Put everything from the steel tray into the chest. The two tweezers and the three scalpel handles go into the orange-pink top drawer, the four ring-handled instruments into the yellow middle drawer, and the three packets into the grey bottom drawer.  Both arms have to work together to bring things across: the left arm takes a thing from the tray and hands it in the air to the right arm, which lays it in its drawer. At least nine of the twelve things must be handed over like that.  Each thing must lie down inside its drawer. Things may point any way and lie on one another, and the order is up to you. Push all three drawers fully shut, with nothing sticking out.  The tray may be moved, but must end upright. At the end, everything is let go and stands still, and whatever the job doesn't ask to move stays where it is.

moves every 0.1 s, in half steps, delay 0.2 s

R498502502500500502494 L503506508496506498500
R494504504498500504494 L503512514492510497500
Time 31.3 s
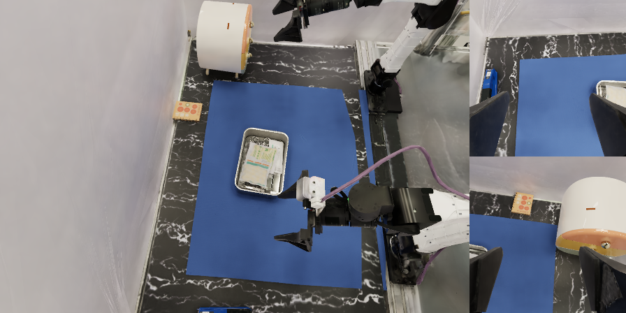C563 R529659437405532504500487599092 L526672299405531511512502599092

R493518515496500506491 L508526529486522495492
R490522521497500510494 L511538543481530491492
R490526533495502514491 L514548557477540488491
R493518543495504518494 L517548563475544488500
R493510545494504523491 L517550565475544488493
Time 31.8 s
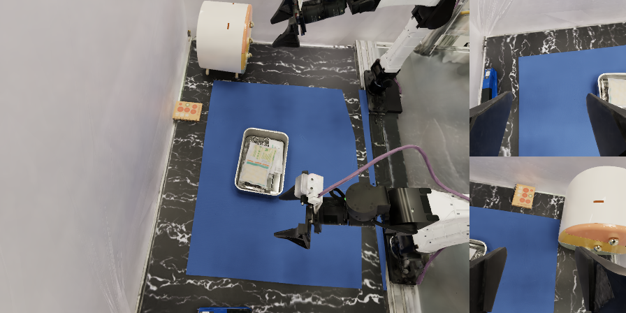C563 R528668437407536503498487599081 L527676301407534515518507598084

R491504543496504524494 L519556565475544488495
R489504543496502524491 L519558565475546486493
R489508543496502522494 L519558563475546486500
R489510543496502522491 L519556563475546488493
R489508543496502522494 L521554565475546488495
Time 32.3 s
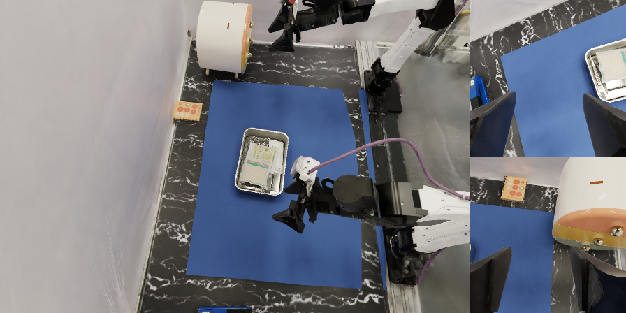C563 R528679444407535505501489599070 L529683311415543529539517590076

R489508541498502522491 L521550565477546488493
R489506541498502522494 L523552562477546488495
R487510541498504522491 L521552561477544488493
R487514543498504520494 L521544561477544490495
R485520543498504520491 L521538563477546490493
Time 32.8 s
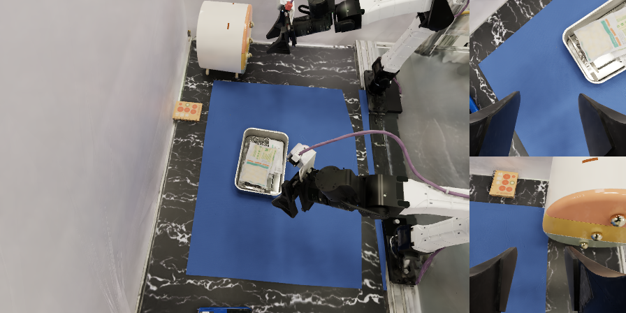C563 R527691452406533506503492600056 L532696322429557542563525573065

R483526545497504518494 L519534561477546490495
R483534543499502516495 L517528561479546492493
R483534543499502516500 L515524561481546493500
R483530543499502516500 L517526563481546491493
R483528543499502518500 L517526563481546491500
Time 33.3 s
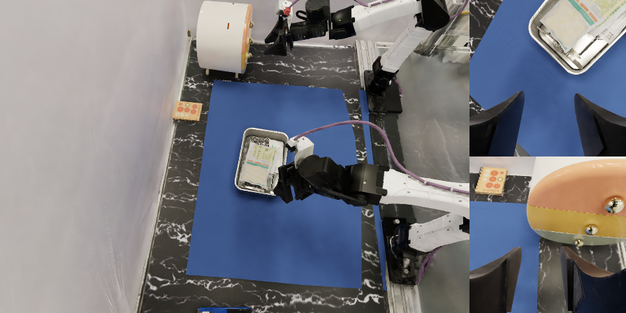C563 R527702459405530508506494600046 L536707332446570547581528551055

R483528545499504518500 L517526563481546491494
R483528545499504518500 L517528561481544491500
R483528545499504518500 L516530557483544491500
R485526545499502518500 L514532555483542491500
R485528545499502518500 L514538547483540491500
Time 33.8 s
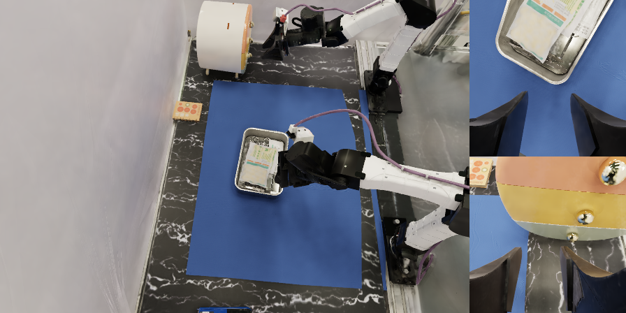C563 R526713466405529509508496600046 L538715341462579548592527528047

R487528545499502516500 L511542543485538491500
R487530543499504516500 L511544539485536491500
R489526541499504514500 L511540533487532491500
R490514533499504514500 L508528527491526493500
R492508531499502514500 L508518525494522494500
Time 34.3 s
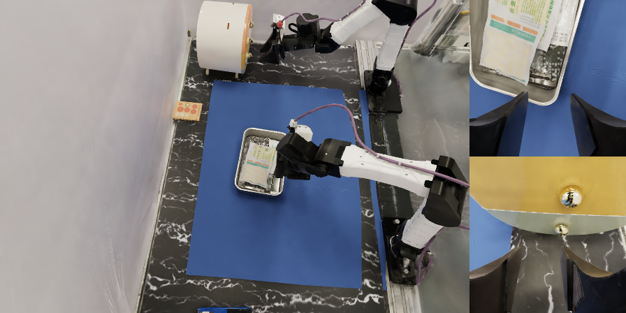C563 R525726474404527511510498599046 L541727349480588544598522502047

R492500527499502514500 L506512522496518496500
R494502525499502512500 L504508522496516496500
R496504522497504508500 L504508520496514496500
R496502520497504508500 L503506518496512496500
R497496518499504508500 L503500514498510498500
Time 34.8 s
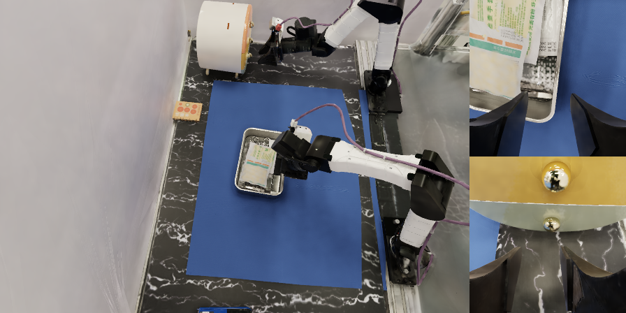C563 R524732477404526511511498599046 L542733352487590541598518491047

R497498518499504508500 L503498512498510498500
R497498518498502506500 L501498512498508498500
R498502520498504506500 L501502514498508496500
R500502520498504506500 L503500512498508496500
R497496518498504506500 L505496510498506496500
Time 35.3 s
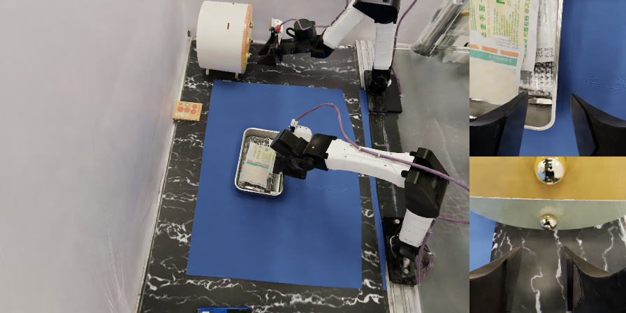C563 R524734478404525512512499599046 L542735354489591540598517486047

R497488514499502508500 L503492508
R497486514499502508500 L503488508
R497486512499502508500 L501490508
R497486512498502506500 L502490506
R499490510 L502492506
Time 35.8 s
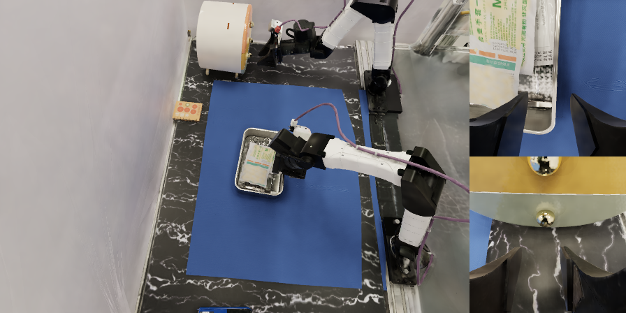C563 R524736479404525512512500599046 L542736354491592539598516485047

R498492506 L504496504
R498494502
R498496500
hold
hold
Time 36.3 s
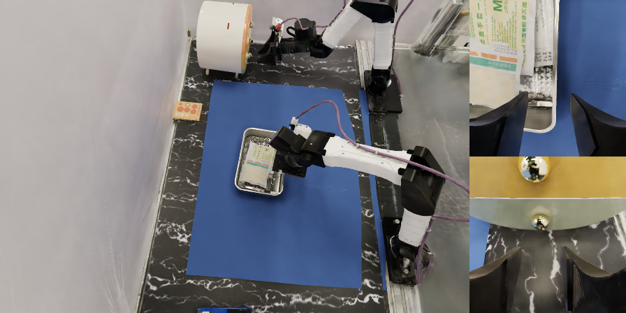C563 R524735481404523512513501599046 L542735355492592538597515483047

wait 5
L502504504500500498500
L506508504498500494500
L507520508495500490494
L508528505493500486494
L510530503491498487495
L510526499493498488490
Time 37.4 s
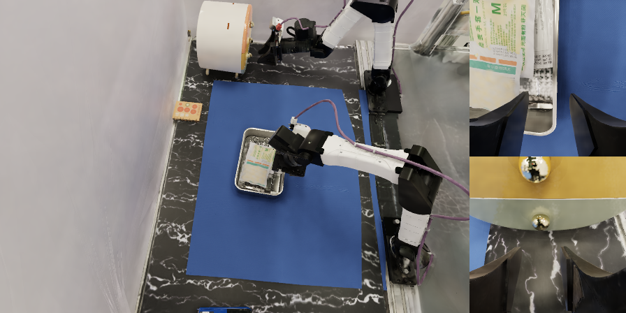C563 R524735481404523512513501599046 L542736356494592538597514482044

L510520497495498490491
L506518498496498494493
L504518498498498494500
L504518498498498494494
L504518498498496496494
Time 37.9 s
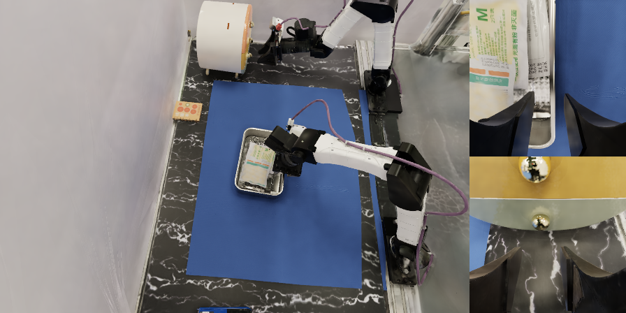C563 R524735481404523512513501599046 L542740357498594535598509481033

L504512498498498498490
L504506498500496498494
L504506498500496498494
L504506498
L504506498
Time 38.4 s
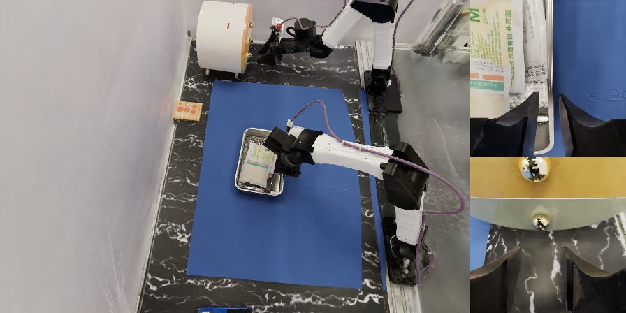C563 R524735481404523512513501599046 L543743357500594534598507481022

L504506498
L504506496
L504506496
L504506496
L506506496
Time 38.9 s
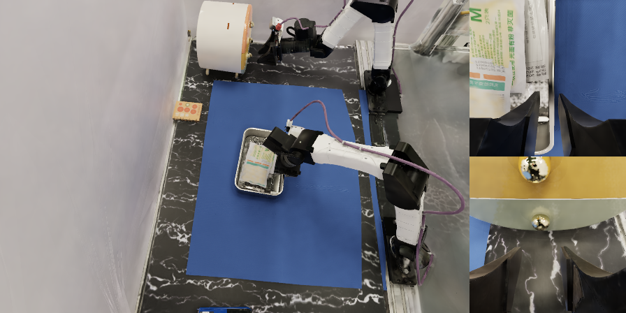C563 R524735481404523512513501599046 L543743357500594534598507482020

L506506496498500498481
L506504496498500498481
L502502498500502500489
hold
hold
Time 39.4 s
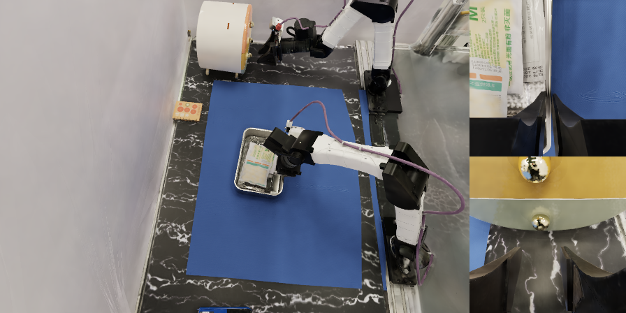C563 R524735481404523512513501599046 L543743357500594534598506483005

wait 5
L500496498500500502496
L498492498500500504496
L498482498501500508496
L498472498501500512496
L500466498501500514496
L500458498499500516496
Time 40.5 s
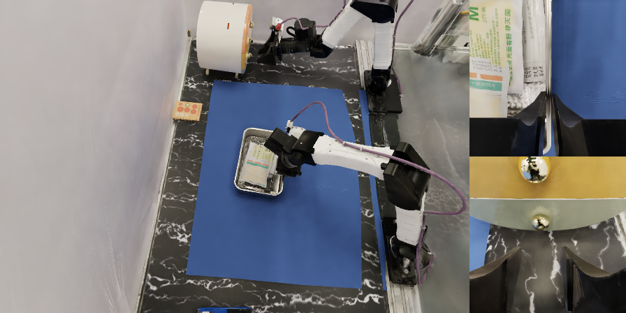C563 R524735481404523512513501599046 L543743357499594535598508483005

L498458500499496514496
L492458505501492514496
L495458512501480514496
L502458520501470514496
L516458529501456514496
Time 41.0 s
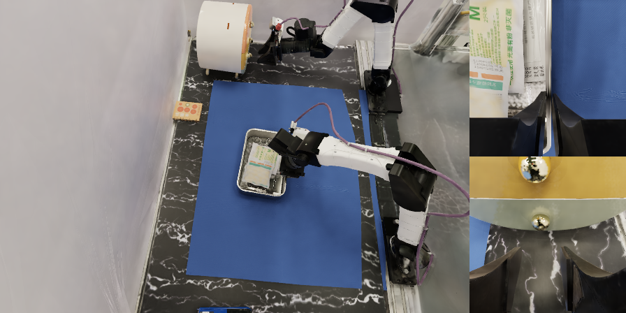C563 R524735481404523512513501599046 L545743356497594534598509483005

L527458538503446514496
L533458544503438512496
L534458546503436512496
L530458548505434514496
L527458544505434514496
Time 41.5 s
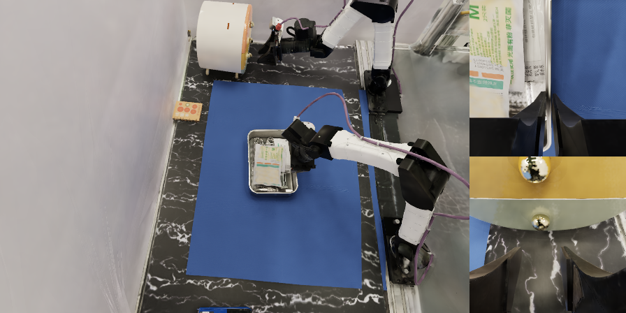C563 R524735481404523512513501599046 L554743361490595529599510503005

L525460544505438514496
L517460543507444514496
L505460534507456515496
L496466530509466513496
L490470529509474511496
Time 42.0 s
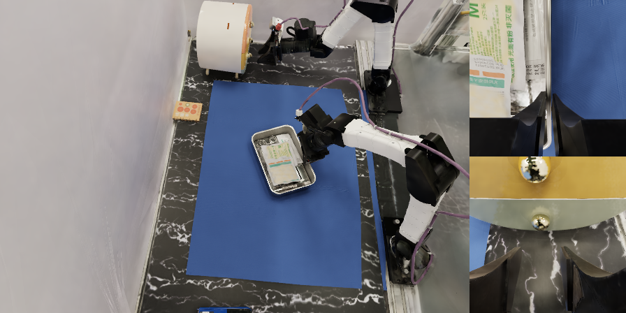C563 R524735481404523512513501599046 L564743368482596523594511531005

L484470525509480511496
L482476523509486509496
L480482522510490505496
L478484522510492505496
L477490520510492503496
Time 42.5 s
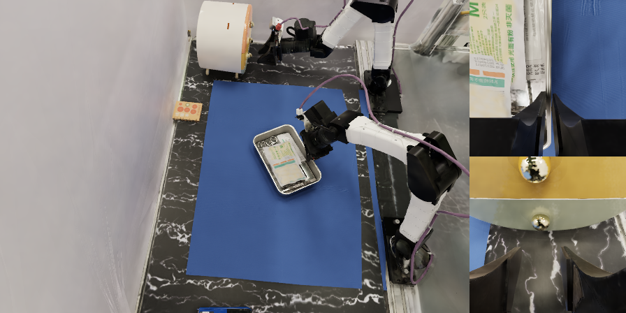C563 R524735481404523512513501599046 L566743370480596521591511539005

L480496522512492501496
L480498522512492499496
L479500520512492499496
L479502520512492499496
L479502518510492499496
L479502518510494499496
L481502517510494499496
L481502517508494501496
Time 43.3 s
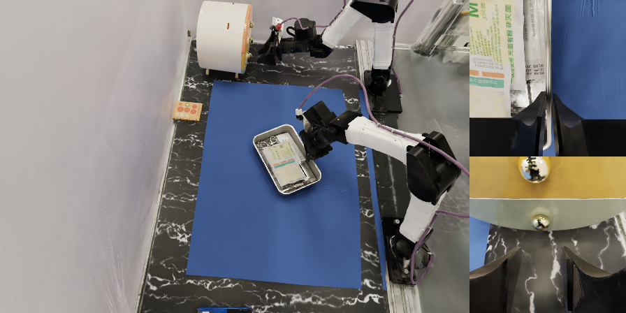C563 R524735481404523512513501599046 L566743370481595523591509540005

L481502515508494501496
L481502515508494501496
L483500513506496502496
L485500511
L487500509
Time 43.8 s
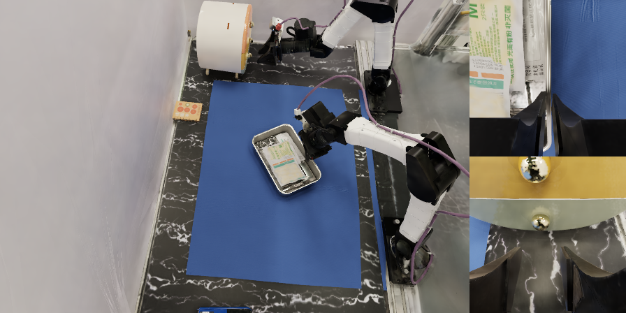C563 R524735481404523512513501599046 L565743371481595525591507542005

L488500507
L490500505
L492500503
L494502500
hold
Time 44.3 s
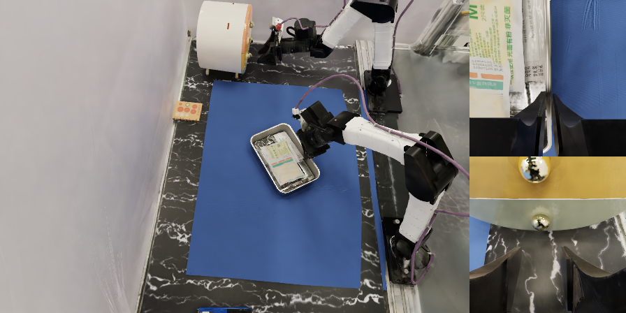C563 R524735481404523512513501599046 L564743372481595526590506543005

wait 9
L496500500498500502526
L496500500498500502526
L498500498498500502523
L502484494
L502476494
L502476494
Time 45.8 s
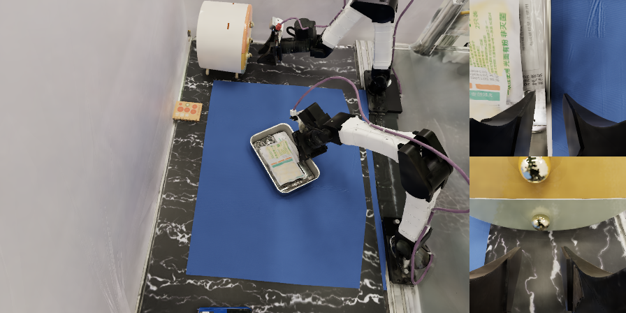C563 R524735481404523512513501599046 L563747373481595526590506543030

L502476494
L504474494
L504474496502500504500
L502464498506500506500
L502454500509502507500
L500444494511502509512
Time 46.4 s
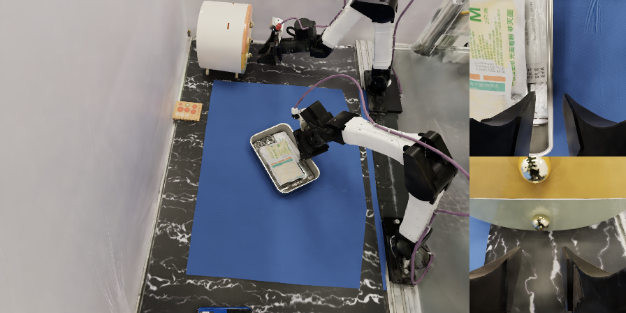C563 R524735481404523512513501599046 L563743373479594527590507543030

L499438490511504511512
R496500500 L488452477505508510523
R492502501 L477470468498510506516
R480500502 L463494457492512505526
R470502502 L454506455490512503516
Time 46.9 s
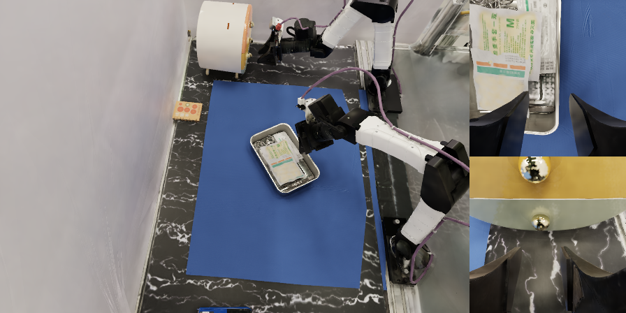C563 R524735481404523512513501599046 L561729373471589536590512543050

R466506501 L451510462494514502526
R468518496497498492500 L454512473496514502516
R479530494497500490500 L463514485498514502511
R485532493497500490500 L471518494498512500507
R489534493497500490500 L476522500500512498506
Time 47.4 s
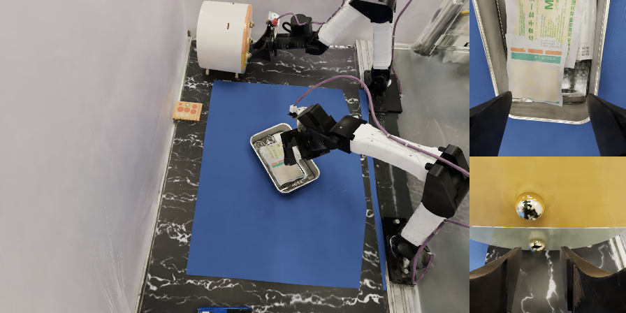C563 R518730483403519512513500599046 L552728363468589532590517540086

R492532495497500490500 L478524502500510498505
R492528497497502492500 L478528504500508498500
R494528496497502492500 L480528506502506498500
R496528496497502492500 L485526509502506498500
R496530496497502492500 L485526509502506496500
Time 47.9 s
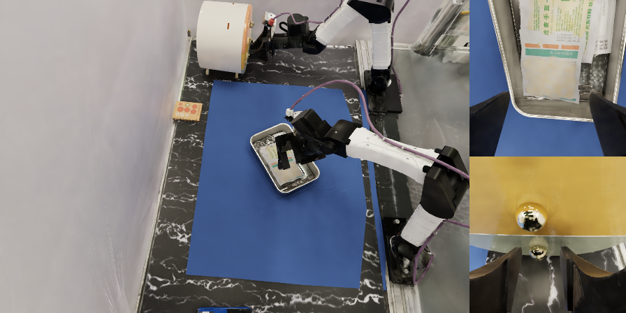C563 R516730483403520512512500599046 L548728360468589531591520537091

R496528496498502494500 L485528507502506496500
R496528496498502494500 L485528507502504496500
R496528494498502494500 L487524509504504496500
R496524494498502494500 L491522513504504496500
R496522496 L493522517504504496500
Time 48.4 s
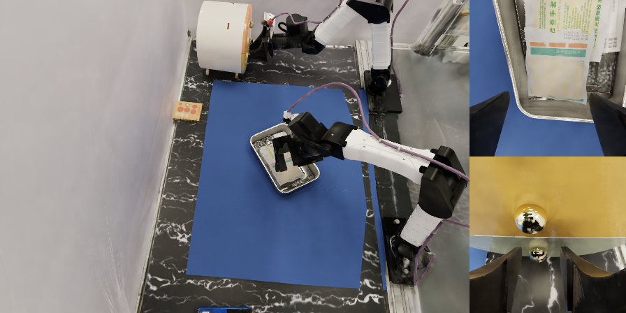C563 R515731483403521512512500599046 L546729358468590531591521536091

R498524496 L495522516504504496500
R500526496498502494500 L495522518504504496500
R500522496 L495522516504504496500
R500514498 L495518514504504496500
R500504500 L497510510
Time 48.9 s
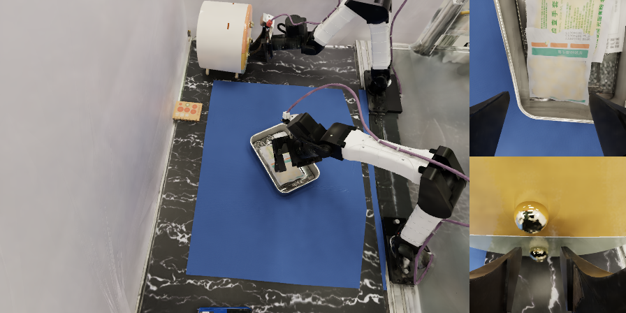C563 R515732482403522512512500599046 L545730358468590531591520536091

L497498508
L496494504
L498496500
hold
L502500496
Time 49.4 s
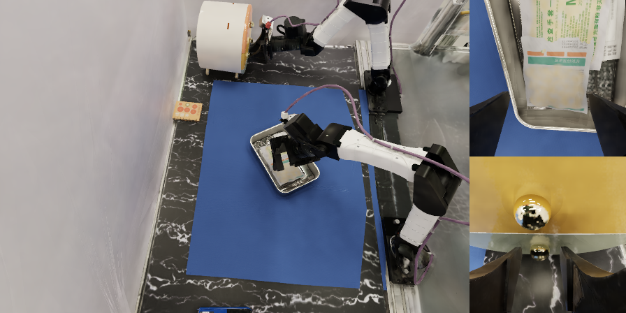C563 R515734482403523512513500599046 L545732360470589533592518534091

L502500496
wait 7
R500500498500500500460 L504504496498498498500
R500500498500500500460 L508506495496496496500
R500500500500500500465 L510514493494494494500
R500500502502500500479 L512522493491492491500
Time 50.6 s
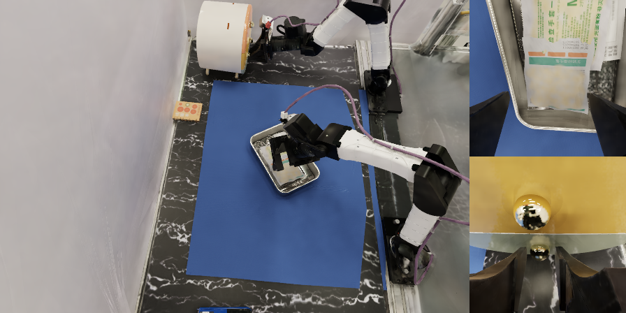C563 R515734482403523512512501599027 L545732360470589533592518534091

R500500502502500500479 L510528495491492491500
R500500500502500500479 L508536497491492491500
R504498500 L508536497491494491500
R506498500 L506534500491496493500
R520496498502500502490 L504530500492496495500
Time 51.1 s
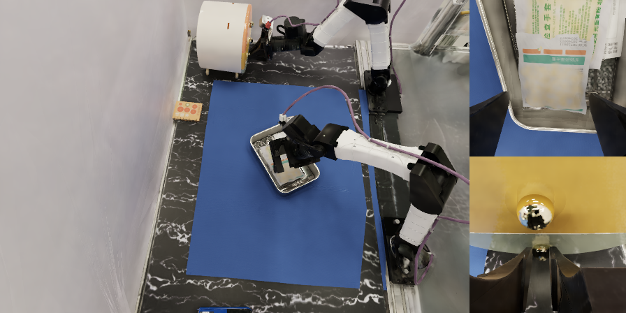C563 R515734482403523512512501599021 L546735359473591530592515535091

R532496496 L504526502494496494500
R554496492 L502520502494496496500
R567496487 L502516502496496496500
R577496488 L502512502496496498500
R579496488 L502512502
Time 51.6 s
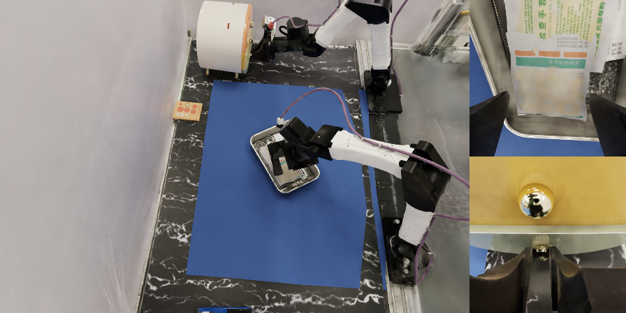C563 R518734481403523513513501599021 L546739359476593528593513535091

R579496490 L498510498
R579496490 L494510496496496498500
R577496490 L492510495496496498500
R577496490 L489508493
R572496493 L491512493
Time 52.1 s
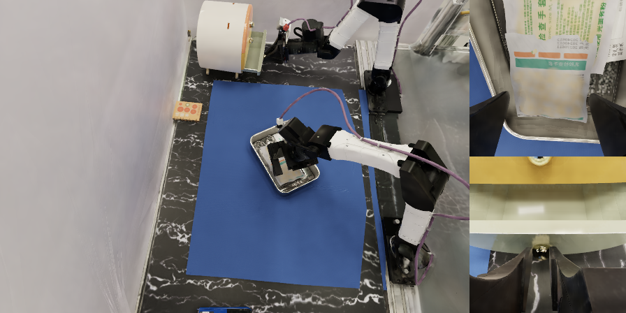C563 R531734479404523513514501599021 L546740359477593528593513535091

R566496493 L494516494
R556496496 L496522496
R548496496502496500490 L498526498
R536496497 L498524498
R530498498 L498524498
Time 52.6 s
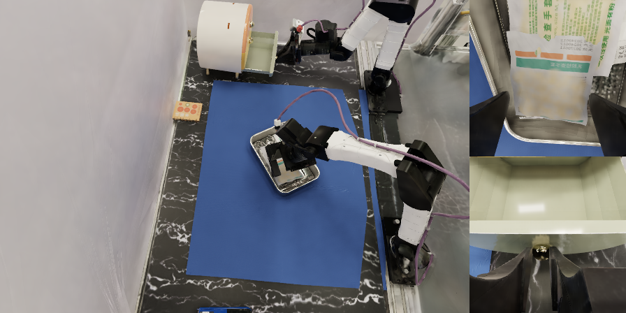C563 R542734478404523513514501599021 L545741358477593527592513536091

R522498498 L500524496
R518498499 L502524494
R514496499502498502525 L505524492
R514496499502498502525 L507526491496496498500
R512496499502498502524 L507526491496496496500
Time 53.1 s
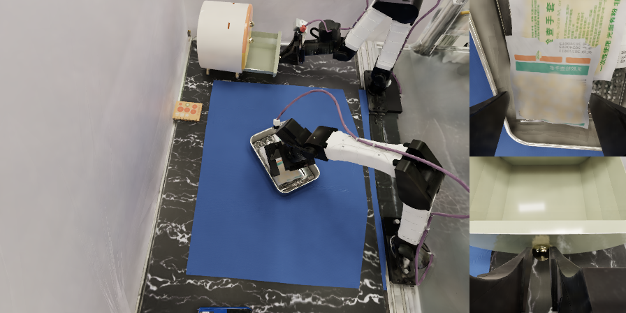C563 R545734477404524512513501599021 L544741359476593528592513536091

R504494498 L507526489496498496500
R498492498 L507524489496498496500
R498494498 L507522491496498496500
R498496500 L505516492
R500496500 L502506496498498500460
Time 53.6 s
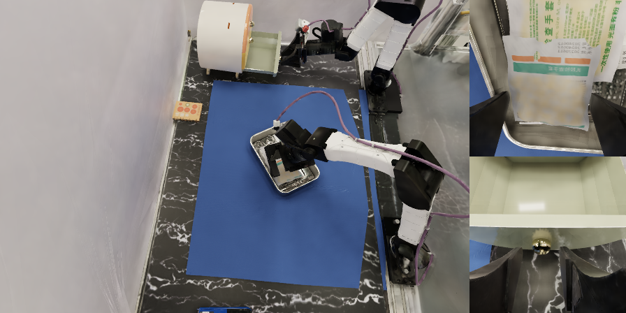C563 R547734477403523512512501599045 L544743359476593527592513536091

R504498498 L500500498498498502460
R514496495504500502500 L498498500500498502460
R524494494506498502500 L500498500500498500460
R527486484518494505500 L502494500500500500460
R522476478529490508500 L502490502
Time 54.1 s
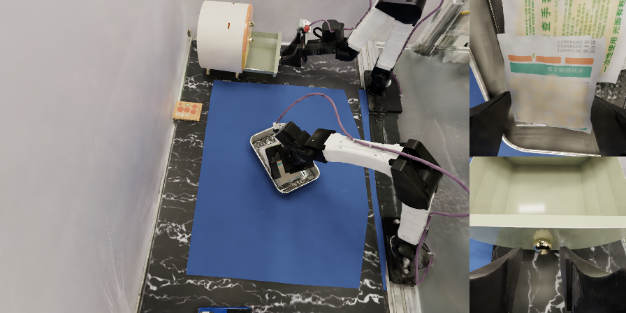C563 R548733477403522512512500599045 L544745358477594526592513537086

R514472467539486511500 L502472500504500504490
R503470456545482511500 L502456500507500508490
R496468446549480512500 L506430502509500511490
R496466446551480512500 L508402505513500513490
R496466452551482514500 L509382519515502511490
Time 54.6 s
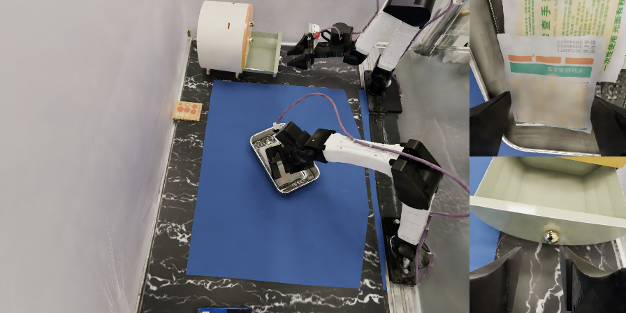C563 R552729472402516507505483598045 L545744358476594526592513537086

R499468458551484512500 L516378529512504505490
R499470460551486512500 L515382545510506501490
R499472458549488512500 L516382555512508497490
R498480472537492509500 L522408546510508495490
R498484472537492507500 L524418550510510493490
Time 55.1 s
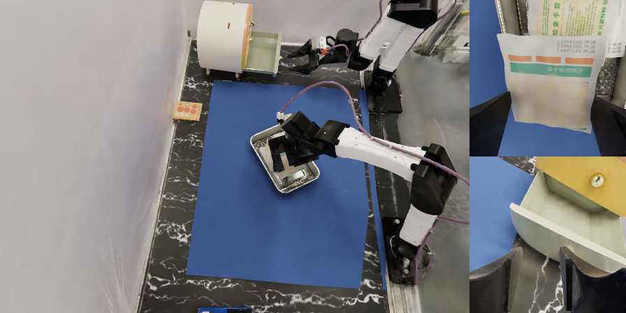C563 R552724461400507495492455589045 L544728360471591530591516539086

R500484472539492507500 L526428552509510491490
R500488476531494506500 L524442546507510491490
R500488468535490505500 L521448559512512493490
R500490468537490505500 L523460562513514491490
R503488458542488505500 L521470571515514491490
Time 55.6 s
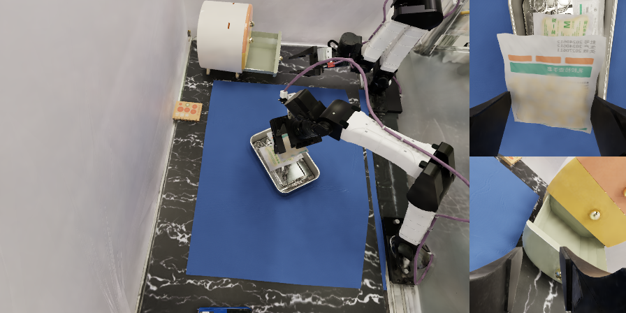C563 R552719453401502486488435575045 L543714368471589535591515537086

R506490449546484504500 L522476579519516491490
R510496449548484502500 L526482578519518489490
R513504455550486498500 L526482578519518489490
R514512453550486496500 L524480580519518489490
R516514451550484496500 L526480580519518489490
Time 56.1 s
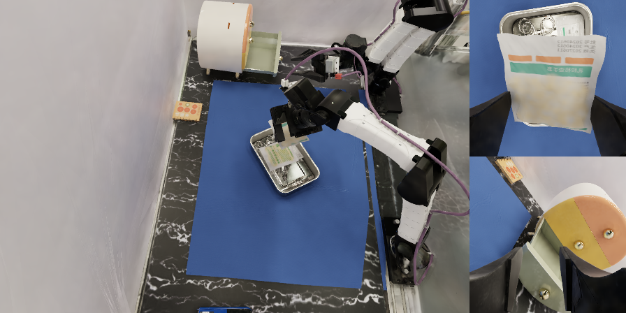C563 R553712445403497475488417555045 L544712377476587542594510533086

R518520450550484494500 L526478580519518491490
R518524450552484492500 L528480578519518491490
R518522448552484494500 L528480574519516491490
R516522449552484494500 L526480572519516491490
R512522451552484494500 L523478562517514493490
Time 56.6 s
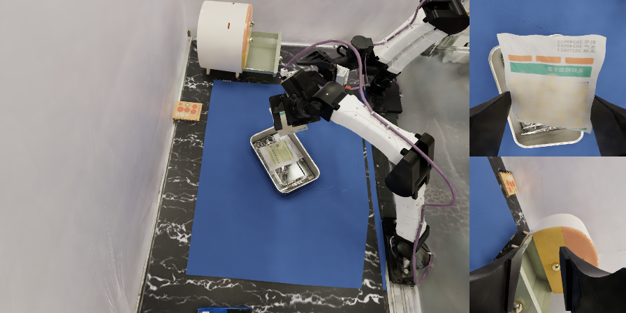C563 R556706435407498462492404527045 L545712388482585550596504528086

R510518451554486494500 L522476552515514493490
R508504451552486498500 L521478537512512495490
R504494454546486500500 L520476529510510495490
R500498468536492497500 L522478524508508497490
R496504476530496496500 L520478523508508497490
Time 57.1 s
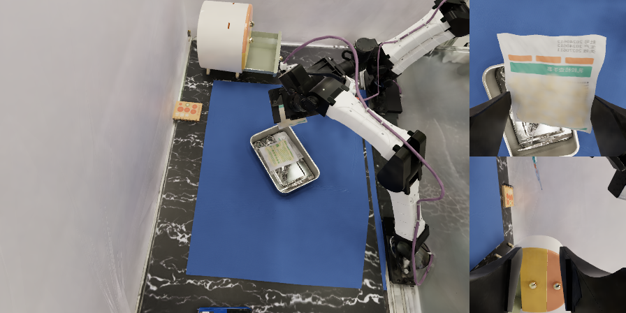C563 R561704424413505450496400497045 L545712395487583555597500524086

R496504480526498496500 L520478523508508497490
R496500480522498496500 L520478523508508497490
R495494484518498499500 L518482521508508497490
R493492486516498499500 L513488513506506498490
R493494488514500497500 L508498505
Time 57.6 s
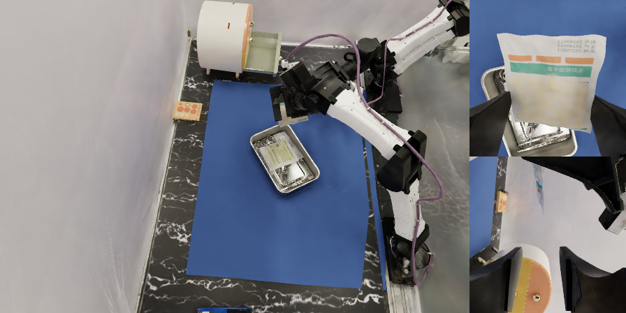C563 R563703418417510446500402481045 L547711397488582557597499523086

R495492486512498497500
R495488484510498497500
R493492490508500497500 L496500496
R491496493506502496500 L496500496
R492502497504504496500 L496500496
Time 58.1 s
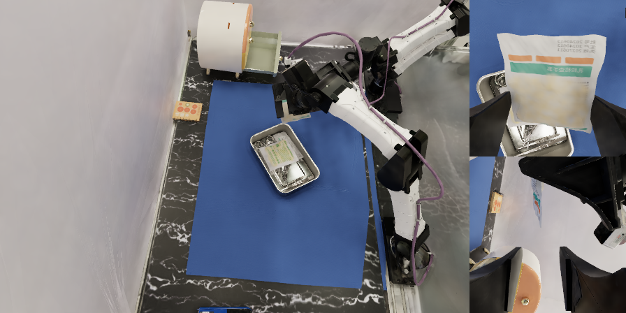C563 R563701416418512444504403475045 L548710398490581558598497520086

R492500499502504496500
R492500499502504496500
R492498501502504496500
R492498499
R494496500
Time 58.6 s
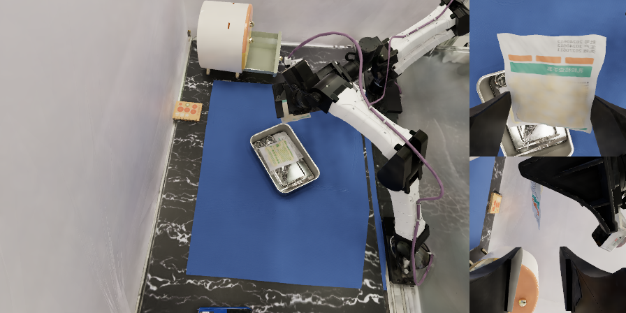C563 R563700416418513444504404473045 L548710398490581558598497520086

hold
R498506500
R500506500
hold
hold
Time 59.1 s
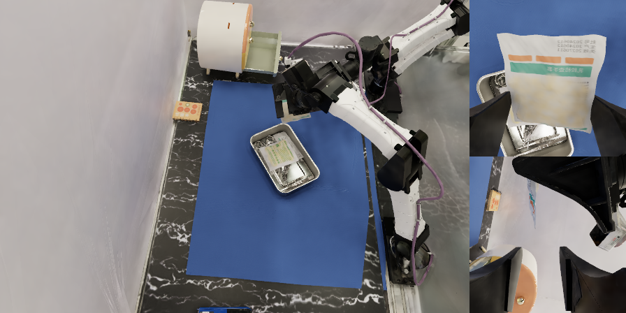C563 R563699416417513445503404473045 L548710398490581558598497520086

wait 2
R494500494500498498500
R487502491
R474506478501496492500
R464510469503496490500
R455508459503494488500
R451508460505496488500
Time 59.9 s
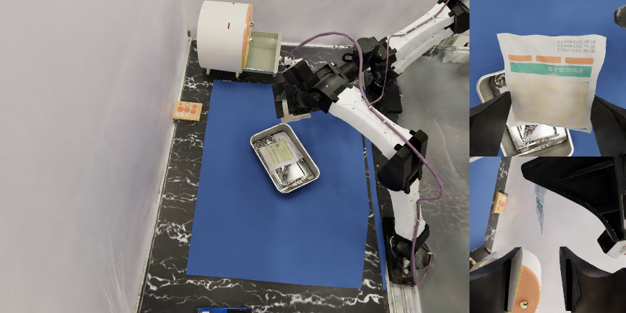C563 R560702414419518445499404471045 L548710398490581558598497520086

R453506465503496490500
R458504469503496492500
R470502478502498494500
R481504483
R493504492500498496460
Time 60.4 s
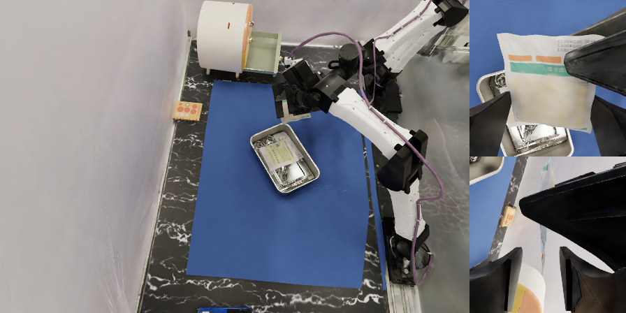C563 R552705407422527443491406467045 L548710398490581558598497520086

R500500494500498498460
R500496494498498500466
R502502498500498498493
R502502498500498500494
R502502498502498500494
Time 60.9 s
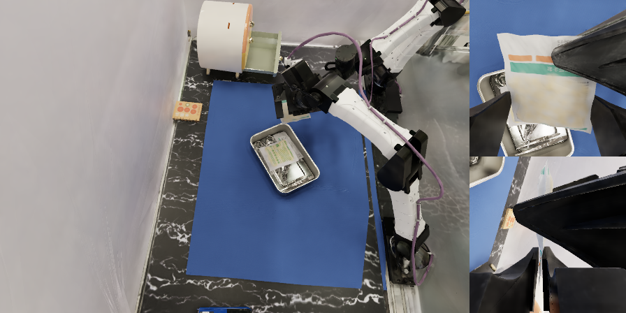C563 R549705406423529443488406467006 L548710398490581558598497521086

R502502496 L502500502500500500514
R502502498 L502500502500500500507
L500498502500500500507
hold
hold
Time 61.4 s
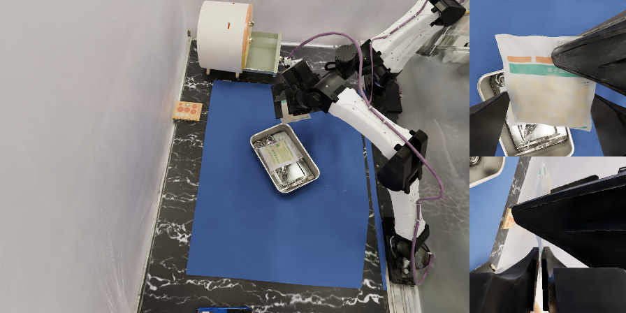C563 R549705406423530443489407466005 L548710398490581558598497521091

hold
L504496496
R502502502 L505492492
R501504514498500498495 L507480481498500498500
R502506528496502498495 L510468471
R502510546496504496495 L510456469
R501512566496508496495 L506446471504500502500
R502516580496512494495 L498446476508496503500
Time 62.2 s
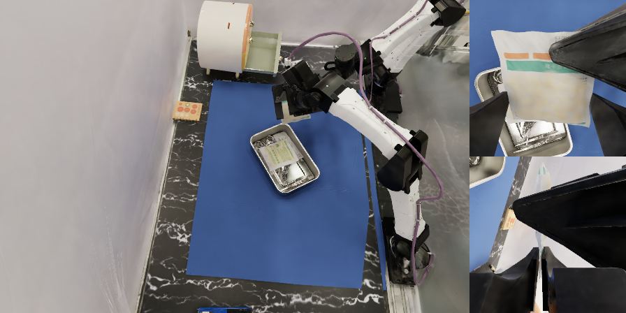C563 R549706406424530442489406466005 L549710397491582557598496521092

R504522580496512494495 L494454478512492503500
R508524576495508492495 L490466479516482501494
R509526571495506492495 L486480479520474498494
R509522569495506492495 L482494477522466496492
R509522567496506494495 L476496480524462496500
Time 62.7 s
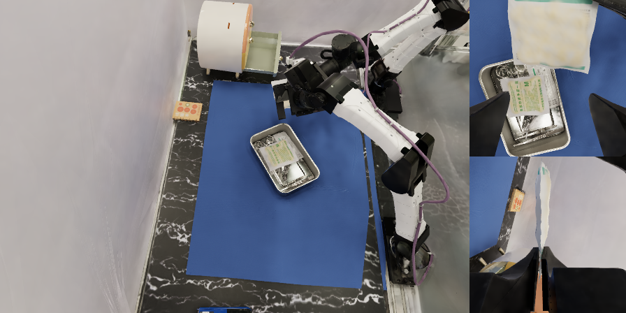C563 R547706419420529448485406470005 L549705395490581558597496522091

R509524566496506494495 L474494480526460496495
R511526567496506494495 L472492480526458498500
R509526567495506492495 L472492480526458498494
R509526567495506492495 L470492478526458500500
R509530566495506492495 L468492478524456500494
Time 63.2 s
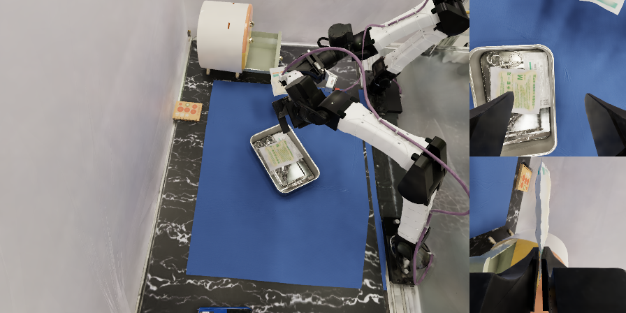C563 R546708435416529455481405474005 L549710389483577562590486542080

R507530566495506490495 L466496475522456500500
R505528564493506492495 L466496475522454500494
R505524564493506492495 L466498473522454500500
R501518566494506494495 L466498471522454500494
R499510566496506496495 L464496471522454502500
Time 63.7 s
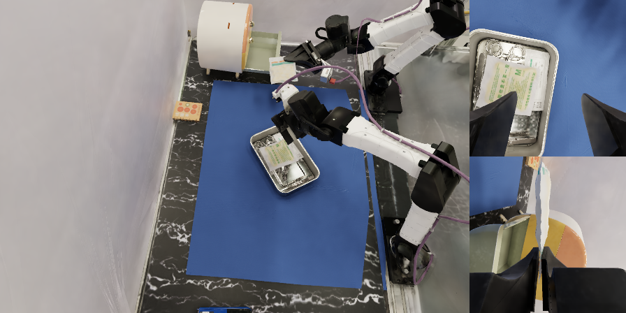C563 R546711448413531461476406478005 L548714386475572564579477557073

R497504568496506498495 L464496469522454502495
R497502568496506498495 L466498469522454502500
R497506568496506496495 L466498469522454500494
R497508568494506496495 L466498469522454500500
R493510567494506496495 L464498469522452500494
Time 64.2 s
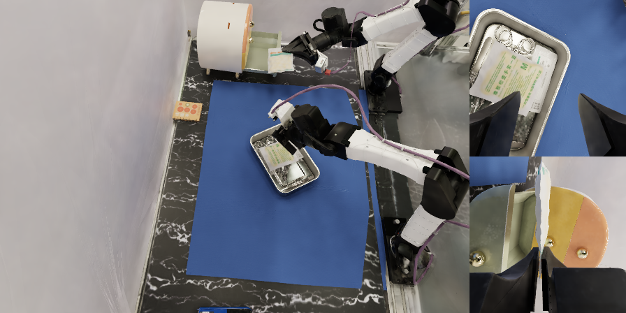C563 R546714463412533467471406482005 L547719381464569563563467571065

R489510565494506494495 L465498467522452500500
R481510564493506492495 L465498467522452502494
R473508562493506492495 L465498465522452502500
R471510560493506492495 L465500465520452502494
R471516560491508491495 L465500465520452502500
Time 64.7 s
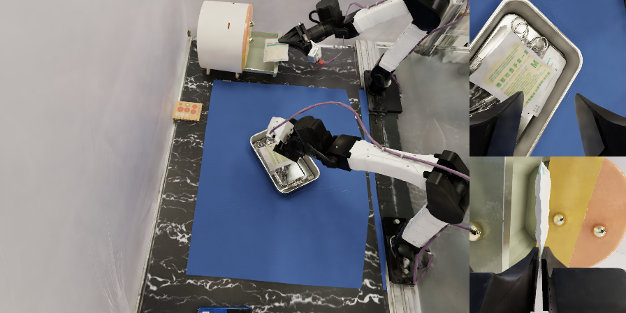C563 R543716478410536473467407487005 L545724376453566559541456580057

R474520558489508489495 L465500463520452500494
R474522560489508485495 L465500461522452500500
R482532548484508475495 L465500461522452500494
R484540533481508467495 L467500460520452502500
R493548513477508458495 L469500460520452502495
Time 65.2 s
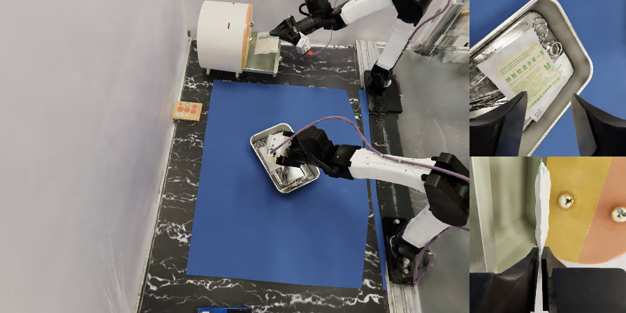C563 R536718488411539476462408491005 L543728373445564554522449583049

R498556496474506448495 L469500460520452502500
R497558484472504444495 L467500458520452502500
R496560476472502442495 L467502456520452502500
R494556476474502446495 L468506452520452500500
R496552480476504452495 L470508450516454501500
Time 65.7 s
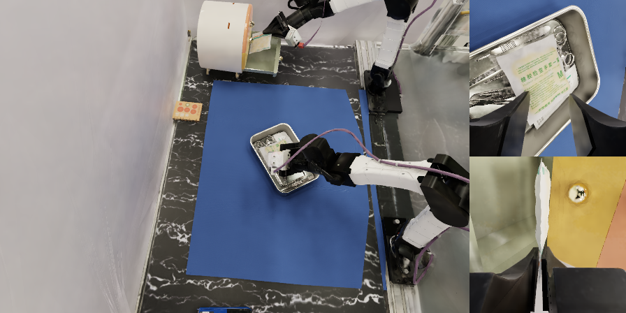C563 R529721492420554474444417501005 L541732368437563546498440580044

R505542484481504461495 L473504456512462503500
R509536485486506471495 L473502460510468503500
R509530489488506479495 L475502462508472505500
R505524492491504485495 L479506461506474504500
R498520494491504489495 L481510461504476504500
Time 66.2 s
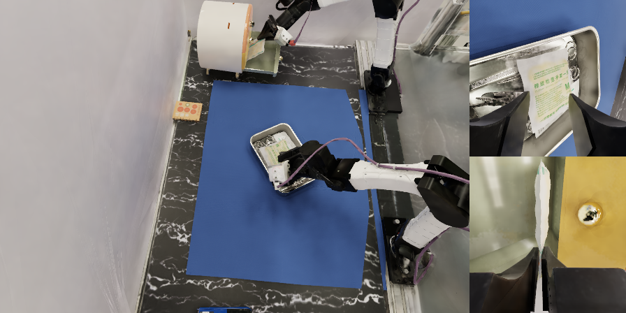C563 R525726490431566468430429506005 L539735364432562539483435574044

R498516494493504490495 L483510465502480504500
R500516494493504492495 L483510463502480504500
R500516494493502492495 L483514463500480502500
R502512496494502494495 L485514465500482502500
R502510498496502494495 L488512469498484502500
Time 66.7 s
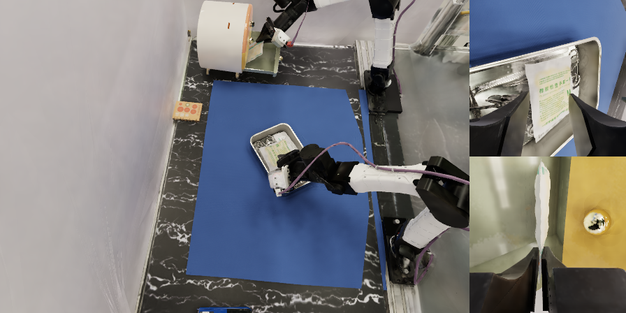C563 R524728489434568468427433508005 L538736361430561536476432569044

R504508498496502494495 L490512473498486504500
R504506498496502494495 L490510473496488504500
R504506498496502494495 L490510475496488504500
R506508498496502494495 L490510475496490504500
R508510495496502494495 L490508479496490502500
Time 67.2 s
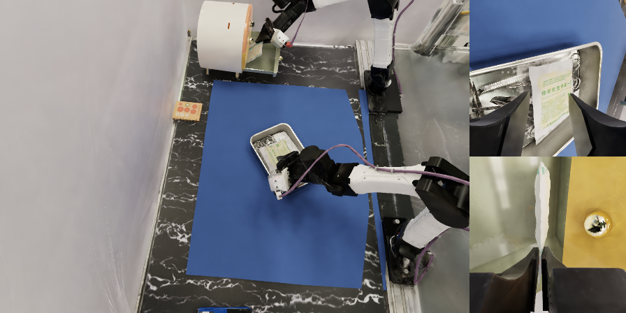C563 R523729489434568468426433508005 L538736360429561534474431568044

R506508496496502496495 L493504485498494502500
R504504498 L495500492
R502504498
hold
hold
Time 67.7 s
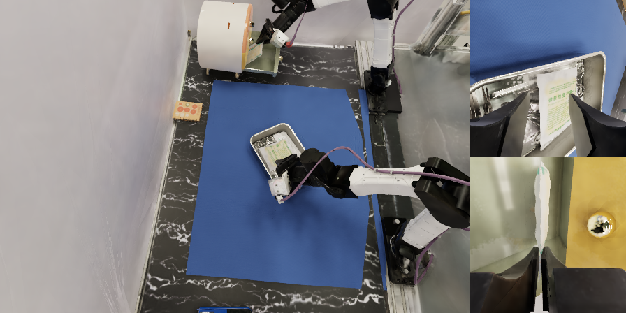C563 R524729488435569467425434510005 L536737357426560530472432567044

hold
R502502500500500500519 L500502506500504500500
R502502500500500500519 L501504510500506500500
R502502498500500500517 L499510516500510500500
R502502500 L500516520500512500500
L498520524500512500500
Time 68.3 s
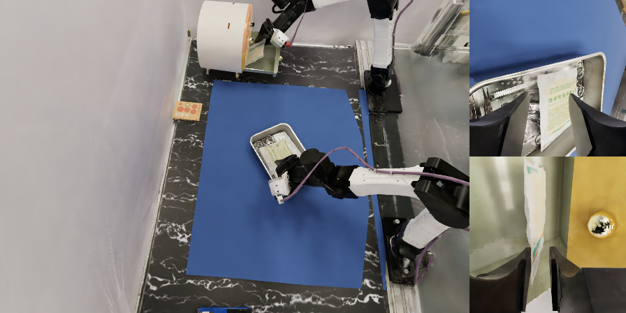C563 R524729488435569467425435510022 L536737357426560530472432567044

R504502498 L496518526500512502500
R508498499 L494512529502510502500
R514492501500498498500 L494510533502510502500
R523480506 L495506535502510502500
R527466508500498502500 L495504538502510502500
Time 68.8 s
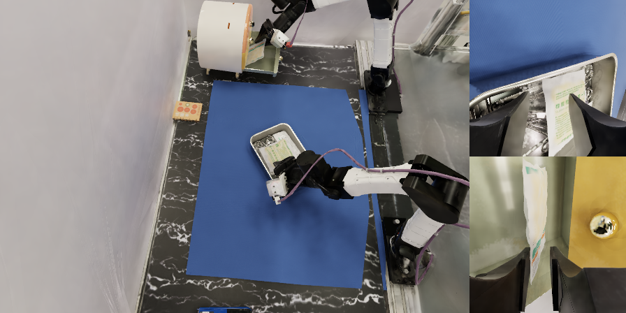C563 R524730488436569467425435510022 L535743358427561530472432568044

R528442502499498508509 L493496541502508502500
R528420500499498514509 L493496543500508500500
R525396482497498518513 L497496544500508500500
R521386466496494520508 L499498540500508498500
R516410467495494516506 L500498532500506498500
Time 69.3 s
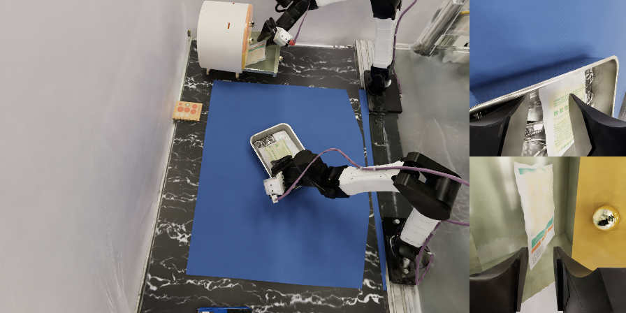C563 R528727488436569467424436511031 L533744360427560531473432568043

R515416459491494515508 L500496528
R512420453489494515507 L500496530
R513432457491496511505 L500496528
R512422451491494517500 L499494534500504500500
R512418449493494519500 L497490538502504500500
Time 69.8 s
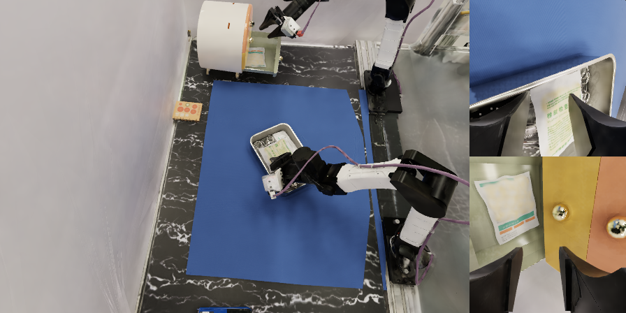C563 R529712485430563466430429511044 L533744363427560533474431568043

R520432444492492521500 L494482547508504501500
R520442444494492525500 L490476551512504503500
R524458444494492527500 L488470553517504507500
R524466446494492527500 L484462557521504510500
R522468446494492527500 L485464561525506512494
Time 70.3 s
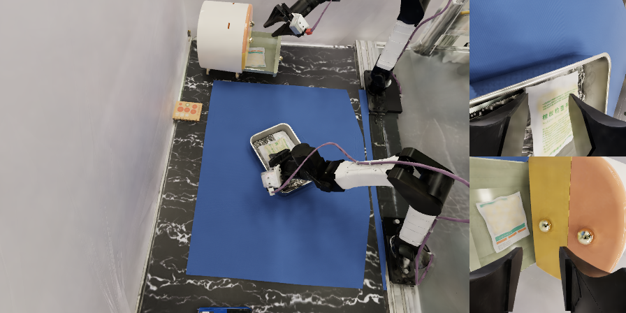C563 R533704477426557463436424512044 L532744366427559534474430566043

R520466446496492528500 L483466561527506512494
R520464446496494528500 L488474553523506510480
R520466448496494528500 L494480547517506507484
R520464450494494529500 L497478542512508505476
R520466450494494529500 L501478538508508505486
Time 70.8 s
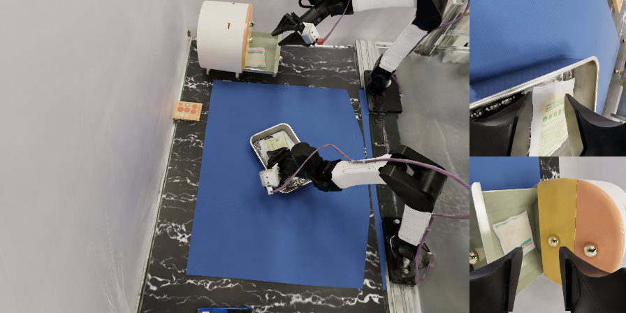C563 R539705467423548459442419513044 L530743370424554537475424559028

R520468450496494526500 L501478534508508503489
R522468448496492526500 L500480532506508504500
R522466450496492526500 L500480532506510504500
R522470452496494526500 L500480532506508504500
R524472452496494526500 L500480532506508504491
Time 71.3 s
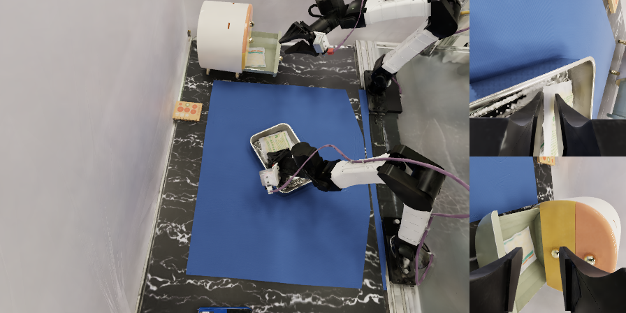C563 R545704458419539456451414514044 L529743371424552538475422558010

R522474452496496526500 L502482528506508504491
R523472456496496526500 L504482520504506504492
R523472458496498526500 L505486510504504502493
R521472462496500526500 L502474504504502504494
R521474464496502524500 L502456502507502508494
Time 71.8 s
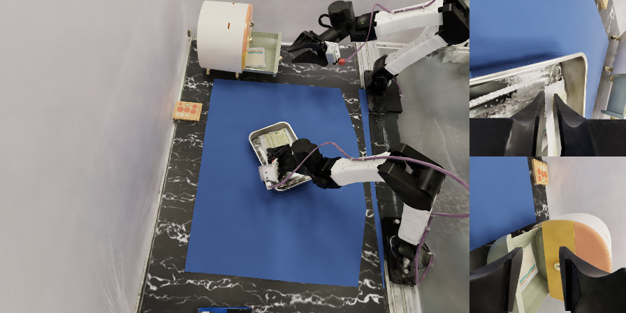C563 R550705448418530451458411516044 L529741374424550541478421557008

R520476466496504524500 L504428496511502511494
R520476468498504524500 L503398492513500517494
R513476481498506520500 L503402488513498517494
R511476485498506520500 L507400481513494515495
R511476487498508520500 L510414477511492509495
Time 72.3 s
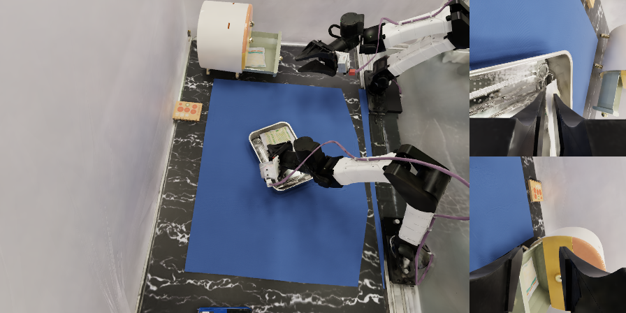C563 R557705438418520447467407517044 L529733376422545544483417553006

R511482487497506518500 L512430475508490505495
R516482479498504520500 L515430487510486499496
R518480475498504520500 L518434501510484493496
R513482483497506518500 L514460497505484492496
R515480481497504518500 L509464511509480489496
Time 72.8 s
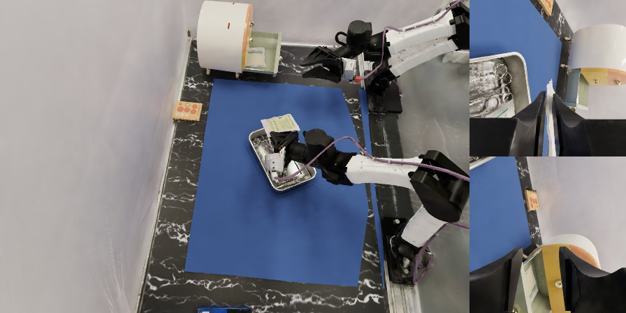C563 R560705432418514445472406518044 L529716377419533548490411545006

R513482483495506518500 L505470516513476489496
R513488485497506516500 L508482527517472485496
R513488483497504514500 L513490539519474483496
R502478500497508514500 L511506535517472481496
R497476510497510512500 L506522526510474479496
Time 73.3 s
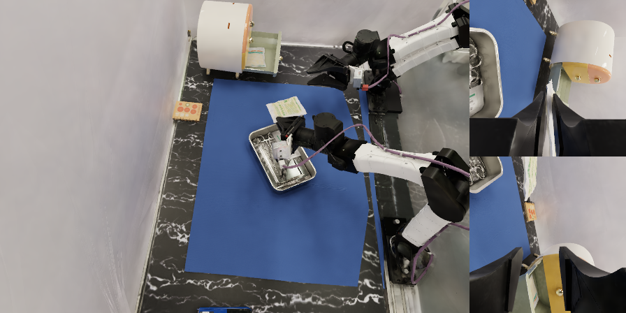C563 R565706425419508442477404519044 L534708385419533548484408536006

R495478514499510510500 L499528510507474483496
R495482512499508508500 L496524502503476486496
R497482512499508508500 L492518499503478490496
R497484510499506508500 L492516497501480490496
R497484510498506506500 L492514495499482492496
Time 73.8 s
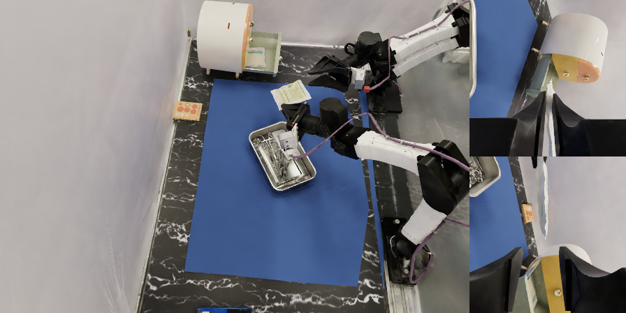C563 R565705424418506442480404519044 L539707397419534547474406523006

R498488506498504506500 L491516493497484492496
R498494504 L491518487496486494496
L491518487494486494496
L493518486494486494496
L493518490494486494496
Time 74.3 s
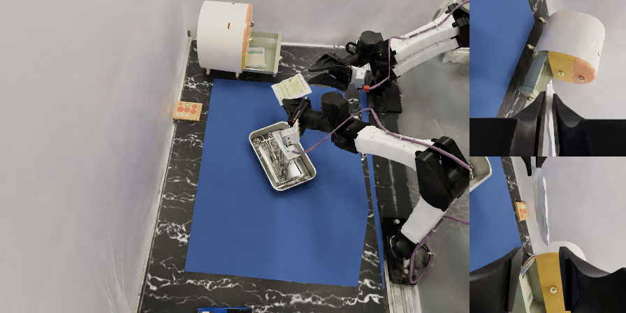C563 R565703425417502444484403521044 L540707401419535547470406518006

R500506500 L491516487494488496496
R500506500 L489518481492488497496
R500506500 L486518475492488499496
R500504500 L486518473492488499496
L484518473492488499496
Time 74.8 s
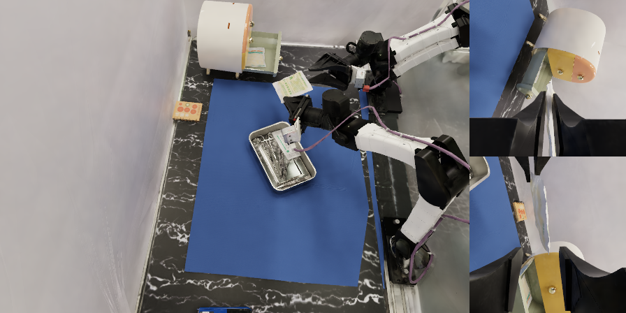C563 R565702425417501444485403521044 L541707403419535547469406516006

L486518473492488499496
L488518477492488499496
L493516483492492499496
L497514488494496498496
L497510492
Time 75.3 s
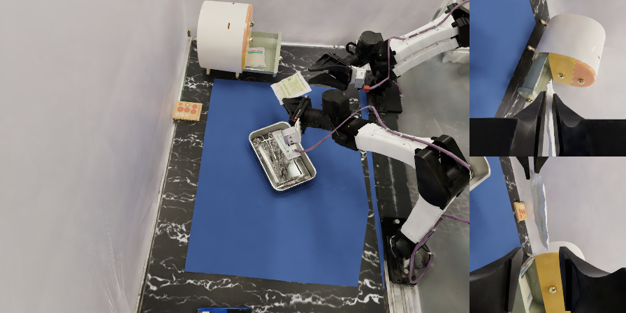C563 R565703425417502444484403521044 L540707402418536544468407517006

L502508496
L502506498
L500504498
L500506498
L500506498
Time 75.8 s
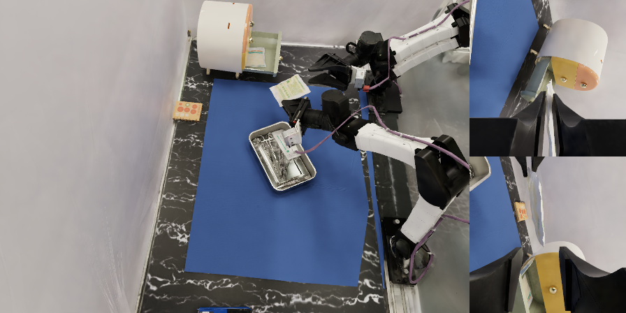C563 R565703425417502444484403521044 L539708401417537541468407518006

L500504498
L500506498
L500504498
hold
hold
hold
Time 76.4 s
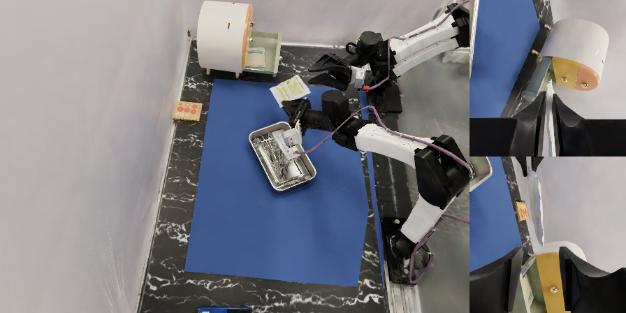C563 R565703425417502444483404521044 L540709401417537541467407518006

hold
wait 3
R494498494502498498500
R487498491
R472498480501494492500
R460494469503490488500
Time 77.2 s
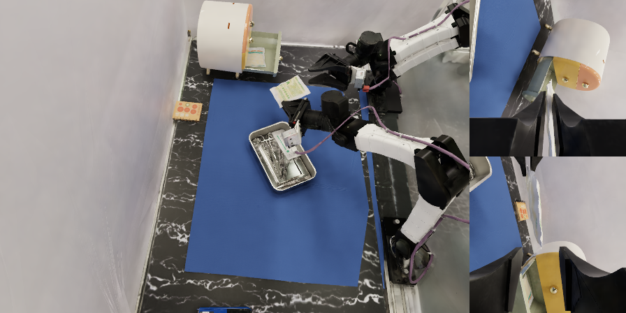C563 R565703425417502444484404521044 L539709400417538541467407519006

R447484458503488490500
R444480450503486490500
R448486452503486490500
R453488457501488492500
R466486469502490496500
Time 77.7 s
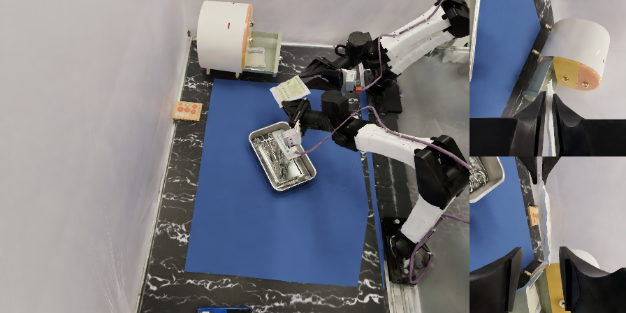C563 R557707420421513441471406518044 L539709400417538541467407519006

R476480474500492500500
R486480479500494502460
R492480481500494504460
R495482482500494504467
R495484484500494504492 L500496502
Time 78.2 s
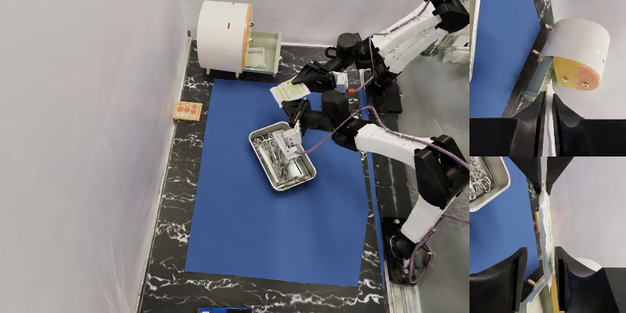C563 R552708417423518439465408517020 L540709400417538541467407519006

R495484484500494504493 L500496502
R495484484500494504493 L500496502
R495484486500496504493 L500496502502498500522
R497484488 L502496504502500500522
R499484490 L504496504502500500519
R498492500 L504498504
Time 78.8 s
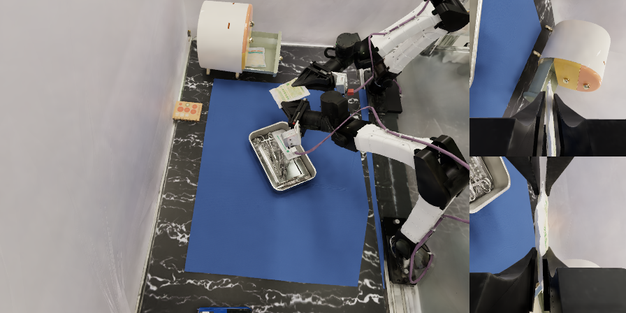C563 R552707416424519438465408516007 L539709400417538541467407519016

R498498504 L504500504
R498498506
R498498506
R501502508502502498493 L504498496
R501508510 L508498493
R502512526505506492493 L521492486
R501514542509510487493 L533488479
R501514560515516485493 L544478475
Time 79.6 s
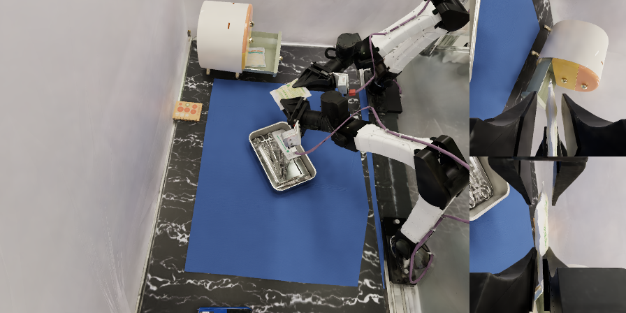C563 R552706414425518437465408515007 L539709400417538541467407518027

R501508572517518485493 L546464474
R500506580519520483493 L539468479500500500500
R500512584519522481493 L531484482496504498500
R502516582518520479493 L523508480492512495500
R504520580518520479493 L522530476485518493500
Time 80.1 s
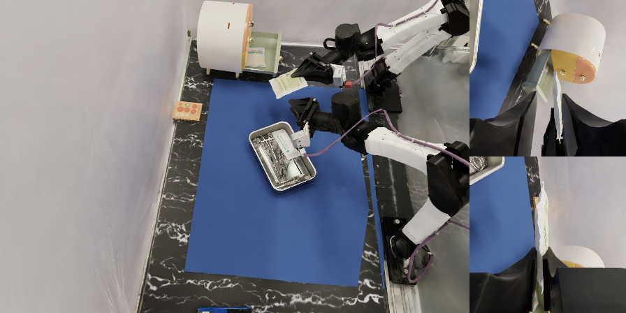C563 R551705424420525445462408513007 L545706398417537543468407517027

R504518580518520479493 L522542472483528491504
R504514580518520479493 L520544466481532491500
R504512582519522481493 L515542459481534491505
R504514584519524481493 L515538461481536491500
R505520586518524479493 L521538464481538491500
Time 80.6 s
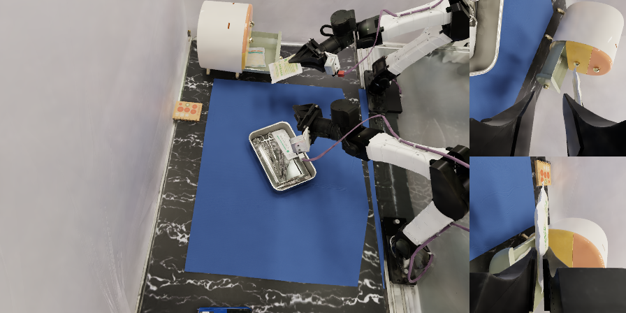C563 R549704439417536458456411511007 L549711395423542548466409525030

R505524586518524477493 L523540464481540491500
R503518588518524479493 L525546462481540489500
R503514586520524478493 L525546462481540489500
R494518583519522483493 L527546462483540489506
R488522579517522485493 L527546462483540489506
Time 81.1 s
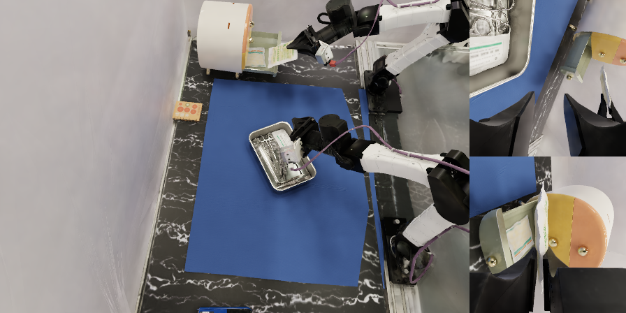C563 R548702455415546475451413509007 L549719387436552556466415540032

R479538572515520487493 L529552462481540489506
R475548564513518487493 L529556460481540489500
R469550561513516491493 L529560460481540487500
R465544561514516495493 L529566460481540485500
R461536563514516497493 L527566456481536485500
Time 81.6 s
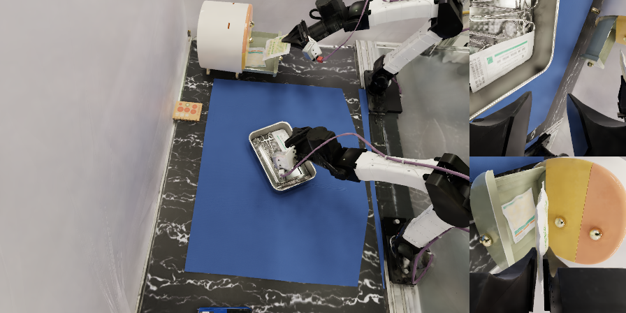C563 R544708467417555487444418508007 L550725381449559563471419552039

R459532563514516499493 L525558456483532487500
R452530556514514501493 L521546458487526489500
R449530546512512501493 L517538459491522491500
R465518535510508501493 L516530469493518492500
R466514523508506503493 L516526477495514492500
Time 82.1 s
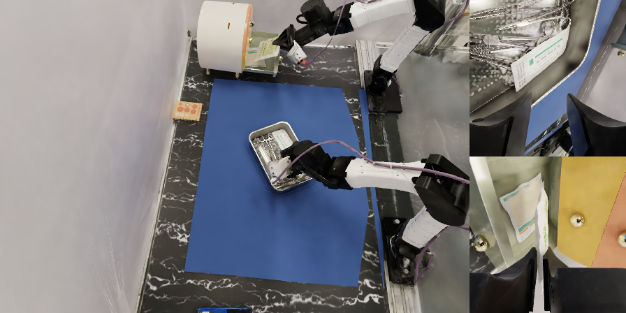C563 R538717474420559495440420509007 L552734374461567563474426562039

R467510515506504504493 L519522483495512492500
R465514511506502504493 L519522485495510492500
R470516506 L517522483495508492500
R476514506 L515520485497508492500
R480508502 L517520487497506490500
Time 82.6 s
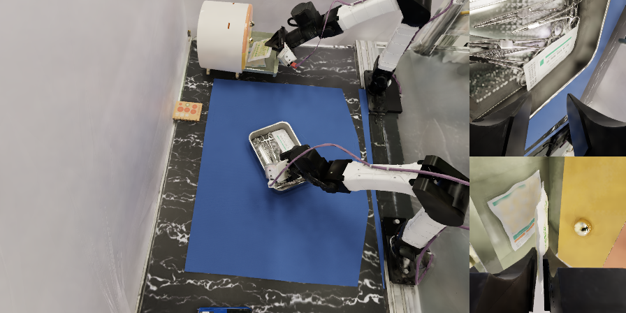C563 R531723478420560498440420509007 L552736371465568564477427565039

R478506502504502502493 L517520487497506490500
R480510502 L517518489497506490500
R482510501502502498493 L517518489497506492500
R486512501 L513516489497504492500
R488510501 L512512493498504494500
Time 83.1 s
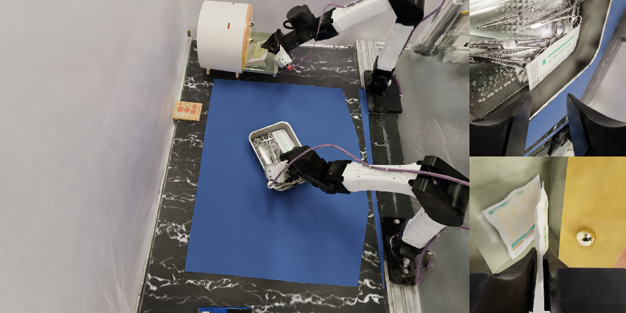C563 R528725478420560498440420508007 L552736370466569564477428565039

R492510501 L506506498
R494508500
R496504502
R498504502 L496496500
R498504502 L496496500
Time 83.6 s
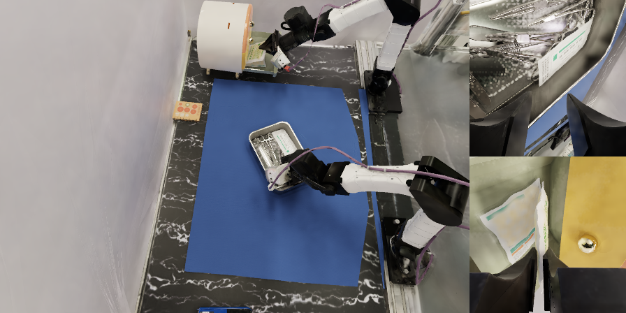C563 R526726478420560498440420508007 L554738369470571564476430567039

R498504500 L496496502
L496496502
L496496502
L496496502
L496496502
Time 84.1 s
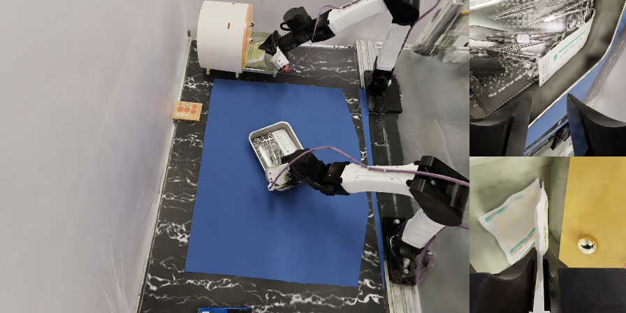C563 R526727478420560499440420508007 L554739369470571564476430567039

L496496502
L496496502
L496496502
R502502500500500500516 L498502502498498496500
R502502500500500500516 L498506504495496492500
R500502500500500500515 L497512510493494488500
L493516517493492485500
R502502500 L490516521493494488500
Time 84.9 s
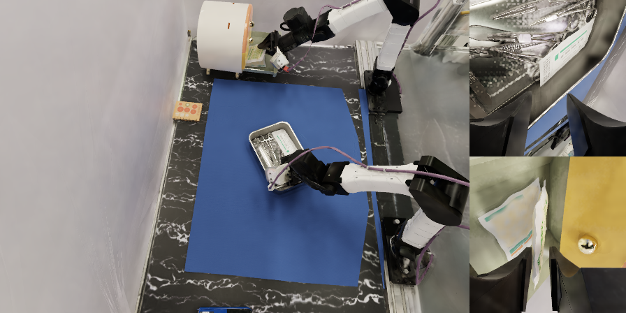C563 R526727478420560500440420508021 L554739369471572563475430567039

L488516521495494492500
R508496499500498498500 L492516523496496496500
R514494497 L494516525
R526488496 L492514525
R538480495498498496500 L490510527
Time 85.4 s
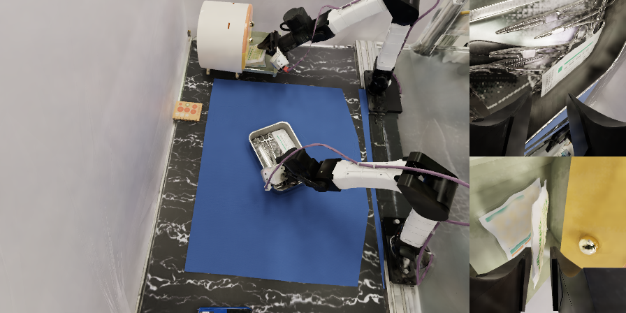C563 R526727478420560500440421508022 L552743371474575561469434568039

R545466487498496498509 L486502527
R551456480496496498509 L484496531
R550446468492492499513 L482490531
R547442456488490499508 L482488531
R540438447486488501512 L482484529506498506500
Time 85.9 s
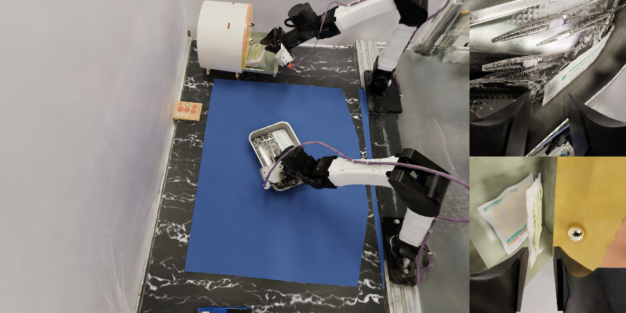C563 R528722477419559500441420508030 L552746373475576560468435569039

R534432441486488503508 L482480529511500507500
R524448452488488501505 L486482523509500507500
R518442448488488505500 L488470525519500513500
R514436451489488509500 L488458525529500516500
R516446443489486513500 L492458525536502519500
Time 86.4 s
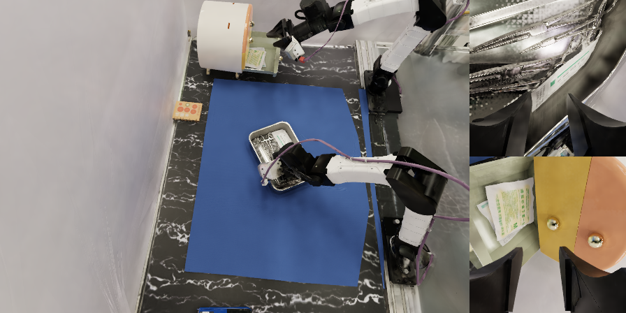C563 R534708471417556494444417509044 L550744376473574561469433568039

R515450437489486517500 L501464518539502517500
R517470437489484517500 L503474512531502514484
R521492436487486515500 L500478506525500510484
R525512438487486511500 L496478506517498509474
R523512438487486511500 L498482506512500505485
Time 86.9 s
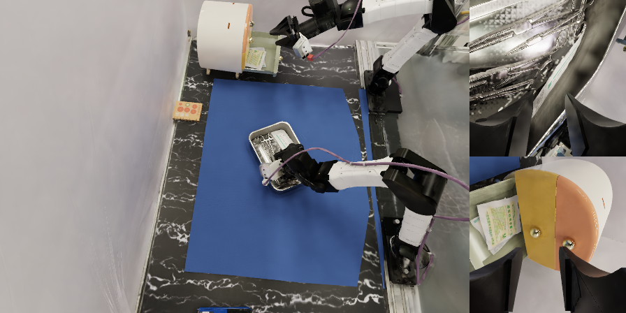C563 R535699462413548487451413509044 L550743378469563571474422557030

R521504438487486515500 L500486504508500503488
R520500440489486517500 L502488502506500502500
R520500440489486517500 L502492500
R520500440489486517500 L504498498
R520498442487486517500 L504500496500498498494
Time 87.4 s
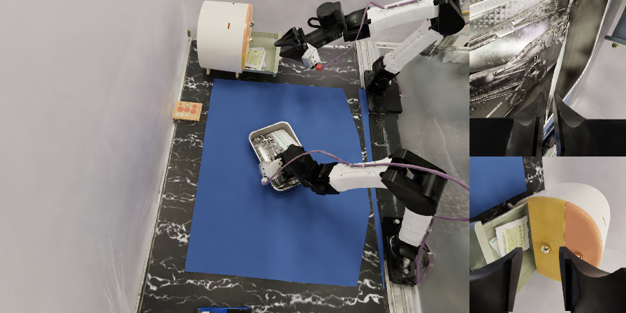C563 R539703452412542479455411511044 L549741379468558575477418553007

R520498442487486517500 L504500496500498498494
R520498444487486517500 L504496494500498500500
R522498442489486517500 L507508489494496496500
R522500442489488517500 L507494487496496500500
R522498444489488517500 L505476488498496504500
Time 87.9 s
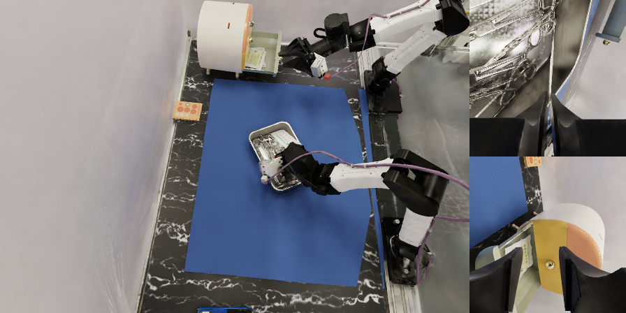C563 R542704442411534470461409513044 L549738380467554578479416549002

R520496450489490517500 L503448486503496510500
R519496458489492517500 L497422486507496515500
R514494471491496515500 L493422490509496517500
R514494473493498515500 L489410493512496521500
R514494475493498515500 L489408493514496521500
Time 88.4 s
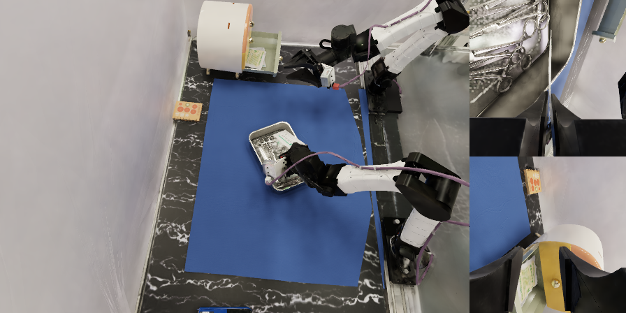C563 R545706430412526460466407515044 L551732378464552578481415548001

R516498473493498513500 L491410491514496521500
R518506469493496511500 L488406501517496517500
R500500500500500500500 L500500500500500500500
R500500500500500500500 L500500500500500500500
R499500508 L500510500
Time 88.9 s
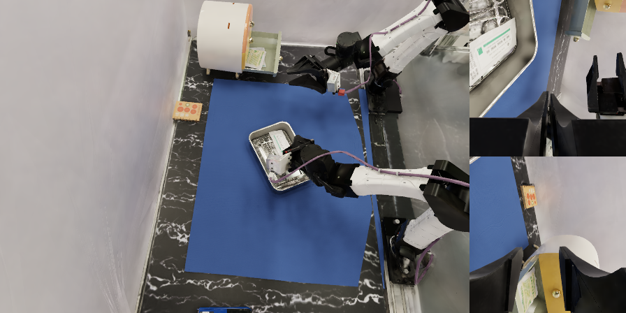C563 R548705424413518455471406517044 L550718377458542580488410541000

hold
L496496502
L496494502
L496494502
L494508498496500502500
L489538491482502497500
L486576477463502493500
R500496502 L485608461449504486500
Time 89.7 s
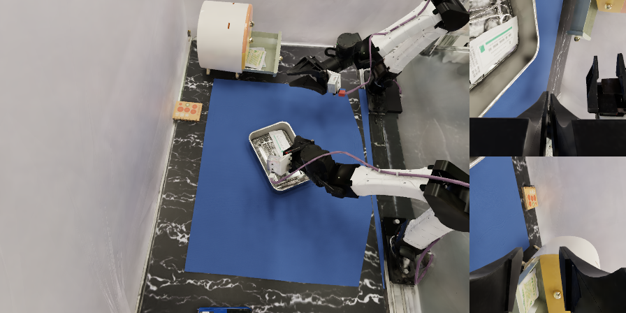C563 R548706424413519455471406517044 L550719376459544580487410542000

R498494502 L489612455445506484500
R498494502 L495590458453508488500
R498494502 L498554470467506492500
R500494502 L497526484482504497500
R500496500 L494506494490502503500
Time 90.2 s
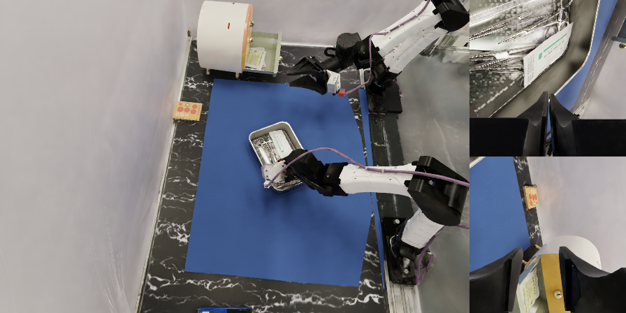C563 R548706424413519456470406517044 L550736370466566567481425563000

L488500499494502504500
L486496501
L488496503
L488496503
L492500501
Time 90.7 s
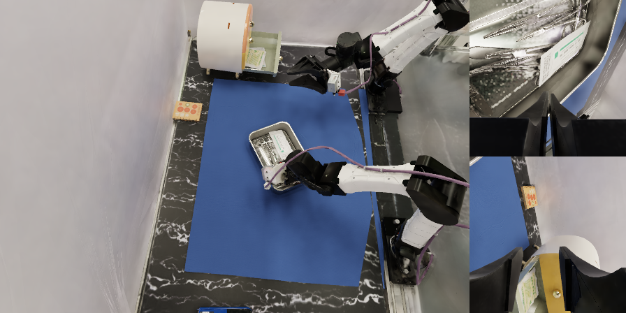C563 R548705424412519456471406517044 L550738369467569564481429568000

L498504500
hold
hold
hold
hold
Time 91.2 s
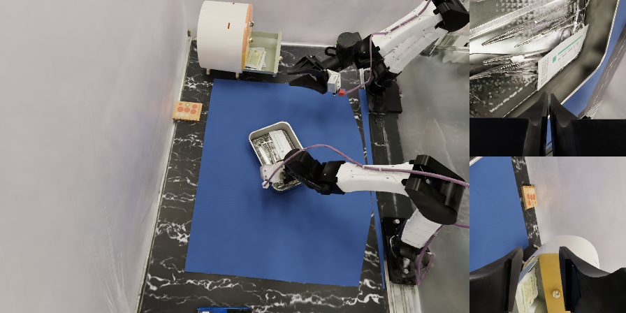C563 R548705424412519456471406517044 L549738369467570563482429568000

R500498496498500502500 L498500504502498500538
R502494494496500506500 L498502506502496502538
R507500481495500508500 L499508510502494502534
R514506471493498509500 L501514516502494502505
R521524464492496507500 L504520522
R527542464492496501500 L508524523
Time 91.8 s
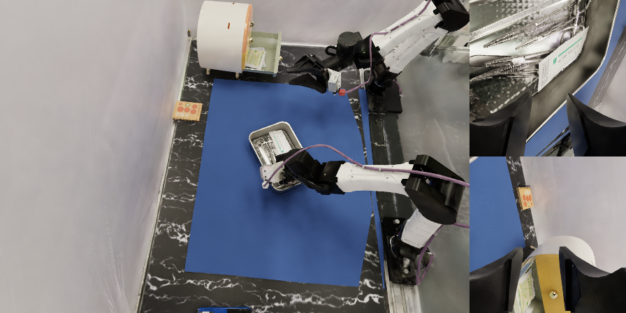C563 R547703423412515455475405518044 L548738369465570563482429569039

R524542476492500499500 L510526525
R519534483494502498500 L510524525
R514522495494504498500 L508520525
R510518501496504498500 L506518526504498498500
R510520505496504496500 L504510530
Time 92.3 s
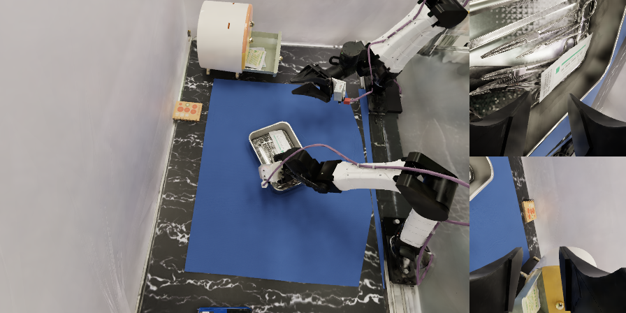C563 R550707416414512451476405518044 L548742371464570562481430569040

R510524505496504494500 L502504532
R510526505498504494500 L498496532
R510528505498502494500 L497488534
R508524503498502494500 L496486532506500504500
R506514502 L496484532508502503500
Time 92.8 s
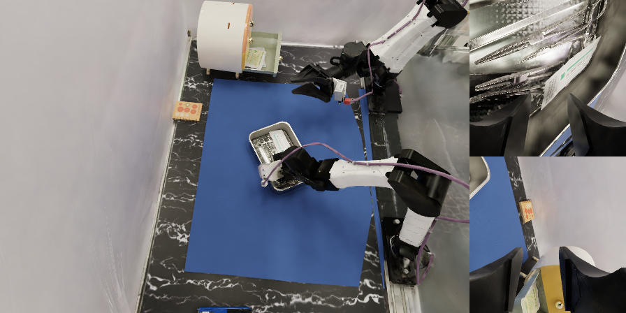C563 R550707416413511452477405520044 L548745374465571561479431569040

L496474532514502505500
L494466533519502507500
L496464532525502508500
L501464534529502510500
L506478528527502506482
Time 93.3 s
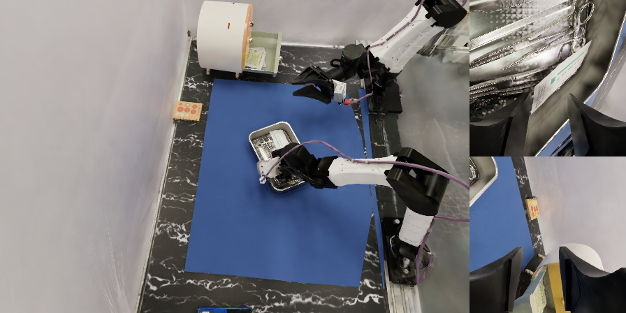C563 R551709417413512452475405521044 L546743376463569563480428567040

L518496521520504500482
L523504514514504497473
L523506512510504495485
L523506510508504495490
L523506508506504496500
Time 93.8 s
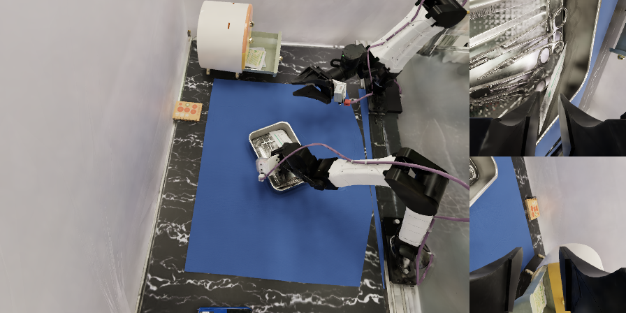C563 R551709417413512452475405521044 L544740379460561569483421560014

L525508508506506496500
L525508508504506496500
L520508504504504496500
L514504505
L512504503
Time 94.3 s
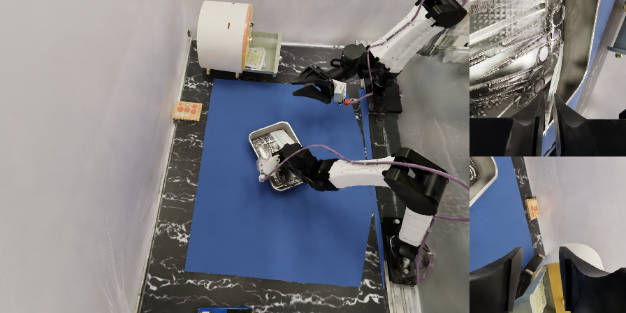C563 R551709417413512452475405521044 L545740379461559570483420558008

L508502503
L508502503
L506502502
L504502502
hold
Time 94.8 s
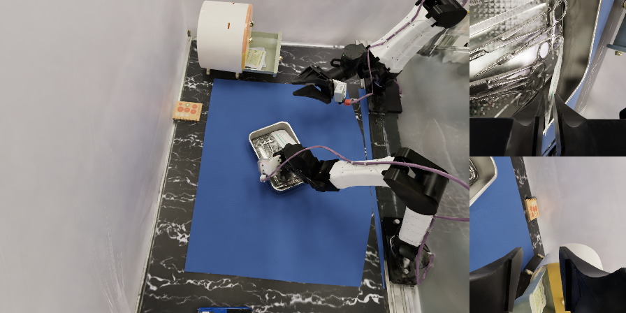C563 R551709417413512452476405521044 L546741380461559571483420557008

L502502500500500500493
L502502498500500500493
L502504496498500498495
L505520488490498495500
L505520488490498495500
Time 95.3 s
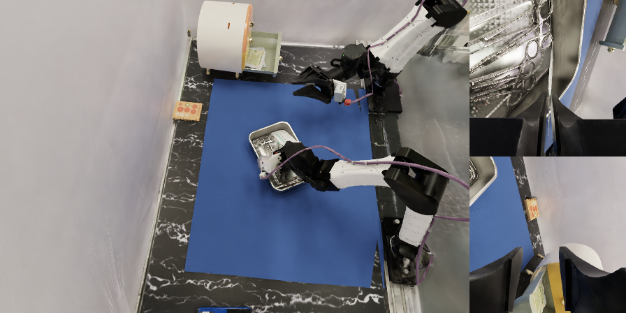C563 R551709417413512452476405521044 L546738382461555574485417554003

L505520488490498495500
L505514488492498495499
L505508488494498496499
L503490488496498500499
L503476488498498504499
L503448486503498510499
L499420484507498517499
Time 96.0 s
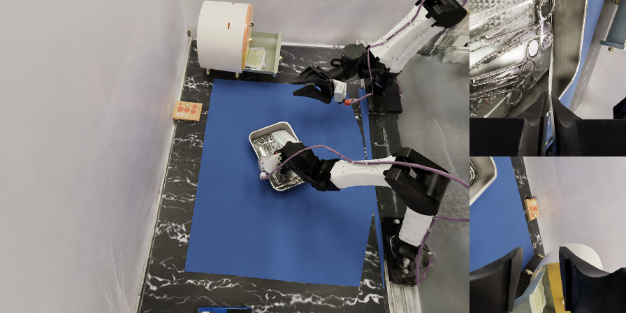C563 R551709417413512452476405521044 L546738381462556573484418555002

L495422488509498519499
L487398493516496525499
L482380497522496530499
L478370500527496532500
L473354510532494532500
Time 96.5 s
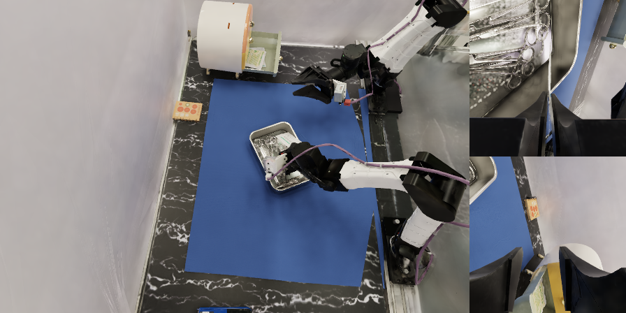C563 R551709417413512452475405521044 L550733378461558571485419557002

L469348518534492527500
L469376518532492522500
L467386537535492513500
L462390555539490507500
L457394573544490501500
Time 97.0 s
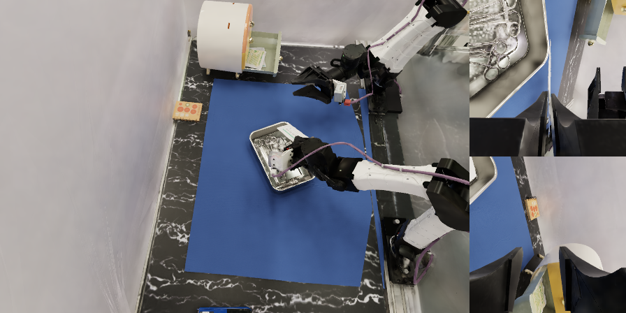C563 R551709417413512452475405521044 L550721377456551574488415551002

L455402588546490497500
L457418588546490495500
L458422579544488497500
L457414567540490503500
L457406561541490507500
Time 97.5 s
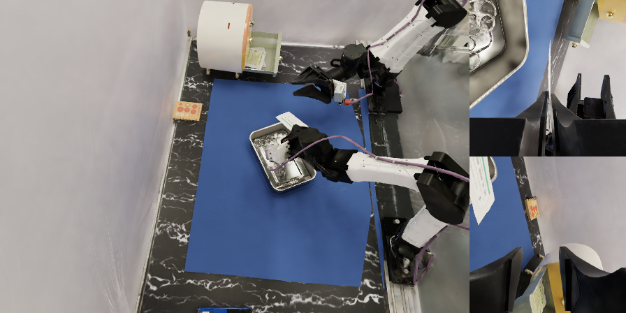C563 R551709417413512452475405521044 L549719387458549577476413542002

L456404555539492511500
L458408549537492513500
L463412547533494514500
L463412545533494514500
L463410539531496516500
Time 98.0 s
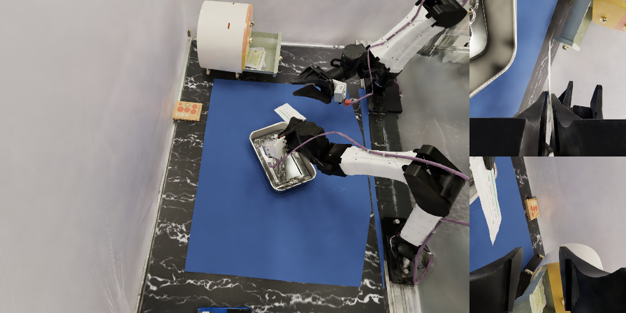C563 R551709417413512452475405521044 L548719394459547578467412535002

L465412537531496516500
L465414537531496516500
L467414537529496518500
L469414534529498518500
L468412529528498520500
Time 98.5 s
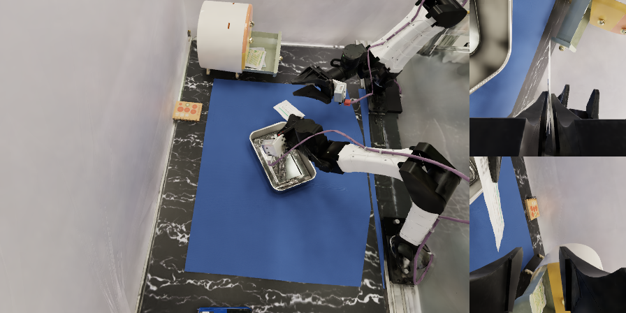C563 R551709417413512452475405521044 L547720397460546579463413532002

L466410525528498520500
L466412525528498522500
L468414523528498520500
L471420520526498520500
L479436516521498516500
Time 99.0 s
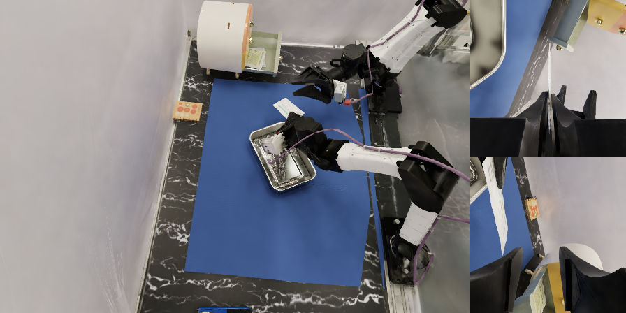C563 R551709417413512452475405521044 L546718399459544580463412530002

L489454511515500513500
L492468507511500511500
L496478504507502508500
L498486504504502506500
L500494502
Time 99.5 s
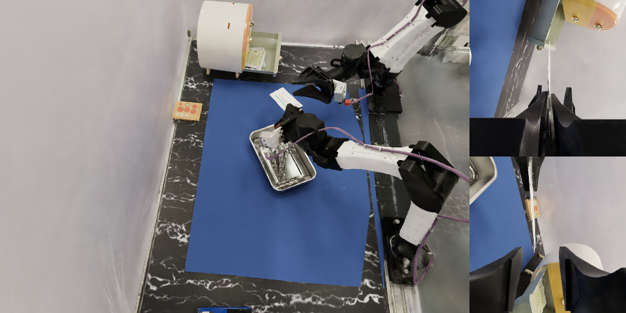C563 R551709417413512452475405521044 L544710401456535583469408522002

hold
hold
L502504500
L502504500
L502504500
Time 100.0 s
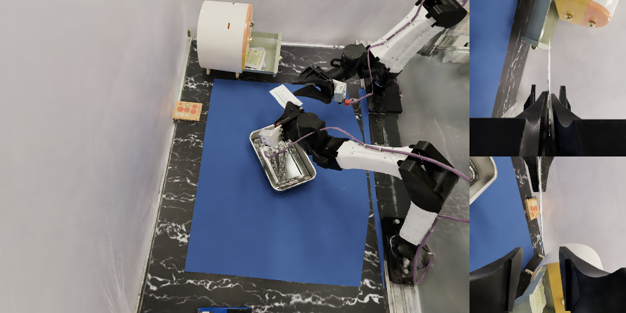C563 R551709417413512452475405521044 L543708402456532584471407520002

L502504498
L502504498
L500504498
L500504498
L500504498
R494500496 L500504498
R487500493 L500504498
R473500486502498498500 L500504498
R458498477504498496500
R444486470
R435480465502498500500
R439486467
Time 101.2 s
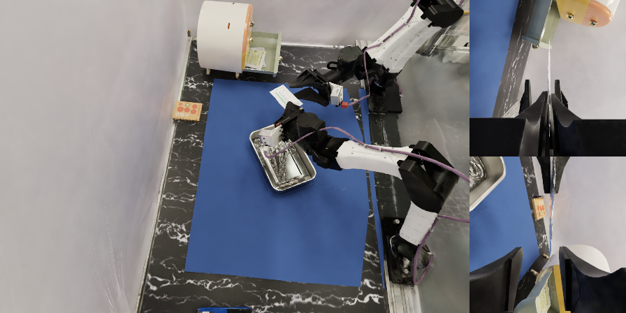C563 R549712415414517452471406519044 L544709402456532584471407521002

R446488472502500500500
R458486481
R467486488
R476484496500502502460
R482486497500502502460
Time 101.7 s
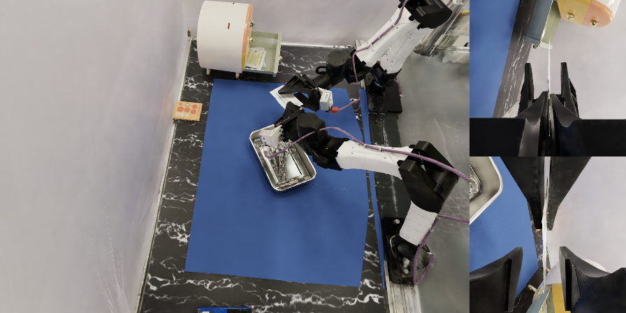C563 R541713410416519450468407517044 L544709402456533584471407521002

R484486499500502504467
R486486497
R486486497
R488486497
R488486499
R490488501 L502500502500500500526
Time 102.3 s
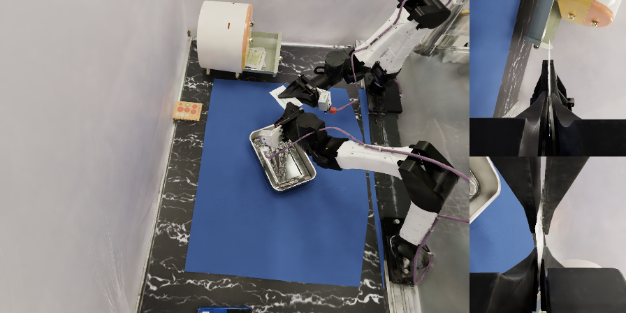C563 R540712409416520450468407517002 L544709401456533584470407521002

R494490500 L504500504500500500526
R496494500 L506502504500500500522
L504502504
R502504504
hold
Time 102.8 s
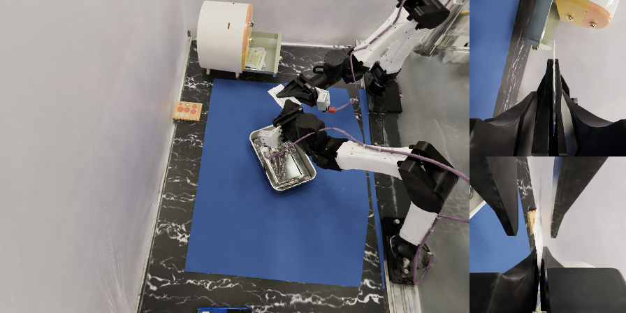C563 R538710409415518450470406517001 L543709401456532584471407520027

hold
R502506502500500498499 L506498494
R504508502502500496499 L509496487
R503510512503502492498 L518492471500500500500
R504514522505502488498 L529486454
R501510538507504485498 L532480447498504502500
R498496554509508485498 L532470451498508506500
R495482561509508487498 L521484460493516513500
R494478559509506487498 L518510467487522517500
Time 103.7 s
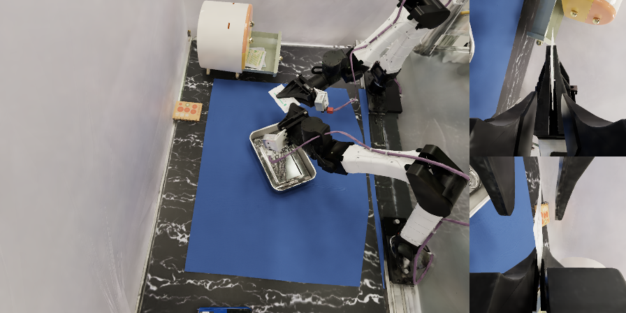C563 R538714411416524452465407515001 L547709398456534583470407522027

R498486556509504485498 L516530471479532520500
R500494556509504483498 L516538473476538524500
R502498556509504481498 L514540473474542526500
R500494554507504483498 L508536477476544530500
R500490554507502483498 L506534479476544530500
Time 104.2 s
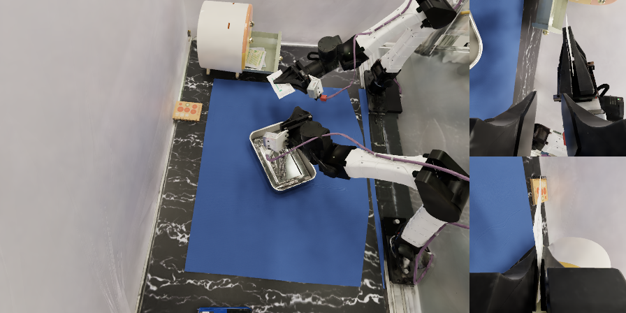C563 R536710424413532462460409513002 L549708393464534587485406531027

R500488554507502483498 L508536479476544530500
R502486554507502483498 L508536477476544528500
R504486554507502485498 L508536475476546528500
R506488554507504485498 L508536473476546528500
R506490554507504483498 L508538471474544528500
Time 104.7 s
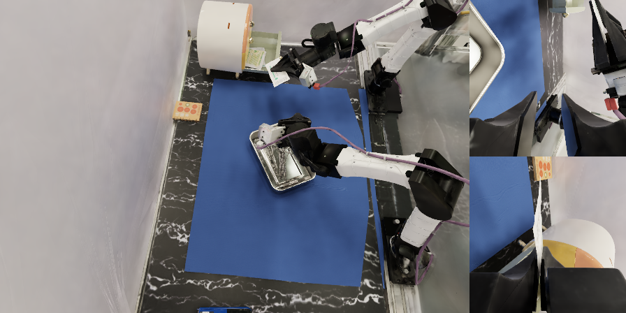C563 R534709435414541469454412511002 L549712391477539589509410542027

R504488552507504483498 L512538471474544526500
R502486554507504483498 L512538471474544526500
R502494554507504483498 L512538469476544526500
R504504554507504481498 L512540467476544524500
R504510554504504480498 L511540465476544524500
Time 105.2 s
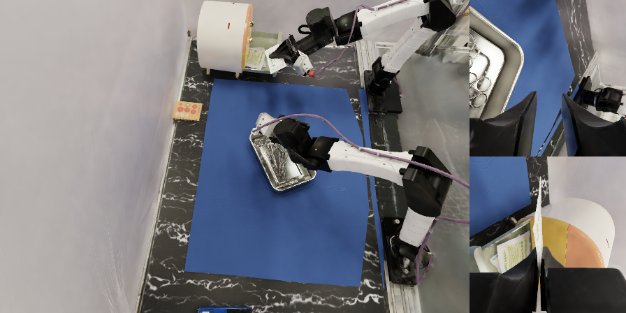C563 R532704447415548478449414509002 L549716388490549587540422549027

R504508554504504478498 L510536467476544524500
R500502554504504480498 L512536467476544524500
R500498554505504482498 L512534467476544524500
R500508550505502486498 L512536467474544524500
R500516548503504486498 L512538467474544524500
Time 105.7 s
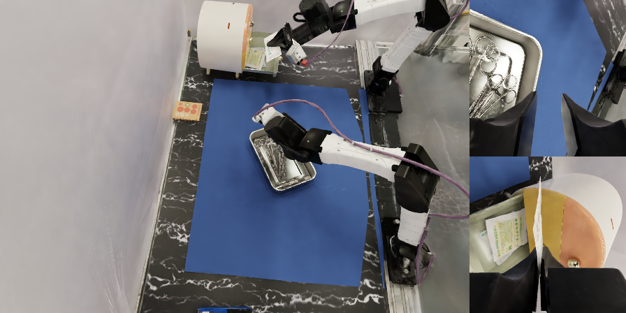C563 R530702459418555486443418508002 L548720386500559581565438545027

R499532540503502488498 L512538467472542524495
R499540536501502490498 L512540467472542524495
R499548534503502492498 L514538469470542524500
R499550534503504492498 L514538473470542524500
R499556536504504494498 L514538473470542524500
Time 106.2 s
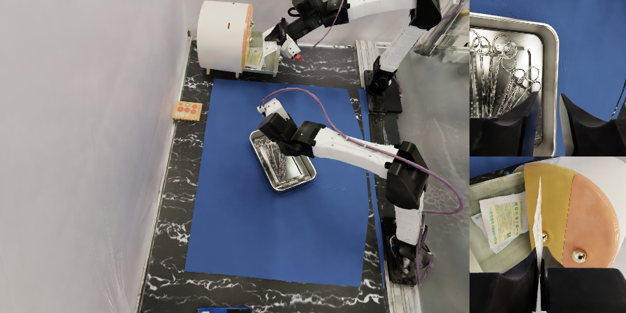C563 R529706467421561492438422508002 L547724382506569572584457534022

R503562536503504492498 L514536471470542524500
R505568540503506492498 L510536469470542526500
R505568540503506492498 L510534469472542526500
R503566536503506492498 L508534469472542526500
R503564536501506492498 L506534469472542526500
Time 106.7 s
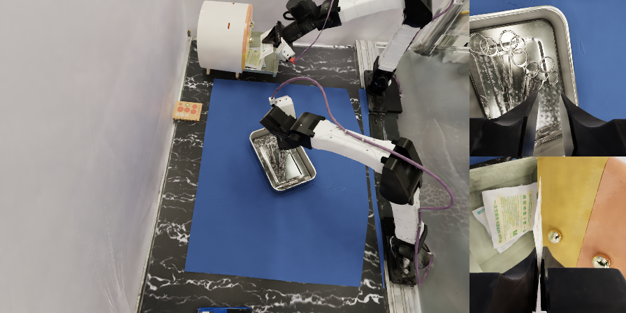C563 R527713472423564494436423507002 L547728380508579561595476518022

R496560528502504494498 L506534467472540524500
R494556523500504494498 L505532465474534522500
R493548515 L508530467477528516500
R495540508 L511532463479524512500
R494528506 L517532461481520508500
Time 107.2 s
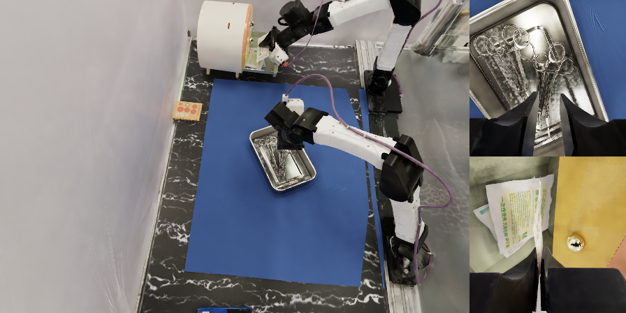C563 R525723478425566499434426507002 L546732377505587550600496497022

R492522505 L521532460480518504500
R492522503 L519524464484516505500
R494518500 L516512473488512505500
R494514500498500498498 L520512472488512503500
R494510498 L520504472490510503500
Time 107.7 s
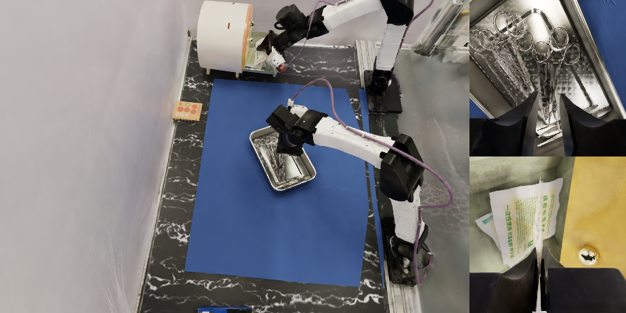C563 R523728479426568499432427508002 L546737373503591541599504484022

R496508498 L516498479494508502500
R494502496 L519496481494506500500
R496498496 L515490485
R496496496 L515488487
R496496498 L517488487
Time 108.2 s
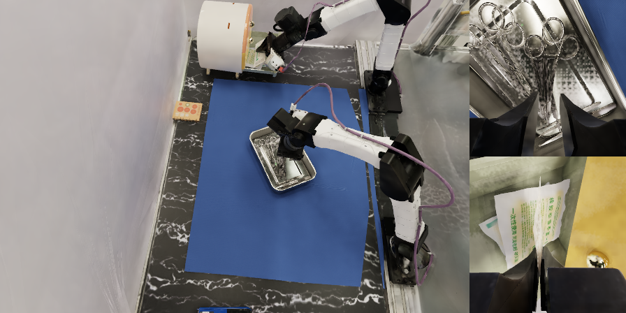C563 R523731479427569499432428508002 L546740371503593538598505480022

R496496498 L517488487
R496498498 L515488489
R496498498 L513494491
L511500491
L510508493
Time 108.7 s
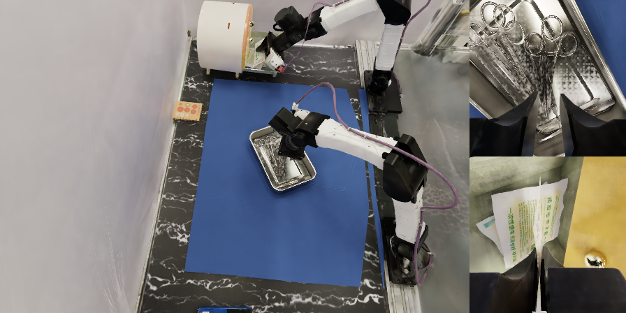C563 R523730479427568500432427508002 L547738371502593538597507479022

L508508493
L504504498
hold
hold
hold
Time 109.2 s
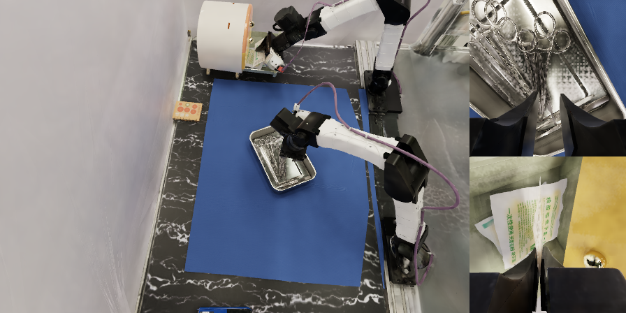C563 R523730479427568500432427508002 L548738369504593536598505479022

hold
hold
R500500498498498500522
R500500498498498500522
R500500498500498500520
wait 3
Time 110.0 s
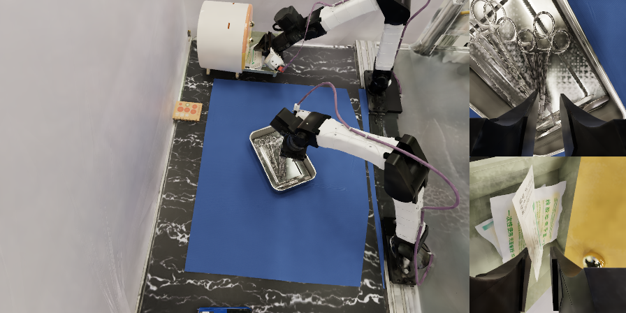C563 R522730479427568498432427508023 L548738369504593536598504478022

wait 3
R508498499500500498500
R514496499
R528484498494502498500
R540472497490504499500
R550458496478512506500
R558448498469520510500
R564456499459526513500
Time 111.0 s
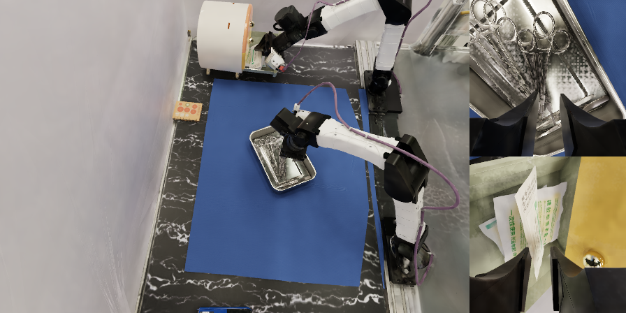C563 R523728478427568497432427510023 L548738369504593536598504478022

R564466497453528512500
R566478495449528512500
R564480493449528514500
R565482489449530516500
R563480489449530518500
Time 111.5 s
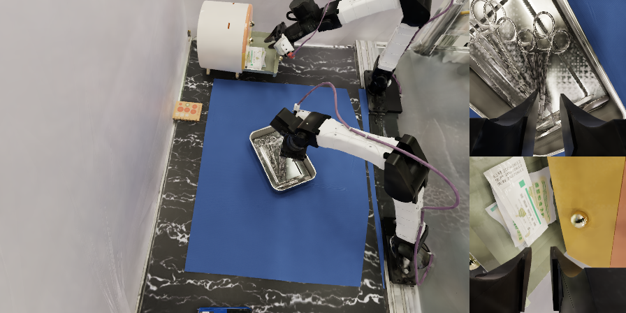C563 R532720478421561494441426534023 L548738369504593536598504478022

R561478489449530520500
R562478491449530520500
R558480492449530520500
R554480492450528522500
R542490495452528524508
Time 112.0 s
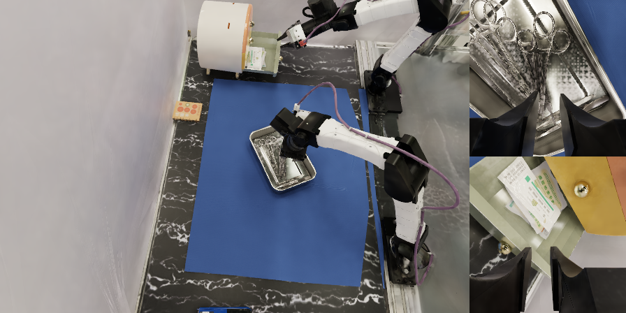C563 R543716477415552493455434560023 L548738369504593536598505478022

R532500498452528526508
R520518500452528526510
R510528503454528528505
R506532506454530530508
R503534508454530530506
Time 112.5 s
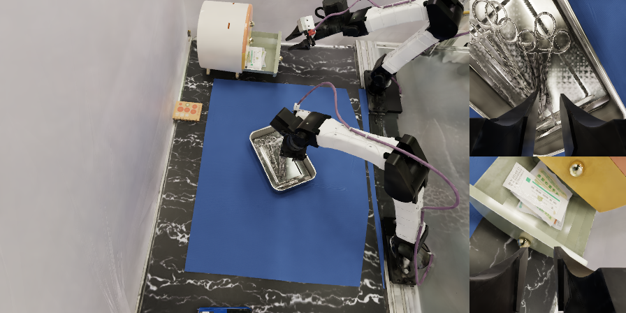C563 R550717476408539496475451584033 L548738370503593536598505478022

R505536510454530530508
R505530516456532529505
R505530518458534527505
R503530518458534525500
R495520518461532521500
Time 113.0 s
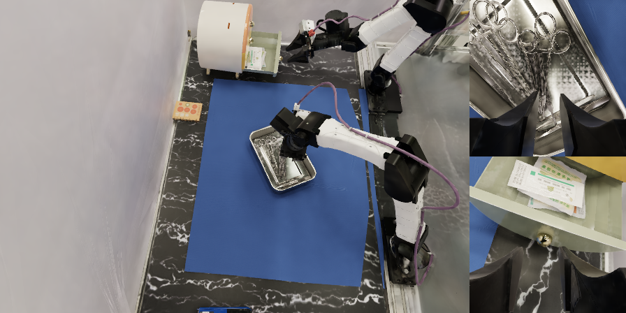C563 R552728475405530500492476597043 L548738370503593536598505478022

R485512519467530517500
R471494520475526514500
R461486517483522511500
R445480518491516509500
R435478521497512508500
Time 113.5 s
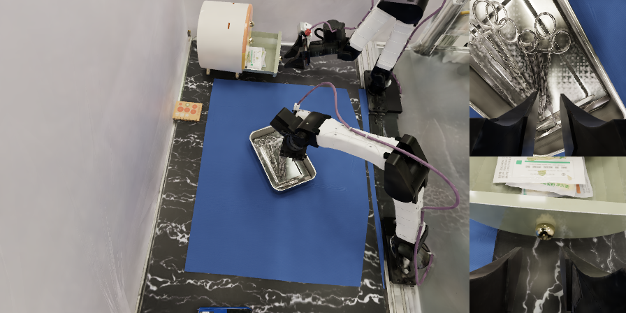C563 R551736476404527507506497600045 L548738370503593536598505478022

R432484523498512506500
R432494523500510502500
R429496521500510502500
R429496521500510500500
R429498519500510500500
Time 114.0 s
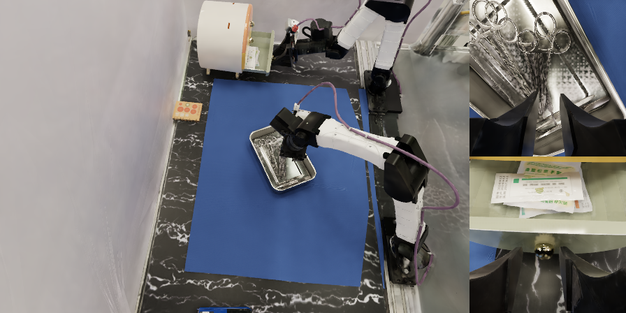C563 R537735478403524508509501600045 L548738370503593536598505478022

R433498519500508500500
R453500518500508500500
R461498515500508500500
R467498515500508500500
R465498513500508500500
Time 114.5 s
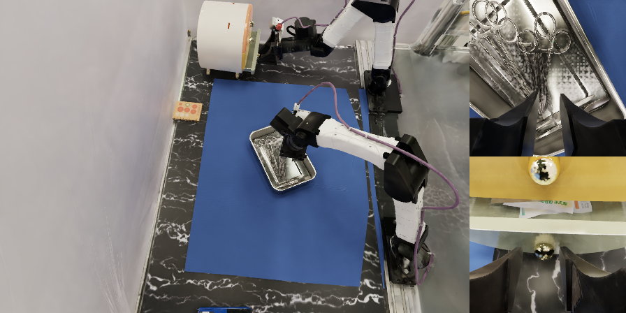C563 R524734480403524509509501600045 L548738370503593536598505478022

R471498512500508500500
R477498510500508500500
R481498509500508500500
R479496510500508500500
R479496510500506502500
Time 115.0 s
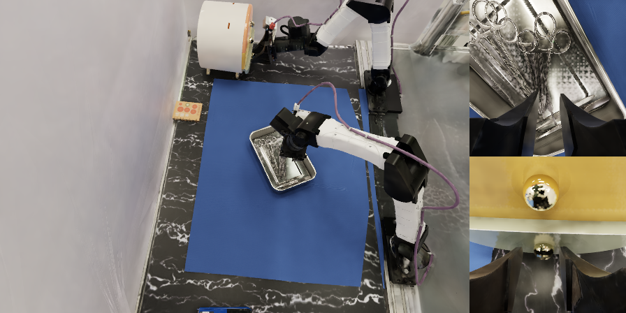C563 R518735481403524509509501600045 L548738370503593536598505478022

R483496509500506502500
R485496509500506502500
R486494507500506502500
R488494507500506502500
R490492507500506502500
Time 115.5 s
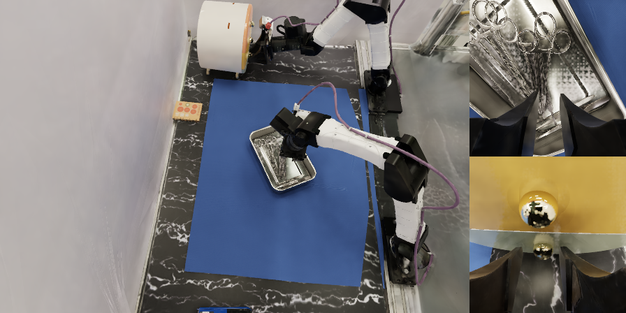C563 R515735481403524509510501600045 L548738370503593536598505478022

R492492505500506502500
R492492505502506502500
R492492505502506502500
R494490504502506504500
R494490504
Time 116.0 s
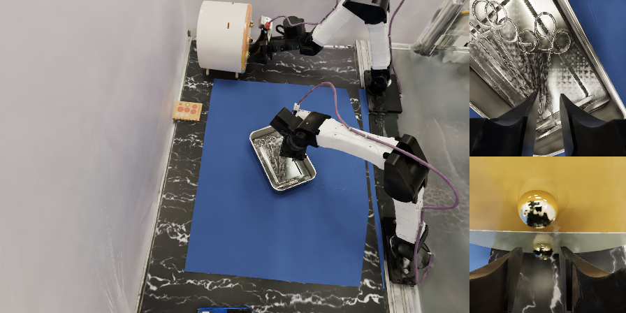C563 R515735482404525509510501599045 L548738370503593536598505478022

R496490504
R496490504
R496492502
R496490504
R496492502
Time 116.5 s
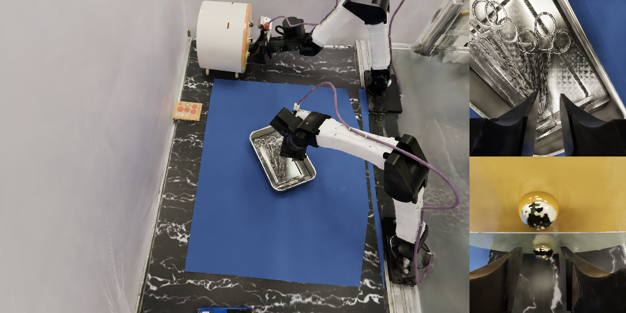C563 R514735482404525512512500599045 L548738370503593536598505478022

R496492502
R498492502
R498492502
R498492502
R498492502
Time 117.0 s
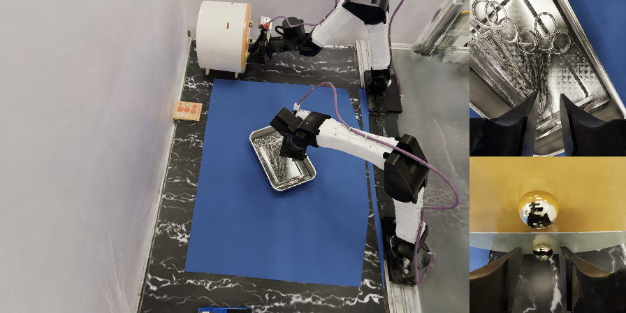C563 R514735482404524512513500599045 L548738370503593536598505478022

R498492502
R498492502
R498492500
R498494500
R498494500
R498494500
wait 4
R508498499 L496500502502500504500
R516498497 L492500505503500508500
R534498493498498498500 L491500511505500512500
R549496490498498496500 L493500513503502516500
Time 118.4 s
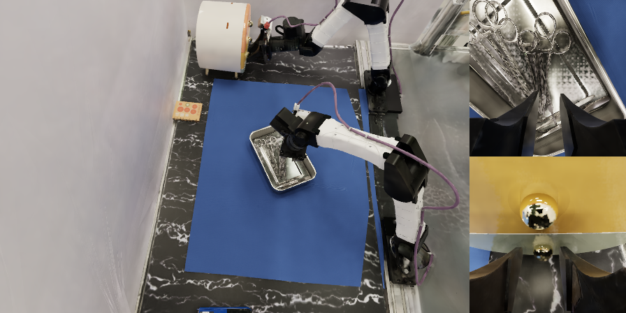C563 R514734482403523512513500599045 L548738370503593537598505478022

R555482488497498492500 L497502510503502518500
R557476490495498486500 L499500508504502520500
R546464495495500484500 L499492508506502522500
R544468495492500481500 L495482508506502524500
R538480495492498479500 L495474508508502521500
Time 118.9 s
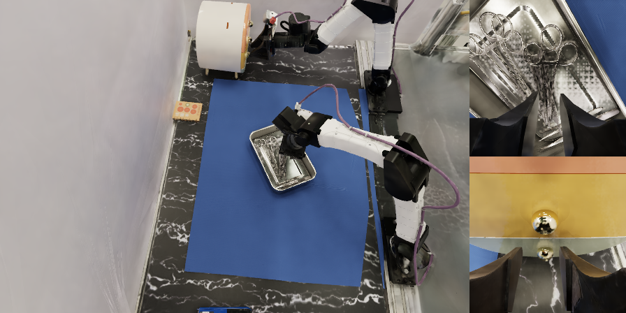C563 R516727481402518513513499599045 L547741373499592538597511477022

R530484498492498479500 L496476506505502518500
R524496500493498483500 L498486498503500512500
R522508500493498485500 L502494494500500506500
R524528500493498483500 L503506490498500502500
R522538500493498483500 L503514490496500500500
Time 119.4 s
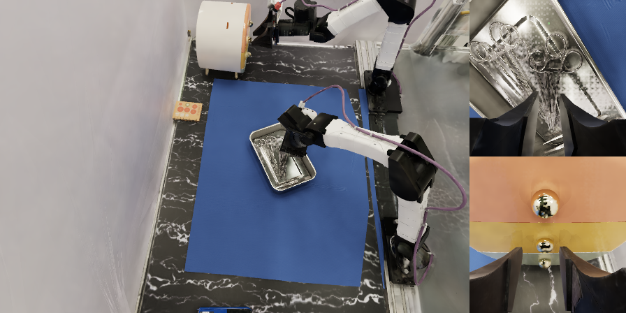C563 R517712481402516513513498599045 L547740375492591540595519475022

R522536500493498483500 L503524490494500498500
R520532498495498484500 L503534490494500496500
R520532498495498484500 L503540490492500497500
R520530498495498484500 L503540490492500497500
R520528498495498486500 L503532492494500496500
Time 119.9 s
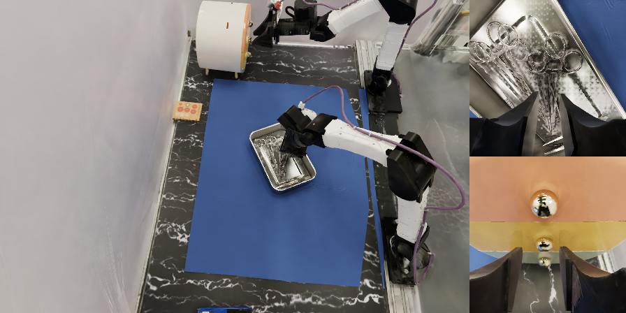C563 R518711481402517513513499599045 L547742375492592539595518475022

R516522499495500490500 L502524494
R512518497497500492500 L502520494
R508518495498500494500 L500516494
R506516496 L502514494
R504512498 L502512494
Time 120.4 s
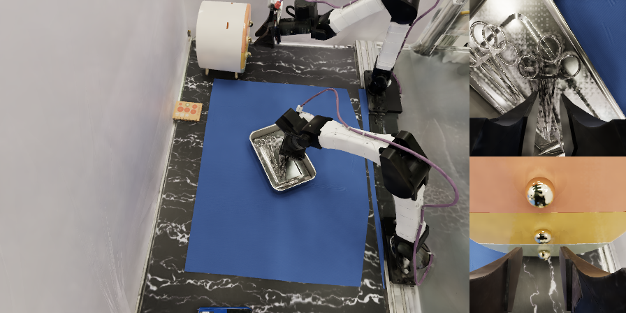C563 R520713482403521512512500599045 L547746374494593537596516475022

R504510498 L503514492
R504508498 L503514492
R502504498 L503514492
L505514492
R496496500 L505512492496500498495
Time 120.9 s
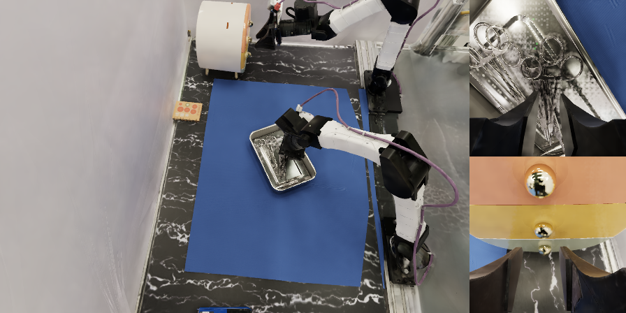C563 R521715481404524512512501599045 L547746375494592538595517475022

R494496500 L503510492496500498495
R484496501 L504506494496500498489
R478496504 L504506494496500498492
R472496504 L506506496498500498495
R468496504 L506504496498500498487
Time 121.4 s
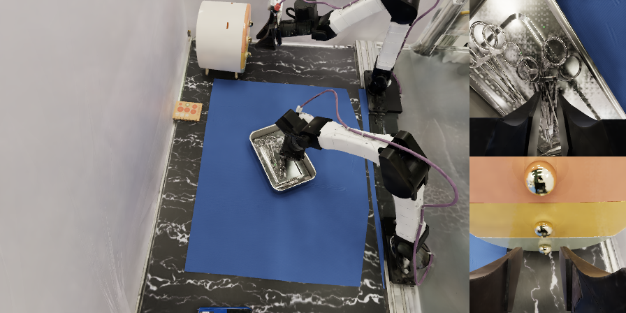C563 R521715481404524512512501599045 L547747374493593537595517475016

R464498505 L506504496498500496487
R464500503 L506504496498500496488
R470502500 L506504496
R472502500 L506504496
R476504500 L506504496
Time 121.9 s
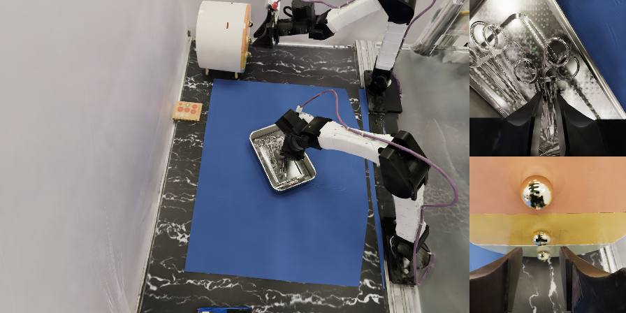C563 R518715482403523512512500599045 L547747374493593537595517475013

R478502500 L506504496
R480502500 L506504496
R482504499 L506504496
R482504499 L504504496
R482504499 L504502498
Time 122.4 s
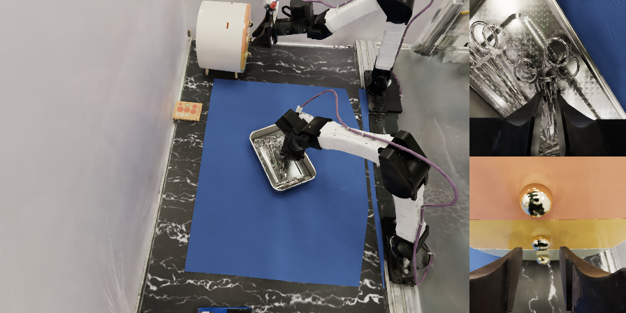C563 R517714482403523512512500599045 L547747374493593537595517475013

R486504499 L504504498
R494504502 L502502498
R498504504 L502502498
R500502504 L502502498
L504502498
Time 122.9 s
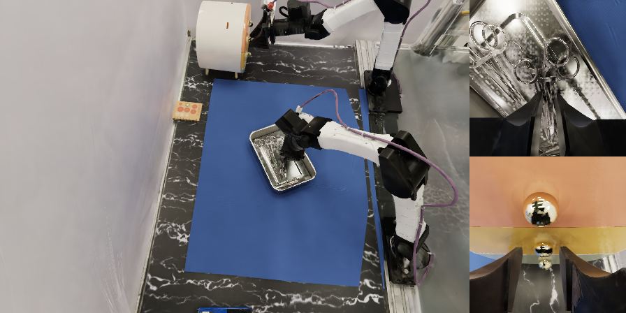C563 R515715482403523511512500599045 L547747374493593537595517475013

L504502500
L504502498
L504502498
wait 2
R500500500500500500460
R500500500500500500460
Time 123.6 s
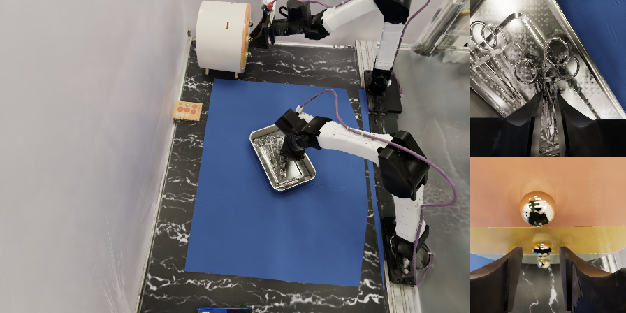C563 R515715482404524512513500599045 L547747374494593537595516474013

R500500500500500500466
R500500500500500500479
R500500500500498500479
R500500500500500500479
R504498498 L502498500
R508498495 L502496500500500502490
R524498494500498502490 L502480500502500504490
R540498493 L502466500504498506490
R561498487 L502440498509498509490
R577498484 L504414500513498513490
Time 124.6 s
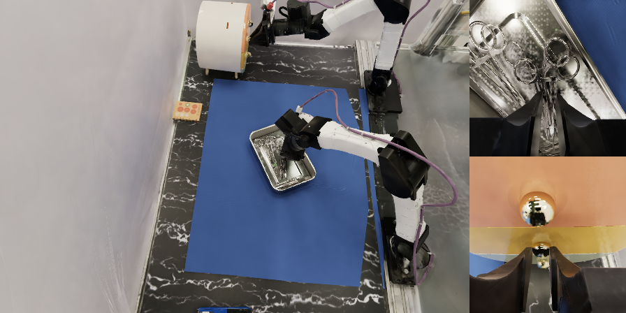C563 R515715482404523512513500599021 L547747374494593536595516474013

R583500484 L503388508517494513490
R585500483 L496362524523490512490
R583500486 L488344549529486510490
R561500487 L480362556529488512490
R559500489500494500490 L481356570531486508490
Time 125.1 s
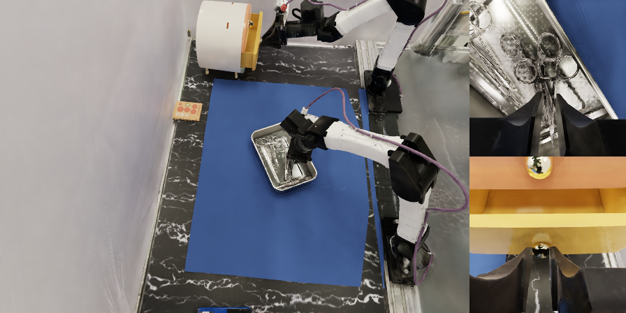C563 R527715480404523513514500599021 L552742369498594533596511476013

R541500491 L484382557529488510490
R551500490 L483370565529486506490
R555500490 L479368572530484504490
R549500490 L477376568529486506490
R547498490 L476382576532484504490
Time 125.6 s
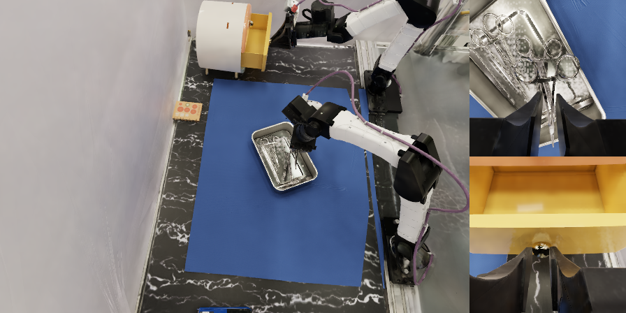C563 R534715479404524513514500599021 L554731374499593537598508482013

R541498491 L484396573530482498490
R538498493 L480408580534478493490
R532496494502498502490 L480414584538476493490
R522496494 L486426579537474491490
R518496497 L484432577539474489490
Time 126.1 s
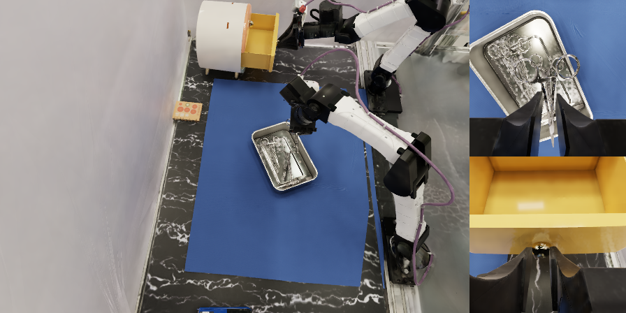C563 R542715479404524513513501599021 L552717383501589545600502493013

R516496497502498502525 L482434580539474491490
R514496497502498502525 L480434580540474493490
R516498497502496502524 L476432580540476495490
R518502495 L472430580542476499490
R528506494 L470428577540482505490
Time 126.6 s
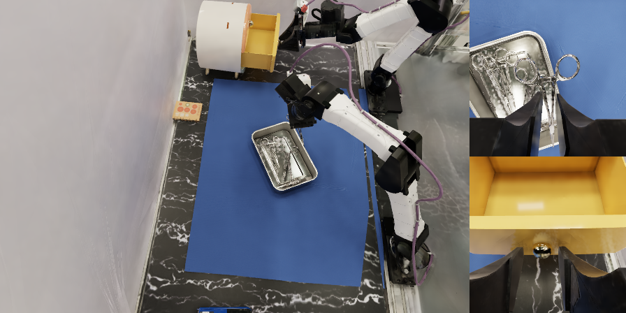C563 R542714478404524513513501599043 L554717390508586551599485509013

R534506493504496500500 L469430569537486509490
R537498487514494503500 L470432558533492514490
R539496479524492504500 L470434552529496516490
R532494468535488505500 L468434549527498518490
R519490458545486507500 L467434547528498520490
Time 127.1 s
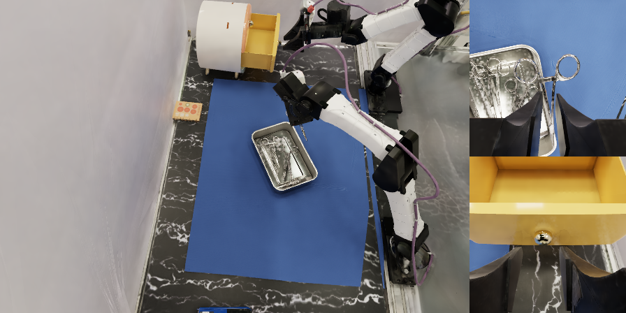C563 R548714477403522512512498599045 L554717394509582557596477518013

R508486451549482510500 L467434545528498522490
R504486446553482510500 L471436540526500520490
R506486453553484512500 L475442534521500518490
R509482457555486512500 L480448526517500517490
R509482457555488512500 L487464517513500513490
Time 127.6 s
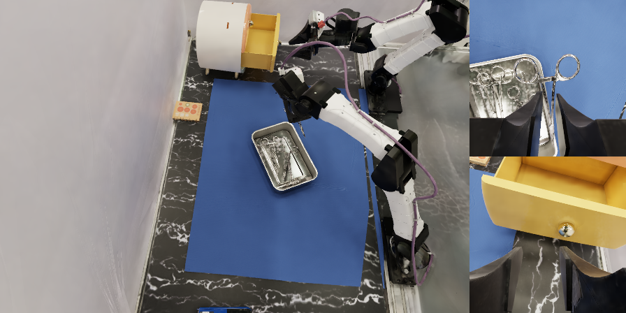C563 R551713468401516505501476597045 L552715397507579561596478518013

R509482457555488512500 L496482504507500508490
R509484457553488512500 L500490498
R509488459553488512500 L504500494
R509488459553488512500 L503512492
R509488457553488512500 L503520492494500494490
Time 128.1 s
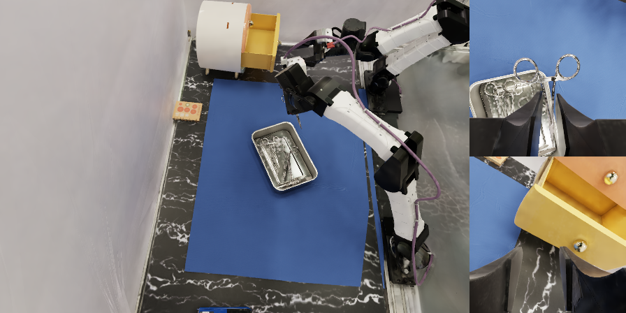C563 R553710458401509496492451587045 L550708401501574568597484516013

R509486457553488512500 L504518494494500496490
R509488457553488512500 L502514494496500496490
R509490457553490512500 L502514496
R509492457553490512500 L502514496
R509492457553490512500 L502514496
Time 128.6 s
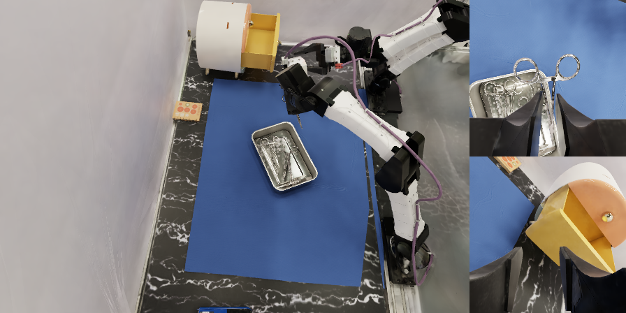C563 R555708447401505484486425565045 L550707401501573568597484516013

R511490459553490512500 L500512496
R511490459553488512500 L500512498
R511494457553488512500 L498510500
R511502457553488508500 L498510500
R511508455555488506500 L498510500
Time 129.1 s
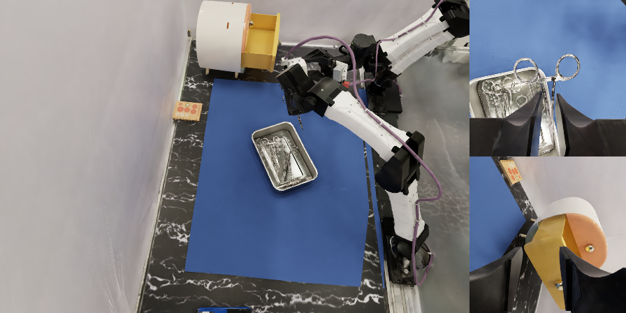C563 R556705436404503474487408538045 L551708400502574567597483516013

R511510457555488506500 L498508500
R509508457555488506500 L500506502
R509508457555488506500 L500504502
R507506455555488506500
R507498455551488506500
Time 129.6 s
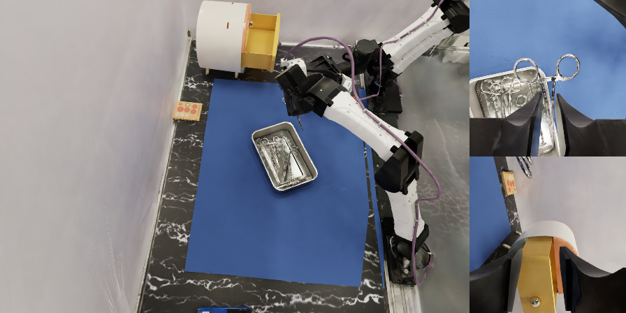C563 R559704426407506463491401508045 L551709400502575567597482516013

R503492458545490509500
R500486468537494509500
R496484474531496508500
R494486480525496506500
R494486480520496504500
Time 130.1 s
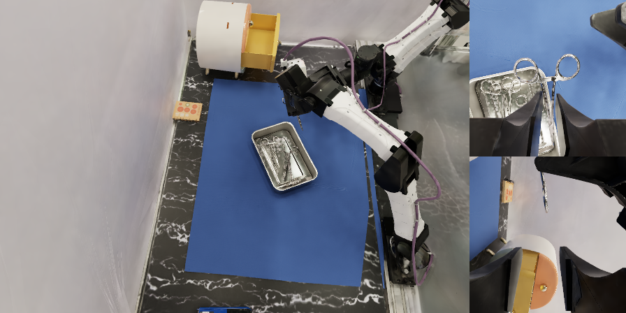C563 R561705418411513456495402481045 L551709400502575566597482516013

R496488480518496505500
R496490480516498503500
R497488482514498505500
R495486482512498505500
R493486488510500503500
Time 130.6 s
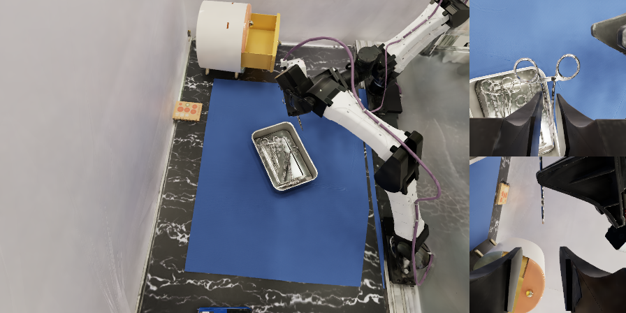C563 R561705414413515454499404471045 L551709400502575566597482516013

R493488492508500501500
R494490494
R494492496
R494490496
R494488496
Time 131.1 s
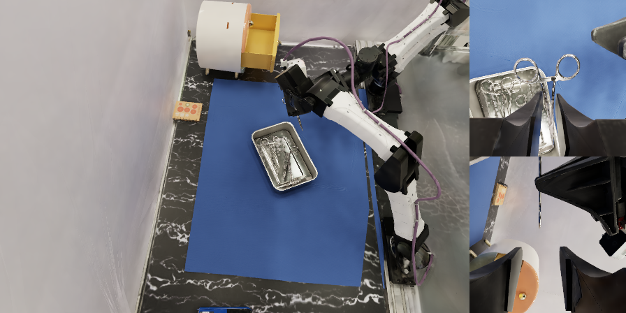C563 R562704412413517453500406466045 L551709400502575566597482516013

R494490498
R496496498
hold
R500504500
hold
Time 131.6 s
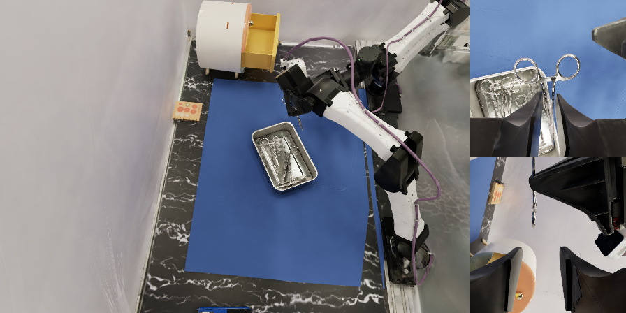C563 R561702412413516453501406466045 L551709400502575566597482516013

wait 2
R494500496
R487500493500500498500
R471506484502502494500
R456504477504502494500
R446512472505502490500
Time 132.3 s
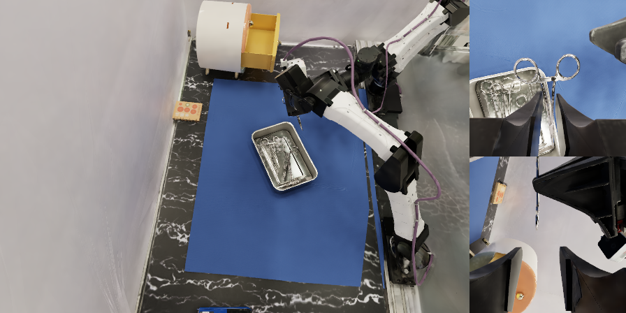C563 R560703412413518454500406465045 L551709400502575567597483516013

R442514472505502490500
R448506476503502492500
R452502478502502494500
R467504484
R479510490
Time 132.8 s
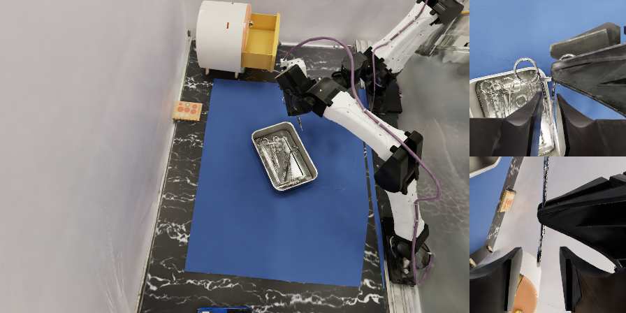C563 R550706406415527456492409460045 L550709400502575567597483516013

R492510497500500496460
R498504494500498498460
R500502494498496498466
R499498492496496500495
R500498494
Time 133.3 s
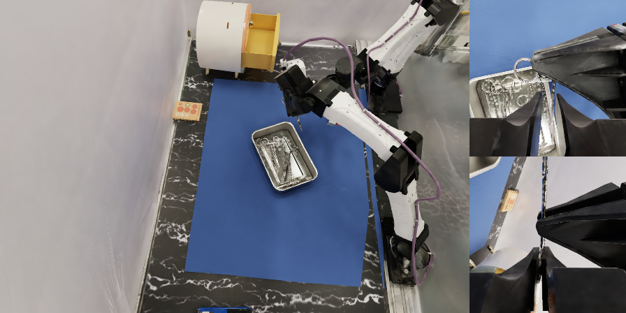C563 R546708405414530459489410458004 L550709400502575566597483517013

R501498492
R502498494
R501498492
R500498494 L502498500500500500514
R502498494 L502498500500500500512
R502498494 L502498500500500500511
hold
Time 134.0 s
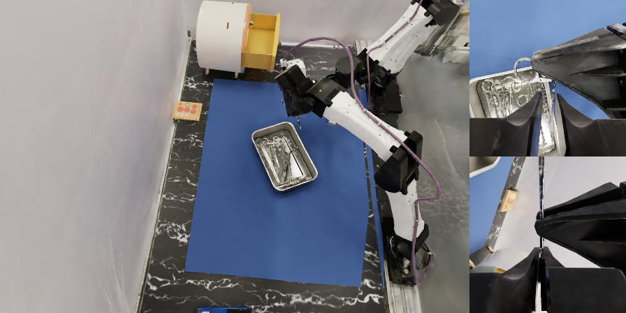C563 R546708405414530458489410459002 L550709400502575566597483517013

R498496504
R498496504
R498502506502502498498 L502496494
R501508508502502496498 L503492490498502498500
R500510522503504488498 L502482480
R501514536502506480498 L502472472
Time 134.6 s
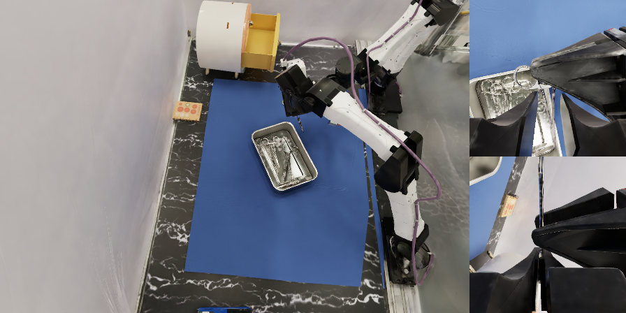C563 R546708403416530455489409460002 L550709400502575566597483517025

R498506558500510472498 L498466472500502502500
R499498572498514468498 L494460474502502506500
R498494578497514466498 L488468475501504510500
R502500576497514464498 L482476473499506514500
R506510576499512462498 L479490467495510516500
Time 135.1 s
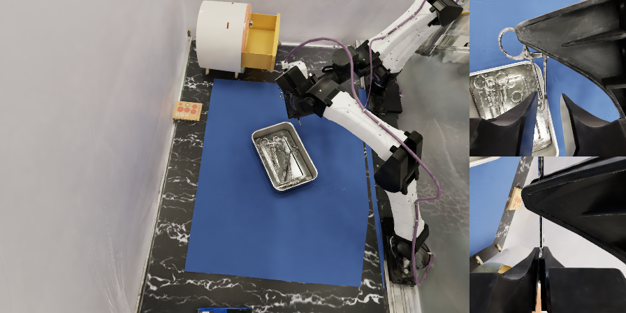C563 R544705411416536459480410462002 L553710398506576564597480515025

R508512574499512460498 L479506461491514519500
R510510573497512460498 L479520456487514519500
R510506573497512460498 L478532452483514517500
R512506573495510460498 L474534450481514519500
R513512571497510460498 L472532452484514521500
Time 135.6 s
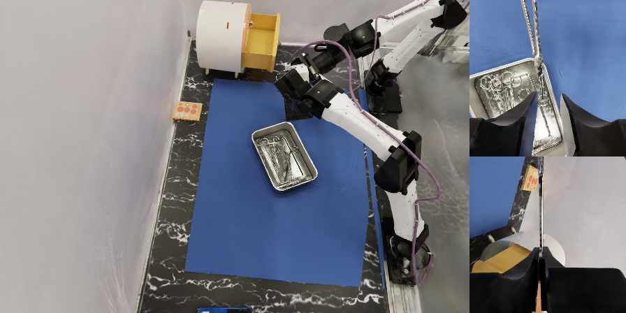C563 R541700425418547467463413468002 L552714396507578562599485507025

R513518569495510458498 L472540450481514519500
R515524567497510456498 L472544448479512518500
R515522567495510456498 L466536452482512521500
R515518569495510456498 L466540452482512521500
R517516567495510456498 L468548452479514520500
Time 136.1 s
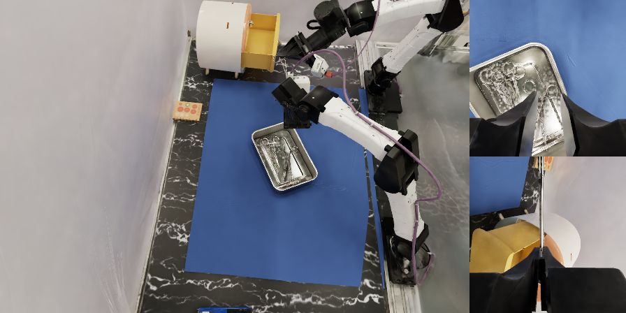C563 R538694439423557472448418476002 L551721391508583554600492497025

R519516567495508456498 L466546452479514520500
R523518564495508456498 L462542455482514521500
R525518564495508456498 L464550453481514519500
R527518562493508456498 L466554448481512515500
R529516560493508456498 L466548446483510513500
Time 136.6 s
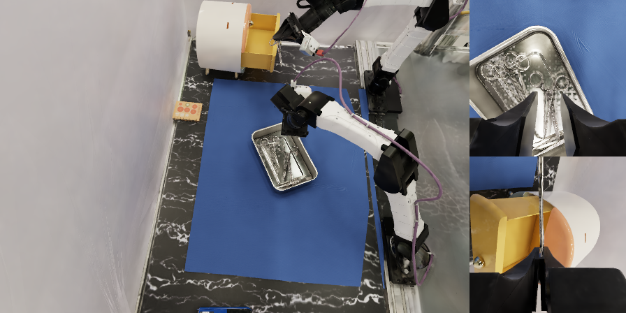C563 R535690454431569478433427485002 L550729387507588547599499487025

R531516560491508455498 L466542444485506513500
R531514560491508455498 L467540440485504511500
R531514560491508455498 L472532446487502509500
R530516558489508457498 L473516456489502509500
R528528554489508459498 L473504468493500509500
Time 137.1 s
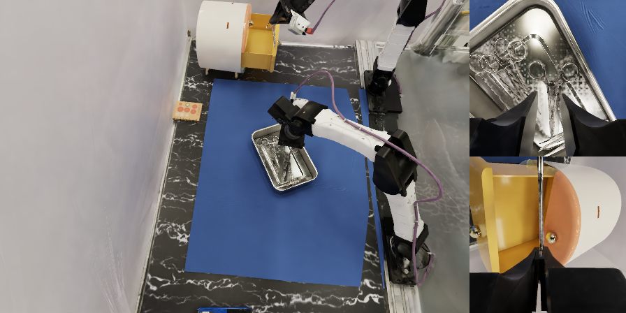C563 R532685468440578482422438494002 L548738380507591540598501481025

R528540550489508461498 L478500474493500509500
R528560546489506463498 L482500473494498506500
R529572544491506465498 L484500473492498505500
R531578544491506465498 L484500473492496505500
R529576544491506467498 L484496475494496504500
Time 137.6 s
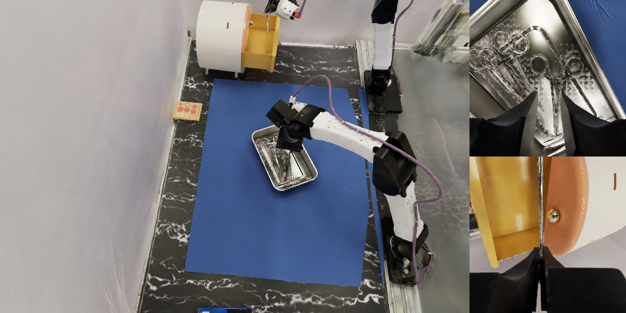C563 R528686480450585484414449502002 L547740378506592539598503479025

R526572548494508468498 L486496477494496504500
R524572550494508468498 L491494483
R520572547496508470498 L499494490
R513572543496506474498 L504494498
R512576525496504478498 L506494500
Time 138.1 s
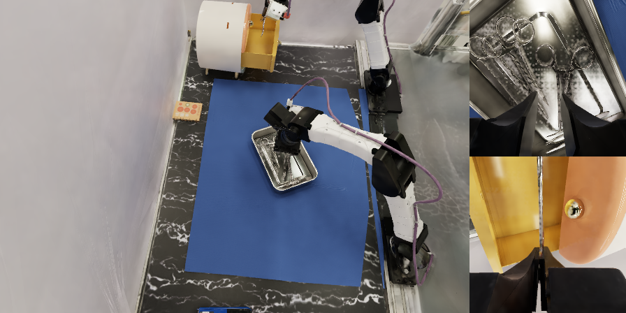C563 R527697490459590484409460509002 L544740375503593537598504481025

R509576513497502484498 L506494502
R512556505499502488498 L504494502
R514558499499500486498 L504494502
R514546495499500488498 L504496504
R513548489497500488498 L502498504
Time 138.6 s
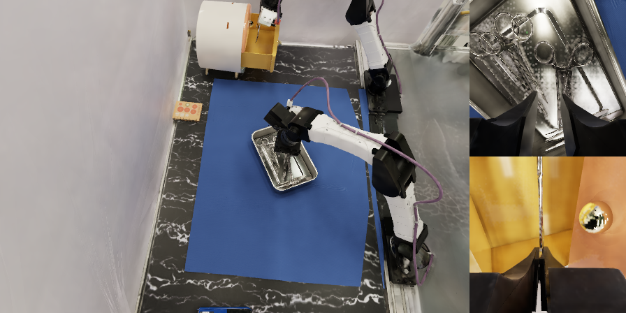C563 R524709494463592484407465512002 L544740375503593536598504481025

R519548487497500486498 L502500504
R521544486497500486498 L502502504
R521538484497500486498 L502502504
R523536484497498486498
R525536484497498486498
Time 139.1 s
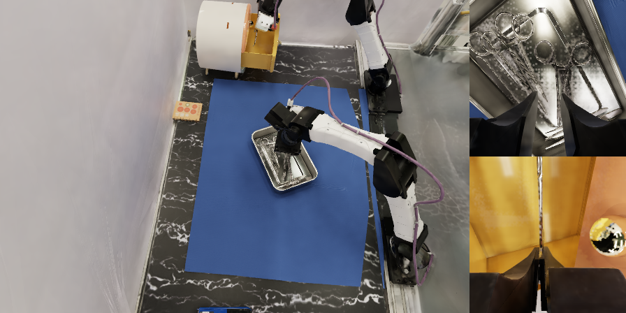C563 R522714495463592484407465512002 L544739375503593536598505481025

R527536486497500484498
R529534486497500484498
R527530484497500486498
R529530484495498484498
R531526486495498484498
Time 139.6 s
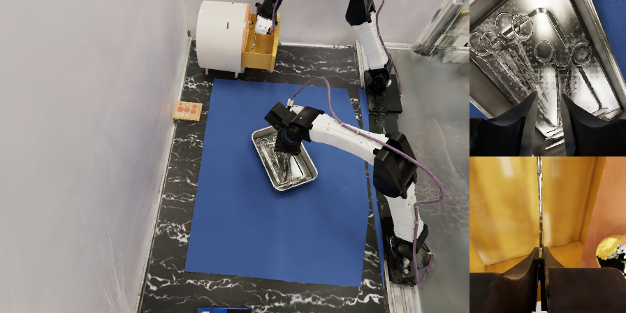C563 R521716494463592484407465512002 L544739375503593536598505481025

R531520488497498486498
R531520488497498486498
R531520488497498486498
R531518488497498486498
R529514488497498486498
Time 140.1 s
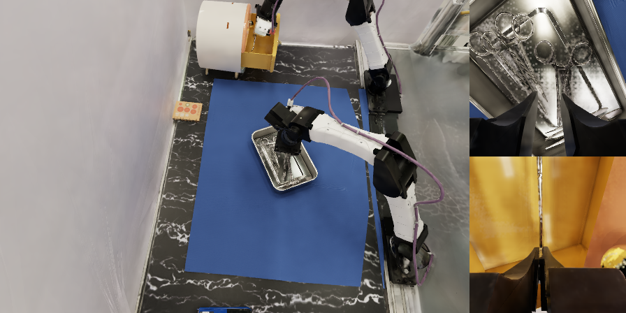C563 R521718494464592484407465512002 L544739375503593536598505481025

R523506490497498490498
R515502493500498494498
R510500495
R506498498
R504498498
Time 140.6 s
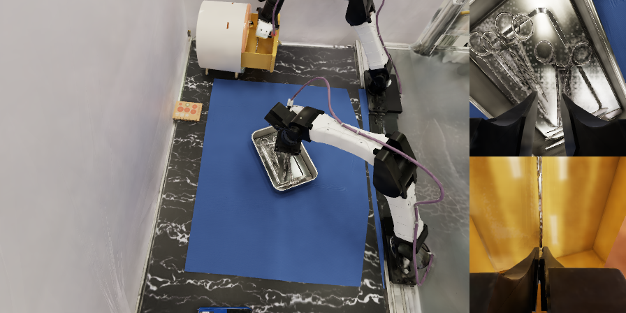C563 R524720492468593483405470513002 L544739375503593536598505481025

hold
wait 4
R500498500498500500514 L504502500500502496500
R500498500498502500514 L508502497498502494500
R500498500498502500512 L514502495497502488500
R496496502 L516502495495502484500
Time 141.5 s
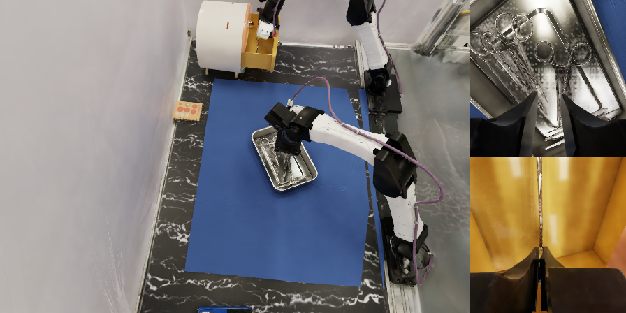C563 R525720492469594483405471512008 L545739375503593536598504481025

R496494502 L514502495497502482500
R498494502500500502500 L516508495494504480500
R504484500500500500500 L515510491494504480500
R512476501498500498500 L511510491495502482500
R516452505 L505514490495502486500
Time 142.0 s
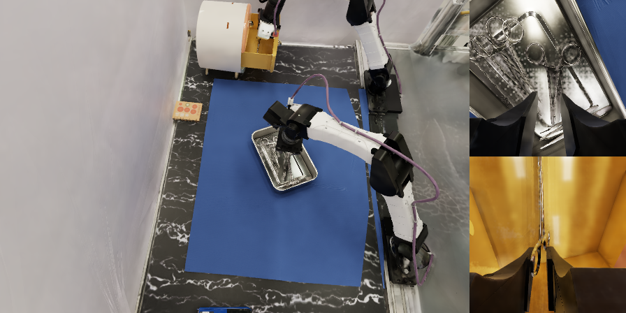C563 R526721492471594482405473512015 L547738375510593535598497479025

R519432509 L501518490495500488500
R513414511501498508507 L497528490495500490500
R513410511503498512507 L495534490493500490500
R508418501504494520512 L493538490493500492500
R503426488504492524508 L493536490493500492500
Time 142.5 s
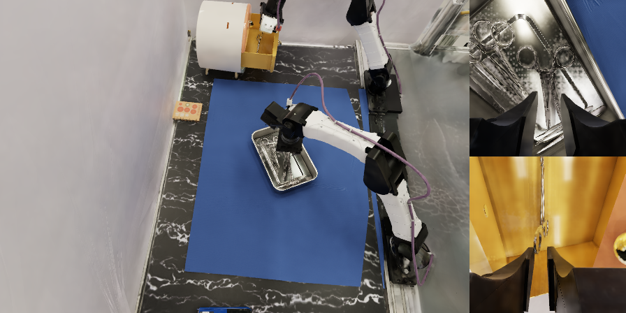C563 R528714491472594482404473512016 L548740375516593534597491479025

R500432472504490528512 L493530490496500494500
R493436462502488530508 L493526492496500494500
R485444455502486532512 L491522493
R476448452503486534508 L491520493
R474454450503484534507 L493518490
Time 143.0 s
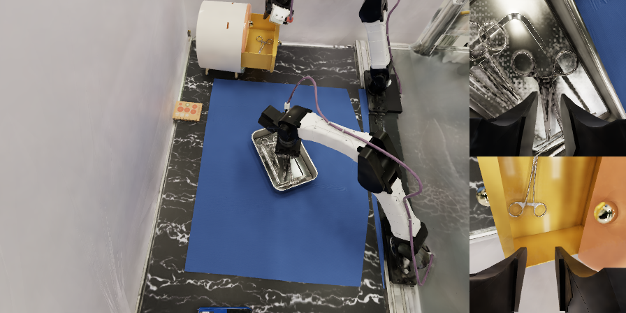C563 R532702489464592484407466509034 L549745375520593531597486479025

R472452452505486538500 L493514492
R476458454505486540500 L493514492
R480466451505486540500 L493514492
R484474449505484540500 L493514492
R484480449505486540500 L493514492
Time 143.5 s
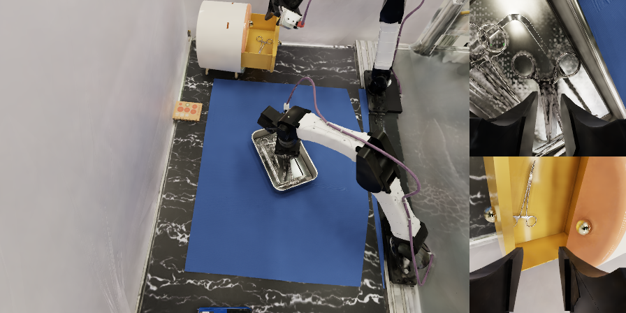C563 R534695478452586482412452501043 L549746375520593530597486479025

R486484449503486540500 L493514492
R488484449503486540500 L493512492
R488482449503486540500 L494508494
R488482447503486540500 L496500498
R488482447503488540500 L498500500500500500490
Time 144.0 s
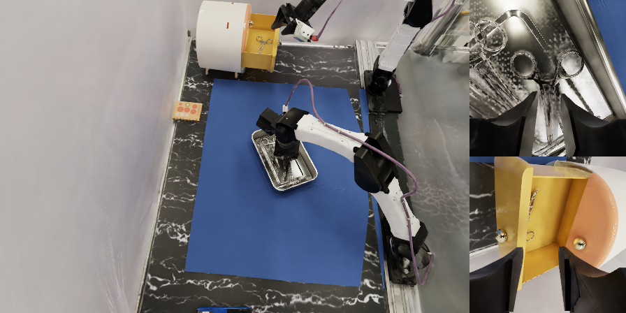C563 R539696467442579480421439492043 L548748374521593530597485479025

R488482447501488540500 L498500500498500500490
R488482447501488540500 L498500500498500500479
R490480449501488540500 L500498500498500500484
R490480447501488540500 L502500498498500498485
R492480446501490538500 L502500496498500498485
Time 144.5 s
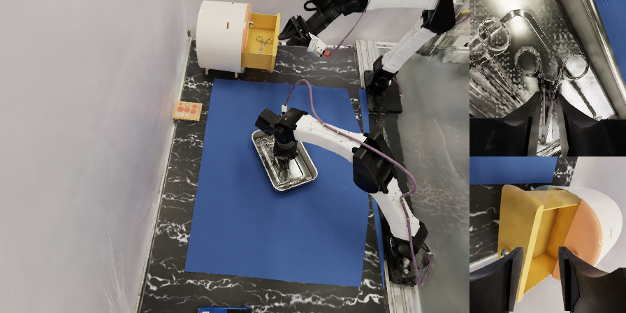C563 R543697458432570477431429485043 L548748374521593530597485479016

R492478448501490538500 L502494496498500500485
R492478450503492538500 L502490496
R495480454503494538500 L504468498502500504490
R495480456503496538500 L504444498507498508490
R493478460503496538500 L506416500511496509490
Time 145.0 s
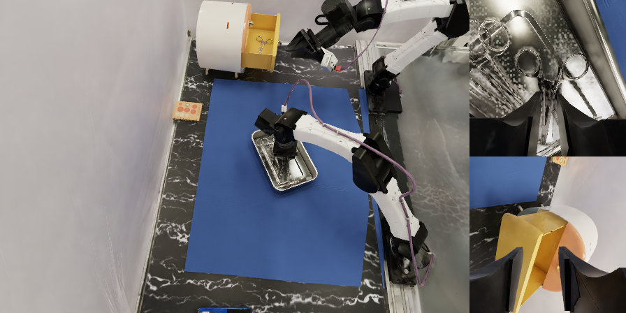C563 R548699444424558470447418477043 L548748374521593530597485479016

R491474465503498536500 L510388503513494513490
R488472475500500532500 L512382503515492511490
R490472475500500532500 L517380513515488507490
R492474475500500532500 L524386522514484499490
R494476474500500530500 L524396528514484495490
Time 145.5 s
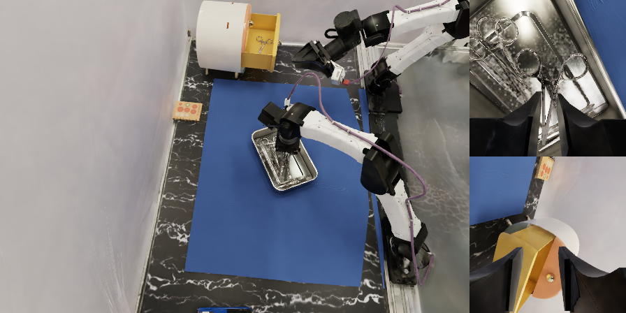C563 R552700435419547465461412472043 L547738375516593534597490479016

R494474470500500530500 L523390542516482495490
R494472472500500530500 L524390548518482495490
R494474474498502530500 L524398552517482493490
R498474470498500530500 L525416566521478490490
R500472468498500532500 L524440572523476486490
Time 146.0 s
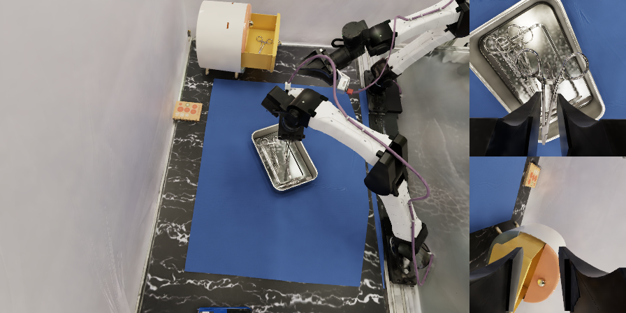C563 R555701428416539462472409469043 L546719379510590543599494489016

R496470474498502530500 L521464563519478485490
R500472470498500532500 L517474567523474486490
R500472470498500532500 L513478567527474488490
R500472474498500528500 L513482561525476490490
R498470476498500528500 L514472557526480494490
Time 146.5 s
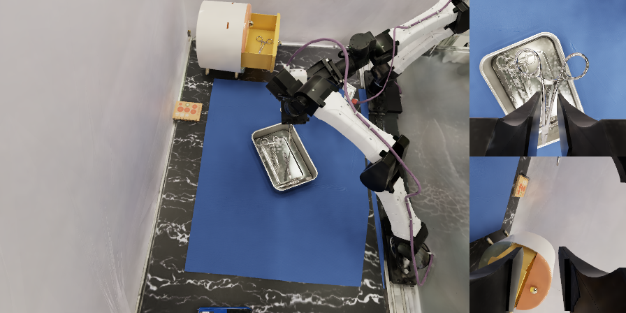C563 R558703420415531458483407466043 L547711389508584553600490501016

R495468484498502526500 L512450553528482500490
R495474486498502524500 L514442549528486502490
R495478486500502520500 L513442543526488502490
R495478486497502518500 L513446541524490502490
R495480490497502518500 L515454535520492502490
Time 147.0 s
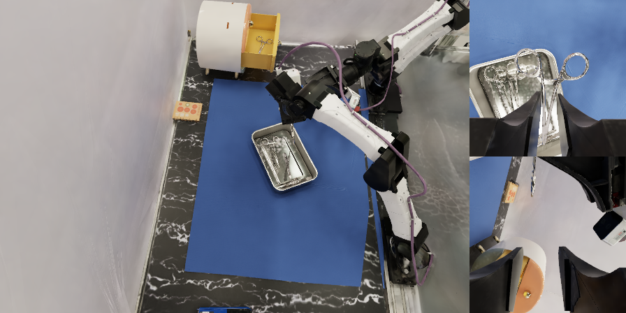C563 R561703415415525454492407465043 L548715394507581559598482513016

R495486490499502516500 L518458531518494503490
R495490492499502514500 L520456531516496503490
R492484495499504512500 L518454527516496505490
R490480499497504512500 L514450525516498505490
R488478503497506512500 L514452521515500507490
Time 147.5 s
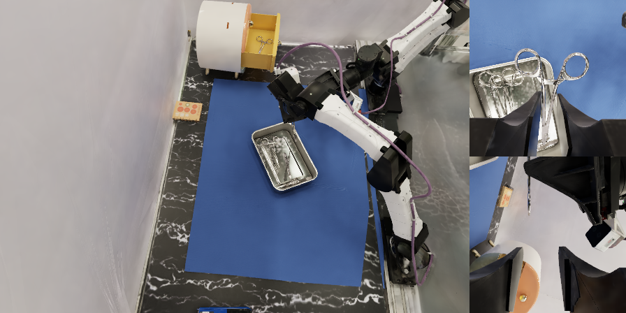C563 R562704412415522452496407465043 L548715397506579562596480517016

R490478503497506512500 L511452519515500507490
R490480503497506510500 L511452519515502507490
R490482503497504510500 L511454517515502507490
R490482503497504508500 L507466514510502505490
R494482502497502508500 L503488508
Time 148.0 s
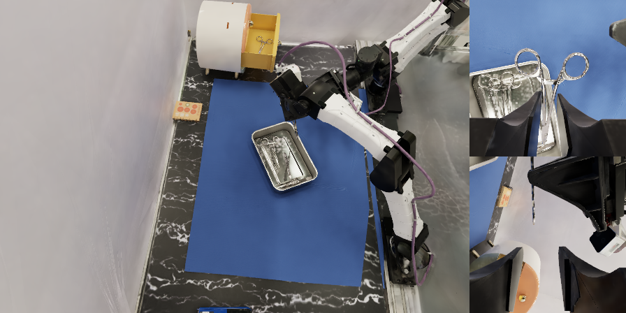C563 R562704411414521453497407464043 L549712398504576565596480518016

R496486500498502506500 L498508502
R498488500 L498518498
R500494500 L498518498
L498518498
L498516498
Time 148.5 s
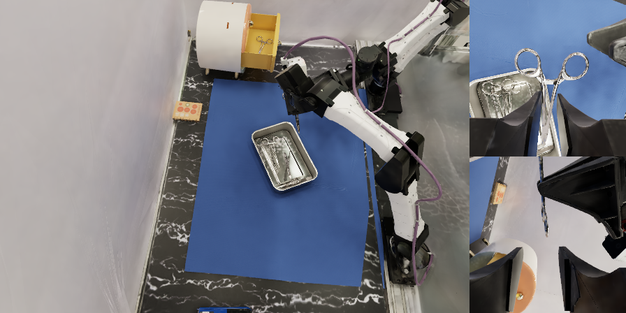C563 R561702412413518454499406465043 L550707400503573568597482516016

L498516498
L498516498
L498516498
L498514498
L500508498
hold
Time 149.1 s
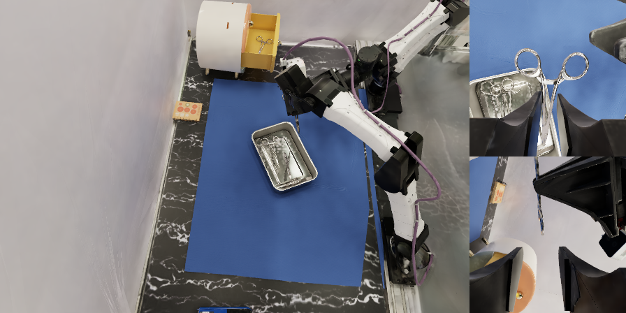C563 R560702412413517454500406465043 L550708400503573568597481516016

L500498496
L500498496
L500498496
hold
hold
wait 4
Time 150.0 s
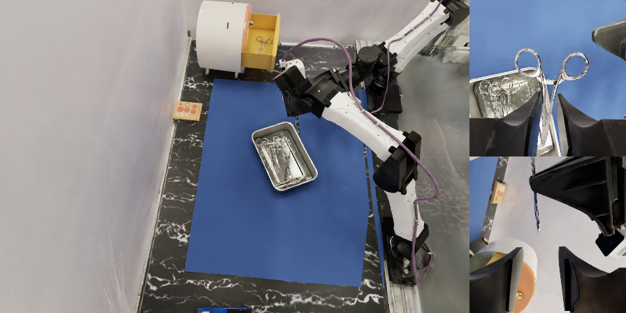C563 R561702412413518454499406465043 L550709400504574567597480516016

hold
R494500496
R485500493502500498500
R469506482504500494500
R454504475503500492500
R439500467505500490500
R433496465503500492500
R439492469504500494500
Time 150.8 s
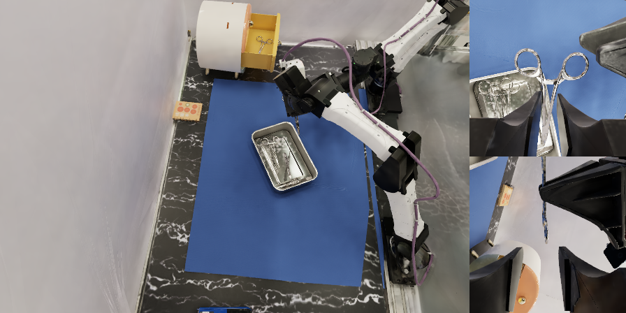C563 R557706410414525455494408462043 L550709400504574567597480516016

R444492470502500496500
R458494477
R469494484502500498500
R481490491500500500460
R485486493498500500460 L502494502
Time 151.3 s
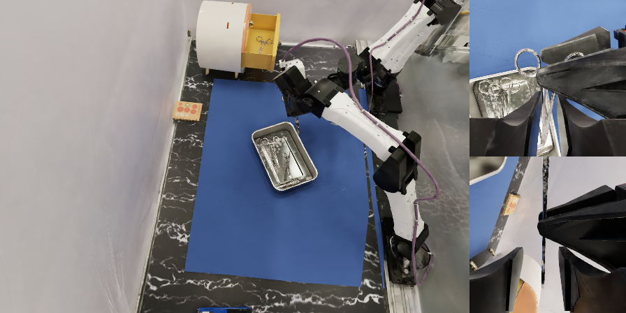C563 R548708405416531456488410458043 L550709400504574567597480516016

R488486495498500502469 L502494504
R490490497 L502494504
R490490497 L500494502
R490490497 L500494502
R490490497 L500494502502500500514
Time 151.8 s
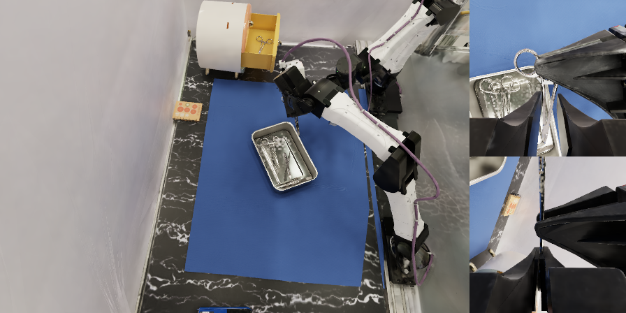C563 R547708404416532456487410458003 L550710400503575566597481517016

R492490497 L502494504502502500509
R494490498 L504494504502502500508
R498494500 L504494504
L504494504
L502494504
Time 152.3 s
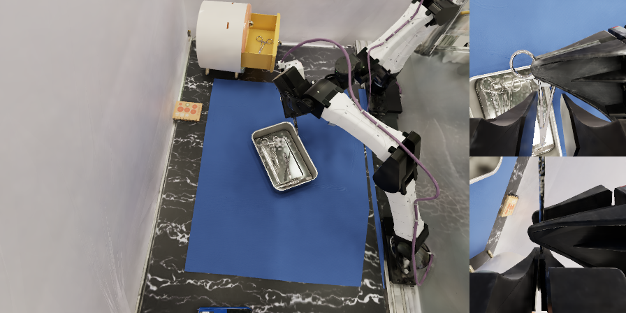C563 R546707403416532456488410458002 L550710399503575566597481517025

L502494504
R502504504500500498498 L504492498
R502508506500500494498 L506488494
R504510520499502488498 L505480484
R503514534498504480498 L504470476
R500510556498510474498 L502468472
R497508570496514468498 L502468472
R496508581495516466498 L498486472496500500500
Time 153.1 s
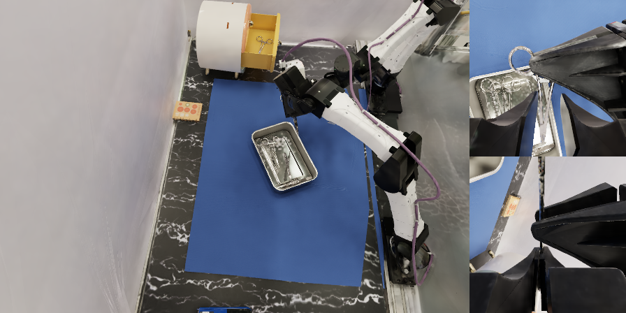C563 R545707404417533456486410458002 L550709399503574567597481517025

R498506580495516466498 L492502473492498503500
R503502570493510466498 L478524472488496507500
R507500562491508467498 L470540470485496509500
R507498562491508467498 L465554465479494510500
R509500560489508467498 L463568463475494510500
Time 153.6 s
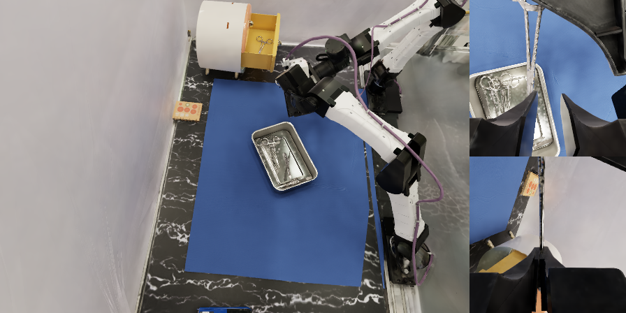C563 R542705421418546466467413463002 L552706398504574567597482514025

R509500560489508467498 L461576461473492510500
R509504560489508467498 L461588459471492508500
R509508560489508465498 L459596459471492508500
R508514558489508463498 L457598461471492508500
R508516558489508463498 L455602463471492508500
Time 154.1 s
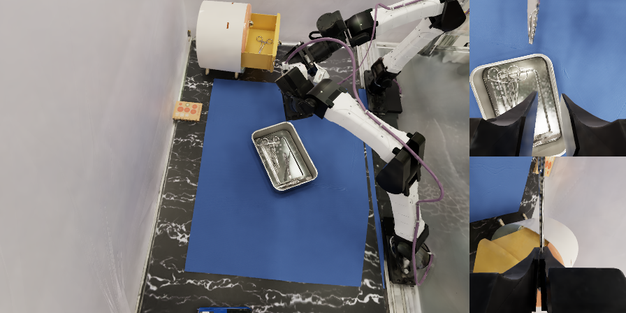C563 R539699436421555472453417471002 L549710395500579561598488516025

R510514555489508463498 L453604463471492508500
R510512555489506463498 L453608463471492508500
R512512555491506463498 L455608463471492508500
R512510555489506465498 L455606461471492508500
R514512553489506463498 L457604461471492508500
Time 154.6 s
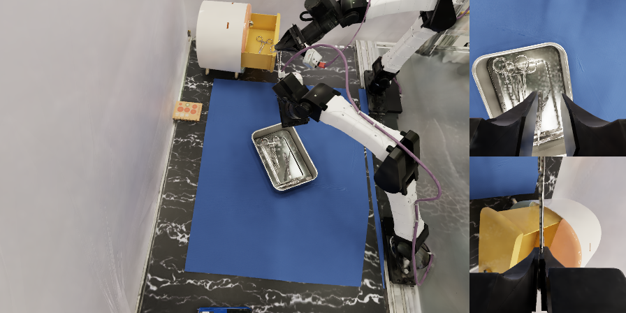C563 R537697450428565478437424481002 L546719391496585553598494518025

R516512551489506463498 L455600459473494508500
R516512551487506463498 L454598455472494506500
R518512551487506463498 L454592451476494504500
R520512551487506463498 L452588448478494504500
R518512551487506463498 L454578447480492502500
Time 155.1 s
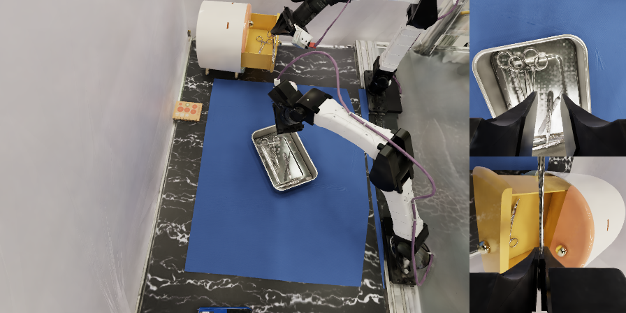C563 R534693464436575483425434489002 L543728389492589545598499518025

R518514549485506465498 L458572453482492501500
R518524547485508465498 L469564462482494501500
R517534545485508467498 L475558468484496501500
R519548541485508467498 L480554469486496499500
R517556541485508467498 L482552471486496499500
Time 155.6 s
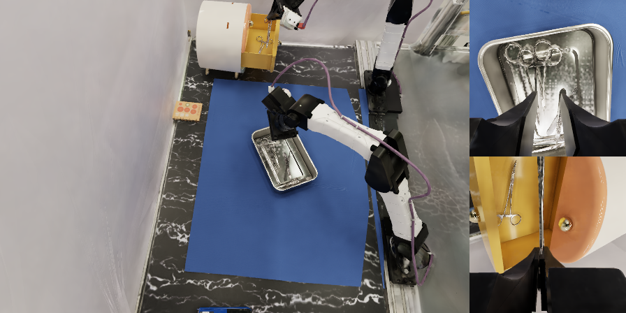C563 R531691479445583486417445499002 L539733385491590542598501520025

R517558543485508467498 L482554471486494499500
R516556547488508469498 L482554471486494499500
R511556543490508473498 L484550473488494499500
R509556539490508475498 L488536477490496499500
R500562522492506481498 L493514488
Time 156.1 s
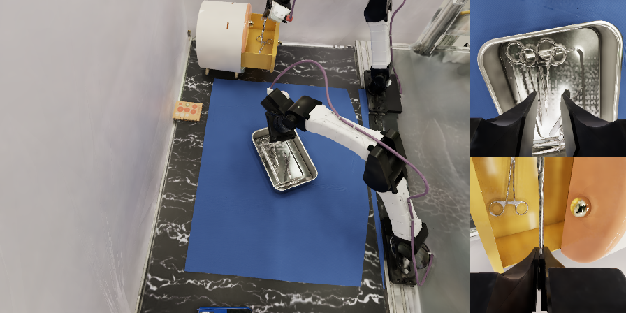C563 R528699490455588486411456508002 L538736384490592539598502520025

R493564509495502486498 L496496500
R502552498495500488498 L500490506
R501552490495500492498 L502490506
R501556484493500490498 L502490506
R502564480493500488498 L502490506
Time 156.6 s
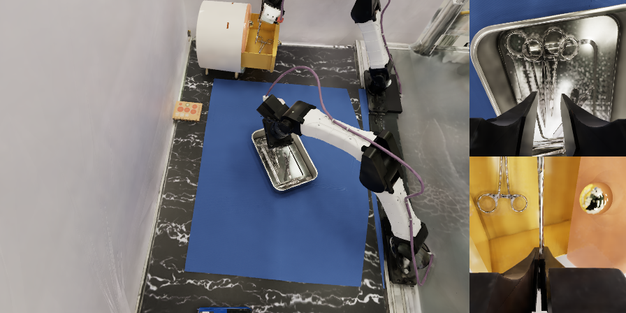C563 R525706496459590486409460511002 L536740381490593535598502522025

R502548478493500490498 L502490506
R502544478493500490498 L502490506
R506544475493500490498 L502492506
R506546475493498488498 L502490506
R510550475493498486498 L500490504
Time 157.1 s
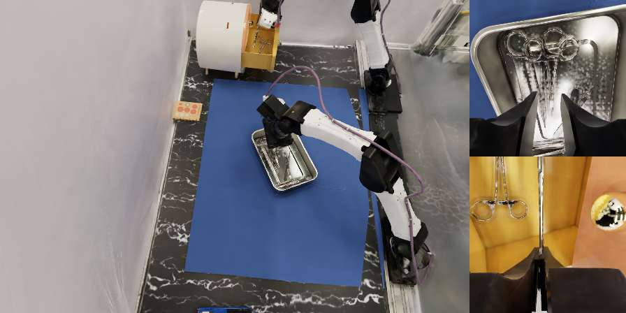C563 R523711497459590487409460511002 L536740381490593535598502522025

R510542477493498488498 L500492504
R512542477493498488498 L500492502
R514544475491500487498 L500492504
R514538477491500487498 L500492502
R514534477493500488498 L500492502
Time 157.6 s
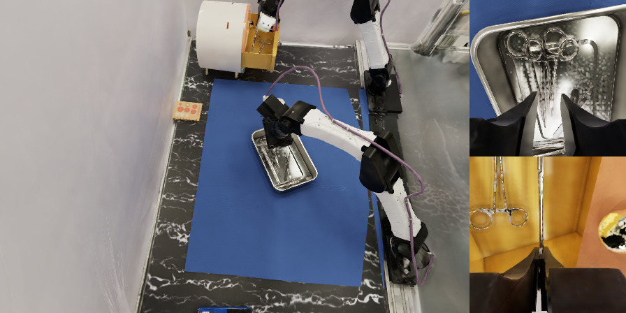C563 R523714496460590486409461511002 L536740381490593535598502522025

R514532477493498488498 L498492502
R514530477493498488498 L500492502
R516528479493498488498 L500492502
R516526479493498488498 L500494502
R517526481493498488498 L500494502
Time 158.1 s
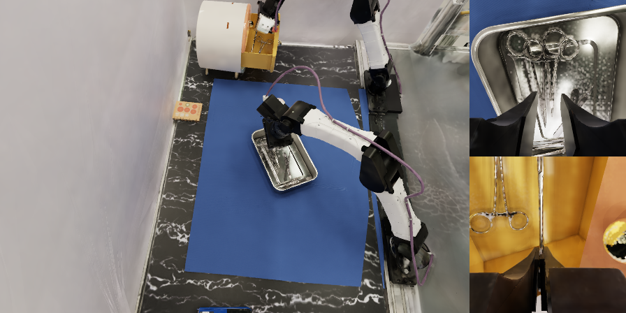C563 R522716496460591486408461511002 L536740381490593535598502522025

R513520485493500490498 L500494502
R511514489495500492498 L500494502
R510508493496500496498 L500494502
R506504496 L500496502
hold
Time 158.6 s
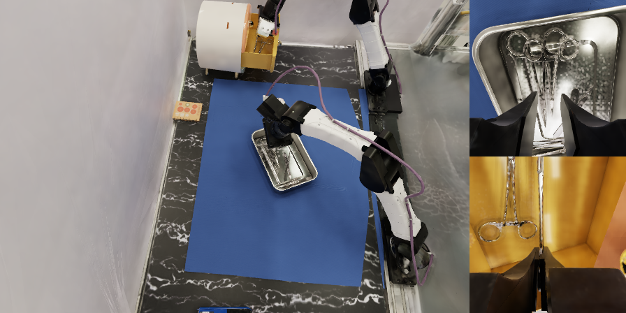C563 R524719493464592484407466512002 L536740381490593535598503522025

R498492500
R496492498
R496492500
R496492498
R496492498
R496492498
R496492500
R498492500
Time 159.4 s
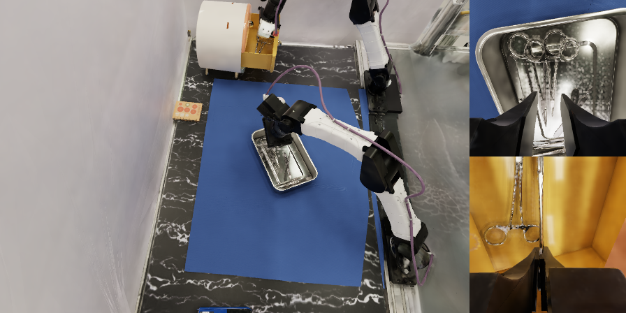C563 R525720493466592483406467512002 L536739381489593536598503522025

R498492500
R498492500
R498494502502500502514 L500502498500500500495
R498494502502500502514 L500502496500500500495
R498494502502500502512 L501504492500498500493
R498492502 L505508490
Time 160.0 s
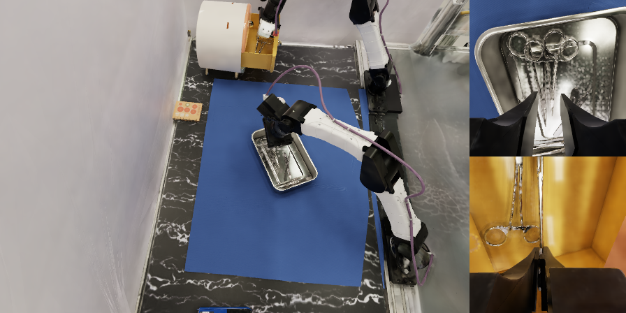C563 R524720493465592482406467512003 L536739381490593536598503522023

R502490502500500500500 L507512485
R508488501 L511518483
R516472503500500498500 L507528485498498498500
R524458500500498496500 L503534488498498496500
R528432504500498500505 L499540490496498494500
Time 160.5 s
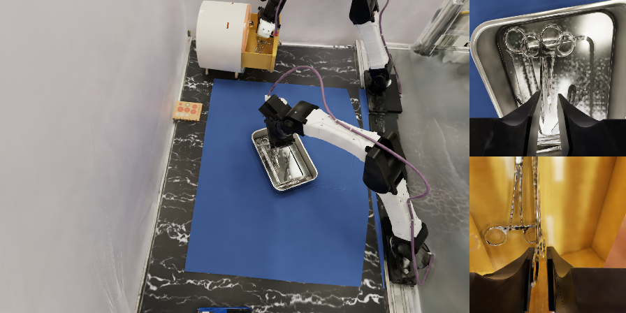C563 R525720493465592482406467512015 L538739380490593536598502522017

R531414508500498504505 L499550490496498494500
R528412498503496510512 L499556490493498492500
R523410490503494518509 L499562490493498490500
R518420471504492522514 L501566490491498491500
R513434459504490524508 L501570490491498491500
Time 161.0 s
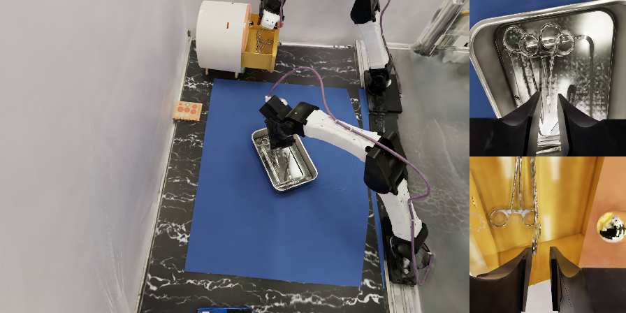C563 R526709492463591483407464510024 L538740380490593536598503522017

R506450449504488524513 L499566490491498491500
R496458448504486524508 L499558490493498492500
R490462445504484528507 L499554490493498492500
R488464447506486530500 L497550492494498494500
R496476446506486532500 L497548492496498494500
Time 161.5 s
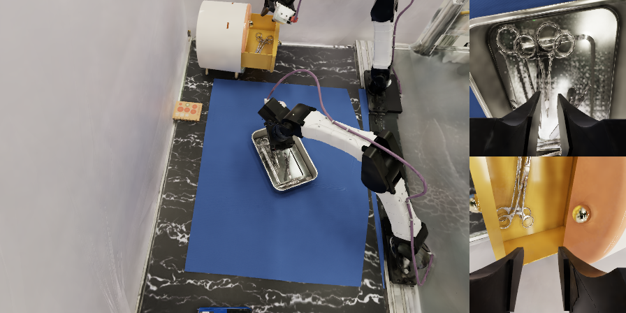C563 R530696485452586483413452505042 L538743380492594534598501522017

R498480444507486534500 L497548492496498494500
R504490442507486536500 L497548492496498494500
R504494442507486536500 L499544490494498494500
R504496444507488536500 L501534490496498494500
R502496444505488536500 L501516490
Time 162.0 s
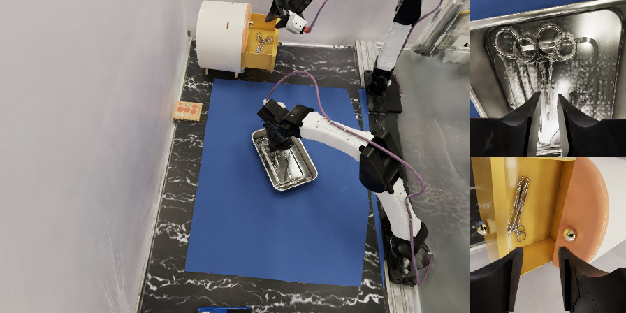C563 R533693474442579480420440496043 L538745380492594534598501522017

R502498444505490534500 L499502492500498500492
R504498446503490534500 L500500494498500500492
R506498443503490534500 L502502494498500500487
R506498445503490534500 L504502494496500500492
R506498443503490534500 L504502496496500500493
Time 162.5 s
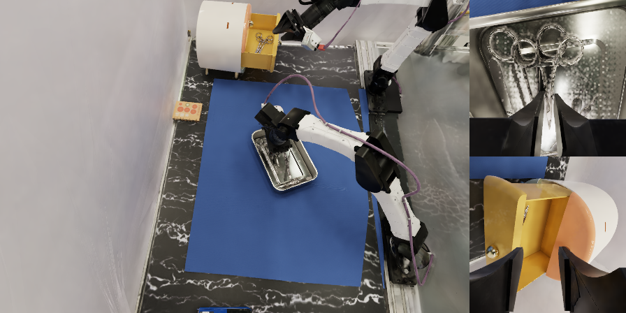C563 R539695460430567476434426486043 L537749379494594533597499522009

R506498445505492534500 L504500496496500500493
R506500445505492534500 L504496496498500500493
R508500449505494534500 L504492496
R506498453505496534500 L504468494502500504493
R507496457505498534500 L506444494505500508493
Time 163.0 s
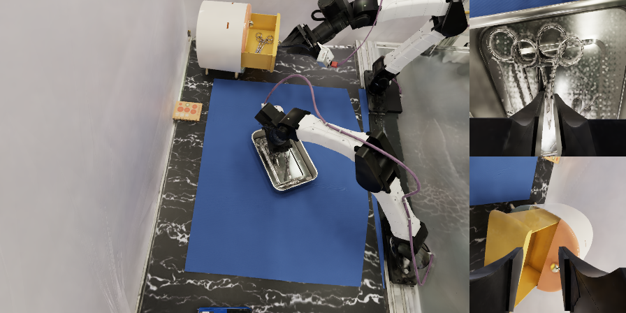C563 R545697446423555469449417479043 L537749379494594533597499522009

R505494462504500532500 L510416497507500510493
R503494466504502530500 L508386503513500511493
R500494476502504526500 L505374512515500513493
R500496480502506526500 L512366521517500509493
R502496480502506526500 L520368529518500503493
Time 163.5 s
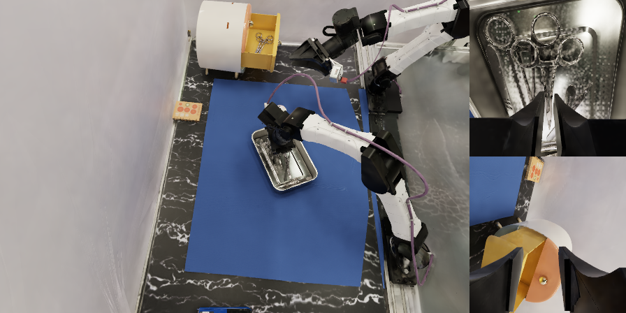C563 R549698434418543462466410473043 L539744377493594534597499522009

R502498478502506524500 L525374536518500497493
R504494476502504524500 L530370550522500496493
R502492478502504526500 L532366558526502494493
R504494480502506526500 L537374563528504494493
R508498475502504526500 L540390571531506492493
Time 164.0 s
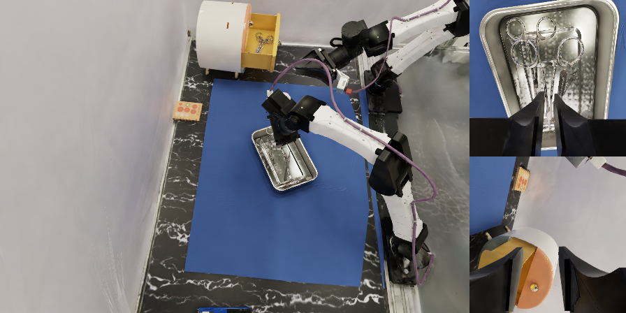C563 R553699426416534458478407470043 L540727379491592539597500525009

R508498473502504526500 L540418571533506487493
R506496477502504524500 L537442567531506486493
R503496482502504522500 L537462563529506486493
R501494488502506520500 L533472560527506488493
R501498492501506518500 L530474558527506490493
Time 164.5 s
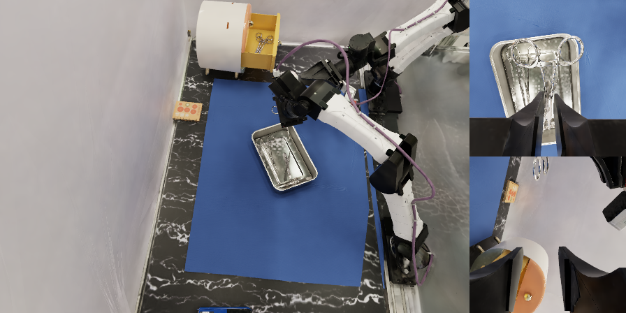C563 R557701417415526453489406468043 L543712388493585552597494524009

R500502494503506514500 L526478554525506492493
R498504498503508512500 L524472548524506494493
R494502504503508510500 L517464543522506498493
R496506504503508508500 L517460541522506498493
R496510504503508508500 L519462537520506498493
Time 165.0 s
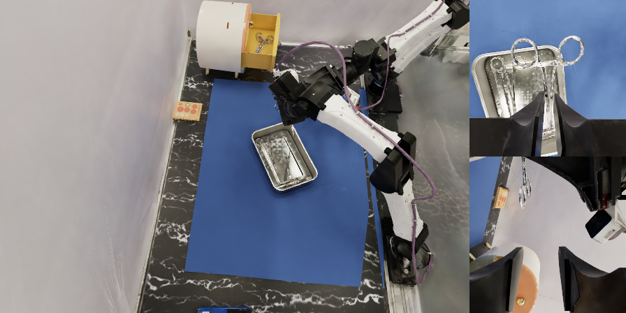C563 R559701413416520450497405467043 L546714393499582557596486523009

R498514500502506506500 L523466534520506498493
R498514502502506506500 L523464532518506499493
R495508508502508504500 L521458533518506501493
R493502513500510506500 L517446533518508505493
R493502513500510504500 L514444531518508505493
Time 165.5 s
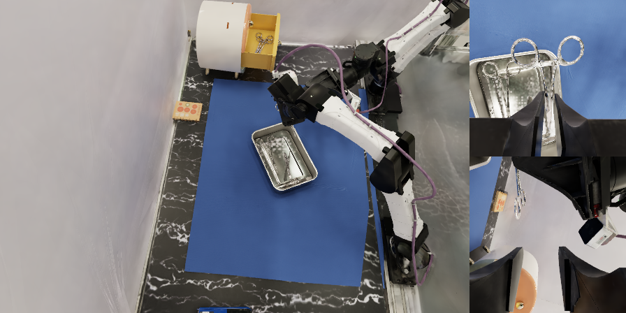C563 R559702411416519449499406467043 L547716394501581559596482523009

R493504513500510504500 L514446529518506505493
R493506513502510504500 L512446527516506505493
R493506511502508502500 L510448525517506507493
R495502508502506502500 L508452519513504507493
R498496504 L499462512510502505493
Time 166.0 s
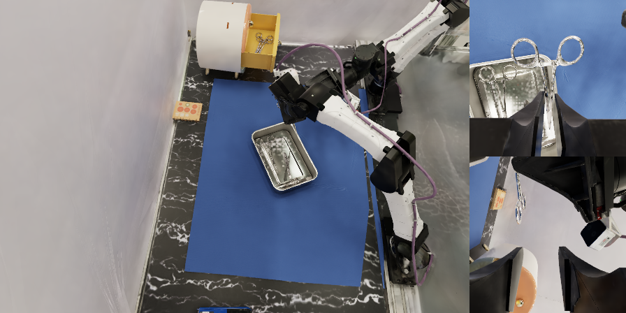C563 R559702411415518451499406466043 L549715396503579561596480521009

L494478506506500504493
L494496500
L496510496
L498514494
L498514496
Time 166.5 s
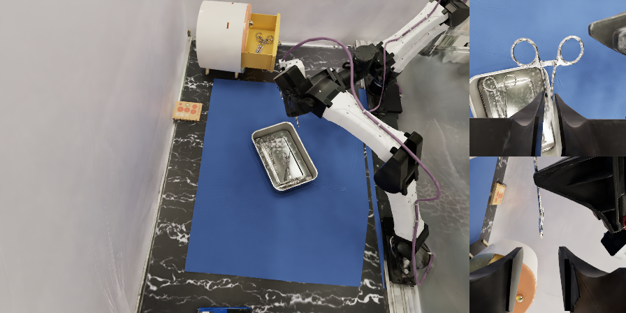C563 R558702412413517453500406466043 L549708399502575567597482518009

L500512496
L500512496
L500512498
L500512498
L500512498
L500512498
R494502496 L500512498
R487504493502500496500 L500512498
R471506482504500494500 L500512498
R456502473505500492500 L500512498
R439492467505500492500 L500510498
R431484465506500494500 L500510498
R436486471506502496500 L500510498
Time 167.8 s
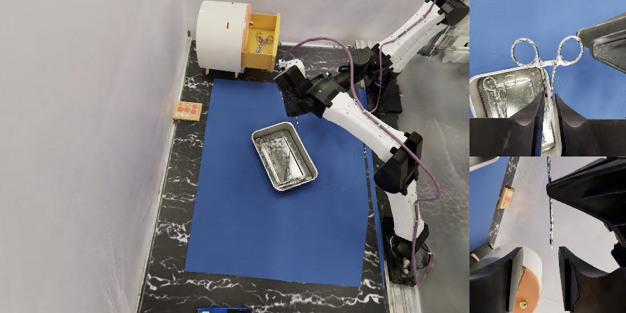C563 R555706410415524453494407463043 L549708399502575567597482518009

R442494474506502494500 L500510498
R456496481504502496500 L500508498
R467492488 L500506498
R477488494502502500460 L502502498
R484486497500502502460
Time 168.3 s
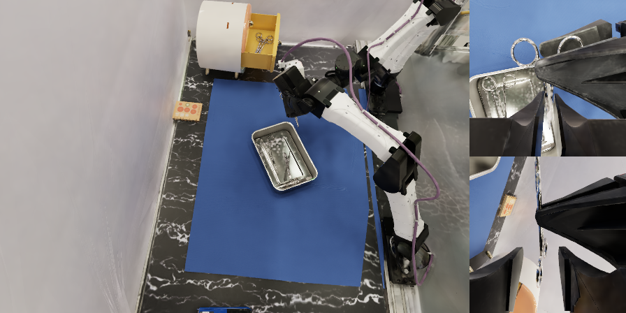C563 R546707405416530454490409460043 L549709399502575566597482518009

R486484497500502502469
R486484497
R486482497
R486482497
R488482499 L500500498500500500515
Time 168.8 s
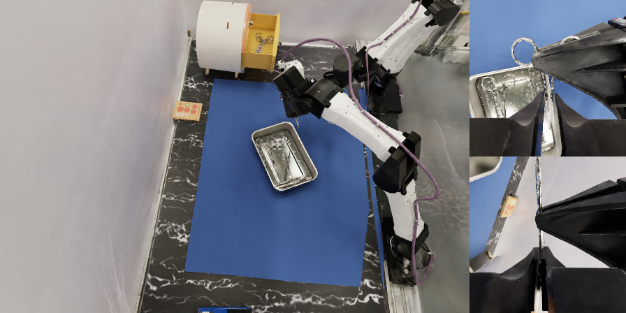C563 R545708405417531454489410459004 L549709399502575566597481518009

R490482499 L502498500500500500515
R494482498 L502498500500500500514
R498490500 L502494502
L500494500
R502502502 L500494500
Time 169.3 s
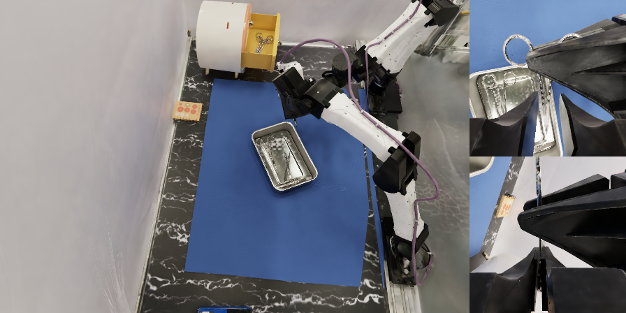C563 R543705404416530454489409459004 L549710398502576565596482519022

L500494500
R504510504500500496496 L502488496
R504514506502500494496 L503484492502502500500
R504520520501502486496 L503476484
R505522534500504478496 L502464478
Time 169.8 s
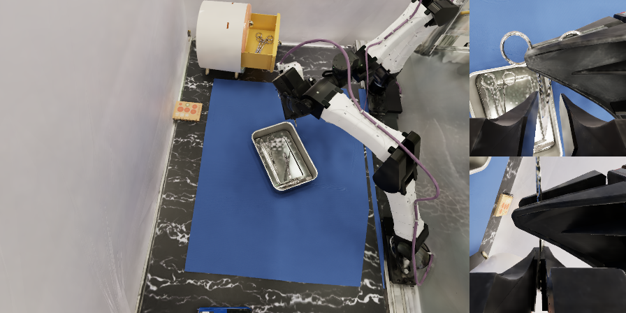C563 R543705404416530455490409459004 L549711398502576565596481519023

R502518554498508470496 L500458478
R499504568493512466496 L494452478504502506500
R499492570491512467496 L487458481505500510500
R501494570491510465496 L481466485503500514500
R505506570491510463496 L475482484499500516500
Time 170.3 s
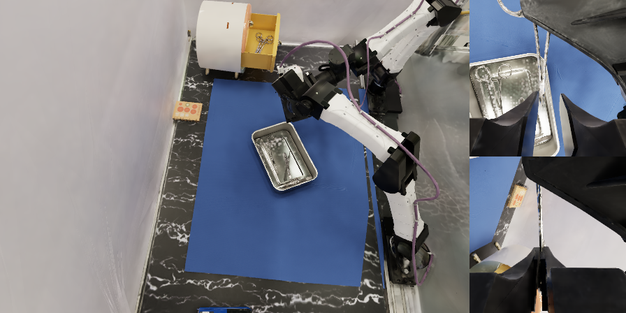C563 R542705412416538461479411460004 L550712395504578562596479520023

R507512568491510461496 L468500480495498516500
R509512566491510461496 L466514475491498517500
R511508565489508461496 L464526473487498515500
R511506565489508461496 L460530473487496515500
R511512565489510459496 L456534477487496517500
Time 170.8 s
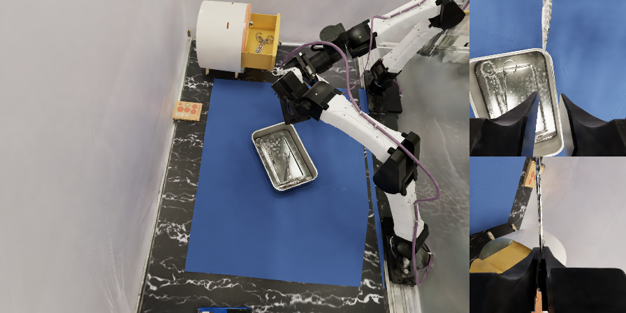C563 R539702425418547468464413466004 L549713394502580560596482520023

R511520563489510457496 L458546475485496515500
R513524561487510457496 L458554475485496513500
R515524563487510457496 L456556477485496513500
R517520563487510457496 L454558477485496511500
R517516559487510457496 L452564478483496511500
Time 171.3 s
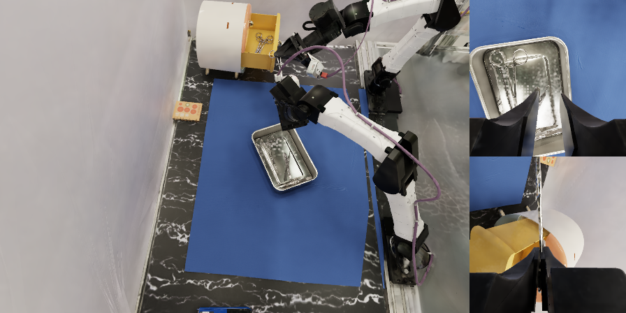C563 R536697442423559475447419475004 L546719389497585552597490523023

R519516559487508457496 L454568475483496509500
R521518559485508457496 L456570473481496509500
R523518558485508457496 L458566473483498509500
R524518556485508457496 L456562473483498509500
R526516554485508457496 L456558471485498509500
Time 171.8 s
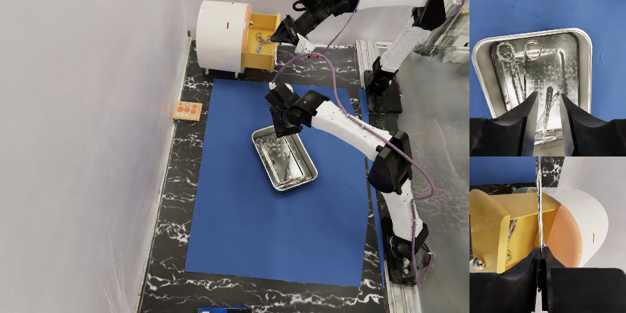C563 R533694457431570481432429485003 L542728386493589544597495525023

R526516554485508459496 L453554467486498507500
R526516554483510459496 L451550466488498507500
R524522552483510461496 L458540469492498505500
R522528550483510461496 L464534475494498504500
R524544546483510463496 L473526482494500504500
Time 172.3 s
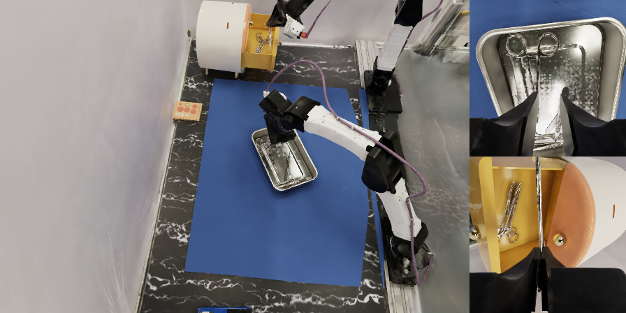C563 R530691472441580485420440494003 L537736383490592538596500526023

R525556544483510463496 L479522488
R529564544483510463496 L483522491
R528562546483510463496 L483520491
R520558549486510469496 L485518493
R518558547488510471496 L485516493
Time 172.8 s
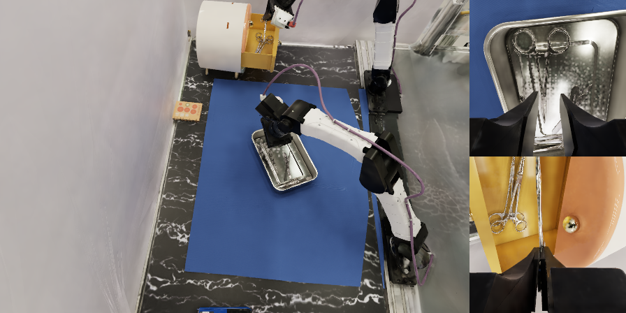C563 R527697483452587486412452504003 L535737381489593536596501526023

R510562531490508477496 L488508495
R503564518491506483496 L492500497
R510550503491504487496 L494494500
R508548495491502489496 L498492504
R509550489491502489496 L500492504
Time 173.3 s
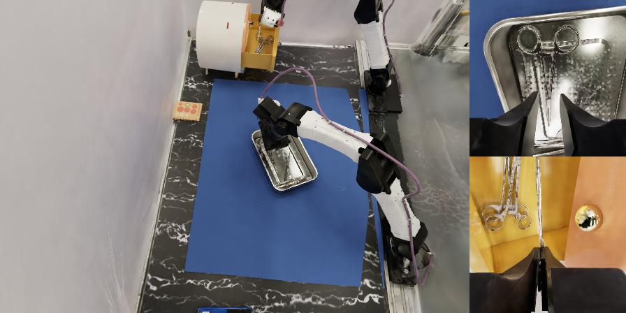C563 R525705492459590487409460509003 L534741379489593534596502526023

R509560485491502487496 L500492504
R513560483489502487496 L500492504
R513556483489502487496 L500492504
R515550481489502487496 L500492504
R514546479489502487496 L500494502
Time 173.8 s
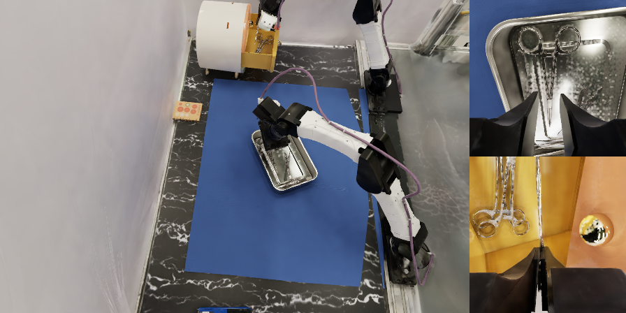C563 R522710493459590487409460510003 L533741379488593534596502526023

R516550477489500487496 L500494502
R518550477489500485496 L500494502
R520550478489500485496 L500494502
R519544481489500485496 L500494502
R521540480489500485496 L500494502
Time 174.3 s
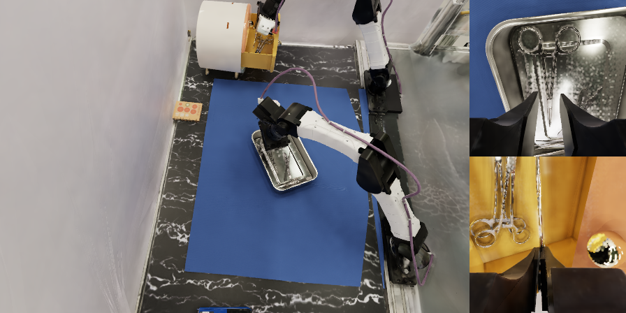C563 R521714492459590487409460510003 L533741379488593534596502526023

R523536480489502485496 L500494502
R523532480489502487496 L500494502
R525528480491502487496 L500494502
R525528480491500487496 L500494502
R527526480491500487496 L502496502
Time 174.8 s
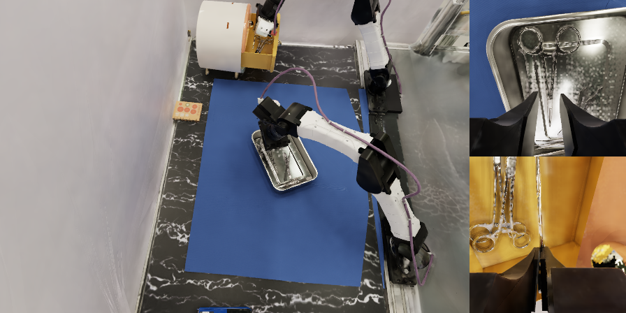C563 R521716492460591487409461510003 L533741379488593534596502526023

R523522482491500489496
R521516486491500491496
R515508489494500494496
R507504491494500496496
R504500494
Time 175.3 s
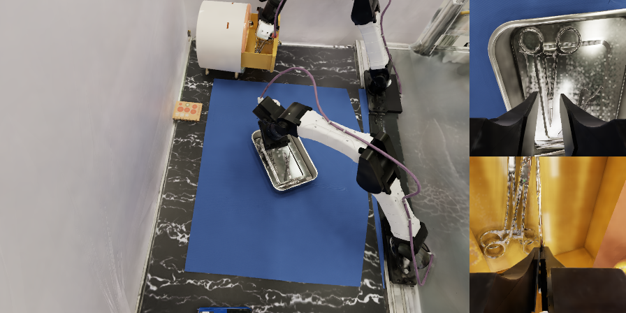C563 R523719491464592485407465511003 L533740380488593535596502526023

R500496496
R496494498
R496494496
R494496496
R494494498
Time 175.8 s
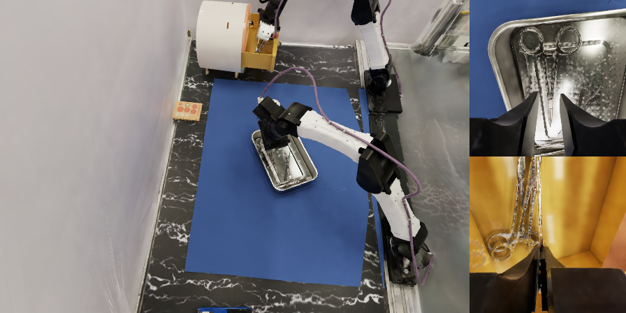C563 R524719490466592484406467512003 L533740380488593535596503526023

R496494500
R496496504
R496496504
R496496506
R496498504
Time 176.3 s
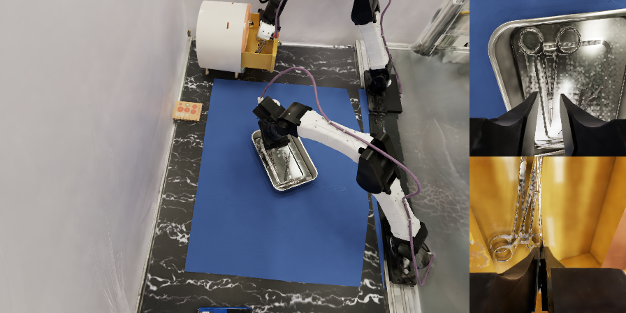C563 R524719489466592482406467512003 L533740380488593535596503526023

R496500504
hold
R500504502
R500502504
L502504498
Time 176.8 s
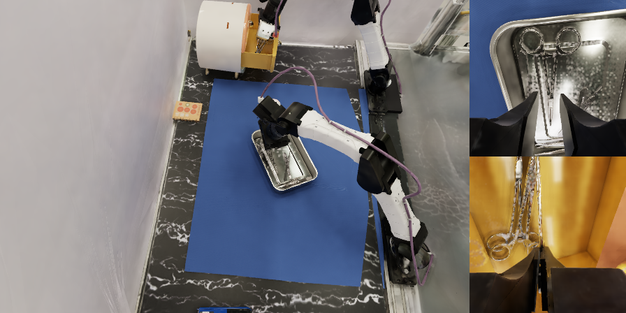C563 R524719489465592482407467512003 L533740380488593535596503526023

hold
R500502502502500500514 L500508498
R500502502502500500513 L500512500
R500502502502500500511 L500524500498500496500
L500536500498500494500
R506496502 L498546500495500492500
R514492501500500496500 L500554500495500492500
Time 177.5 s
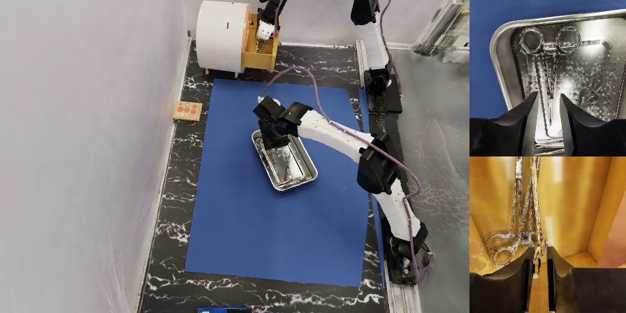C563 R524719489465592482407467512015 L533740380488593535596503526023

R524472502 L500560500493500490500
R534454501 L500564500493500490500
R536424503500496500506 L498564502493500490500
R538402505502496506506 L498558502495500492500
R536392495503494514511 L496548504496500494500
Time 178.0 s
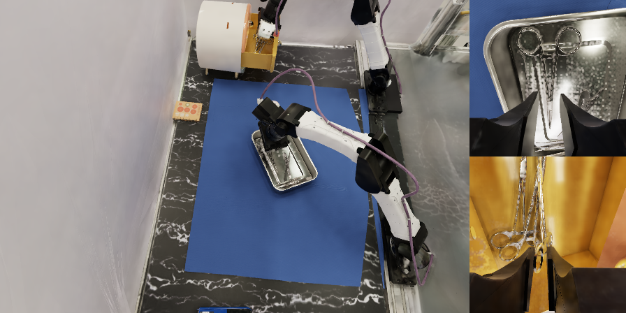C563 R525718489466592482406468512015 L533742379489593534596502526023

R535394481504492520507 L494540504
R533394463504490524512 L494538504
R532402451502488524507 L494538504
R528414444500486524511 L494536504
R520422442500486524507 L494536504
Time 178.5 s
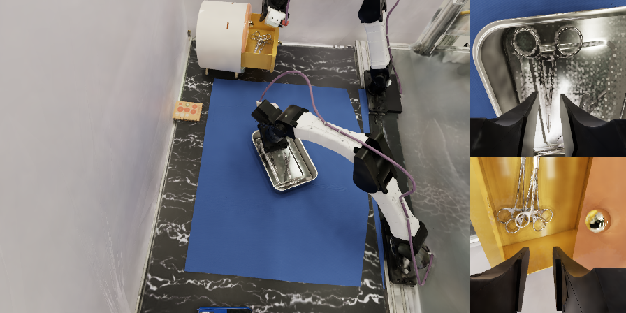C563 R529702488460590484408461510031 L533745379491594532596500526023

R513428439500484528509 L494532504
R510426441502484530500 L496520504
R500500500500500500500 L500500500
R500500500500500500500 L500500500
R496516506
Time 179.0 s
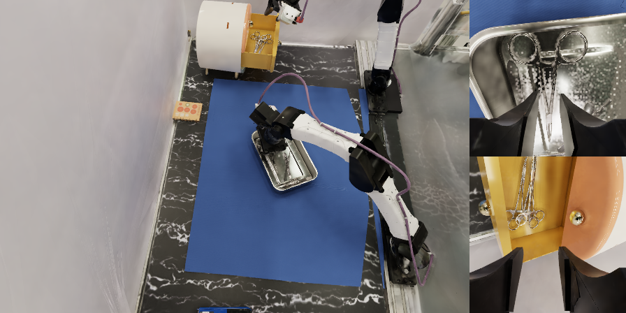C563 R533691480451586484413451504043 L533749379492595531596499526023

R508514501
R510500501
R510500501
R506498498500500506500
R501494492503498512500
R504490476504494522500
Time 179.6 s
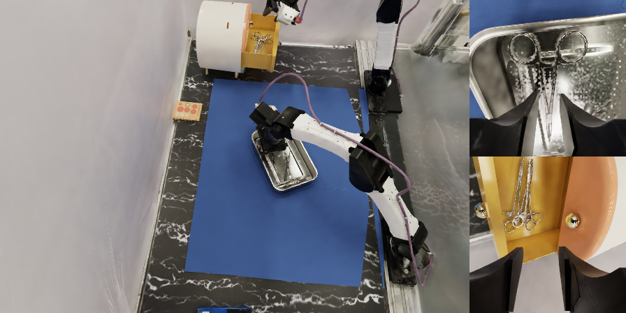C563 R532692480452586483413451503043 L533749379492595531596499526023

R505474462506490532500
R510466447507488538500 L504502498
R507462437507484542500 L504502498
R505468433505484544500 L504502498498500498494
R503478434503484542500 L504502496498500498494
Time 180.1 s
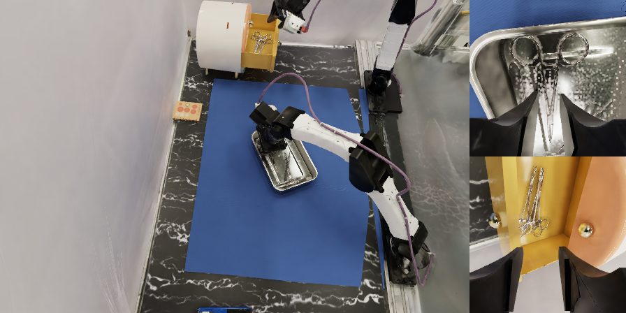C563 R536696476447583484416446500043 L533749380492594532596500526023

R503480436501484540500 L504502496498500498490
R501478436501484540500 L504502496498500498494
R503476436501484542500 L504502498498500498485
R507478433501484542500 L504502498498500498487
R507478433501484542500 L502502496498500498488
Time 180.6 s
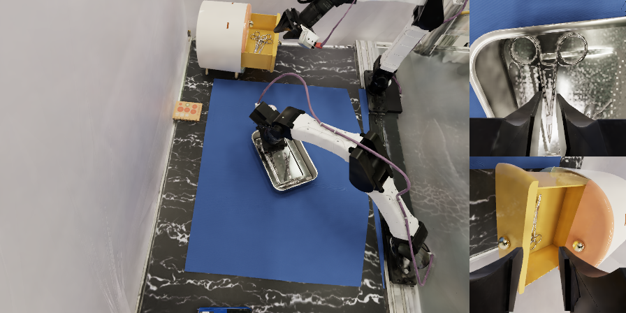C563 R541697464435574481426433491043 L533749380492594532596500526014

R505476435501484540500 L502502496498500498488
R505476435501486540500 L502498496500500500488
R507478437501486540500 L504494498
R509480439501488540500 L502472498502500504490
R510478443503490540500 L502450498507500508490
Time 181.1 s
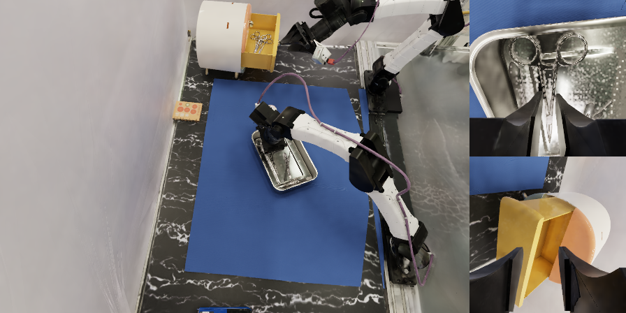C563 R545699451425562475441421483043 L533749380492594532596500526013

R506476449503492538500 L504422498509500509490
R505476456503492538500 L506392498513500513490
R502476468502496532500 L502382504515500517490
R504476470500496532500 L507370510517500515490
R505476465500496532500 L515372515519500511490
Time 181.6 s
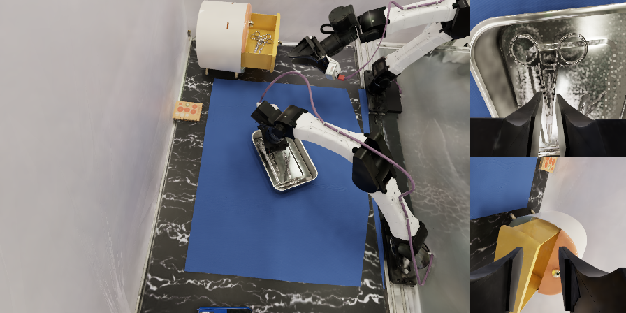C563 R550701439419549468456413477043 L534744379491594532596500526013

R508478467500496530500 L519388515517500507490
R507478465500496530500 L522386526518500503490
R506476467500498532500 L525374542522502502490
R506476469500498530500 L528372550524502502490
R511478463500496532500 L533380562530504500490
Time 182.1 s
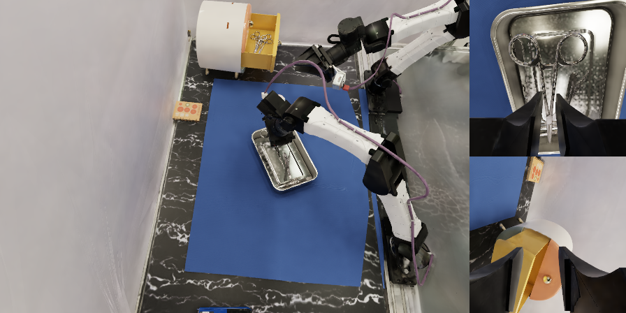C563 R552701432416540464469409473043 L536730379489592536596501527013

R513472463501496536500 L539402563532504496490
R510472471498498532500 L532426552526504496490
R512474467500496532500 L532444554530504494490
R510474469500498532500 L530454556530504494490
R510478473500498530500 L526460550530504496490
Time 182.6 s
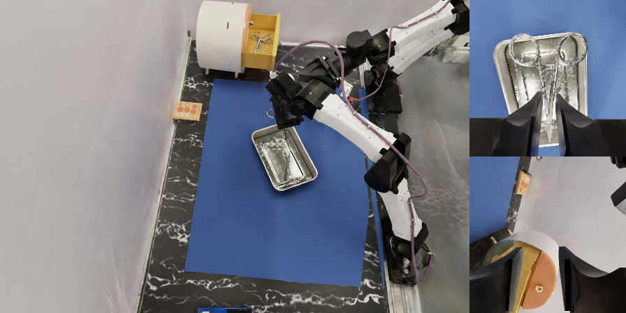C563 R556703423414531458481406470043 L541715388491587548597496524013

R510482473500498526500 L524462548528504498490
R505478482500500524500 L521460544526504500490
R505480484500500522500 L517450541526504502490
R505484486502500520500 L515444539526504504490
R505486488501500518500 L513444535526504504490
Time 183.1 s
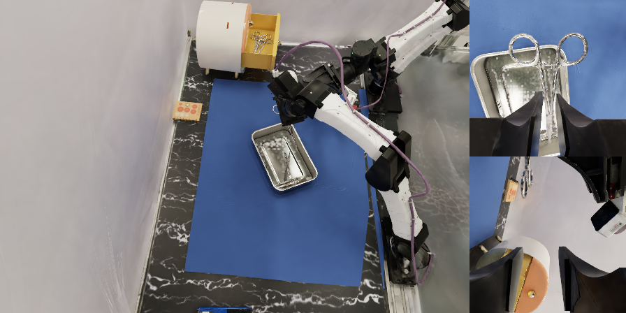C563 R558704417414523455491405469043 L545717393498585553597488523013

R503486492501500516500 L512446529524502504490
R503488492501500514500 L512448527523502506490
R503490492499500514500 L510450527521502506490
R504492494499500512500 L508448527521504506490
R502490498499502510500 L504446526519504509490
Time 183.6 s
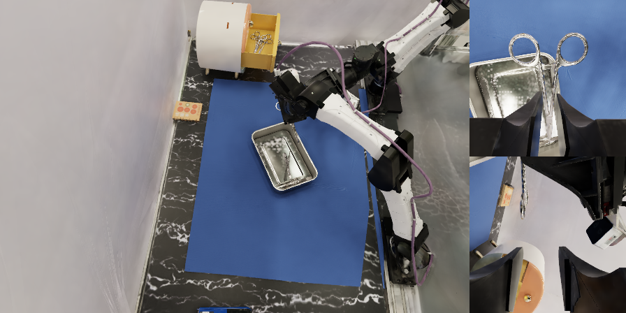C563 R560705413414520453496406467043 L548717396501582557596483522013

R500484504499502510500 L502448522519502509490
R500480504499502512500 L499450518517502509490
R500482504499502510500 L499450518517502509490
R500482502499502510500 L501450518517502509490
R500486504499502508500 L501454516515502509490
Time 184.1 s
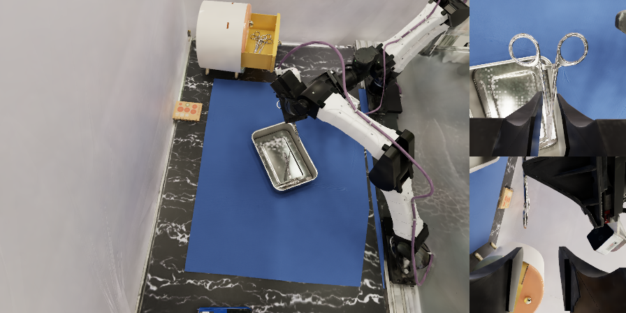C563 R560706412414519452497406467043 L549717397502581559596482521013

R500488504498502506500 L501464512511502507490
R500494502 L501484508506500504490
R500496502 L498504502
L498514498
L498514496
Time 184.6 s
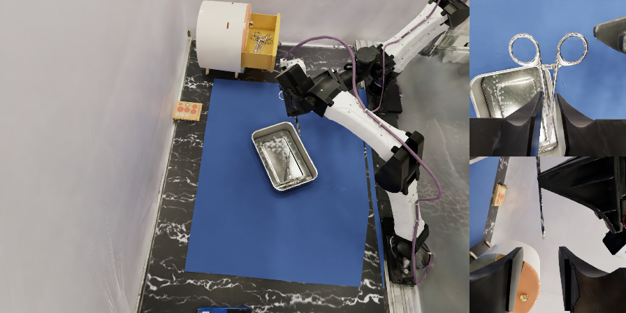C563 R560704413413515452501405468043 L549709399499576565597486518013

L498512498
L498512498
R500504500 L498510498
R500504500 L498510498
R500504498 L498510498
R500504498 L498510498
R500504498 L498510498
L498510498
L498510498
L500510498
L500508498
L500506498
L500506498
L498504498
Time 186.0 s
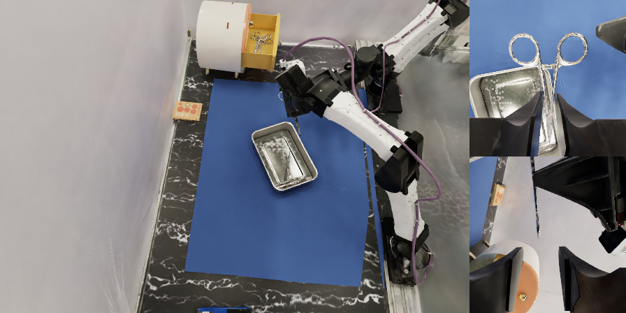C563 R560704413413515453501405468043 L549710399499576565597485519013

hold
hold
hold
hold
hold
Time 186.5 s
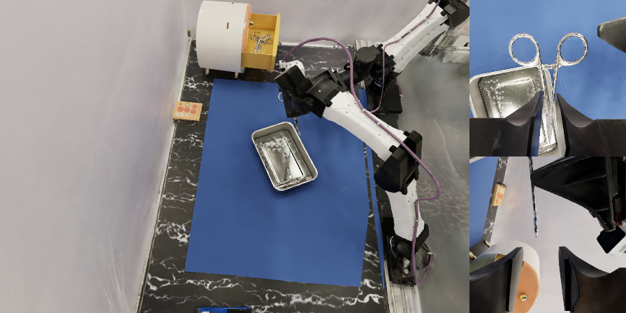C563 R560704413413515453501405468043 L549711399500576565597484519013

R496500498
R490500495
R477504488502500498500
R465500483502500498500
R450490476502500498500
R440474471500500502500
R437466469498498504500 L500496502
R437468469500498504500 L511494507
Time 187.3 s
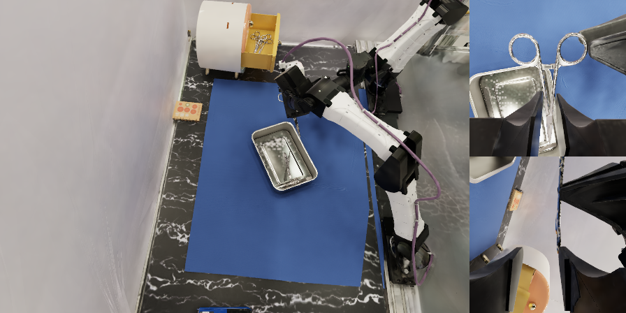C563 R556712411415526454492407463043 L548711398498577564597485520013

R448472472500498504500 L511494507
R452472476500498504500 L509494507
R464472481 L504494506
R471474486 L502494502
R481476491498498506460 L500496502
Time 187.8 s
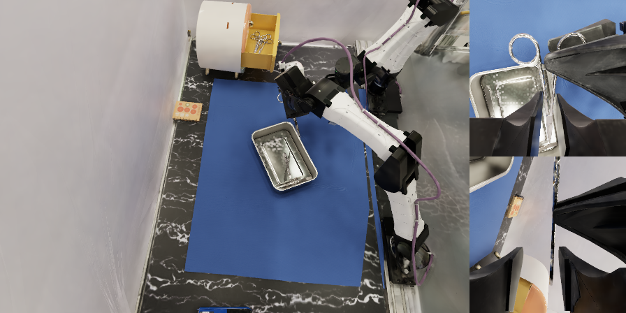C563 R548712406416529454489408462043 L549711399499577564597485520013

R485476493498498506460 L498496500
R487472493498498506468 L498496500
R490486501 L498494500
R490486501 L498494500
R492486499 L498494500
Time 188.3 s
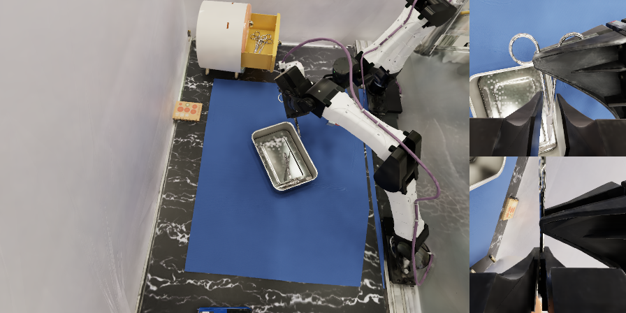C563 R545711405416528453491408462003 L549711399500577564597484519013

R492488501 L498494500500500500514
R492488501 L500494500500500500509
R494488500 L500494500500500500508
R496488500
R500492498 L502504498
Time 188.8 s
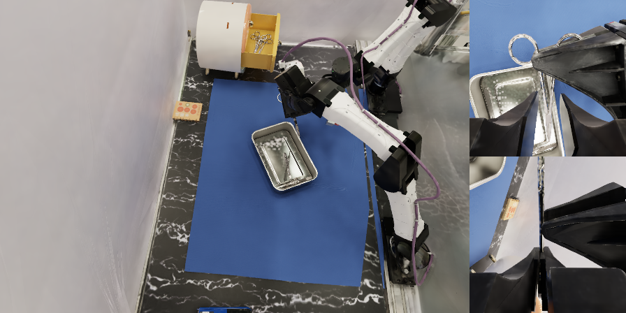C563 R545710405416529454490408461003 L549710399499576565597485519023

R500494498 L502504498
R500494500
R500498502498500500497 L502500496
R502504504500500498497 L503496490
R501506516499502490497 L503484482
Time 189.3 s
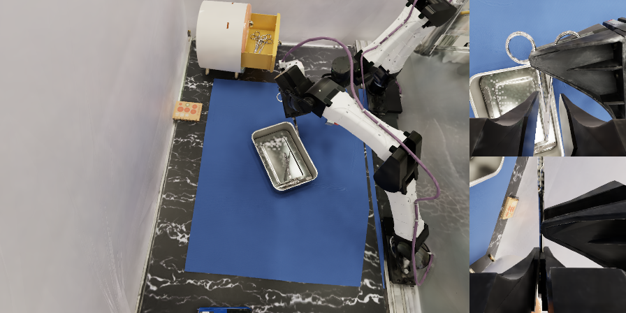C563 R544710405416529454490408461003 L549710399500577564597484519022

R500506528499504482497 L502474474
R498500546496508476497 L500472472500502502500
R496488556494510474497 L498466476
R499486560492510473497 L492472473501502510500
R501492560492510469497 L487480467501502512500
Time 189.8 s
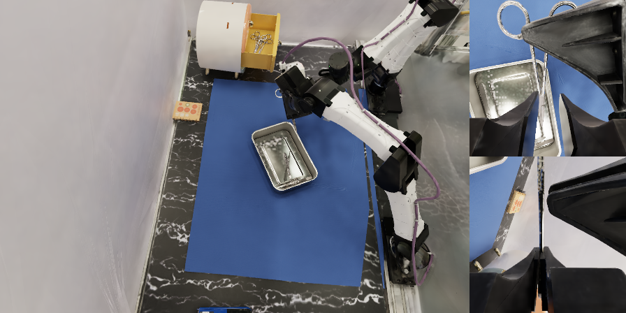C563 R543709410416534457483409461003 L551711398502578563597483519022

R500496558491510467497 L487498457497502512500
R502498558491508467497 L486514447493500513500
R504500558491508467497 L482526443489500515500
R506500558489508465497 L478530444489500517500
R506498556489510465497 L474530444489500519500
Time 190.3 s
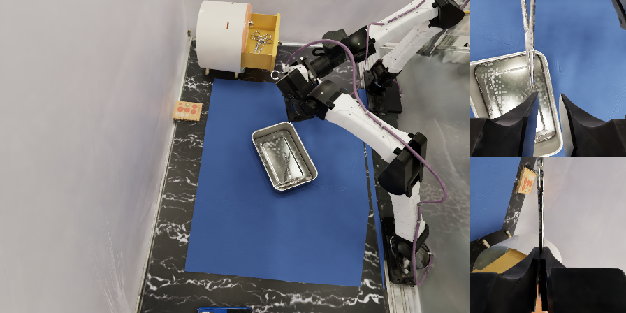C563 R539703424417542464469411466003 L552711393503579561597484517022

R506498554489510465497 L474528444489500519500
R506502554489510465497 L472526444489500519500
R506514556489510463497 L474526444487500519500
R506520556489510461497 L474528444487500519500
R506518556489508461497 L475530442487498519500
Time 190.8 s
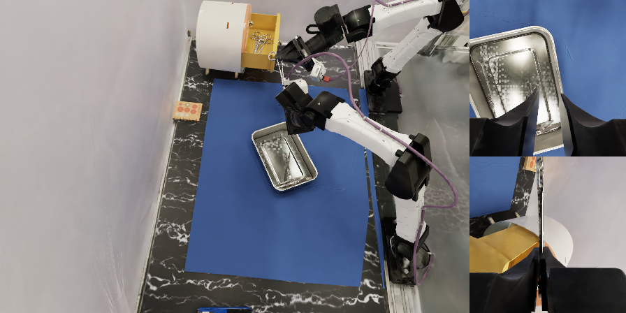C563 R536696437419550470457414472003 L552719386502583556598487515022

R506512552489508461497 L475530440487498519500
R508510552489508463497 L475530440488498521500
R510512549489508463497 L473528440488500521500
R512514549489508463497 L474530442487500519500
R512514549489508461497 L474530442487500519500
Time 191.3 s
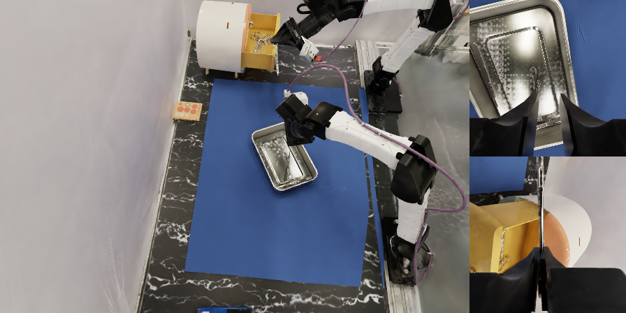C563 R533692452425562477441421482003 L552727378499587549599493514022

R512512549489508461497 L475532440485500519500
R514512549487508461497 L479532437485500517500
R516514549487508461497 L481530437487500517500
R516514547487508461497 L481526437489498515500
R515512545487508461497 L483526435489498513500
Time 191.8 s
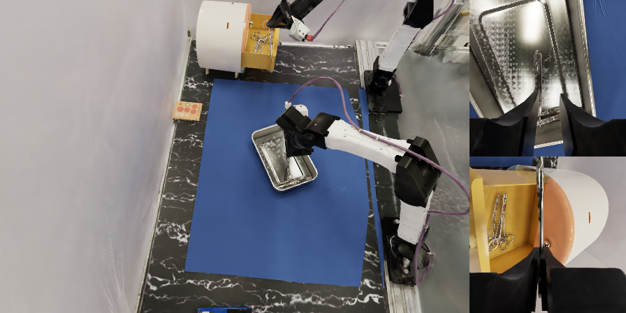C563 R530687466432571482429430490003 L551734370497590543599498512022

R513516543487508463497 L484518443491498513500
R515524543487508465497 L484512451493498511500
R519544541487508467497 L487504463495498510500
R523560538488508469497 L486498471497498510500
R527574536488508469497 L488496475497498510500
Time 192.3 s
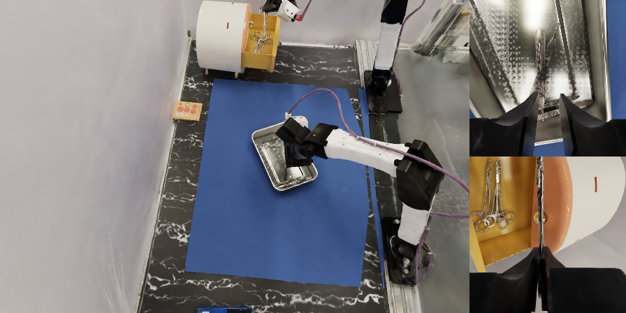C563 R526683479440579485421439498003 L551739363495592539599500512022

R527576534488508471497 L490498475497496508500
R525574536490508473497 L490498475495496508500
R523572536490508473497 L492500475494496506500
R519570537492508475497 L492498479496496506500
R515570537492508477497 L493498485
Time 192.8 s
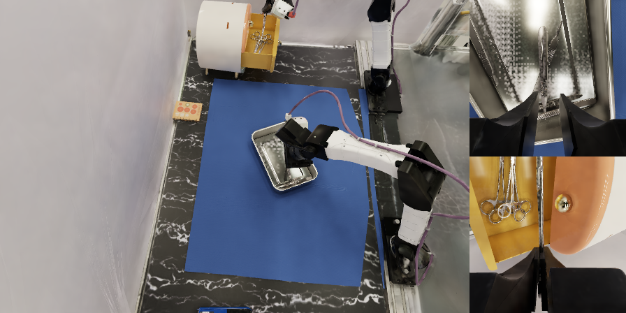C563 R527693489449585485414450506003 L550739362493592539599502512022

R508574525494506480497 L495500492
R499576514495506484497
R500558502497502488497
R497560492495500490497
R497564484495500488497 L502502502
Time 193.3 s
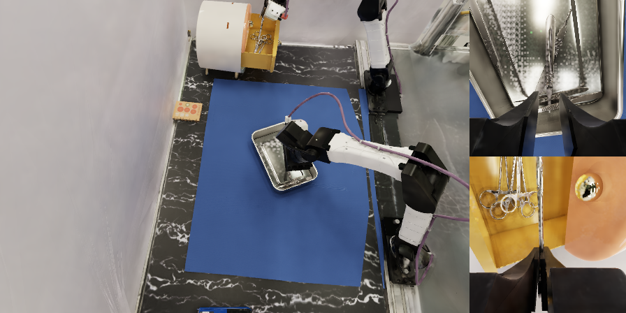C563 R526702496454588486411456511003 L549738360490592538599505513022

R496570480493500486497 L502502502
R498564478493500486497 L502502502
R502564480493502486497 L502502502
R508568477493502483497
R512574475491502481497
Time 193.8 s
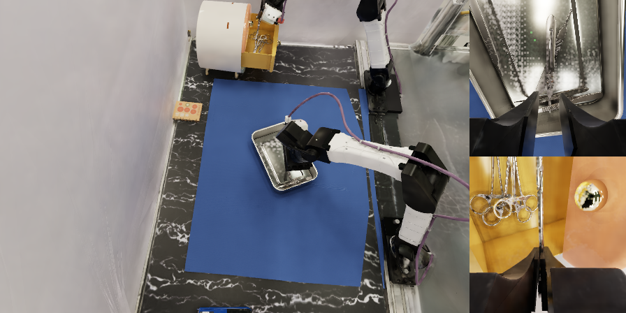C563 R523706497453587487412454510003 L549738360490592538599505513022

R520578472488502477497
R524582470486504475497
R530586468486504473497
R534590467484504471497
R538588467483504467497
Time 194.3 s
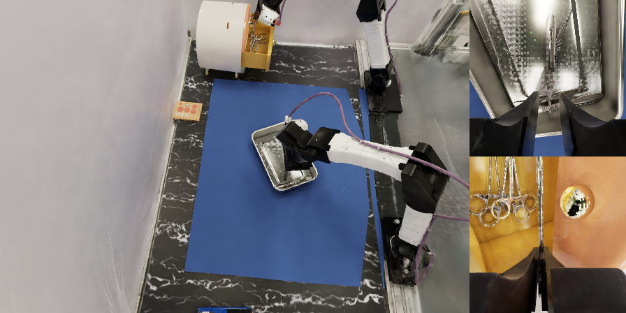C563 R520706497448585489414449508003 L549738360490592538599505513022

R546586466481504465497
R548586466481504465497
R548586466481504465497
R548586466481504465497
R548584468481504465497
R550584470481506465497
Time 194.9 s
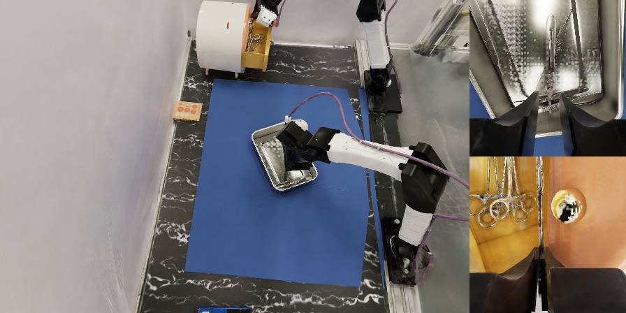C563 R518706498446584490416447506003 L549738360490592538599505513022

R550584472481506465497
R531544482490502479497
R509490491
R500470496
R494470498503498508497
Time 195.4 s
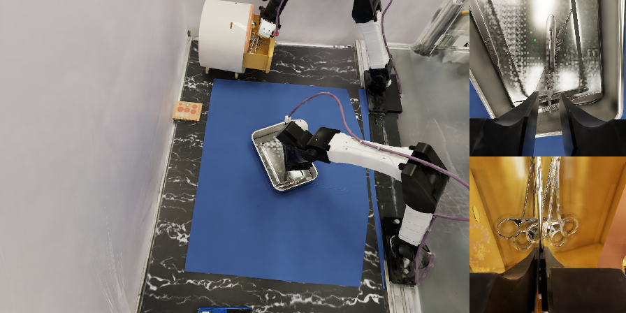C563 R525721494462591483408464514003 L549738360490592538599505513022

R494470498503498508497
R492470499503498508497
R492472499503498508497
R492474501503498508497
R494478502503500508497
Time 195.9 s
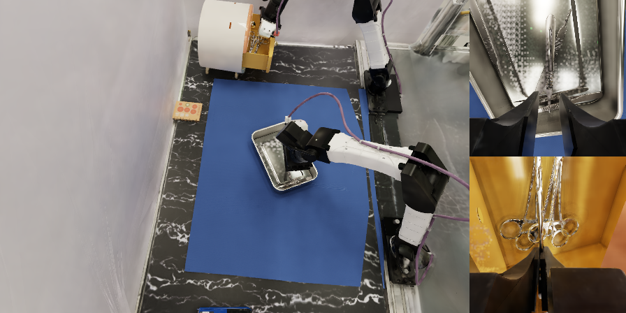C563 R525720494463591483407465513003 L549739360490592538599505513022

R494484504502500506497
R492488505502500506497
R492496503
R492500503
R492500503
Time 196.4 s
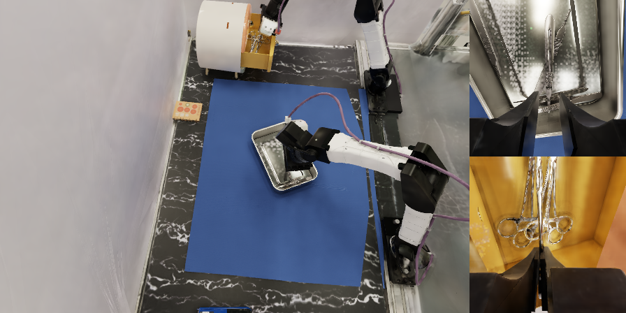C563 R526718493462591483408464513003 L549739360491592538599505513022

R492500503
R494500502
hold
hold
hold
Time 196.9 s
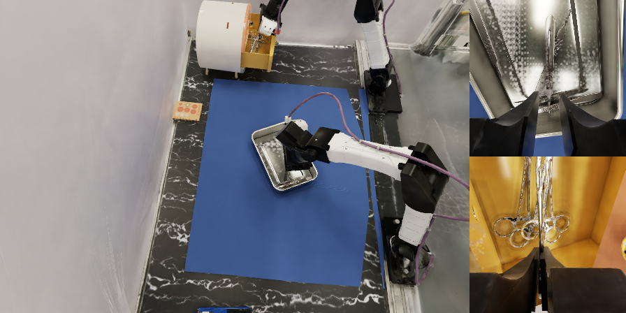C563 R525717493461590484408462513003 L549739360490592538599505513022

hold
R500502500500500500514
R500502500500500500513
R500502500500500500511
hold
hold
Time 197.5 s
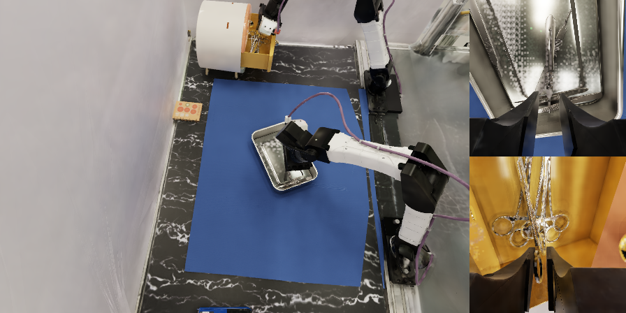C563 R524717494460590484408462513014 L549739360490592538599505513022

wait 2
R502504498
R506498498498500498500
R512494497498498496500
R518478499494502498500
R524462498490504501500
R526442500483512507500
R531430506477522514500
R533420512469532518500
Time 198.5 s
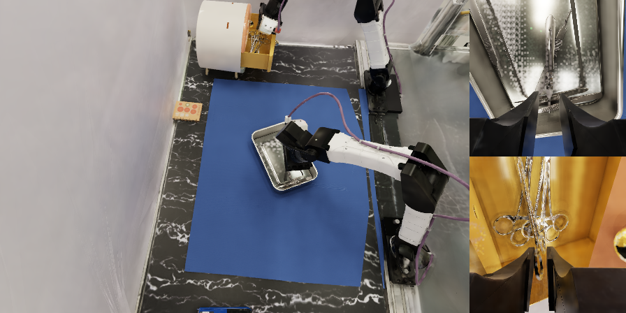C563 R525715493460590483409462513015 L549739360490592538599505513022

R533418514466538523500
R534432503462538523500
R534446495460538525500
R541468481460538523506
R540478473460538523506
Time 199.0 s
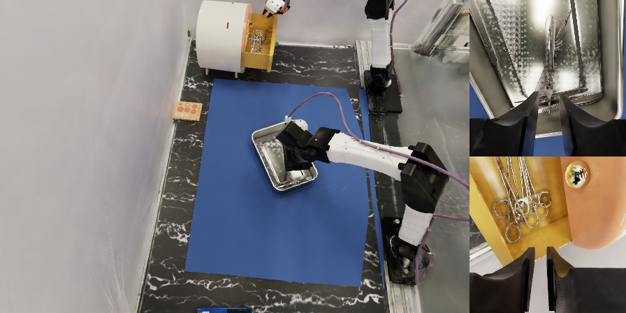C563 R529701495446582480417454532015 L549739360490592538599505513022

R542482467460538525508
R540480467460538527500
R540482471460540527505
R540482473460540527500
R536482475460540527505
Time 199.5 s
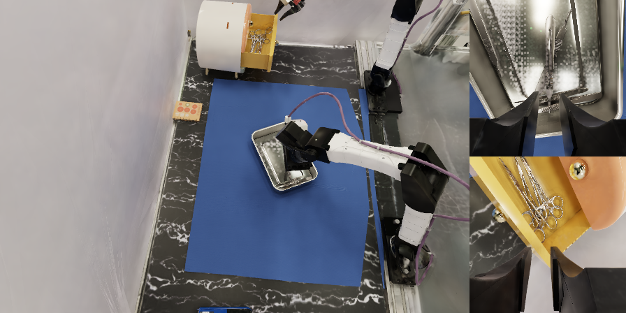C563 R539696489432570477433454559023 L549739360490592538599505513022

R534484477460540527500
R521494484462540529507
R509506491462540531505
R496528500462540531508
R485542507462540531505
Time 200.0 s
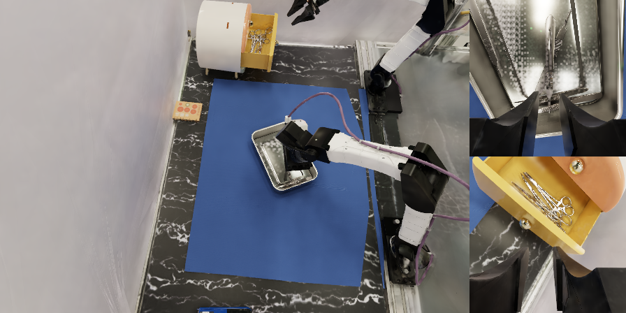C563 R550693481416552483459461582031 L549739360490592538599505513022

R479548512464540531507
R477548514466542533505
R479544512468544532507
R481542511469544534505
R479534514470542532500
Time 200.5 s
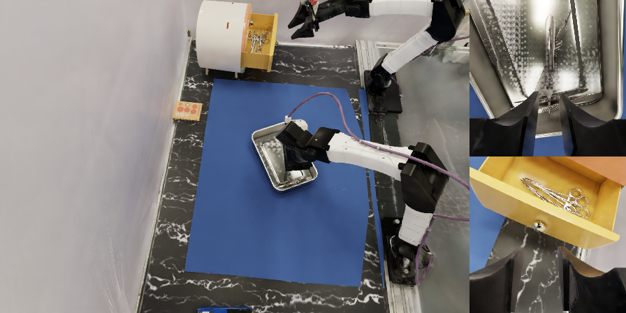C563 R551705479408538492482478596041 L549739360490592538599505513022

R477532516470542528500
R465520521476538524500
R459518521477534518500
R452510524483528513500
R448504526489524509500
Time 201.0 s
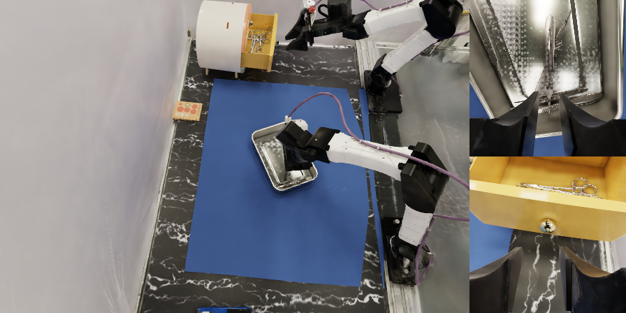C563 R548713476404526503502495600044 L549739360490592538599505513022

R440502527494518506500
R428490530498514506500
R420486532503512508500
R418490532502510506500
R416492532502510506500
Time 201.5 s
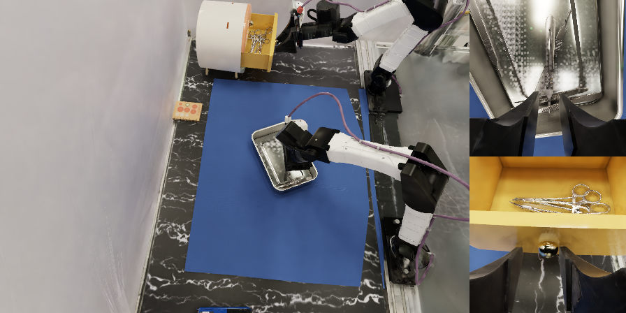C563 R538716477404526507508502600044 L549739360490592538599505513022

R418492530502510506500
R440494527502510504500
R448494524504510504500
R454496524504510504500
R452500524502508504500
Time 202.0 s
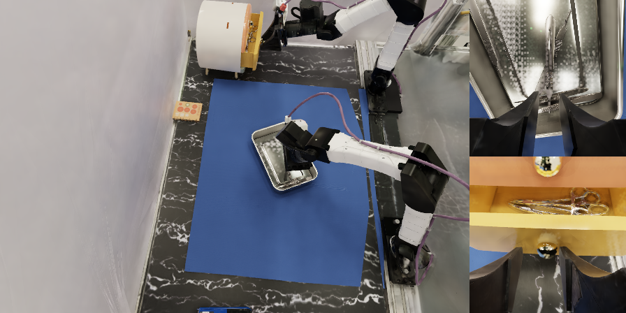C563 R526716479404526507508503600044 L549739360490592538599505513022

R459506521502508502500
R467508519502508502500
R471506518502508502500
R469506516502508502500
R469506516502508502500
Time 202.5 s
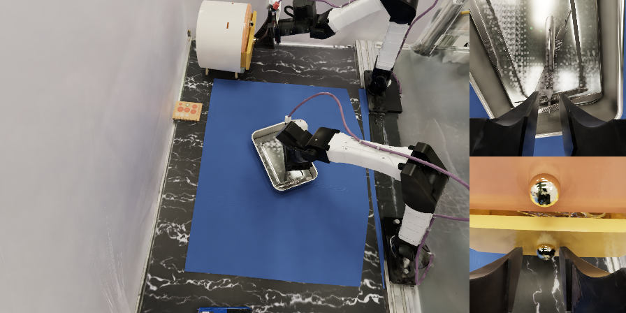C563 R519714480403524508509502600044 L549739360490592538599505513022

R473506516500508500500
R475504516500508500500
R475506516500508500500
R479508516502508500500
R485512515502508500500
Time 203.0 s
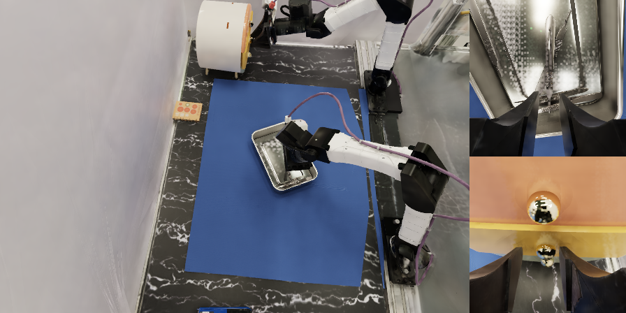C563 R516714481403524508509502600044 L549739360490592538599505513022

R489512515500508500500
R491512515500506500500
R491512515500506500500
R491512515500508500500
R491510511502506500500
R493504511
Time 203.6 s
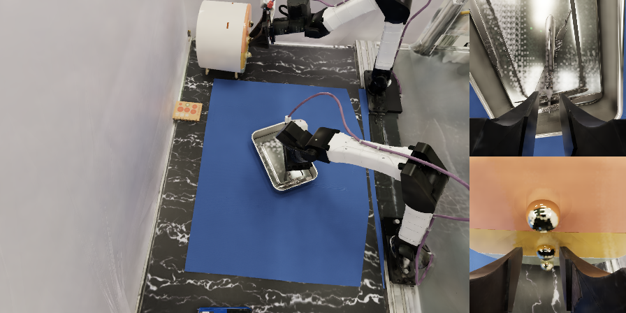C563 R514714481403524509509502600044 L549739360490592538599505513022

R494494506
R494488504
R494486502
R496488502
R496488502
R496488500
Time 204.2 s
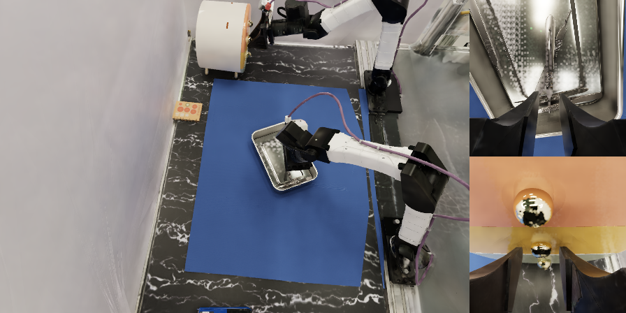C563 R514717483404526511512502599044 L549739360490592538599505513022

R496488500
R496488500
R498490500
R498492498
R498494498
R498494498
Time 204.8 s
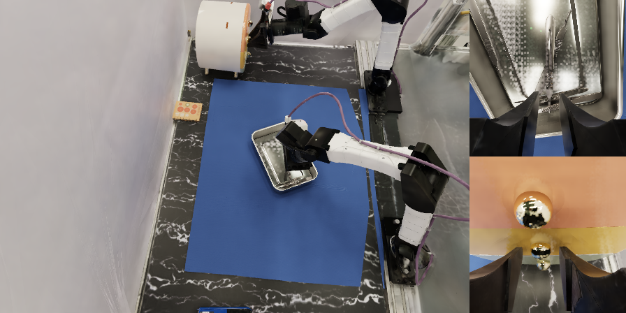C563 R514716483404525512513501599044 L549739360490592538599505513022

R500496498
R498494498
R500496498
R500496498
R500496498
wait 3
R508500497 L500502502498502498500
R516500495500498500500 L500506506498504498500
R534500493498496498500 L499512510496506496500
R551498490498496496500 L497520512496508494500
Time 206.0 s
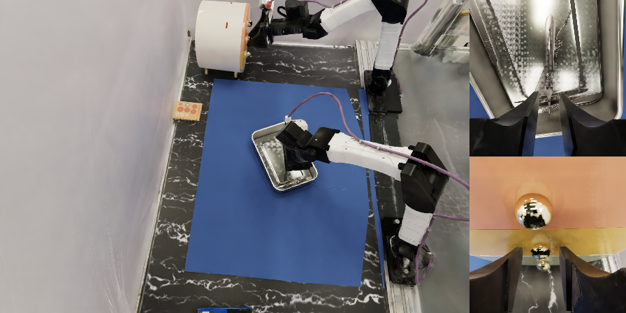C563 R513715483404524512513501599044 L549739360490592538599505513022

R557482488498494494500 L499526510493506492500
R558478492495498488500 L503530508493506492500
R546476498493500483500 L506528506495504492500
R540482503490502477500 L508526503496504494500
R533504506490502477500 L506518502496504496500
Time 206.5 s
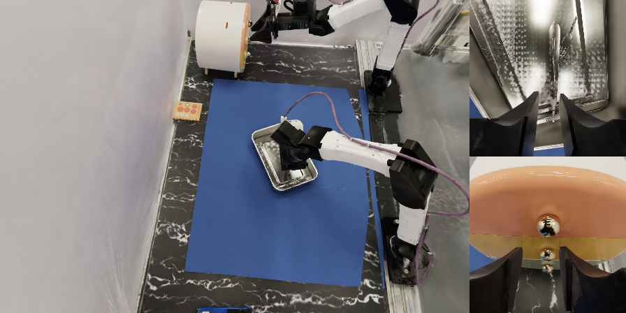C563 R516705481402516509509499600044 L547743361494593536599502512022

R529502506492502479500 L504514502
R529508506492502481500 L502512504498504496500
R527518508492502481500 L502510504
R525516508493502485500 L502512504
R523520508493504485500 L506512500
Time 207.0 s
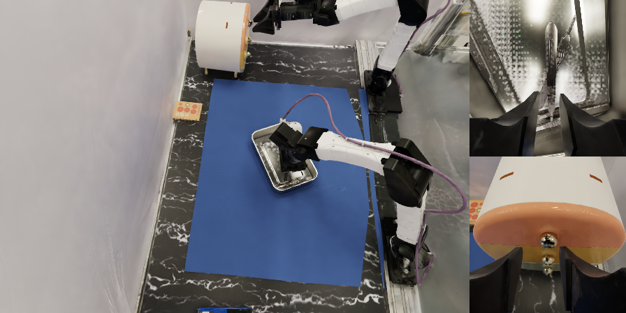C563 R517696481402517509509499600044 L548745361496594534599500512022

R523528508493504485500 L506510500498502496500
R523530508493504485500 L506512500
R523534506493504485500 L506510500
R525536506493504485500 L506508502
R525536506493504485500 L504504502
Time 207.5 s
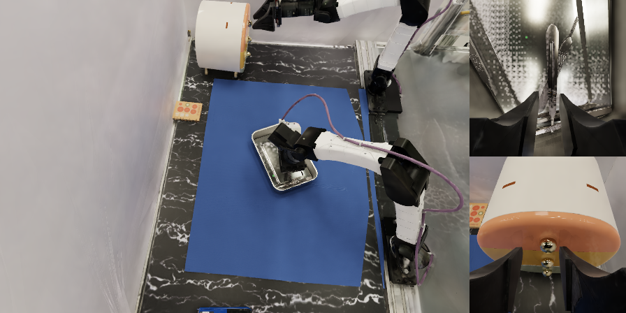C563 R517692481402516509509499600044 L548747362497594533599499511022

R525536506493504485500 L504502502
R523534506493502485500 L504502502
R518534505495502486500 L504502502
R510534503495502488500 L504502502500502500493
R502530498497500490500 L502500502500502500493
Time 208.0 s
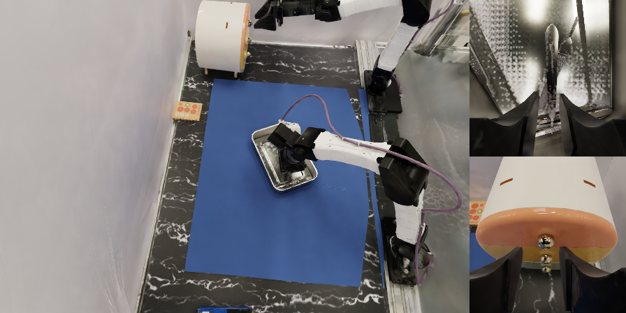C563 R519693482402519510510500600044 L548748362497594533599499511022

R490522499498500494500 L502500500500502500490
R482518499 L500500500500500500494
R474514500
R468512500 L500500498500500500491
R464510501 L500500498500500500491
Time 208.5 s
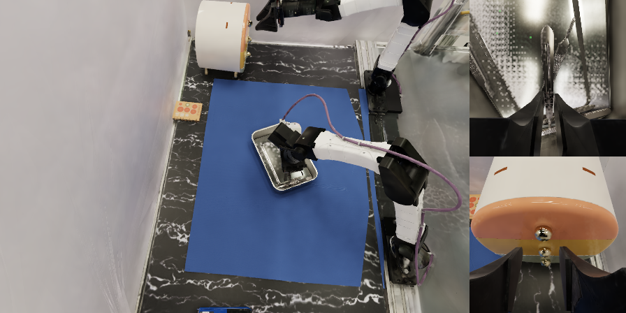C563 R520695482403523510510501599044 L548748362498594533599499510010

R466506499 L500500500500500500492
R468506496 L500500498500500500492
R472506496 L500500498500500500492
R476506496
R480506496
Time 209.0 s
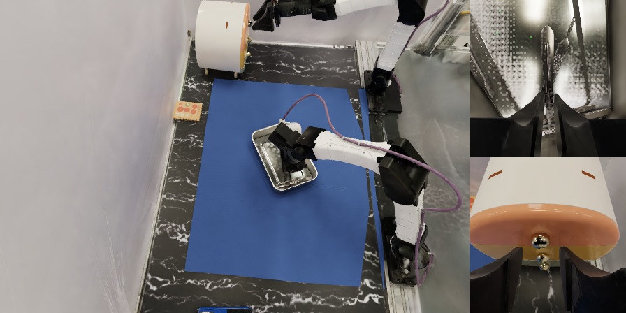C563 R517696483403523510510501599044 L548748362498594533599499510009

R482506495
R482508495
R482508495
R484506497
R490502499
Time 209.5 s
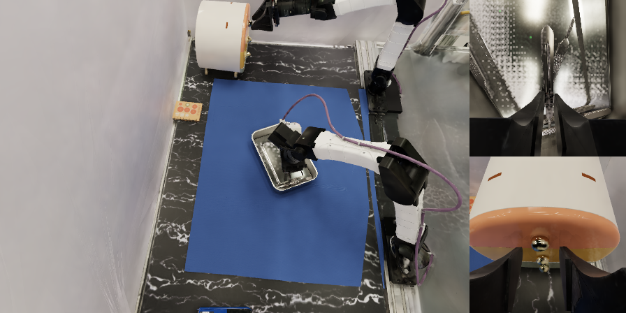C563 R516696483403523510510501599044 L548748362498594533599499510009

R494496502
R498492502
R498494500
R498496500
R500496500
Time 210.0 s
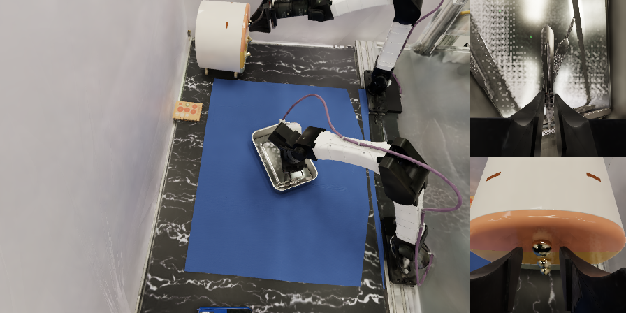C563 R514697483404524510511501599044 L548748362498594533599499510009

R500496500
hold
hold
hold
hold
hold
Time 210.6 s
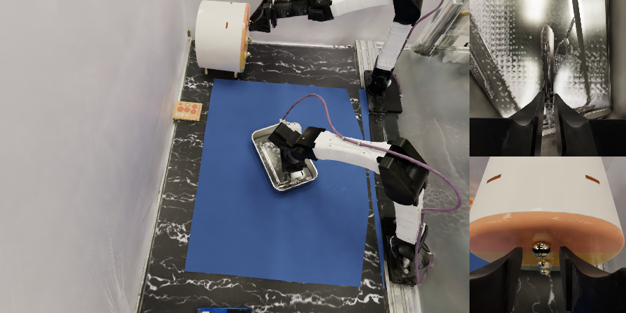C563 R514697483403523510511501599044 L548748362498594533599499510009

R500500498500498500460
R500500498500498500460
R500502498500498500466
R500500498500498500479
R500502498500498500479
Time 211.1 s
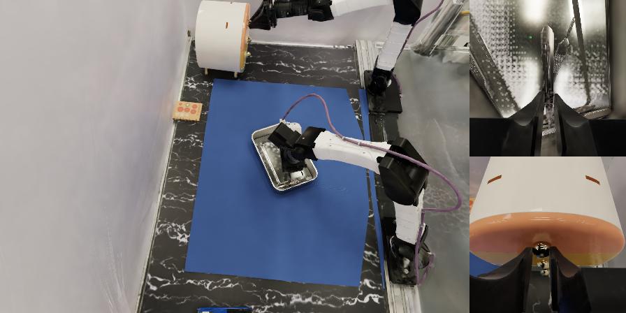C563 R514697483403523510511501599021 L548748362498594533599499510009

R500502498500498500479
R504500498 L502500502
R508500495 L502498504
R522502494 L501494512500498498492
R537502491 L500490520
R557502488 L498484526
R573502486 L494478533502500502492
R579502486 L492468531504500506492
R581504486 L494458523507498508492
R581504486500496496490 L495436518509496509492
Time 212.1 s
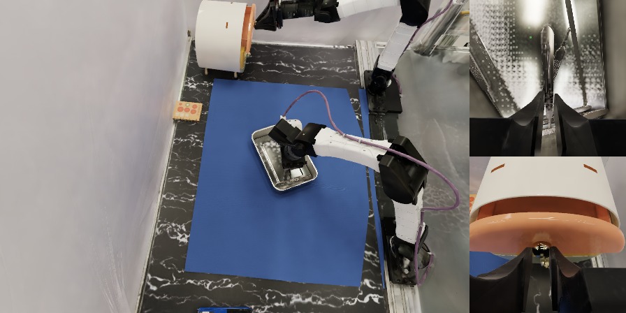C563 R519697482403523511511501599021 L548746364499594533600499509009

R581504486 L495410516513496513492
R581504488500496496490 L498382524517494513492
R581504488 L501362534519492511492
R575504488 L502362548518492505492
R567502489 L506374554516492499492
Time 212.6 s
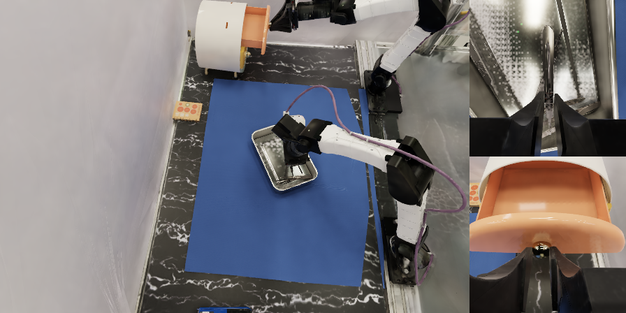C563 R532697480403523511511501599021 L549741365497594534600500508009

R548502492 L511412537512492495492
R540500495 L515424535509492491492
R534500495 L515432535507492487492
R530500496 L509440533507492489492
R528498496 L504440550513492491492
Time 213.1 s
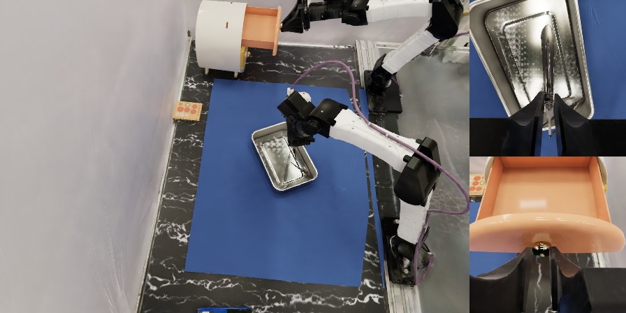C563 R543697479404524510511502599021 L549720374494590544599502511009

R522498496500498502490 L508450554515492487492
R518498497 L503462564519490485492
R516498497 L501470572525490486492
R514498497500498502525 L505484570525488484492
R512498497502498502525 L505490570525488484492
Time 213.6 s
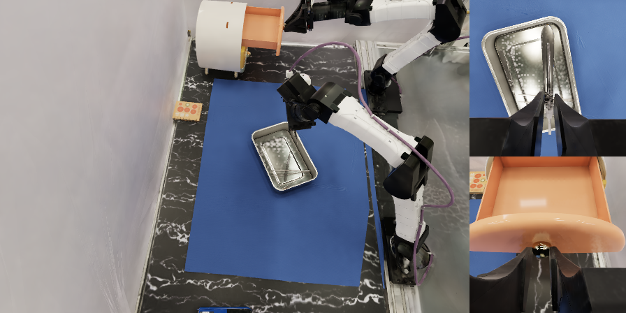C563 R545697479404524510511502599021 L548709383496586551599497514009

R512498497502498502524 L498488574527490486492
R512508499 L494486573527490488492
R520518498502500496500 L491484561525492492492
R530518498506500496500 L490482551522492496492
R531508488518496501500 L491482541516494499492
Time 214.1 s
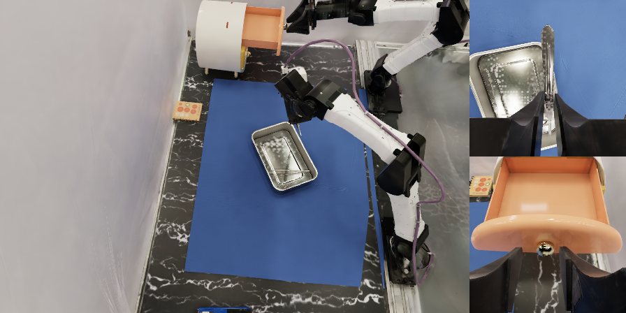C563 R547694478403521509509501600045 L551710392502581559597484518009

R530504478530494502500 L490486533512496501492
R519508464540488503500 L492488525510498501492
R506510453548486504500 L490488523508498503492
R498510448553482506500 L490486521508498503492
R496510450553484508500 L488488521508498503492
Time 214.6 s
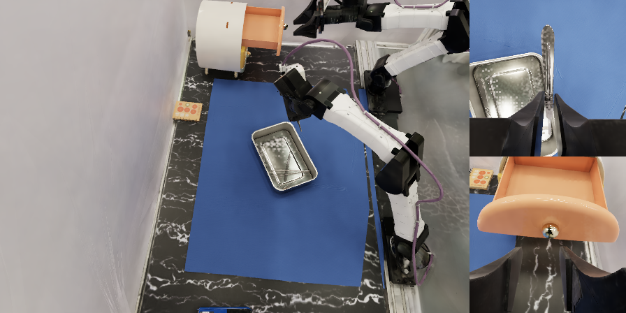C563 R553694474402517507505489599045 L551710395503578563596481519009

R499508458555488508500 L489488519508498503492
R499504458555490510500 L493490515506500504492
R499504456555490510500 L497494508
R499504458555490510500 L500496504
R499506460555490510500
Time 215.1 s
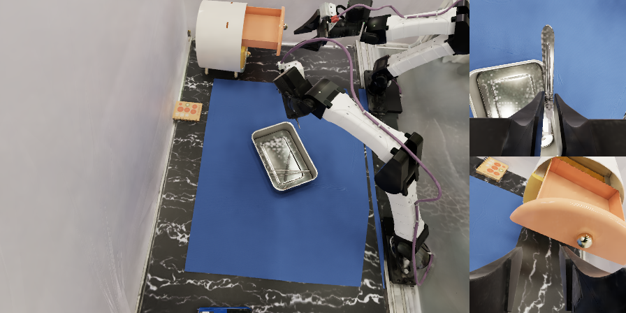C563 R553696461401511495491460591045 L549708397501576565596481519009

R499506460555492510500
R499508458555492510500
R499508458555492510500
R501508458555492510500
R501508460555492510500
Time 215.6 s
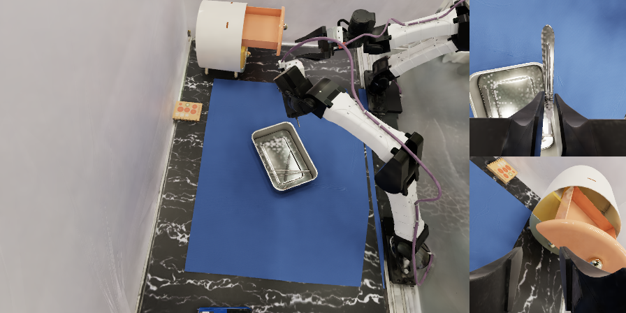C563 R554697450401506484484434573045 L549708398501575566596482519009

R501508458555490510500
R499508458555490510500
R499510458555490510500
R499514456557490510500
R498516454557490508500
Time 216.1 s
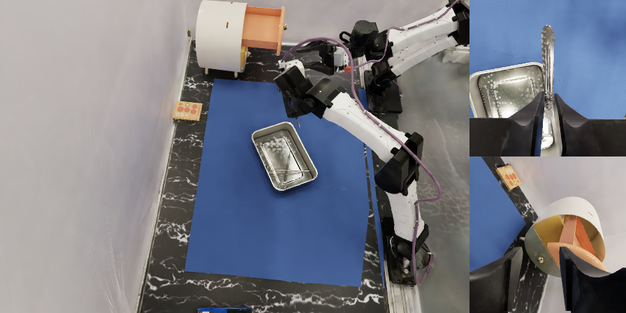C563 R555697439404505473482414547045 L549708398501575566596482519009

R498518454557490508500
R498520454555492508500
R498522454555492508500
R498522454557490508500
R499522456557490508500
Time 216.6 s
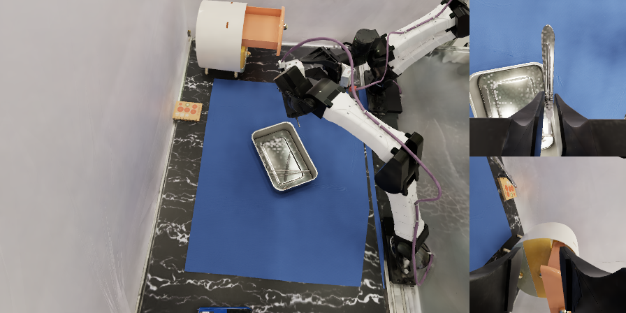C563 R556697427408506462486402517045 L549708398501575566596482519009

R499520458555490508500
R497518460549492506500
R496516468540494505500
R494510474534498503500
R492508479528498502500
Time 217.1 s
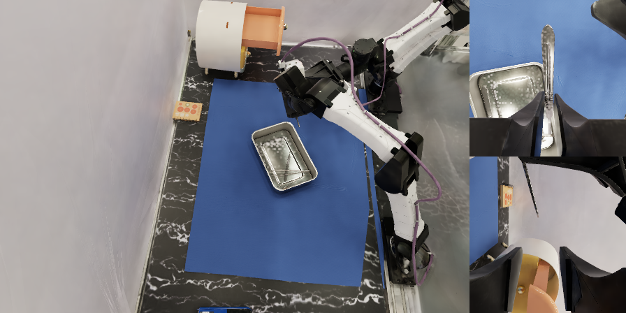C563 R557701418412513454491401489045 L549708398501575566596482519009

R492504481524500502500
R491502481522500502500
R491500483520500502500
R489498483518500501500
R489496485516500501500
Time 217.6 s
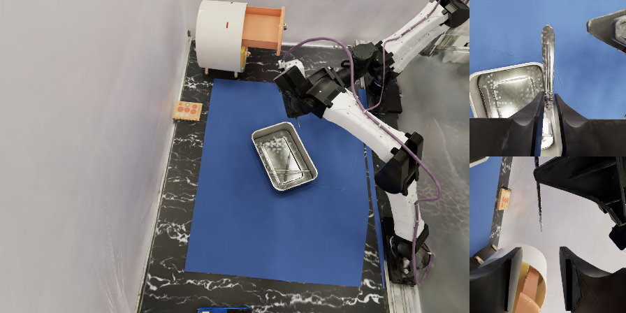C563 R558703413414517452495404474045 L549708398501575566596482519009

R489496487514502499500
R491500491510504499500
R492502497508504497500
R490502499506506498500
R490500501506506498500
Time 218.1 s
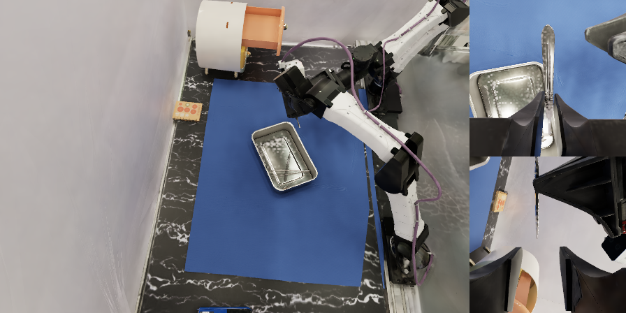C563 R558702410416519450498405467045 L549708398501575566596482519009

R490502499506506498500
R492500501504504498500
R494500500
hold
hold
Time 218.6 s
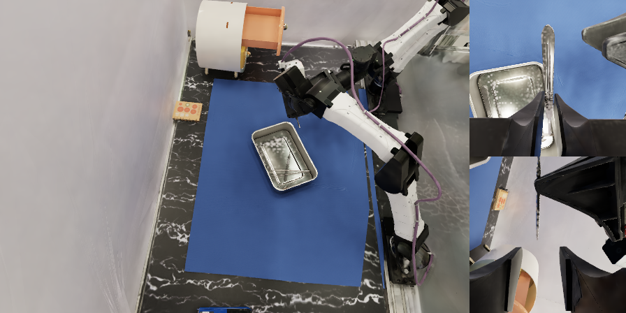C563 R557703410415521452497406465045 L549708398501575566596482519009

hold
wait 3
R496500496
R492500495500500498500
R479504488502500496500
R469504482504500496500
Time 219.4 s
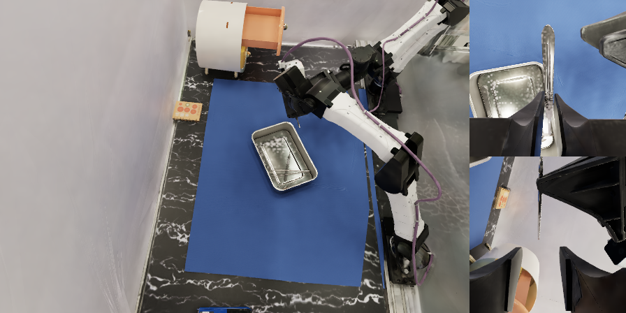C563 R556703410415522453496407465045 L549708398501575566596482519009

R460512477504500494500
R458516475505500492500
R460512477504500494500
R464502481502502496500
R475500488
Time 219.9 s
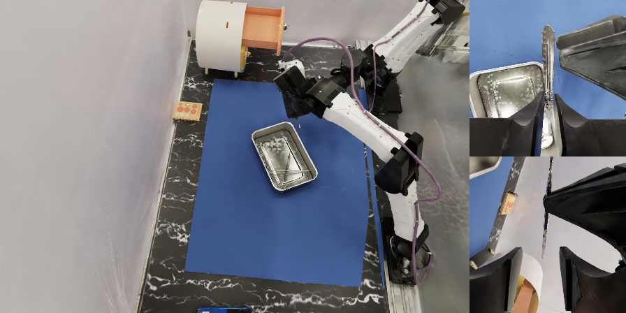C563 R550706406416528453490408461045 L549708398501575566596482519009

R485502493
R494502496500500498460
R498502498500500500460
R500498500500500500466
R500498498500500502495
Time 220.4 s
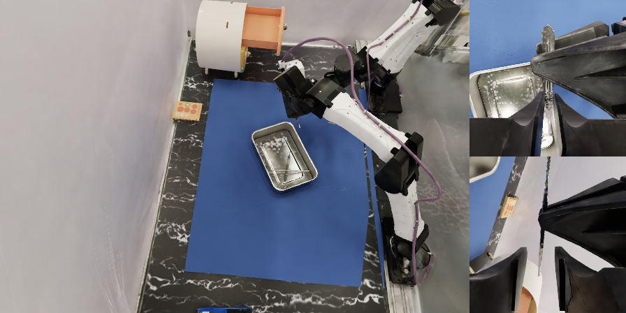C563 R545707404416531454488409460019 L549708398501575566596482519009

hold
hold
hold
hold
L500500500500500500516
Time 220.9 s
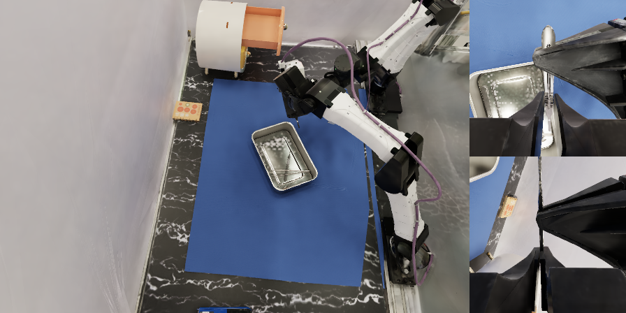C563 R545707404416530454488409460003 L549708398501575566596482519009

L500500500500500500516
L500500500500500500515
hold
R500496502
R500496504
R502498504
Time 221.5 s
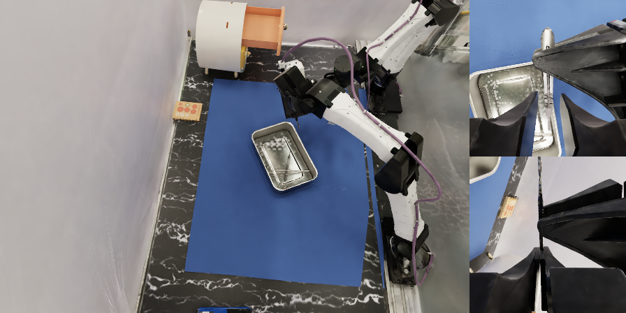C563 R545707404416531454489409460003 L549708398501575566596482519024

R502502504498500496497 L502496494
R504506504500500494497 L503494490498500498500
R503506514499500488497 L505482482
R502504526499502484497 L504470476
R497492542496506478497 L498464480502498502500
R490474555494508476497 L491456483506496506500
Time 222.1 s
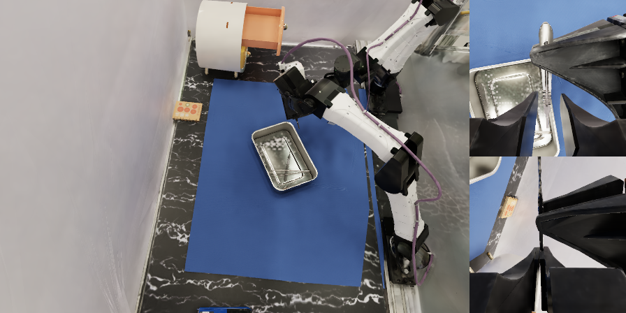C563 R545708404417532455487410459003 L551709397503577564596480520024

R486462557490510477497 L483458483507488508500
R488462557490508477497 L479464482507480508500
R492474557490508473497 L482478475502470506500
R494478557492508471497 L478492472498462504500
R494476555490508471497 L476500470496458504500
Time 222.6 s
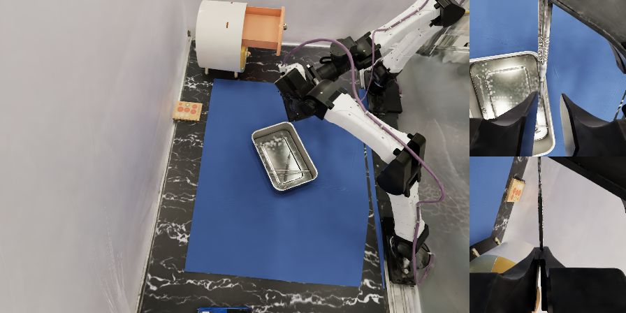C563 R542701415416537461477410462003 L552708394503578563595478523024

R496472554490506473497 L472502470496456506500
R498472554490506473497 L472504470496454506500
R500476556490508473497 L472502470496454506500
R500478554490508471497 L470500472496454506500
R500484552488508469497 L470500472496454506500
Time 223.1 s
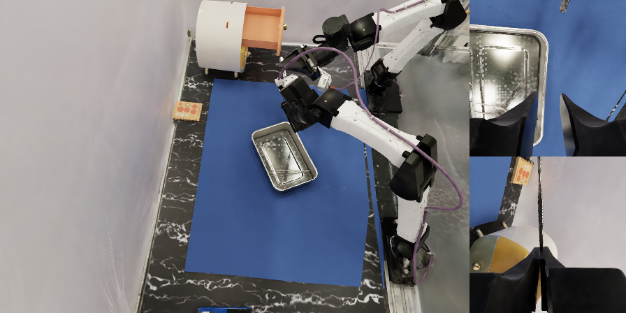C563 R538694426417544466466412467003 L553714388495582557588476541024

R498488554487508467497 L470502470496454506500
R498490554487508467497 L472504470494454506500
R500490554488508469497 L472504470494454506500
R500488552488506469497 L472504470494452506500
R500494552488506469497 L476506470494454506500
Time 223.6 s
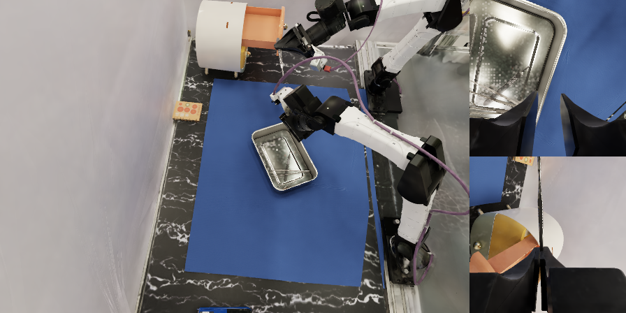C563 R535685438419551472456414473003 L553719383486586549576477561024

R500498554488506471497 L475506468494454506500
R500514556488508471497 L476504470494454506500
R502528556488508471497 L476504470494454506500
R500534556488508471497 L476506470494454506500
R498536556486508471497 L477508468494454506500
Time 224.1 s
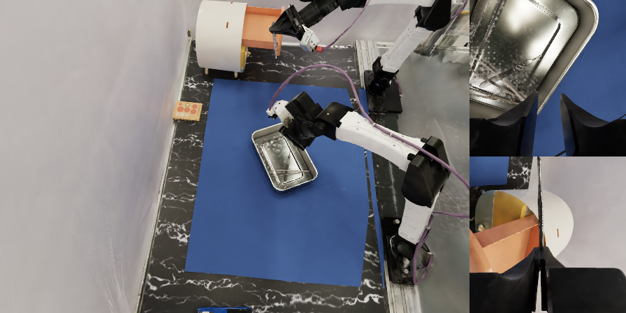C563 R531680450422558477445419481003 L553725377479590539559480578024

R498532556486508471497 L477508468492454507500
R500530558486508471497 L477508466492454507500
R502530556486508473497 L475508466492454507500
R504532556486508471497 L477512464492454505500
R506534554484508471497 L477512464490454505500
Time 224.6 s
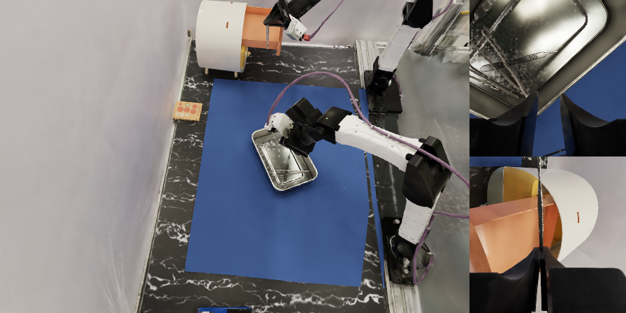C563 R526685465429568483432427490003 L554731372474593526538484591024

R504534554484508471497 L477514462490454505500
R508536554484508471497 L479520456488456505500
R510536551484508469497 L484528447486458501500
R508534552484508471497 L484530443486460501500
R508532554482510471497 L483526441488464501500
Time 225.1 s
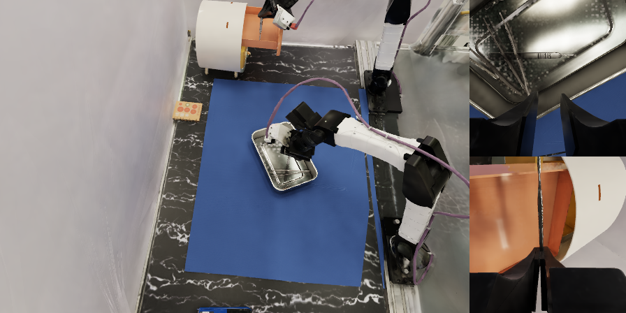C563 R523688477435575486424434498003 L554734369472594518519487597024

R504536548484510475497 L484522447488470503500
R499536542484510479497 L485516457490476503500
R508532521487506483497 L482504471492484507500
R505534508489504487497 L480498479495488508500
R504534500489502489497 L482498479495490508500
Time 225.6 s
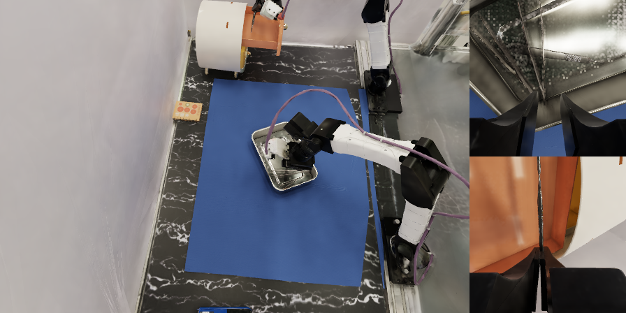C563 R517693490442581488418442506003 L554740361473596508502492600024

R500534498491502491497 L481496481495492508500
R500532498491502493497 L481494481495492508500
R500528496491502493497 L479492484495492508500
R499524492492502495497 L479492486497492508500
R501528490491502493497 L485492491498496506500
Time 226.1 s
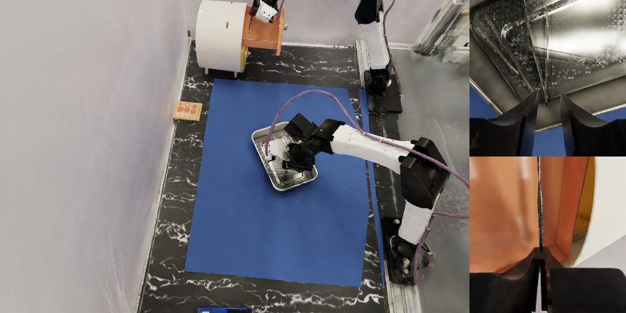C563 R515697491444582487417445507003 L554740360473596506500494600024

R499534488491502493497 L490492499
R503538488491502491497 L496494502
R505540488489502489497 L498494504
R507542485489502489497 L498494504
R509538485489502489497 L500494504
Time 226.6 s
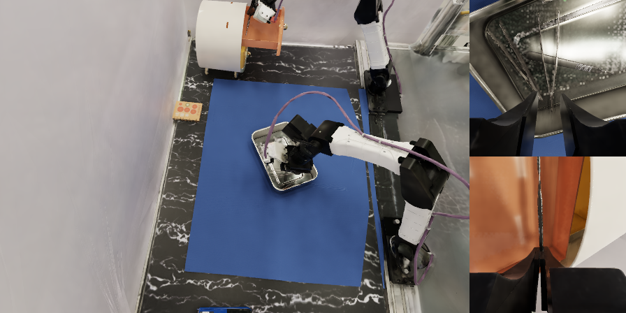C563 R514698492443581488418443507003 L552740358470595503497496600024

R511532487489502489497 L500496504
R511526487491502491497
R511524489491502491497
R513524487491502491497
R513524487491502491497
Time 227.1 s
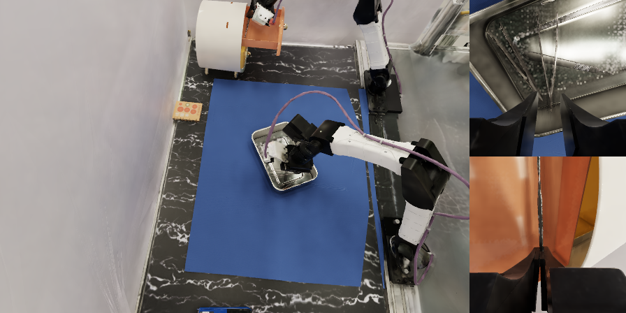C563 R513700492444582488417444507003 L552740358470595504497495600024

R513524487491500491497
R511518489491500493497
R509512491493500492497
R508508493494500494497
R506504494
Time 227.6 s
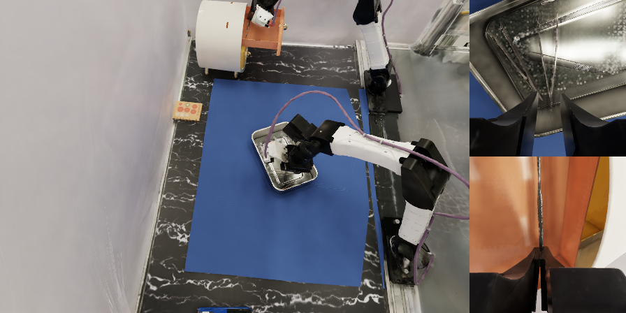C563 R514703491446583487416446509003 L552740358470595504497495600024

R500494496
R500494496
R500494496
R500494496
R498494500
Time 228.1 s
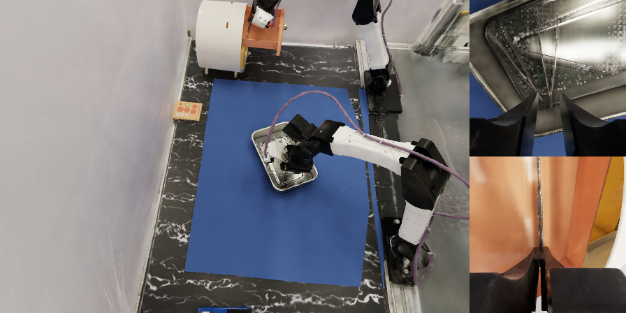C563 R515704491448584486415449510003 L552740358470595504497495600024

R496494502
R496494504
R496494504
R496494502
R496494502
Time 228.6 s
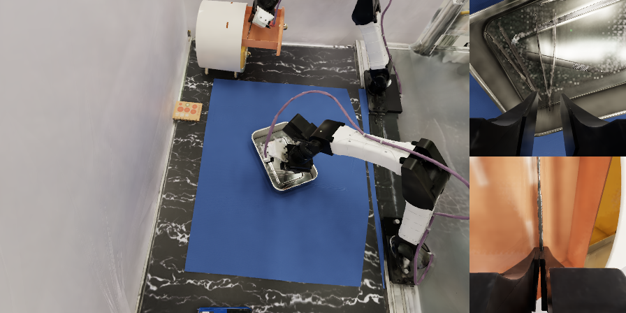C563 R515704490448584484414449511003 L552739359470595505497494600024

R496494502504500504514 L502506500498498498500
R496494504504500504513 L502512500
R496496504502500504512 L504522502496498496500
R506502504 L504536502491498493500
R510500501502500498500 L504544500491498491500
R512498497502498496500 L504552498489496489500
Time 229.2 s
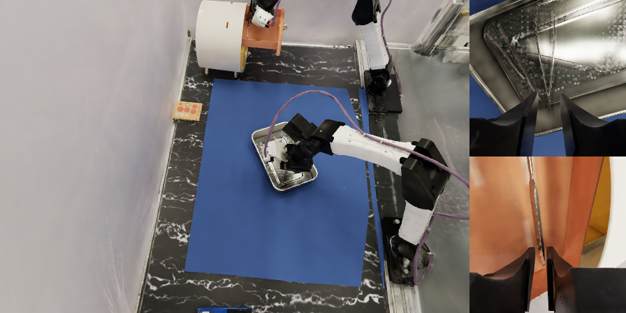C563 R514703490446583484416447510014 L551739359469595505497494600024

R522488498 L508552493489496489500
R530478500500498494500 L508546493489498491500
R538462503 L506538496491498493500
R547446506 L506534496491498493500
R545432511502498502505 L506532496492498495500
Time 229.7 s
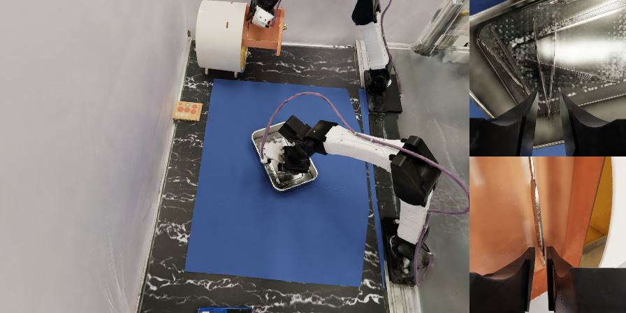C563 R514703490447583484415448510014 L551744359473596502497497600024

R545430511502498506505 L508530495494498494500
R546432497503496510509 L510528493494498494500
R545422481503494516506 L510526493494498494500
R546422466503492518509 L510526493494498494500
R545428460503490518506 L510526493494498494500
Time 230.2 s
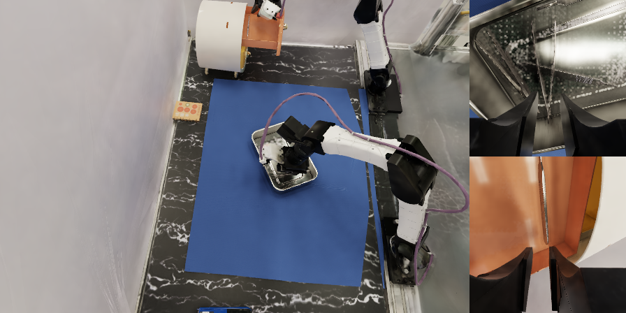C563 R520695490448584484415449509022 L551745360474596501497498600024

R539438459503488518509 L508524493494498494500
R535448455503488518506 L506516494496498496500
R535454455503488516509 L504506496496498498493
R533450453503486518506 L502500496498500500493
R528444452504486520508 L502498496498500500488
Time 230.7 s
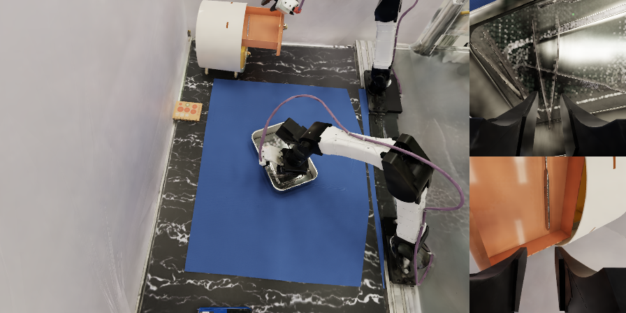C563 R529685484442580484419442506034 L552749359476597499496500600024

R529444454504486522505 L500498496498500500493
R524454452504486524500 L500498496498500500485
R520462450506486526500 L500498496498500500489
R514480445506486526500 L500498498500500502494
R506490441506484528500
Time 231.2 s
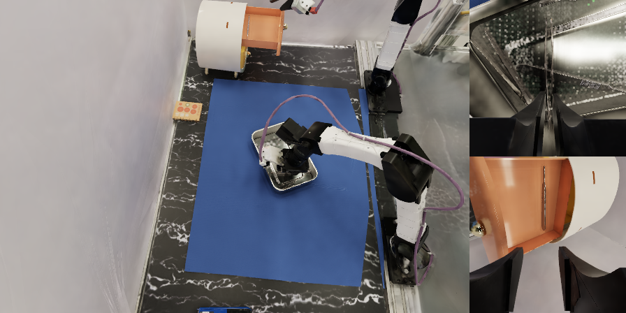C563 R536677476436575482424435500043 L552749359477597498496501600006

R504502442506484528500 L498494500
R504504444506486530500 L498488500
R504504444504486530500 L500466502507500508496
R504500444504486532500 L500442500511502511496
R502496448504488530500 L502412504515506517496
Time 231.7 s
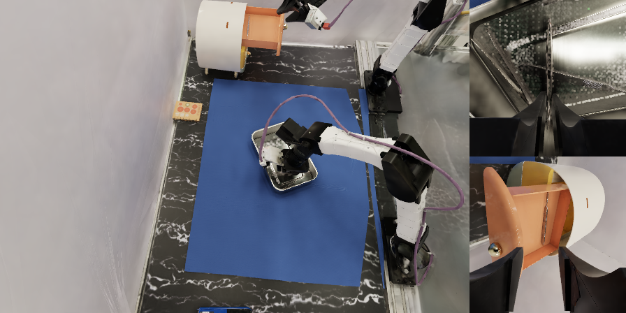C563 R541680465430568478431428492043 L552749359477597498496501600005

R500498452504490528500 L504390506517510519497
R497496462502492524500 L507398508517512517496
R499500466502494524500 L511408515513522509496
R501502466502494522500 L516414527508530505497
R502502468504496520500 L515422533508532501497
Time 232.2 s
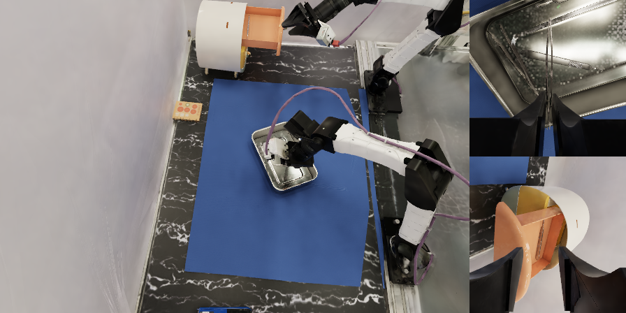C563 R544683454425560473442420484043 L551735359467594506498493600005

R501500466504496520500 L510410547512538505496
R502500470504498522500 L508406552514542505497
R502506476504498520500 L508410548512542503497
R506508469504498522500 L506412556514548505496
R505506463506496524500 L505422562515552507496
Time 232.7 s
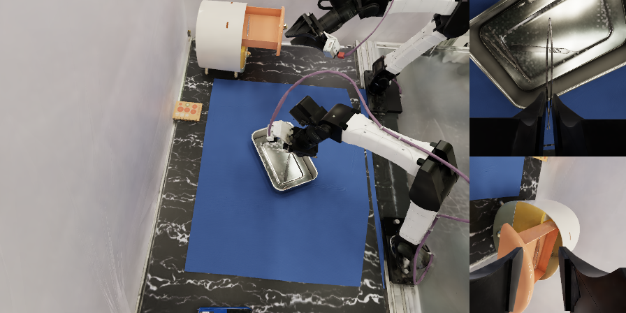C563 R546686446422554469450416480043 L552722365466593514515490598005

R507510455506496526500 L507452564514558505497
R508508453504496528500 L505474564514560505497
R507504457504496530500 L506494558512562503497
R505504460504498530500 L504496558514562505496
R505500460504498530500 L503490562517564507497
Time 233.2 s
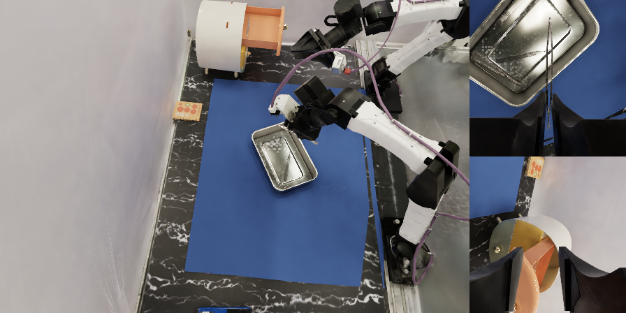C563 R550691437420548464459412475043 L551710374466590528538486591005

R505500458502498530500 L501486566521564508497
R505500458502498532500 L499482568523564510497
R505500460502498532500 L501484568523564510496
R505498460500500532500 L501484568523564510497
R505494460501500534500 L503484568523566510497
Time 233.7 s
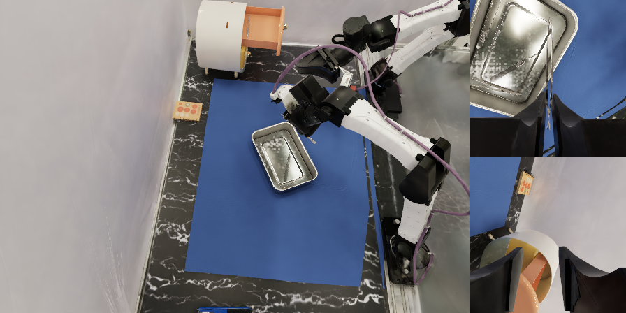C563 R554697424418538457473409469043 L553711380478589540566483573005

R507494459501498534500 L503484568523564508497
R507494463500500532500 L505484562523560506497
R502490478500502526500 L506484550518548505497
R499490482502504522500 L509486541516542503497
R497492488502504520500 L511486535514536501497
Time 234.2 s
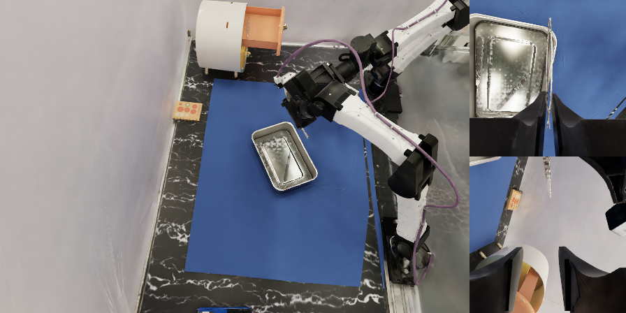C563 R558701413418529451487407467043 L552711388489585551586482548005

R499498490501504518500 L511486535514532501497
R501504492503502514500 L511490533514528501497
R500500494501504514500 L512490529514526499497
R496492500501506512500 L510490527514520499497
R498496500501504510500 L508486527514518499497
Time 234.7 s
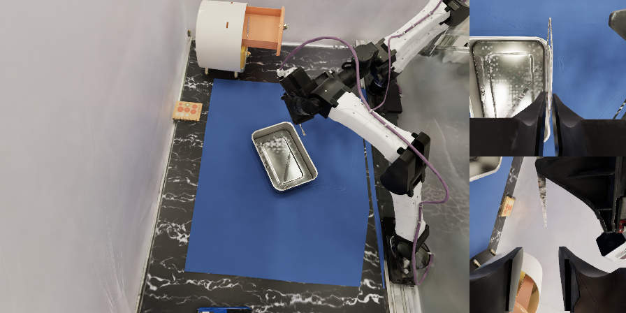C563 R559703409418525448493406465043 L552711391494584554592483536005

R498500502501504510500 L506486528514518499497
R500504500503504508500 L506486530514518499497
R500506500503504508500 L506488528512516499497
R498500502503504508500 L508490523512514497497
R497496508501506508500 L510488521512512497497
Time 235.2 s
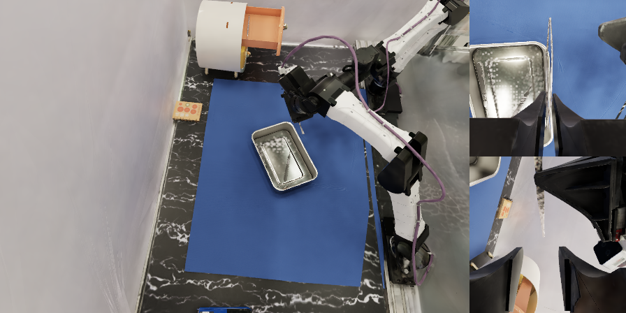C563 R560704406419524447495406465043 L551711393497583556594483530005

R497496510500506506500 L510488521512512497497
R497496510500506506500 L508488521512512497497
R497498510500506506500 L508488521512512499497
R497498508500506506500 L507490517510510499497
R496496506 L507492512508506497497
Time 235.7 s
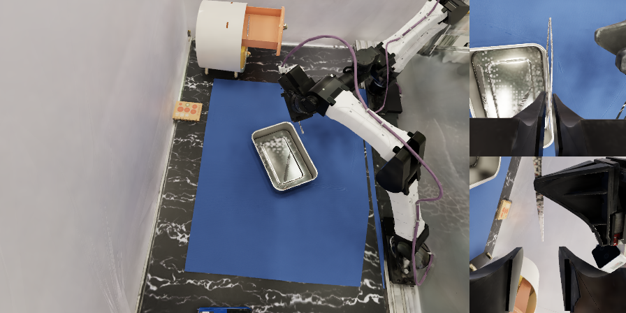C563 R560704406418523447496407465043 L552711393498583556594483528005

R496496502 L503494510506504500497
R498496500 L500496506
L496496504
L496498502
L496498500
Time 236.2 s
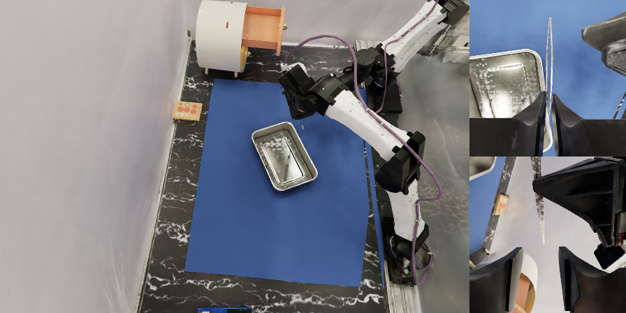C563 R559704407416521449498407465043 L553710395502580559595480523005

hold
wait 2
R498502496502500498500
R494502494502500496500
R481502485504500494500
R468500480505502492500
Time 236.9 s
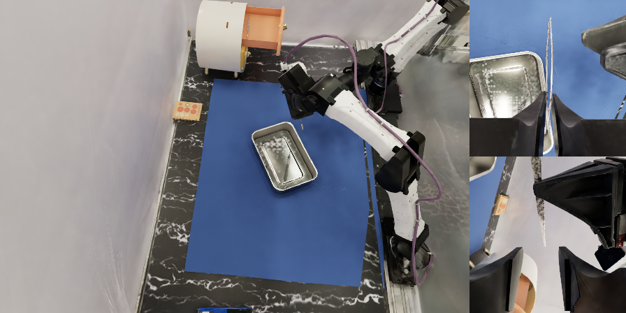C563 R559704407416521449498407464043 L553710396502580560595481523005

R456496473505502492500
R450490470505502492500
R452492474504502494500
R456494477504502494500
R469492482
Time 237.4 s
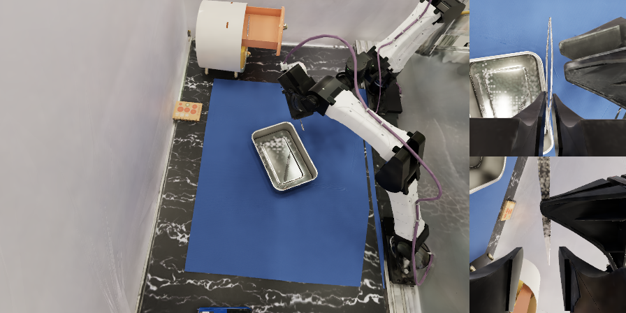C563 R554707403418528450492408460043 L553710396502580560595481523005

R477488488
R485484493500502500460
R490484495500502500460
R492482497500502500468
R492490501500502498493
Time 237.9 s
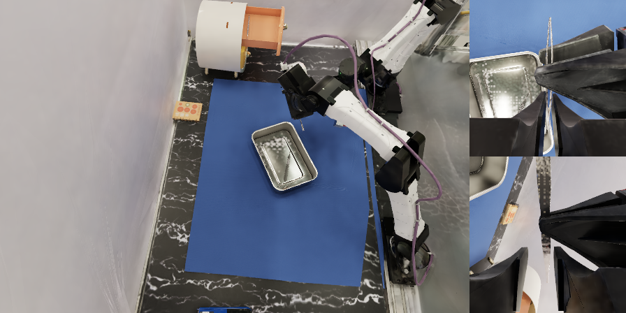C563 R550708400419531451490409459019 L553710396502580560595481523005

R492490501500502498493
R492490501500502498493
R494490498 L500500500500500500516
R496490498 L502500500500500500516
R496490498 L502500500500500500515
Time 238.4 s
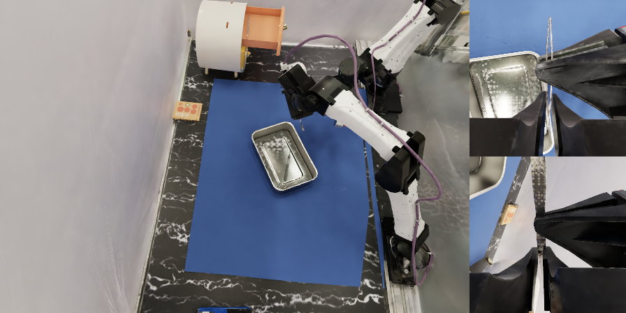C563 R549708400419532451489410458007 L552710396501580560595481523005

R498494500
hold
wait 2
R502502502498500498493 L504496494
R502506504500500496493 L505492490500500498500
R499506516499502490493 L505480482
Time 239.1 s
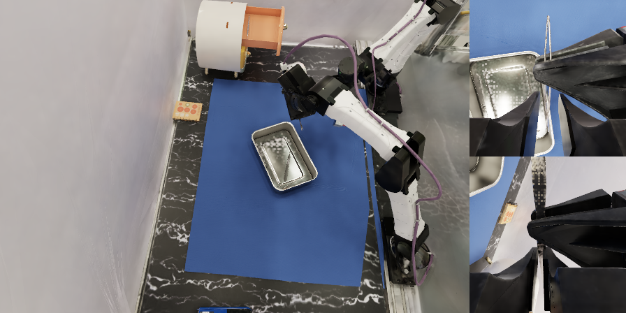C563 R549707400419532452489410458007 L552710396501580560595481523020

R498504530499506484493 L504466476
R492494549496510480493 L504462476500498500500
R489480563494514478493 L498458478502496502500
R489474565492514477493 L490466479504488502500
R489476567492516475493 L486476477502478500500
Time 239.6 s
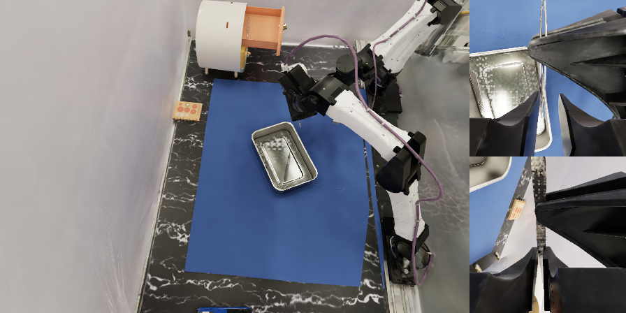C563 R548708403419537455482411459007 L554710395502581558595480523020

R489480569492516475493 L488490469500468498500
R491484571494516472493 L489506465496460494500
R493486571494516472493 L489516461495456492500
R495486567492514473493 L481516463496454494500
R497488562492512473493 L477516464498454496500
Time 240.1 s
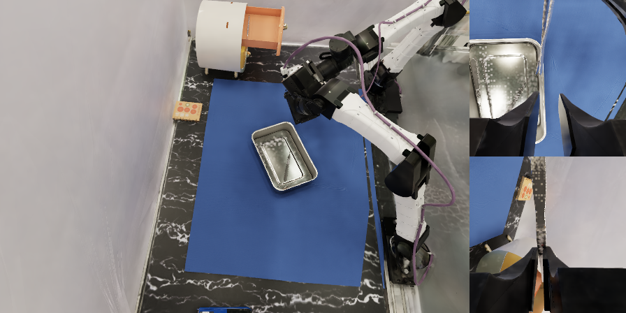C563 R543700417418544464467412467007 L554708391497582558592479534020

R497492562492512471493 L473512466498454498500
R497496560492512469493 L473512466498454498500
R497500560491512467493 L475512466496452498500
R499504560489512467493 L475514464496452498500
R499502560489512467493 L477516462496452498500
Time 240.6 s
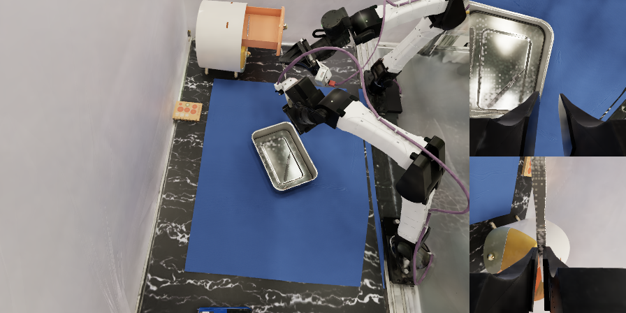C563 R539692431419552473454415476007 L554713385488584552580477555020

R500502558489512467493 L477516462496452498500
R500502558489512467493 L475516462496452498500
R500502558487512467493 L475516462496452498500
R502504558487512467493 L477518462496452498500
R502502558487512467493 L479518459496452498500
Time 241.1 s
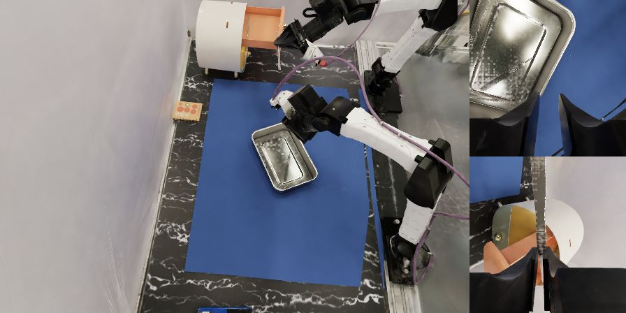C563 R535686444423561480441421485007 L554717379479587544564478574020

R506502556487512467493 L479518459496452498500
R506502556487512465493 L479516459496452498500
R508504556485514465493 L477518460494452498500
R508504556485514465493 L479520457494452498500
R510506555483514465493 L479520457494452496500
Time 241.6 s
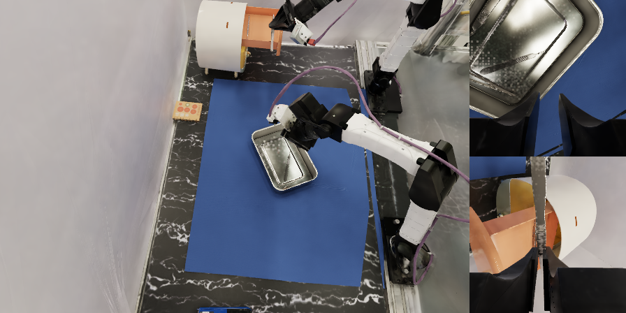C563 R530680457430570486430429496007 L553722374473589536544478587020

R508508554485514467493 L481522455494452496500
R506512554484512469493 L481520455494452496500
R506532550486512471493 L482522453492452497500
R504548548486512473493 L484522453492452497500
R507566546486512473493 L486522453492452499500
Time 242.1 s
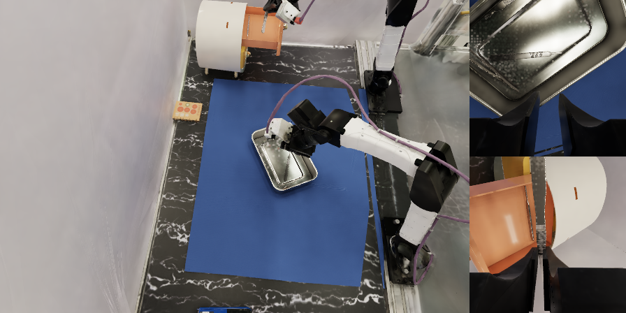C563 R526675470436577491423437507007 L552726369470592526521480596020

R505570544486512473493 L488524449490452497500
R503570546486512475493 L488524449490452497500
R502566548486512477493 L486522449490452497500
R500566548488512479493 L488526447488452495500
R498564546489512481493 L492532442487452493500
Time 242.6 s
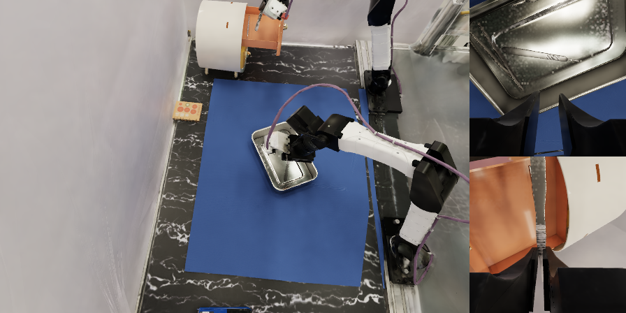C563 R523683479444583493417446515007 L552730365467593516500483598021

R502548530491508485493 L494528450487462493500
R499546518491506489493 L498532448487466493500
R501544510493504490493 L498534450485468493500
R497542508493504492493 L500536448485470491500
R495548508495502492493 L498534448485472491500
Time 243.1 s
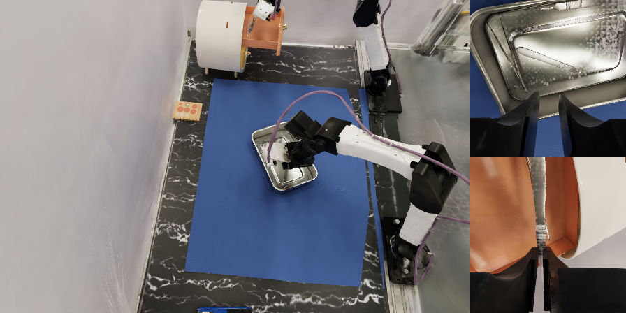C563 R520692486450587493415453523007 L550732360466594508477484596021

R494556506495502490493 L498534448485474491500
R498556502495500490493 L500536450485476491500
R498550500495500490493 L502538452483480491500
R500546498493500492493 L504538454483482491500
R500544496493500492493 L504538452483482491500
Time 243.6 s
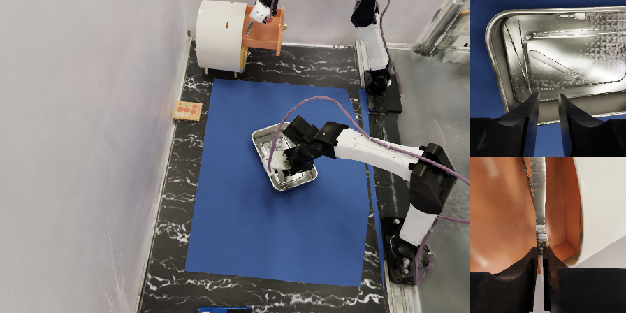C563 R518696487450587494415453524007 L549734357467594504467485593021

R502546494493500490493 L504540452483482489500
R506538494493498490493 L503536456485484491500
R506534494495498492493 L503532460485488491500
R507532491495498492493 L505530463485492491500
R507530491495498492493 L506530467485492493500
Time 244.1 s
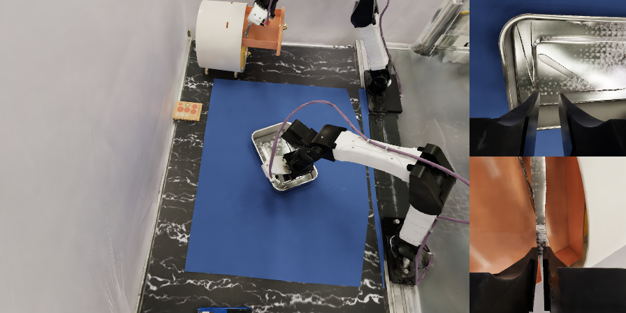C563 R517699488451587494415454525007 L549736354468595501460486591021

R509524491495498492493 L506530467485492493500
R510520493495498492493 L506530467485492493500
R510520493495498492493 L504526470487494493500
R508518493496498494493 L504518478490496495500
R507516491496498494493 L503506488494498496500
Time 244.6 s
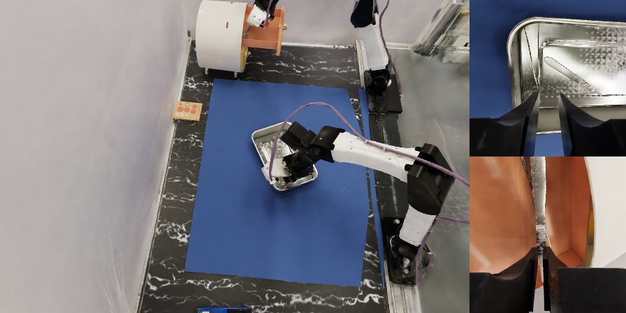C563 R517700488452587494415455525007 L549738352470595497458489590021

R506512494496498494493
R502504494
R500500496 L498496506
R498496496 L496496506
R498492500 L496496506
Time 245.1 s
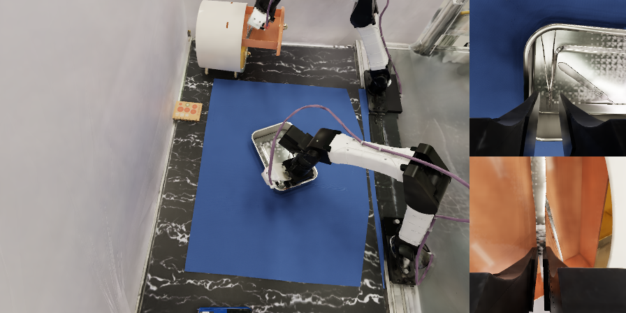C563 R518703487455589492413458526007 L550740349472596492456494590021

R496492500 L496496506
R496492500 L496496506
R496494500 L496496506
R498496500 L496496506
L496496506
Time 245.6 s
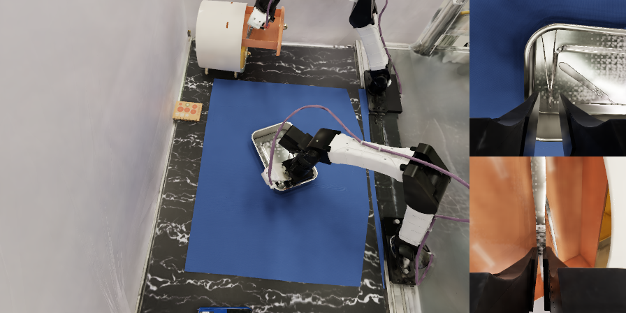C563 R518703487455589491413458526007 L550740349472596492456495590021

L496496506
L496496506
R498496500502500502518 L499498508
R498496500500500502518 L503504508
R496496502500500502518 L509512509500500498500
R494494504 L511522511498500496500
R494494502 L511530511498500494500
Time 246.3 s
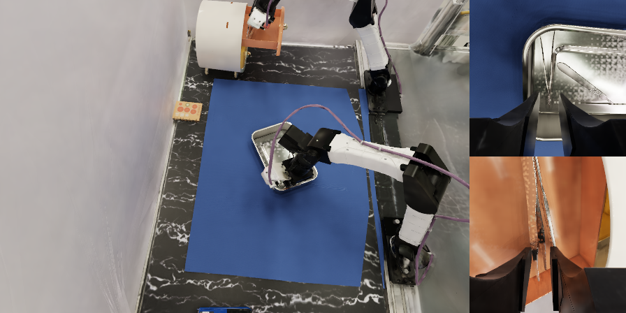C563 R518703487455589492413458526023 L550739349472596492456494589021

L511534509495500492500
R506502498498498494500 L507530508496500494500
R514502497497498492500 L502526506498500496500
R520490496497500492500 L500520506498500496500
R526480498497500490500 L498516506
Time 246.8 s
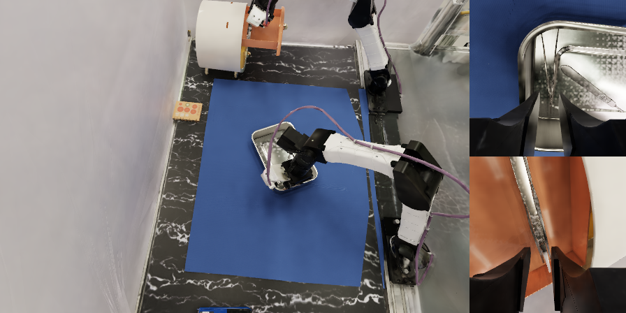C563 R516701487453588492414456526025 L551744350476597490455499589021

R526462500498500496500 L498512506
R524454502500498498500 L500512504500500498500
R530460496500496500505 L500508504
R529462492500496504505 L500508504
R537474483500494504507 L500504504
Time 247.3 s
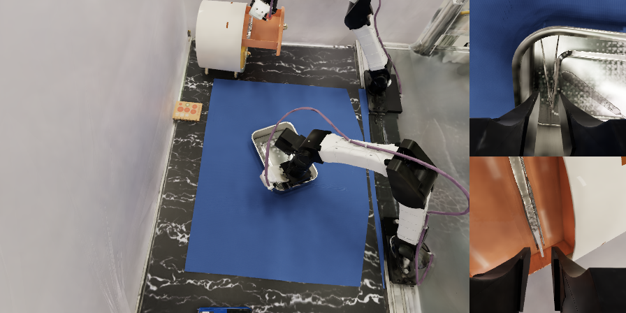C563 R517693487452587492414455524025 L551748350478597488455501589021

R544462477503494508500 L500502506
R542438473505492518505 L500500506
R536426469506492524500 L500500506
R532434468506490522505 L500500506
R528448468504490520500 L500500504
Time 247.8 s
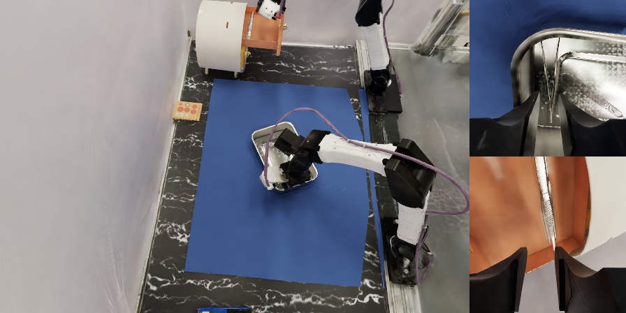C563 R525689483452587490413455521034 L551748350479597488455502589021

R525456466503490516505 L500500504500502500491
R527462464503490516500 L502500502500500500491
R529456464505490516505 L502500502500500500490
R531454464505490518500
R525452464506490522500 L502502498500500500490
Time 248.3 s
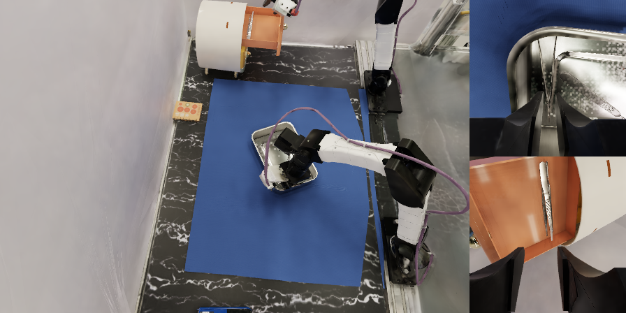C563 R530681478445583489417447516040 L551748351478597488455501590012

R521460464506490524500 L500502498500500498493
R515476461506488524500
R511486459506488526500
R509498455506488526500 L502496498500500500500
R507502455506488528500 L502492498
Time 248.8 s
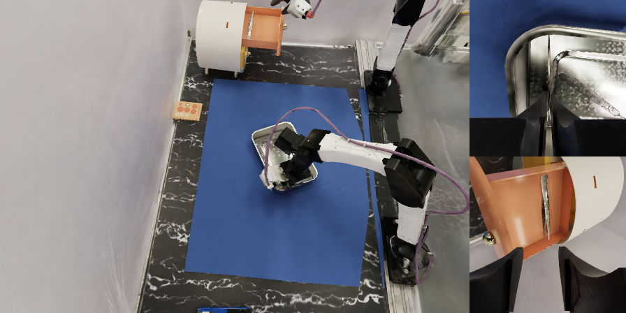C563 R536676471438578487421439509043 L551748351478597488455501590001

R507500455506486528500 L502468498504502506500
R505500456506486530500 L502444498509502511500
R503498460506488528500 L504416502513506515500
R503500462506488528500 L508390503515510519500
R500496470506492524500 L512398501513512517500
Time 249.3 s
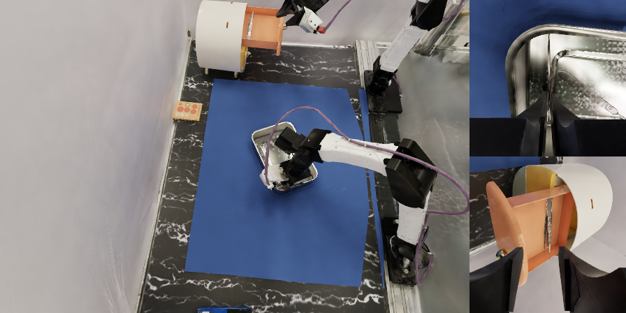C563 R540680461432571483428431501043 L551746351477597489455499590001

R500500472506492524500 L521408508509522509500
R502500470506492522500 L523416518504532506500
R502504474506492520500 L522428520502534502500
R504502474506492520500 L515414533504538506500
R504502474506494522500 L513406537507542508500
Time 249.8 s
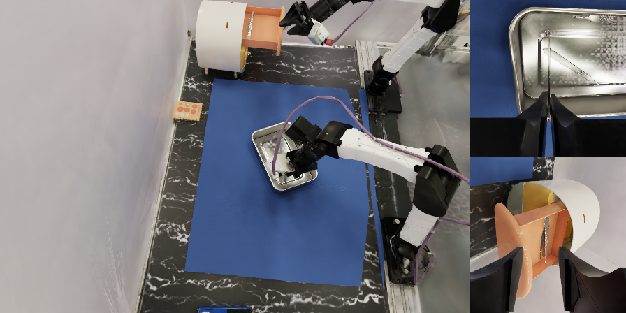C563 R542682454427565479435424494043 L551731354467595499463488592001

R506504475506494520500 L513410535507538508500
R508506469506494522500 L509410543507544510500
R508504469506494524500 L509414545507550510500
R504504480506496520500 L509434533505540508500
R504504480506496520500 L507456536505544508500
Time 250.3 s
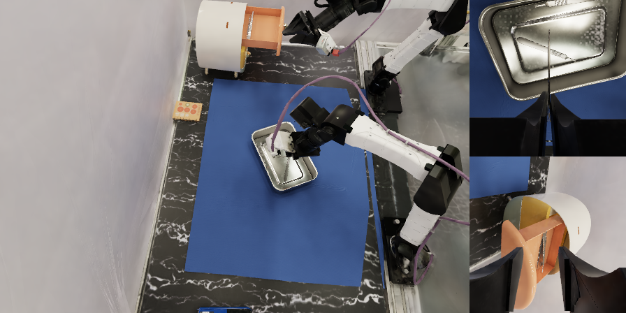C563 R544685447423559475442420489043 L551717362464593510484483597001

R502502480508498521500 L509482533502546506500
R510512471508496523500 L509492537505554508500
R511514463508494525500 L503492546507558510500
R511508465508494527500 L502490552509560511500
R508506469508496529500 L498492554509560513500
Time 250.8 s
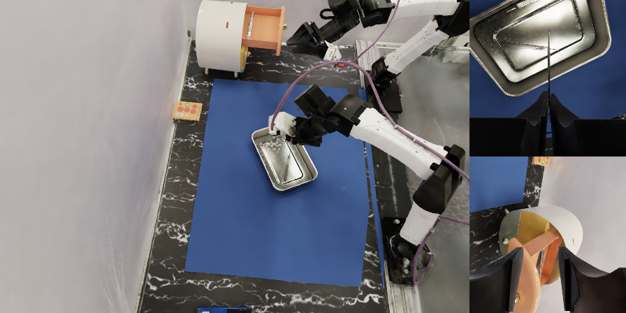C563 R547688441421554471448416484043 L551710367464591520505481598001

R506506469508496529500 L498490556511562513500
R506506469506496530500 L498488556513562515500
R506504471506496530500 L498484556513562515500
R508502471506496530500 L498484556513562515500
R508502469506496530500 L498484558513562515500
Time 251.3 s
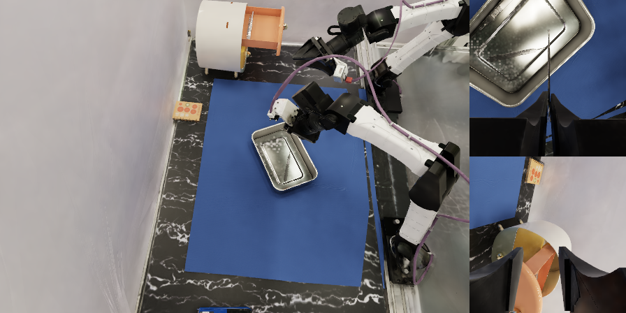C563 R551693431419546464460411477043 L552711374470590533536479591001

R508502469504498530500 L500486558513562515500
R508502469504498530500 L502486556513562513500
R508502471504498530500 L504486556515564513500
R510500471502498532500 L504484556515564513500
R510498471502498532500 L508486552513564511500
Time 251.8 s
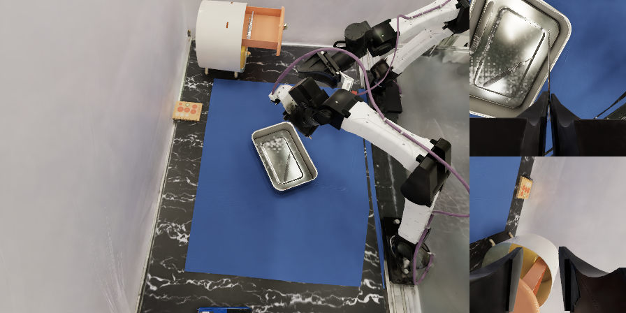C563 R554697420418537457474408470043 L552711382479587545566478572001

R510500471502498532500 L510488549513562511500
R508498475502500530500 L513490545511558509500
R505494488500502524500 L517492533508546505500
R504498494500504520500 L514490529508540503500
R502498498499504518500 L514488525508534503500
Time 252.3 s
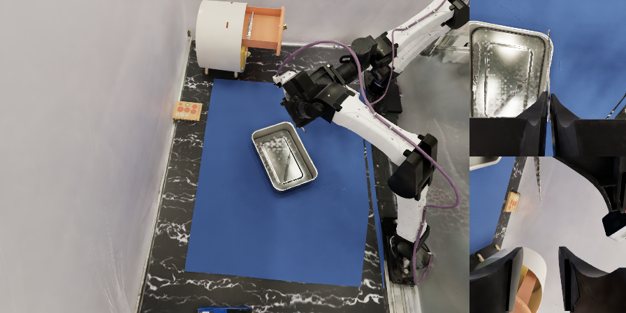C563 R558701411418529450488407466043 L552711390490583554586480547001

R502504498501506514500 L512488523508530503500
R504510498501504512500 L512490521508526501500
R502506502501506510500 L513492519508524501500
R502508506501506510500 L511492519508522501500
R502508504501506508500 L511490519508520501500
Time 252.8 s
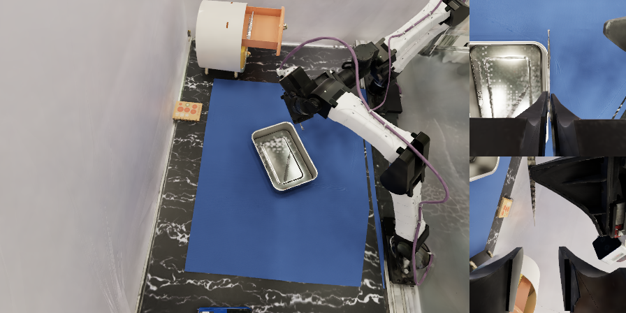C563 R559702407419525447494407465043 L552711393496582557592481534001

R502510504501506508500 L510488521508518501500
R501508508500506506500 L509488519508516499500
R499506514498508506500 L511490513508512499500
R499502516498510506500 L511492511506510498500
R499502514498508506500 L511492509506510498500
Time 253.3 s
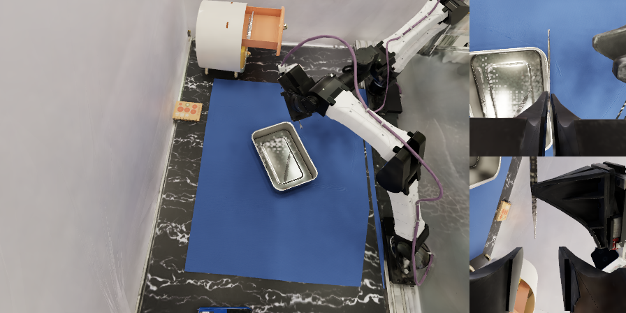C563 R560704406419524446497407464043 L551711395498582558594482528001

R499502514498508504500 L511492509506508498500
R499504516498508504500 L509492507506508500500
R499504514500508502500 L506494506504506500500
R499500510498506502500 L504494504
R498496504 L502496504
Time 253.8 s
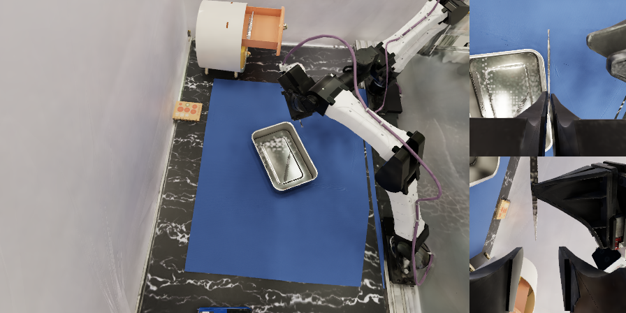C563 R560704406419523447498407464043 L552710395501581559595481525001

R500496502
hold
L498496500
hold
hold
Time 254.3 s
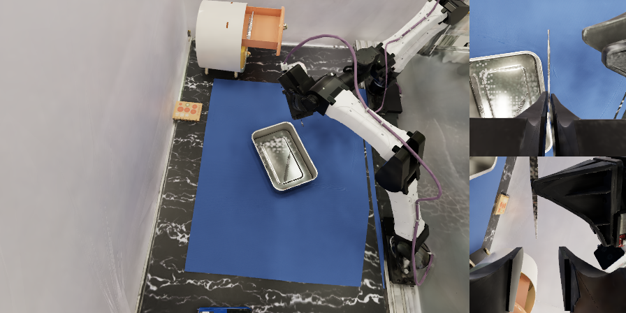C563 R560704408417521449498407464043 L553710396502580560595480523001

hold
hold
hold
hold
R496504496
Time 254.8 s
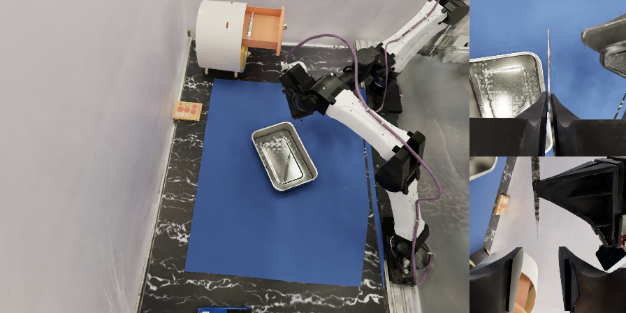C563 R560704408417521449498406465043 L553709396502580560595481523001

R492504495502500498500
R479508488504500496500
R468508480506502494500
R456504471506502494500
R447488466504502496500
R447480468502502498500
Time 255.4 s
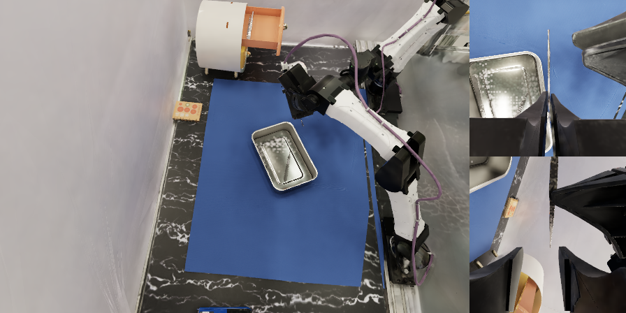C563 R558709406418528450492408462043 L553709396502580560595480523001

R452482474
R464486481500502500500
R473488486
R481480489500502504460
R483474491498502504460
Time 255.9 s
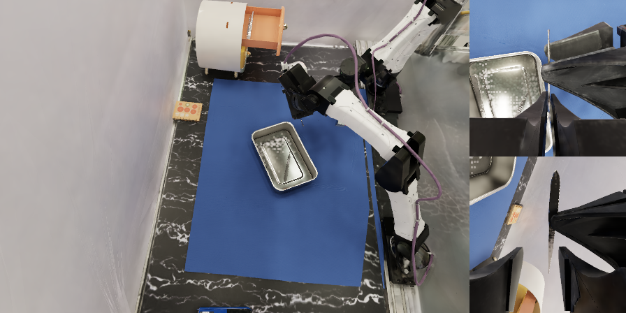C563 R551711402419533451488410459043 L553709396502580560595480523001

R485474493498502504469
R490490499502502500495
R490490499
R490490499
R490490499 L498498498502498500521
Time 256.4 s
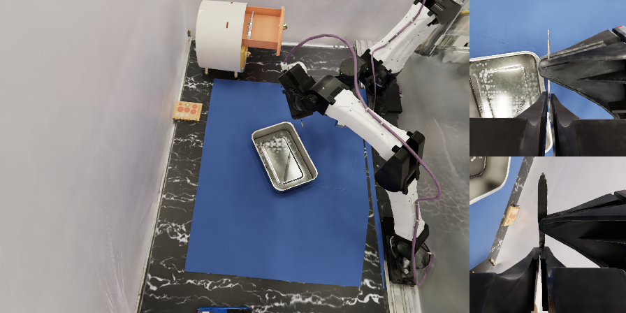C563 R551709400419531450489409460004 L553710396502580559595480523001

R492490499 L500498500502500500521
R492490499 L500498500502500500518
R498496500
hold
hold
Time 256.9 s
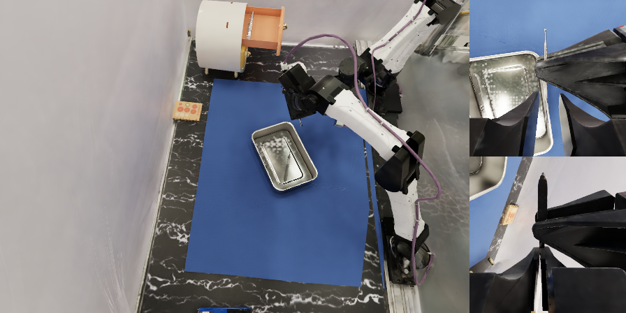C563 R549708400419532451489409459004 L553710396502581559595481523021

hold
R500504502 L506496496
R502508504502498496496 L507492489500500498500
R499510516501502490496 L507480481
R496510528501504484496 L506462477
R488500547496506480496 L506458475502502500500
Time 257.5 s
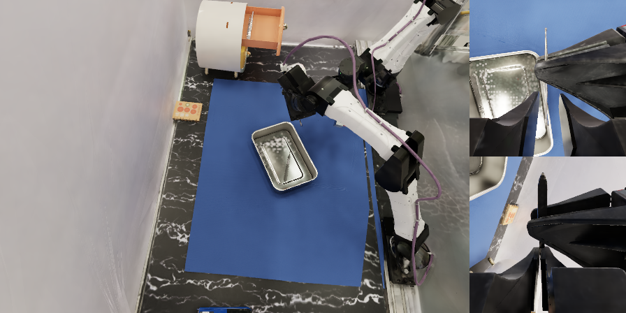C563 R549708400419532451489409459004 L553711396502581559595481523021

R484484557494508478496 L502456474502504502500
R485476561490510477496 L494468472500508506500
R486476559490508475496 L488480473501510510500
R490484557490508473496 L487498467497516514500
R490492557490508471496 L489510461495520514500
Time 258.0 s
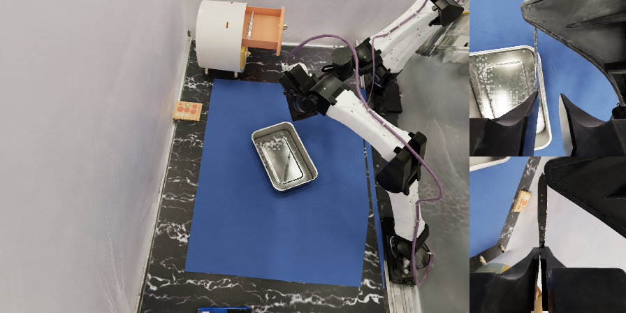C563 R546707409418540458478411459004 L554709394503581558595480523021

R492492557490508471496 L489524457493522515500
R492490557490508471496 L485530457491522517500
R492492557490508471496 L483532457491520517500
R492498557490508471496 L481530457491522519500
R492506555490508469496 L479528457492520521500
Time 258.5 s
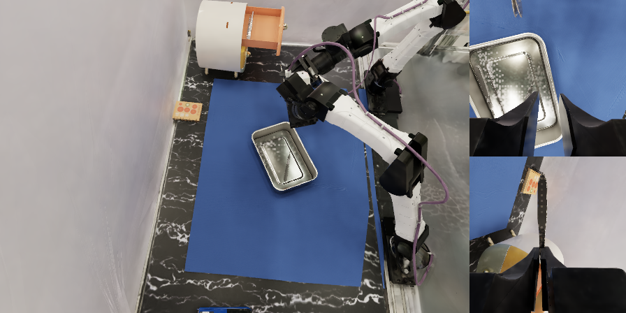C563 R540700424420548465463413466004 L554714388506584554598485513021

R494506555489508467496 L475528456492520521500
R494502555487508467496 L475532456492520521500
R494498555488508469496 L475532456490520521500
R496500554488508469496 L474534454490520521500
R496504552487508467496 L474532454488520521500
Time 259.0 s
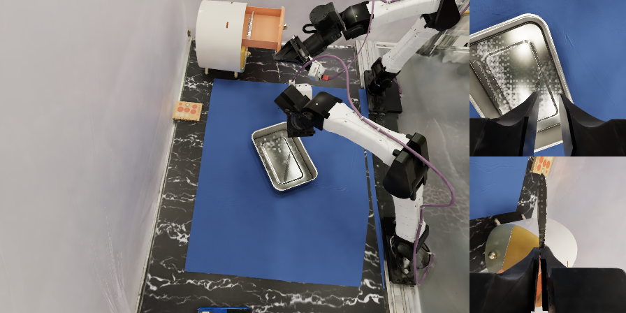C563 R535695437423557471449418473004 L553722382507586550600491501021

R496504552487508467496 L474532454490520521500
R498504552488508469496 L474532454488520521500
R500502552488508469496 L476532452488520521500
R502502552488508469496 L476532452487520519500
R500500550488508469496 L478530450489518517500
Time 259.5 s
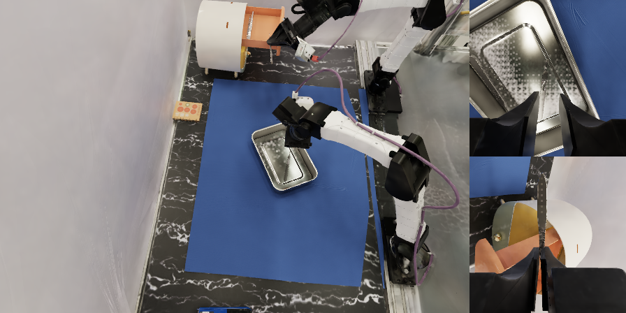C563 R530691450428566477437425482004 L552731376507589544599498489021

R502502550487508467496 L478530448489516515500
R504504550487508467496 L480526445491514513500
R504504550487508467496 L480522445491512513500
R506506550485508467496 L482514453493508511500
R508510550485510467496 L485508459493506509500
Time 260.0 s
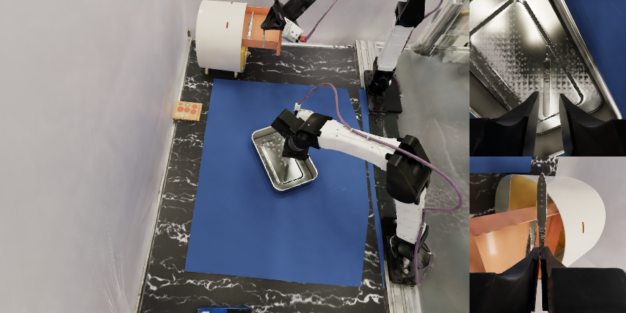C563 R525687461434573481427432489004 L551738370506592540598502481021

R512522551486510469496 L488500471494504506500
R518536549486510469496 L490496477494504506500
R524548550485510467496 L492494481494502504500
R524552550485510467496 L494496480494500504500
R520554551486510471496 L494496480494500502500
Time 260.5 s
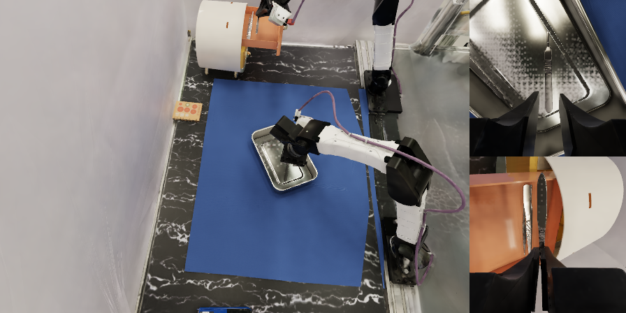C563 R521685475443581485418442499004 L549740366505592539597504477021

R518552549488510473496 L494496480494500502500
R520542531488508479496 L497496482
R511538519491506485496 L499496484
R509540509493504486496 L503498490
R501536508493504490496 L506500494
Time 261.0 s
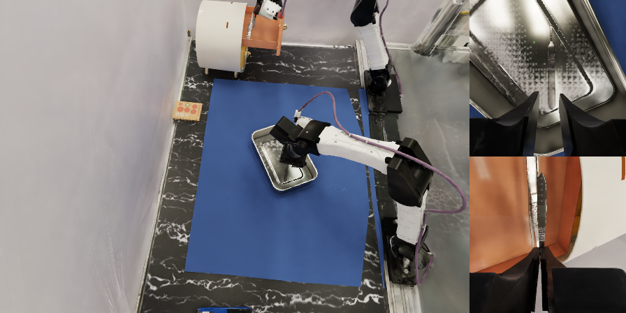C563 R519692486451586486413452507004 L548740365503593538597506477021

R498540506493502490496 L506502498
R498538502493502492496
R498530500494502496496
R498526498496502496496
R502532494494502494496
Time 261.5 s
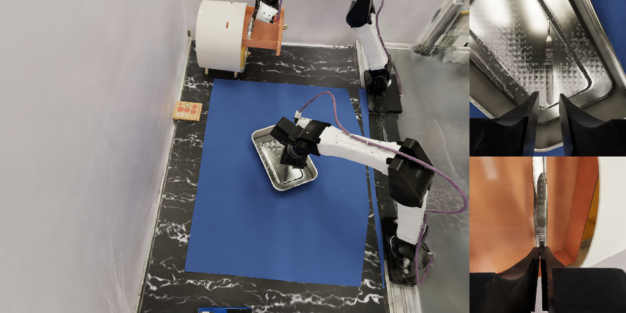C563 R518697487454588485411455508004 L548739363504593536597505476021

R503528492494502494496
R505532490493502492496
R507526487493502492496
R507520487494502494496
R509518487494502494496
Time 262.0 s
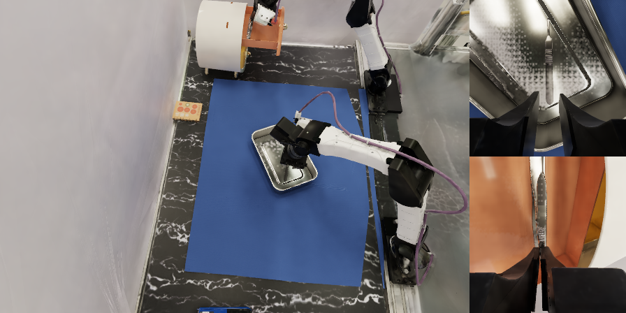C563 R517700488454588486411455508004 L548739363504593536597505476021

R509518489494502494496
R511514487494500494496
R511510487494500494496
R511508487494500494496
R509504489494500496496
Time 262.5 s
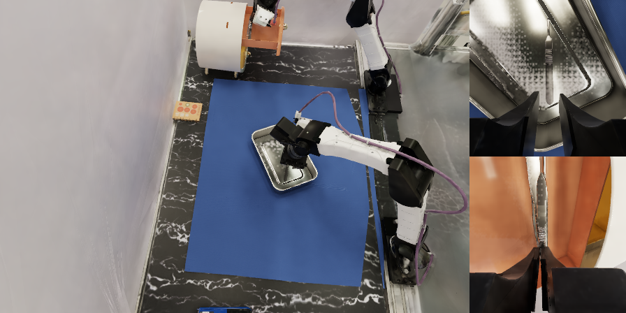C563 R517701488455588486411455509004 L548739363504593536597505476021

R509504491494500496496
R509502491
R507500491
R505500492
R504498494
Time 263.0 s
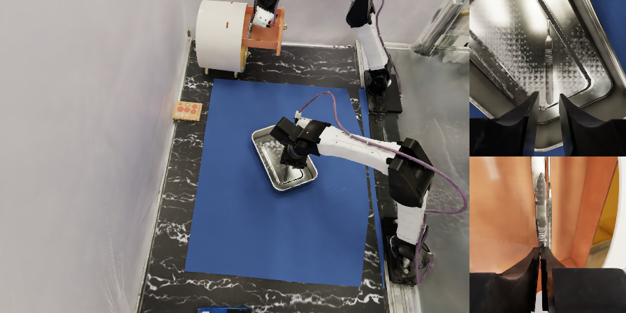C563 R517702488456588485410457510004 L548739363504593536597505476021

R502498496
hold
hold
R500496500
R500496500
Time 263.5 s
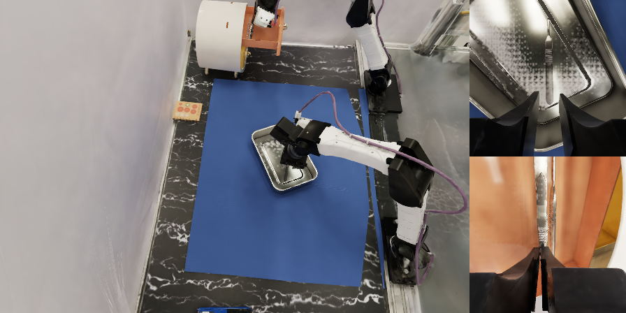C563 R518703487457589483410458511004 L548739363504593536597505476021

R500496500
R500496500
R500496502
R500496502
R500496502
R498496500502500502523 L498506500
R498496500500500500523 L496510500
R496496500500500500520 L494522500498498496500
R494494502 L494532498496498494500
R494492502 L496542496493498490500
R498494502500500498500 L494544498493498490500
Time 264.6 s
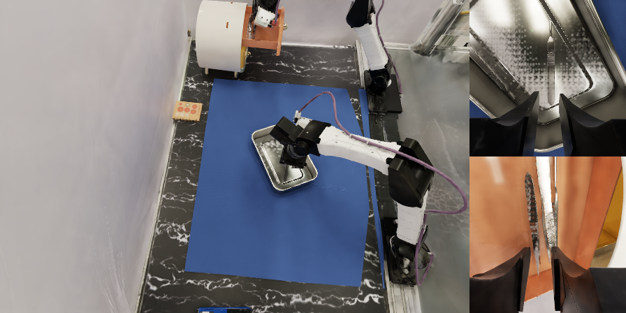C563 R519702487457589483410458511026 L548740364503593536597506476021

R500482506500500500500 L492536499495498492500
R501466510 L492526501498498494500
R501458510503498508505 L494520498
R504460506503496510505 L492518501498498496500
R522474494503494510507 L492516501
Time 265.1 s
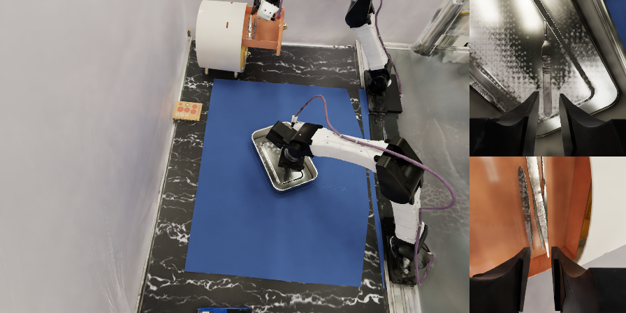C563 R519693486453587484412454510026 L549747363508594533597500476021

R529458486505492516500 L492516499
R534440477508490521506 L494512498
R526422474510490529500 L494508498
R520432472510488529506 L494506498
R518450469508488523500 L494506498
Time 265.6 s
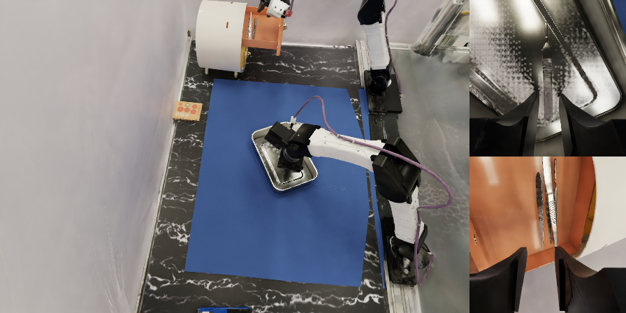C563 R527688482452586482412452509035 L548748363509594532597499476021

R512456469508488523506 L496506498
R508454467508488523500 L496504498
R503460464510486527500 L498502496500498498494
R499462462510486531500 L500502496500498498494
R495480456511486533500 L502502496500500498490
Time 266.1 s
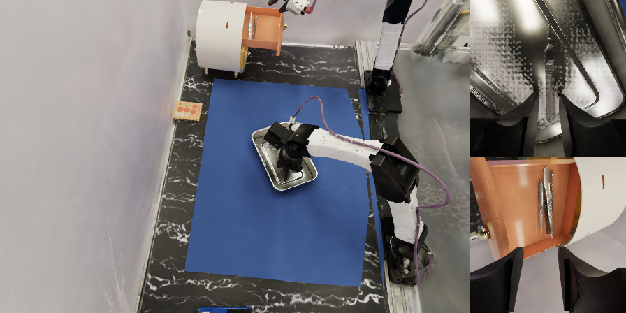C563 R535678475443580482418443503042 L548749364509594532597499477021

R488492453511484537500 L504502498500500498494
R486504451511484537500 L504502500498500498486
R484508451511486537500 L504502500498500498490
R482506451511486539500 L504502500498500498491
R482504451509488539500 L504502500500500500492
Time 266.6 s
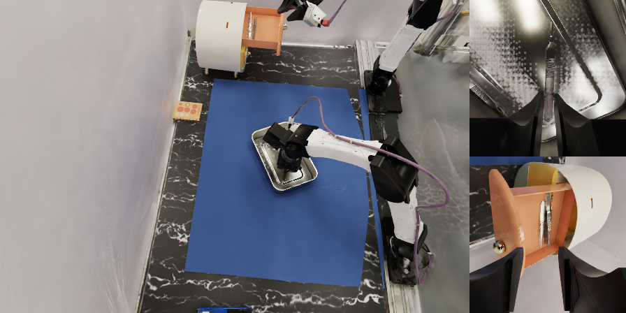C563 R541678464435573479426433495042 L547749363509594532597499477010

R484506451509490539500 L504496500500500500492
R484504453509490539500 L504492500
R484504453509492537500 L504468500504500506492
R485504457509494537500 L506444498507500510492
R483502463509496537500 L510414501511498511492
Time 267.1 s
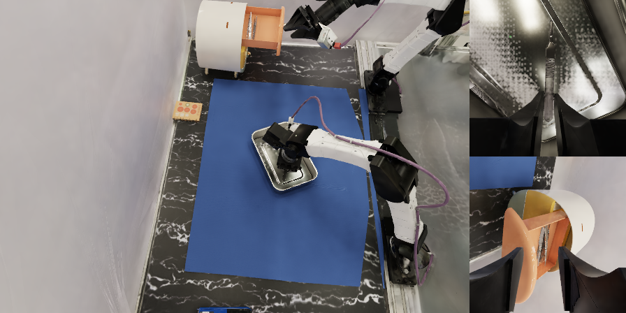C563 R546684451427562473439422485042 L547749363509594532597499477010

R483500467509498535500 L514388503513496515492
R482494477508500531500 L516384503515496513492
R482492479506502532500 L521388514512492505492
R484496479506502530500 L524396524510490497492
R486500479506502528500 L523402532510490495492
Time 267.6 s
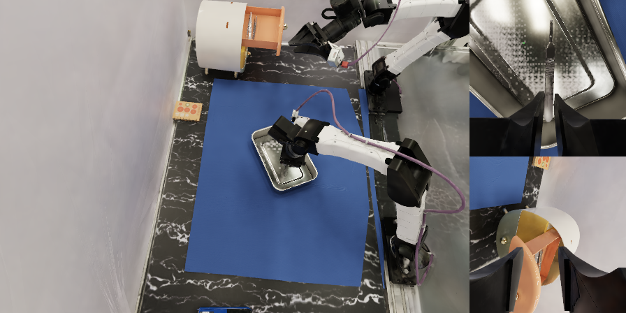C563 R549689441422553468451415479042 L547738364503593537598505479010

R488498477506502528500 L519398543512488495492
R486496477506502530500 L526404550511490491492
R488496477506502530500 L526408554511490489492
R490498473504502532500 L521422565515486487492
R492496469505502534500 L519442571517482483492
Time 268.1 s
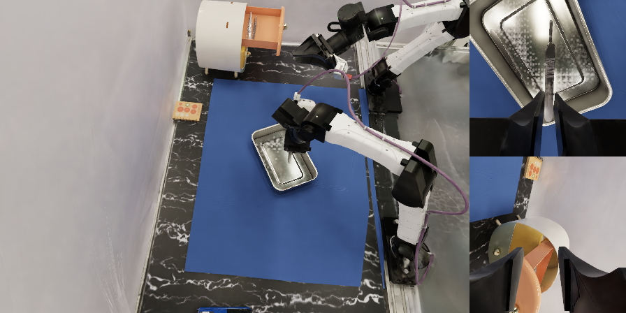C563 R551693433418545464463411474042 L547719369500590543599506488010

R490492477504504530500 L521462559513484483492
R492490473502502532500 L519474567517480483492
R494488470503502536500 L518480575523478480492
R499500462503500536500 L517484585527474480492
R503502458505498536500 L509482590529474482492
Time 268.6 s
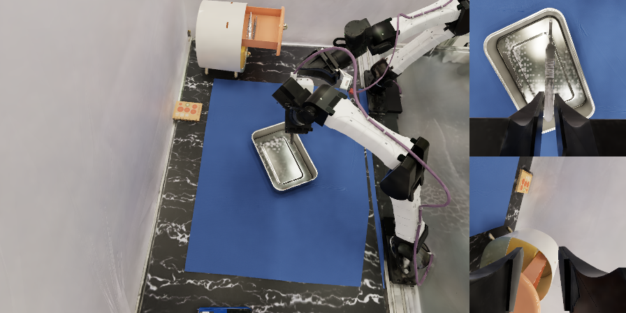C563 R554697424416537459475408470042 L547710380502586551600499499010

R494486472502502532500 L506480578525480488492
R491482483502506530500 L503476568523484492492
R489482489502506526500 L501476560520488496492
R491494491504506524500 L500476556520490498492
R491498491504506520500 L502478554518492499492
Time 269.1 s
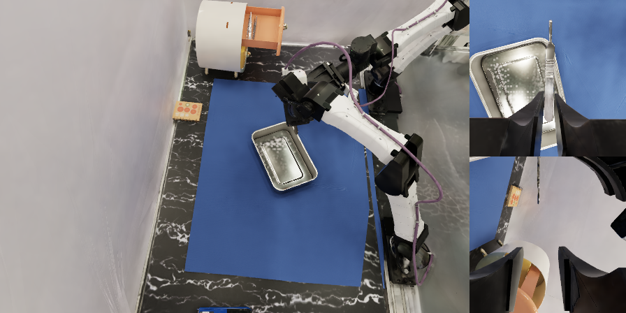C563 R558701415416528453487406468042 L550711390504581558598486513010

R489496493503506518500 L502480548516494501492
R488488501501508516500 L501482540514498503492
R488488503501508516500 L501482536512500503492
R490492505503508514500 L501482534512500503492
R492500501503506512500 L501482536512500503492
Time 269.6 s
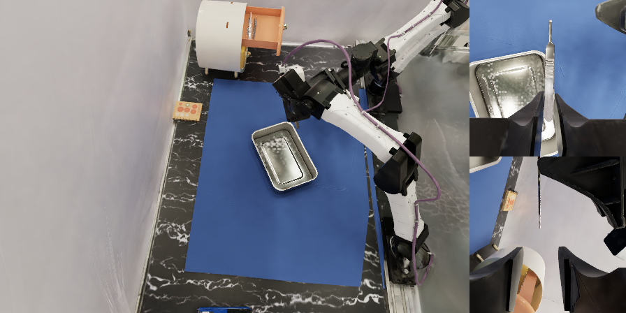C563 R559704412416525451492406466042 L550711394503579562597482518010

R494502498503506510500 L503482536512500505492
R490498503503508510500 L503480534513502507492
R488494507503508510500 L500480530513502507492
R487490511503510510500 L500480526511504507492
R487490513501510510500 L502482522511504507492
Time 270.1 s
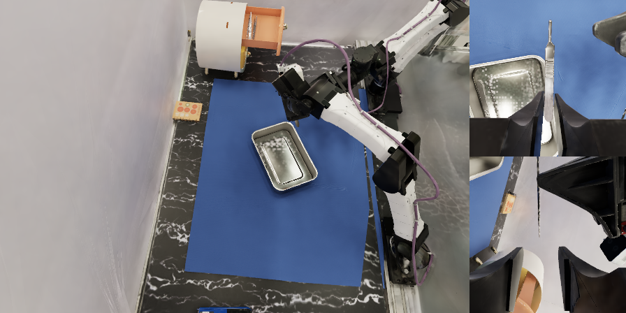C563 R559705410417524450494406465042 L550711396503578563596480520010

R489492511501510510500 L502482522509504507492
R487492511501510510500 L502484520508504505492
R489492509501508510500 L503486514506502504492
R492488507501506508500 L500490506
R496486502498502506500 L498492500
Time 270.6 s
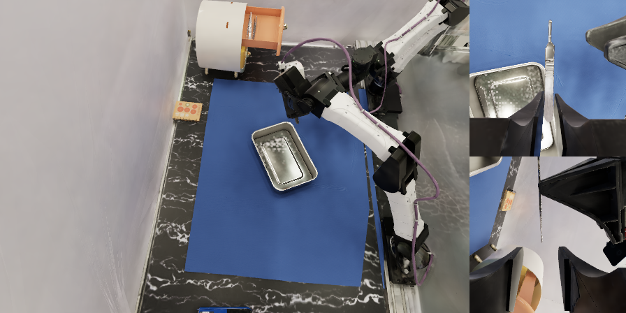C563 R559705410415524452494407465042 L550710399503576565597481518010

R498488500 L500494498
R500494498 L500496496
L502496494
L502496494
L502496494
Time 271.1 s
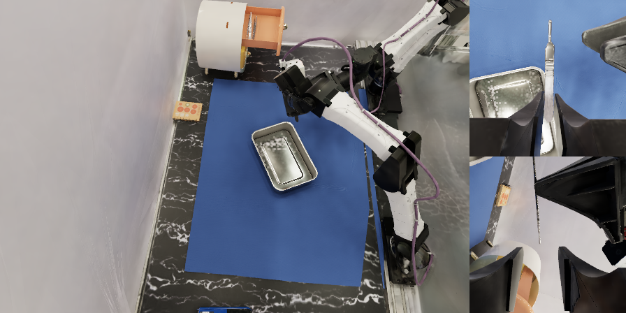C563 R558704411414521454496407465042 L550709400502575566597482517010

L504496496
L504496496
L502494498
L500494498
L500496498
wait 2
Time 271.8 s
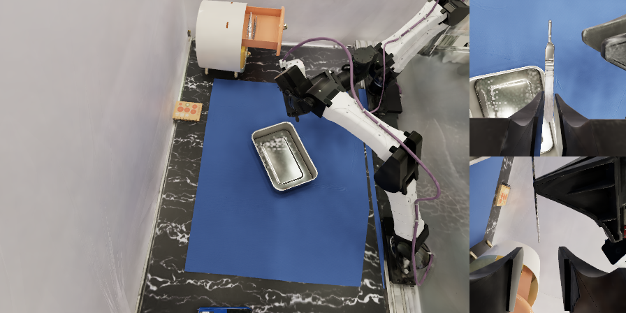C563 R558704411414520454497406465042 L550709400502575566597482517010

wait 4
R500496500
R494496496
R490498495
R477502488502500498500
R467508482504500494500
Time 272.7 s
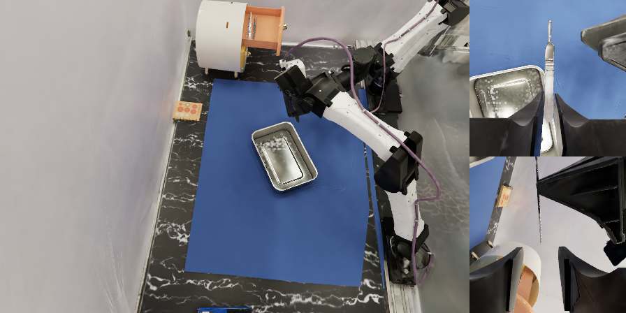C563 R558704411414521454496407464042 L550709400503575566597481517010

R456510477506500494500
R452510476505502492500
R456514477505502492500
R460512481506502494500
R471510488504502496500
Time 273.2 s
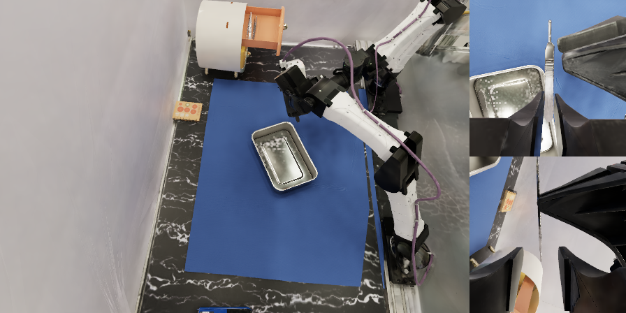C563 R551706407415527454491408462042 L551709399503575566597481517010

R479512494
R490510499502502498460
R494508500502502498460
R496504500502500500469
R496498500
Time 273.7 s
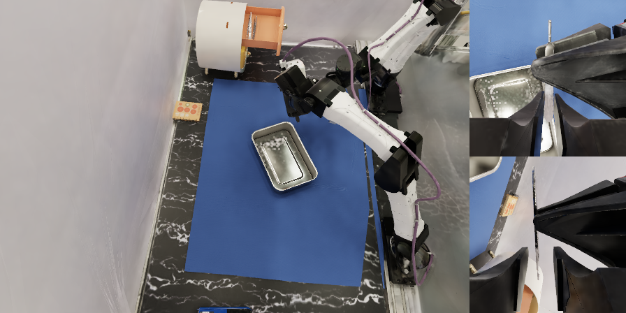C563 R547708405416531455488409460016 L550709399502575566597481517010

R496498500
R496498498
R498498498 L500500500500500500517
R498498498 L500500502500500500517
L500500502500500500515
R498494500
R498492500
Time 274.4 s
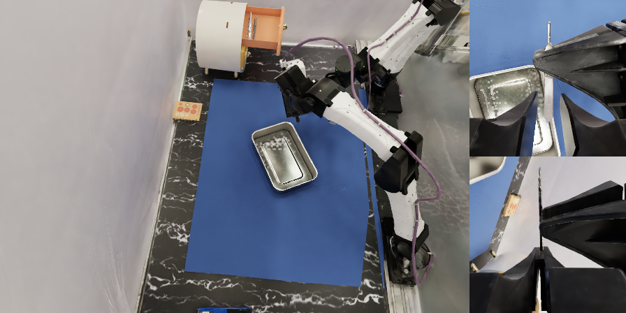C563 R547709405416532455487409459002 L550709399502575566597482518025

R498494500
R498496502
R500502504500502498498 L502500494
R500508506500502494498 L503496488498502498500
R499506518499506488498 L502486480
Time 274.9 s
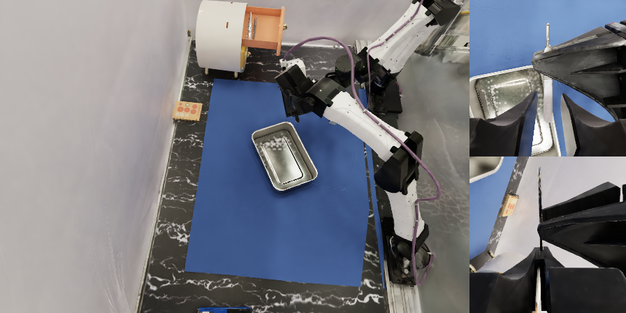C563 R546708405416530455489409460002 L550709400502575566597482517026

R498506530498508480498 L504476474
R494496551496514474498 L500474476500500502500
R493486565494518472498 L494476474500500504500
R493482571492518471498 L492490473499496508505
R497486568492518469498 L494508470495494510505
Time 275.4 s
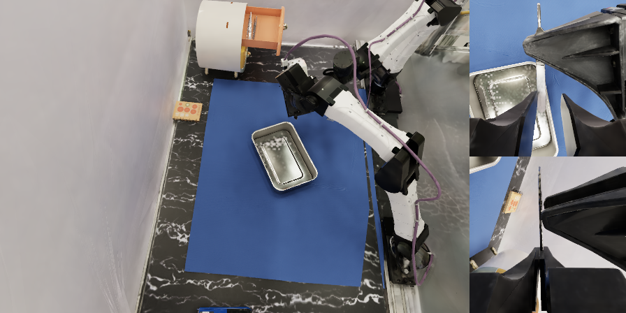C563 R545706407416533457485410460002 L551707398503576565597481517026

R497492568491518467498 L499532464487490511506
R499494566491518465498 L497550462483488513500
R501494566491518465498 L497558464481488515505
R503494566491518465498 L497558464481488515500
R505496564491518465498 L499556466481486517506
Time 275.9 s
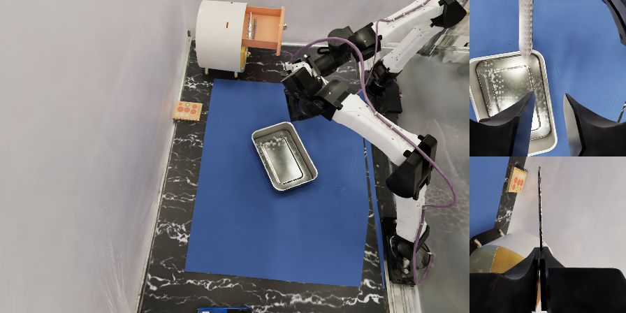C563 R540696420415540466471410468002 L553707392498578563597485521032

R505500564491518465498 L502552468481488517500
R503504564489518463498 L506552467481486517506
R503510564489518461498 L504552468483486517500
R503510564489518461498 L503556466481486515505
R505506562489518461498 L503556464481486515500
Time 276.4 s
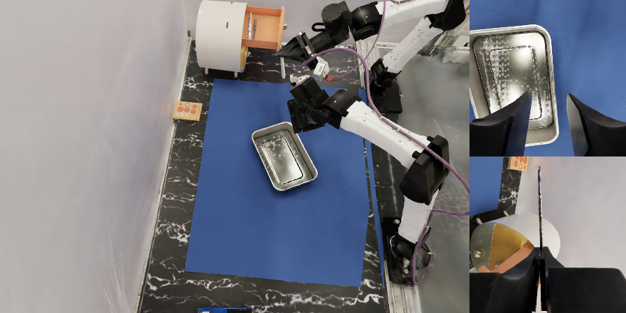C563 R536686433416547473459412476002 L556716386490584554596494527040

R505508562487518463498 L503554466481486515500
R505512562487518463498 L505556463481486515500
R505528564487520463498 L509554461483486515500
R503540566487520463498 L511550461485488513500
R505554566485522461498 L513548457487490511500
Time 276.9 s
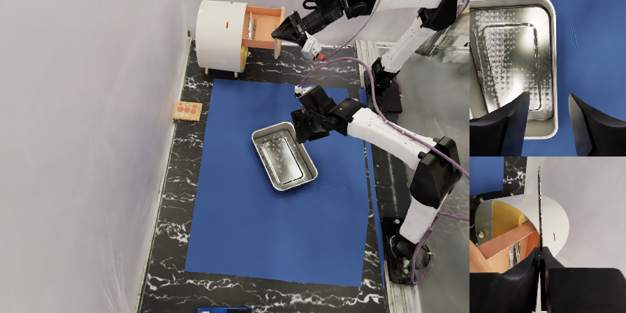C563 R532679444419555480448416484002 L559723380484588545595502532044

R505558568485522461498 L513544459489490509500
R505558568485522463498 L509538463491492509500
R507554566483522463498 L508532471492494507500
R507554566483522463498 L503524482494494506500
R509552564483522463498 L499520488494496504500
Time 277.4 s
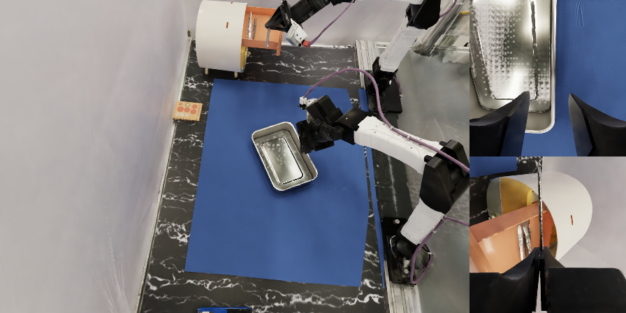C563 R527682459426566488434425497002 L563730373478590538593508535044

R511554563483522463498 L499520488494496504500
R515556561483522461498 L499520488494496504500
R515556561483522461498 L499520488494496502500
R517554559481522461498 L501520488494496502500
R515554559481522463498 L501518490
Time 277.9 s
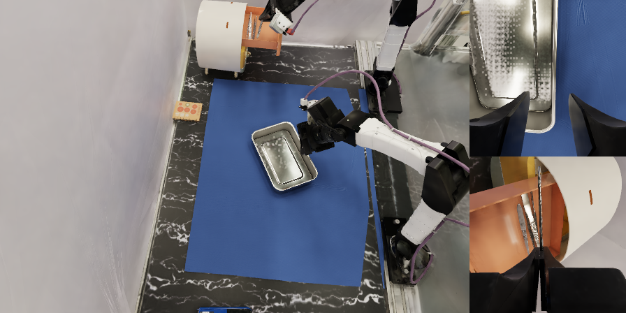C563 R523686471433574493426434508002 L563730373477590538593509535044

R515552559481522463498 L500512494
R523546536484518469498 L500504498
R520548525486514475498 L498502500
R519550513488512477498
R509542515491510483498
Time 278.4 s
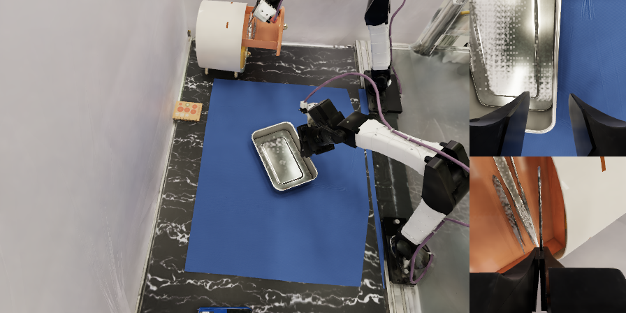C563 R517691485442581496420444521002 L563733371475590535592511537044

R509536513493510485498
R517542509493508485498
R518540505493508485498
R516536505493508486498
R512540503495506486498
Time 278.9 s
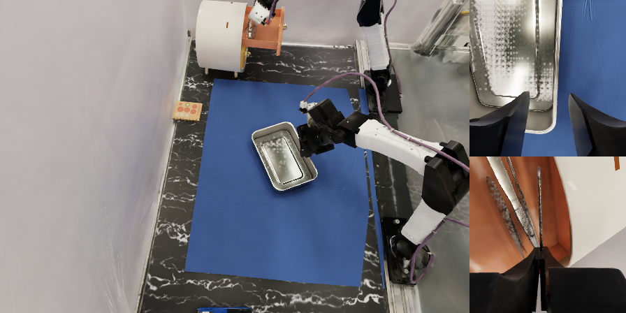C563 R515695486444583495419447524002 L563733371475590536592511537044

R510542503495506488498
R510536503495506488498
R512536501495506488498
R516544499495506486498
R516542499495506486498
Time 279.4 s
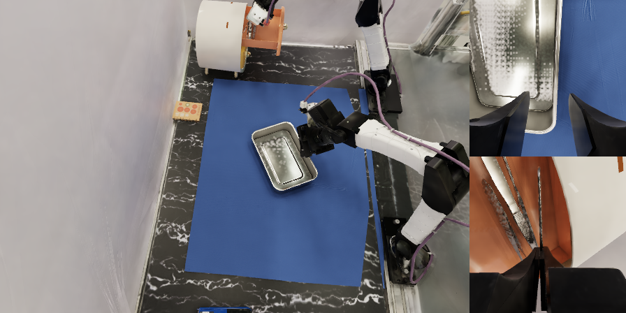C563 R514696487445583495419447524002 L563733371475590536592511537044

R518540499495506486498
R520538498495506486498
R522538498495506484498
R522538498495504484498
R524538498495504484498
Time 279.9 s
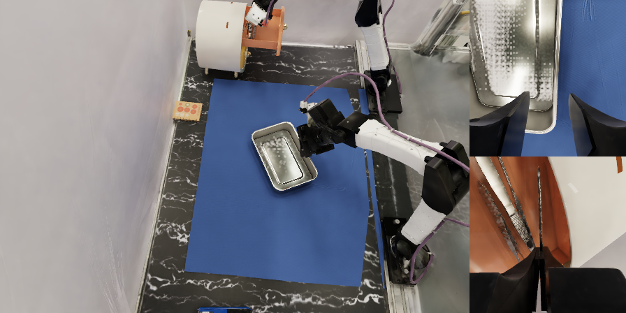C563 R513697487444583496419446525002 L563733371475590536592511537044

R522538496495504484498
R522530496495504486498
R514518499497502490498
R510508499
R506504500
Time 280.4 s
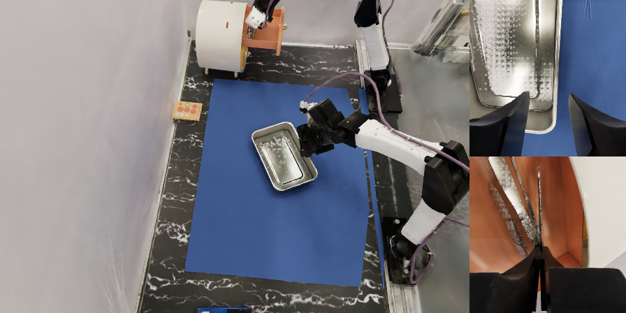C563 R515701487448585495417451527002 L563733371475590536592511537044

hold
hold
hold
R498494500
R498494500
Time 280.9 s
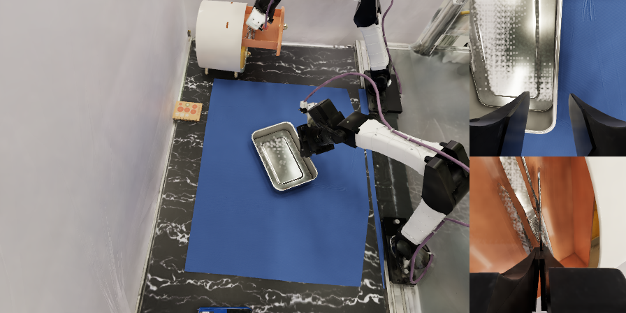C563 R516702487450587495416454527002 L563733371475590536592511537044

R498494500
R498494500
R498494500
R498494500
R498494500 L502506498
R498494500 L504512500498502498500
R498496500 L506526500494504494500
L506536502491504493500
L504534502491504493500
L502532504491504493494
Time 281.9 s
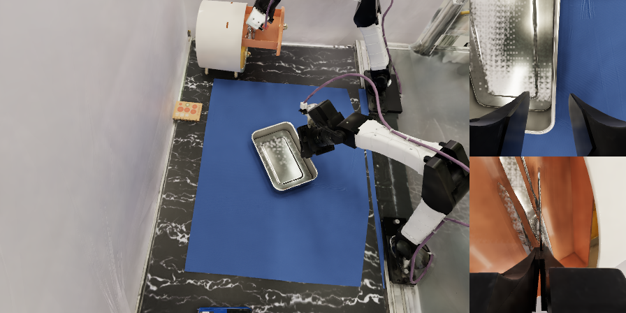C563 R516702487450587495416453527002 L564734371476591535593510537044

L500522506494504496494
L499518510494504496495
L495512512
L493508513498504500493
L489504515500502502493
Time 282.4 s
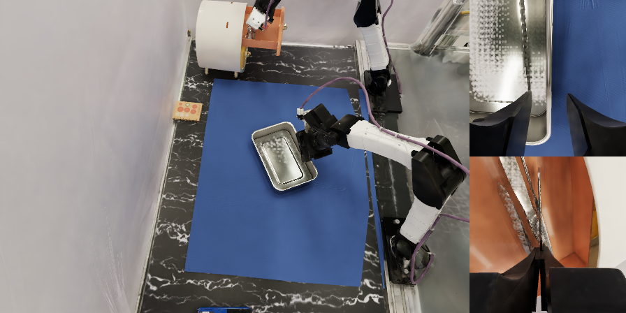C563 R516702487450587495416453527002 L565742370482594529593507536038

L487502517502502504494
L487502517502502504494
L487502517502502504494
L487496517502502504491
L487494517504502506494
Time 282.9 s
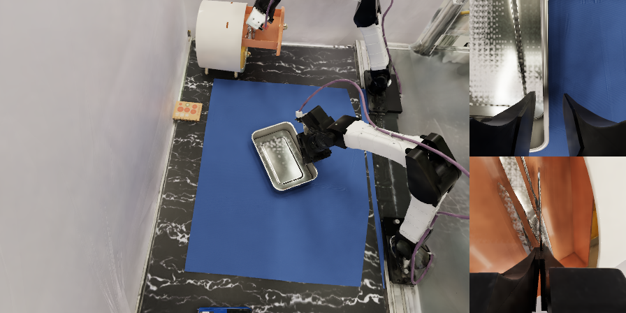C563 R516702487450587495416453527002 L566745369484595526593506535028

L487492519504502506500
L485490519504502506500
L487490519504502506500
L487490519504502506500
L487490517504502506500
L487492515504502506500
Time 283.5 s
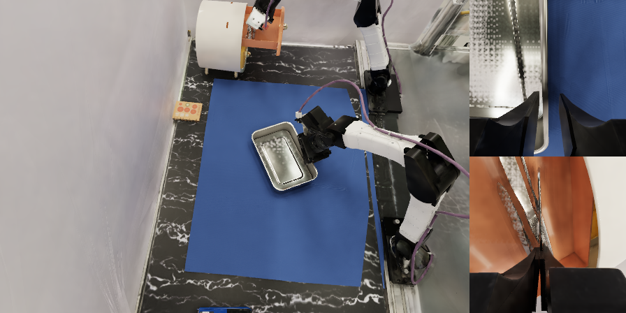C563 R516702487450587495416453527002 L566745369485595526593506535021

L491494509
L494498502
hold
hold
hold
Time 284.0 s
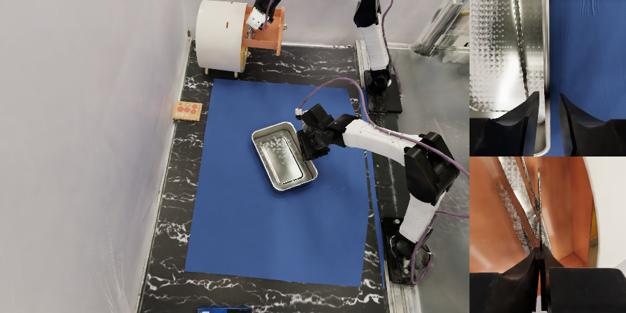C563 R516702487450587495416453527002 L564744372483594528594507535021

L500500498498500500480
L498500498498500500480
L498500498498500500488
hold
hold
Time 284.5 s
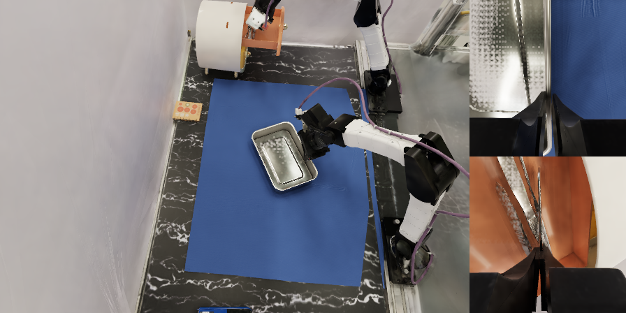C563 R516702487450586495416453527002 L564744372482594528594507534005

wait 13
L500496496498498502497
L500494494496498504497
L498486494495498510497
L496478494493498517497
L494474496492496523497
L492470499492496529497
L492470499493496535497
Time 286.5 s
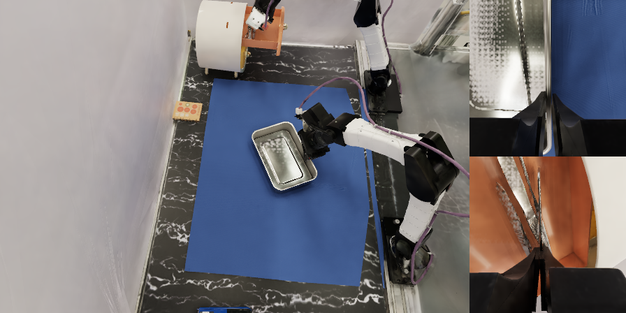C563 R516702487450586495416453527002 L564744372481595527594509534005

L492470501493496539497
L492472501495496540497
L492472501497494540497
L490474499501494536497
L490474499500494532497
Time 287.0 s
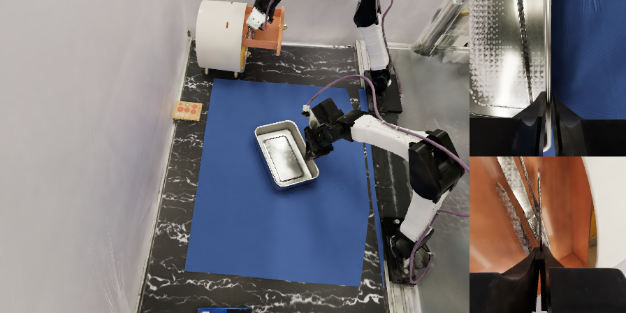C563 R516702487450586495416453527002 L565744372468593518592526529005

L492476499504494524497
L496478498505496516497
L494478498512494501497
L494478498515494491497
L492476499517494489497
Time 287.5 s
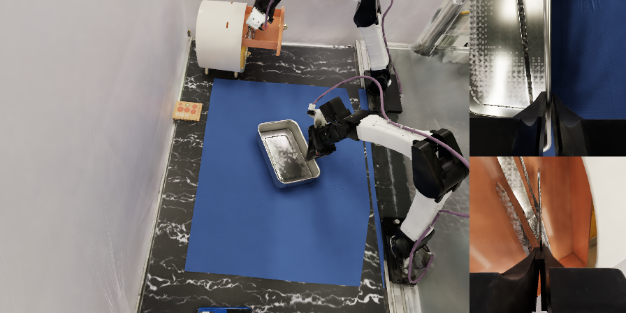C563 R516702487450586495416453527002 L566744372459590515589536527005

L490474501517494487497
L492474501514494493497
L492472501510496497497
L492472503510496503497
L490474503508496503497
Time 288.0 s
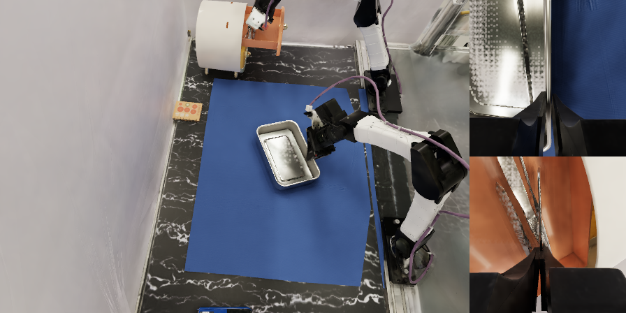C563 R516702487450586495416453527002 L566744372466592518592527529005

L490474503508496503497
L490474503508496505497
L490474505508496505497
L489476509509496507497
L489484511508498505497
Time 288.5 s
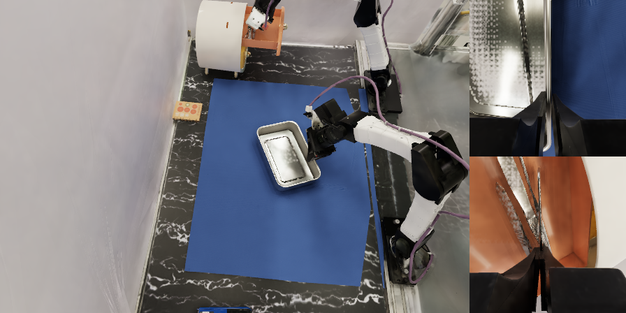C563 R516702487450586495416453527002 L567744371468593518592526529005

L491494509506498504497
L491500509
L493500509
L495500508
L496502506
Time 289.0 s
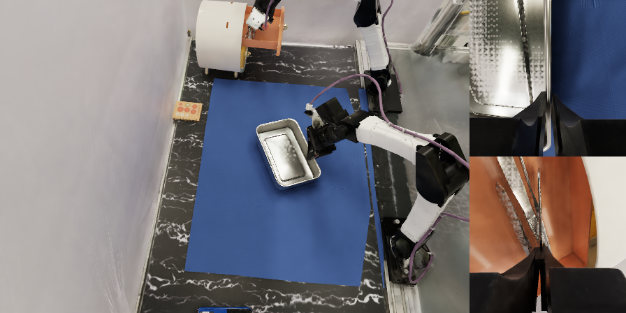C563 R516702487450586495416453527002 L566741371466592521591527531005

L498502504
hold
hold
L502504498
L502504500
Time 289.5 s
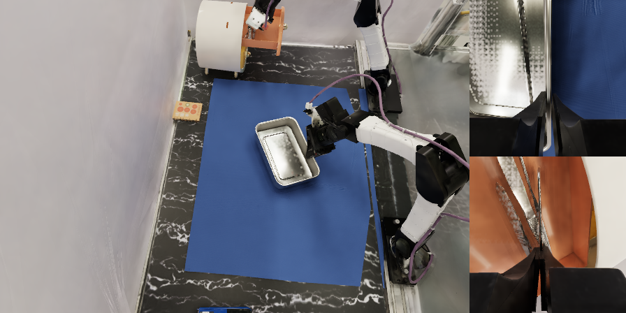C563 R516702487450586495416453527002 L565741372465591522591527532005

L502504498
L502504498
L502504498
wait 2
L498502498496500504497
L494500498495498510497
L494500498493498519497
L494500498490498525497
L498502496488498527497
L508506493488500525497
L511508491489500515497
L509508489493500509497
L505502490498498496497
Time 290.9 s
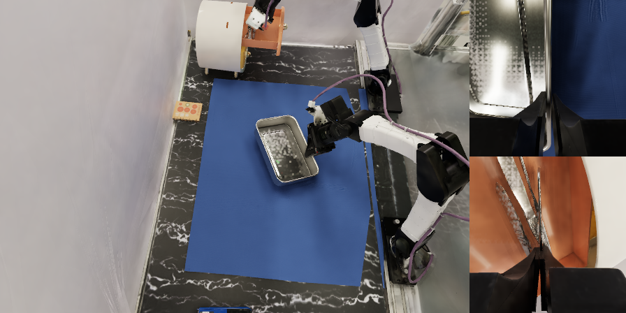C563 R516702487450586495416453527002 L564741373456588520588537531005

L503502488501498486497
L501500490503498484497
L499498490505498482497
L498494494503498488497
L500494500501500492497
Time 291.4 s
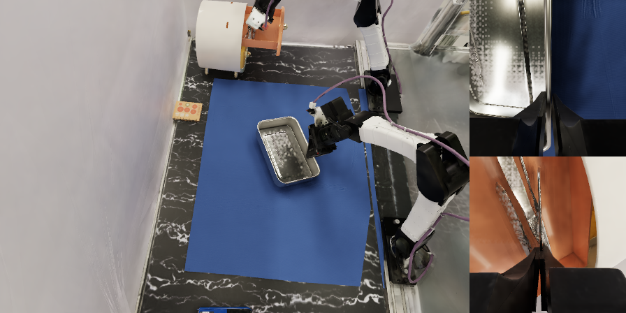C563 R516702487450586495416453527002 L565742372459589520589534531005

L504494502
L506496502
L504496500
L504496500
L502496500
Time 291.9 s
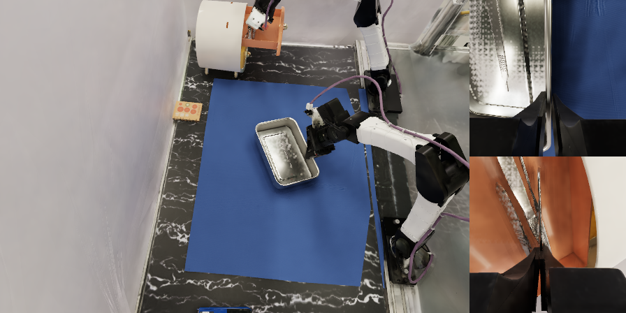C563 R516702487450586495416453527002 L565742372462590521590530532005

hold
hold
hold
hold
hold
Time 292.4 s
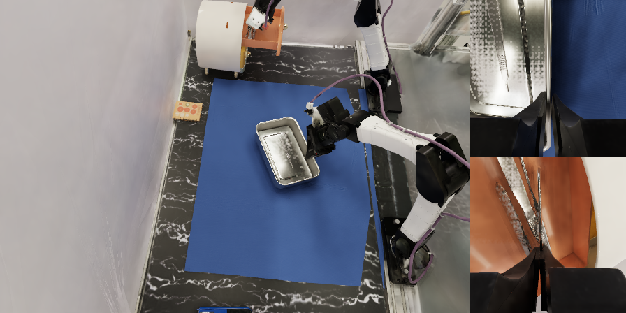C563 R516702487450586495416453527002 L565741372463591521590529532005

hold
L504502502502502496497
L508504501503502490497
L508502501507502481497
L506502500508502475497
L500502500508500475497
L500506500508500475497
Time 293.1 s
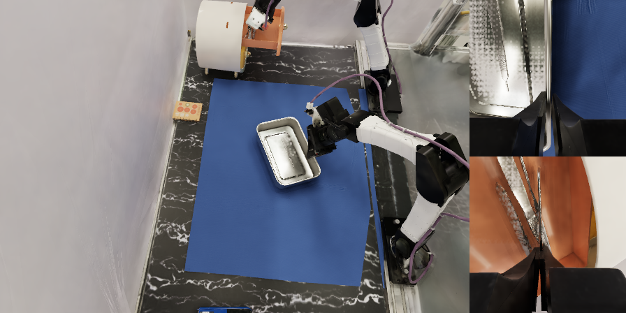C563 R516702487450586495416453527002 L566741372468592523592525532005

L504516500504502480497
L506524500505502482497
L508528497503502484497
L506528498503502486497
L504524498501502490497
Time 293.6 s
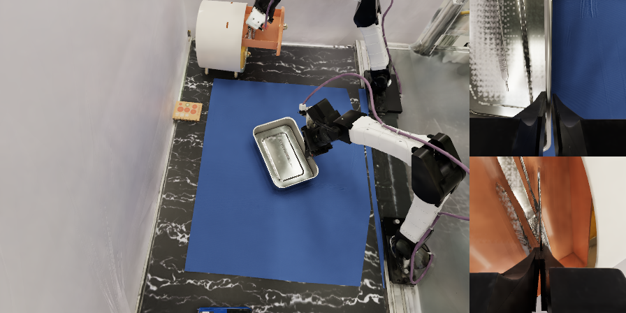C563 R516702487450586495416453527002 L564740372476593527593514534005

L504520500501504492497
L504520500501504492497
L504520502501504492497
L506518502501502492497
L506518502501502492497
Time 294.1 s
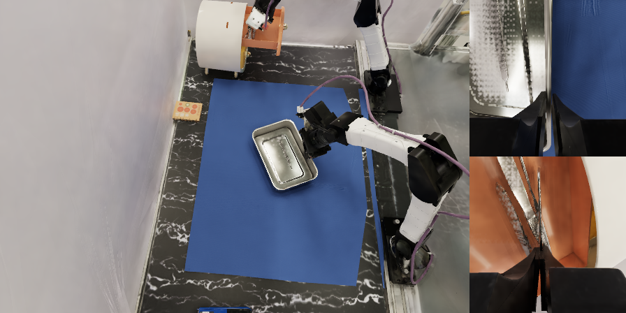C563 R516702487450586495416453527002 L564742372479594527593511535005

L508516501501502492497
L508516501501502492497
L508514501502502494497
L508512501502502494497
L508508499
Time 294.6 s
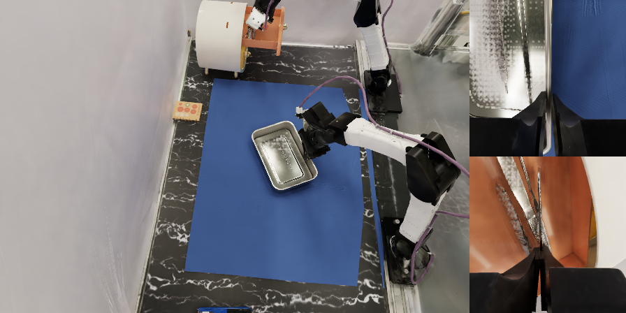C563 R516702487450586495416453527002 L564743372481594527593509534005

L508508499
L508508497
L508506497
L508506497
L506506498
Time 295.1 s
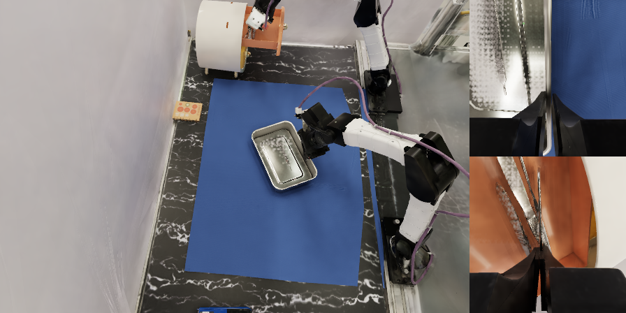C563 R516702487450586495416453527002 L564744372482594528594508534005

L506504498
L506504496
L506504496
L506504496
L506504496
L506504496
L506504496
L506504496
L504504496
L504502496
L504502496
L504502496
L504502496
L504502496
L504502496
L504502496498500500527
L504502496498500500527
L502500498498500500523
L494494502
L490490505
L488490507
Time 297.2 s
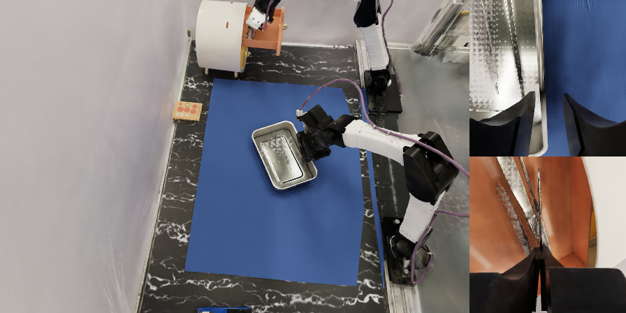C563 R516702487450586495416453527002 L566746371485595528594505533030

L488490505
L488484505502498506500
L488480505505498508500
L490458505509498511500
L492436505513498513500
L490414505515500515500
L490404501517502513500
L480414500510504503493
L468424500506506496493
L447432510503506492493
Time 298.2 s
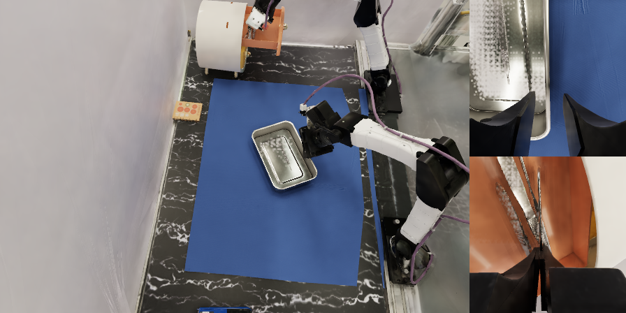C563 R516702487450586495416453527002 L565737372480592533594508533030

L441448511501506490500
L447488510499506488500
L455512509499506490500
L464536507499504492500
L468544506502502496500
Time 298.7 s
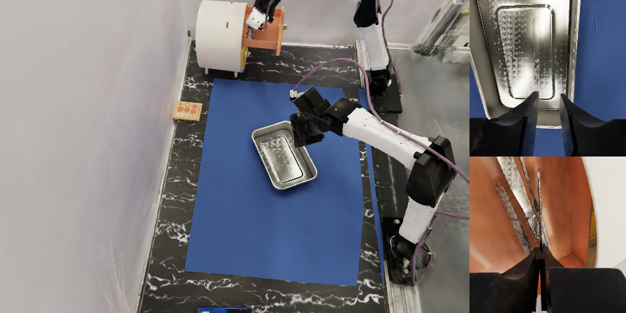C563 R516702487450586495416453527002 L554725375481591536594507532022

L475540508
L475534510506502500500
L477532508506502500500
L480534506
L482534503
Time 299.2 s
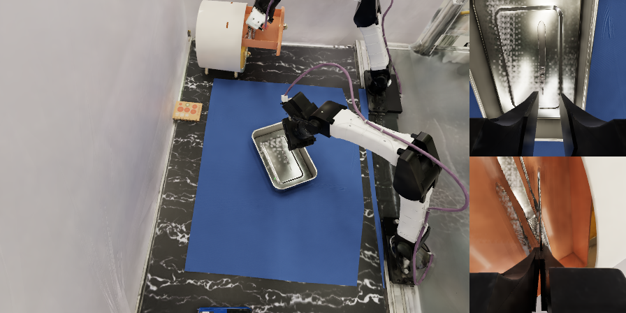C563 R516702487450586495416453527002 L550732376484593535595504531022

L486532501
L488528501
L490530499
L490532499502500496500
L492532497
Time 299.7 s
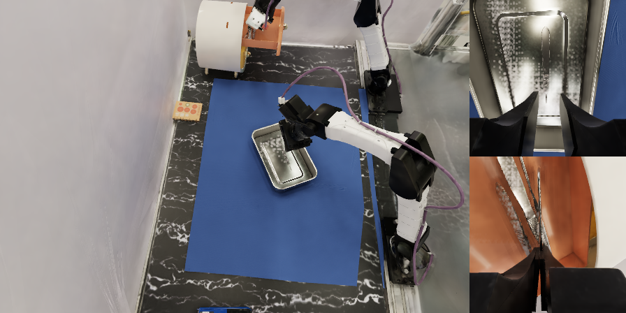C563 R516702487450586495416453527002 L549735376484592535595504531022

L492528497
L494520496
L494516498
L494514498
L494514498
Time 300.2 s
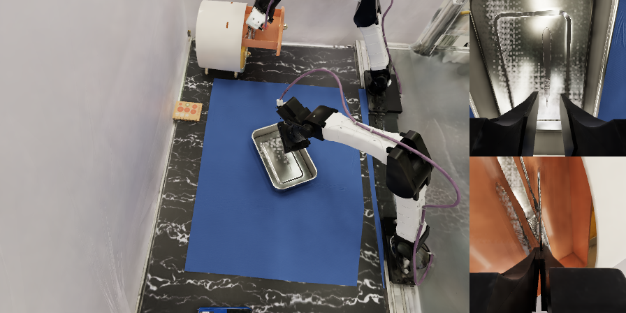C563 R516702487450586495416453527002 L548737376485593535595504531022

L496514496
L496514496
L498512498
L500506502
hold
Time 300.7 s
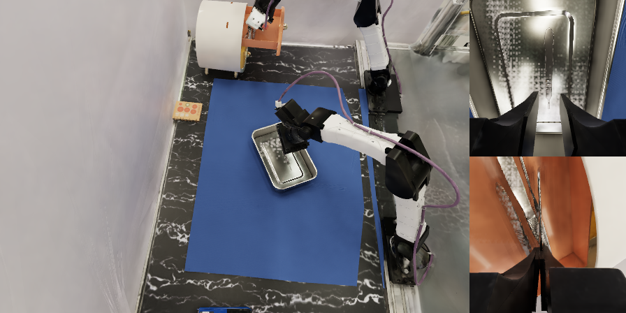C563 R516702487450586495416453527002 L547739376486592535595503531022

hold
hold
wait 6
R500500500500500500514 L500502500
R500500500500500500514 L500508500498502498500
R500500500500500500512 L498518502496504498500
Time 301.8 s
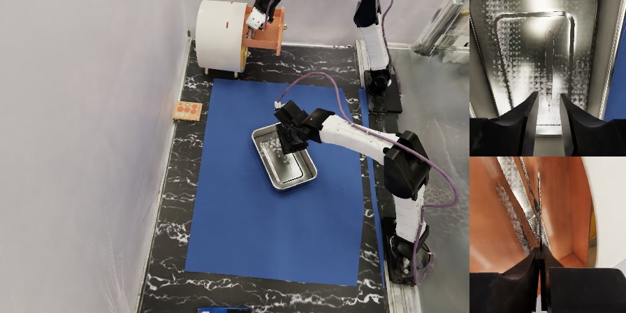C563 R516702487450586495416453527002 L547740376486592536595502531022

L496530502496504496500
R506496500 L496538502494504494500
R514492499498500496500 L494536504494502494500
R522474498 L492526507
R530454500 L491514509498502498500
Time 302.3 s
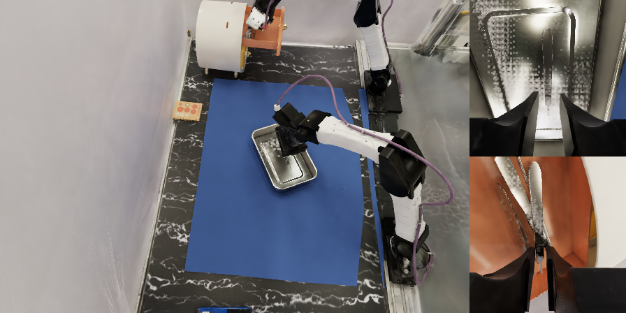C563 R516702487450586495416453527015 L548745375489594533596501530022

R534434495500498504508 L489504511
R537428491503496508508 L487502513
R544434477505492510512 L489500511502500500500
R548428466505488516507 L489502511
R553432456505486518511 L489502511
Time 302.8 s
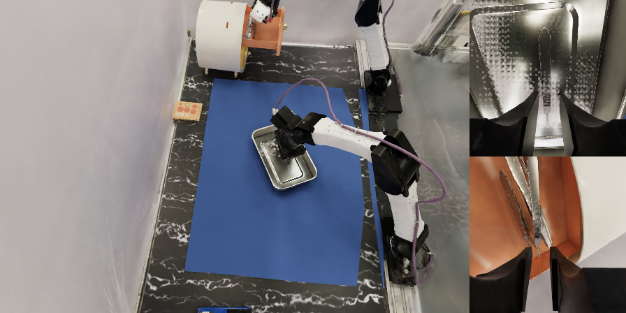C563 R519694486448585495417452527023 L548749375492595531596499529022

R547436452506484520507 L491502509
R536442449508484519510 L491502509
R532448449508484519506 L491502509
R526452448508484519508 L492502507
R524452446508482521500 L496502502
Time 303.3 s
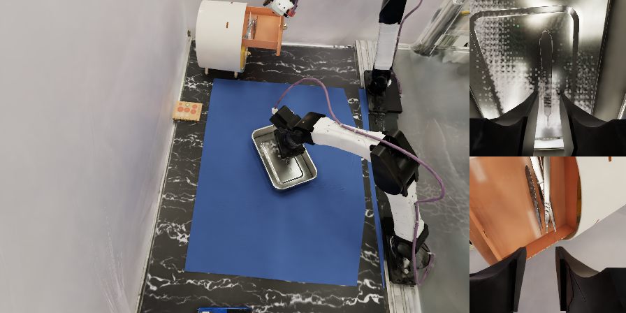C563 R530682480441581494420444521037 L547749376492595531596499529022

R518460446508482527500 L498502500500500500492
R514470443510480531500 L500502498498500500492
R509492437510480531500 L500502498498500500489
R503500434511478535500 L502502498498500500494
R499508432511478535500 L502502498498500500488
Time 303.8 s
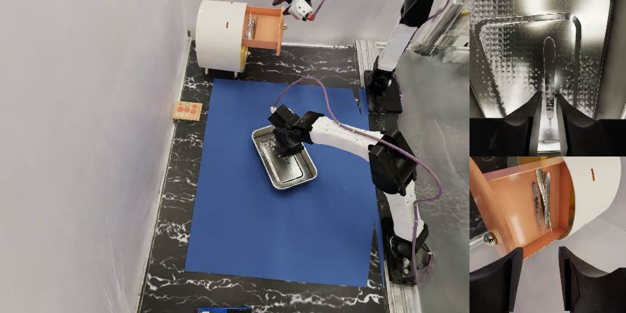C563 R537676471433574491426434512043 L546749377491594532596499529014

R499512432511478535500 L500502496498500500491
R497508434511478537500 L500502496498500500492
R497508434511480537500 L500502496498500500493
R499508436511480537500 L500498496498500500493
R501506434513480537500 L500492496500500502493
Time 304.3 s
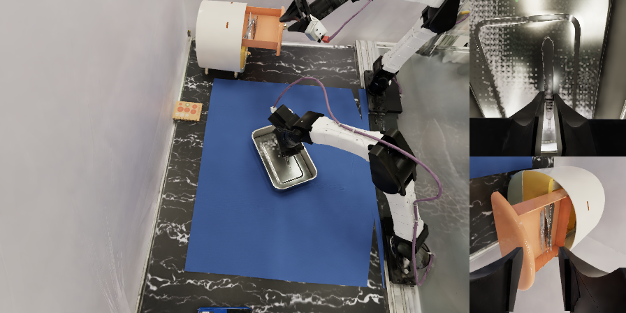C563 R542682458425564484435424500043 L547749377492594532596499529009

R501506438513482537500 L502468496502500506493
R503506440513484537500 L502444496507500510493
R502506448511486535500 L506416498511500511493
R500504454511490533500 L510386499515500513493
R497500464510492531500 L510374501517500513493
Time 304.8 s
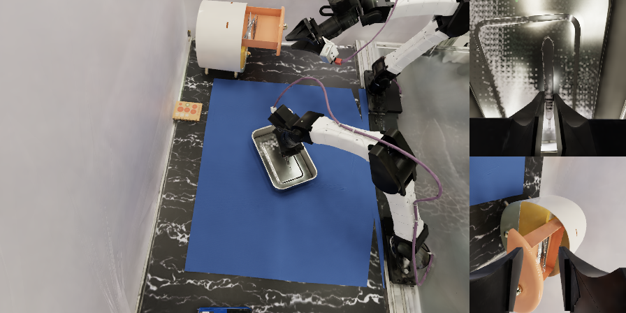C563 R546687445419553475448415489043 L547749377492594532596499529009

R497500466510494529500 L515366511517500509493
R499502466510494529500 L520370521516500503493
R501502466508494527500 L522378528516502497493
R503502466508494527500 L523374540520502496493
R503500466508494529500 L526376546522502494493
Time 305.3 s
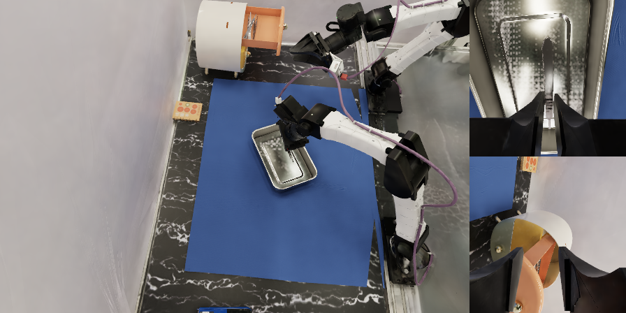C563 R549692435415542468462409481043 L547733377488592537596501529009

R505500465508496529500 L530384550521504492493
R507504459508494531500 L531400564525506490493
R509504457507492534500 L530424574529508486493
R506498469506496530500 L528454558523506484493
R508500467506496530500 L528470558525508484493
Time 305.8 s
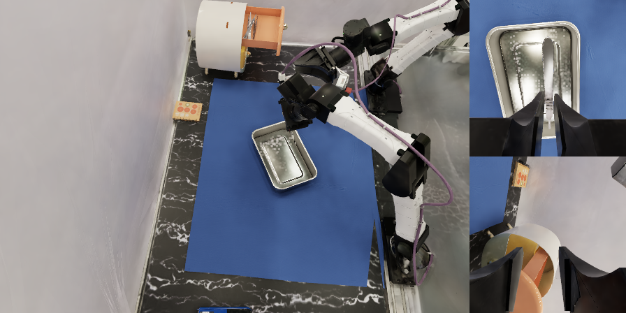C563 R552696426414534461475407474043 L546713386487586549596499527009

R507496465504496530500 L530474556527508484493
R508500469504496526500 L526472552527508488493
R508506473504496522500 L520468551525506492493
R504504480504500520500 L513466545522506496493
R505508482503500518500 L513466539520504498493
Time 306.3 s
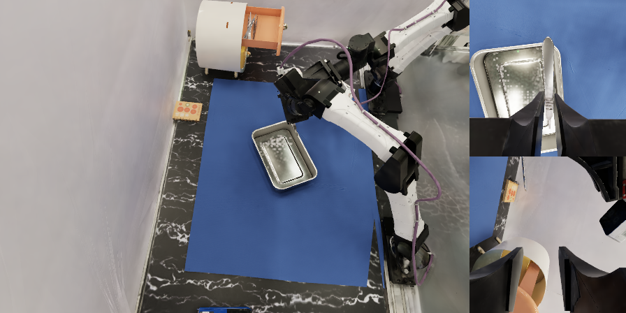C563 R555700417415526455487405470043 L548713393496583556596488524009

R505510484503500514500 L511466535518504501493
R503506490503502514500 L512466531516504501493
R500500498503504512500 L512468527514504501493
R500502498503504510500 L512470525514504501493
R502506496503504508500 L510470523512502501493
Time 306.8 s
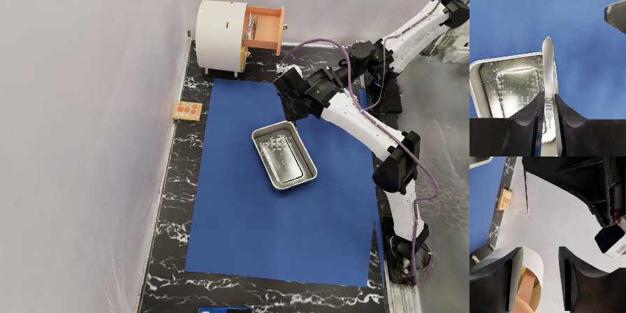C563 R557703412416522451494405468043 L548713396499580560596485523009

R504514496502502506500 L510470523512502501493
R504518496 L509472519510502501493
R502512500502504504500 L507474514508502501493
R500506502502504504500 L501476508506500504493
R500502504502506506500 L498482500
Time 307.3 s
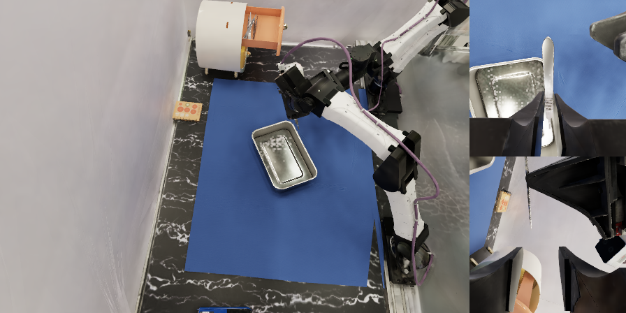C563 R557704411416521450497406467043 L550712398500579562596483521009

R498502506500506506500 L498486498
R498502506500506504500 L500488496
R500504506500506504500 L500490494
R500504506500506502500 L500490494
R500500504 L500490494
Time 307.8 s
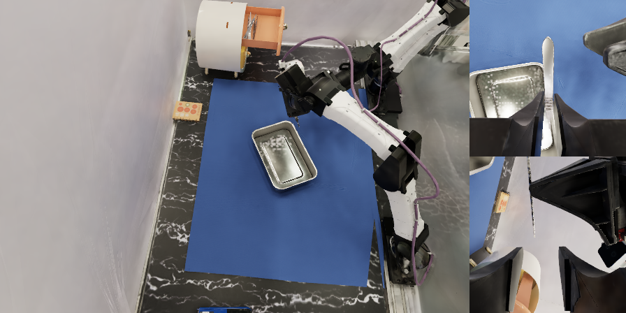C563 R557704410416520450498406467043 L550710400500577564596483521009

R498500504 L500492496
L500498496
L500504496
L500508496
L500508496
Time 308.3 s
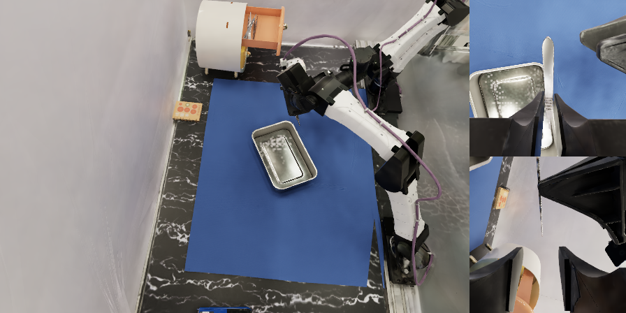C563 R557704411414519452498406467043 L550708400499576565597484520009

L500508498
L500508498
L500508498
L500506498
L500506496
R494502494502498498500 L500506498
R487502491 L500506498
R468504480506498494500 L500506498
R454498469506498494500 L500506498
R441484462506498496500 L500506498
R439478463504498498500 L502506498
R454480473 L502506498
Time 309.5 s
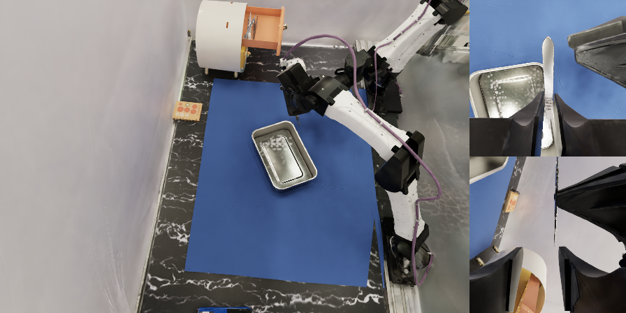C563 R555709410415525453493407464043 L550708399499576565597484521009

R466484480504498500500 L502506498
R479484490502498500460
R485480491502498502460
R489480491500498502468
R492488495
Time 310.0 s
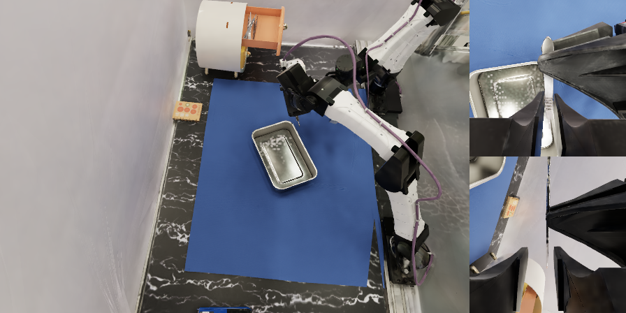C563 R547709405417528453490408462017 L550709399499577564596484521009

R492488495
R492488495
R494488494 L500500502502502500515
R494488494 L502498502502502498515
R496488496 L502498502502502498513
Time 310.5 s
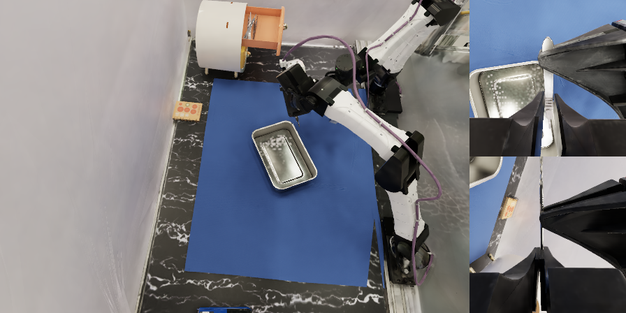C563 R547708405417529453490408462002 L550709399498577564596484521009

R498494498
L504498504
L502498504
hold
R502504502500500498498 L502496498
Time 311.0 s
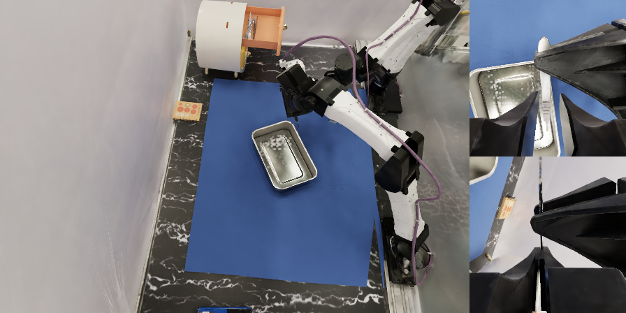C563 R546707404417528452491408461002 L550709399499577564596484521023

R502508506500502496498 L503492492
R499508518499504490498 L503482484
R498508532499508484498 L502472476
R492496551496512478498 L502468476
R489480565492518477498 L498462474
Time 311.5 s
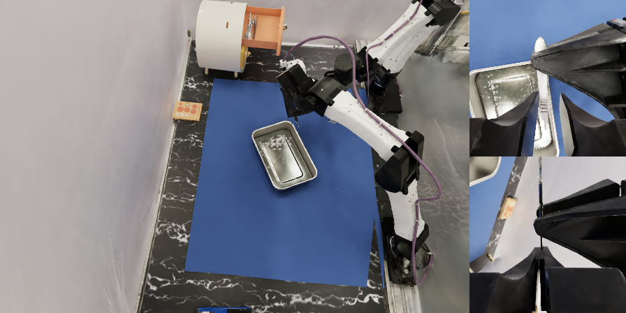C563 R546708405417531453489409461002 L551709399500577564596483520023

R487470571490520475498 L494462480
R491472569488518475498 L491462485504498506500
R491476569488518473498 L491466489504498506500
R491476569488518473498 L491472491502498506500
R493478567488516473498 L491472493504498506500
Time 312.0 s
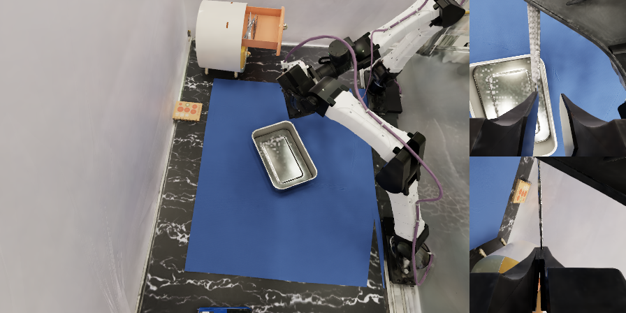C563 R542703417416539461475410464002 L552708397502578563596481520023

R497482566488516473498 L490472495505498508500
R499486564488516471498 L490472495505498508500
R499486564488516471498 L490476497504498506500
R497488562488516469498 L492486499
R497496564488518469498 L494498500
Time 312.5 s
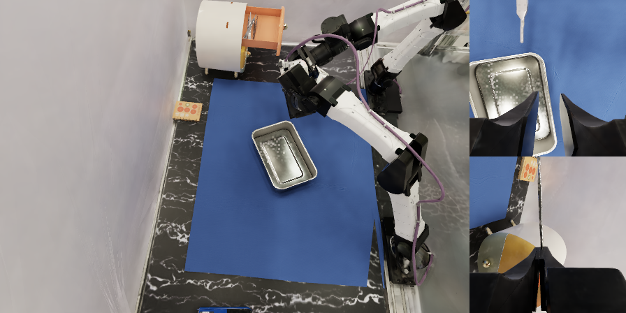C563 R538695430417546469461412472002 L552705396501577564596482520023

R499500564487518467498 L498508500
R501500564487518467498 L500510500
R499496564487518467498 L500510500
R499494564485518467498 L500508500
R503498562485518467498 L500508500
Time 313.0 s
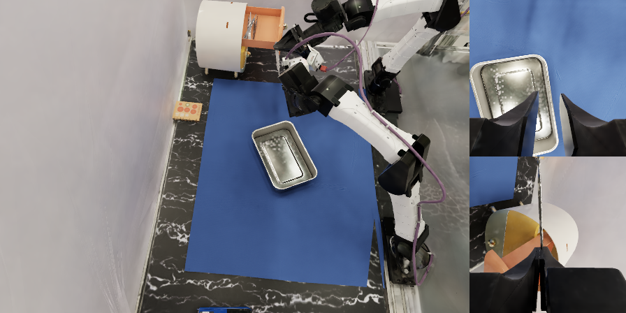C563 R534689443420555477448417481002 L551703396500576565597484520023

R505500562485518467498 L500508500
R507500560485518467498 L500508500
R507498560485518467498 L500508500
R509498562485518467498 L500508500
R511498559483518465498 L500508500
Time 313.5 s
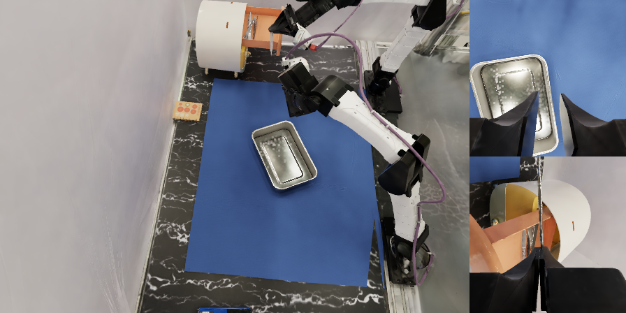C563 R530683456425564484436424492002 L551703396500576565597484520023

R511498559483520467498 L500508500
R508498558483520467498 L500508500
R506510556484518469498 L500508500
R506518556486518471498 L500508500
R508542554486518473498 L500506500
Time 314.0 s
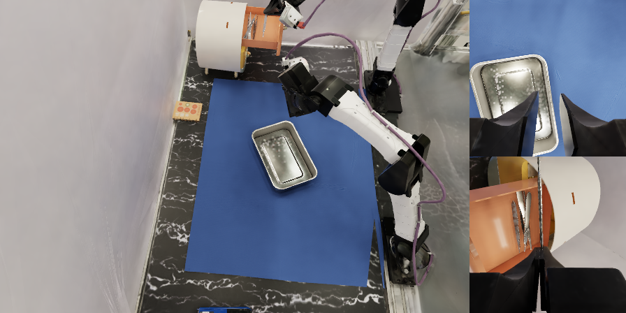C563 R526677469432572489427432502002 L551703396500576565597483520023

R508558550486518475498 L500506500
R510566547486518475498 L498504502
R506566550486518477498
R502562552488518479498
R502560554488518479498
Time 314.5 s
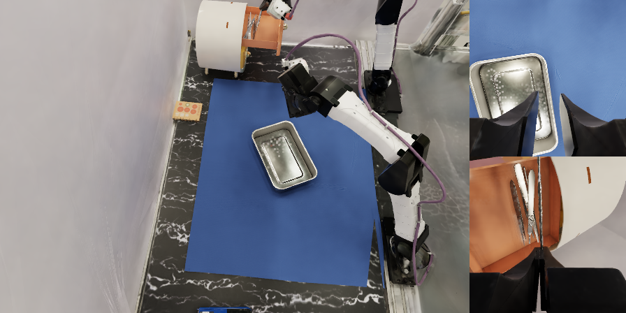C563 R523682479440579492420441512002 L551704395500576564596483520023

R507544538491514483498
R504540532493514486498
R506538524493512488498
R502536522495512490498
R500536520495510490498
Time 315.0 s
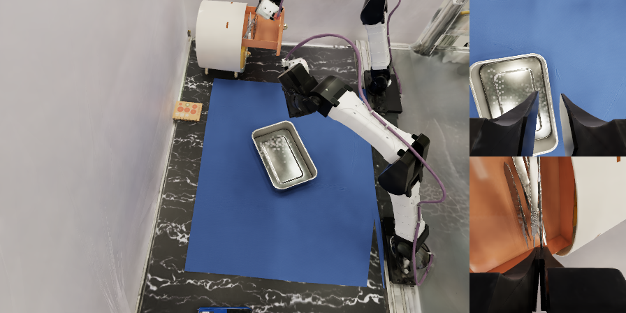C563 R520691487446584492417448519002 L551704395500576565596483520023

R499534518495510492498
R499526514498508494498
R499520512498508496498
R499522512498508498498
R501520510498508496498 L500496500
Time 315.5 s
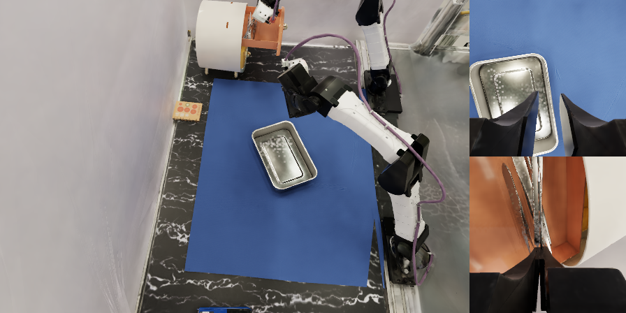C563 R518696488449585492416451522002 L551704395500576564596483520023

R501526508498506496498 L500494500
R504532506495506492498 L500494500
R506532504495506492498 L500494500
R508532503495506490498 L500494500
R510530503495506492498 L500496500
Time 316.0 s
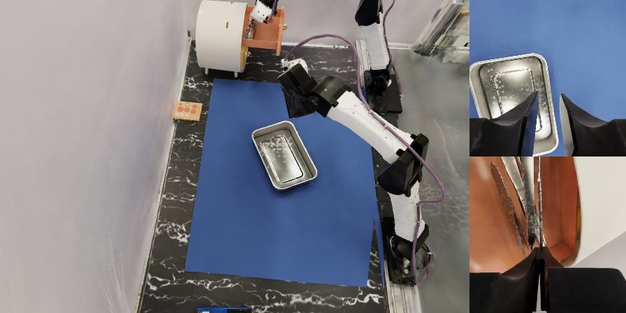C563 R517696489446584493417449522002 L551705395500577564596483520023

R510526503495504492498
R512526503495504492498
R512524503495504492498
R512522503495504492498
R510516503498504494498
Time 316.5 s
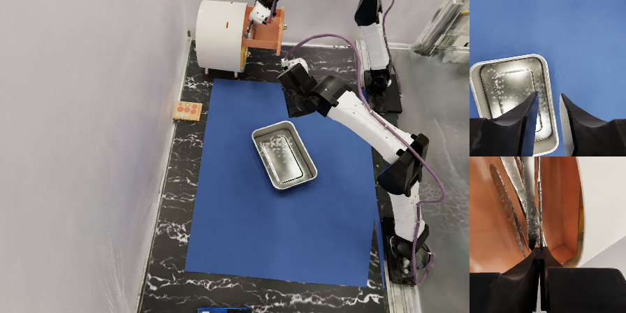C563 R516698489447585493416450522002 L551704396500576565596483520023

R506508504
R506506504
R504502504
R504502502
hold
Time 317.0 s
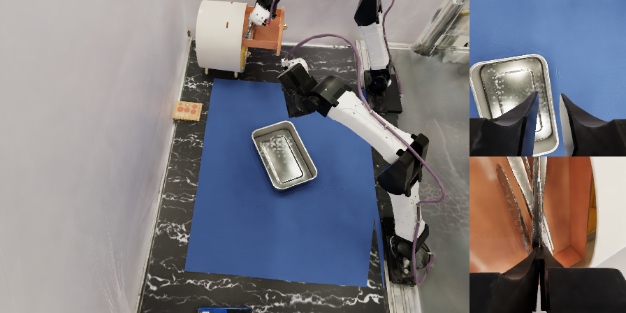C563 R517700489449586493416452524002 L551704396500576565596483520023

hold
hold
hold
hold
hold
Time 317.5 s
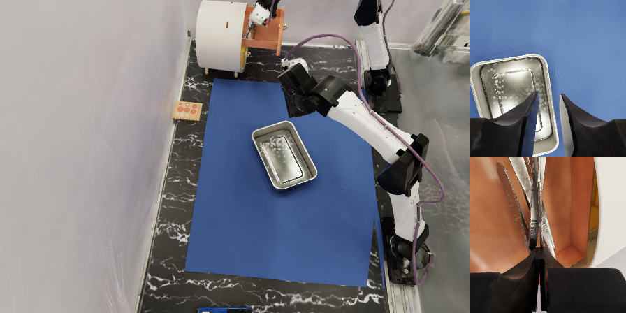C563 R518700489449586493416452525002 L551704396500576565596483520023

hold
R500500498500500500514
R500500498500500500514
R500500498500500500513
hold
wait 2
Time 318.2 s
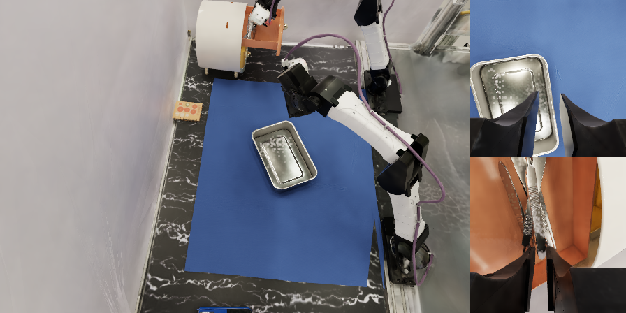C563 R518700489450586493415453525014 L551704396500576565596483520023

hold
hold
hold
R504494498
R508490497498498498500
R514472497494502500500
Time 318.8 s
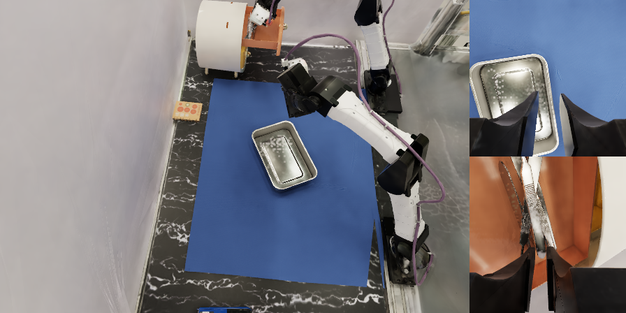C563 R518700489450586493415453525015 L551704396500576565596483520023

R518452497492504503500
R518430501483512513500
R520420502476520522500
R526420504466526527500
R532402502462530533500
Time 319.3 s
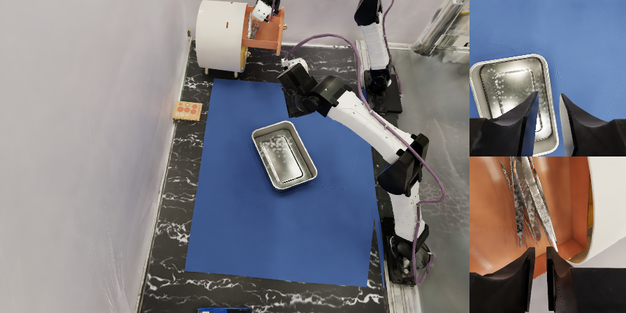C563 R520697489450586492416454529015 L551704396500576565596483520023

R535392491463530541505
R537394483463530545505
R542412473463530545507
R542424469463528545500
R544434469463530543506
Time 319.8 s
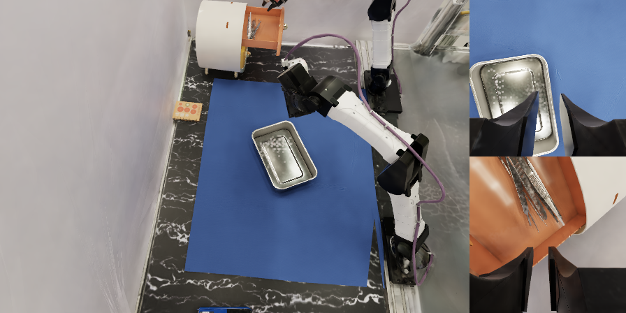C563 R529688490439578487430454555019 L551704396500576565596483520023

R544436471463530543500
R542434473465530543506
R546440470463530543500
R544446471463528541507
R540452475463528543500
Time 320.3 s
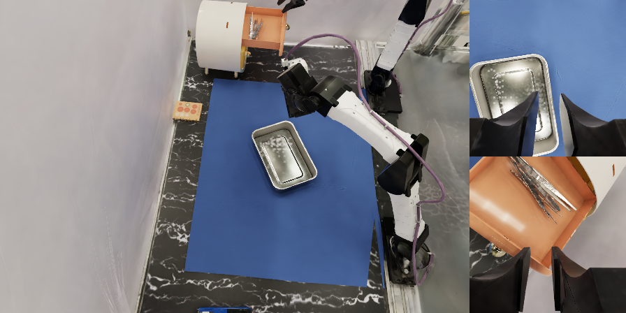C563 R541684485424564488452458577027 L551704396500576565596483520023

R525462482465530545507
R513476489467530547505
R503494492467530547508
R498502498469530546505
R496506500469530546508
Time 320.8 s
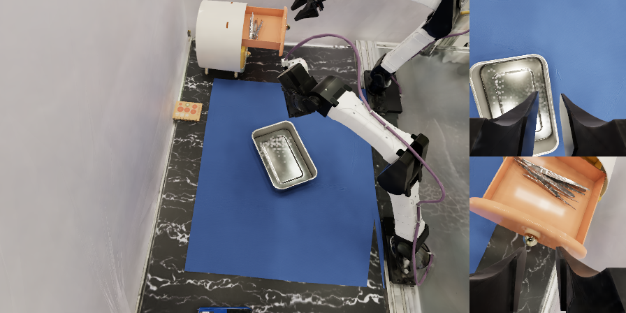C563 R551686480413549493477472593036 L551704396500576565596483520023

R496498506475530544505
R493480513485526539500
R489472515489522535500
R485470515492520531500
R487478511492518527500
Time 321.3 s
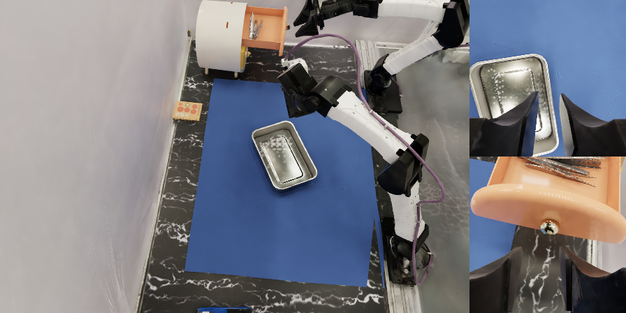C563 R554698477407537498494490599044 L551705396500576564596483520023

R489478509496514522500
R483470507498512520500
R477462508502510520500
R472462506501508518500
R472470506501506516500
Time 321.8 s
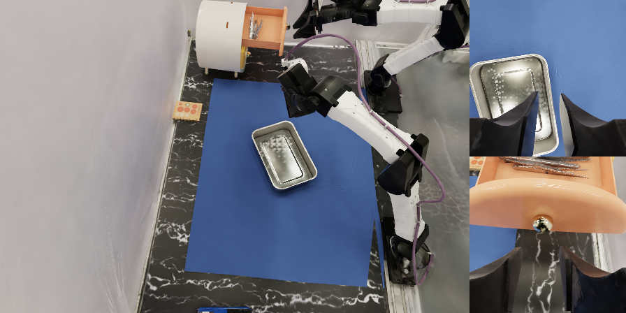C563 R553700478405530506506500600044 L551705396500576564596483520023

R474478506499506512500
R474478506501506512500
R480474506503504512500
R485472507505504512500
R488470507507502512500
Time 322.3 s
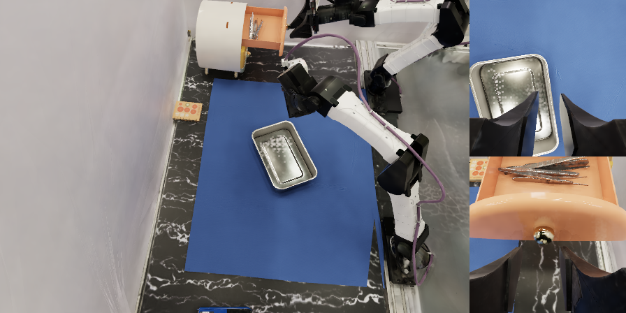C563 R550700478404528508509503600044 L551705396500576564596483520023

R488472507507502512500
R488472507507502512500
R488472505507500510500
R490476505507500510500
R494484502504500506500
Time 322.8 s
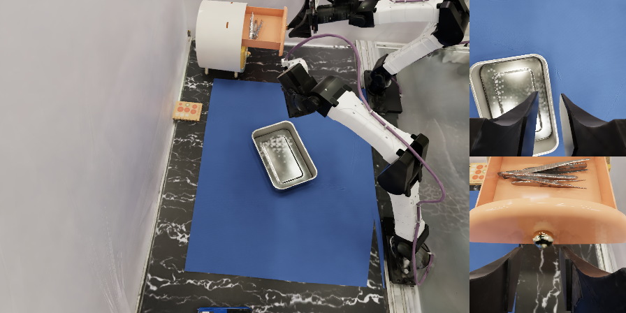C563 R549699478404526509510504599044 L551705396500576564596483520023

R494486502
R498492500
R498494500
R500496502
R500496502
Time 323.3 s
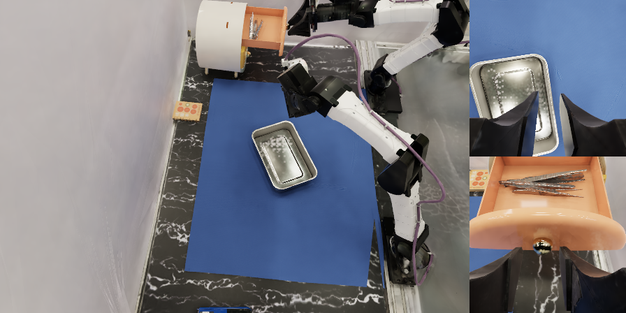C563 R549697479403523509510502599044 L551704396500576564596483520023

R500496502
R500496500
R498496500
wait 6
R496500500
R490498503
R474496506500502500500
R462496507
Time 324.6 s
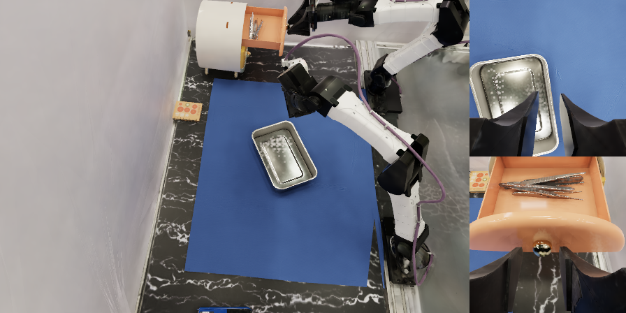C563 R548696479403523510510502599044 L551704396500576565596483520023

R446498506
R438494509
R433492509
R433488511502502506500
R431486511501502508500
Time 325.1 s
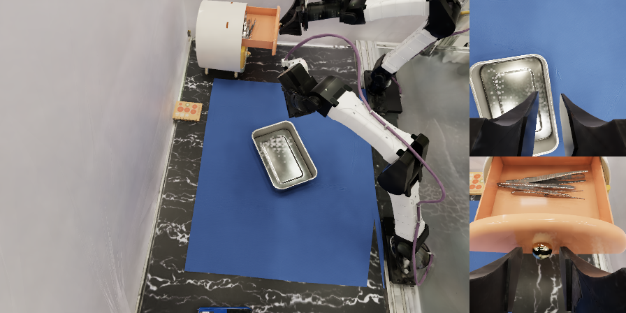C563 R540698480404526509510502599044 L551704396500576565596483520023

R431486511501502508500
R431486509501502508500
R434486509500504506500
R452486506500504506500
R458486505498502506500
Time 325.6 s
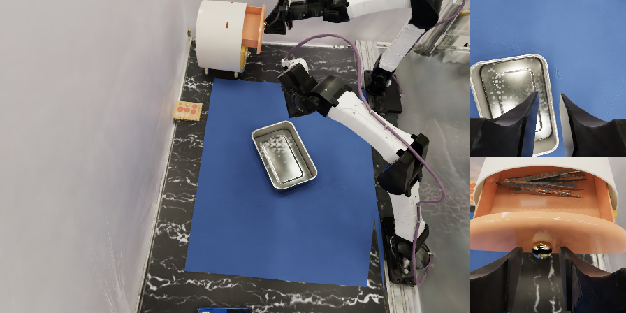C563 R526698481404526509509501600044 L551704396500576565596483520023

R464488505498502506500
R464488505498502506500
R468488502498502506500
R474488502
R476488502
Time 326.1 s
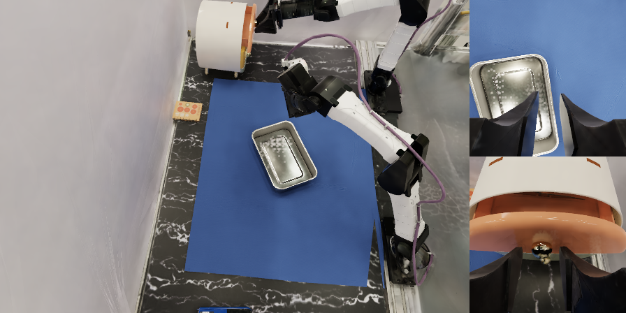C563 R519698482404526509510501600044 L551704396500576565596483520023

R476488500
R476488500
R480488500
R482488499
R488490499
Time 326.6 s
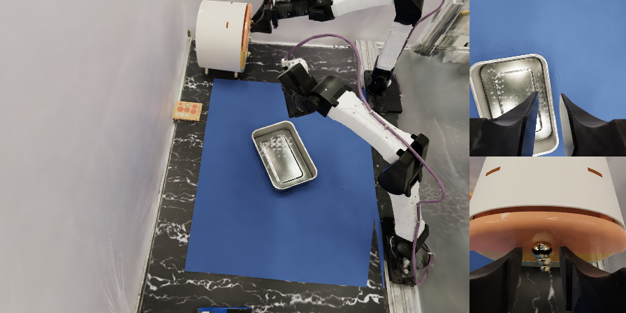C563 R515698483404526510510501599044 L551704396500576565596483520023

R492490499
R494490498
R494490498
R494490498
R494490498
R496490498
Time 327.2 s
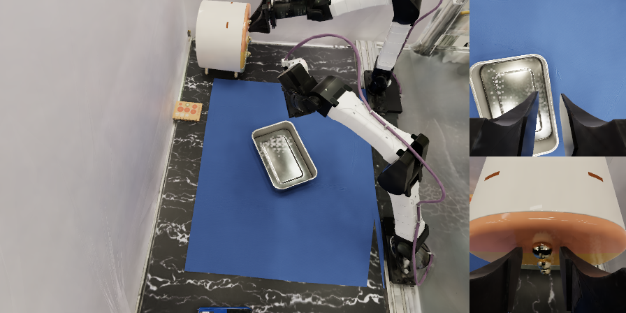C563 R514698483404525510511501599044 L551704396500576565596483520023

R496490500
R496492498
R496492498
R496492500
R496492498
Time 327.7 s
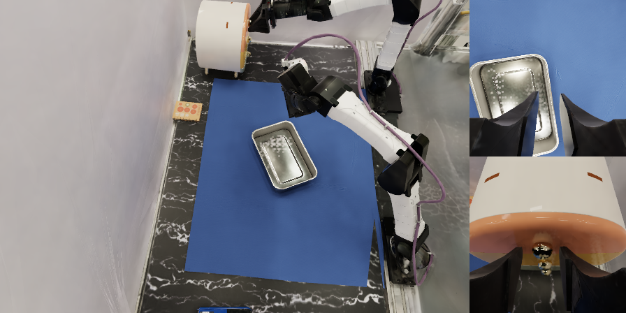C563 R513698483404525510511502599044 L551704396500576565596483520023

R498492498
R498494498
R498494498
R498494498
R498494498
R500496498
hold
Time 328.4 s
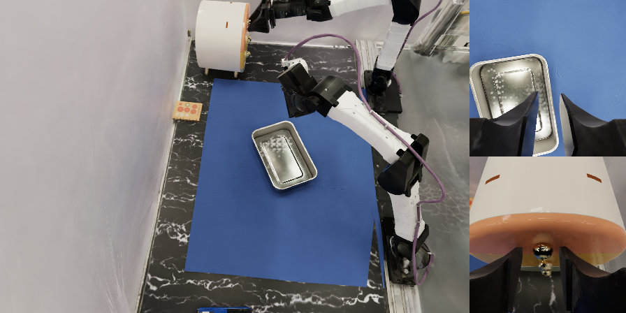C563 R513697483404524511511502599044 L551704396500576565596483520023

hold
R506496500502498500500
R514496497
R530496496
R544498495
R550498492
R556508492
R554522494497498492500
R552538498497500488500
R550544502495500484500
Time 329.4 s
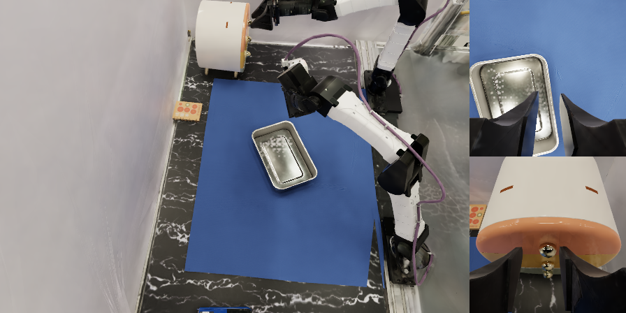C563 R516692481402517510510500600044 L551704396500576565596483520023

R551544506495502484500
R545540509497504486500
R547544508497504484500
R547544506497504484500
R545544509495504484500
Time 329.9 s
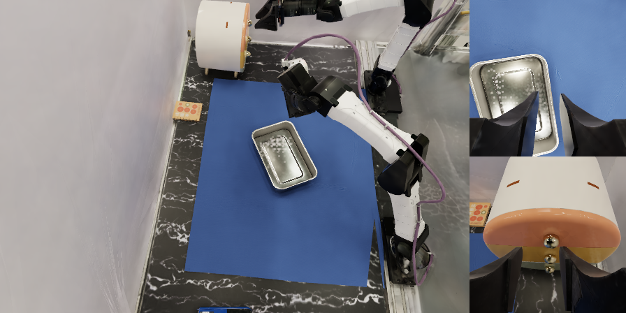C563 R519691480402517508508500600044 L551704396500576565596483520023

R541544509495504484500
R537544511495504484500
R533546510495504484500
R533548510495504484500
R533548510495504484500
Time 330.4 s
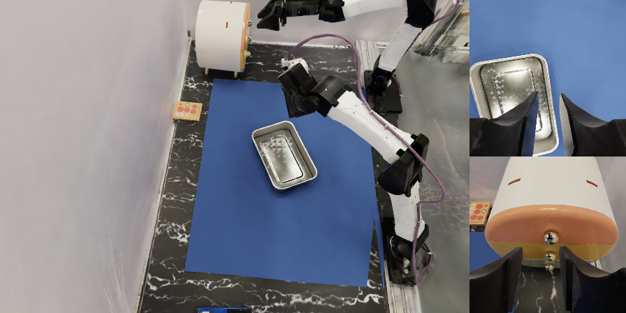C563 R521691480402516508509500600044 L551704396500576565596483520023

R529542508495504484500
R518528505497502488500
R510518499497500492500
R506512498
R504510498
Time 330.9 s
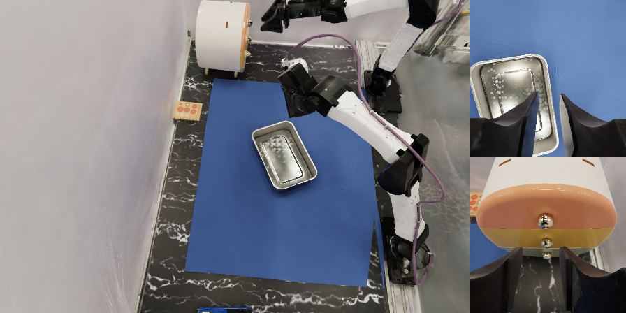C563 R524695481403521510511501599044 L551704396500576565596483520023

hold
hold
R498496500
R498494500
R498494500
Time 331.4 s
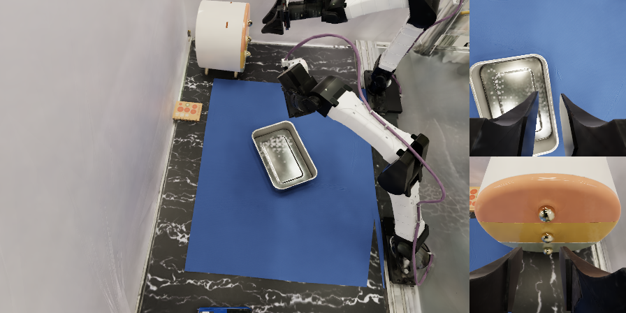C563 R525697481403524510510502599044 L551704396500576565596483520023

R498494500
R498494500
R498496500
R498496500
R498496500
R498496500
R498496500
R498496500
R498496500
R498496500
R498496500
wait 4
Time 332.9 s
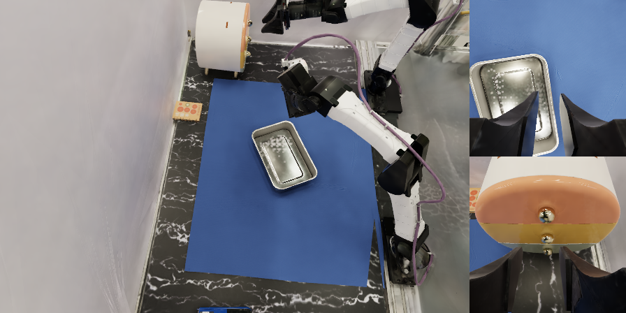C563 R525697481403523510510502599044 L551704396500576565596483520023

done
